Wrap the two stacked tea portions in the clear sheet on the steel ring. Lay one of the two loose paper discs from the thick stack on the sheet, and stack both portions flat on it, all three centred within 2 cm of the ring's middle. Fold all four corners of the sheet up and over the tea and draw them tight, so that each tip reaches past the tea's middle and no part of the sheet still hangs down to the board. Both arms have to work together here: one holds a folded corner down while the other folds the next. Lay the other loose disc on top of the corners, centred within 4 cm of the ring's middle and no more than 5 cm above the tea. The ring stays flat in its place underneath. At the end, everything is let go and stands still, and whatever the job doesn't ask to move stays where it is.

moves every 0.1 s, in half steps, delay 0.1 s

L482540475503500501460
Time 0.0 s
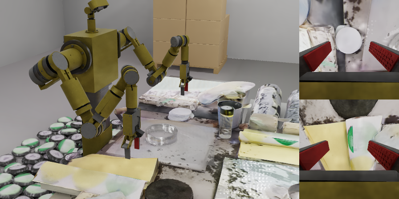C520 R482690586500600499462500407084e437661592 L557689787503600497466498406084e516663814

R499498504 L461578444503500503460
R499498504 L456588444504502505460
L463582452501502504473
L474574469501502502493
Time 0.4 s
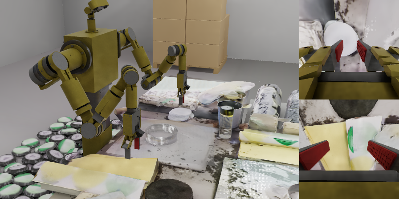C520 R482690586500600499462500407084e437661592 L550706778501600500467500405027e509669814

L483566483
L490536491
L494510494
L498500494
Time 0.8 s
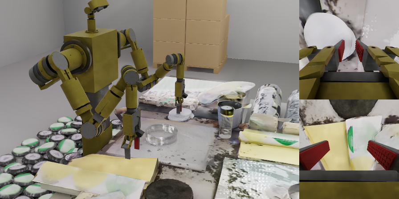C520 R482690586500600499462499407084e437661592 L548715776501600500467500406027e504673815

L498498494
L498498494
L500498494
L501500496
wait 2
L500502500
L500504500
L499504498
L499504498
L500506500
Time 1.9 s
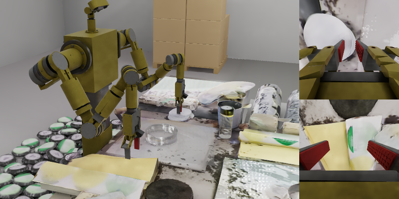C520 R482690586500600499462499407084e437661592 L548715775501600499467500406027e504673815

L500504500
L500504500
L500506500
L500506500
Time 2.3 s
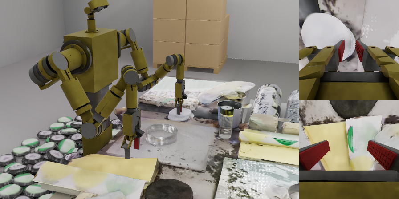C520 R482690586500600499462499407084e437661592 L548716775501600499467499406027e503674815

L500504500e493504488
L500506500e493504488
L499506498
L500502500501500502473
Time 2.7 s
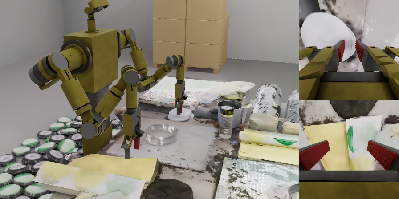C520 R482690586500600499462499407084e437661592 L548717775501600500466500406027e502674814

L500500500501500502473
L500500500500500500484
L500500500500500500491
L500500500500500500491
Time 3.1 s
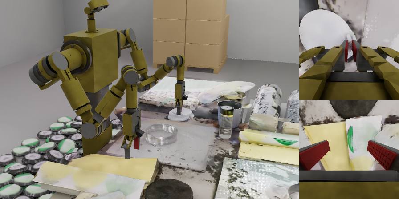C520 R482690586500600499462499407084e437661592 L548717775500600500467500406010e503674814

L500500500500500500491
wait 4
L497456492
L495410487
L495392470
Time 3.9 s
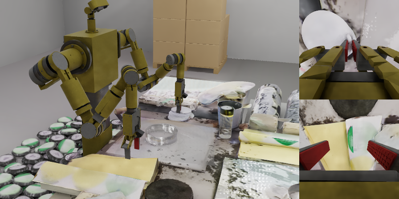C520 R482690586500600499462499407084e437661592 L547709775499600501466501406010e506671808

L491392458
L486394443
L480398433
L469418420e523444428
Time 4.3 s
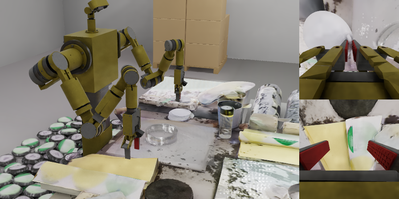C520 R482690586500600499462499407084e437661592 L545689766500600501467500406010e512662795

L462438412e514452438
L451466405
L441488396
L442502398
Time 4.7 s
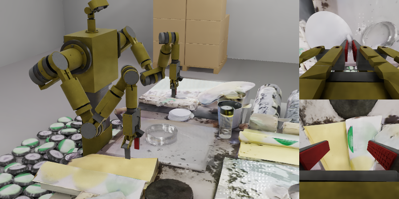C520 R482690586500600499462499407084e437661592 L535678747500600500467500406010e513653780

L443508401e490484465
L454520414e502488487
L470532430
L475536437
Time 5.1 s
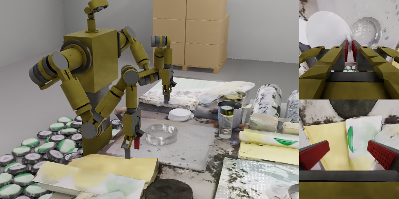C520 R482690586500600499462499407084e437661592 L525681727500600500466500406010e510651772

L476536439e507490495
L476532440e515482499
L481528447
L480528445
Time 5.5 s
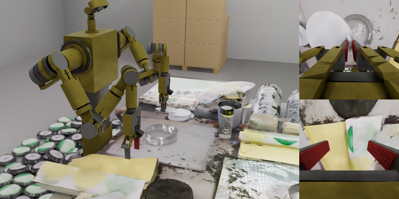C520 R482690586500600499462499407084e437661592 L520690712499600500466500406010e510648769

L480526444e513472489
L482528449e518468491
L486532454
L486536461
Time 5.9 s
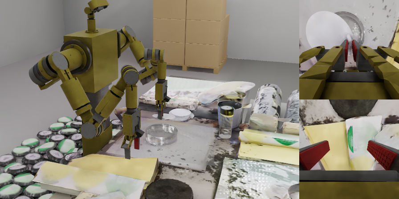C520 R482690586500600499462499407084e437661592 L515696700499600500466499406010e512643767

L487538464
L493540475
L497542486
L496544495
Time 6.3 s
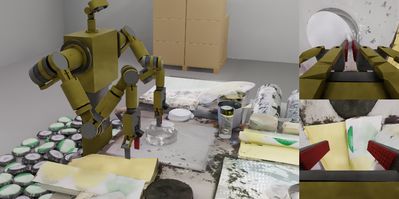C520 R482690586500600499462499407084e437661592 L514704694500600500467500406010e512641765

L497546499
L498528501
L501508502
hold
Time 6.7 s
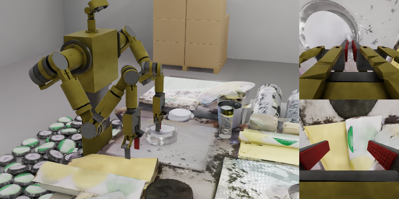C520 R482690586500600499462499407084e437661591 L512710693499600499466499406010e511643766

hold
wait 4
R523508475505516496464 L500506500
R547516447508534493464 L500514500
R552516437508540493472 L500510500500500500514
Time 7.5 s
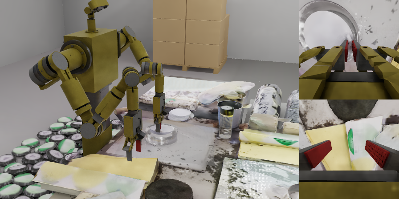C520 R485691583502600502455503411067e436660590 L513710693500600499466499406010e511644766

R550516437508540493491 L498502501500500500514e489512498
R550516437510538492507e496482472 L500500500500500500513e489510498
R550516437510538492500e497480474
R549516435508540493500 L499472503500502500500
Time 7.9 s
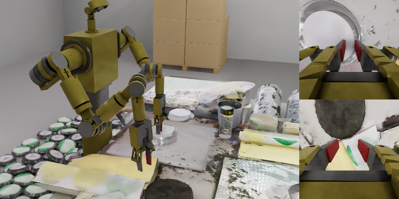C520 R498695568510599508429513431046e437656585 L514712694500600500466500406022e510645766

R550516437509540490500 L498446505497504499500
R550516437509538490500 L497448514490516497500
R550518437510538492500 L492460524486528497500
R528510465505522496500 L490480544482544496538
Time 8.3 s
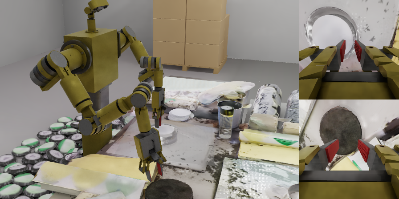C520 R508699556519598510415521452046e438652583 L512702696501600495458496409022e513645770

R505500492 L486494554475556494538
L483502564473562495528e506576611
L481504566473564495508e488580615
L493506545471562496500
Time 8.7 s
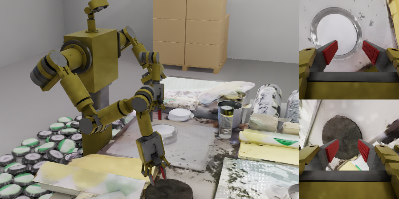C520 R510700553520597510412523458046e438651582 L507700709497597474419483444061e517657792

L510506526470562494500
L524504530472562493500e492528596
L528504537473562495500e486524590
L515504552471560498500
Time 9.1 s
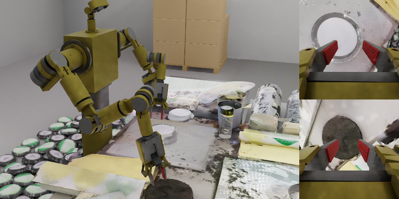C520 R510700553520597510412523458046e438651582 L510701714484589457402480495061e516663815

L507504572473560495500
L487504588472560493500
L472504593473562495500
L454506595475562494500
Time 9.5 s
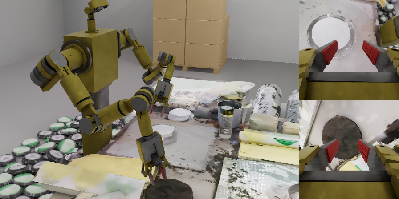C520 R510700553520597510412523458046e438651582 L506701731464580451412490547061e514662838

L445506594473558495500
L443512589477552496500
L449518582482544496500
L465526572490528497500
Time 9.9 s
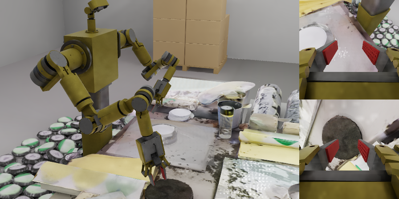C520 R510700553520597510412523458046e438651582 L495703749448573455438505578061e512655856

L477534566496512499500
L484540567e512404581
L487544571e509404571
L487544575
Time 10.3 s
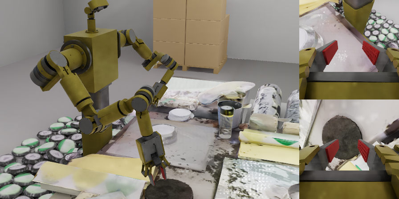C520 R510700553520597510412523458046e438651582 L491710762446571456443507582061e512641871

L480544575
L490526548
L497508516
hold
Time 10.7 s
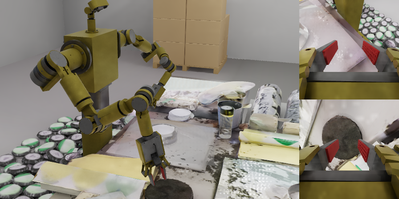C520 R510700553520597510412523458046e438650582 L488716773446572457443506582060e511629878

hold
R480514490497470503460
R457526481492440507460
R448530474491434510463
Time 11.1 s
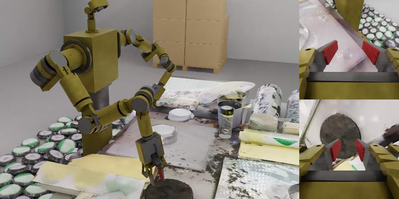C520 R508701552518598511420521443026e437650580 L488716773446572457443506582060e511630878

R449532476491434510483
R454534478493444509500
R459538481494450506500e431456416
R476548487495468504500e429450415
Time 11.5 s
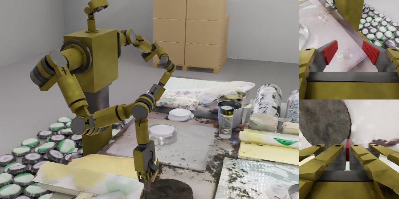C520 R499708548507599511459513410000e429646570 L488716773446572457443506582060e511630878

R474558482496486506500
R492558496499492503500
R494556496
R497546499
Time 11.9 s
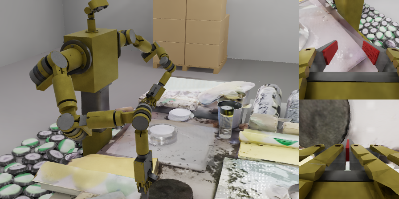C520 R497719547505599509465510407000e421640561 L488716773446572457443506582060e511630878

R498534501500498500500e494478483
R506518506e502476487
R511506507
R523502517
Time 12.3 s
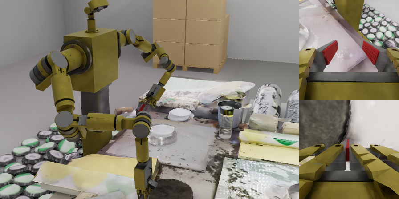C520 R497725547504599509466510407000e421637559 L488716773446572457443506582060e511630878

R529502521499504498500
R535500526499508496500
R536500529499508496500e513490502
R540500534498510494500e513492502
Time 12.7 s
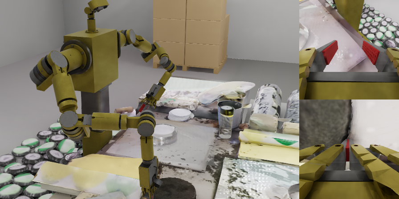C520 R504726553506599508461510409000e424638561 L488716773446572457443506582060e511630878

R542500534497514492500
R546502539497516492500
R547502541495516493500
R547502541495514493500
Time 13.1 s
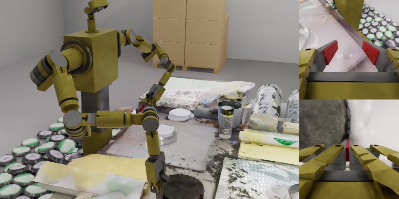C520 R514725559513599503450509414000e428639563 L488716773446572457443506582060e511630878

R544502539497514492500
R537500531497512492500
R530500525496508495500
R516502515
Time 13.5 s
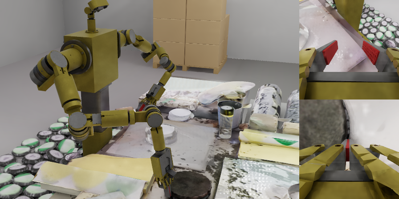C520 R522725565517598499442509419000e430641566 L488716773446572457443506582060e511630878

R505500507
hold
hold
R508496482509526495500
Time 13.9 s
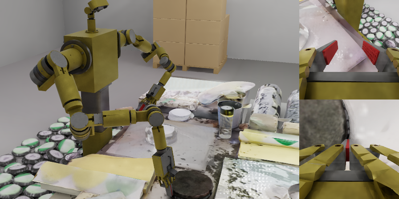C520 R523725566518598499442510419000e431642567 L488716773446572457443506582060e511630878

R517490466515550488500
R520488461517556488500
R520488461517556489500
R526490465519554489500
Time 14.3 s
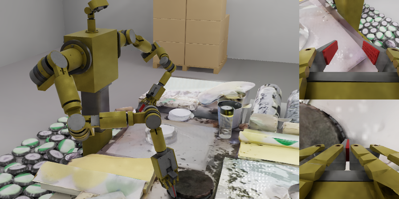C520 R527723560527596503417525450000e429643567 L488716773446572457443506582060e511630878

R530492472521554488500
R528494483518546491500
R526496495514536493500
R521498511507518495500e507518519
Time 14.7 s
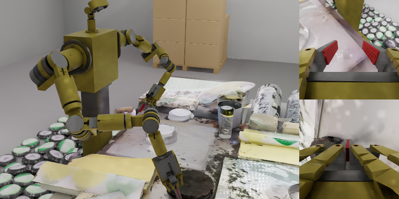C520 R533721556535593505408536485000e429645568 L488716773446572457443506582060e511630878

R514500527e511516519
R515500535
R515500535
R515500535
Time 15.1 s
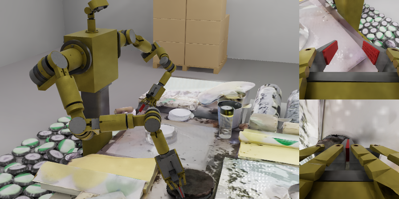C520 R536721561536593504408536487000e430648571 L488716773446572457443506582060e511630878

R515500535
R506474517500508500500
R497446499499516498500
R497448516497526491539
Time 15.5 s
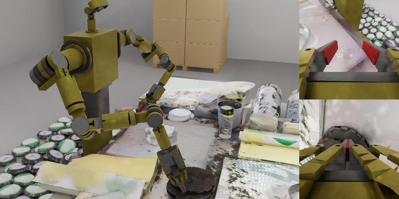C520 R537717566536593503407536493000e431651574 L488716773446572457443506582060e511630878

R499460539495532485539
R499476566493538479533
R502482582490544474513
R501488597490544474500
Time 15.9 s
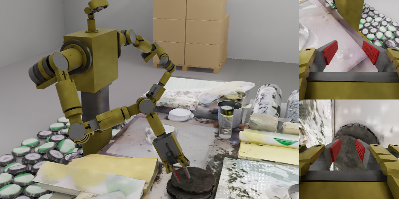C520 R538708576548586483416551519038e427660582 L488716773446572457443506582060e511630878

R504488599490546474500e505578619
R504488599492546471500e512568632
R503488601492546471500
R502492595493538479500
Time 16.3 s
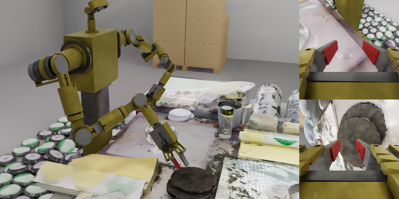C520 R538705595555572457441569541038e428673604 L488716773446572457443506582060e511630878

R503494590494528483500
R501498578497516491500
R496506572
R497504539
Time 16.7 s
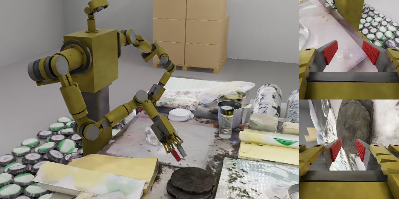C520 R538705611553567448452574546038e431676620 L488716773446572457443506582060e511630878

R500502511
hold
hold
R496526501494500494500
R494552502489500487500
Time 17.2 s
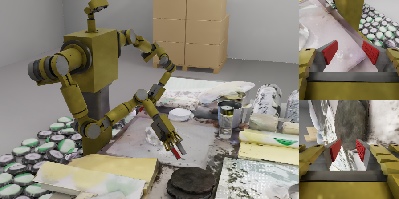C520 R539706613555565447454576545038e430677622 L488716773446572457443506582060e511630878

R489564500487500488500
R489562500488500490500
R493548498489500493500e466518517
R499536496492500496500e472514523
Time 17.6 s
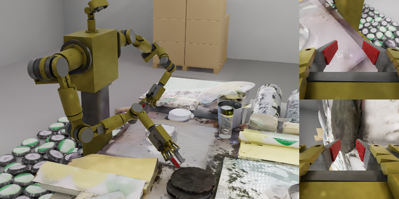C520 R537718613560555442461584538038e423681622 L488716773446572457443506582060e511630878

R498520501
R498506501
hold
hold
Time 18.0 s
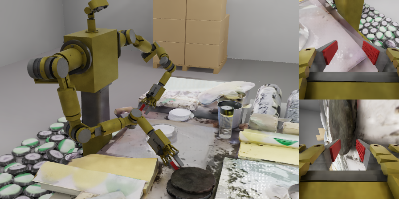C520 R537721613560554441461584537038e421682624 L488716773446572457443506582060e511630878

hold
R505504496
R510508492
R510504488
R514500484
R515500484
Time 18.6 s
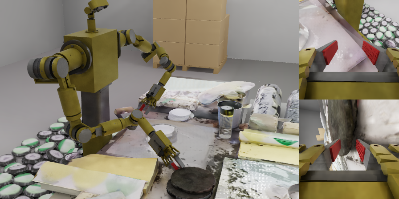C520 R539722611560554441461584538038e421682624 L488716773446572457443506582060e511630878

R514500486e501500504
R514500486e501500504
R514502486
R509494490497500497500
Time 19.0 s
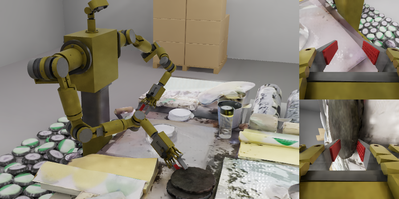C520 R542723608560554441461584538038e422681624 L488716773446572457443506582060e511630878

R503486497496500495500
R502482499490500489500
R501476497484500485500
R497476499481498483500
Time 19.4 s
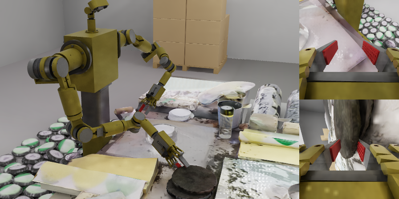C520 R543718607564545438468589531038e422681623 L488716773446572457443506582060e511630878

R498474501481498482500
R498478501481500483489e484508514
R499480503484500485489e486508520
R497486503490500489464
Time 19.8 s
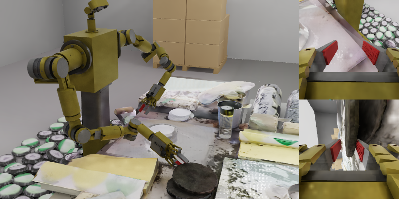C520 R543712607569527433481596519025e420682624 L488716773446572457443506582060e511630878

R500488500493500492474
R502482499494500494486
R502476499492500495489
R498466501491500493489e489504510
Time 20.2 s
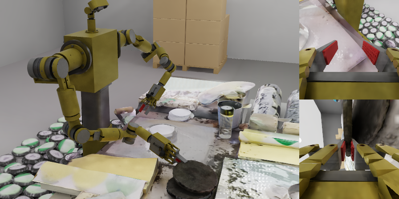C520 R542710607570520432485598514011e419683625 L488716773446572457443506582060e511630878

R497456503490500491489e485506512
R497476503496500495490
R500494500
hold
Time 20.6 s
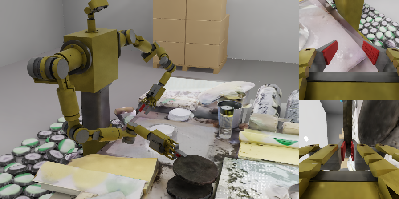C520 R542705608571515431489599510011e417683626 L488716773446572457443506582060e511630878

hold
hold
R475486543497482499490
R450472586497466497490
R437476602497458497490
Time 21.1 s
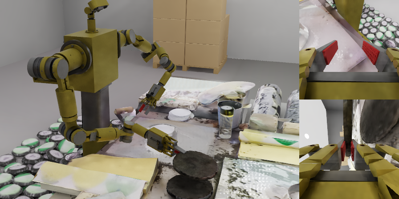C520 R537701617579513440490599507011e409685622 L488716773446572457443506582060e511630878

R438476605497456497490e390516465
R434484611499454498490e387508464
R428494613500452500490
R431498621498446501490
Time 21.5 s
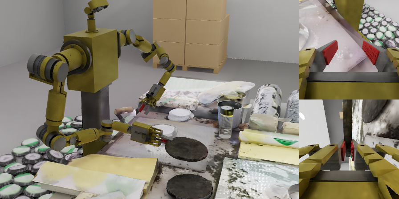C520 R526697638594511467490599504011e391687613 L488716773446572457443506582060e511630878

R432500623498444501490e432478431
R435504621500444500490e442476438
R438510618501446502490
R444512616498446501490
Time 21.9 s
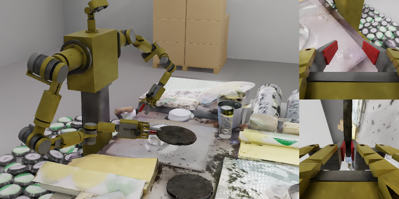C520 R511697669598511513489599499011e380682597 L488716773446572457443506582060e511630878

R448510615498446501490
R456512601497452499490e512482462
R462512590499458498490e521488475
R473516578497462499490
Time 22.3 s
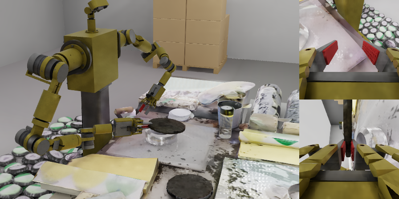C520 R501699690588511545490599495011e382678588 L488716773446572457443506582060e511630878

R477516572497464499490
R489508540499480498490e522498496
R500500506e499502504
hold
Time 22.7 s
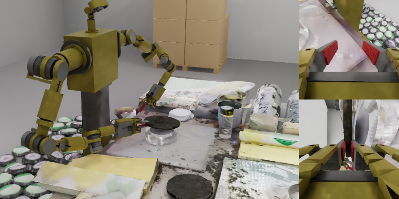C520 R498702701578511562492599493011e389676584 L488716773446572457443506582060e511630878

hold
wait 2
R496512501
R492524501
R496526499e485506512
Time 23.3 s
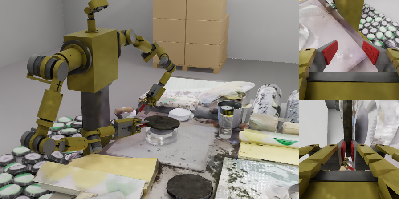C520 R497703701578511562492599493011e388676585 L488716773446572457443506582060e511630878

R500522500e480510516
R502516499
R500512500
R503500501497500503518
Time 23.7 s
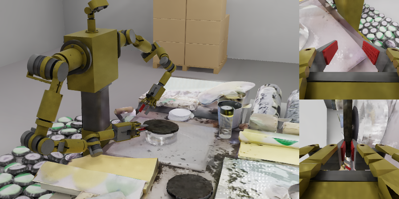C520 R496708701578511561492599493011e384678588 L488716773446572457443506582060e511630878

R503490503494500506518e445516535
R502488499492502513522e397528580
R501494496489502517511
R495494491493504517505
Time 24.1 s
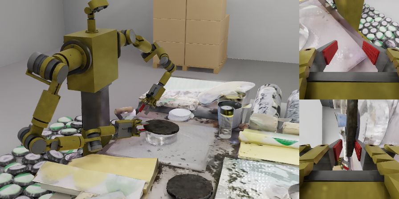C520 R496707702575523562484597484033e371681601 L488716773446572457443506582060e511630878

R491496482494506513500e420502633
R486496478498504507500
R479496478
R473494478
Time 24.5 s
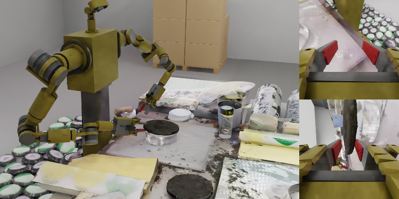C520 R493706698575528559478596482033e357682619 L488716773446572457443506582060e511630878

R468492477
R560482483501508497505
R652474490502516495505
R639466433504518492505e581530554
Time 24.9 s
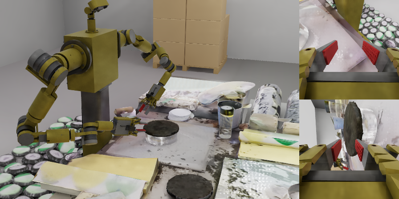C520 R500704695578528557478596483035e358682618 L488716773446572457443506582060e511630878

R586472380504516494500e543508472
R546488350503514497500
R527494339501514497500
R514502346500514500500e484474410
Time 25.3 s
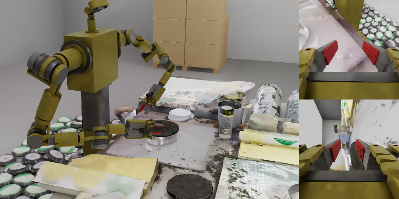C520 R517698666586522547480597489037e367684613 L488716773446572457443506582060e511630878

R510500356498516501500
R532502352498526507500
R554504344499534509500
R571498338496542512500e551526560
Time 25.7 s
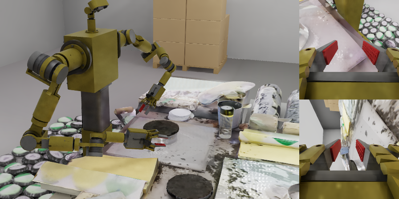C520 R524699633592526530475596493037e370682607 L488716773446572457443506582060e511630878

R577500336497548516500
R570496347496548518500
R558500366500546523500e636514629
R538504395505536530500e683482670
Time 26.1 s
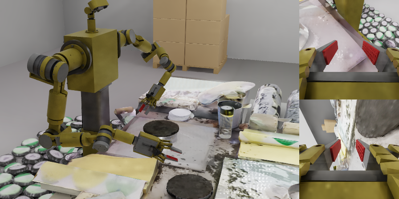C520 R537703601590543497457590501037e388686624 L488716773446572457443506582060e511630878

R518500455506520521500
R511502466516506522500
R504508469512502521500e455498199
R501494472493500511500e440478228
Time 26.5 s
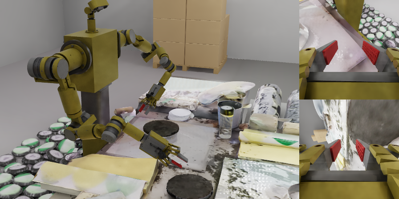C520 R541701590583556493445582514037e406683627 L488716773446572457443506582060e511630878

R490512502494496506500e463476362
R495508498
hold
hold
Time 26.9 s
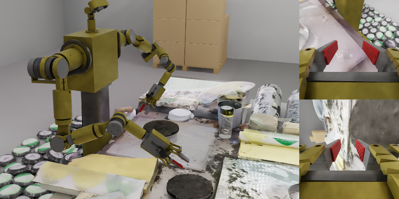C520 R540702590581558493443581511037e402678595 L488716773446572457443506582060e511630878

hold
R466514493501512532500
R430528489501526561500
R390540459496526582500e624340338
R388524455501518578500e611382430
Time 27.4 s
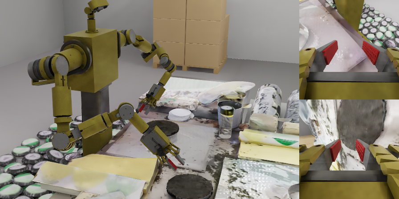C520 R527709590553584487419555522037e412664577 L488716773446572457443506582060e511630878

R450504484505508537500
R495496498502502506500
hold
hold
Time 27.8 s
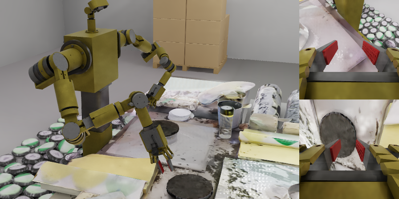C520 R521709588538591487413540527037e422653570 L488716773446572457443506582060e511630878

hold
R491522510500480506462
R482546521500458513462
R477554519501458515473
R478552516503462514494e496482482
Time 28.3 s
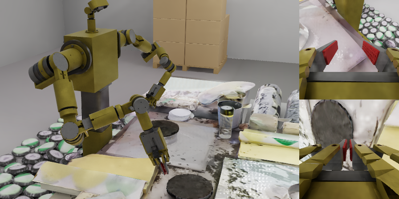C520 R519715591535594495407535508003e421653569 L488716773446572457443506582060e511630878

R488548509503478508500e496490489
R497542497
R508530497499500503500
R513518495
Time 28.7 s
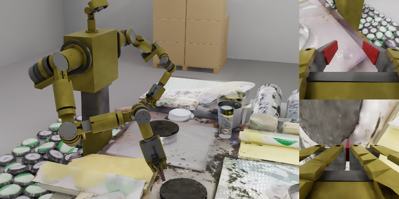C520 R517725593530595501405530496000e420652568 L488716773446572457443506582060e511630878

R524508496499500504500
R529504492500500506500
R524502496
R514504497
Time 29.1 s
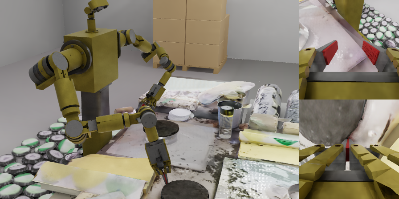C520 R521727591527596500404527496000e426651570 L488716773446572457443506582060e511630878

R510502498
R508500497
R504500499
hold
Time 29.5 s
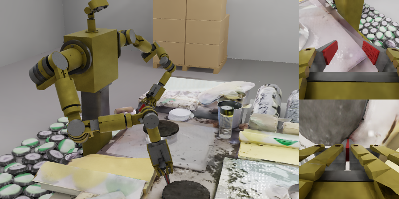C520 R523728591527596501404527496000e427650571 L488716773446572457443506582060e511630878

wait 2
R485494501499502504500
R470488500500504511500
R467490486500504511500
R471492472500506511500
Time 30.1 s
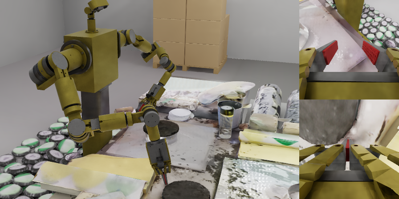C520 R518726590521598500402521498000e428649570 L488716773446572457443506582060e511630878

R476498464499508509500
R482498462500508506500
R485500465499506504500
R492500467501506502500
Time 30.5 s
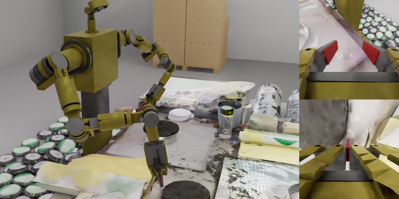C520 R514726584516599499401516502000e427647568 L488716773446572457443506582060e511630878

R504504475501504497500
R512506481500502494500
R517506488498500490500
R520504491500500487500
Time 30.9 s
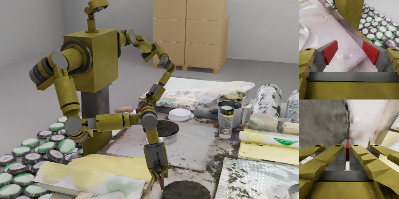C520 R516726579520598499402520505000e425647567 L488716773446572457443506582060e511630878

R515506495500500489500
R509508497499500492500
R505506496
R503502497e501492496
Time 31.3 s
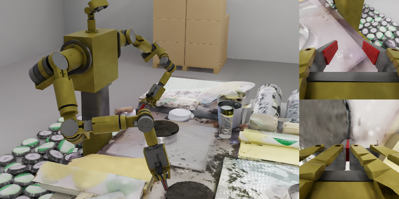C520 R519726578527596499404527504000e422649566 L488716773446572457443506582060e511630878

hold
hold
hold
hold
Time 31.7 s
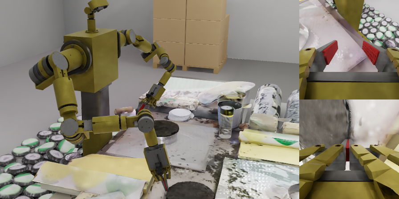C520 R520726578527596499404527504000e422648566 L488716773446572457443506582060e511630878

R504500499
R508500497
R504500499
hold
hold
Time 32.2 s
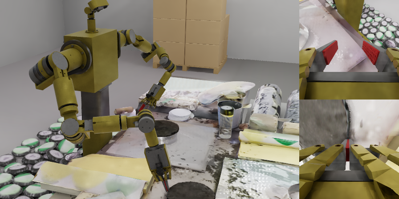C520 R520726577527596498404527504000e423648566 L488716773446572457443506582060e511630878

hold
R504500499
R508500497
R506500498
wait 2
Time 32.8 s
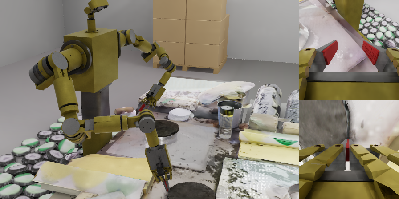C520 R521726577527596498404527505000e423647566 L488716773446572457443506582060e511630878

hold
R502498499
R502496499
R504492501499500498500
R504490501501500496500
R504484499500500487500
R505476496499500479500
R502472495498500471500
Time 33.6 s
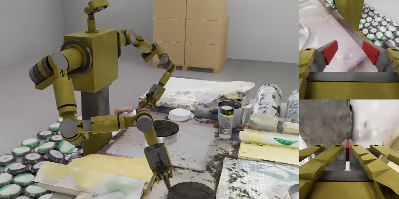C520 R523723577536593498407536504000e417649564 L488716773446572457443506582060e511630878

R503468497498500465500
R502466495497500463500
R504464494499500462500
R503466497498500458514
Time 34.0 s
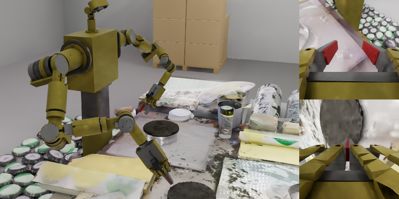C520 R525714576561579497421561503000e399653562 L488716773446572457443506582060e511630878

R502470495497500456509
R501480497500500458519
R502488495500500458511
R507490495498500458517
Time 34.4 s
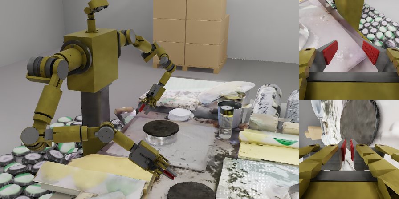C520 R528707575585553496447585502016e380659567 L488716773446572457443506582060e511630878

R510488498498500460511e451548558
R514488497499500462509e470538547
R517488494501502461500
R517486494500502464500
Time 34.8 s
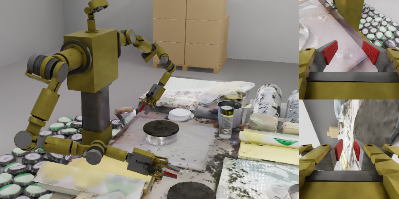C520 R531703574596529496471596500026e372665574 L488716773446572457443506582060e511630878

R518486496499500468500
R513488500500500481512
R504492501500500494512e510492488
R503490501501500497515e507488483
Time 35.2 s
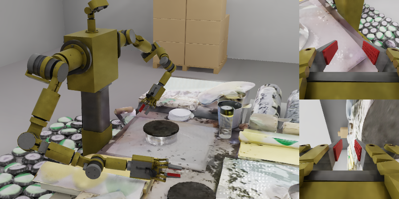C520 R534700574599510495490600499036e375666574 L488716773446572457443506582060e511630878

R502494499500500500508
R500496500500500500505
R501500502
hold
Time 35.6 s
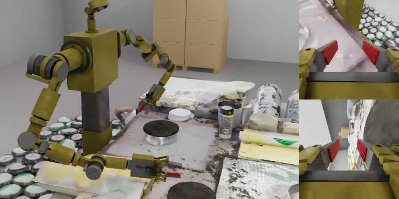C520 R534700574599510495490600499042e375668578 L488716773446572457443506582060e511630878

hold
R503494501500528500460
R499496498500532500460
R489500498510548498468
R494494494503570501488
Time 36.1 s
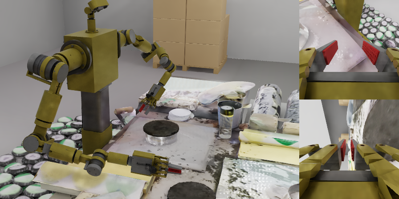C520 R534699574597510479490599499006e375679600 L488716773446572457443506582060e511630878

R490496497508586499500e643500882
R480510503521574516500e607476712
R472528504534564535500e585484588
R457570509553546564500e588490538
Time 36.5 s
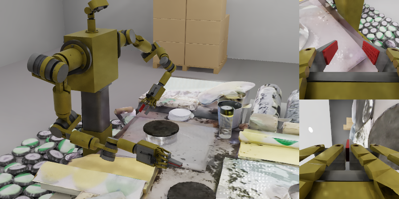C520 R532690570580506440495600502000e391685647 L488716773446572457443506582060e511630878

R451612530574526588500e617490500
R462646565583490606500e631492446
R484658608586454614500e647486394
R499638632583424611500e653474347
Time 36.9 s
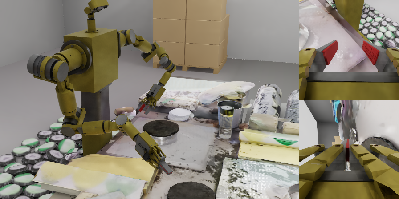C520 R520697558557541429472591530000e403684645 L488716773446572457443506582060e511630878

R503596626573410597500e652454320
R492558590559414581500e638434323
R481534543545432567500e618420345
R489528500522470539500e569440409
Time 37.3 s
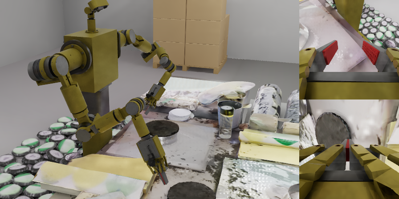C520 R518717576533594487411535529000e427677618 L488716773446572457443506582060e511630878

R497542492510492522500
R500544500505498513500
R501532497502500506500
R504524499500500500500
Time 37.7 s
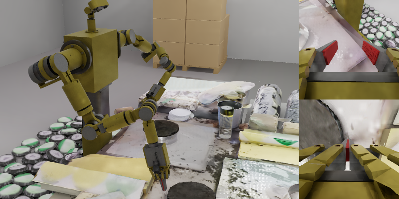C520 R517726575522597493407523528000e434671609 L488716773446572457443506582060e511630878

R510516498498500494500
R510510498498500494500
R506506500499500496500e486506490
R506502500e491502488
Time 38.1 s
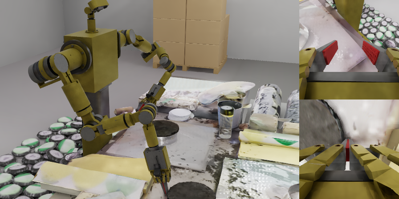C520 R519728575526596492408527528000e433671609 L488716773446572457443506582060e511630878

R505502496
R504500499
hold
hold
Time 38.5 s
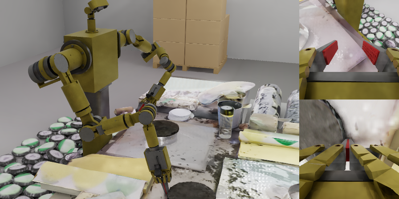C520 R520728574526596492408527527000e432671608 L488716773446572457443506582060e511630878

hold
R506502500
R512504498
R508502497
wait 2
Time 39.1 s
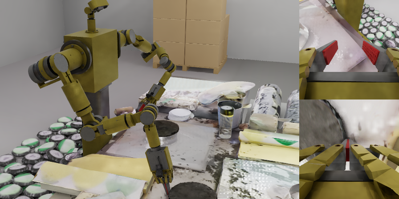C520 R522728574526596491408528528000e433671607 L488716773446572457443506582060e511630878

hold
R503498501
R504496499
R504492499499500498500
R504490501499500496500
R504482501497500486500
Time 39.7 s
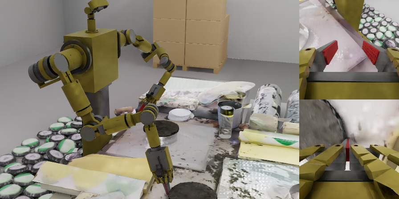C520 R521728574527596491408528527000e431672608 L488716773446572457443506582060e511630878

R504476499494500479500
R504472499492500473500
R504468501490500467500
R508464499489498464500
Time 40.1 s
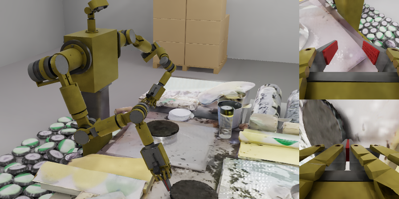C520 R523721573546588486416548526000e421678612 L488716773446572457443506582060e511630878

R506464500488498462500e412538528
R506464500488500460514
R506468500487500458509
R506478500487500458519
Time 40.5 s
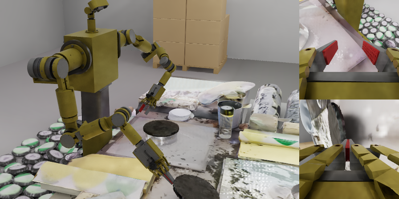C520 R527711572571567478436574518006e402685620 L488716773446572457443506582060e511630878

R504488499489500459512
R506490500490500461518
R509488497488500462511
R514488497488500462509e451498518
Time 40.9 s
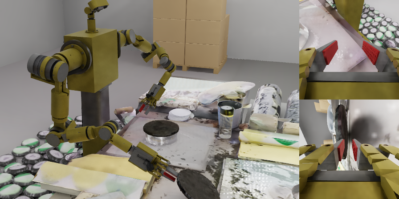C520 R529707571587542474459591511021e387687628 L488716773446572457443506582060e511630878

R515490495489500464505e468498512
R518490496490500467500
R517486494492500471500
R512486498496500482512
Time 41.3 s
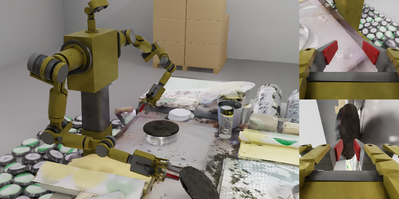C520 R533703571595512472488599502027e381687631 L488716773446572457443506582060e511630878

R504492499497500492512
R502490499499500496514
R502494499500500500508
R502496499500500500505
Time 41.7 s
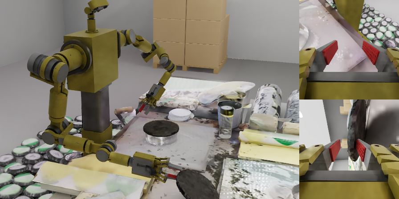C520 R534702570595509472491600502040e382687631 L488716773446572457443506582060e511630878

hold
hold
hold
hold
R503506501504500511500
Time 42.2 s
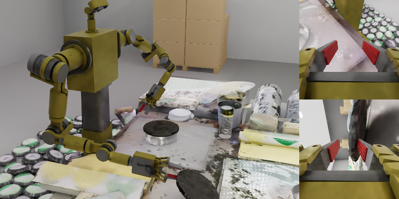C520 R534701570595509472491600502042e382687631 L488716773446572457443506582060e511630878

R506512500506500523500
R508516497507500525494
R506526498507500525494
R500526500504500518460
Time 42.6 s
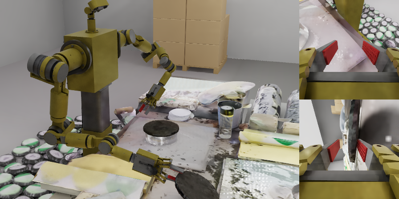C520 R535707570592529472472596507037e385687630 L488716773446572457443506582060e511630878

R494524502503500509462
R494516502501500504475
R496504501499500498488
R491490503498500488488
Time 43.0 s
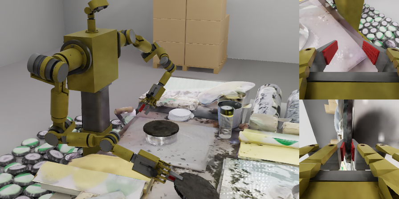C520 R534710570591532473469595508012e384687629 L488716773446572457443506582060e511630878

R482480504496500482488e464498507
R467464510493500481490
R456446514492500477490
R471466508496500484490
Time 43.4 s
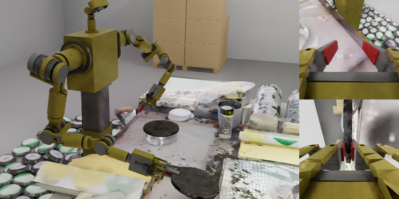C520 R528701572595516472485599504011e378687631 L488716773446572457443506582060e511630878

R490496502
hold
hold
hold
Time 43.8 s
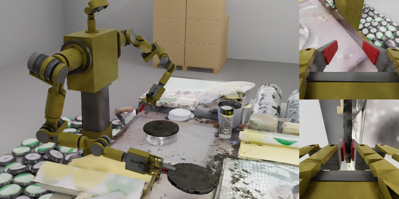C520 R527701573595515472486599504011e373686631 L488716773446572457443506582060e511630878

R488484545499486498490
R475470590499472496490
R469472609499466498490
R469472609499466498490
R468482618497462499490
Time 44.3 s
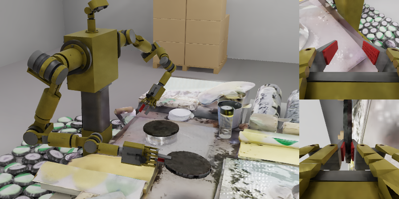C520 R521694593599512494488599500011e361682617 L488716773446572457443506582060e511630878

R469486626497460499490
R468494630500460500490
R471498632500458500490
R473502631498458501490
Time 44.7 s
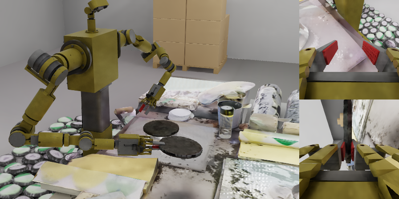C520 R515691621597511523490599497011e355674598 L488716773446572457443506582060e511630878

R475504630498460501490
R479504629501460502490
R482506626501460502490
R485508622498462501490
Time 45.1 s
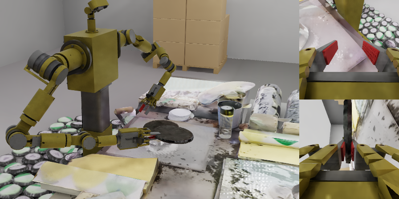C520 R511692646587511548490599495011e362669582 L488716773446572457443506582060e511630878

R484510621497462499490
R487508611499466498490
R490508601500468500490
R491510588500472500490
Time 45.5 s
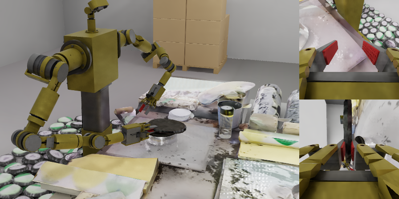C520 R508694673569511571492599492011e382666572 L488716773446572457443506582060e511630878

R494508577499476498490e573498497
R497508573499478498490
R499508573499480498490
R500504540500490500490
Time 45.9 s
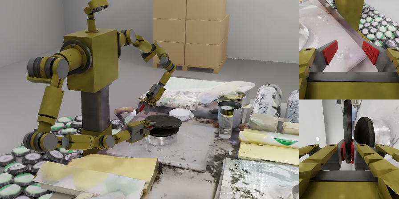C520 R507697689557511582494599491011e396665571 L488716773446572457443506582060e511630878

R500500511
hold
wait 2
R495512510
R489524523
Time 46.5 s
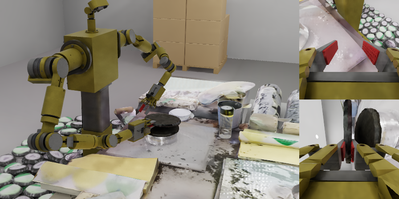C520 R507697691556511582494599491011e400666572 L488716773446572457443506582060e511630878

R493526517
R498522505
R500516500
R500512500
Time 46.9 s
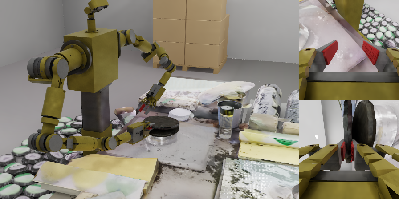C520 R505702693556511582494599491011e399668575 L488716773446572457443506582060e511630878

R501500502496500501518e492506507
R501492504493500505518e496500499
R503490501488500507522
R500494500483498511511
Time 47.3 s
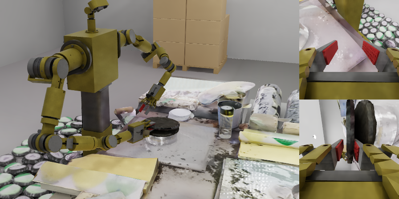C520 R505702694555516582491599487027e399668575 L488716773446572457443506582060e511630878

R495494491484498510505
R490496484486500507500
R487502477491500503500
R484500474
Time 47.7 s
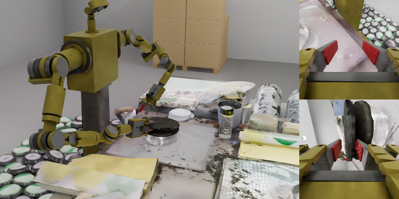C520 R504701691553528580484596476033e402662568 L488716773446572457443506582060e511630878

R480494469
R480490467
R513470483474486480466
R546450498448470461466e612420468
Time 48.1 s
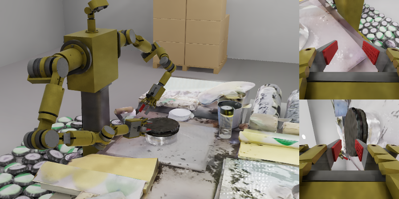C520 R501699687551531580488595471023e404656565 L488716773446572457443506582060e511630878

R561450521435458449477e635432498
R562468537426450444500e646446528
R550486550420442437500e648460551
R532490559424442438500e631474568
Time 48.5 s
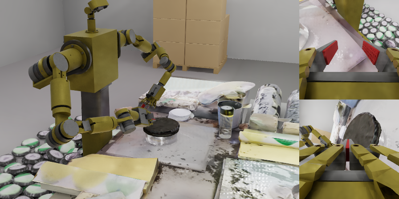C520 R509693693539552576536568435000e426646568 L488716773446572457443506582060e511630878

R526498561441440449500
R534508560448436457500
R537516550453440464500e592482594
R532522546458444466500e575488596
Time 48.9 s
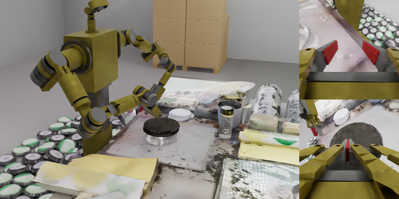C520 R515695704526572565581520445000e449641583 L488716773446572457443506582060e511630878

R523526534470456475500
R513528523477464483500
R505518509488482491500e512508532
R502502506e498514513
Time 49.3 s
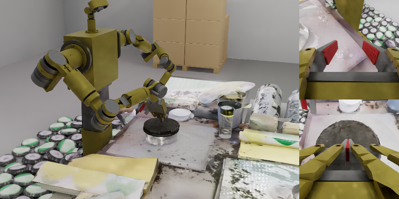C520 R519700709521579557594500466000e458639595 L488716773446572457443506582060e511630878

hold
hold
hold
R498510505 L455514493497500497494
R497520510 L416530486489506504494
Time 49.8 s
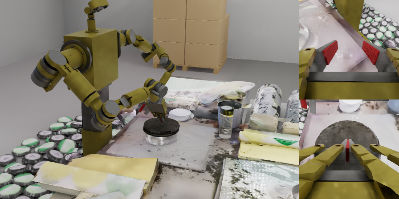C520 R519701709521579558594500466000e457641597 L485717770445571455443508582059e512628878

R496514508e488536519 L443522501493506505495e508492497
R499504503e489530517 L481506500
R499500504
hold
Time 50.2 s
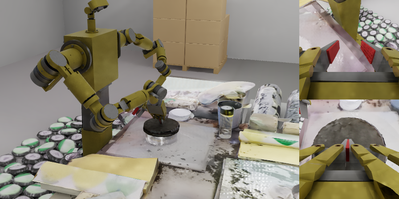C520 R518704710520579557594501466000e456645599 L477719771443568455445509583053e515625877

hold
R500506500 L500510500502496495500
R500512500 L502520499501496497500
R500508500e487532517 L498512501
Re487530517 L498504501
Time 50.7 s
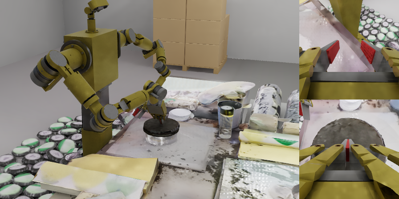C520 R518704710521579557594500466000e456646600 L478722770445569454444510582053e514626877

hold
hold
hold
R498504501 L498506501502500495500
R500508500 L500514500501502497500
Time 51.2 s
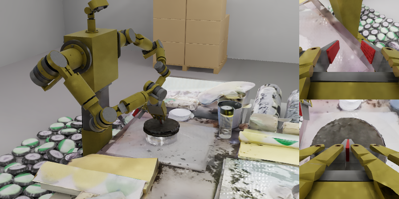C520 R518705710521579558594500466000e454650601 L478722770445570454444510582053e514626877

R500506500e486530520 L497508499
Re488528519
hold
hold
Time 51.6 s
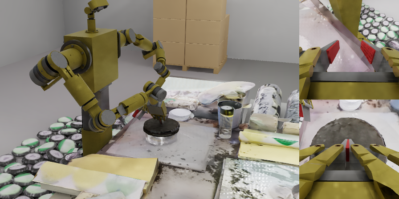C520 R518705711521579558594500466000e453653604 L478723770445570455444510582053e514627877

hold
R499502498 L500502500501498496500
R499504498 L501506497499498498500
R500504500e490518514 L499504498
Re493516515
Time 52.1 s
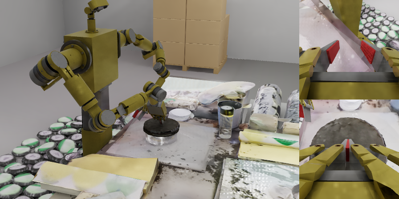C520 R518705711521579558594500466000e452654604 L478724770446570454444510582053e514628877

hold
hold
hold
L500508506
L500516511496500501500
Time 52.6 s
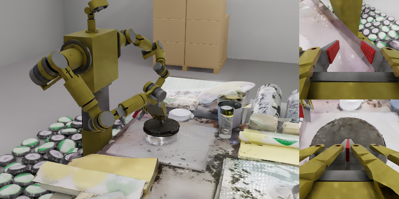C520 R518705711521579558594500466000e451655605 L477725770446570454444511582053e513628877

L501514508496500501495
L503508503500498500495e476528509
L503502497500500500490e473534508
L502502495500500500494
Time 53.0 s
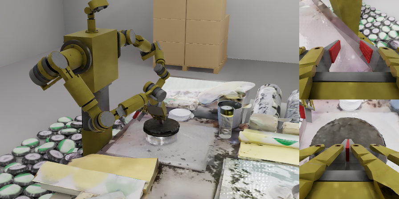C520 R518705711521579558594500466000e451655605 L478726771446569453443511581047e511630879

L500500500
L500500500
L495506504
L493502505
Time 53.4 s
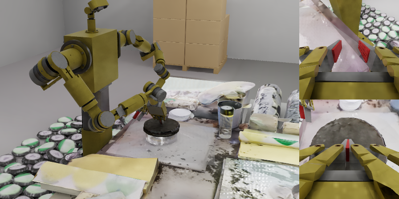C520 R518705711521579558594500466000e451655605 L478726771446569453444511582042e510631879

L486506509
L488504509
L496502506
L493504505
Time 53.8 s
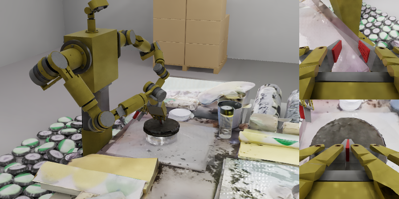C520 R518705711521579558594500466000e451655605 L478726771446569452443512581042e510630880

L483510511
L493502505
L488508509
L494504502e506494498
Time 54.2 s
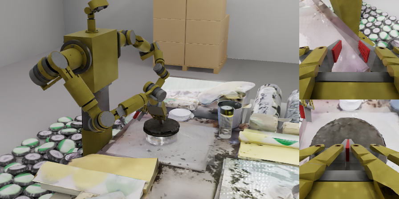C520 R518705711521579558594500466000e451655605 L478726772447570452443512581042e510630880

L479510507
L492504503
hold
hold
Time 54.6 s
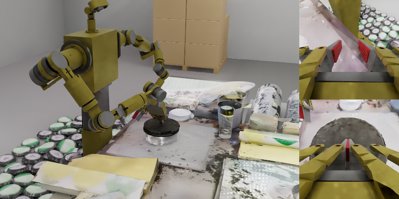C520 R518705711521579558594500466000e451655605 L477726772446569452443512582042e511629879

L501494502500500500506
L501488502500500500506
L501492502502500499505
hold
hold
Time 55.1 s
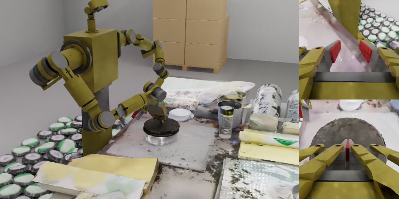C520 R518705711521579558594500466000e451655605 L476725772445569453444511582047e513627879

hold
hold
L511504496503500503500
L521508494506500506500
L518508491
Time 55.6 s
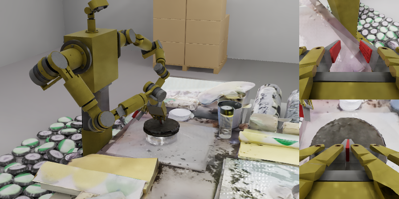C520 R518705711521579558594500466000e451655605 L478726773444569455443507582047e513628878

L509506495e481534500
L505504496500500500496e474538505
L504502494
L504500494500498500493
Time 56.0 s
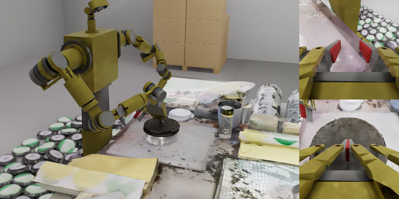C520 R518705711521579558594500466000e451655605 L479726772443569455444508583043e511633877

L508498493e484524502
L504496499e481524505
L502498499
L502498499
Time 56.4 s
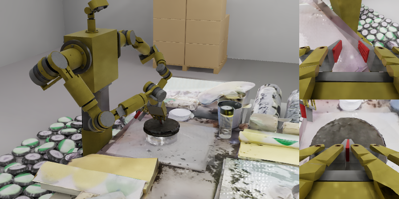C520 R518705711521579558594500466000e451655605 L480726772443569455444507582041e509636878

L503498497
L503496497505500502500e495520493
L503496497508500504500e495526487
L504496492508500505500
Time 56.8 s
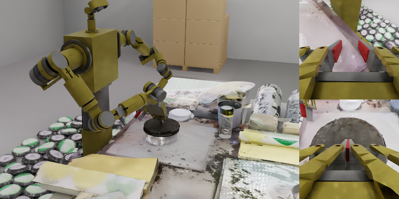C520 R518705711521579558594500466000e451655605 L480725772442570458443503582040e509638876

L504494492509500507500
L505492492512500510500
L505492492517500511500
L509492488519500512500e518538451
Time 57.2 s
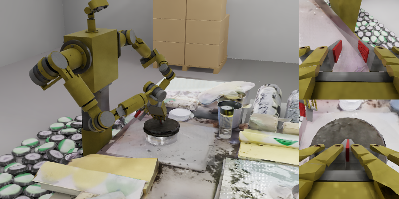C520 R518705711521579558594500466000e451655605 L480724771437569465443489582040e511643870

L509490488521500516500e518542443
L507488485515500512500
L509484484508500505500
L511482483506500504500
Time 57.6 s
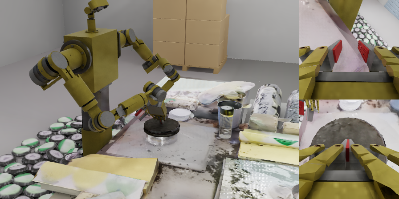C520 R518705711521579558594500466000e451655605 L481722770431567474445474579040e515648861

L511482483506500504500e506518470
L513484483e501520474
L514486480
L509492488
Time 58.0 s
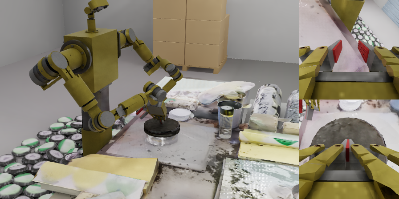C520 R518705711521579558594500466000e451655605 L483718766429566476446471579040e516650857

L504498494
hold
hold
L507494491
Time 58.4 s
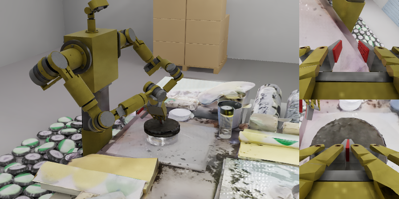C520 R518705711521579558594500466000e451655605 L484718766429566475445471579040e517651855

L514486480502500499500
L516486475
L516490475
L517494477e504514471
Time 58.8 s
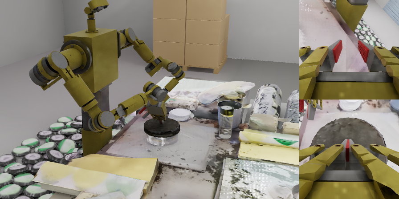C520 R518705711521579558594500466000e451655605 L488715761430567475445472578040e519651851

L515496477e502516470
L513498478
L511500483
L507488489495502493500
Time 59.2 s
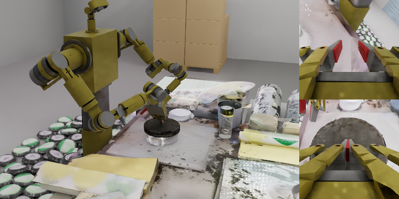C520 R518705711521579558594500466000e451655605 L490715757430567475445471578040e519652849

L502478495490502484500
L487480517487504475500
L473486537487504469500
L479510529494502477500
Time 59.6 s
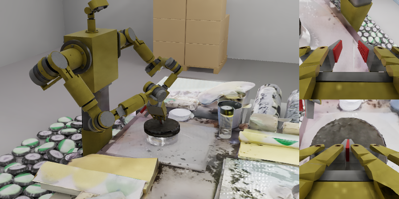C520 R518705711521579558594500466000e451655605 L489711759442576470443489581040e519649854

L488534515501502485500
L495536504505502492482
L503530509509502497482
L500516500507500502468e487536477
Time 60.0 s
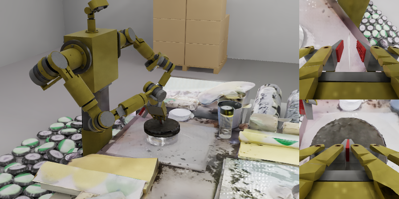C520 R518705711521579558594500466000e451655605 L487717761447580473443490582017e518646859

L501506497508500504483e486540473
L498500494503500503491
L499498496
hold
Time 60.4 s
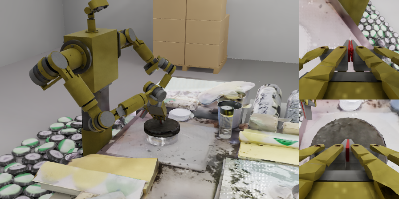C520 R518705711521579558594500466000e451655605 L487718761446580476443486581001e517650856

hold
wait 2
L499474503
L498448505
L501430502
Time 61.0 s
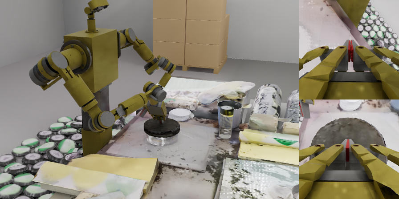C520 R518705711521579558594500466000e451656606 L487713761445580475443486581001e521644856

Re490520519 L504422499
Re487524524 L513416500
L517412489
R499476485 L522410473
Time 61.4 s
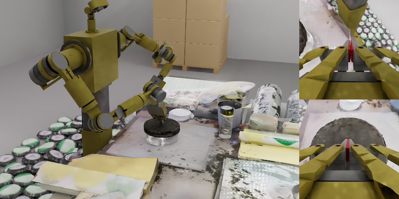C520 R518705711521579558594500466000e450658607 L488695760445580476443486581000e531625855

R498452471 L529410462
R500450442500500500540 L537414448e521510441
R499454420500500500540 L543420438e521526424
R503462401499502498540 L545434424
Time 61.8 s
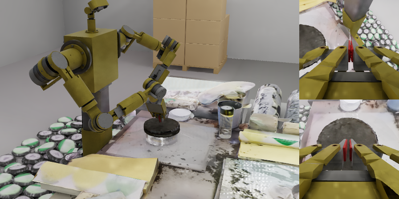C520 R517697700520579558594501466025e449655600 L495678751446580476444486581001e536621844

R505466392499502498534 L552444420
R527480399502510499520 L556460418e513518395
R550492410504518499512 L557474416e504532388
R577510423506526498500e483488466 L548492415
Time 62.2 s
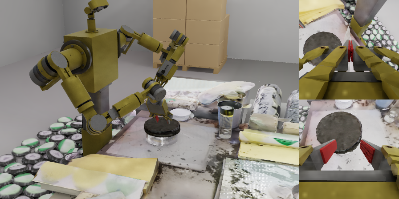C520 R522692679525578557592500460058e445653589 L507669734446581476443486581001e539623824

R597522433508534499500e492490477 L547502419
R600528434508536499500 L544512429e490510414
R603528437508534497500 L541520436e485518418
R602528440508534499500 L531526444
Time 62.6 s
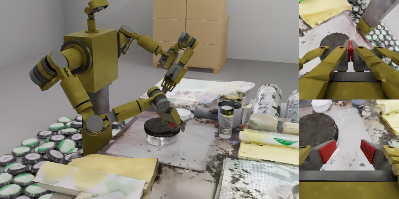C520 R544697665541574553579501438058e443652587 L517672719446581475443487581001e538624807

R602528442508534499500 L526528454
R599526443508532499500e518486508 L515516476500500500529
R594526443508530499500e522480507 L502502493500500500529
R573532444504520499500 L507498489500500500524e493508479
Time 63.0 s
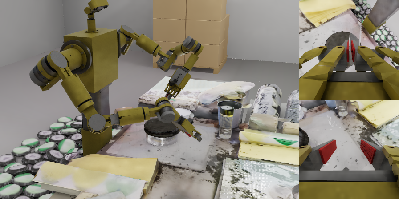C520 R565704652553571546561505421058e446651590 L521676713446580476443486581024e537625798

R557534452502510499500 L514500480500498500505e490504467
R547538453 L516496469
R543536455 L522496467
R541536455 L500518481494486496471
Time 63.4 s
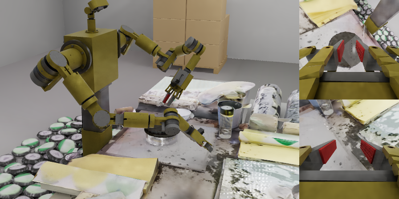C520 R575712641555571545558505419058e452647594 L524675708446580475443486581029e535628797

R539536456 L474544499490470491471
R523518477 L469560515490468489483e478614599
R508500497 L471560513488472490500e467604584
L479560506492482495500
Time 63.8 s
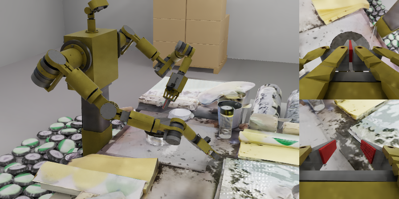C520 R580717636555570545558506419058e457641598 L520684707460581457426499567000e532641808

L486562507497490499500
L493560505
L497562503
L498536501
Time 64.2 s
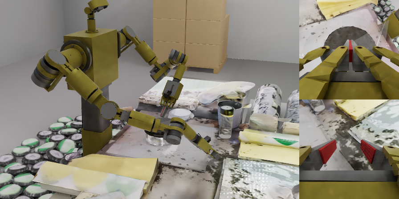C520 R580717636555570545558506419058e457641598 L518695707463580454423501564000e528650814

L498510501
hold
hold
R499508504503500497505 L501514497
R499514509505500496505 L504528492
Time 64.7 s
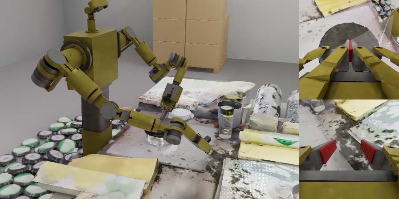C520 R581716636557569545558505419059e456642598 L518699707463581454423500563000e526652815

R497518510505502496500 L502526495
R499518509505502496500 L499518498
R499520509505500496500 L498514501
R499518509507500495500 L498514501
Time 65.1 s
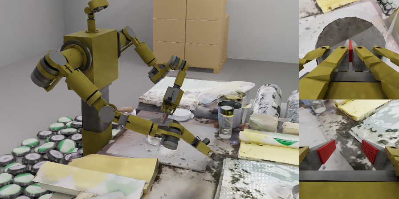C520 R581720638559566547558507419061e455646600 L519704707463581454423500563000e525653815

R497518510507500495500 L500510500
R499518509505502496500 L500506500
R500510506 L500506500e492512495
R499502503 L500506500e492512495
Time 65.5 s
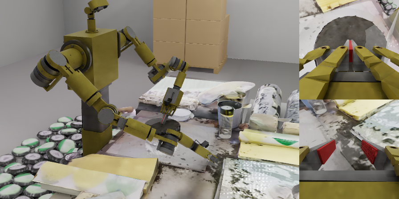C520 R580723639561562549558508419061e454648601 L519705707463581454423500563000e525654815

hold
hold
hold
hold
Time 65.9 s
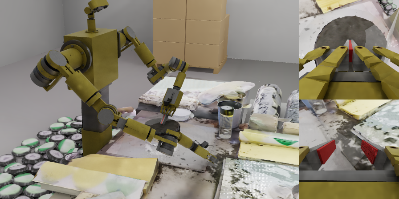C520 R580723640561562549558508419061e454649601 L518705706463580454423501563000e524655814

R496506495
R492510490
R493514492
R497514497
R498510501500500500496
R499508503
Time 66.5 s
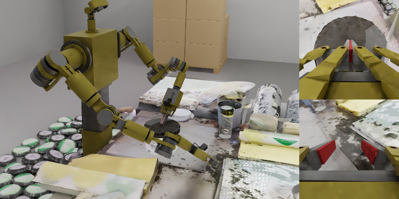C520 R579726638561562549558508419061e453650601 L518705706463580454423501563000e524655814

R497504503500500500491
R493500505500500500494
R492498503500498500492
R492502503500498500495
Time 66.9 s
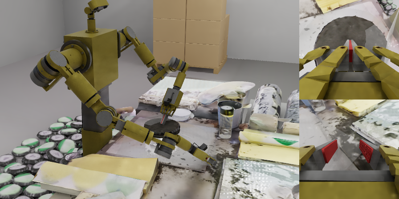C520 R579726638561562549558508419053e452651601 L518705706462580454423501563000e524655814

R497498503500500500495
R497498503
R497498503
R497498503
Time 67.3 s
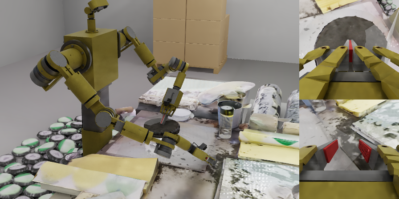C520 R578725638562562549557507418050e451652600 L518705706462580454423500564000e524655814

R497496503
R497496503497500499500
R497496503494500496500
R495498504494500496500
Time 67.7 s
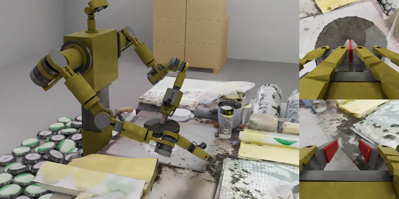C520 R578724639563562547557505418050e449654599 L518705706462580454423500564000e524655814

R496492506491500493500
R494488506486500490500
R492484507483498489500
R493482509481498488500e475510471
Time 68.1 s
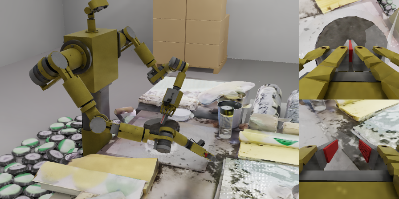C520 R578721640567562542557493418050e444658597 L518705706462580454423500564000e524655814

R491478510487500492500e483502470
R487474511494498496500
R488470515497498497500
R487468517
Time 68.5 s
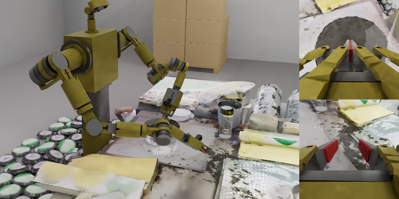C520 R576714642570561537557485419050e441658592 L518705706462580454423500564000e524655814

R484466521495500498500
R481466524492500496500
R478470527492498496500
R479472529494500496500
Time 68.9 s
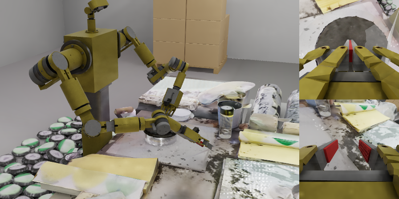C520 R573707647571561535557480420050e439658590 L518705706462580454423500564000e524655814

R487486517
R498496505e500496494
Re502492493
hold
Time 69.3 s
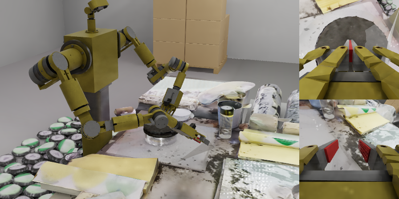C520 R570706650571561535557479420049e438659590 L518705706462580454423500563000e524655814

hold
hold
hold
R485486518
R473472537497500497500
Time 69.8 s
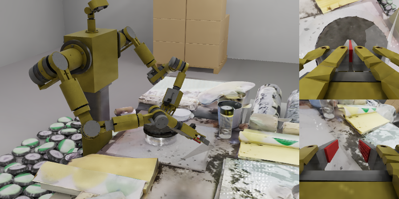C520 R570705651571561534556479420049e438659590 L518705706462580454423500563000e524655814

R470472545
R468480546
R470486545e499504503
R471492542e501502502
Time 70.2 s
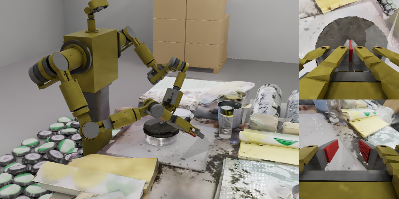C520 R564700659572560533556477420049e437661591 L518705706462580454423500563000e524655814

R474498535
R478500533
R489488521496500506500
R496476508491502512500
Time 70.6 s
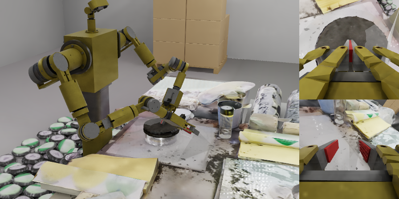C520 R558701666570563532556477421049e440659592 L518705706462580454423500563000e524655814

R518468485499504526492e572424493
R530474466506504540492e587394494
R528498466499506532492
R517524488492504524500
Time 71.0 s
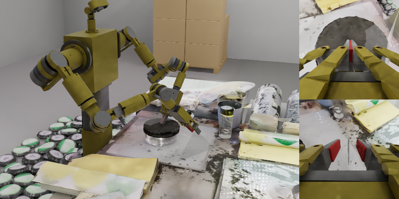C520 R563696661557577530557489419039e451648594 L518705706462580454423500563000e524655814

R504534499490502514482
R501524504491500505482
R498514505492500501467
R496504508492500496482e505490496
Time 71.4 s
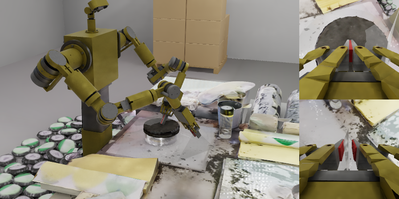C520 R563702661551583524557488419009e457643598 L518705706462580454423500563000e524655814

R498500505497500497491e502490493
hold
hold
hold
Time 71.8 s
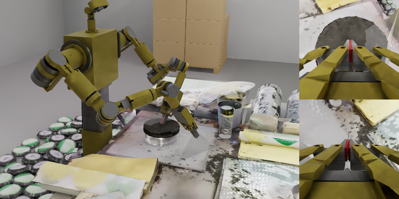C520 R562703662552583522557486419001e458641598 L518705706462580454423501563000e524655814

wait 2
R504472494
R509444488
R507422495
R501414502
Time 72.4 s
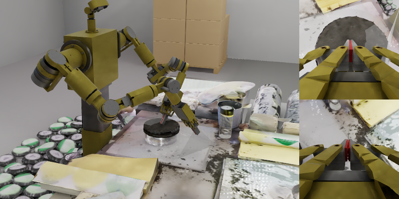C520 R563693660551583522557487419001e459637597 L518705706462580454423501563000e524655814

R493406511
R490402519
R480402533 L504476518
R472402546 L510452533
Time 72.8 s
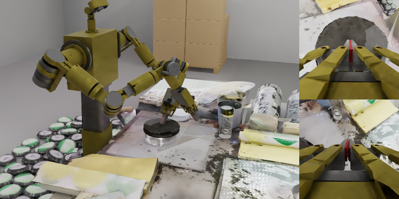C520 R560673664551583522556487418001e464627598 L518704708462581454423500564000e524654816

R462410560 L520448561499500498540
R454420572e522448526 L527454582499500498540
R444438582e520454533 L537462595500496500540
R442452587 L540466600500494500532
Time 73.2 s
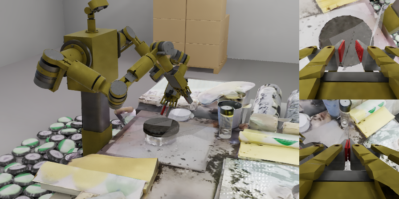C520 R551656678552583522556487418001e468618604 L523694723463581454422500563041e525652827

R439472590 L558480579496474499518e476508581
R435490591 L574494552492456501509e458524579
R438506588 L586508531490442502500
R443520582 L595516517489430500500
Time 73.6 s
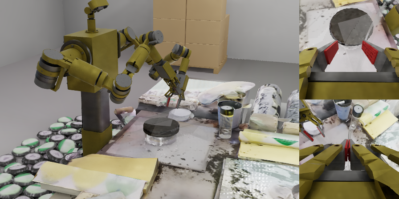C520 R538653697552582522556486418001e471615614 L539691735478578441407503538058e519655843

R450532573 L596520512487428500500
R455538565 L596522512488428502500
R463542552 L605522509488428502500
R469542543 L612520504487430500500
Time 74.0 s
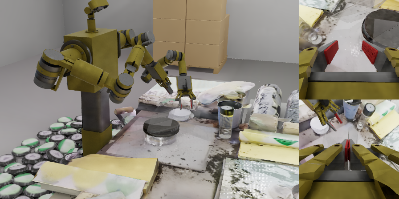C520 R529661710552582522556486418001e472618623 L562696738515572432402504482058e505665849

R481524524498498501528 L598524507487436500500
R494506506498498501528 L582528509490444502500e439560437
R495500508499500498524 L555540516494466502500e452540460
R486500520500500500506 L533548522496484501500
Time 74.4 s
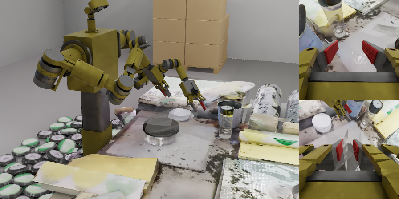C520 R526664714552583522557486419028e472620627 L580701740541567438416500446058e495675842

R479498529 L535556528498492501500
R476496534 L539560526
R483520511503478501472 L542560527
R489546487506458504471 L542560527
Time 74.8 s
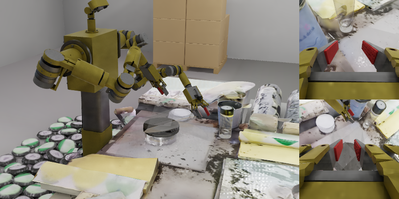C520 R521664720550582527563486424018e471622626 L588713745543566439418500443058e491676842

R494560466507458508482 L525534516
R492560467509458507500 L506510506
R495560468507458508500e458580443
R495560468507458508500e459576464
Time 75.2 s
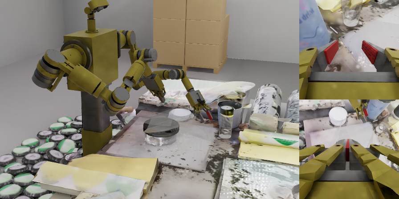C520 R520677713534583545586493449000e466633611 L591718747543567439418500443058e492676843

R491558476510462509500
R493558475507466508500
R496558482504478505500
R498560490501490504500
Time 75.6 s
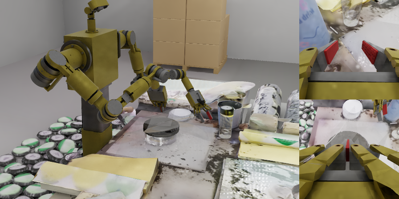C520 R518689709517581556596499472000e459644606 L591718747543567439418500443058e492676843

R499560496e479540512
R499558498e477542513
R497534503
R498510501
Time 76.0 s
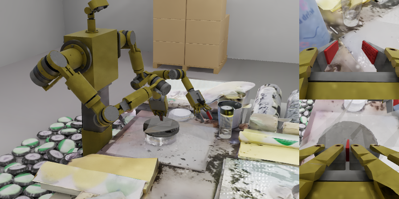C520 R517700709514581556597501474000e456650607 L591718747543567439418500443058e492676843

hold
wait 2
R503510508 L501506502499500503500
R505522513 L501510502
R503520508 L503512503497500503500
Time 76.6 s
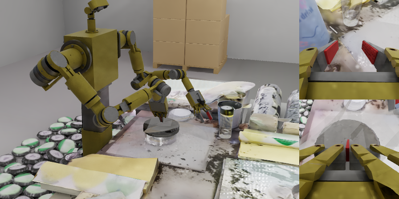C520 R518701710515581556597500474000e456651608 L591718747542567438418499443058e492676843

R499516503 L501514502498500505500
R500514500e489518510 L501514504498500505500
R500514500e489518510 L501512504497500503500
R499510503 L502512506498500505500
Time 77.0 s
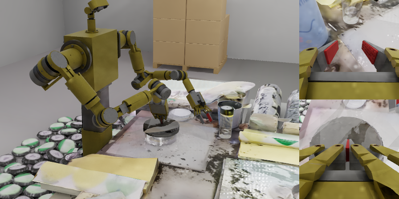C520 R519704710515581557597500474000e455653610 L591721748540566437418495443058e493675844

R498506501 L501512504498500505500
R499504498 L503506501
R500506500
R500504500
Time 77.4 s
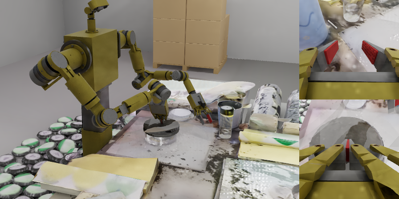C520 R519705711515581557597500474000e454654610 L591723748538567436418492443058e493674845

hold
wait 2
L501508504
L503514508
L502516506
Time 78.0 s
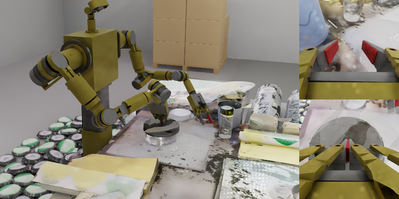C520 R519705711515581557597500474000e454654610 L592724749538566436418492443058e493674845

L501514502
L498510501
L496508501
L493504498500500500495
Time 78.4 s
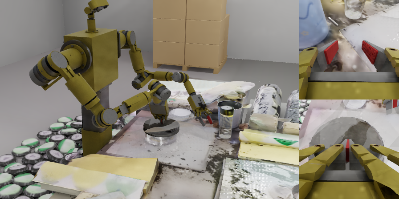C520 R519705711515581557597500474000e454654610 L592726749539567436418493443058e493675845

L493500498500500500495
L493500498500500500493
L493500498
L496498499
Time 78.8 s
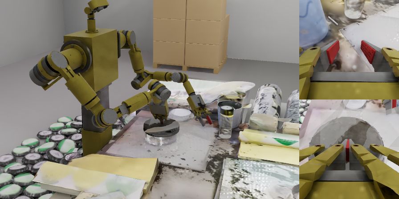C520 R519705711515581557597500474000e454654610 L591726750539566436419493442052e492675845

hold
L498498501
L497496499
L497494499
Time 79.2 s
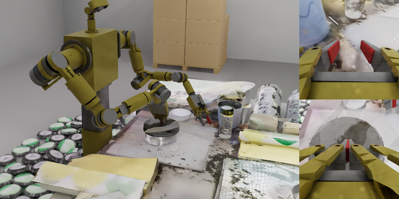C520 R519705711515581557597500474000e454654610 L591725750539567437419493442051e491675845

L497494497503500497500
L495494498504500494500
L494494496504500492500
L494494496507500491500
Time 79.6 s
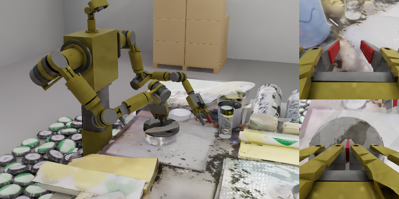C520 R519705711515581557597500474000e454654610 L591724750542567439418499442051e490676844

L494494496509500488500
L494488494509500484500
L489486493513500483500
L488482491509500488500
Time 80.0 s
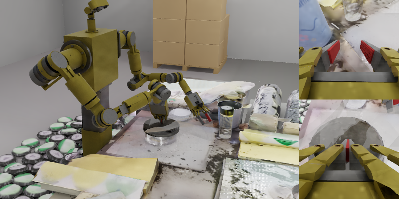C520 R519705711515581557597500475000e454654610 L590722750550566445419513443051e486679842

L488480490
L486478490501500497500
L483474487
L480474486501500497500
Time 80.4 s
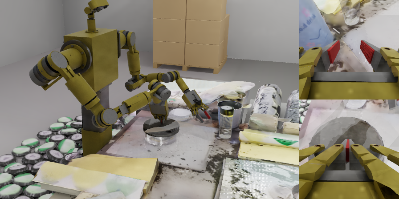C520 R519705711515581557597500475000e454654610 L588716748553566446420517443051e483680840

L479476484502500495500
L476478481504500494500
L474480482503500497500
L483488487
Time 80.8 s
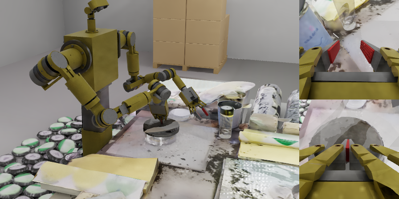C520 R519705711515581557597500475000e454654610 L583712745554566448420521443051e481682837

L496496495
hold
hold
hold
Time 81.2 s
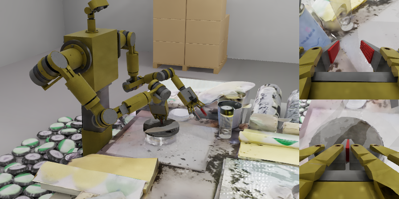C520 R519705711515581557597500475000e454654610 L582711744554565447420521443051e482682835

L486490490513498506500
L474480480525494510500
L473470467523494511500
L471478466520496514500
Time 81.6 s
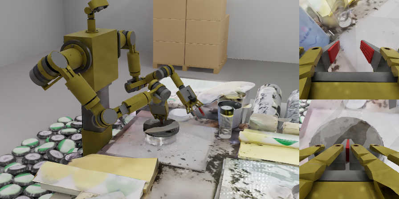C520 R519705711515581557597500475000e454654610 L577709741551576459421523443051e488681825

L472484470520496514500
L473490472520496514500
L475494473517496511500
L479496476514496510500
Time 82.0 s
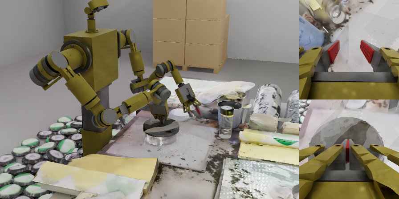C520 R519705711515581557597500475000e454654610 L571708736543586473420522444051e498677810

L489486487511498507500
L497474492508498504500
L520474510499498515490
L541476526491498529490
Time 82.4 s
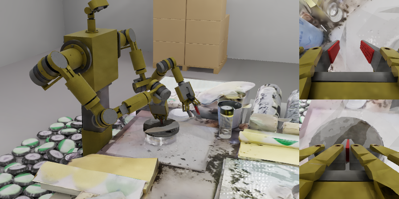C520 R519705711515581557597500475000e454654610 L570705734536591477419518444047e503672803

L536500523495496521492
L518528508499498509500
L501536504503500503483e502502518
L499530504504500499483e500506517
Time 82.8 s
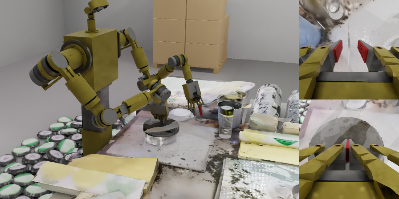C520 R519705711515581557597500475000e454654610 L575707737527593476419509442033e508669802

L498518501504500494467
L495508498506500494483
L495502498503502497492
hold
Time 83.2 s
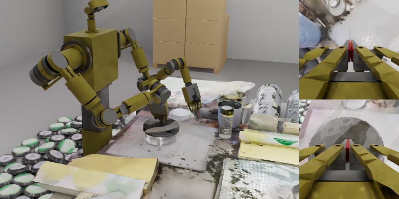C520 R519705711515581557597500475000e454654610 L575710738531593480419515443001e507670804

hold
hold
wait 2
L506472498
L512444498500504500500
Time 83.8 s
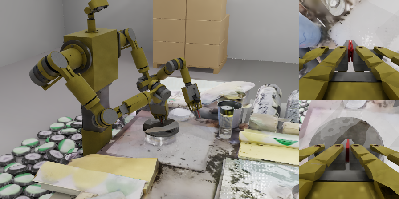C520 R519705711515581557597500475000e454654610 L575709739530593480419514443001e509668803

L511424490500506500499
L507414485499508498500
L498406477499508498500
L492402473499508498500
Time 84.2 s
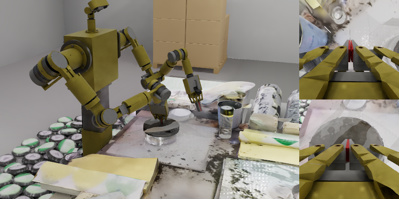C520 R519705711515581557597500474000e454654610 L575692736529593479417513446001e516660798

R490476484 L477402466499508498500e539442467
R483452470e496494476 L462402460499506498500e536440464
R471450444500500500540 L447410460
R461452427500502500540 L433420456
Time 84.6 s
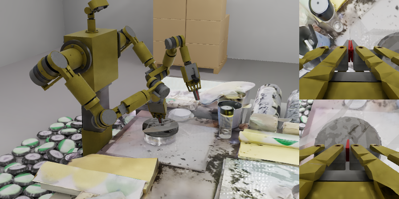C520 R514699704514581557597501475005e452654604 L567672728528593477415513449001e521650789

R451462411499498498540 L420436450
R442468404499494498534 L412448445e500460453
R424486419502476499520 L409468443e500468464
R411502436504458499512e458486426 L411484447
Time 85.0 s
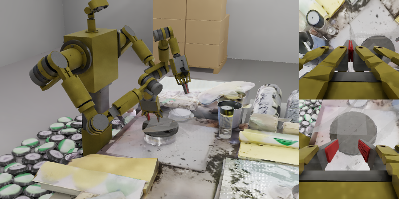C520 R504692689512581557598499480052e446653591 L552662718528593477415513449001e520644778

R398518452504444499500e470482441 L411504447
R390528461504434499500 L416516450e483496472
R392532467504434501500 L425528457e496496489
R395534470504438501500 L436534464
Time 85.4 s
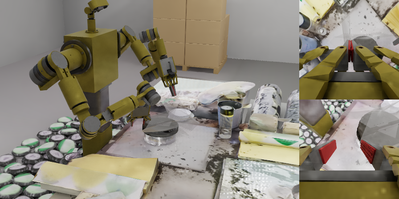C520 R479696678483579559595497531058e439652581 L531664706529593476415513450001e515643770

R418542472502460499500 L447538470
R437548472502478499500 L454540474
R447554470500490500500 L476524487503500501529e506498504
R456560471 L492506496503500501529e520484510
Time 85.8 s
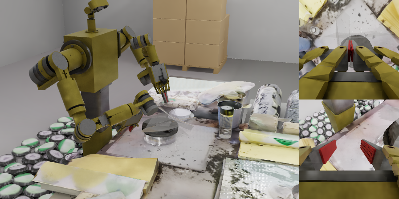C520 R464706672471578555586497550058e433655578 L521671701528593476414513451005e513645769

R459560470 L494498496499500498524
R459560470 L481500490499500498505
R475534484 L470498483
R492510495 L465496479
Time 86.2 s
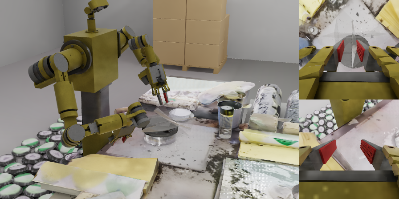C520 R456717667470578555586498551058e424658575 L519671699529593477415514450029e515644771

L483512495491524503471e526514542
L501530515483546506471e550544603
L527540511481550507482
Re497510510 L536542489481550507500
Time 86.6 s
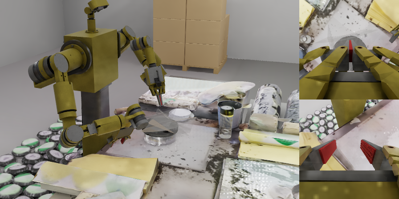C520 R456717667470578555586498551058e423658574 L517675698516590460403507476000e518649782

Re495512510 L534540507481548507500
L525540529482548509500e493556609
L508542546484542508500e479556601
L491544552484538508500
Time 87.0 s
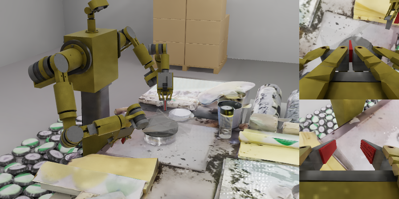C520 R456717667470578555586497550058e422659575 L521683701494584446401501512000e519659804

L487552541489524504500
L489556527494510502500
L489558517
L493560509
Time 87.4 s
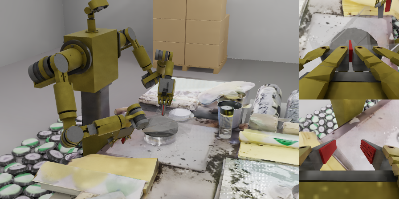C520 R456717667471578555586497550058e422659575 L518694707485580442403501525000e514666817

L498536505
L499512503
hold
hold
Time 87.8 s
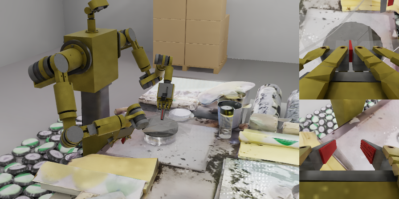C520 R456717667471578555586497550058e422660575 L518699708485580442403500525000e511669820

R499506503499500498493 L490514495
R499514504497500497493 L480528490
R499516504495500498494 L485526493
R499516504497500497500 L495518498
R499516504497500497500 L500514500
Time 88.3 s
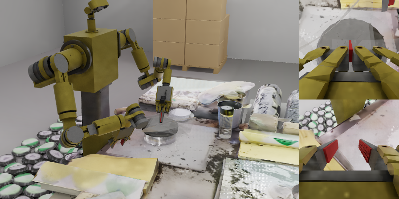C520 R456720667472580553586497551051e422660576 L516703707486581442403501525000e509670820

R499516503495500498500 L501514502
R499516504494500496500 L501510502
R499516504496500495500e491516512 L500508500
R499508503e491516512 L500506500
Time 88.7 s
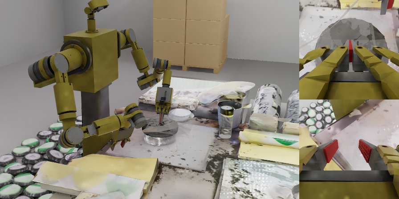C520 R456724668475583550586496551051e422661577 L516704706486580441403501525000e508671820

L501506502
L501504502
hold
L499504503
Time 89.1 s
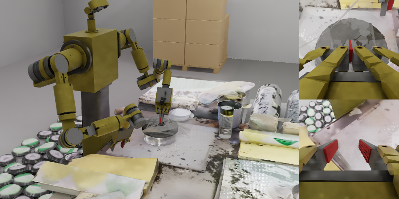C520 R456724668475583550586495551051e421663578 L516704706486580441403501525000e508671820

L499504503
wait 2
R499506498
R499510496
R499512496
R499512498
R500510500
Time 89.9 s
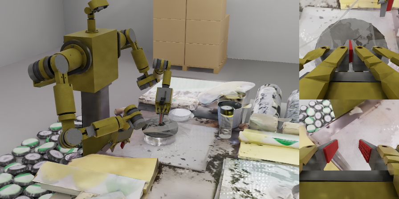C520 R456726668475583550586495551051e420663578 L516704706486580441403501525000e508671820

R502506499
R505502502500500500491
R505500502500500500491
R505498502500500500488e502508510
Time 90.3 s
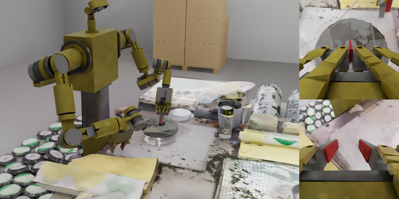C520 R456726668475583550586496551044e420664579 L516704706486580441403501525000e508671820

R507498502500500500494e502508512
R500500500
R500500500
R504504499
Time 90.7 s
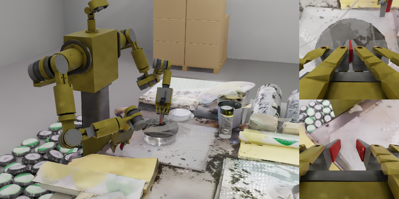C520 R456726667475583550586496551038e420664579 L516704706486580441403502525000e508671820

hold
hold
hold
R500498500499500498500
R499496503502500495500
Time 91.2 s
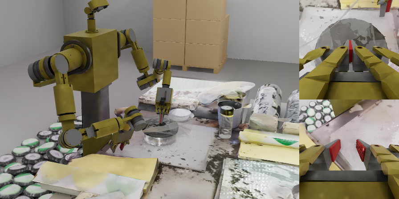C520 R457726668475583550586496551038e420664579 L516704706486580441403502525000e508671820

R501498502
R503500503
R506502504
R506500504
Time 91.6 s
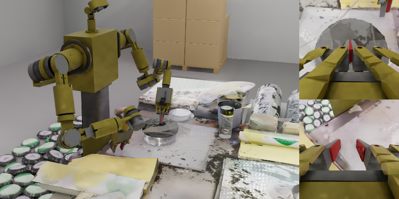C520 R457726668476583551586494551039e419665579 L516704706486580441403502525000e508671820

R505498502
R505498502
R503498503
hold
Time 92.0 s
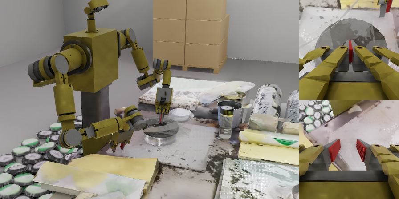C520 R457726669476583551586494551040e420665580 L516704706486580441403502525000e508671820

R503498501497500503500
R504498501495500508500
R505496502493500511500
R506494504492500513500
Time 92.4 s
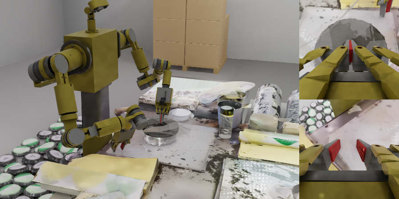C520 R457726669472583548586499551040e424664582 L516704706486580441403502525000e508671820

R508492505491500516500
R508492505488500519500
R509490507487500522500
R512488509485500524500
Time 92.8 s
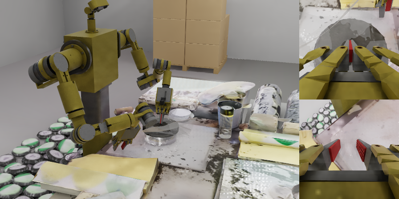C520 R458724669459582540585518550040e435661589 L516704706486580441403502525000e508671820

R513486508489500517500
R514484510495500510500e529496538
R514484510496500508500e523498534
R515482512498500505500
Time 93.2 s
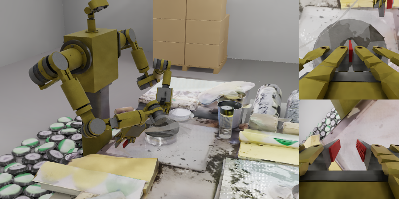C520 R461721671450579535582530548040e444659596 L516705706486580441403502525000e508671820

R517482511
R519484510
R511490507
R503498503
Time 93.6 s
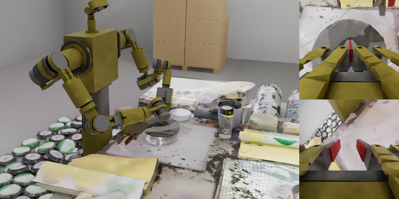C520 R463718672449579535582531548040e447657599 L516705706486580441403502525000e508671820

hold
hold
R511492507
R521486511
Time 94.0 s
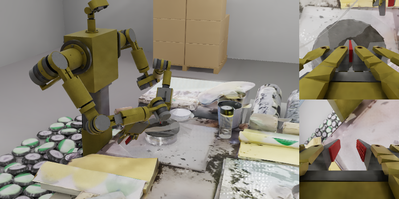C520 R464717673449579535582531548040e448656600 L516705706486580441403502525000e508671820

R524486515
R524490515
R524494513
R522498513
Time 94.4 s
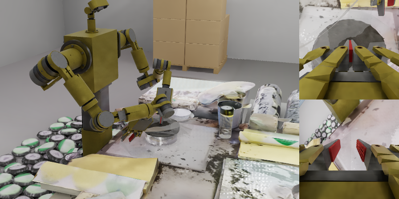C520 R470715676450579536582531548040e452653604 L516705706486580441403502525000e508671820

R519500512
R516500509
R510490505498498488500
R505478502496496478500
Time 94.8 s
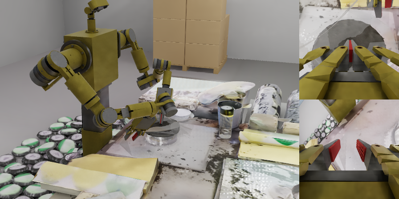C520 R473714678453581534583528548040e453652604 L516705706486580441403502525000e508671820

R482480492497494469500
R463486479497496463500
R470514483495496474500
R487536492491498486500e474530503
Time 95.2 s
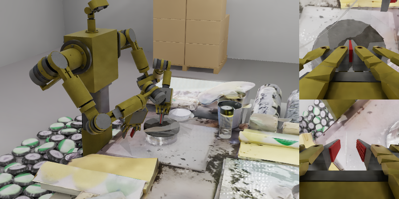C520 R470711676470590531586512550039e448655598 L516705706486580441403502525000e508671820

R495536498492500496482e484530521
R496528501496500501482
R500516500496500506467
R501506502496498508482
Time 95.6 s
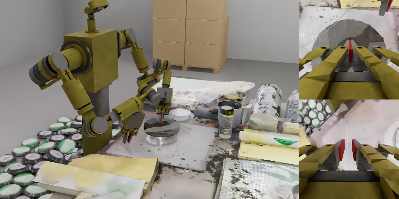C520 R468718675472592527586512550013e445659600 L516705706486580441403502525000e508671820

R501500504497500503490e504506522
Re497510514
hold
hold
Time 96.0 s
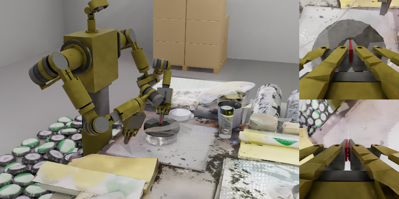C520 R468719675469592524585516550001e446660603 L516705706486580441403502525000e508671820

hold
hold
R494474496
R489448493
R494432496
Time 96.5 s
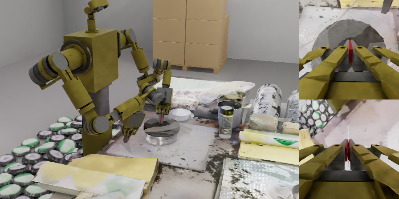C520 R467713675469592525586515549001e447658603 L516705706486580441403501525000e508671820

R499424496
R508416504
R516410509
R530408519 L505474502
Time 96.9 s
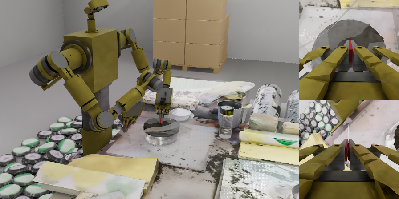C520 R468696675469592525586515550001e454651604 L516705706486580441403501525000e509670820

R540410524 L508446505
R554416532e557410522 L532432518500500500527
R565422538e555396523 L551430530500500500527
R574434541 L569434550502494499524
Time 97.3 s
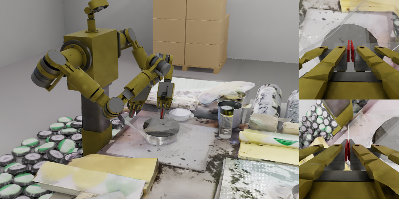C520 R477680680469592525586515550001e463638610 L519695709484580443403499525012e513666820

R581444547 L574440565504490501506
R584462550 L577460566513470506500
R585476552e527392558 L579478561520452510500
R580494550e519392565 L567492557523444511500
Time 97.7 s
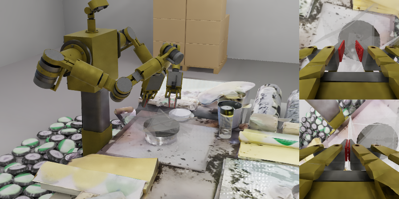C520 R494670691469592526585515550001e471618621 L534685722490584447401494509027e521658824

R580506544 L559498557526438512500
R571518543502500495499 L542500563528436513500
R575526526503504484499 L533500569528436513500
R558534524505500485499 L519500576526438514500
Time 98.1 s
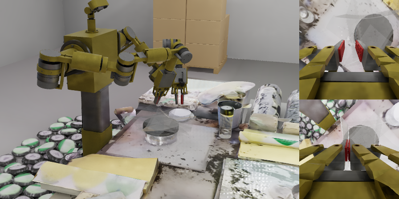C520 R511672702474592528586509551000e474595632 L546685737503593464409487460027e525653822

R543534525507498489500 L508500582526438514500
R522520513503498497528 L498502590528438513500
R504506505499498503528 L492502594528438513500e497504480
R512500509499498498524 L492514590523446511500e490514497
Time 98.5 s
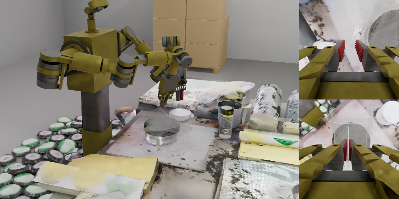C520 R518677705481593533586500550023e474598633 L546686759504599490446494416027e526652819

R522500513502498495506 L493528581519454510500
R530498517504498492500 L505558562511472507500
R535496521505500492500 L519584546505488502500
R503490478 L515586535503496501500
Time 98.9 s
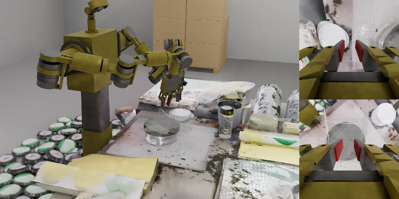C520 R524677709488592536586491550028e474598629 L547697771501600499466499406027e522657823

R467486433 L508580523
R462490405 L502574512
R462496395 L498570507
R464500383e472548387 L498540505
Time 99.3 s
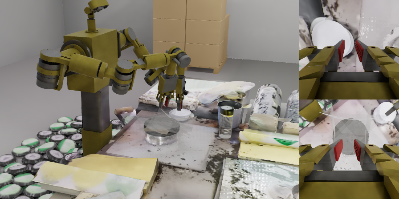C520 R518674694488593536586492551028e472601614 L549711774501600498466499406027e517661830

R466504376e465552391 L497512503
R470508375
R470510370
R469510369
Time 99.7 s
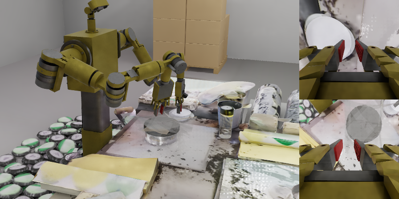C520 R511675668488593536586492551028e464609591 L548714774500600499466499406027e515663832

R468510369e442532417
R468508369e439534426
R469508373
R471510372
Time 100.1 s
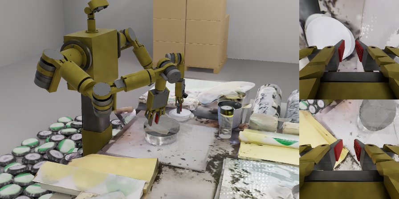C520 R503677638488593536586492551028e450614572 L548714774500600499466499406027e515663832

R468510371
R468508369
R468508369
R481506424
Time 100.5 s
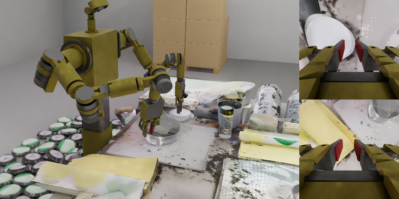C520 R497679611488593536585492551028e439613562 L548714774500600499466499406027e515663832

R495502481
hold
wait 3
L501504502
L500506500
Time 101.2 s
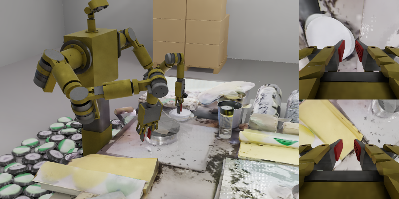C520 R496679608488593536586492550028e436613559 L548714774500600499466499406027e515663832

L498508501
L498508501
L499506503
L499506503
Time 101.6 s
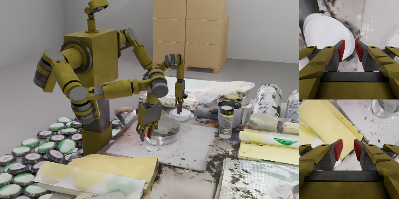C520 R496679608488593536586492550028e436613559 L548716775500600499466499406027e515663832

L498506501
L500504500
L500504500
L499504503
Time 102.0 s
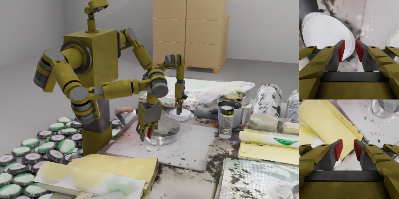C520 R496679608488593536586492550028e436613559 L548717775500600499466499406027e514664833

L499504503
L500506500
L500506500
L498504501
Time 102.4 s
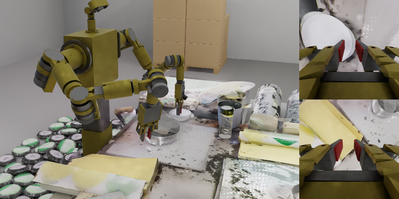C520 R496679608488593536586492550028e436613559 L548718775500600499466499406027e514664833

L498504501
L498506501
L500504500
L500502500500500500473
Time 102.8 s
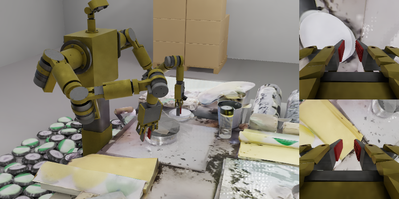C520 R496679608488593536586492550028e436613559 L548719775500600499466499406027e513665833

L500500500500500500473e495506493
L501500502502500499484e497506492
hold
hold
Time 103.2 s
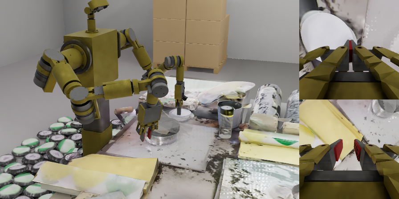C520 R496679608488593536586492550028e436613559 L548719776501600500466500406000e513665833

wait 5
L500500500500500500527
L500500500500500500527
L500500500500500500524
L500500500500500500506
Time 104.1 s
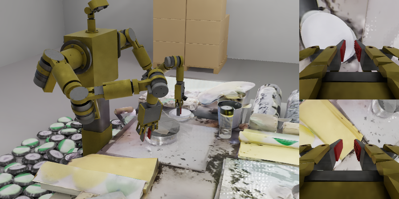C520 R496679608488593536586492550028e436613559 L548719776501600500466500406027e513665833

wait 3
L499500498
L497500497
L496500495
L497500497
L499502498
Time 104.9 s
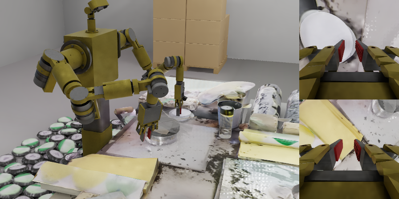C520 R496679608488593536586492550028e436613559 L547719775501600500466500406027e513665832

L500504500
hold
L500502500
L500502500500500500473
L500500500500500500473
L500500500500500500484
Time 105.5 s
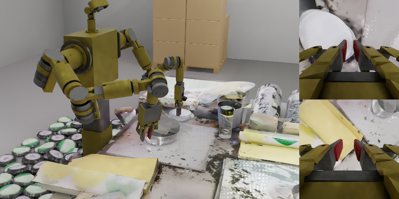C520 R496679608488593536586492550028e436613559 L547719775501600500466500406008e513665832

hold
hold
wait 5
R514512514513524502472 L500472500
R529524528527548503472 L500442500
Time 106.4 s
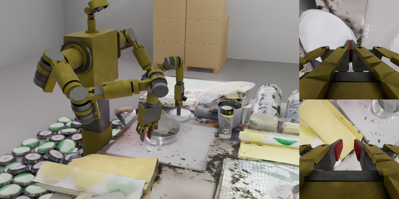C520 R497679609489592538588491547023e434614559 L547719775500600501466501406000e513665832

R532530529531556504482 L503434497496504499500
R532530529531556504500 L504438494495506498500
R529530528531556504500 L513456489488518496500
R529530528529556504500 L519474482481532494500
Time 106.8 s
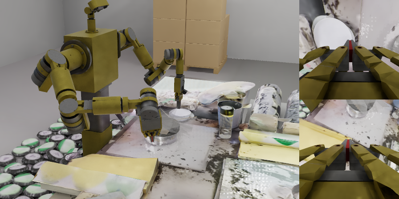C520 R505686616511579561599487499000e422626555 L548706773501600495459496409000e517661832

R529532528529556504500e422540484 L523486487478538493500
R529532528531556504500e419536489 L524490485474542492500
R519534529531552504500 L519492489474544492500
R513536536532550499500 L514492491474544492500e478506540
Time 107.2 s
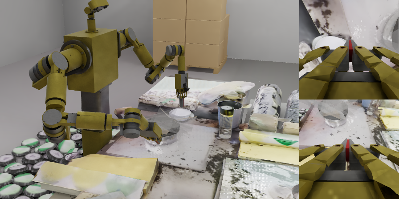C520 R513691623537564567590494456000e404637554 L552703769502597476431484429000e515660840

R491544550531544491500 L515494488474542492500e479506531
R467552563532538484500 L518494485475542494500
R451554571533532480500 L521494486475544494500
R445556577532530476500e354624625 L522492486474542492500
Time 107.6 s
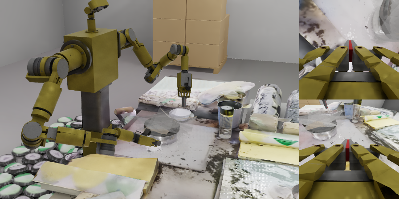C520 R511699633561545565574496433000e384650560 L555701766497591459412478457000e512660846

R446548581525528480500e370606645 L521492486474542492500
R447538583521524488500 L520492484474544492500
R455520582514516491500 L520492484474542492500
R456514584509514495500 L522490484475542494500
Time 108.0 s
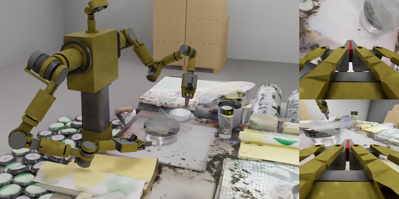C520 R500707650577525559561498421000e358671589 L559700763485582445402479494000e514657848

R458508583507512495500 L522490484475544494500
R458508585507510495500 L521488482474544492500
R470506577505508496500 L521488482474542492500
R478506570504508499500e470500583 L519488482475544494500
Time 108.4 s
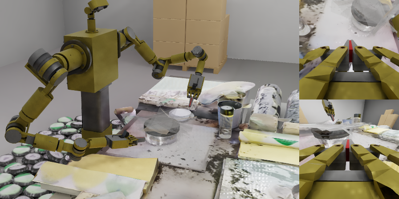C520 R491710670583519553554499416000e346675613 L564698760468571437407489535000e524647840

R495502557e490502548 L519488482475544494500
R506498551 L520486480475544494500
R517496541 L514488484486524497500
R521496535 L503486490496506499500e518460468
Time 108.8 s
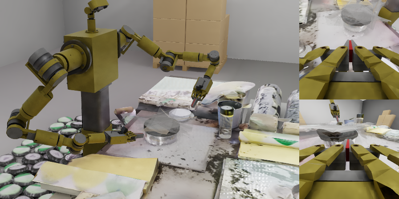C520 R492709680584519551552499415000e345676622 L567696756453562437420501560000e535634827

R527494528 L499496498
R532492523 Le502494493
R517494513 Le505490490
R504498505 Le505490490
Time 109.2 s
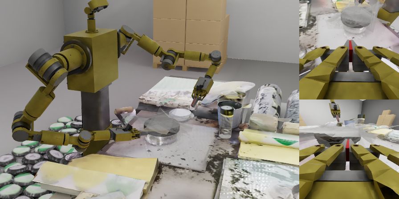C520 R497708685584518551552499414000e349679622 L567696755452562437421501561000e536631824

Le505490490
Le505490490
Le505490490
Le505490490
R512496485 Le505488492
R523494470 Le505488492
R528494465 Le505490490
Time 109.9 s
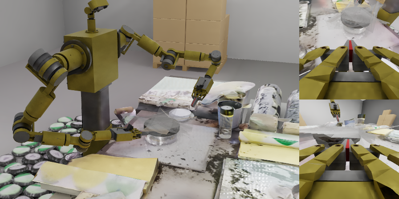C520 R499708683584518551552499415000e352680619 L567696755452562437421501561000e536631824

R527494463 Le505490490
R524496461 Le505488490
R524498461 Le505488490
R524500461 Le505490490
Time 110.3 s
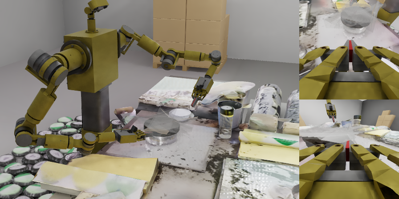C520 R505707674584518551552499414000e357680611 L567696756452562437421501561000e536631824

R524500461 Le505490490
R522500460 Le505490490
R522500460 Le505488490
R515500476 Le505488490
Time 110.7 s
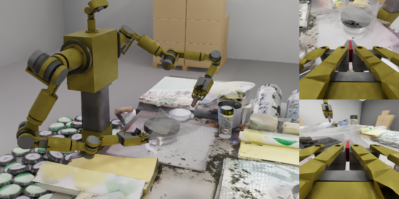C520 R510707666584518551552499415000e361680606 L567696756452562437421501561000e536631824

R506500494 Le505490490
Le505490490
Le505488490
Le505488490
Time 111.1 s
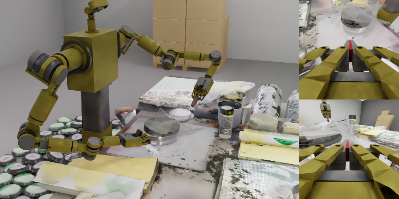C520 R510707665584518551552499414000e362680605 L567696755452562437421500561000e535634825

L502502463477506478540e473558525
L501502425457510456540e446606539
L494508419453510451539
L493508417453510451519
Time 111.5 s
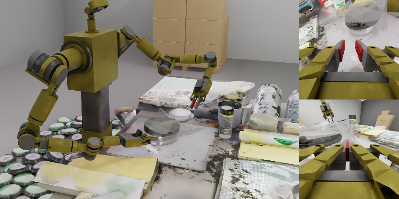C520 R510707665584518551552499414000e362680605 L568696743464556425429536561040e528646828

L492506418453510453505
L491504416454510455500
L482506426460510461500
L473508431469510469500
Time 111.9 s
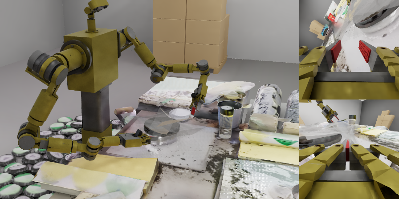C520 R510707665584518551552499414000e362680605 L566697727474539412454575547044e518660827

L467508439476512475500
L464506443479512478500
L471504449488508485500
L475504454494504494500
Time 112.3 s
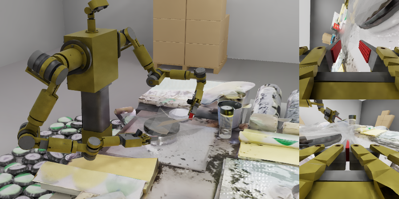C520 R510707665584518551552499414000e362680605 L561698715474530408471588538044e513665820

L479502459e485514469
L480500463
L485484471
L488474483
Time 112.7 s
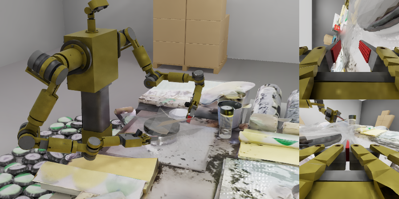C520 R510707665584518551552499414000e362680605 L557697707473529408472589536044e510667816

L487468492
L485464495
L473470495498502494500
L461476493495502491500
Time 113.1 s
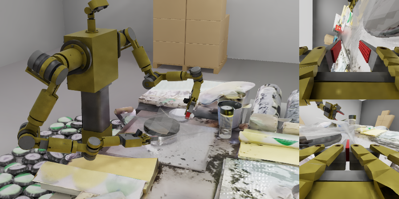C520 R510707665584518551552499414000e362680605 L554691705473529408473589536044e508669816

L454482491495502491500
L450484491494502489500
L449486489500496494500
L449490489508490497500
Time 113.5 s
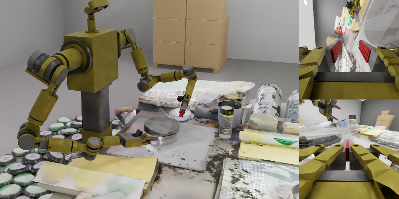C520 R510707665584518551552499414000e362680605 L544687703476529407479592534044e499676818

L447490489511488496500
L447490487513486500500
L468494493506492500500
L489498498
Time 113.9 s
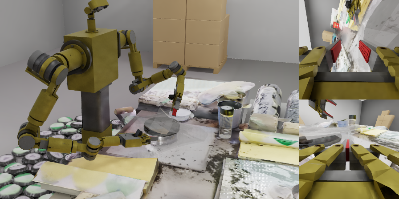C520 R510707665584518551552499414000e362680605 L534685701484536408476589539044e490681819

hold
hold
R487498488 L500502513503500501500
R475496473 L502502529505500502500
R493506462 L502502535505500502500
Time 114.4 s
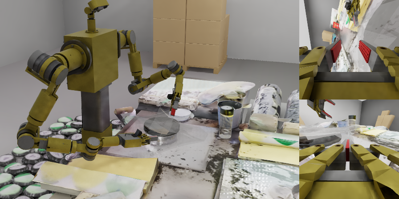C520 R508706663584518551552499415000e361680604 L534685704483537409476588540044e489681821

R515512459 L505504537505500502500
R527514469 L504504535505500502500
R531518485 L504504535505500502500
R525518504 L505504537505500502500
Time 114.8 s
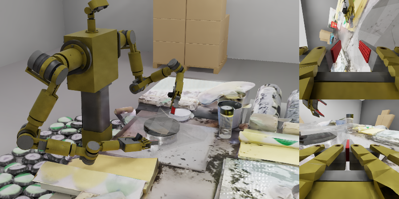C520 R512710657584519551552499415000e362680604 L535686711482540410474586543044e490680825

R519514517 L505504537506500504500
R504508522 L501502521
R492502524 L500500506
R487500524
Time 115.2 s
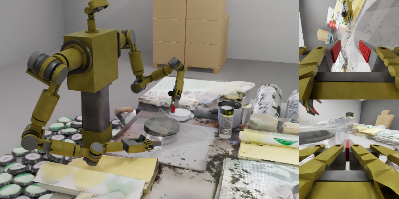C520 R514712660584519551552499414000e365682607 L535686716482542411472585546044e491679828

R485500524
R492500513
hold
hold
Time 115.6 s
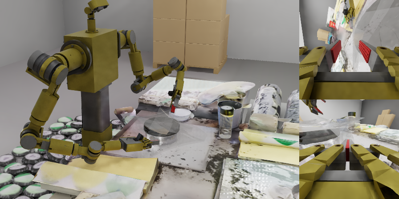C520 R512712664584519551552499415000e363682609 L535686716482542411472585546044e491679828

hold
hold
R496502506 L503492508510496503500
R492502513 L505486515522492507500
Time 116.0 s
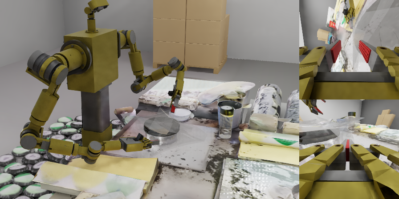C520 R512712664584518551552499415000e363682609 L536686717483544412470583547044e492679828

R493502511 L503490509514496503500
R497500503 L501494502
hold
hold
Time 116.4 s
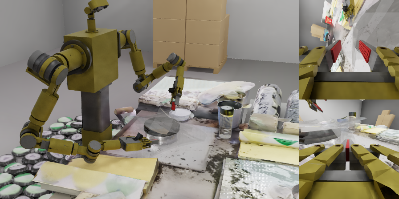C520 R511712665584518551552499414000e362682610 L536684718484549414468579552044e495677828

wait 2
L498518494512498504491
L497534491524494508491
L495528481518496504493
L490520474511498502500
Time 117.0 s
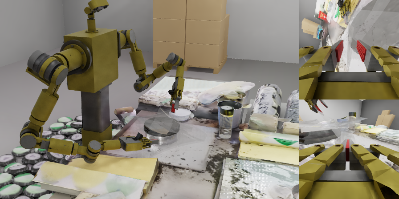C520 R511712665584518551552499414000e362682610 L535690716484559421464571560033e497677826

L488516468505498502500
L487512464
L488510466
L488508468
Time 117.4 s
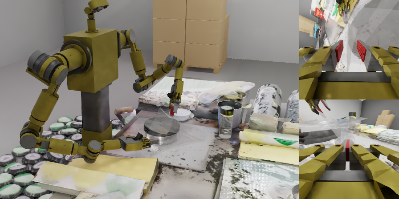C520 R511712665584518551552499415000e362682610 L533692710484560422463570561034e498677821

L489502470500500500486
L491498469500500500486
R484496480 L492502477499502498470
R469492460 L493508488497502497484
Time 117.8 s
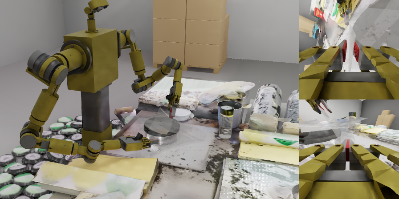C520 R510712665584518551552499415000e361681609 L532693704484560422463570561012e497678817

R464488447499498503500 L498506494497500499493
R464484443
R460474431496494506500
R459466421493490509500e483432376
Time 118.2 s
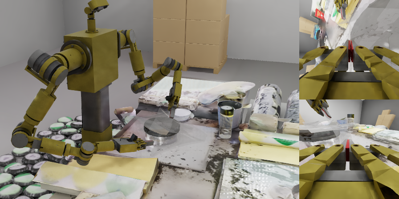C520 R503708653583520552553500415000e355675600 L531694703485560421464571561001e496678817

R462462418491488510500
R460464419491490510500
R477480453493494505500
R493498488
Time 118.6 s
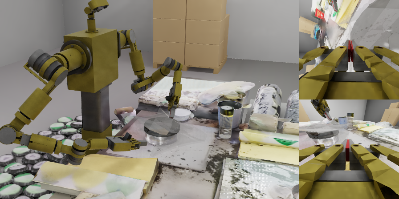C520 R495700636578528556559498419000e352661579 L531694703485560421464571561001e496678817

hold
hold
hold
R505502502 L504486492
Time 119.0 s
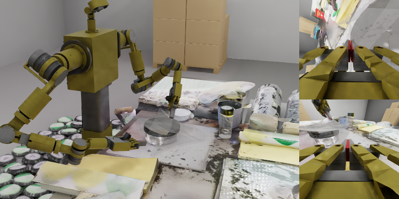C520 R495700637577528557559498420000e352660578 L531694703485560421464571561001e497677816

R511506502500502500500 L509472484
R516506503502504499500 L520458467503500501499
R514506503 L528450454506500504499
R514506503500502500500 L536452440508500505499
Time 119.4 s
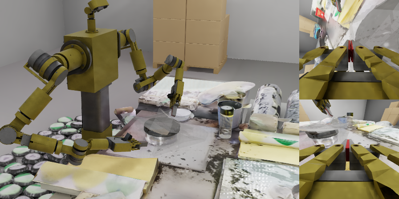C520 R497702638578528556558500419000e354662579 L535686697484561422462569562001e504672809

R516506503499504498500 L541458430510500505500
R514506503e506518517 L545476424513500506500
R514508503502502499500 L545492424513502506500
R516508503502504499500 L541514432510502505499e547428453
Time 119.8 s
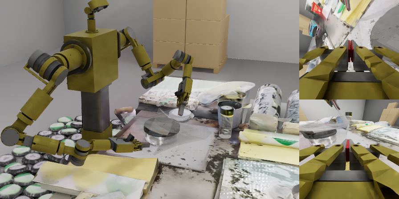C520 R500703638580527554556499417000e356665582 L544682682480567428458560568001e515659795

R516506503 L537532438508500504499e538436463
R545516524502502499500 L531546451508500504499
R575528543501504497500 L525550457508500504499
R587530552 L518548468506500504499
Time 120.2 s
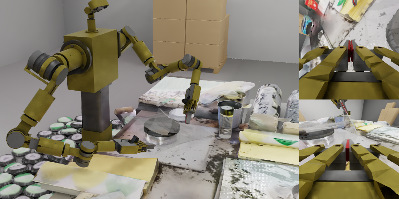C520 R509708643581526552554500416000e363671585 L551692670478570432456555571001e522647786

R587530552501504497500 L513544476505502502499e516460479
R583524549 L508536487e515472495
R579522548e579528531 L505530496
R573518544 L501518497
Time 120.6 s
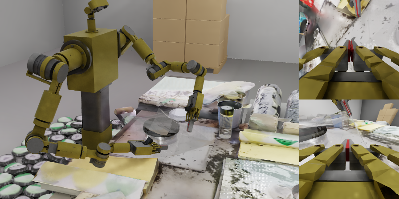C520 R527714652583526550552499415000e379679592 L553699667477571434456553572001e523641782

R566514542 L502506499
R553508534 Le511492513
R539504526 Le514492516
R522502513
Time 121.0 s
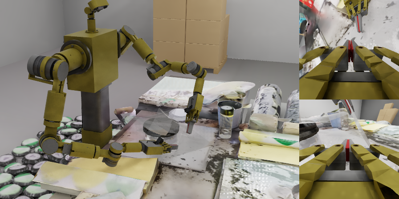C520 R538717659583525550552500415000e390682597 L552700666476571434456553573001e524640782

R506500504
hold
hold
hold
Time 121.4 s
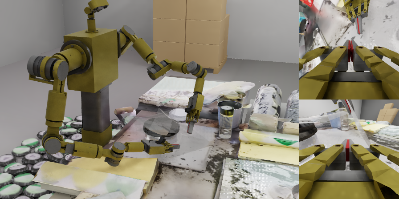C520 R539717660583525550552500415000e392682598 L552700666476571434457553573001e525639783

hold
hold
hold
L502498499500498500521
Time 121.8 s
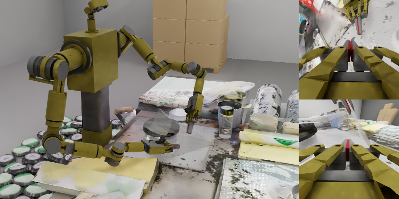C520 R539717660583525550552500415000e392682598 L552700666476571434457553573001e525639783

L503496497500498500521
R509504501 L504494492500500500518
R518508502 L507492489
R525506504 L509464507e520476514
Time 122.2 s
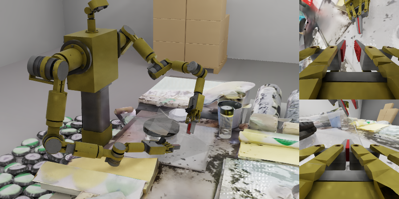C520 R540718660583525550552499415000e394682599 L554700666477572434456553573021e526638783

R529504504 L510440528e529482538
R533500490 L516442550500500500500
R535496474 L514448557499498504500
R535494462 L510462581500494511479
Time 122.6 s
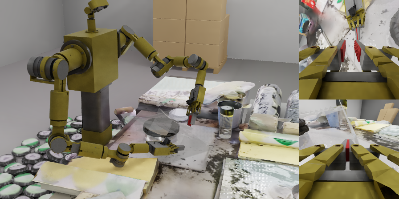C520 R547718658582525551552499415000e400682600 L555687674475571434455552572021e530636792

R536494457 L510472603500492513479
R537494450 L509482618501490515489
R538494446 L507482621502490516500
R495460463499494503500 L510492622503490520500
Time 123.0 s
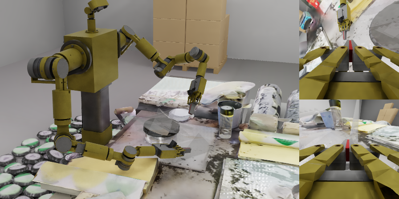C520 R554717648582525551552500415000e405677593 L556681697472568432445546570000e532640810

R452426484498486505500 L512500621504488524500
R428424496500482511500e484412357 L512514621508484533500
R423430500505484519500e491394363 L513526619510482539500e489512551
R407442512519488534540 L514532616512480540500e489508540
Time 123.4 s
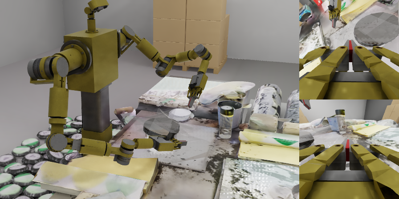C520 R542701647574531560560508421000e404663573 L558684722463564432429528565000e531642825

R398446524529490545540 L514532614511480541500
R392452531535492551538 L507536602508484535500
R392452531539492554518 L499540585506488530500
R394454536539492554505 L485552559502494518500
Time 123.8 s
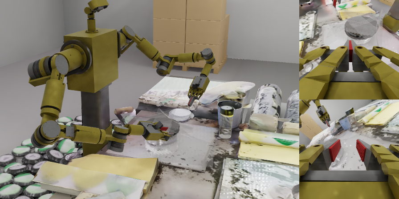C520 R522691653559537571556545430041e403645556 L560690742455558432419505558000e530643831

R398456537537494555500 L476558539497500510500
R415470552532494554500 L482536519
R431482563527494552500e521486499 L493510505
R444492575520494550500e537502508
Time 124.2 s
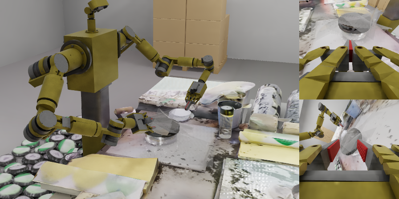C520 R500683665538537585527583452042e405634551 L556699749452554431418500557000e528646834

R455498582518494549500
R457498588517494547500
R457498588518494549500
R476498551511496526500
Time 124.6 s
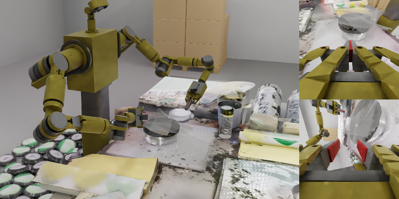C520 R491683681523536590498593463042e412637554 L556699749452554431418500557000e528646834

R496498512
hold
hold
hold
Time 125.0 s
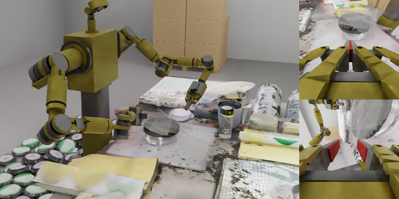C520 R490682685519535592493594466042e415640557 L556699749452554431418500557000e528645834

hold
R503502508500500500506 L491508493525482523500
R507504514500500500506 L480514486550464546500
R509502518500502500505 L477518483554462551500
R509502518e500530517 L476518481554462551500
R508502516e499534520 L476516481554462551500
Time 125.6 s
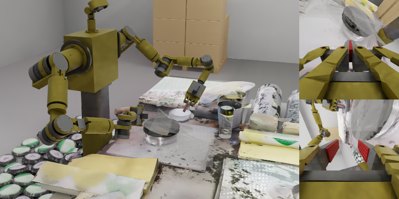C520 R492684688521536591493593465046e416642559 L552702746449562440416450521000e529644831

R511502517 L476514481554462551500
R509502518 L475514479549466546500
R506502517500502500500 L474516480545470541500e509490443
R508504516e497532520 L468520477530480530500e499506456
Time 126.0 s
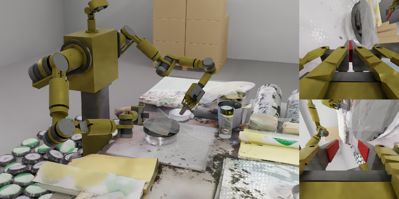C520 R493685692521535591492594466047e417647562 L546706743441563450440424475000e532642823

R508504516e496538525 L465520472514492516500
R509500520502502499500 L466520476510496511500
R509502518 L467518478510496511500
R503502509 L472498482506498506500
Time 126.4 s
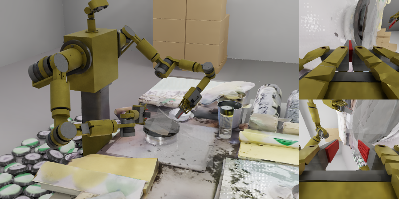C520 R495685695522535591493594466047e417652566 L540710737437562452450421464000e531644818

Re487528517 L480480486
Re482536521 L488472490
L493470492
L497470492
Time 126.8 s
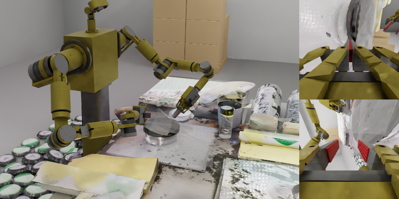C520 R496685695522535591492594466047e416656568 L536705734437562453450421464000e530645818

L499470492
Re489524517 L501482496
Re489522517 L501496497
hold
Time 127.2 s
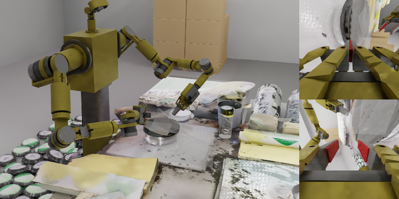C520 R495686695522535591492594466047e415657569 L536701733437561453450421464000e531644818

hold
hold
hold
hold
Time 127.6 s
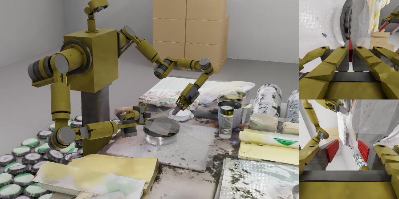C520 R496685695522535591492594466047e415658570 L536701733437561453450421464000e531644818

hold
hold
hold
R537504480470492483460 L493504517
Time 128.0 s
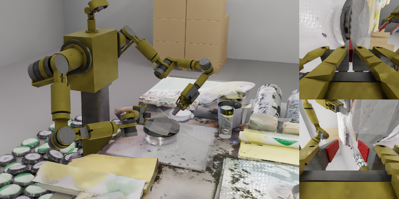C520 R496685695522535591492594466047e417656570 L536701733437561453450421464000e530645819

R576508458442484464460 L487510534
R595500446434480454463 L482516545
R592502448435480455483e600416517 L482516545
R590504450437478455500e586436533 L487510545
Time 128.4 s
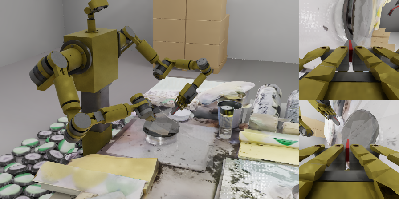C520 R512688685526566570523566429000e436639569 L533703741437562453450421464000e528647826

R589506457439476456500 L491506546502498499500
R577528466446464462500 L517482541506494494500
R568546476452454466500 L541458538509492490500
R554558485464464477500e532526552 L556446526509492484500
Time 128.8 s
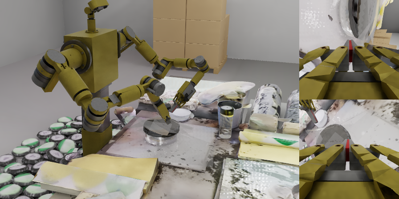C520 R529694677533582547558522421000e450631577 L536700750441566453449425459000e527647834

R542560491473474484500e518544551 L561446516509494478500
R529558509487490494500 L566454489512498464500
R524548515496504499500 L569460467515502454500e524466468
R537528525498506501500 L565462455516504452500e523468453
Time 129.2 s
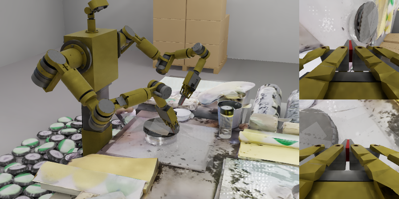C520 R537705676535585540566508425000e455636588 L550690749461583459433444451000e532638834

R551510535500504500500e522530567 L565464451516504450500
R557502539500504500500e523530575 L551484447519504453500
R552502545503506501500 L537502444521504458500
R555500542501506502500 L528514441522504462500
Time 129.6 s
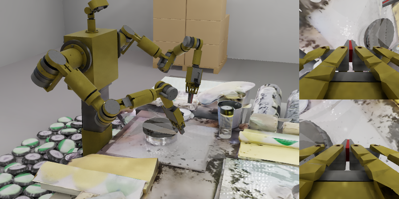C520 R548707684536585538562509422000e460638601 L562687739491596473419478446000e536633823

R557500539500506500500 L525520440523502464500
R557498541e525490576 L510512464514502480500
R557500539500504500500e524482578 L500502489502502495500e494514477
R497494510501488502500 Le492520490
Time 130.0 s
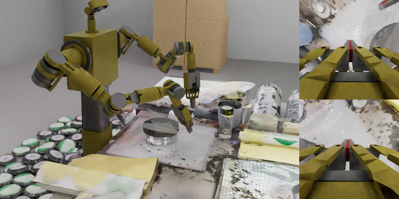C520 R559709692536585537559509420000e464637610 L566689732507598484416497445000e537631811

R440488471500470500500 L497502497
R424498449503472508500
R419504453503476514500
R420506456504480518500
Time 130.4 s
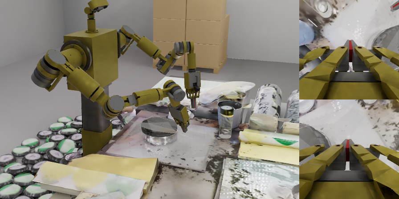C520 R545707685524586544575513435000e462638605 L565690732507598483416496445000e536633811

R419508459503480520500
R424508461502482516500 Le495512491
R429506462501482515500 Le494512489
R438506463498482511500
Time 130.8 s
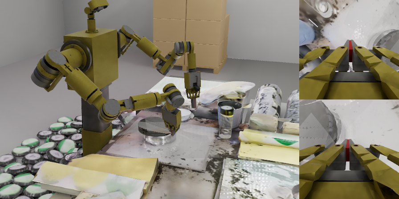C520 R528708677505587548581524447000e459639598 L565690732507598483416497445000e536634810

R445504465494482506500
R445504467493482505500
R445504465494482506500
R445504465494482506500
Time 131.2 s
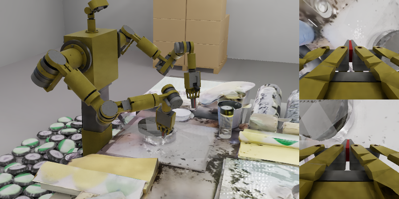C520 R516709669494589544586527457000e457639593 L565690732507598483416496445000e535634810

R445504467494482506500
R481486466492490503500
R518468468493498498500
R511448477492508501500
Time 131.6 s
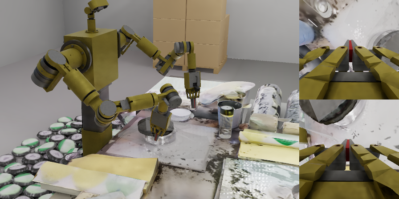C520 R511706662489591539589527463000e456636590 L565690732507598483416496445000e535635810

R488436485489516504500
R474428488489520504500
R467426491489522504500e502480487
R481456494492510503500e501492497
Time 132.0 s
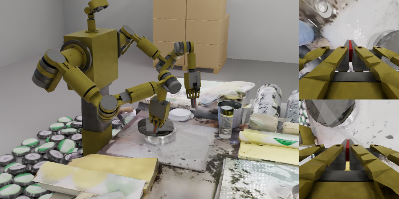C520 R507694660490593534582527449000e458631588 L565690732507598483416496445000e535635810

R497488499
hold
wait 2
R541512515506504487500 L486500514500492500500
R582524528512506474500 L472498527500484500500
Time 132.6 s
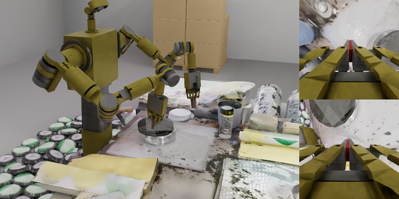C520 R510690661495594534581524446000e457631588 L564689731507598483417496444000e535636811

R592528531514506469500 L465500534500484500500
R593526532513506470500 L465502534500484500500
R582532534511506477500 L467502533500484500500
R574538533511508479500 L467500533500484500500
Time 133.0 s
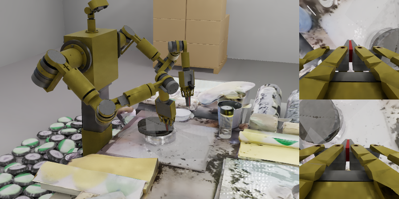C520 R530696668517589542582511445000e455638590 L556689739509598484425496434000e533641815

R553550534507514489500 L467500533500484500500
R534560536503518497500 L467500531500484500500e484528510
R532544542504518499500 L479500518500492500500e490520502
R532530542504516499500 L492500503
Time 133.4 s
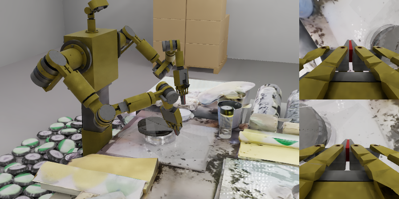C520 R539707675527586543575509435000e455644596 L551689745511598486433497426000e531644819

R535510543502512499500
R535496543502508499500
R536486542
R534484541
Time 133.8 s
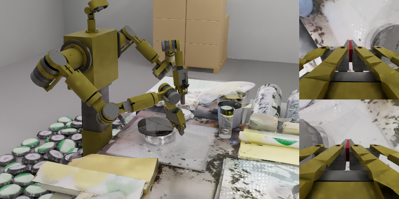C520 R546708683530585542571510430000e458644603 L551689745511598486433497426000e531645819

R537484544
R539486543500502500500
R540496547502506499500
R541504549501508497500
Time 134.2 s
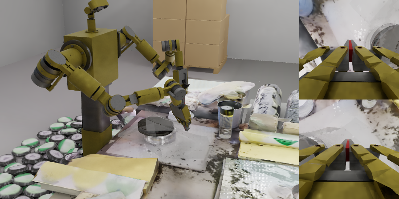C520 R554706692531585542570510429000e464638613 L551689745511598486433497426000e531645819

R541508549501508497500e523462553
R542508551502508499500e524454560
R512486493498496501500
R481460443498482501500
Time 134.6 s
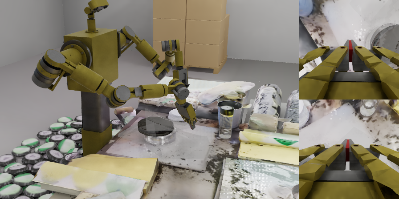C520 R561706700533585542568510427000e468631620 L551689745511598486433497426000e531645819

R466454412496480501500
R454454413495480504500e488486413
R440454411495478504500e482484409
R430454406494476502500
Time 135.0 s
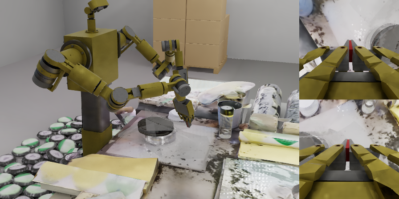C520 R553697684525586544578510438000e466629608 L551689745511598486433497426000e531645819

R426454408492476503500
R424456408492478503500
R459474447496488501500
R492494484
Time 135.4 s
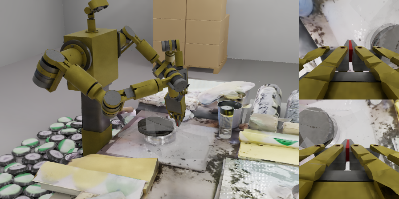C520 R537688665515589543587508451000e461628592 L551689745511598485433497426000e531645819

hold
hold
R474522511499504496500
R449544525497508492500
R436558528495510491500
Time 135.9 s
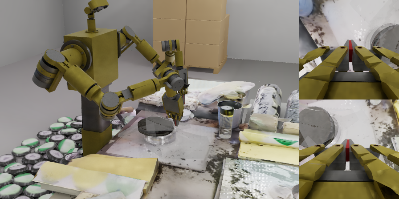C520 R534690668519589543586506449000e458630589 L551689745511598485433497426000e531645819

R436556529495510491500
R453554528496510495500e468566505
R469554526499512496500e474568522
R487548530501514497500
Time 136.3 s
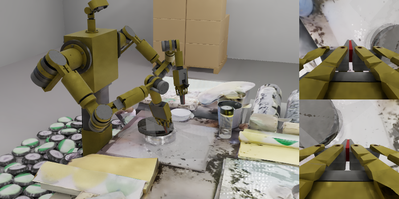C520 R524703673528589537580499440000e451643588 L551689745511598485433497426000e531645819

R497544527500514500500
R511524530501508502500e501534544
R522508532e509528554
R529500538
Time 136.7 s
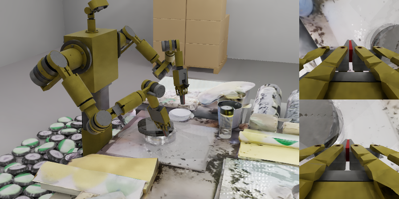C520 R526709680530589535576500436000e451650595 L551689745511598485433497426000e531645819

R531500538
R533498539
R535496538
R536496540e521494552
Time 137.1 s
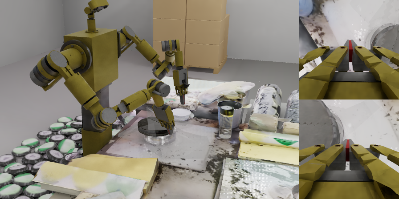C520 R532709687529589535576501436000e455649605 L551689745511598485433497426000e531645819

R534496541e521492552
R533496545
R537496544
R539498543
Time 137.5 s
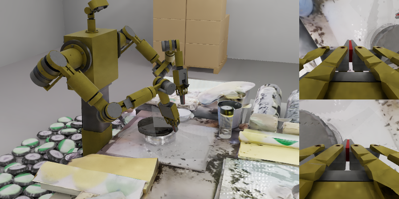C520 R540709696529589535576501436000e460646614 L551689745511598485433497426000e531645819

R539498543
R511482496500492500500
R485464452500486500500e501482444
R478460427500484500500e493482422
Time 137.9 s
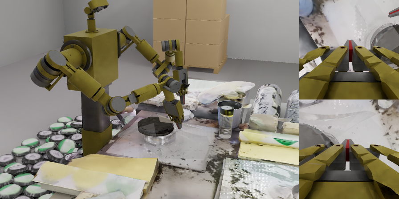C520 R543705696527589537580501440000e463642615 L551689745511598485433497426000e531645819

R474460422497480499500
R468458418499478498500
R463454416500476500500
R462454412500474500500
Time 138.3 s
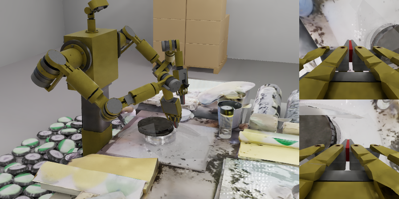C520 R535696680520589541589500455000e460639601 L551689745511598485433497426000e531645819

R462454412500474500500
R479474448500488500500e488476455
R499492485e497484480
hold
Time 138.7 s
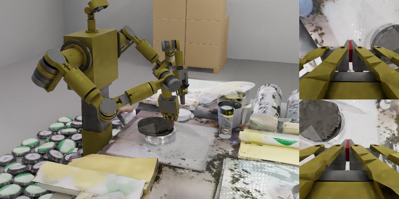C520 R530690669516589543594500465000e457635591 L551689745511598485433497426000e531645818

hold
hold
L476492475508500497540
L450482450513500495540
L441476436513502495540
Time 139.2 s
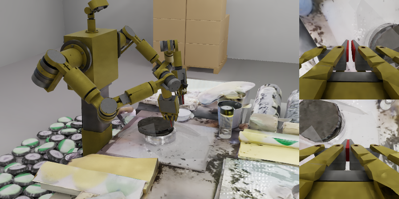C520 R530690669516589543594500465000e457635591 L545687740512599490433501426026e530644810

L441476436513500495528e479494382
L443478436512500493514e465498381
L440480434513502495507
L446490439514502493500
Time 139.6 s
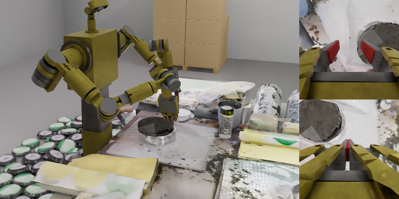C520 R530690669516589543594500465000e457635591 L535684729516599499434510426053e527642789

L451498441513502489500
L456508444513502489500
L459512445515500488500
L476528468511500490500e454512449
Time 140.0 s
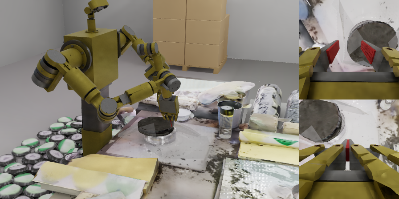C520 R530690669516589543594500465000e457635591 L524685716524596511435525428054e519639772

L495542491508500493500e451548477
L503552508
L503550509
L505528507
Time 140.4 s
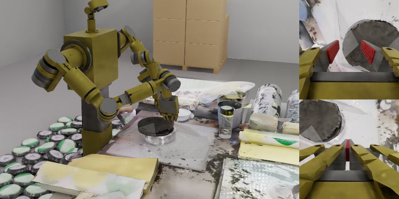C520 R530690669516589543594500465000e457635591 L524693715527595514436529429054e512643767

L499508503
hold
hold
L508514510
L514528516503500497500
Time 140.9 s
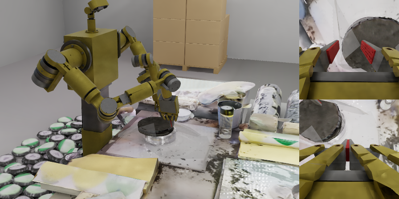C520 R530690669516589543594500465000e457635591 L524695716527595514436529429054e511646768

L516516520504500494493e486524507
L513500519507500495493
L514490516504500499483
L514486514498500501490
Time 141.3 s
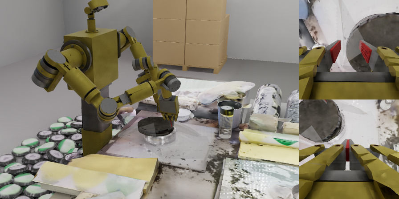C520 R530690669516589543594500465000e457635591 L528697720530594518437533430042e510649770

L511484513498500501480
L511482513502500499488
L510484511501500497470e499500498
L510486511499500498481e499502503
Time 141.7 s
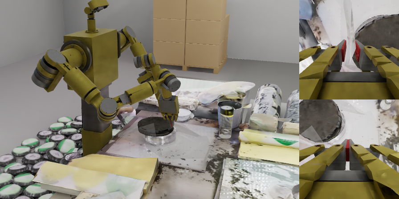C520 R530690669516589543594500465000e457635591 L531693723531593518437534430009e512649771

L505490507500500500491
L506494504
L503496501
hold
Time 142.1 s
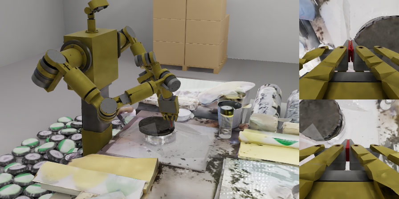C520 R530690669516589543594500465000e457635591 L532692724531593518437534430001e512649771

hold
hold
hold
hold
L507484508
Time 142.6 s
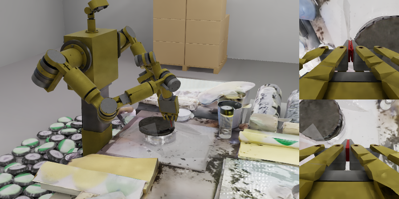C520 R530690669516589543594500465000e457635591 L532692724531593518437534430001e512648772

L514466514
L531454531499500503500
L544448546497500503500
L555458557495500504500
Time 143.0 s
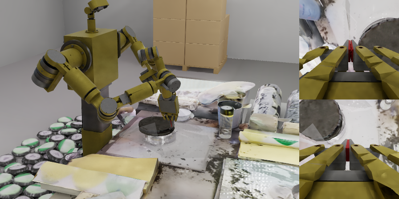C520 R530690669516589543594500465000e457635591 L537683730529594517436532430001e517646776

L560470561493500505499e555482569
L562494565493500505499e552490585
L562512567493500505500
L553534559492498507499
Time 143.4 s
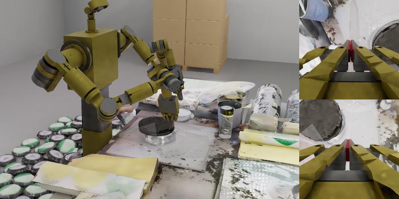C520 R530690669516589543594500465000e457635591 L550681743526596512434526429001e525644790

L547546553491498510499
L535548543492498507500
L524548532494498506500
L519532512495502504500
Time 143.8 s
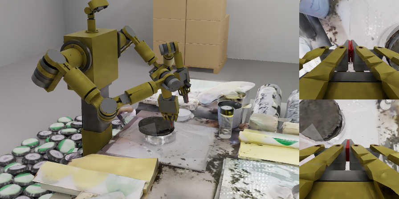C520 R530690669516589543594500465000e457635591 L557689751521598506433519428001e527648803

L518516498498504501499
L521508486500506500499
L523506481500508500499
L525504476500510500500
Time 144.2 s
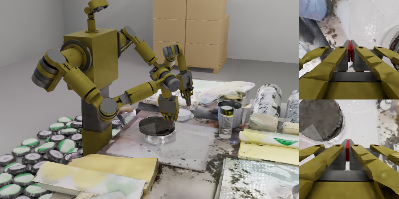C520 R530690669516589543594500465000e457635591 L562693750520598504429517431001e528648806

L528502473500512500500
L530502470500512500500
L530504470502512499500
L527504469502512499500
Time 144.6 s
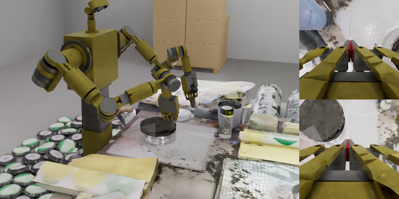C520 R530690669516589543594500465000e457635591 L568694744520598503423517438001e530644804

L527502469500512500500
L524502472500512500500
L521502475500510500500
L517502477500508500499e498496482
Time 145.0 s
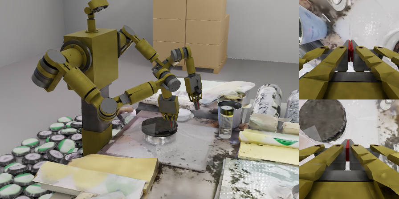C520 R530690669516589543594500465000e457635591 L573695738520598501418517446001e531641801

L514502480500506500499e496498482
L507502489
hold
hold
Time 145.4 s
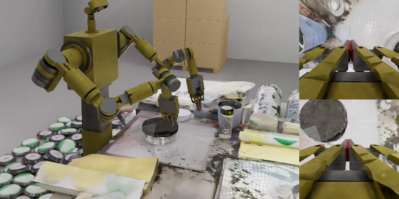C520 R530690669516589543594500465000e457635591 L575695736520598501416518449001e531640798

hold
L503516501496500506500
L505530502493500511500
L508538505490500514500
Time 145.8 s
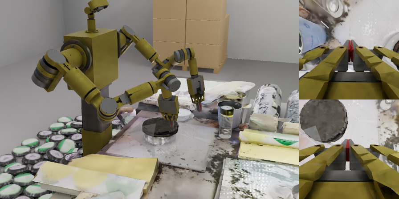C520 R530690669516589543594500465000e457635591 L575697734518598498415514449001e531640799

L509542507490500519500
L510534509490498519500
L510524509491498516499
L506512506495500508535
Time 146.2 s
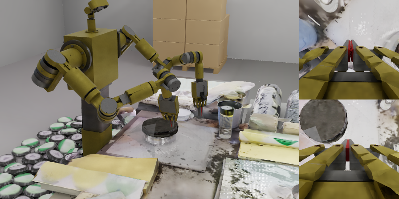C520 R530690669516589543594500465000e457635591 L577705736504599490415498448001e531641802

L501502502499500503535
L500500500500500500529
L500500500500500500509
hold
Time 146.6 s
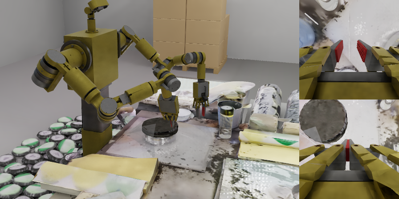C520 R530690669516589543594500465000e457635591 L577706736503599489415496447035e531640803

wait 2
L500496500
L500492500
L499456498500500500514
L497424497500500500514
L477424483496500501510
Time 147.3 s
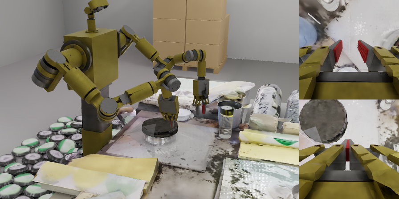C520 R530690669516589543594500465000e457635591 L577698737502599490415497447047e532638802

L455436470493500505500
L426456454490500508500
L404470441487498511500
L394480436488500513500
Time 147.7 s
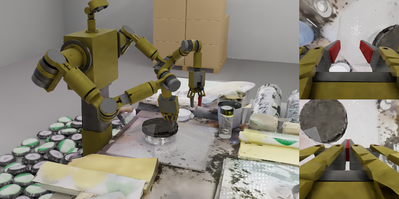C520 R530690669516589543594500465000e457635591 L563687728497598483417488446048e531638798

L391482435488500513500
L392490437488500513500
L395496438490500512500
L395500438489500510500
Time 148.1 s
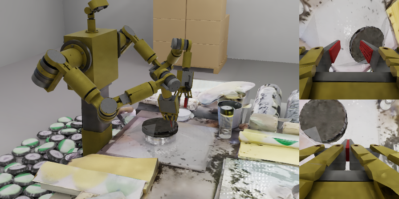C520 R530690669516589543594500465000e457635591 L541684714488596474419476446048e525645791

L395502438489500510500
L396506442491500512500
L399506443491500510500e481520490
L417514451492500507500e492514503
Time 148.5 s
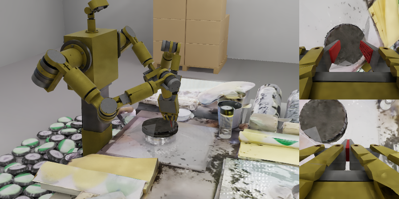C520 R530690669516589543594500465000e457635591 L518684700481592466422465448048e518652786

L437526467496500506500
L460544478
L479556489
L490536497e502508516
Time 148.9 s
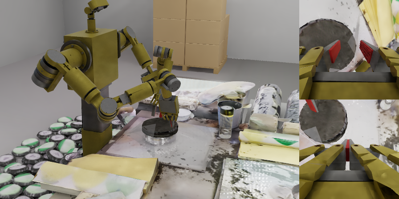C520 R530690669516589543594500465000e457635591 L510691696479591464423462449048e516655786

L496510499e510496509
hold
hold
hold
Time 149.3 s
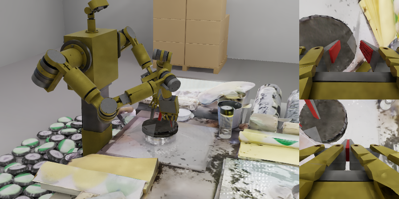C520 R530690669516589543594500465000e457635591 L509694695478591464423462449048e515657788

L490520491
L482540481
L474536482
L473524484
L473510484499500503496
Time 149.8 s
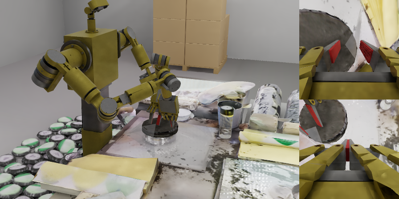C520 R530690669516589543594500465000e457635591 L505701692479591465423462449048e513659787

L473502484496500506500
L478492487490500514488
L484486491487500522491
L492494496488500519481
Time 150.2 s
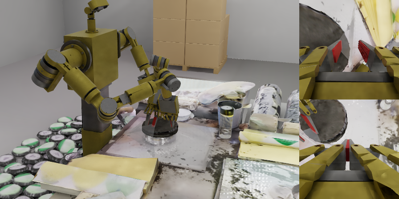C520 R530690669516589543594500465000e457635591 L500700689472587460426454451037e511661788

L497504499489500517488e508508535
L503508501495500508470e516498526
L509512507501500497481
L506506504502500495491
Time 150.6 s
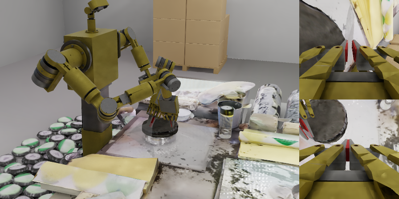C520 R530690669516589543594500465000e457635591 L500701689464582455430445454005e512663793

L501502502503500497500
hold
hold
hold
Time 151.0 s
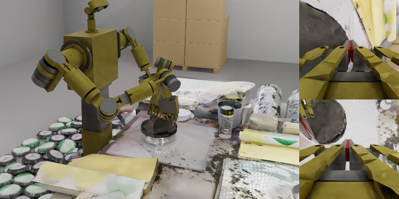C520 R530690669516589543594500465000e457635591 L501701689466583456429447454001e512662792

hold
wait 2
L492478495501500497500
L483456489
L465450474502500495500
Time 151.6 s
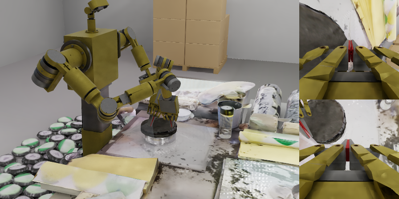C520 R530690669516589543594500465000e457635591 L499697689467584457429448452001e512660789

L448454463505500492500
L432468454505502492500
L425480451504502492500
L427504452503502490499
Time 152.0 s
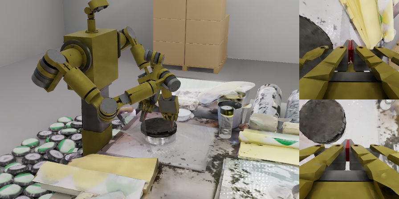C520 R530690669516589543594500465000e457635591 L486690680472587460427453450001e510656778

L431524455503502490499e473490454
L440546464504502494499e470502470
L451560471502502495500
L465570479
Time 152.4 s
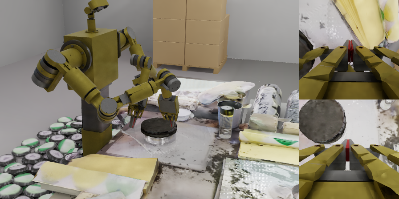C520 R530690669516589543594500465000e457635591 L474699672477590463424459449000e502657771

L471574485
L482568492
L488558496
L496536501
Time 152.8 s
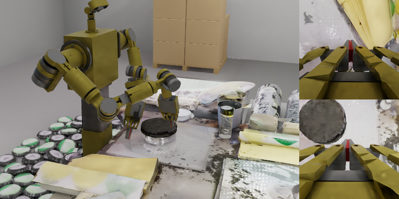C520 R530690669516589543594500465000e457635591 L470713669476589462424459450001e493664771

L504518505
L508508505
L511502507
L506498504500502500519
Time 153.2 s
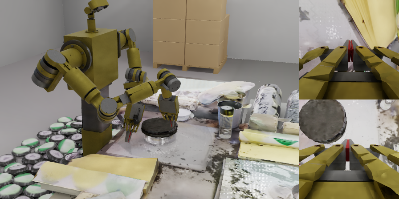C520 R530690669516589543594500465000e457635591 L470715670476590463424459450001e492666772

L503496501500500500519
L486500490496500506516
L471506479492502513500
L461512476490502519500e472522510
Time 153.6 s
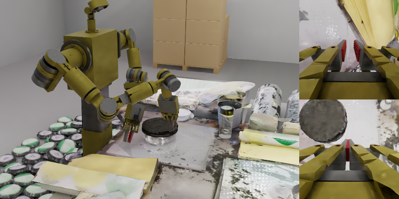C520 R530690669516589543594500465000e457635591 L469715669473588461425456451019e491667773

L459512474488500519500e467526514
L460510476489498517500
L462508478491500516500
L476478485495502508500
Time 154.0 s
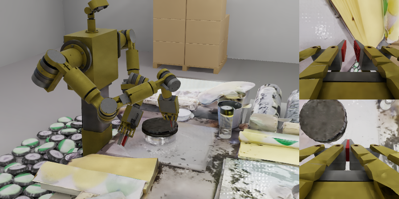C520 R530690669516589543594500465000e457635591 L460718663461580453433441455019e487670775

L490450495500500500500
L499462496
L501490497
hold
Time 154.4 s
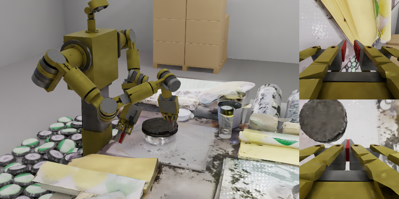C520 R530690669516589543594500465000e457635591 L459711662461579453433441455019e488669774

hold
hold
hold
hold
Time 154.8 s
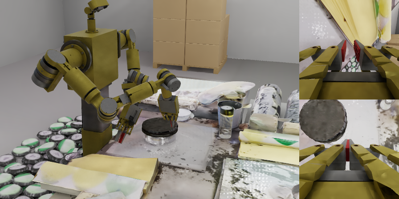C520 R530690669516589543594500465000e457635591 L459711662461579453433441455019e488669774

hold
hold
L516458514500510494530
L531416527500520489530
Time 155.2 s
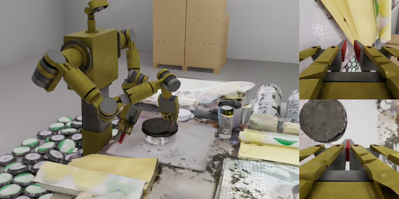C520 R530690669516589543594500465000e457635591 L459710663461580454432441456023e490668773

L547410536497532486522
L555422546498540482500
L567440563497550480500
L577456578496562478500e584424510
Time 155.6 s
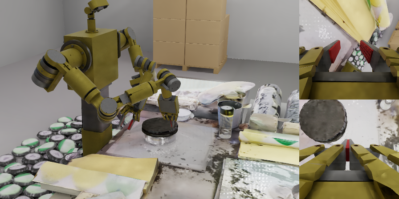C520 R530690669516589543594500465000e457635591 L469691674458584466414451484049e505654770

L582466585499564479500e582420515
L586470586499564479500
L584480585498562484500
L581488583498558488500
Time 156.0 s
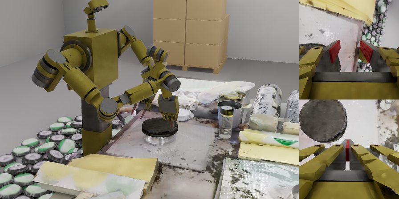C520 R530690669516589543594500465000e457635591 L486686693459590486412464530049e518640773

L581494583499556492500
L581498583501554496500
L580500580499552498500
L578502580499552496500
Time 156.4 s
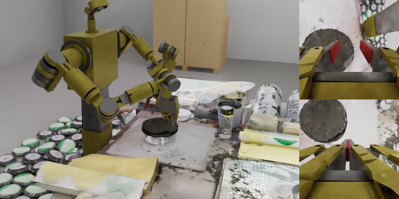C520 R530690669516589543594500465000e457635591 L503686711460592502432468566049e525633777

L561512563501540496500
L547522547501530497500
L520542531504514501500
L500554517508502504500
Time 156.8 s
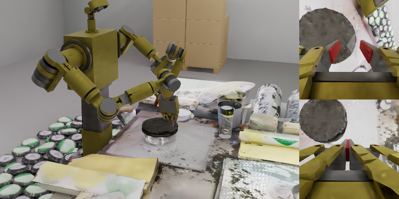C520 R530690669516589543594500465000e457635591 L513690721463592512448469580049e528630780

L495534508506500504500
L497510503e492514496
Le495512498
hold
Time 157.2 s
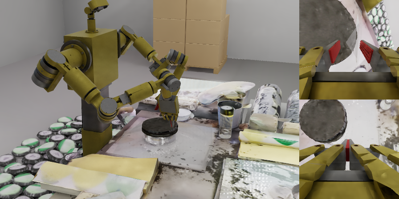C520 R530690669516589543594500465000e457635591 L513695723462591515448466578049e527633780

hold
hold
L494518506
L485536512
L481532518
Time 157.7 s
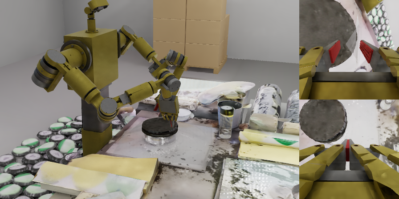C520 R530690669516589543594500465000e457635591 L511698724461591514449466579049e526636781

L484524525
L484512527503500503495e489530510
L484502527509500507495e486520497
L485492518514500510487
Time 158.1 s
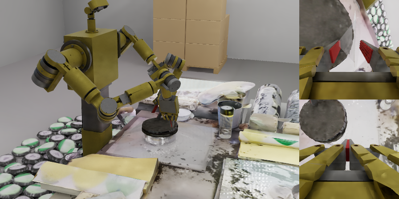C520 R530690669516589543594500465000e457635591 L508701730460590517449462577043e525640783

L488486515519500512492
L493490509517500511481
L497496503512500509488
L501502497506500504470
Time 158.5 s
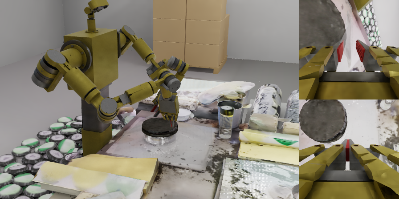C520 R530690669516589543594500465000e457635591 L506700732453584527452450573024e524638779

L504504494502498499482
L502502495499500498491
L501500497497500497500
hold
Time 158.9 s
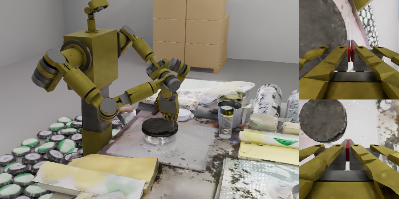C520 R530690669516589543594500465000e457635591 L506700731453584527452450572001e523637777

hold
hold
hold
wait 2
L496480506497500499499
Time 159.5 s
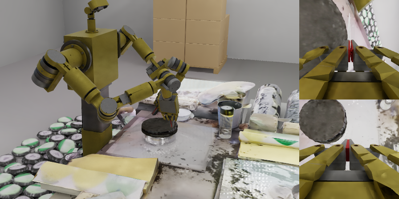C520 R530690669516589543594500465000e457635591 L506700731453584527452450573001e524637778

L491460512492500496499
L480460533490500495499
L470466551492502496499
L464478566495502498499
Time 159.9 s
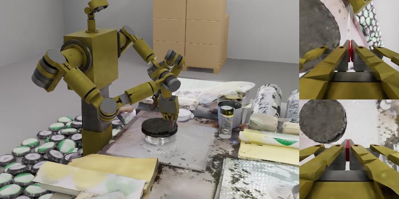C520 R530690669516589543594500465000e457635591 L502692737456587522451456575001e525642786

L460486572495500498499
L460510572495500498499
L462530571495500498499
L467548563
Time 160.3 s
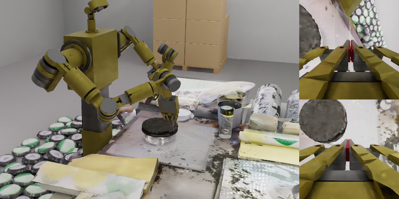C520 R530690669516589543594500465000e457635591 L494693752458589519450460577001e523652799

L473562554497500497500e462564560
L479570542e455564552
L481574530497498499500
L490566520
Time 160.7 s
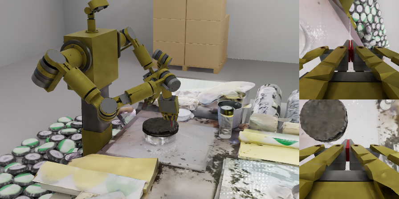C520 R530690669516589543594500465000e457635591 L489707760459590516449463578001e517662810

L497556514
L501534504e472526506
L502518499e474522492
L499506492
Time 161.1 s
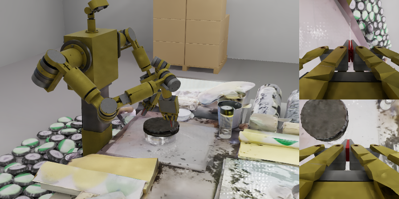C520 R530690669516589543594500465000e457635591 L490715762460590517449463577001e513667814

L502502493
L502498495498500501523
L502494499500500500523
L494496513503500501519e483512493
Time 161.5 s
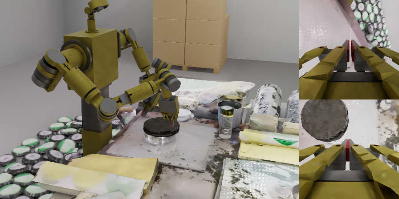C520 R530690669516589543594500465000e457635591 L490715762459590517449462577020e511668813

L485500524506500504500e478518499
L481506524508500505500
L483508523508500505500
L493490511
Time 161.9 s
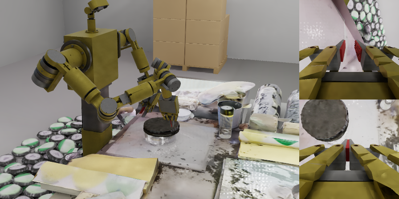C520 R530690669516589543594500465000e457635590 L487716766457588521450457575023e509670812

L503470497
R484502504519524510540 L509440488502490495500
R470506506537550519540 L510418486505482490500
R463512503542558521540 L523426475507468485500e547454477
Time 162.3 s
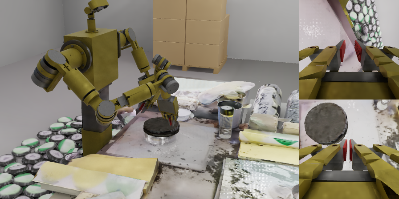C520 R528690670519584552585512449025e451641587 L488704766457588521443455569023e512666809

R463510503542558521540 L535438466510456481500e557442488
R463512505540558522528e402566459 L554456461515440476477
R463512505542556521518e396560465 L563472452517426470477
R457514509543552525505 L568478448517422470488
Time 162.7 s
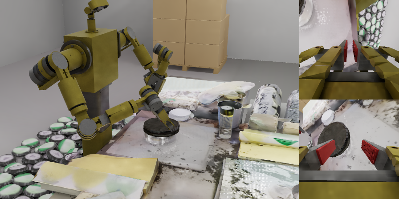C520 R522691671532571563557539428065e433655581 L496695758464592515416461538006e520658805

R455516516546552526500 L570480447517420470500e530456476
R450518531549546529500 L570484447515418471500e526458478
R442520540554540532500 L571490449513418472500
R450522544556538531500e383554534 L568500446508416476500
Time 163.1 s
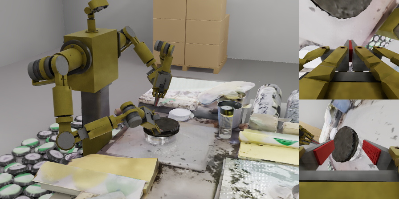C520 R511694678546551573514577437067e407671583 L513692746480598508407483467000e524651799

R456522543556538531500e386544543 L567506444503416478500
R450526539547530530500 L565512445501418478500
R448528538540526524500 L564514447501418478500
R467532527524516515500 L549522459500432483500
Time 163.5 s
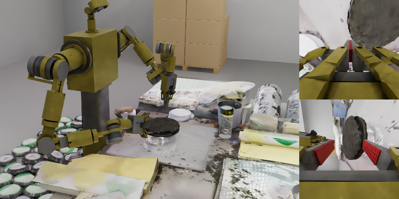C520 R502699686556534576485594469067e386679591 L528694734495600501445498416000e523650794

R483538517511506507500 L534528471500446487500
R496520506 L516518486500470494500
R497508503e500498494 L501504497
Re505496490
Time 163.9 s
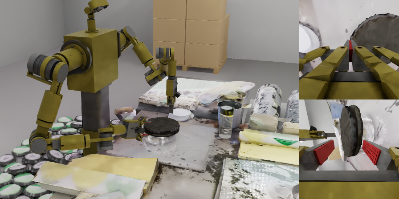C520 R500703688557532576481595474067e378681597 L532697730500600500467500406000e521652791

hold
hold
hold
L500516494
L500532487
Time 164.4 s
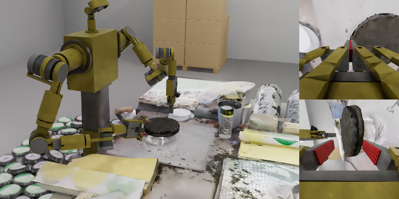C520 R500703689557532576482595474067e378681596 L532698729500600499467500405000e521652791

L500532494
L500524500
L500518500
L500514500
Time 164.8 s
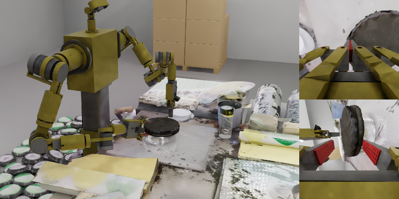C520 R500703689557532576482595474067e378681596 L531703728500600499467499406000e520654791

L501512502
L501510502
L500508500
L500508500e489512498
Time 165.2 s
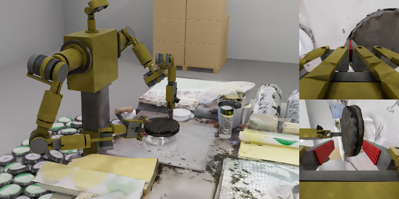C520 R500703689557532576482595474067e378681596 L532705728500600499467499406000e519655792

L501508502e489512498
L498508501
L498504501
hold
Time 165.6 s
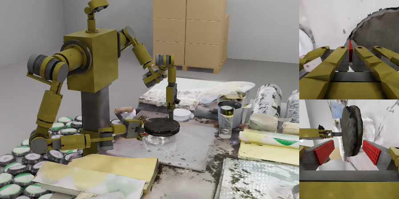C520 R500703689557532576482595474067e378681596 L532707728501600499467500406000e518656792

hold
hold
L500502500
L500504500
L500504500
L500504500
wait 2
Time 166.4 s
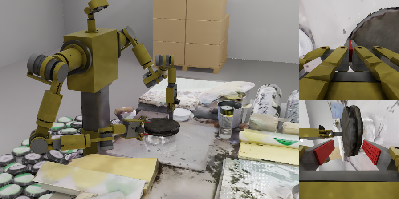C520 R500703689557532576482595474067e378681596 L532707728501600500467500405000e518656792

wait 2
L501482502498504501500
L503464501
L519472500492524507500
L533486497485546512500
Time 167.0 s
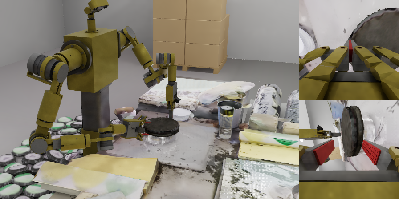C520 R500703689557532576482595474067e379681596 L532704728498600498461497408000e519655793

R497502514492502520514 L546494503481550513500
R496504529484504538514 L547498502479554514500
R500498530478502538511e608504505 L539510501483546511500
R503494531479502535500e620504527 L528518501488534509500
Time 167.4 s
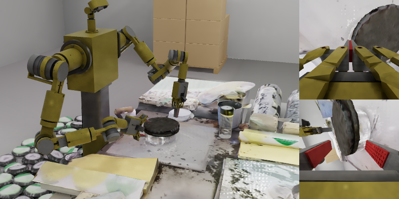C520 R498706693548552571458585467079e391680596 L541703727484598486427479435000e525650800

R509502524480502528500 L512532498496518506500
R513510519481500524500 L501544496
R514516516481500524500 L495538498
R517518513482500521500 L496530501
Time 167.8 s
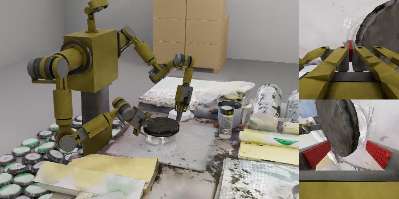C520 R499708696536570561441568456079e412680601 L542710727481597485423476441000e526650802

R512510509491500512500e556478503 L500516500
R506500504e521488488 L500504500
hold
hold
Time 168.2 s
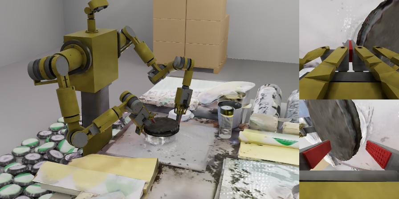C520 R501709698533574558438564454079e421677603 L542712727481597485423476441000e525651802

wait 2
R498504501 L497500499
R498510501 L494500496
R498512501 L491500493
R498510501e505492483 L491500493
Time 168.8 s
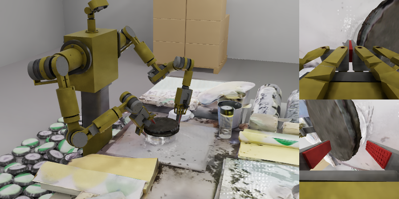C520 R501710698533574559438564454079e421677602 L542713727481597486423476441000e525651802

R498506501e508490480 L488500491
R499506498 L486500490
L485500488
L483500487
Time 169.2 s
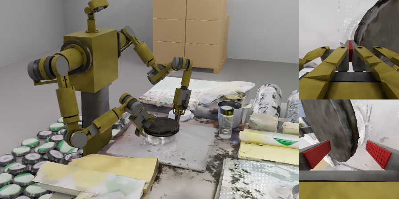C520 R500712698533574558438563454079e421676600 L539713725481597486423476441000e524652801

L483500487
Re510490486 L485500488
Re511488483 L488500491
L491500493
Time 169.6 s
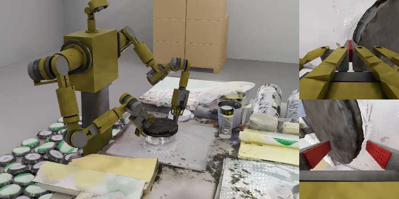C520 R500712698532574559438564454079e421675599 L537713723481597486423476441000e523652800

L494500496
hold
hold
hold
hold
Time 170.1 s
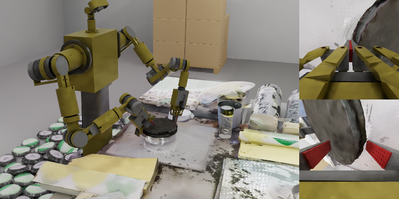C520 R500712698532574559438564454079e422675598 L536713722481597486423476441000e523653799

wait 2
R500502500 L499500498
R497506499 L499500498
R497504497 L494500496
R497504497 L492500495
L488500491
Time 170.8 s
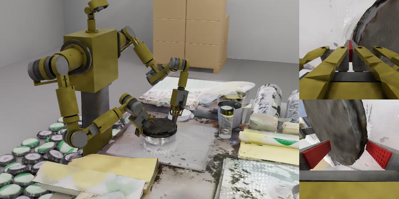C520 R500712698533574559438564454079e422675598 L535713722481597486423476441000e523653799

L488500491
L491500493
Re505494492 L492500495
Re505494492 L494500496
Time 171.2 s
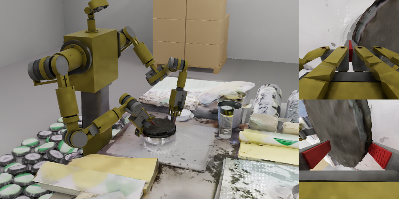C520 R500712698533574559438564454080e422675597 L533713720481597486423477441000e522653798

hold
hold
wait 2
R501492502
R501488502
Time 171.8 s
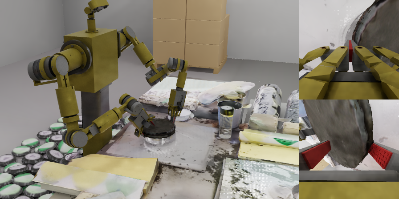C520 R500712697532574559438563454080e421674596 L533713720481597486423476441000e522653798

R503482501504500492500
R503476501510500486500
R497472497515500482500
R493472492517500477500
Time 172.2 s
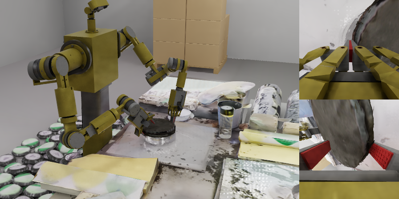C520 R500708697539568563444571457081e414675593 L533713720481597486423477441000e522653798

R490476491520500474489 L503500501
R485484488522502473489
R485492488520506472483
R488498490520508472491e417484460
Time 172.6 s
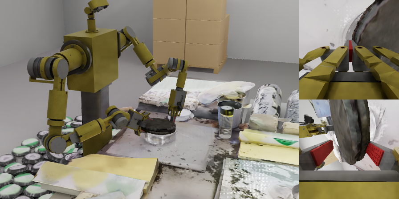C520 R499703696551550570460586468068e399676587 L533713720481597486423476441000e522653798

R492504495518508474488e447478460
R493514498513508478491 L503500501
R496512501511508483487
R496512501510506488493
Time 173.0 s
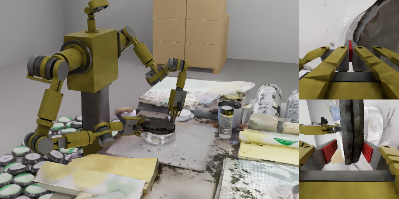C520 R498703696564527572479596483052e391671578 L533713720481597486423476441000e522653798

R496510499504502494495e560460459
R496504499e512490491
hold
hold
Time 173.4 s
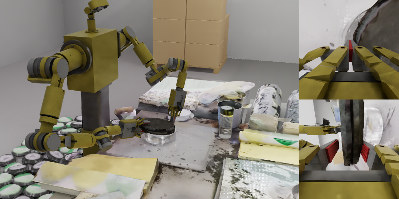C520 R498704696565524572481597484046e398665572 L533713720481597486423476441000e522653798

hold
hold
R499504498503500497460 L503500503
R497508497506500494460 L506500504
R497504497502500493464 L506490506
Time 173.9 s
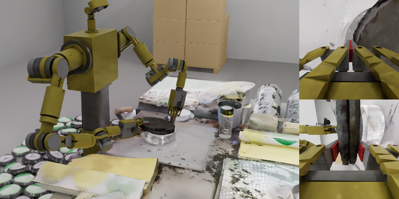C520 R497704696566520572484598488027e399665571 L533713720481597486423476441000e522653798

R499500498501500496473 L509478507
R499488498506500494474 L510468509506478494527
R496478499507500491474 L509464512513456489527
R497468497506500487490 L504462511517452488524
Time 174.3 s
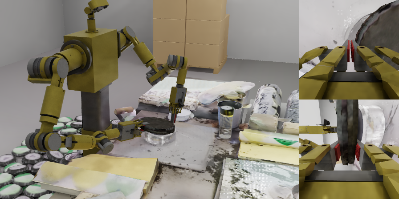C520 R497703695567515572488599491026e399665571 L535707723487598488434482427022e523652796

R497464497509500488490 L504460511517452488506
R515476476506500494490 L504460511516452486500
R534490454 L503460509516452486500
R545492441 L501476502508474493500
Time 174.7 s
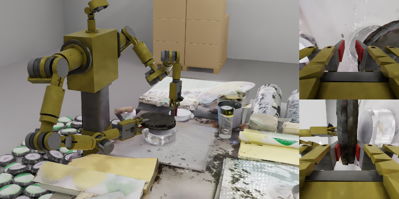C520 R499698692568508573493600495026e400662569 L536700726498600498461497408027e522651791

R545492441 L499494498
R548494438
R551496435
R554496432 Le510490505
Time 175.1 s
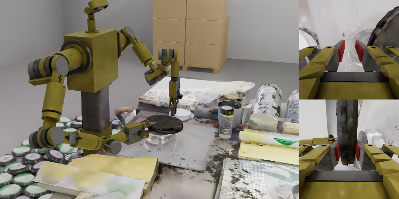C520 R510696677568508573493600495026e406653563 L535698725500600499467499406027e521650788

R553496430 Le511490507
R555498429
R555498429497506499490
R533498461
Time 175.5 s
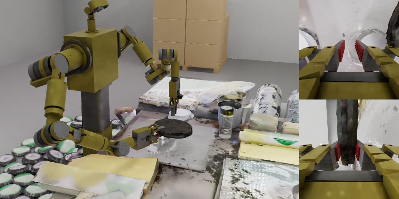C520 R521696662569509571493600494026e411647560 L536698725500600499467499406027e522649788

R509498490
hold
hold
hold
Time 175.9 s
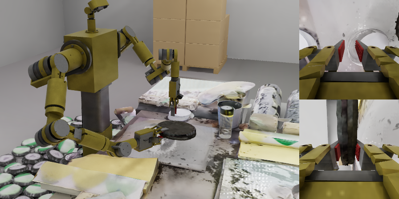C520 R522696661570509571493600494026e412646559 L536698725500600499467499406027e522649789

R521498469501502497490
R523498468
R510500488
hold
hold
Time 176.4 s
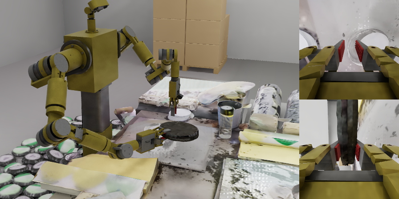C520 R525696657571508570494600495026e413645559 L536698725500600499467499406027e521650788

hold
L477514489
L453530481
L446538481
L450536480
L464534483
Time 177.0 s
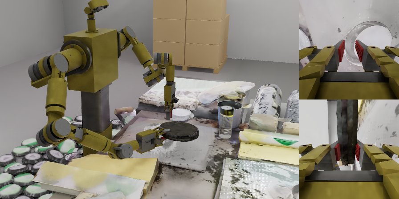C520 R525696657571508570494600495026e413645559 L528704723500600500467500405027e519653787

L474532486
L487518492
L496506499
hold
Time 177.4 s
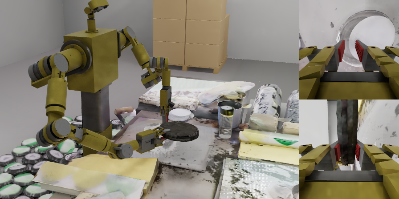C520 R525696657571508570494600495026e413645559 L523709720500600499467500406027e516656786

hold
L499502498
L497504499
L498504501
L500506500
L499506498
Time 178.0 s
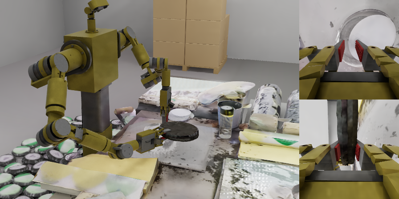C520 R525696657571508570494600495026e413645559 L523710720500600499467499406027e515656786

Le487510494
L498504501e487510492
L496504499
L497504499
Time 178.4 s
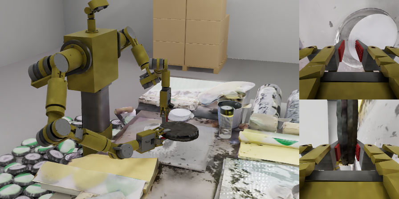C520 R525696657571508570494600495026e413645559 L523711720500600500467500406027e514658786

L499506498
L500506500
hold
L498502501500500500473
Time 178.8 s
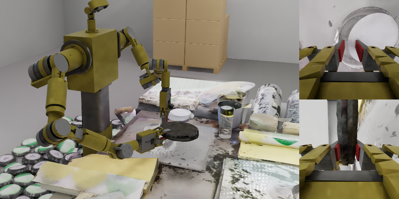C520 R525696657571508570494600495026e413645559 L522711720500600499467499406027e513658786

L499500498500500500473
L499500498500500500484
hold
hold
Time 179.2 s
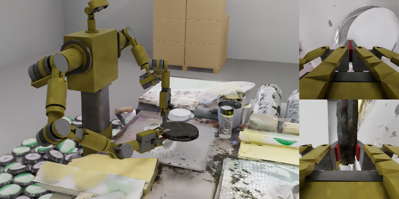C520 R525696657571508570494600495026e413645559 L522712720500600500467500406000e513658786

hold
hold
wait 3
L500496500500500500527
L500490500500500500527
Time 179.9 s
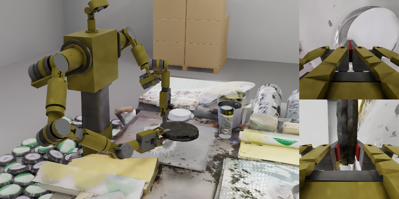C520 R525696657571508570494600495026e413645559 L522712720500600500467500406003e513658786

L502492499500500500524
L506498500500500500506
L506500500
L504500501
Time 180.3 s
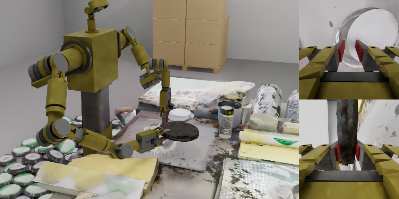C520 R525696657571508570494600495026e413645559 L523711720500600500467500406027e514658786

L504500501
L504502501
L506502498
L504500501
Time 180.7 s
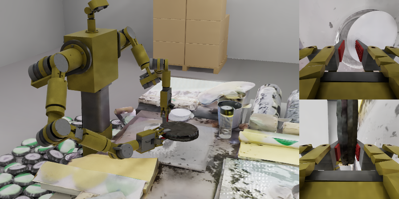C520 R525696657571508570494600495026e413645559 L524711719500600500467500406027e514657786

L502502499
L500504500
L500504500
L500504500e490508497
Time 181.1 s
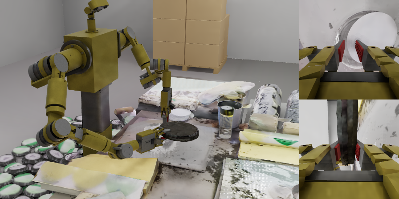C520 R525696657571508570494600495026e413645559 L524711719500600499467499406027e514657786

L500504500e490508497
L498506501
hold
hold
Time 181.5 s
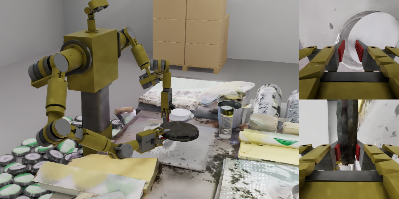C520 R525696657571508570494600495026e413645559 L524712720500600500467500406027e513658786

hold
hold
L500502500500500500473
L500502500500500500473
L500500500500500500484
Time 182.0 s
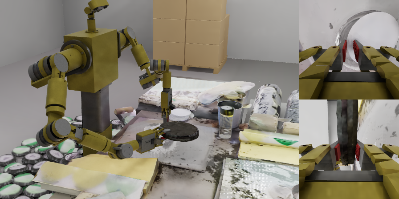C520 R525696657571508570494600495026e413645559 L524712720500600500467500406008e513658786

L500500500500500500492
L500500500500500500492
L500500500500500500492
L501492502
L501484502
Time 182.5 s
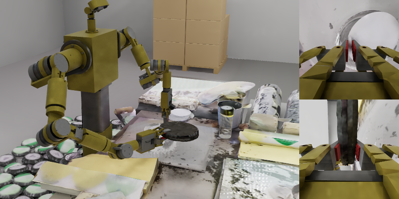C520 R525696657571508570494600495026e413645559 L524712720500600500467500406008e513658785

L501478502
L500472500
L503470501
L503474501
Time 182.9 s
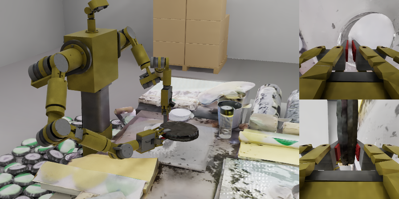C520 R525696657571508570494600495026e413645559 L525707721500600500467500406008e514657784

L502488499
hold
hold
hold
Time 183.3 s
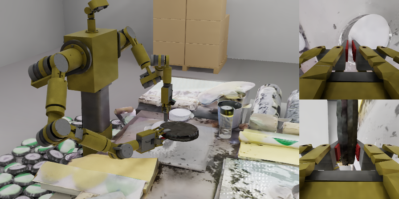C520 R525696657571508570494600495026e413645559 L525705721500600500467500406008e514655783

L501460504
L503422508
L507408512
L510408522
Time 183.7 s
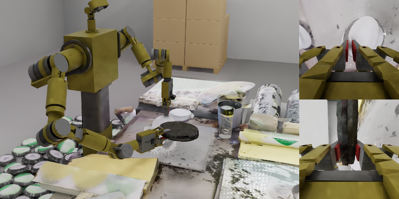C520 R525696657571508570494600495026e413645559 L525695722500600501467500406008e516652782

L518422543e544454520
L523432558e554456542
L538460586
L544486603
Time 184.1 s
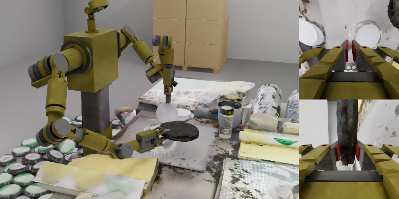C520 R525696657571508570494600495026e413645559 L530678735500600499467499406008e525644789

L547504613e533506609
L550512616e532502624
L555518616
L550522609
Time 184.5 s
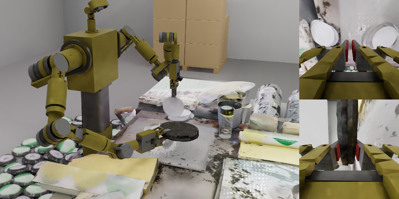C520 R525696657571508570494600495026e413645559 L539680756500600499466499406008e529645807

L541526596
L534530581e492502596
L527534573e490502589
L524536572
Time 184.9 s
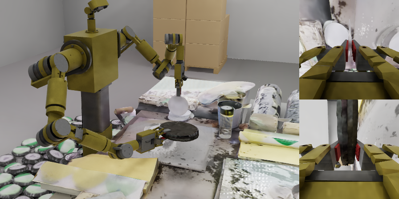C520 R525696657571508570494600495026e413645559 L547686776500600499466499406008e528647829

L521536565
L520536561
L520534561
L520534561
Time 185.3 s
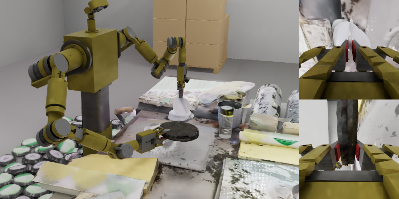C520 R525696657571508570494600495026e413645559 L552693788500600499466499406008e524649842

L519536557
L516540551
L513546542
L508550535
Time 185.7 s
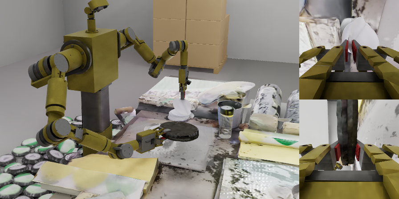C520 R525696657571508570494600495026e413645559 L556702799501600499466499406009e518651852

L504550524
L502550516e475524507
L501550508e477526500
L498548501
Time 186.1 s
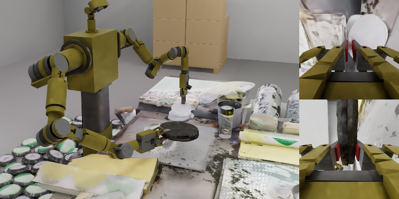C520 R525696657571508570494600495026e413645559 L558712804501600500467500406008e513654856

L498528501500500500493
L498508501500500500493
L500500500500500500493
hold
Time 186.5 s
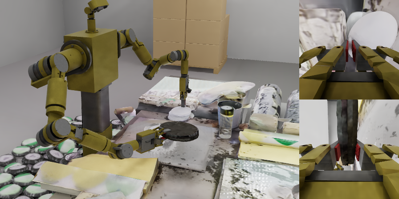C520 R525696657571508570494600495026e413646559 L557715804501600500467500406008e511656856

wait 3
R478500538 L500508500
R458500577499498503490 L500514500
R449500595 L498510501500500500516
R447500596499498503490 L498504501500500500516
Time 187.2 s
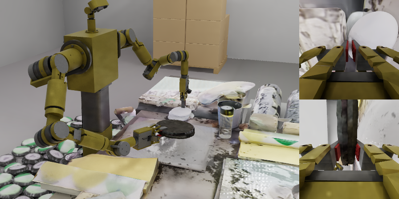C520 R519696670570509571494600493026e410651562 L558717804501600500467500406008e511656856

R450498592e479546529 L500500500500500500515
R452498592499498503490e479550535
R457506581 L500472500
R464506571 L497442499501502502500
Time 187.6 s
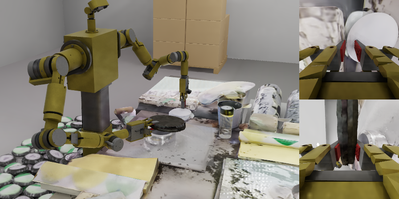C520 R509697688569512571493599491026e404661569 L557716804500600500467500406022e511655856

R470514558 L490436484496514501500
R474518552 L483442470491526503500
R485512529 L459454447484550508519
R495502508e503500501 L443460425476568511519e515500476
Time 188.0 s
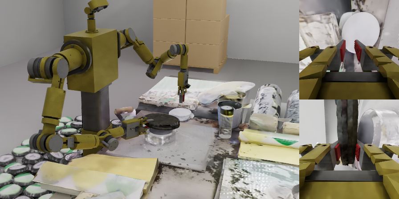C520 R503700698569512572492599492026e399669576 L552704797495600493447492416027e516652853

Re509494495 L433466416475576513513e517502464
L431468410473580514500
L430470413473580514500
L428470413473578514500
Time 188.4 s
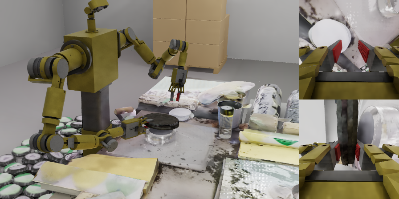C520 R503700698569512572492599492026e400669576 L537697779477596482411472464040e519652847

L420480427470574511500
L412488440467568508500
L404502458463562505500
L397510469459558504500
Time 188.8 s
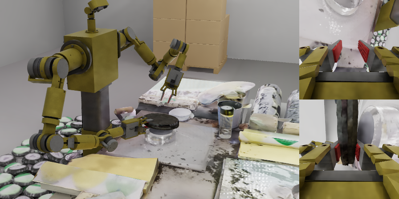C520 R503700698569511572492599492026e400669576 L518694766461589476409466522040e519655842

L393516475459554504500
L392516477460554502500
L396516478461552504500
L403520486464548500500e576324617
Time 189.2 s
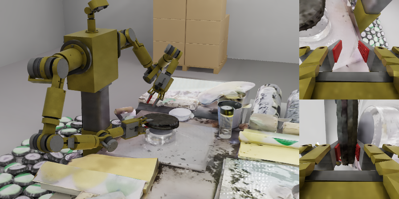C520 R503700698569511572492599492026e400669576 L496697758446577468429478567040e515656848

L432530499476534498500e556374571
L457544516489524498500e504476522
L475524503494510502500
L492504496
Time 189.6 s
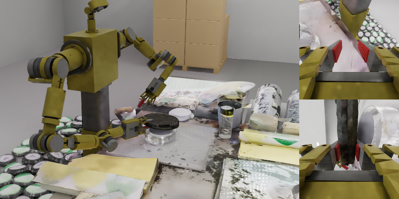C520 R503700698569511572492599492026e400669576 L485702758440574469443488581040e521642858

hold
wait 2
R507514502499500503490
R512530504497500503490
R508528504497500503490
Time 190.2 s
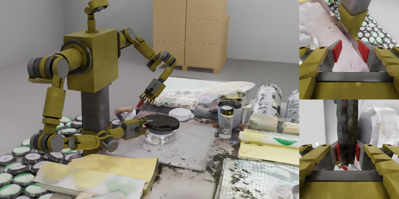C520 R504702698569513571491599491026e401669576 L485702757440574469443488581040e521643858

R503522501497500503490
R503508503495500504517
R505494507494500506517 Le494512496
R506494506486500514524 Le492514496
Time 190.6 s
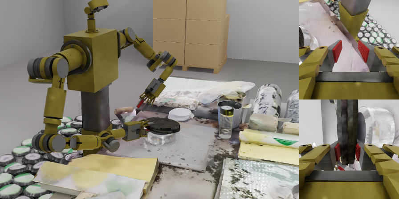C520 R505705699568517571489599487032e401671579 L485702758440574469443488581040e520643858

R506498504480500520513
R503492501482498519512
R500490500483494517508e486536560
R497490497485490516510e512520538
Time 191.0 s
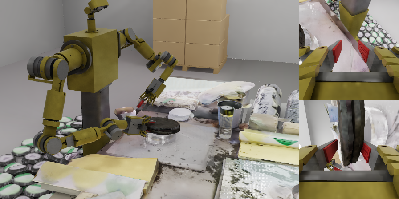C520 R506706699562540568475592469054e397676586 L485702758440574469443488581040e520644858

R492492496486488516506
R491494488489488506500
R487494481498488501500
R483500476500486500500
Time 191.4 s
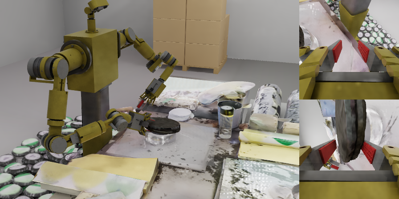C520 R502704698552547571472588462058e401675585 L485703758440574469443488581040e520645858

R482500473498486501500
R483486472498484501500
R486474473500482500500
R531466451490488491500e528464466
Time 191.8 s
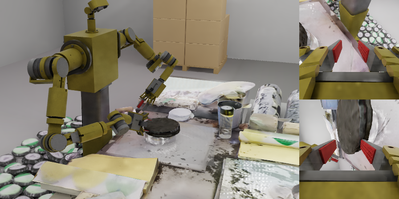C520 R499701694545547576477588459058e405668576 L485703758440574469443488581040e520645858

R572464429480492480500e539462473
R570464424475490471500
R551474424472488470500
R566490423467486467500
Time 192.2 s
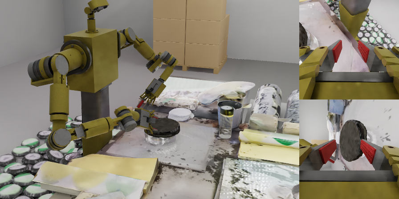C520 R511694678546552572499582442058e412659569 L485703758440574469443488581040e520645858

R588502419463484462500
R599504420461484463500
R603504420461484463500e549460493
R604506424464484464500e548464498 L496520506497500497500
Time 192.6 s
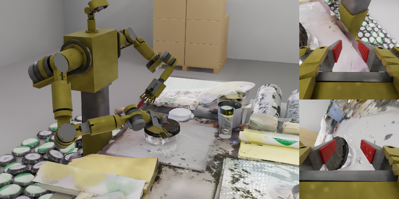C520 R531695661553557563529557423058e420652568 L485703758440574469443488581040e520643859

R601514427466486470500 L492540513494500494500
R600522441470488475500 L494552519
R599528451474490480500 L497554516499502496500e468540512
R596534459477490485500 L496546506500500500481e461564499
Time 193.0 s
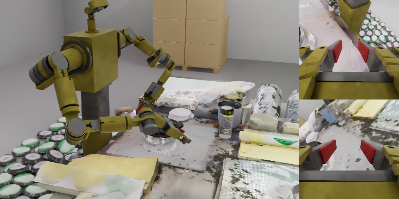C520 R553700647559560554546530416058e431648571 L485712760443575467443493582040e520639863

R596534461477490485500 L496538501501498504481
R593534462480490486500e564486547 L500522500504500505467
R588536466482490485500e563482552 L501510497506500506483
R561536476488494490500 L502502495503500503492e491528482
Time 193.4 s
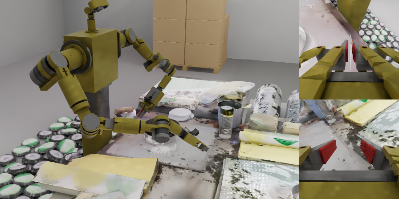C520 R572708638562561549556510418058e442647581 L484717760440574468443489581001e516647861

R538538488492498496500 Le484528491
R518524496
R505504502
hold
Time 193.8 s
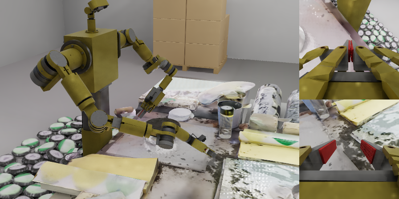C520 R577713637562562548557506418058e447647587 L484717760440574469443488581001e515649860

hold
L499490504
L499478509502502499499
L503476514500506500499
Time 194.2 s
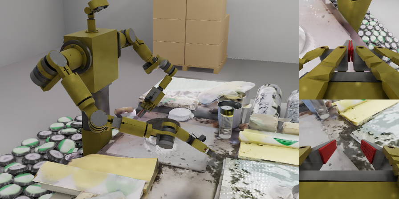C520 R577713637562562548557506418058e447647587 L484715760440574469443488581001e516649860

L508480516500508500499
L512488515499508498500
L515494512499508498500e502504493
L512498510e500506494
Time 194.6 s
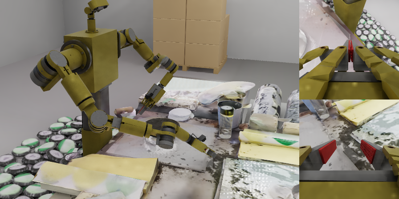C520 R577713637562562548557506418058e447647587 L486712764439574473449488585001e517647860

L508498505500504500499
L504500505
hold
hold
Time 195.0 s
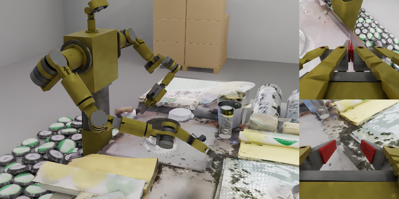C520 R577713637562562548557506418058e447647586 L487712765438574474450488586001e517647859

hold
R493504488500504500500 L501472497
R488510479500508500500 L502446495
R486514473500510500500 L507430491
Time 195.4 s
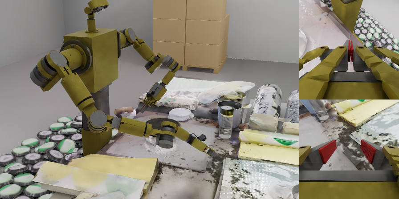C520 R576713634564562546554506416058e446647585 L487707765438574474450488586001e519645858

R486514473500510500500 L509422488
R492508484 L513416478
R496504495 L518412472
L526414459
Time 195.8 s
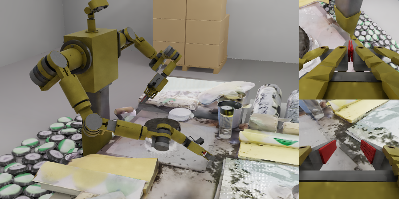C520 R575714631566562543551506414059e442649582 L489689761438574475450487586001e525639853

L532416448
L538424435
L544432427
L547446419
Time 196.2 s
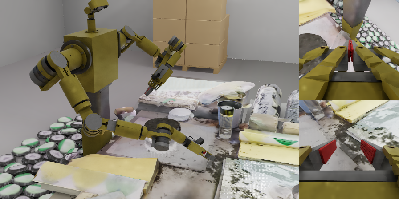C520 R575714631566562543551506414059e442649582 L497673748438574474450488586001e533633839

L552456413
L551474411
L548488410
L546504415
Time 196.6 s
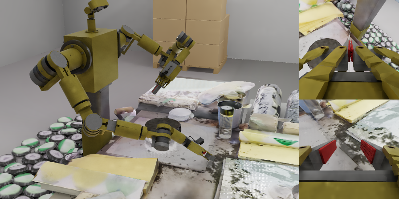C520 R575714631566562543551506414059e442649582 L508668730438574474450488586001e538628820

L544514420e494502407
L539524431e488508415
L532528435
L526532448
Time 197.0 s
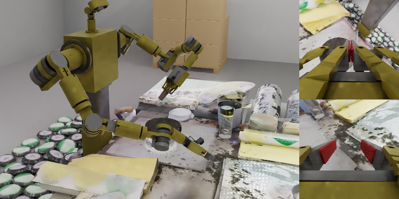C520 R575714631566562543551506414059e442649582 L517673715438574474450488586001e537626803

L522532456
L511518477501500502529
L500502494501500502529e494508489
L500500500500500500524e496512499
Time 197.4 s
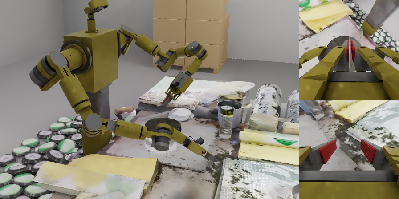C520 R575714631566562543551506414059e442649582 L520677710438574474450488586015e536625795

L499500498498500501505
hold
hold
hold
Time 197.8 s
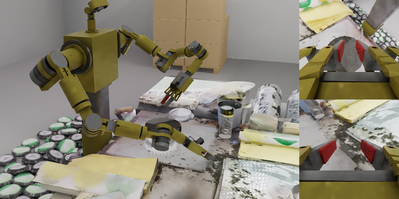C520 R575714631566562543551506414059e442649582 L520677710438574474450488586029e535625794

L505500490
L511500479
L517498470
L521494465
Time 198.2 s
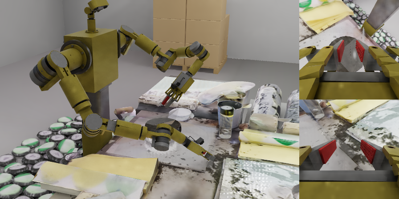C520 R575714631566562543551506414059e442649582 L522677707437574474450488586029e535625793

L500516483498480490471
L476540504498460482471
L469562526497458480483e489628634
L468562524496464482500e472608604
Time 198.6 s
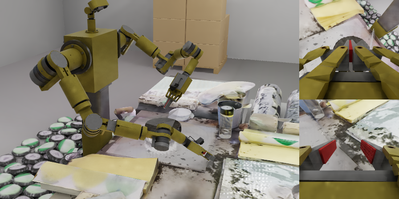C520 R575714631566562543551506414059e442649582 L521683704454579460431496572000e534634802

L479558512497478491500
L488558509498490494500
L495558504
L497560503
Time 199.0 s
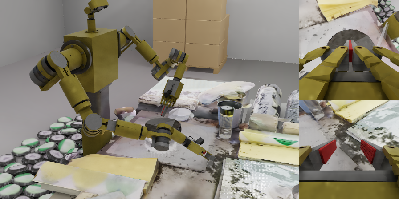C520 R575714631566562543551506414059e442649582 L518693705463581454423501564000e529647813

L499536503e483526495
L501510502e489514493
hold
hold
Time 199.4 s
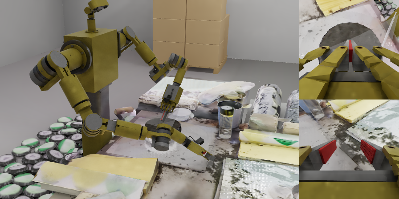C520 R575714631566562543551506414059e442649583 L518700706463581454423501564000e527651814

hold
R498516511503496501500 L500510500
R496532525505494502500 L503518501
R496532523 L501520502
R495528515 L500518500
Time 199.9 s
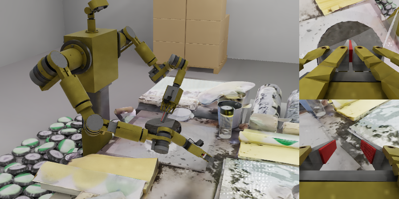C520 R574719634564561546553508416059e443651585 L518702706463581454423501564000e526652815

R496522508 L500514500
R498516505 L500510500
R498512501 L500510500e491512493
R500510500 L500508500e489514493
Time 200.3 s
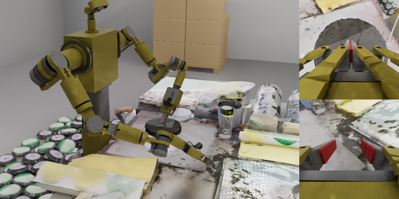C520 R573723635564561546553508416059e443653587 L518705706463581454423501564000e525654815

L498506501
L500506500
L500504500
hold
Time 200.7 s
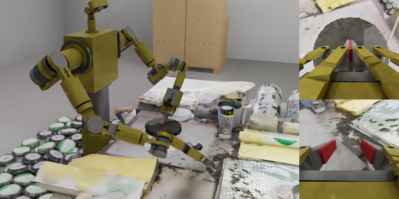C520 R573724635564561546553508416059e443653588 L518705706463581454423501563000e524655814

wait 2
R500500500503500503500
R500498500506500504500
R500504500
R500510500
R499510503
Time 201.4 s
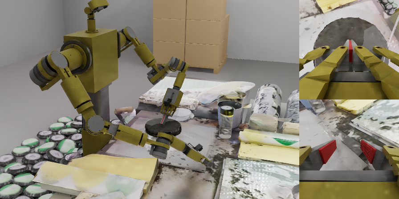C520 R573725635563561547553511416059e444653589 L518705706463581454423501563000e524655814

R497508503
R495504504503500501494
R495500504503500501494
R494500502500500500491
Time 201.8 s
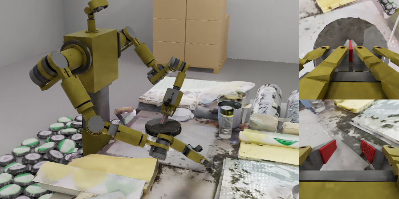C520 R573725635563561548552512416054e443654589 L518705706463581454423501563000e524655814

R495500504500500500495
R497498503
R497498503
R497498503
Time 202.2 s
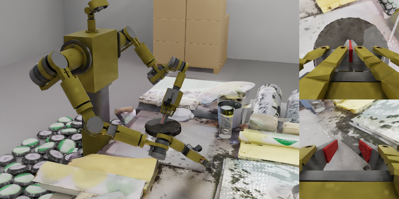C520 R573725635564561547552511415051e442654588 L518705706463581454423501563000e524655814

R497498503
R497496503498500501500
R497494503
R495494504495500498500
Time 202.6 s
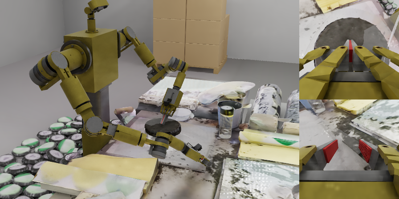C520 R572724635564561546552510415051e442654587 L518705706463580454423501563000e524655814

R498496505494500496500
R496494506487498494500
R494488506481498490500
R492484507478498487500
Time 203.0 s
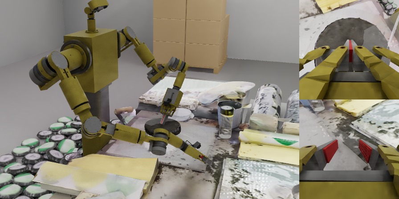C520 R572721636568561540552499415051e440652583 L518705706463580454423501564000e524655814

R491484510478500487500
R491478510485500493500
R491472510492498496500
R491468512e489512500
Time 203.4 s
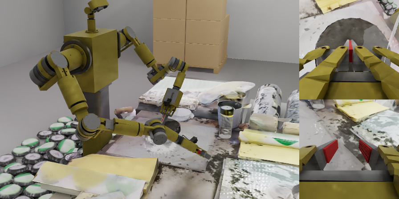C520 R571716638572561534552485416051e439648578 L518705706463580454423501564000e524655814

R489466517496500499500e486522507
R485466524495500498500
R485464524495500498500
R484470525495500498500
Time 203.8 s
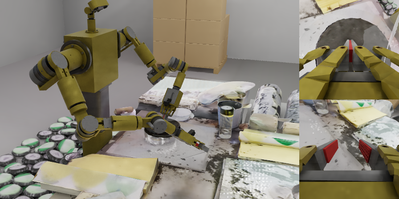C520 R569709642573561532551482416051e438650578 L518705706463580454423501564000e524655814

R482472528494500496500e490522512
R488484515e491520512
R495498504
R500502500
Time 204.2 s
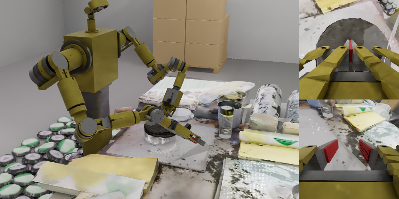C520 R565705647574560531552479417050e436653580 L518705706463580454423501564000e524655814

hold
hold
R501502496
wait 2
R488486519495502504500
R476470540490502508500
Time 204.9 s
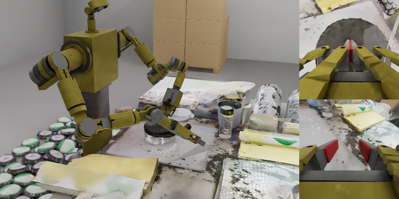C520 R564706647573563528551479416050e438653581 L518705706463580454423501564000e524655814

R474462556492500507500
R473470554495502508500
R472482553495502508500
R473488550495500508500
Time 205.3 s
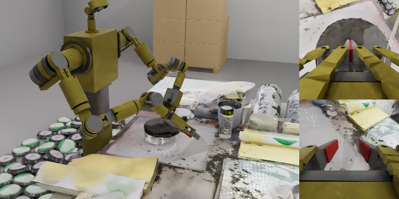C520 R558700658569569523551478417050e443652586 L518705706463580454423501564000e524655814

R476494545495500508500
R480496539496502506500
R491488522
R499480509499500503500
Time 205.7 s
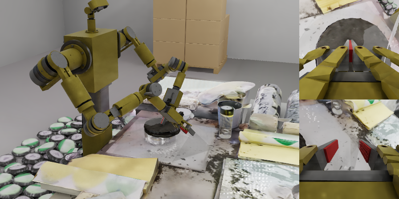C520 R554699666566572521551478417050e448650591 L518705706463580454423501564000e524655814

R512478481509500512491
R524478461521500518491
R522504462516502514492
R511530479505502507500
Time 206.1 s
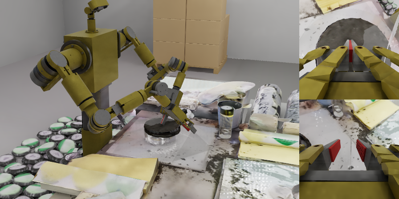C520 R558695660559576527552490415039e449647590 L518705706463580454423501564000e524655814

R501536496499502503482
R497530499497500499482
R495518504495500498466
R494508506492500496482
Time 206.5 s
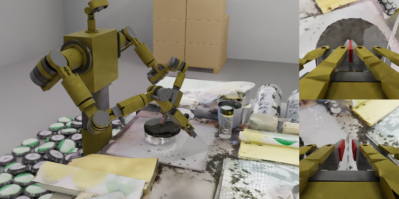C520 R557701660559576526552489415013e449648590 L518705706463580454423501564000e524655814

R498500505495498498491
hold
hold
hold
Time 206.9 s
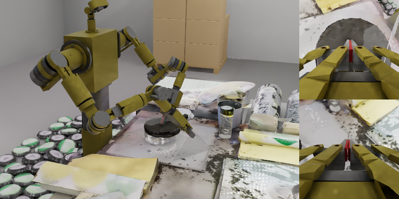C520 R557701660560576524552486416001e449648590 L518705705463580453423501564000e524655814

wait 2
R502474495
R507446489
R506426494
R502420499
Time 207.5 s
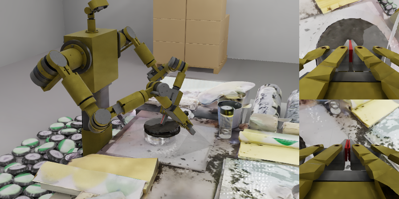C520 R557693659559577524552486416001e451644589 L518705705463580453423501564000e524655814

R496412508
R493406515
R484404531 L505476515
R477404542 L511450530
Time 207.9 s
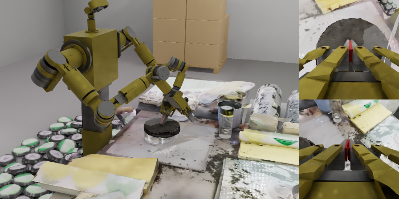C520 R555674662559577524552486416001e457635590 L517704707462581454423500564000e524654816

R467412557 L520448556500500500540
R462420565 L526452578500500500540
R456434578 L536460593500496500540
R452446585 L540464600500494500532e494494577
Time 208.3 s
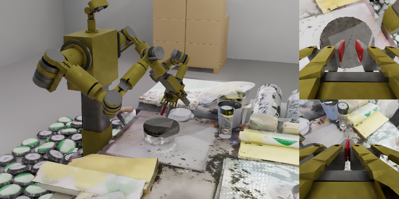C520 R547658676559577524552487416001e463627597 L523694722463581454423500563041e526652826

R447464589 L558480579496476499518e477508578
R445478590 L572492551492458501509
R447494587 L584506531490444502500
R450506584 L595516515489434500500
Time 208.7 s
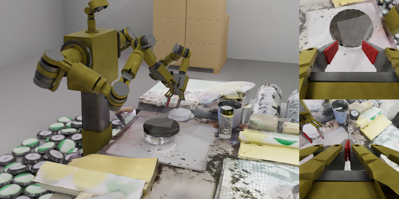C520 R536653694560577524552486416001e469622609 L538691734477578441408503539058e519654842

R455520576 L597520510487430500500
R459528568 L596520508485428501500
R465532555e506498534 L596522508488428502500
R470532547e505496526 L598520507488430502500
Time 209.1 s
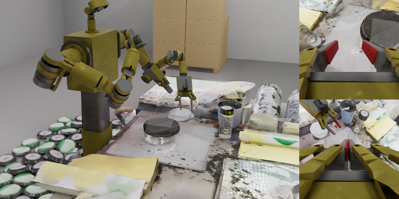C520 R528657707560576524552486416001e471623618 L558695736509573432400504491058e507663849

R485520523500502500528 L589522506487440500500
R496504508502502499528 L576528509490448502500e436558447
R495500510502502499524 L559542515492466503500e455538463
R488502519500500500506 L544550516496486501500
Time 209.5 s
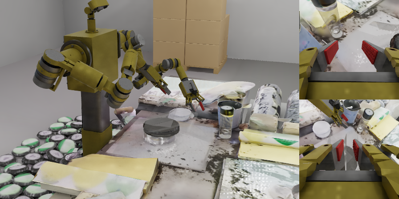C520 R525660712561576524552486416028e471623623 L578701738538567436414500449058e495674843

R481498530 L542558523
R479494535 L542558523
R483524517504480505472 L541558526
R489554493503460509472 L541558526
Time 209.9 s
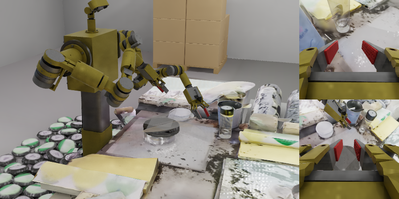C520 R521661719558576530559486421018e470626623 L587714743539567437415500447058e493675843

R495566470502458512482 L524534515
R494566472502458512500 L506508506
R496566472502458512500
R497566474503458514500e463560469
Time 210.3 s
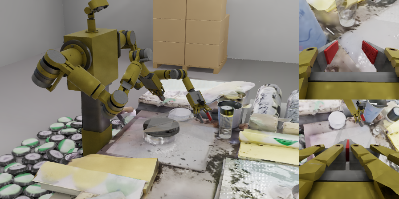C520 R519675714538580547584491447000e464636610 L590718745539567437415500447058e494675843

R496566476503460514500e467558491
R492564484505464513500
R497562486503478508500
R498562490502488506500
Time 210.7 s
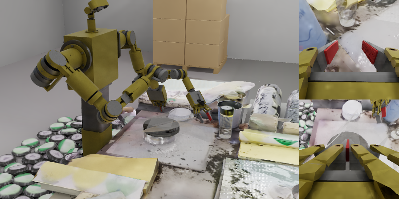C520 R518688710518581556596498472000e459644606 L590718745539567437415500447058e494675843

R499564496499494504500
R499564498
R498536501e484530510
R497510499e490518508
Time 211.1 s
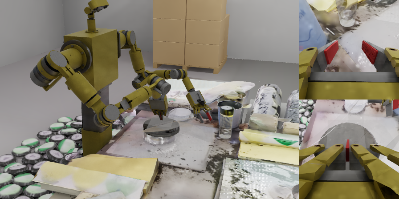C520 R518700709515582556597500475000e457649607 L590718745539567437415500447058e494675843

hold
hold
hold
hold
L489462504492510496460
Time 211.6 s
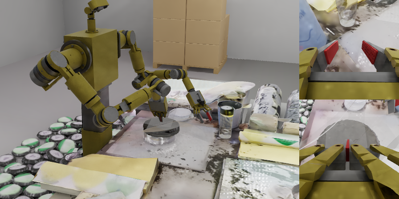C520 R518700709515581556597500475000e456650607 L590718745539567437415500447058e494673846

L476426509485520493460
L468418516483522493460
Re493512509 L457426518482522496473
Re493514511 L428444520480526503494
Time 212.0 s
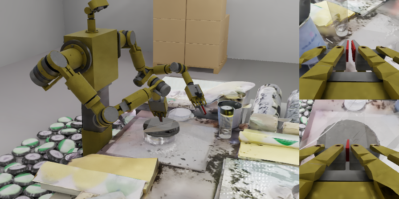C520 R518700709515582556597500474000e456651608 L582702747530556423407498462000e493669856

L403462520481528511500
L390472519480530516500
L383476517478530516500
L383478517479530518500e464510507
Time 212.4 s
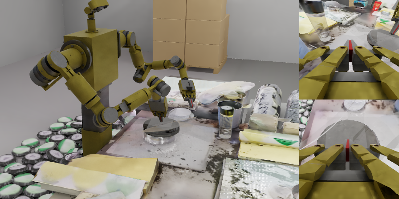C520 R518700709515581556597501474000e455652609 L559694750506544410402485486000e488665865

L381480518479530518500e467516497
L384486508482526515500
L386496501487524511500
R502506506 L386506490489522506500
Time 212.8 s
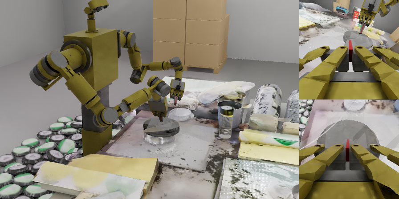C520 R518700709515581556597501474000e455652609 L537692752485534407404475507000e482667866

R502512512 L388512483493518505500
R499516509e493514511 L389516481497516503500
R499516503e489516506 L388518479496516501500e441524485
R498514501 L400530477496508501500e427528480
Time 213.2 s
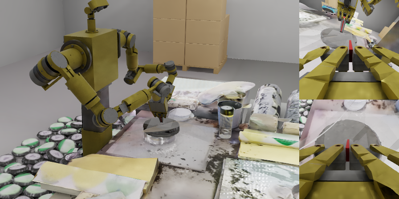C520 R518702711515581556597500474000e455653610 L513694749471529409406473521000e472670866

R500512500 L416542475
R500508500 L435558473501490502500
R500508500 L449568472501482502500
R500506500 L461568469503476501500
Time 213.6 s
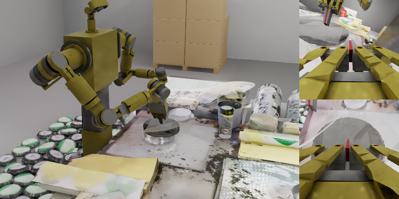C520 R518704711515581556597500474000e454655611 L498705744474528408405473518000e456674863

R500506500 L474564469503474501500
L488552468503474501500
L500546466504470501500e405506438
L506530470503476501500e418508427
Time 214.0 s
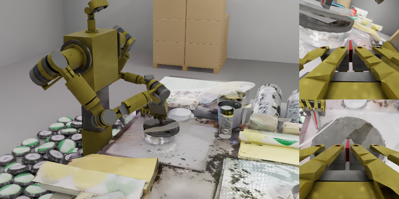C520 R518705711515581557597500474000e453655611 L494719736495531405404474496000e434676854

L509518473503480501500
L507508485502490499500
L500500494
Le504498511
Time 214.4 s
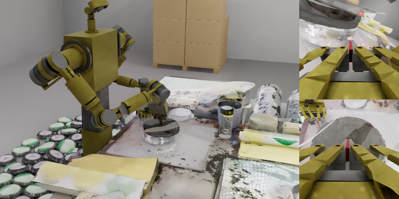C520 R518705711515581557597500474000e453655611 L494722733502532405404473489000e423677842

Le509496524
Le511496530
Le511496530
L502500495
L505500492
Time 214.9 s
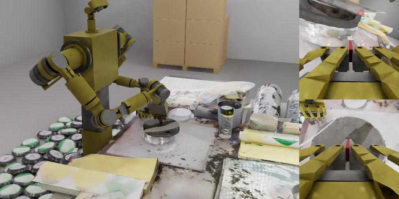C520 R518705711515581557597500474000e453655611 L495722732502532405404473489000e423677840

L507498491
L508498493e509504501
L505500496e509502507
L501502497
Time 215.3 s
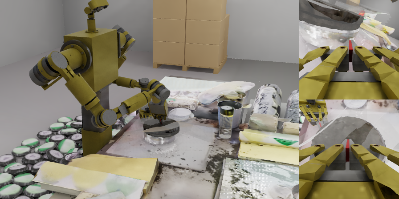C520 R518705711515581557597500474000e453655611 L496721731503532405404473488000e423678838

L502500495
L504500494
L504500494
L502500495
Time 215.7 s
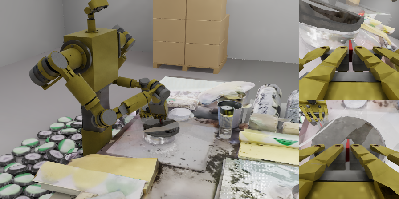C520 R518705711515581557597500474000e453655611 L497721730503532405404474488000e424679839

L503500497
L503500497
L503500497
L503500497
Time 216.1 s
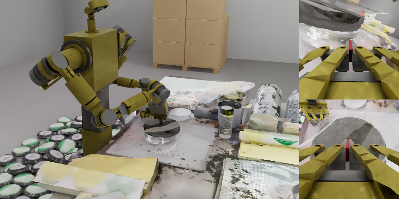C520 R518705711515581557597500474000e453655611 L498721730503532405404474488000e425679838

L503500497
L502500495
L502500495
L503500497
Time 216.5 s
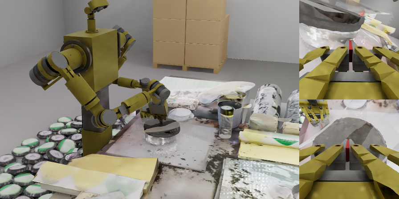C520 R518705711515581557597500474000e453655611 L498721729503532405404474488000e426679838

L503500497
L503502497
L502500495
hold
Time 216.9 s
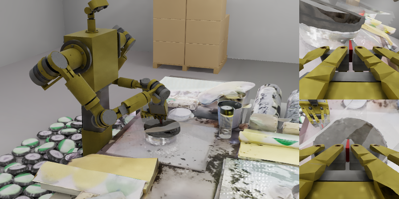C520 R518705711515581557597500474000e453655611 L499721728503532405404474488000e426680838

hold
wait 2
L486496520498506501500
L472490540498510501500
L475478549498520501500
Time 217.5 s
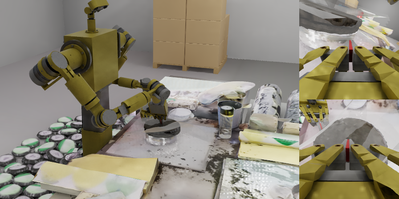C520 R518705711515581557597500474000e453655611 L497720729500530405404473491000e428680840

L480462550496532499500
L507442549497534497500
L525426544497534499500
L546420539497526499500
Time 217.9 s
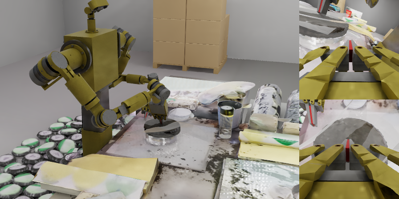C520 R518705711515581557597500474000e453655611 L495707740476527407405472517000e446679851

L562420537499520498500e614496510
L584440531501506497500e596496499
L607456525501494497500
L615472524503488497500
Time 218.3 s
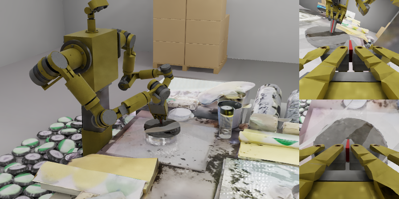C520 R518705711515581557597500474000e453655611 L511694747470527409407472522000e467678853

L623480523505484496500
L624488519508480497500
L626490514509478495500e550492484
L627502503515472488540e536498476
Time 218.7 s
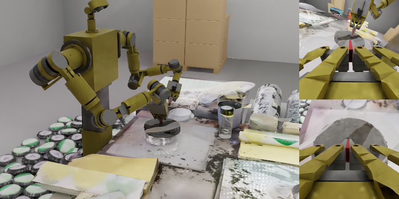C520 R518705711515581557597500474000e453655611 L538692752484533407404474507000e479676853

L627512492521468486540
L620518486524468483540
L620520484525466482532
L615522484525466482518
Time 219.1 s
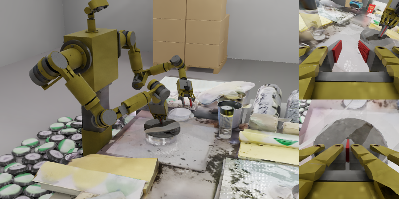C520 R518705711515581557597500474000e453655611 L562696751509548413403484481045e485676849

L613524483524468483510e523512441
L587534481519474489500e515514437
L563542481515478495500
L541556483513484500500
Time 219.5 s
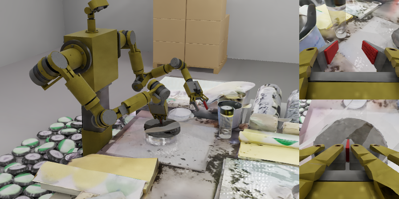C520 R518705711515581557597500474000e453655611 L585703748535560428410500456058e489678838

L526562484510488505500
L522564486508488505500
L522564484508486505500
L509538490506492504500
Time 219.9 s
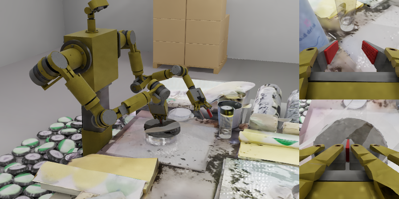C520 R518705711515581557597500474000e453655611 L591717745540566437415500447058e489680831

L501510496
hold
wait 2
L501504502497500503500
L504510505494500506500
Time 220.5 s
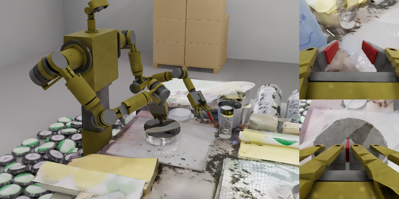C520 R518705711515581557597500474000e453655611 L590718743538567436415498447058e489680828

L506510506495500508500
L506508506496500508500
L506506504496500506500
L506508504496500506500
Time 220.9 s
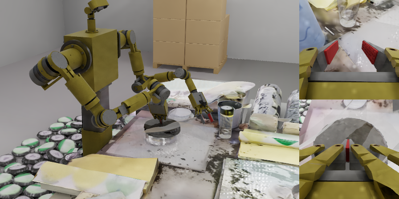C520 R518705711515581557597500474000e453655611 L592720744535566433415492448058e492679829

L503506503
L501504502
L500506500
L500506500
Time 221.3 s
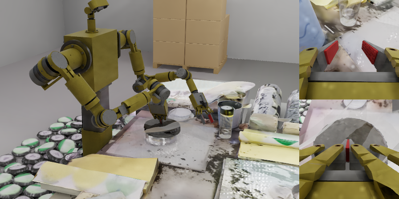C520 R518705711515581557597500474000e453655611 L592721745534566433415490448058e492678829

L497506499
L498506501
L500506500
L499504498
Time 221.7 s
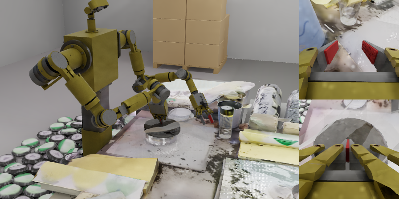C520 R518705711515581557597500474000e453655611 L592722745534566433415490448058e492678829

L500504500
L498506501
L498506501
L500506500
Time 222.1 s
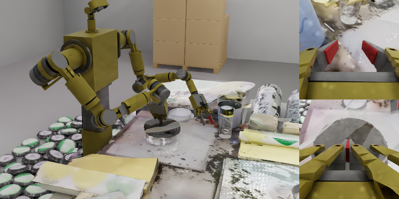C520 R518705711515581557597500474000e453655611 L592723745534566433415490448058e492679830

L500506500
L500504500
L500504500
hold
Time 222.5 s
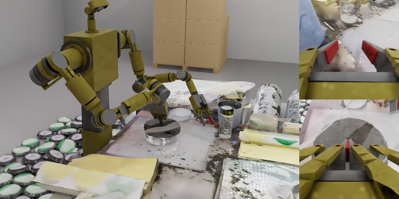C520 R518705711515581557597500474000e453655611 L593724745534566433415491447058e492679830

hold
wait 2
L498502501499500503500
L497502499498500505500
L497506499
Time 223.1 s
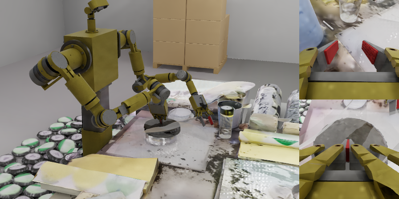C520 R518705711515581557597500474000e453655611 L592725745533566433416488448058e492679830

L500510500
L498510501
L496508499
L493504498500500500495
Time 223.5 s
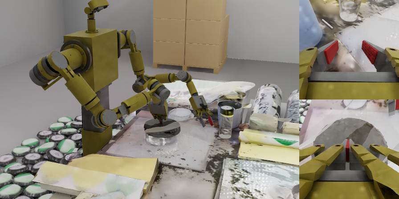C520 R518705711515581557597500474000e453655611 L592726745533566432416489448058e492679829

L493500498500500500495
L493500498499500503493
L493500498
L496500499
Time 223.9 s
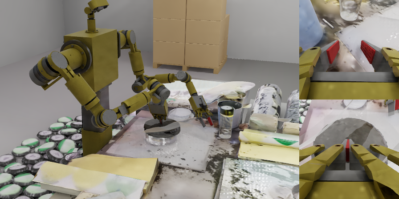C520 R518705711515581557597500474000e453655611 L592726746534566433416490447053e491679830

L496498499
L496496499
L497496499
L497496497502500499500
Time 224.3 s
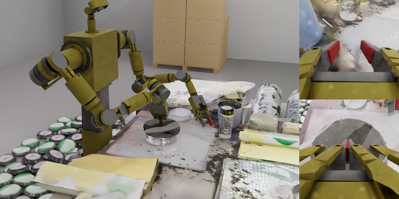C520 R518705711515581557597500474000e453655611 L591726746534566433416489447052e490679830

L495496498503500497500
L494496496504500492500
L494496496504500492500
L492496495507500491500
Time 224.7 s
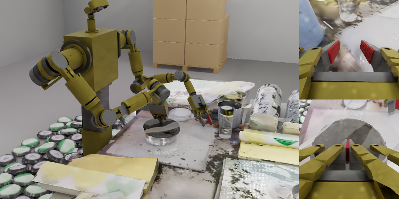C520 R518705711515581557597500474000e453655611 L591724745537566435415496447051e487681829

L492494496508500487500
L489490493510500481500
L489490493514500480500
L486486490509500488500
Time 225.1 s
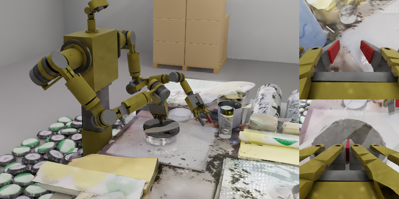C520 R518705711515581557597500474000e453655611 L590722745547566442416513447051e482683827

L487482492
L486478490501500497500
L483476489
L481476488501502497500
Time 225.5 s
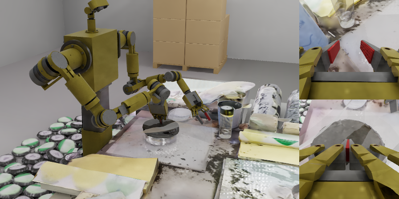C520 R518705711515581557597500474000e453655611 L587717743549566443417517447051e479684825

L478476487502502495500
L476478485502500495500
L475480484503500497500
L483492489
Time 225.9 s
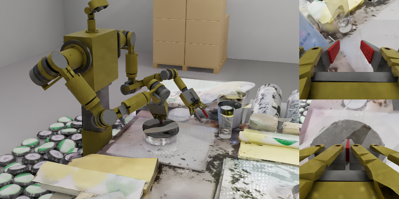C520 R518705711515581557597500474000e453655611 L583712740552565444417522448051e476685823

L494500494
hold
hold
hold
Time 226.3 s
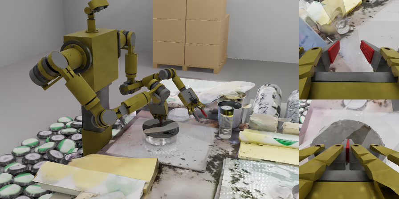C520 R518705711515581557597500474000e453655611 L582711739552565444417522449051e476685820

L483492489513498506500
L470480481523494511500
L468470469522494509500
L467478467521496511500
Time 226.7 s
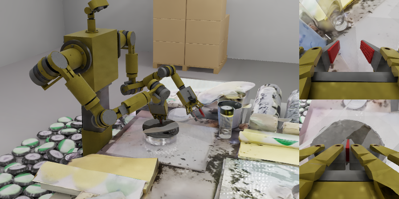C520 R518705711515581557597500474000e453655611 L577710738549574454418523448051e480684814

L468486469519496512500e551478452
L468490471519496510500e550476463
L473496478516498509500
L475498479514498510500
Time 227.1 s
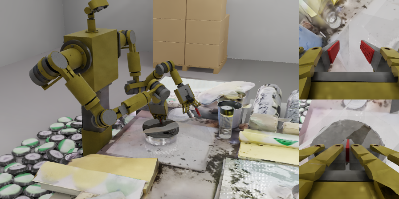C520 R518705711515581557597500474000e453655611 L569708732543584468417523448051e489680802

L487490488511496507500
L497478492508498504500e545478496
L521478511499500515490e571464513
L545480530493500528490
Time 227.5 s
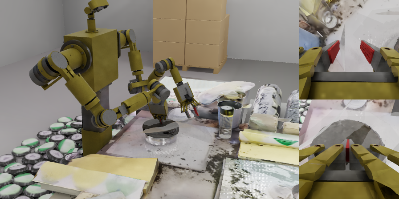C520 R518705711515581557597500474000e453655611 L568705730536589472416518449047e497675798

L535502521497496520492
L518526508502498510500
L503536503503500503483e511500526
L501530504504500499483e506504530
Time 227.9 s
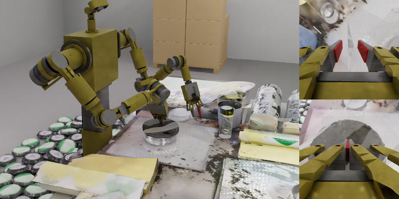C520 R518705711515581557597500474000e453655611 L574707733528592471416509447033e504671799

L496518501504502494467
L493508498506500494483
L496504499503500497492
hold
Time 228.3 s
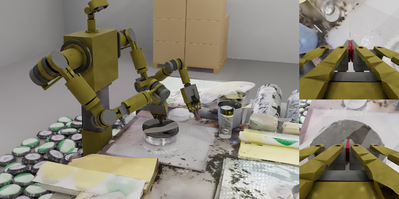C520 R518705711515581557597500474000e453655611 L574710733532591475417514447001e504672802

hold
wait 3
R500488500 L502498499
R500478500 L502494499
R500484500 L509484501
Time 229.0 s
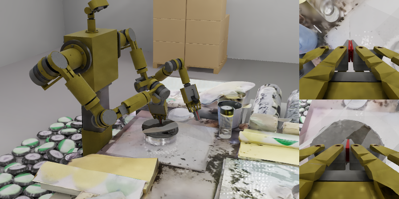C520 R517704711514582556597501474000e454655611 L573710733531592474416514447000e505671802

R500494500 L515476501500504500500
L520470501e533478509
L522468503500504500500e535474509
L516446503
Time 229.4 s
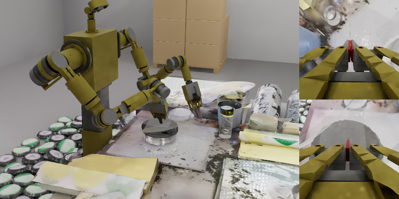C520 R518704711515582556597501474000e454654611 L576705733530592473414513450001e508668802

L504424501
L494410494
L485404488
R493476488 L472402480
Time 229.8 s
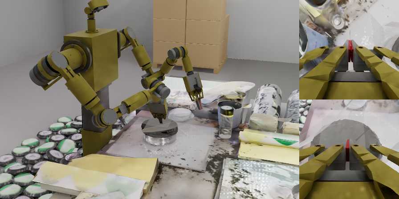C520 R518703711515581556597501474000e454654610 L575688733529592474414513450001e516660797

R487452477 L461404474e533450467
R477450453501500497540 L449412465e528450465
R465456434501500497540 L441418462496500501499
R456466414500500500540 L428432454495500504499
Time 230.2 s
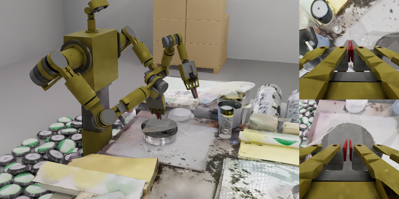C520 R513693702515581557597500474025e452652602 L564669727529592473414512450001e520651788

R450468408498498501534 L422444449496500506499e503462454
R435482419498484501520 L417464447496500506499e502472465
R423492434499472498512e461484423 L418478451497500503500
R406510453501456497500e466484436 L417496451496502506500
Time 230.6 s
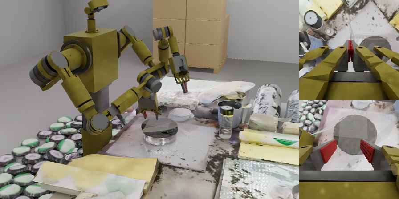C520 R498688686508581558599500486058e445652589 L547661716525592471414507449001e519645779

R390524465499440498500 L419508453496502506500e487502481
R387528475499436498500 L429522457e497504499
R388530479501436497500 L441530466499500503499
R403536478500450500500 L447534470
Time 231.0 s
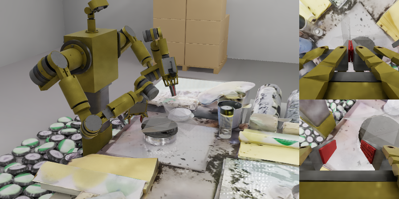C520 R474693680483581556594496534058e440651582 L532665707522592469414504449001e516646775

R420540478500462500500 L452534473e498508505
R439548479500478500500 L474520486500500500529e516494515
R456556478500494500500 L498506501501500497529
R461560476 L492500496502500499524
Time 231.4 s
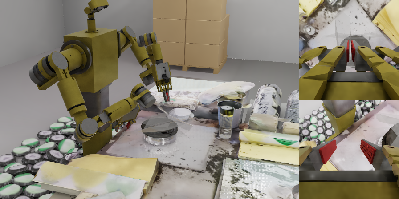C520 R461703675473581552587496550058e434654579 L525669704521592469413503450024e515647775

R461560476 L479498489500500500505
R462558478 L470498483e505484492
R462558478e446528492 L465496479e507480491
R478534487e467522501 L487518481491528499471
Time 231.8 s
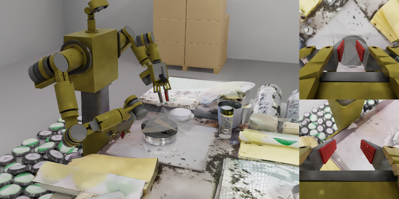C520 R454714671473581552587496550058e425658576 L520669701521592468414503450029e516647776

R492510496 L507544483483554500471
L517558500481558500482
L517556507481558500500
L504558524482556502500
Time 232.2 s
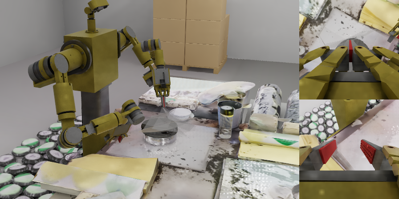C520 R452717670473581552587497550058e421661576 L520677697506587451401500488000e519654792

Re497510510 L491558539484554502500e481552605
Re498512511 L483562540488536502500e470548581
L480564533492522503500
L488568519496512501500
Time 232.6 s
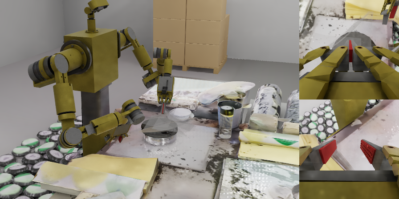C520 R452717670473581552587497550058e421662577 L517691704486581443403501525000e516664812

L498570507
L499542504
L499512503
hold
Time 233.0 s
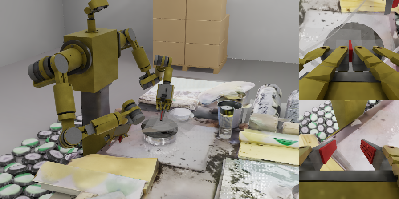C520 R452717670473581552587497550058e420662577 L517699705485580442403500526000e511668818

hold
R501506496499500496490 L498506501
R504510492497498492490 L494512500
R503510490497498491492 L492512501
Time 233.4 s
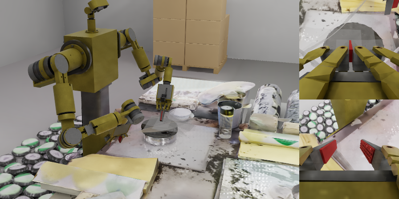C520 R453717669475582551586495550048e420662576 L516700705485580442403501526000e511669818

R503510490497500492500 L492510501
R501510496 L496510501
R499510498 L498508501
R500510500 L500508500
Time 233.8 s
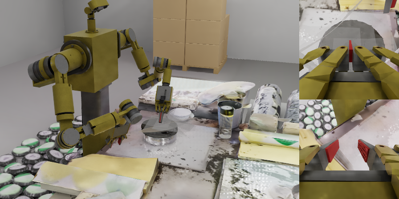C520 R453719668478583551586492551046e418662576 L515702705485580442403500526000e510670818

R498510501 L500506500
R500508500 L500506500
R500506500 L500504500
R500506500 L500504500
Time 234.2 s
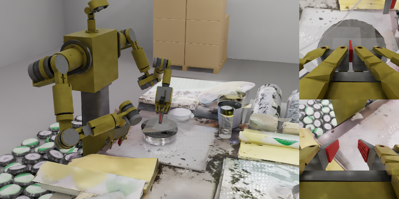C520 R453721668478583550586492551046e417663576 L515703705485580442403501526000e509670819

R500506500
R500506500 L500504500
R500504500
R499504498 L500504500
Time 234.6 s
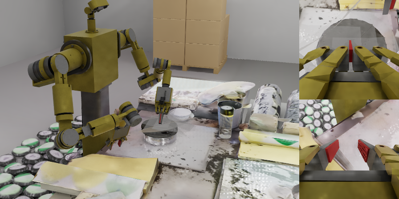C520 R453722668478584550586492551046e417663576 L515703705485580442403501526000e509670819

R499506498
R500504500 L500502500
R500504500 L502502499
R500504500 L503504501
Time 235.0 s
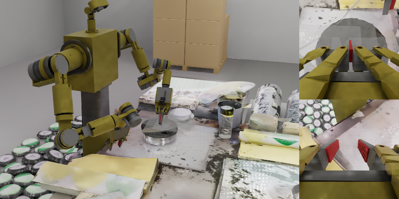C520 R453723668478583550586492551046e417663576 L515704705485580442403501526000e509671819

R500506500 L500504500e492506495
R500506500e496508508 L500504500e492506495
R500504500 L500506500
R498504501 L500506500
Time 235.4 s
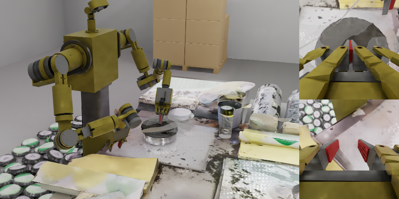C520 R453724668478584550586492551046e416664577 L515705705485580442403501526000e508671819

hold
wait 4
R502500499
R502502499
R502506499
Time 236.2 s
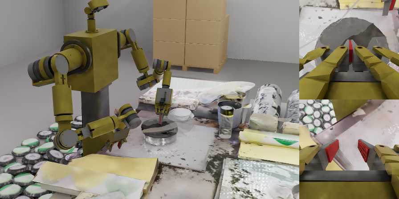C520 R453724668478583550586492551046e416664577 L515705705485580442403501526000e507671819

R500508500
R503508501
R503504501
R503500501500500500495
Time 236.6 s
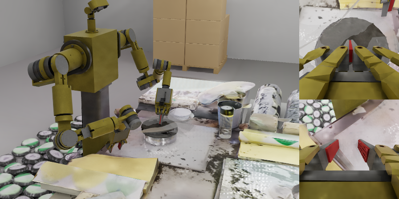C520 R453726668478584550586492551046e416665577 L515705705485580442403501526000e507671819

R504500501500500500495
R504500501500500500492
R505500502
R504498501
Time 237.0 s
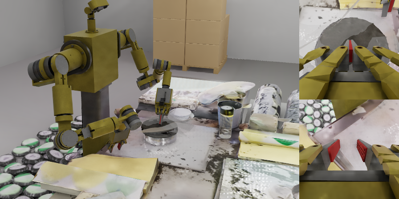C520 R453726668477583550586493551040e416665577 L515705705485580442403501526000e507671819

R503496501
R503496501
R503496501
R503498501497500503500
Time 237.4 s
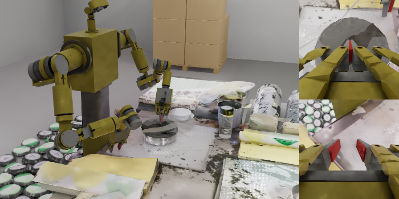C520 R454726668477584550586493551040e418665578 L515705705485580442403501526000e507671819

R505500502495500508500
R508498504493500511500
R508496504491500512500
R508494505489500517500
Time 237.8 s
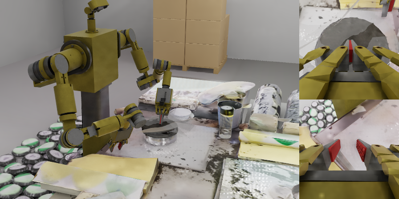C520 R454725668470584545586503551040e424664582 L516705705485580442403501525000e507671819

R508492505489500521500e555498546
R511490507487500522500e560496553
R512488509485500524500
R512486510492498518500
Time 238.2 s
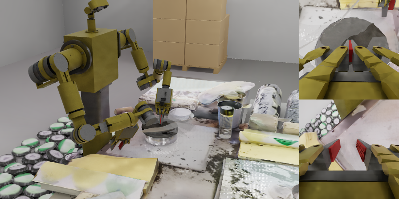C520 R455724669457582538584521550040e434663589 L516705705486580442403501525000e507671819

R514484510495500510500
R513484508496500506500
R516482509496500506500
R517482511e519498529
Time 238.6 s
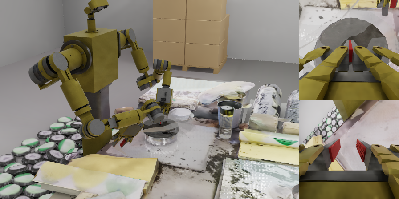C520 R457720671450580534582531548040e442660596 L516705705486580442403501525000e507671819

R519484512e513500525
R512490510
R505496502
hold
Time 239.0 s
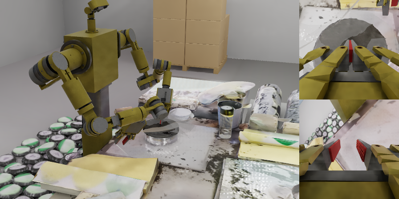C520 R460718672450580534582531548040e445659599 L516705705486580442403501525000e507671819

hold
hold
R511494507499498496500
R519488512495496493500
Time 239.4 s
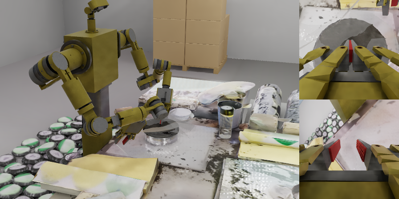C520 R460717672450580533582531548040e446658600 L516705705486580442403501525000e507671819

R523488515494496494500
R524492515492496495500
R523494515492498495500
R522498513494498496500
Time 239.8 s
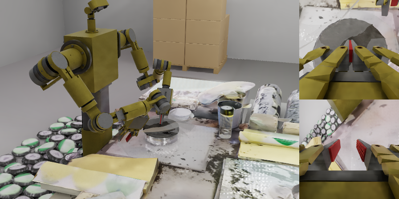C520 R465715675453584528582530548040e450656604 L516705705486580442403501525000e507671819

R519500510494498496500e513496529
R516502509494496496500e510498528
R512488509501498491500
R507474502507498485500
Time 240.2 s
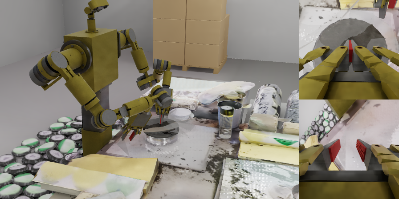C520 R469714678457587524583527549040e451655606 L516705705486580442403501525000e507671819

R488478483511500477500
R469486469513500472500
R474512475507500483500
R488536490502500493500
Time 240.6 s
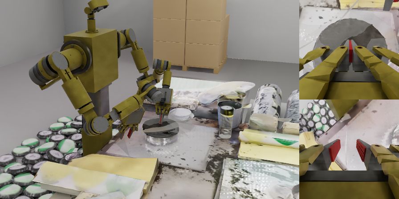C520 R466712673471591531586510550039e444659598 L516705705486580442403501525000e507671819

R495536498500500500482
R497530497497500503482
R500516500496500506467e501510521
R503506501496500508482e510506526
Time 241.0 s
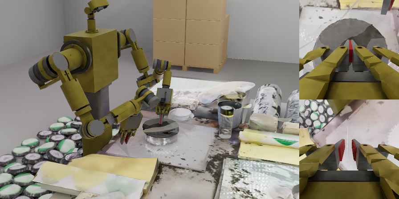C520 R465718673470591529585512550009e441661597 L516705705486580442403501525000e507671819

R503500503498500505490
hold
hold
hold
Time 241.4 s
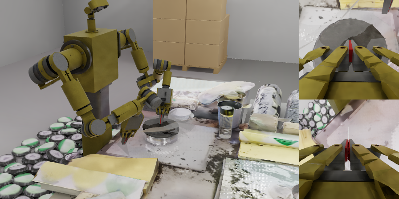C520 R465718673468590528585515550001e443662600 L516705705486580442403501525000e507671819

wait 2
R496474499
R492448496
R497430499
R503424501
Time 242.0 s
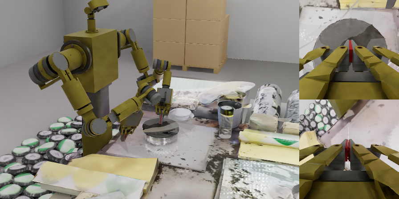C520 R464710672467590528585516549001e445659600 L516705705486580442403501525000e507671819

R511416507
R519410510
R530408517e553436511 L501472504
R539410524e557424511 L503444509
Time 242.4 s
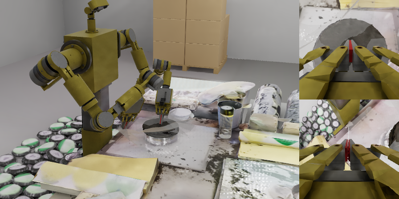C520 R467693674468590528585515550001e453652603 L515704705485580442403501526000e508671819

R553416530 L528432520500500500527
R564422536 L552430532500500500527
R573434544 L569434550502494499524
R579444548e546398534 L576440564504488501506
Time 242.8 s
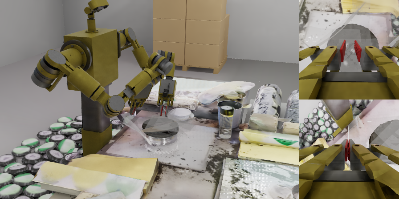C520 R480675682467590528585515550001e465633610 L523690713485581443403499525027e516664819

R582460551e538394535 L578462563513468506500
R585476546 L578480557519452510500
R581492547 L565492555523444511500
R577502549 L557498558527438511500
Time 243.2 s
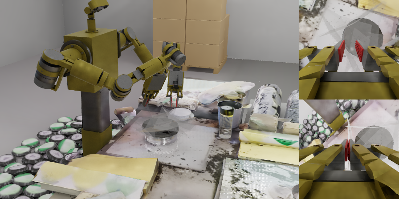C520 R498670692467590528585515551001e472613621 L539685726496587451401491491027e522657822

R569514545503502497499e509422561 L542500563528436513500
R562520541504500492499e502400542 L531500569526436514500
R554528527503500490499 L519500576526436514500
R553532513503504486499 L509500584526436514500
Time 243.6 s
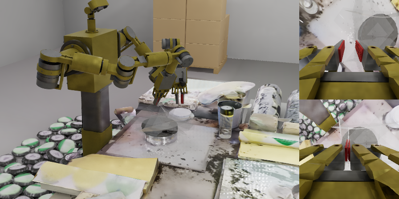C520 R512673702472591532585508552001e474599631 L546686743505596472419488442027e525654819

R525520510504502492528 L499502592526438514500
R505506502499500498529 L490504597526438514500e495506481
R511500507502500495524 L491518588524446513500e490514495
R522498513505500492506 L496532576519456510500
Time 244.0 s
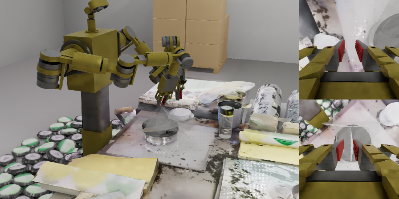C520 R516676704477591534586503551028e474597632 L545687762503600493454495411027e524654818

R530498517507500491500 L507562561511474507500
R535496521507500489500 L518586544505490502500
R503490478504500492500 L514588533503496501500
R467486431 L507582521
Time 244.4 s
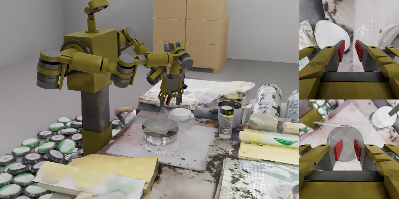C520 R520674705483591538586494551028e473599626 L548702772501600498465498406027e519660825

R463492403 L502576512
R465496398e480544392 L498570507
R469502386e471550398 L497540503
R474506382 L499510503
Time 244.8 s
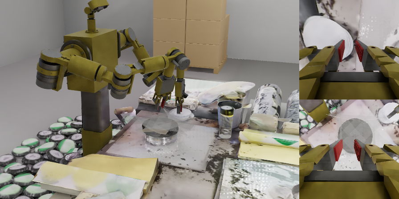C520 R512673684483591538586494551028e469605604 L548715773500600499466499406027e515664830

R473510374
R475510371
R475510371e449532418
R473512374e448536427
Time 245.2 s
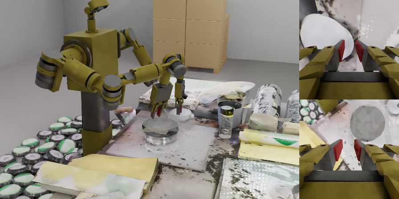C520 R506675657483591537586494551028e460610584 L548715773500600499466499406027e514664830

R474512375
R473510374
R473510372
R473512372
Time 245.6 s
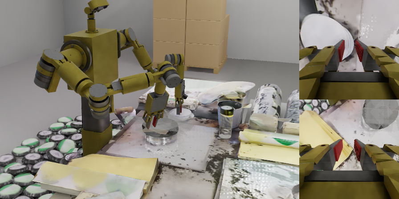C520 R501677633484591537586494551028e449614571 L548715773500600499466499406027e514664830

R473512372e447504453
R473510372e449500459 Le495506491
R487506428 Le495506491
R498502482
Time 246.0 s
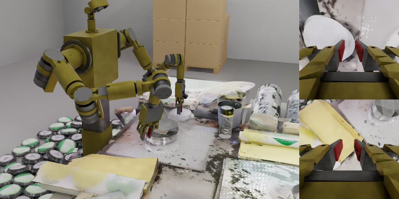C520 R495679609484591538586494551028e439614561 L549715774501600499466500406027e514664830

hold
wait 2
L498504501
L499506503
L499506503
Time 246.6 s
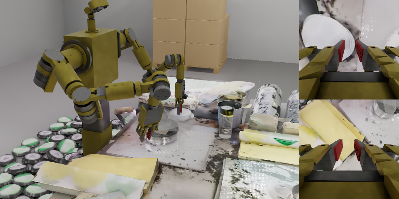C520 R495679607484591537586495551028e438614561 L548716774501600499466499406027e514665830

L499504503
L499504503
L498504501
hold
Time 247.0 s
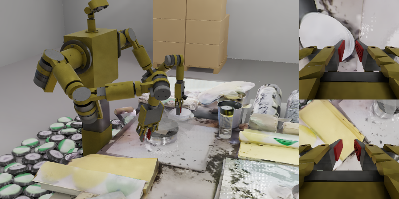C520 R495679607484591537586495551028e438614561 L547717774500600499466499406027e513665830

L499502503
L499504503
L499504503
L499504503
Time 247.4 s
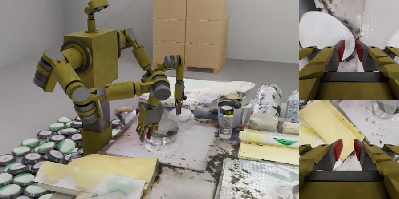C520 R495679607484591537586495551028e438614561 L547718774500600499466499406027e513666831

L499504503
L498504501e494506494
L498504501e493508492
hold
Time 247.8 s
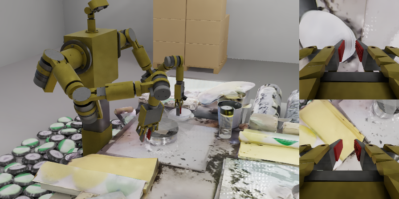C520 R495679607484591537586495551028e438614561 L547719775501600499466500406027e512666831

L500500500500500500473
L500500500500500500473
L500500500500500500484
L500500500500500500494
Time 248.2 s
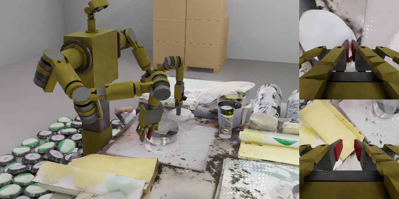C520 R495679607484591537586495551028e438614561 L547719775501600499466500406006e511667831

L500500500500500500495
L500500500500500500495
hold
hold
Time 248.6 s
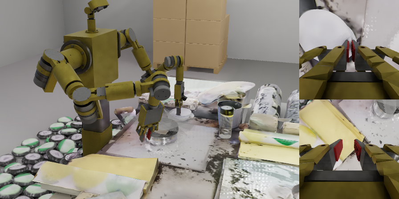C520 R495679607484591537586495551028e438614561 L547719775501600499466500406005e511667831

hold
hold
hold
hold
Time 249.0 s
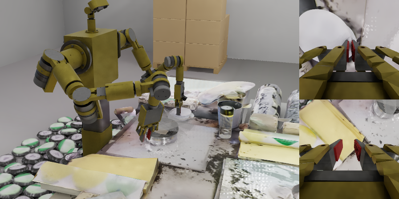C520 R495679607484591537586495551028e438614561 L547719775501600499465500406005e511667831

hold
hold
hold
hold
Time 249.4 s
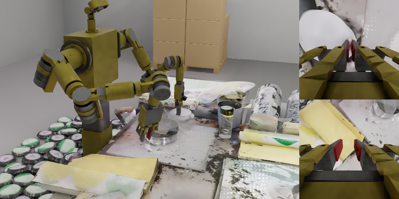C520 R495679607484591537586495551028e438614561 L547719775501600499465500406005e511667831

hold
hold
hold
hold
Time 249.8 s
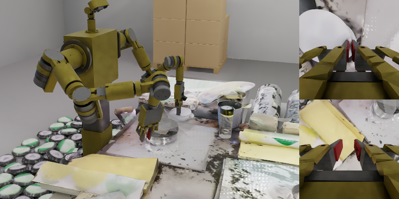C520 R495679607484591537586495551028e438614561 L547719775501600499465500406005e511667831

hold
hold
hold
hold
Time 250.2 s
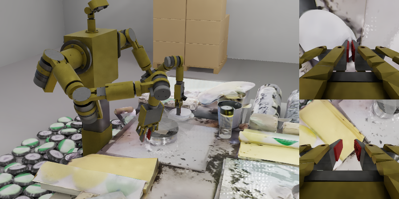C520 R495679607484591537586495551028e438614561 L547719775501600499465500406005e511667831

hold
hold
hold
hold
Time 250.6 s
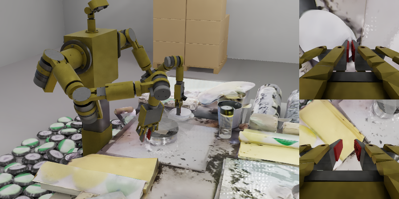C520 R495679607484591537586495551028e438614561 L547719775501600499465500406005e511667831

hold
hold
hold
hold
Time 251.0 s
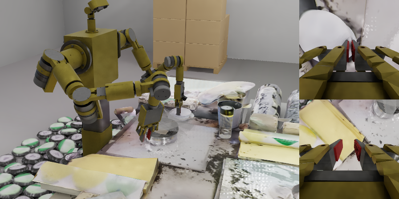C520 R495679607484591537586495551028e438614561 L547719775501600499465500406005e511667831

hold
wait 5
L500454500
L500408500
L505390496
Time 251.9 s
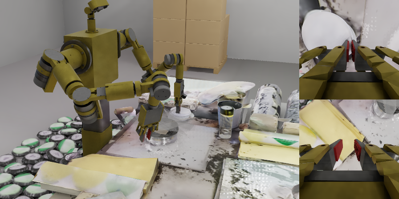C520 R495679607484591537586495551028e438614561 L547713776500600500466500406005e514665829

L503390497
L502388495
L504388492
L500386481
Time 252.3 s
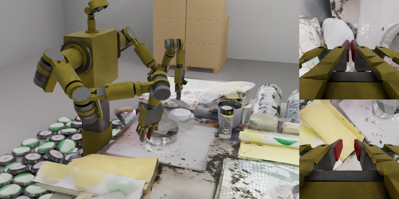C520 R495679607484591537586495551028e438614561 L547686776500600500466500406004e524654818

L494384472e552418449
L489384459e550408450
L487386458501500497495
L472414436499500498494
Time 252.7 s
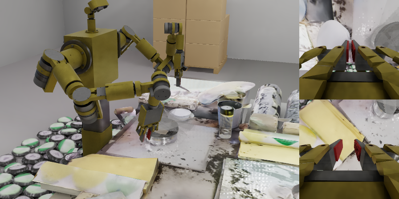C520 R495679607484591537586495551028e438614561 L544662768500600500467500406006e532639806

L462442418498502501494e512436440
L450470403e508446450
L446488396
L440500394
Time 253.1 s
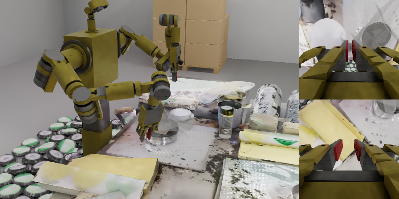C520 R495679607484591537586495551028e438614561 L534655748500600499467499406008e534628793

L442506398e489466446
L455524416e499472475
L471540436
L478554446
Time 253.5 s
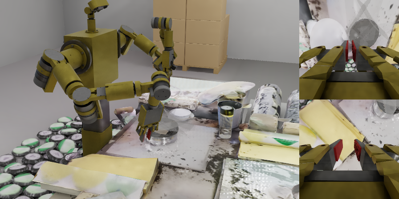C520 R495679607484591537586495551028e438614561 L525658731500600498466498406008e531624783

L480562452
L481560454e486518486
L480556452e484514480
L480544450
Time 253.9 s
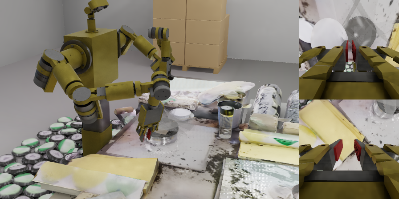C520 R495679607484591537586495551028e438614561 L521670720500600498466499406008e528628779

L478534444
L478530444
L478528444
L478530446
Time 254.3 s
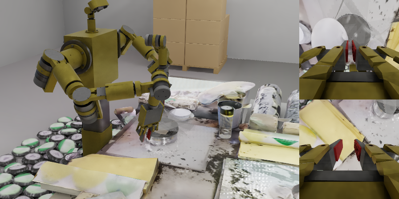C520 R495679607484591537586495551028e438614561 L517677708500600499466499406008e524629773

L480532450
L484536457
L486540462
L489542474
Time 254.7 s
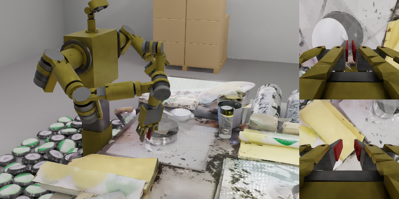C520 R495679607484591537586495551028e438614561 L513686697500600499466499406008e519630766

L492544484
L497546492
L499546498e483536500
L499526503e485528499
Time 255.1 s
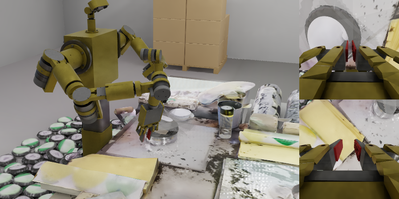C520 R495679607484591537586495551028e438614561 L512695695501600499466499406008e517633765

L496508501
hold
hold
hold
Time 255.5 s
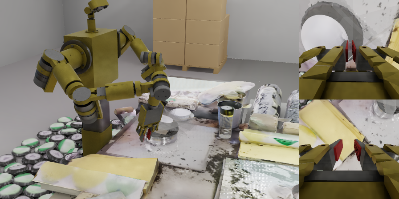C520 R495679607484591537586495551028e438614561 L512696695500600499466499406008e515636765

hold
L499512498
L499522496
L499516498500500500516
L500504500500500500516
L500500500500500500514
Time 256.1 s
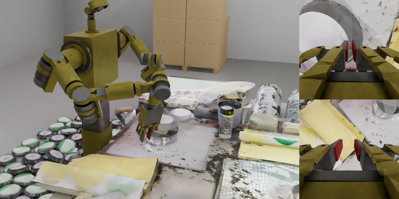C520 R495679607484591537586495551028e438614561 L511699694500600499466499406020e515637765

hold
hold
hold
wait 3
L501470502
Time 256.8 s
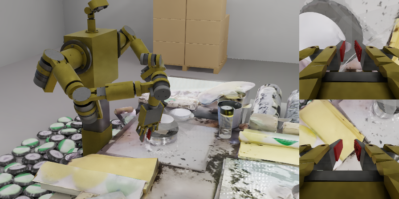C520 R495679607484591537586495551028e438614561 L511699694500600499466499406023e515636765

L502440506
L511434519e513476500
L517438534
L529448556
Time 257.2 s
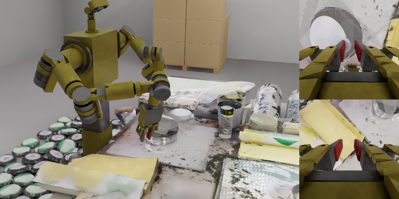C520 R495679607484591537586495551028e438614561 L513686698500600499465499406023e518633767

L539456573
L546468592
L552476602
L557486611
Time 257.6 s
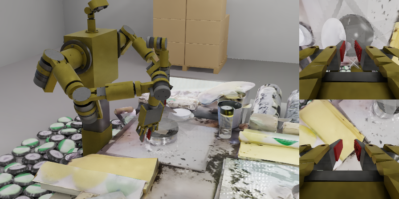C520 R495679607484591537586495551028e438614561 L522679717500600499465499406023e525635779

L559492617
L561494621
L561494621
L559494621
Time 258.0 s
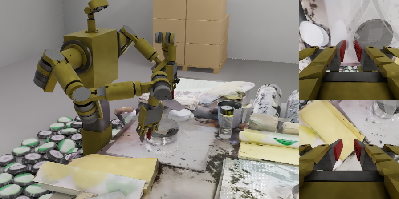C520 R495679607484591537586495551028e438614561 L533677739500600499465499406023e531638796

L559496621
L536498570
L509500520
hold
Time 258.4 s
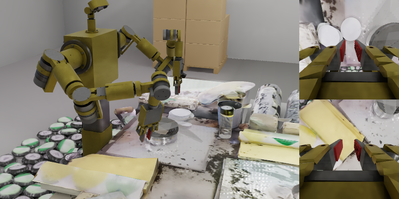C520 R495679607484591537586495551028e438614561 L543676758500600499466499406023e533639813

hold
hold
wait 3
R513498553505500490500 L523524492499466509505
R527496605510502480500 L543548484498434518505
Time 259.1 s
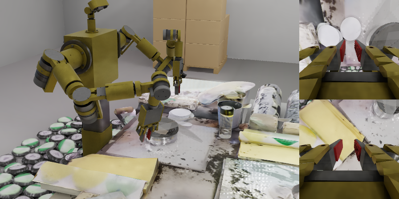C520 R497679612487591539586491550028e438615561 L544678757498600499476498403023e533640813

R527496622511500477500 L550556484497426522500
R528496624511500477500 L550556484496426525500
R528496624513500476500 L550556484496426525500
R528496624513498476500 L551556484496426523500
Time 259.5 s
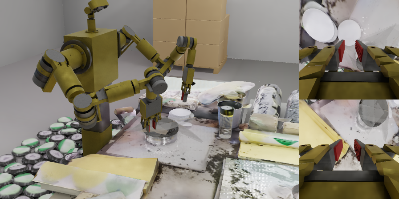C520 R504678638504588547583471547028e438622563 L555690754484598490532496405026e531643812

R528496624511498477500 L550556484496428523500
R528496626510500475500e520528525 L548556485497430522500
R526494625512500474500e522532530 L535554485498444518500
R525496623511500477500 L523554487498458513500
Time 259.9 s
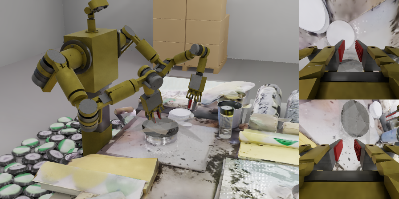C520 R511677664520582553576453544028e442630569 L565702750477595477574502433026e529646811

R526496625511500477500 L506556487499476509500
R527494626513498476500 L493556488499492504500e481528488
R522502613510498480500 L490554489e479528489
R520508601507500485500e519562570 L486554486
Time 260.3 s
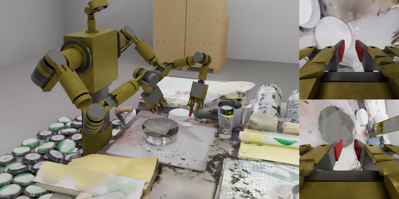C520 R517677686533574559568439540028e447637577 L566712748476594474581504442026e526650810

R515520577505500492500e510568569 L491532493
R510530558505500496500 L496510499
R511538543
R510542539
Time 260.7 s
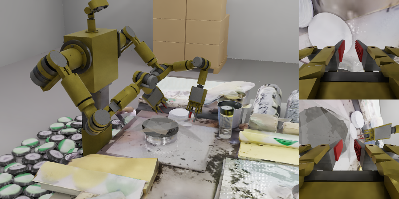C520 R521683702537570561564433537028e449649591 L564718747476593474581505442026e524653809

R509542537e493550556
R509542537e488556562
R503522526
R499506509
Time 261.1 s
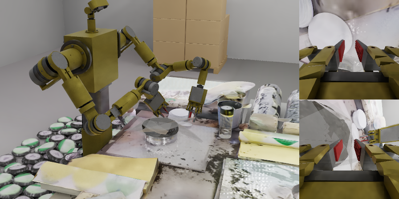C520 R522691709536570561565434537028e448656599 L564718747476593474581505442026e524653809

hold
hold
R506508500 L499506498503500497500
R509516501 L499512498506500494500
R509518501 L499514496506502494500
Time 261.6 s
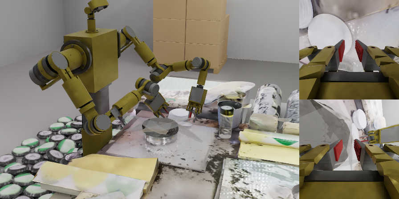C520 R523692709537570561564433538028e447657600 L565719747478595476581504442026e524653809

R507512502e490524525 L497510497505502496500
R508508504e489526529 L497508499
R510506509 L499508498
R509508507 L499506498
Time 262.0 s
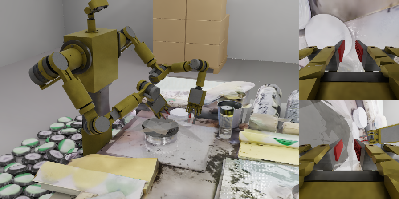C520 R525695710537570561565433538028e446660603 L565721746480596478581504441026e523654808

R508508505 L497506499
R505504502 L497504499
R505504502e496512518 L499504498
R506504504e495514521 L499504498
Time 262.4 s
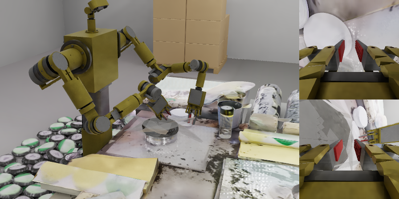C520 R527695711537570561564433538028e446661605 L564722746480596478581504441026e523655808

R505504507 L500504500
R504504505 L497504499
R505504502 L497504499
R505504502
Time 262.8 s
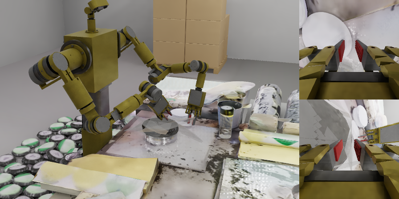C520 R528697711537570561564433538028e446662608 L564723746480596479581504441026e523655808

R503504503 L500502500
R501502504
R503502501
R503502501 L500502500
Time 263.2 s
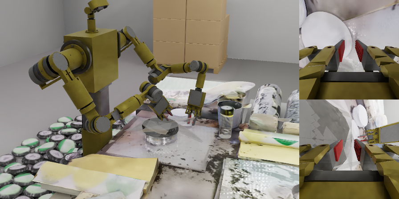C520 R528697712537570561564433538028e446662608 L564723746480596478581504441026e523655808

R503504503
R503504503 L499502498
R503502503
R503502501
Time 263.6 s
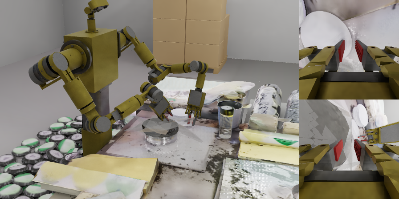C520 R529698712537570561564433538028e446662609 L564723745480596478581504441026e523655808

R503502501 L500502500
R505504502 L500504500
R503504503
hold
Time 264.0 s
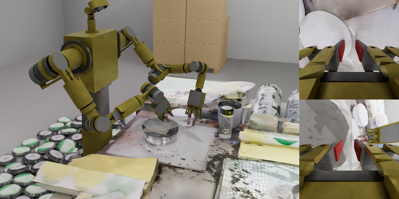C520 R529698713537570561564433538028e447662609 L564723745480596478581504441026e522655808

L500502500500500500474
L500500500500500500474
L500500500500500500484
L500500500500500500491
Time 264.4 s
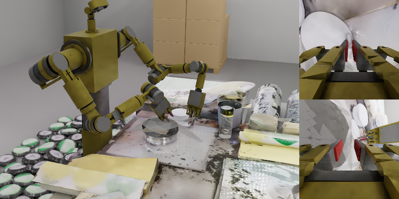C520 R529698713537570561564433537028e447662609 L564724745480596478581504441010e522655808

L500500500500500500491
L500500500500500500491
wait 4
L503484503
L506470506
L507456508502498495491
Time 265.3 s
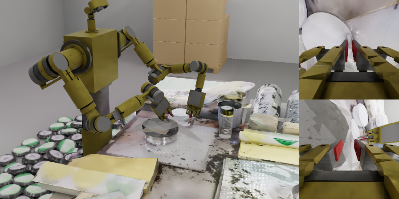C520 R529698713537570561564433537028e447662609 L564721746479596479580504441010e523654808

L506448511507498491491
L503438514512502487491
L501428515515502484491
R507494502500500500495 L500424513517502481491
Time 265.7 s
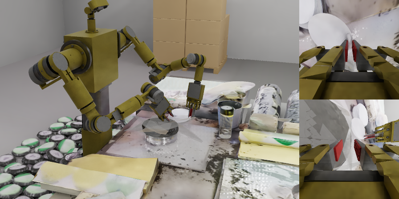C520 R529698713537570561564433537028e447662610 L564708749488598487581503442009e525652807

R513488506500500500495 L498424513517502481491
R513484508500500500487 L498428513514514484491
R512484509500498500491 L498432511510524488491
R508490505500500500479 L498438511505540492491
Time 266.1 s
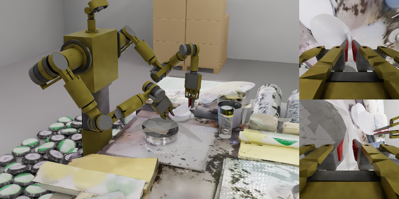C520 R532697714537570561564433538017e448660611 L564695752498600498577500437009e528647804

R503498501500500500486 L496442512501556496491
R500500500500500500494 L497446516501558497491e518470508
L497446516501560497491e517468507
L496446512500562500491
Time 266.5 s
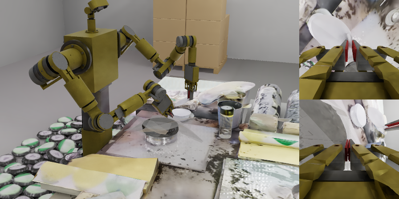C520 R532696715537570561564433538001e449660611 L562681754500600499539499408009e532639805

L497446514500560500492
L497446514499560498492
L497446514499562498492
L497448516500560500492
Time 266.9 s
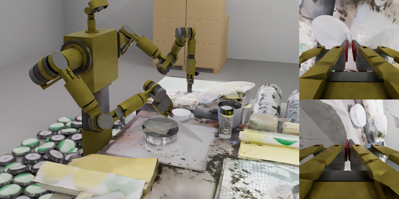C520 R532696715537570561564433538001e449660611 L561671757500600499498499400009e536632808

L497448516500560500492
L499468509499534498492
L501490502
hold
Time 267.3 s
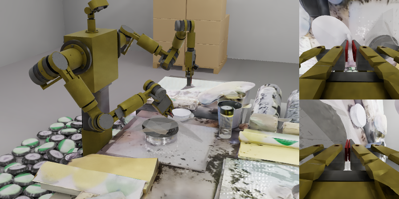C520 R532696715537570561564433538001e449660611 L561663759500600498465499406009e538626810

hold
hold
R497480499499500503499
R496460499
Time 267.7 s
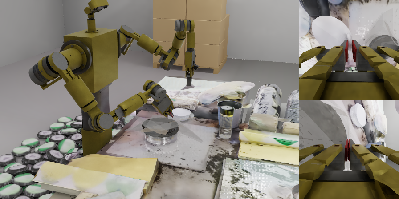C520 R532695714536571560565435538001e451657611 L560663759500600498466499406009e538626810

R500436500496500506499
R499422498493500511499e555424499
R492416495493498509499e554418491
R482424485493498509500
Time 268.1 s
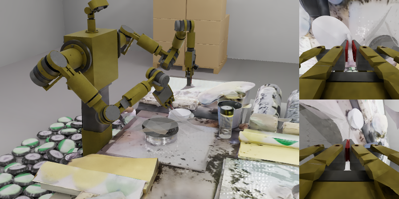C520 R531680713531575558570441540001e459647611 L560663759500600498466499406009e538626810

R470438481493500511500
R461450476493500511500
R456474471493500509499e509464471
R454492472494500506499e500478466
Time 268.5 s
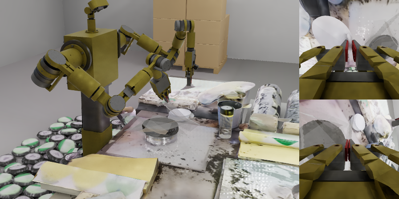C520 R524670710525580555574448543001e463638609 L560663759500600498466499406009e538626810

R458510473
R463518475
R474518482
R483514487
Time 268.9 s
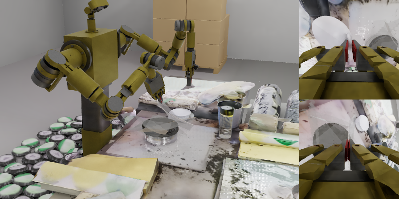C520 R515671704523581553575450544001e462638603 L560663759500600498466499406009e538626810

R492508495500500500528
R497504499500500500528
R500500500500500500524
R500500500500500500506
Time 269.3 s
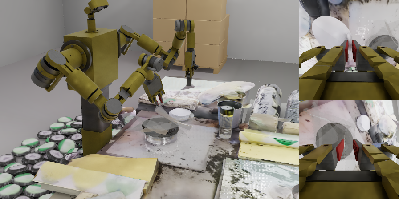C520 R514672704523581553575450544025e460639602 L560663759500600498466499406009e538626810

hold
hold
hold
R491492493
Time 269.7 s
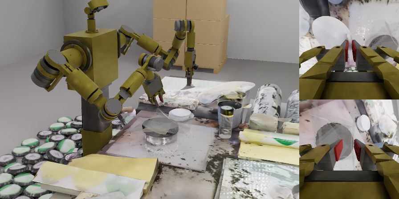C520 R514672704523581553575450544028e460639601 L560663759500600498466499406009e538626810

R481484488
R470474481
R462464478e495500487
R478476487e497502497
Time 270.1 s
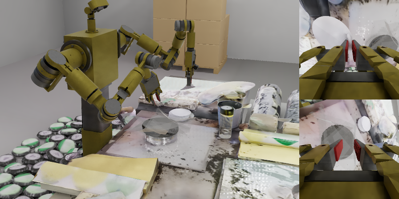C520 R508668700523582553575450544028e460639599 L560663759500600498466499406009e538626810

R495492498
R500500500
hold
R505512509504526522500
R509522520507552544500
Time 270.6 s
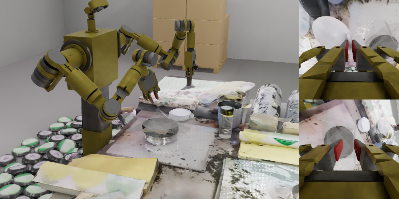C520 R507668700522582552582455536028e460639601 L560663759500600498466499406009e538626810

R510524526509558550500
R510524526509558550500
R510524526508558550500e517484528
R510524526508558550500e516480520
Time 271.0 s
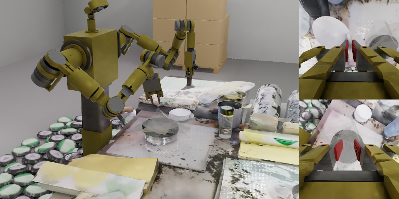C520 R509674705512586550599491491028e463639610 L560663759500600498466499406009e538626810

R513526523508558550500
R511526526509558550500
R510524526509558550500
R509524524509558550500e507488508
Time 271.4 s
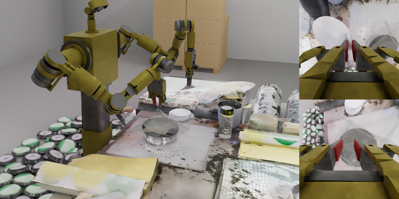C520 R512678709504586551586524454028e465638614 L560663759500600498466499406009e538626810

R508526527508554546500e508484499
R509532518505550543500
R506534521504534528500
R504538524504518516500
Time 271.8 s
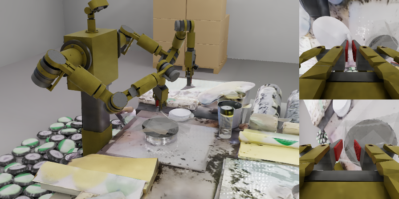C520 R514684714497583556550550429028e465637617 L560663759500600498466499406009e538626810

R502542523501508508500e500504506
R499544522e501500504
R500548519
R501546521
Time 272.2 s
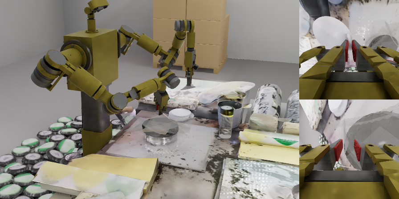C520 R514694720496582557543553427028e465639619 L560663759500600498466499406009e538626810

R498526513
R498506505
hold
hold
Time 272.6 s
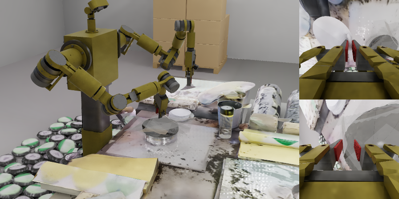C520 R514697722496582557543553427028e464641621 L560663759500600498466499406009e538626810

hold
R495506510500500500495
R492510518500500500495
R490508520
R494506513
R493506511
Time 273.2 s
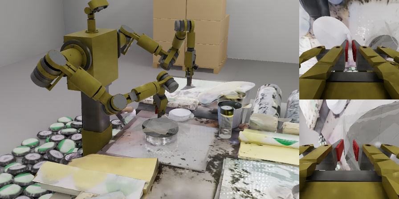C520 R513699725496582557543553427023e464642623 L560663759500600498466499406009e538626810

R492508513
R493508511
R493504511
R491502512
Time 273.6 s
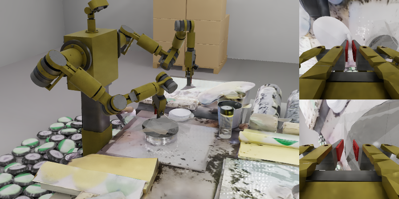C520 R511700727496582557543553426023e464643624 L560663759500600498466499406009e538626810

R491502512
R496502508
R496500508
R495498508
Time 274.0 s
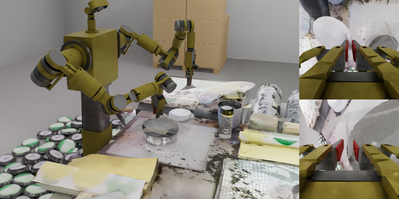C520 R510701729496582557543553427023e464643625 L560663759500600498466499406009e538626810

R495498508
R498500505
R496496506
R493492509
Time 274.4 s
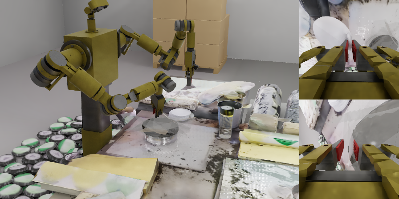C520 R509700730496582557542553426023e464643626 L560663759500600498466499406009e538626810

R495494508e497508510
R498498505e495508508
R498498505
R498498505
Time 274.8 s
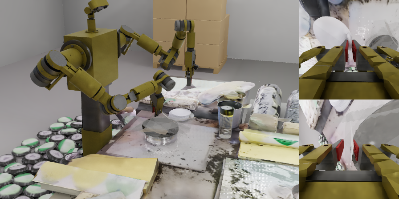C520 R509699732496582557543553427023e463644627 L560663759500600498466499406009e538626810

R498498505
hold
R499502503
R499504503
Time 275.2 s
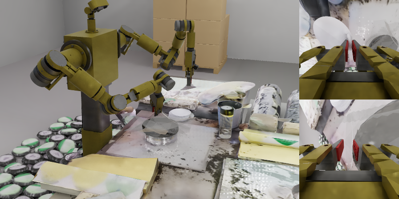C520 R508699732496582557543553427023e463644627 L560663759500600498466499406009e538626810

R497504503
R499504503
hold
hold
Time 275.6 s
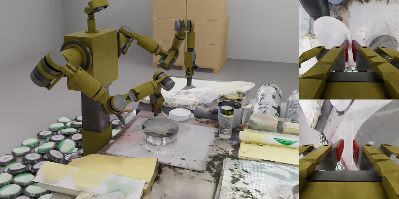C520 R508700733496582557543553427023e463644628 L560663759500600498466499406009e538626810

hold
hold
R499500498500500500488
R501502497500500500488
R503502497500500500492
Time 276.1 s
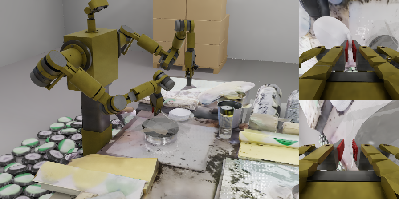C520 R508700733496582557543553427009e463644628 L560663759500600498466499406009e538626810

R501502496
R501502496
R503502497
R503502497500500500490
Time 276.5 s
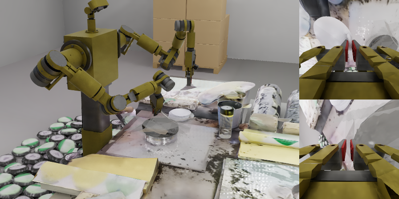C520 R508700732496582557543553427009e463644627 L560663759500600498466499406009e538626810

R501502497500500500490
R501504496500500500494
R502504495
R503504497
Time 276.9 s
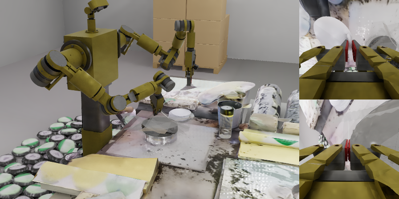C520 R509701732496582557543553427001e463644627 L560663759500600498466499406009e538626810

hold
hold
hold
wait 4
R500478500
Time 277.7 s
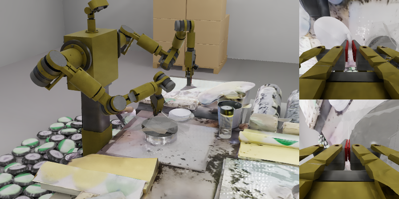C520 R509701731496582557543552427001e463644627 L560663759500600498466499406009e538626810

R500456500
R503436497
R504424494
R513422483
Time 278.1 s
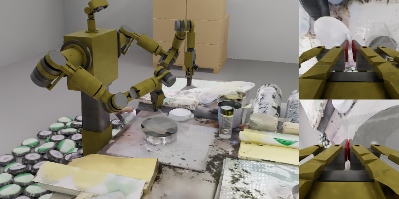C520 R509690730496582557543553426001e466638626 L560663759500600498466499406009e538626810

R518422472497500497499e524438479
R526438461e521438469
R532454448494500496499
R535478445494500496499
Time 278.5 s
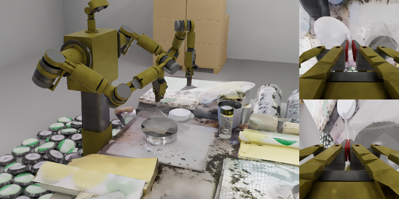C520 R513677724497583555544551426001e469629622 L560663759500600498466499406009e538626810

R534494447
R527508456497500497499
R521516465495500498499
R514516474e500492483
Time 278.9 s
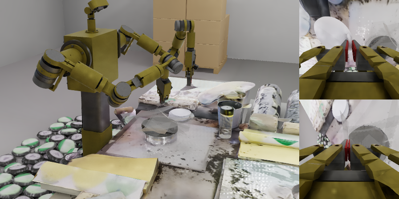C520 R519677714498585553545548425001e470626618 L560663759500600498466499406009e538626810

R510512481e498496484
R505508490500502500528
R501502497500502500528
R500500500500500500524
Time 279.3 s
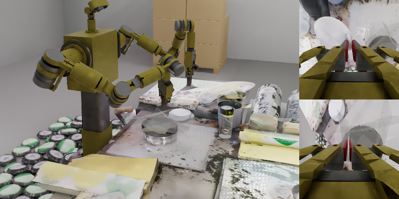C520 R521678711499585552545547424013e470625616 L560663759500600498466499406009e538626810

R500500500500500500506
hold
hold
hold
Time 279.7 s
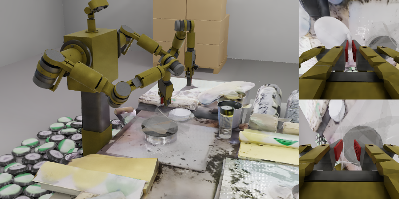C520 R521678711499585552545547424028e470625616 L560663759500600498466499406009e538626810

R507492489
R512482481
R519470470
R522462462
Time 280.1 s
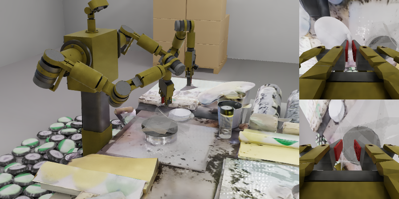C520 R522676709499585552545547424028e470624614 L560663759500600498466499406009e538626810

R507474436
R488488413
R478498397e471506408
R472500393e463506405
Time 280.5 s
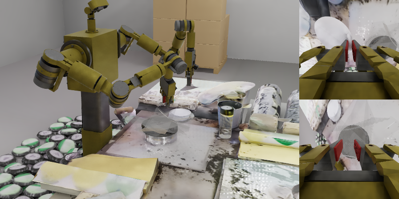C520 R521671691499585552545547424028e466622602 L560663759500600498466499406009e538626810

R465506381
R461508376
R458510373
R456510373
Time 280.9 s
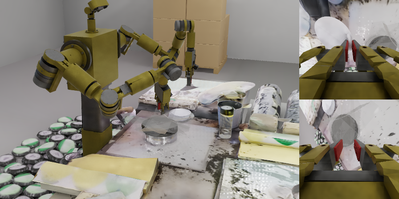C520 R513672666499585552545547424028e455624582 L560663759500600498466499406009e538626810

R456510373e426490408
R456510371e421480410
R455510370
R454510372
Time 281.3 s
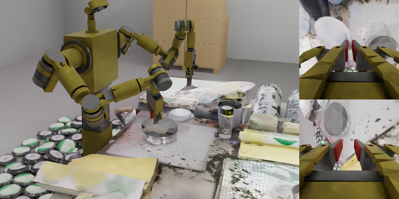C520 R505673643499585552545547424028e442623567 L560663759500600498466499406009e538626810

R454510372
R456510371e420472444
R475506426e454476468
R492504477
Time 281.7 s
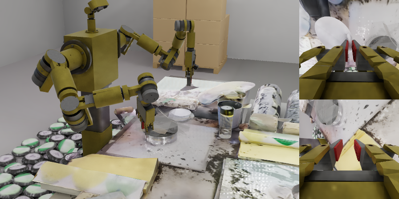C520 R495675616499586552544547424028e427621556 L560663759500600498466499406009e538626810

hold
hold
hold
L467502467
L434504436
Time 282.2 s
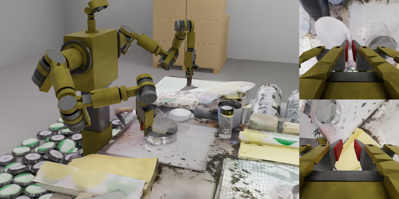C520 R495675616499586552545547424028e425620555 L558663758501600499467499406009e537626807

L421506422
L421506422
L421506422
L419506423
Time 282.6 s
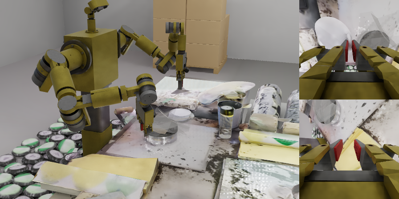C520 R495675616499586552545547424028e425620555 L544664743500600499467499406009e534629796

L420506425
L422506424e485484446
L422506424e484476449
L425506427
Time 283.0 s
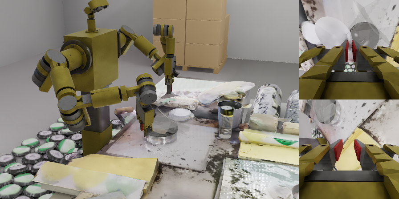C520 R495675616499586552545547424028e425620555 L527666727500600499466499406009e529629782

L429510428
L436514429
L459530438
L477544447
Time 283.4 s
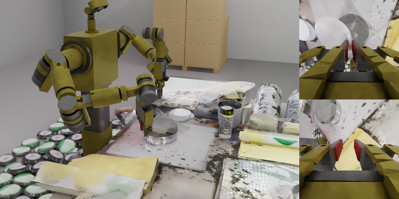C520 R495675616499586552545547424028e425620555 L513668712500600498466499406009e524627771

L486548456
L489548459e489504487
L494546470
L500544481
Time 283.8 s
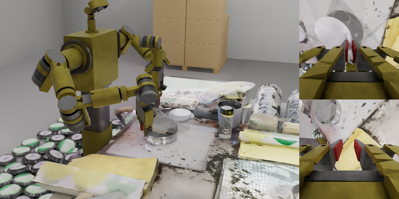C520 R495675616499586552545547424028e425620555 L511680702500600499466499406009e520629767

L501540485
L501538485
L501536485
L502534487
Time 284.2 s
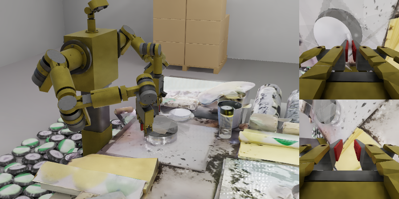C520 R495675616499586552545547424028e425620555 L511687698500600499466499406009e519631767

L501532491
L500530494e483524495
L500528494e481526494
L496528495
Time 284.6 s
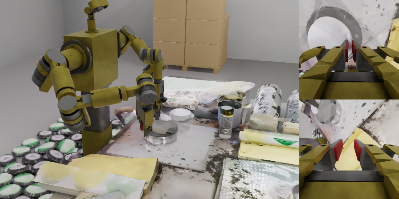C520 R495675616499586552545547424028e425620555 L511694696501600499465499406009e517635766

L499516498
L500504500
hold
hold
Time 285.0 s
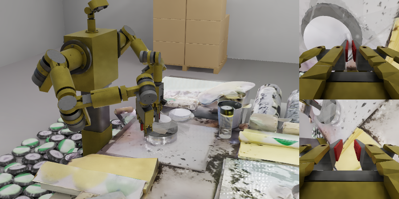C520 R495675616499586552545547424028e425620555 L511696696500600499466499406009e516637766

L500502500
L500506500
L500504500500500500519
L500500500500500500519
L500500500500500500518
L500500500500500500505
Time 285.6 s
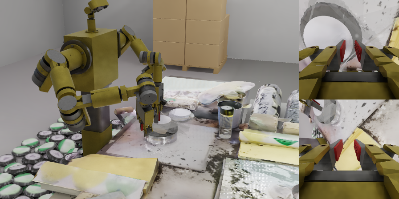C520 R495675616499586552545547424028e425620555 L511696696500600499466499406027e515637766

hold
hold
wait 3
L500490500
L500480500
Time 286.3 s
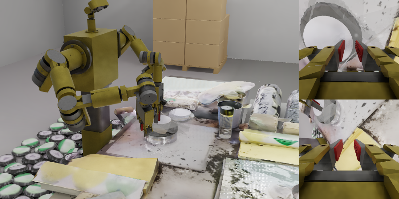C520 R495675616499586552545547424028e425620555 L511696696500600499466499406027e515637766

L500474500
L502472499e494494489
L504474501e495492491
L500474500
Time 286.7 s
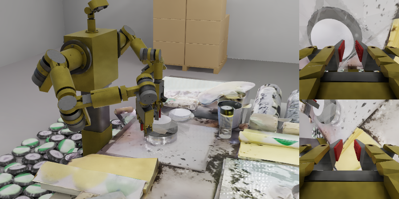C520 R495675616499586552545547424028e425620555 L511691696500600499466499406027e516634765

L503472501
L502470499
L502478499
L502490499
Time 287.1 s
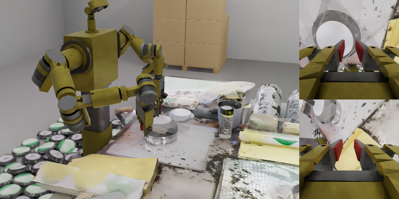C520 R495675616499586552545547424028e425620555 L512686697500600499466499406027e516632764

hold
hold
hold
L513478525
L528458549
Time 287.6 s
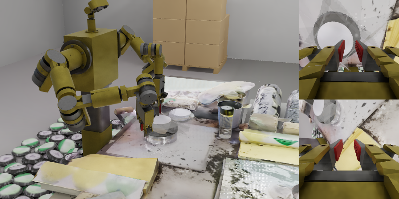C520 R495675616499586552545547424028e425620555 L512684697500600499465499406027e517631765

L540456562
L540460569
L546472579
L552480590
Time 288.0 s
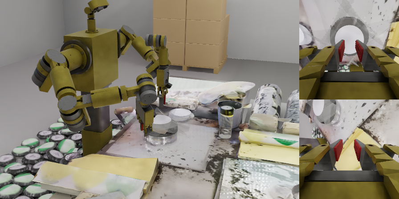C520 R495675616499586552545547424028e425620555 L519676711500600499465499406027e523631773

L555486599e540508581
L558490602e538508586
L559490604
L557490605
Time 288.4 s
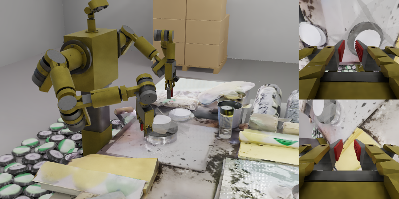C520 R495675616499586552545547424028e425620555 L531673732500600499465499406027e531633790

L559490604
L559492604
L557492605
L558490607
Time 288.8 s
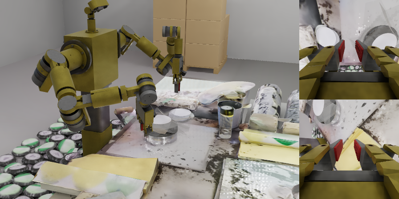C520 R495675616499586552545547424028e425620555 L545670756500600499465499406027e535633809

L533494562e507486561
L508498516e504488524
hold
hold
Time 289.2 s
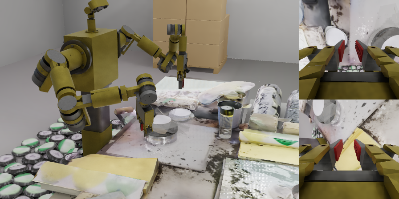C520 R495675616499586552545547424028e425620555 L549670765500600499466499406027e536632819

hold
hold
hold
hold
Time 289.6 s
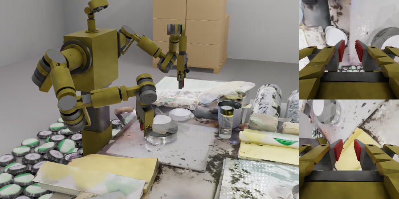C520 R495675616499586552545547424028e425620555 L549670765500600499466499406027e536632819

hold
hold
hold
hold
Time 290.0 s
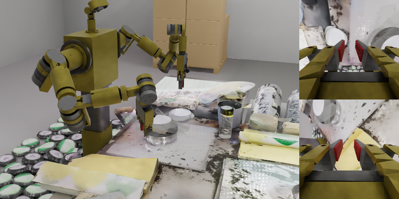C520 R495675616499586552545547424028e425620555 L549670765500600499466499406027e536632819

hold
hold
hold
hold
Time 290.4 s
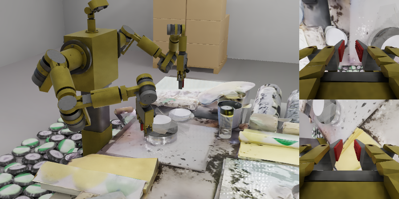C520 R495675616499586552545547424028e425620555 L549670765500600499466499406027e536632819

done
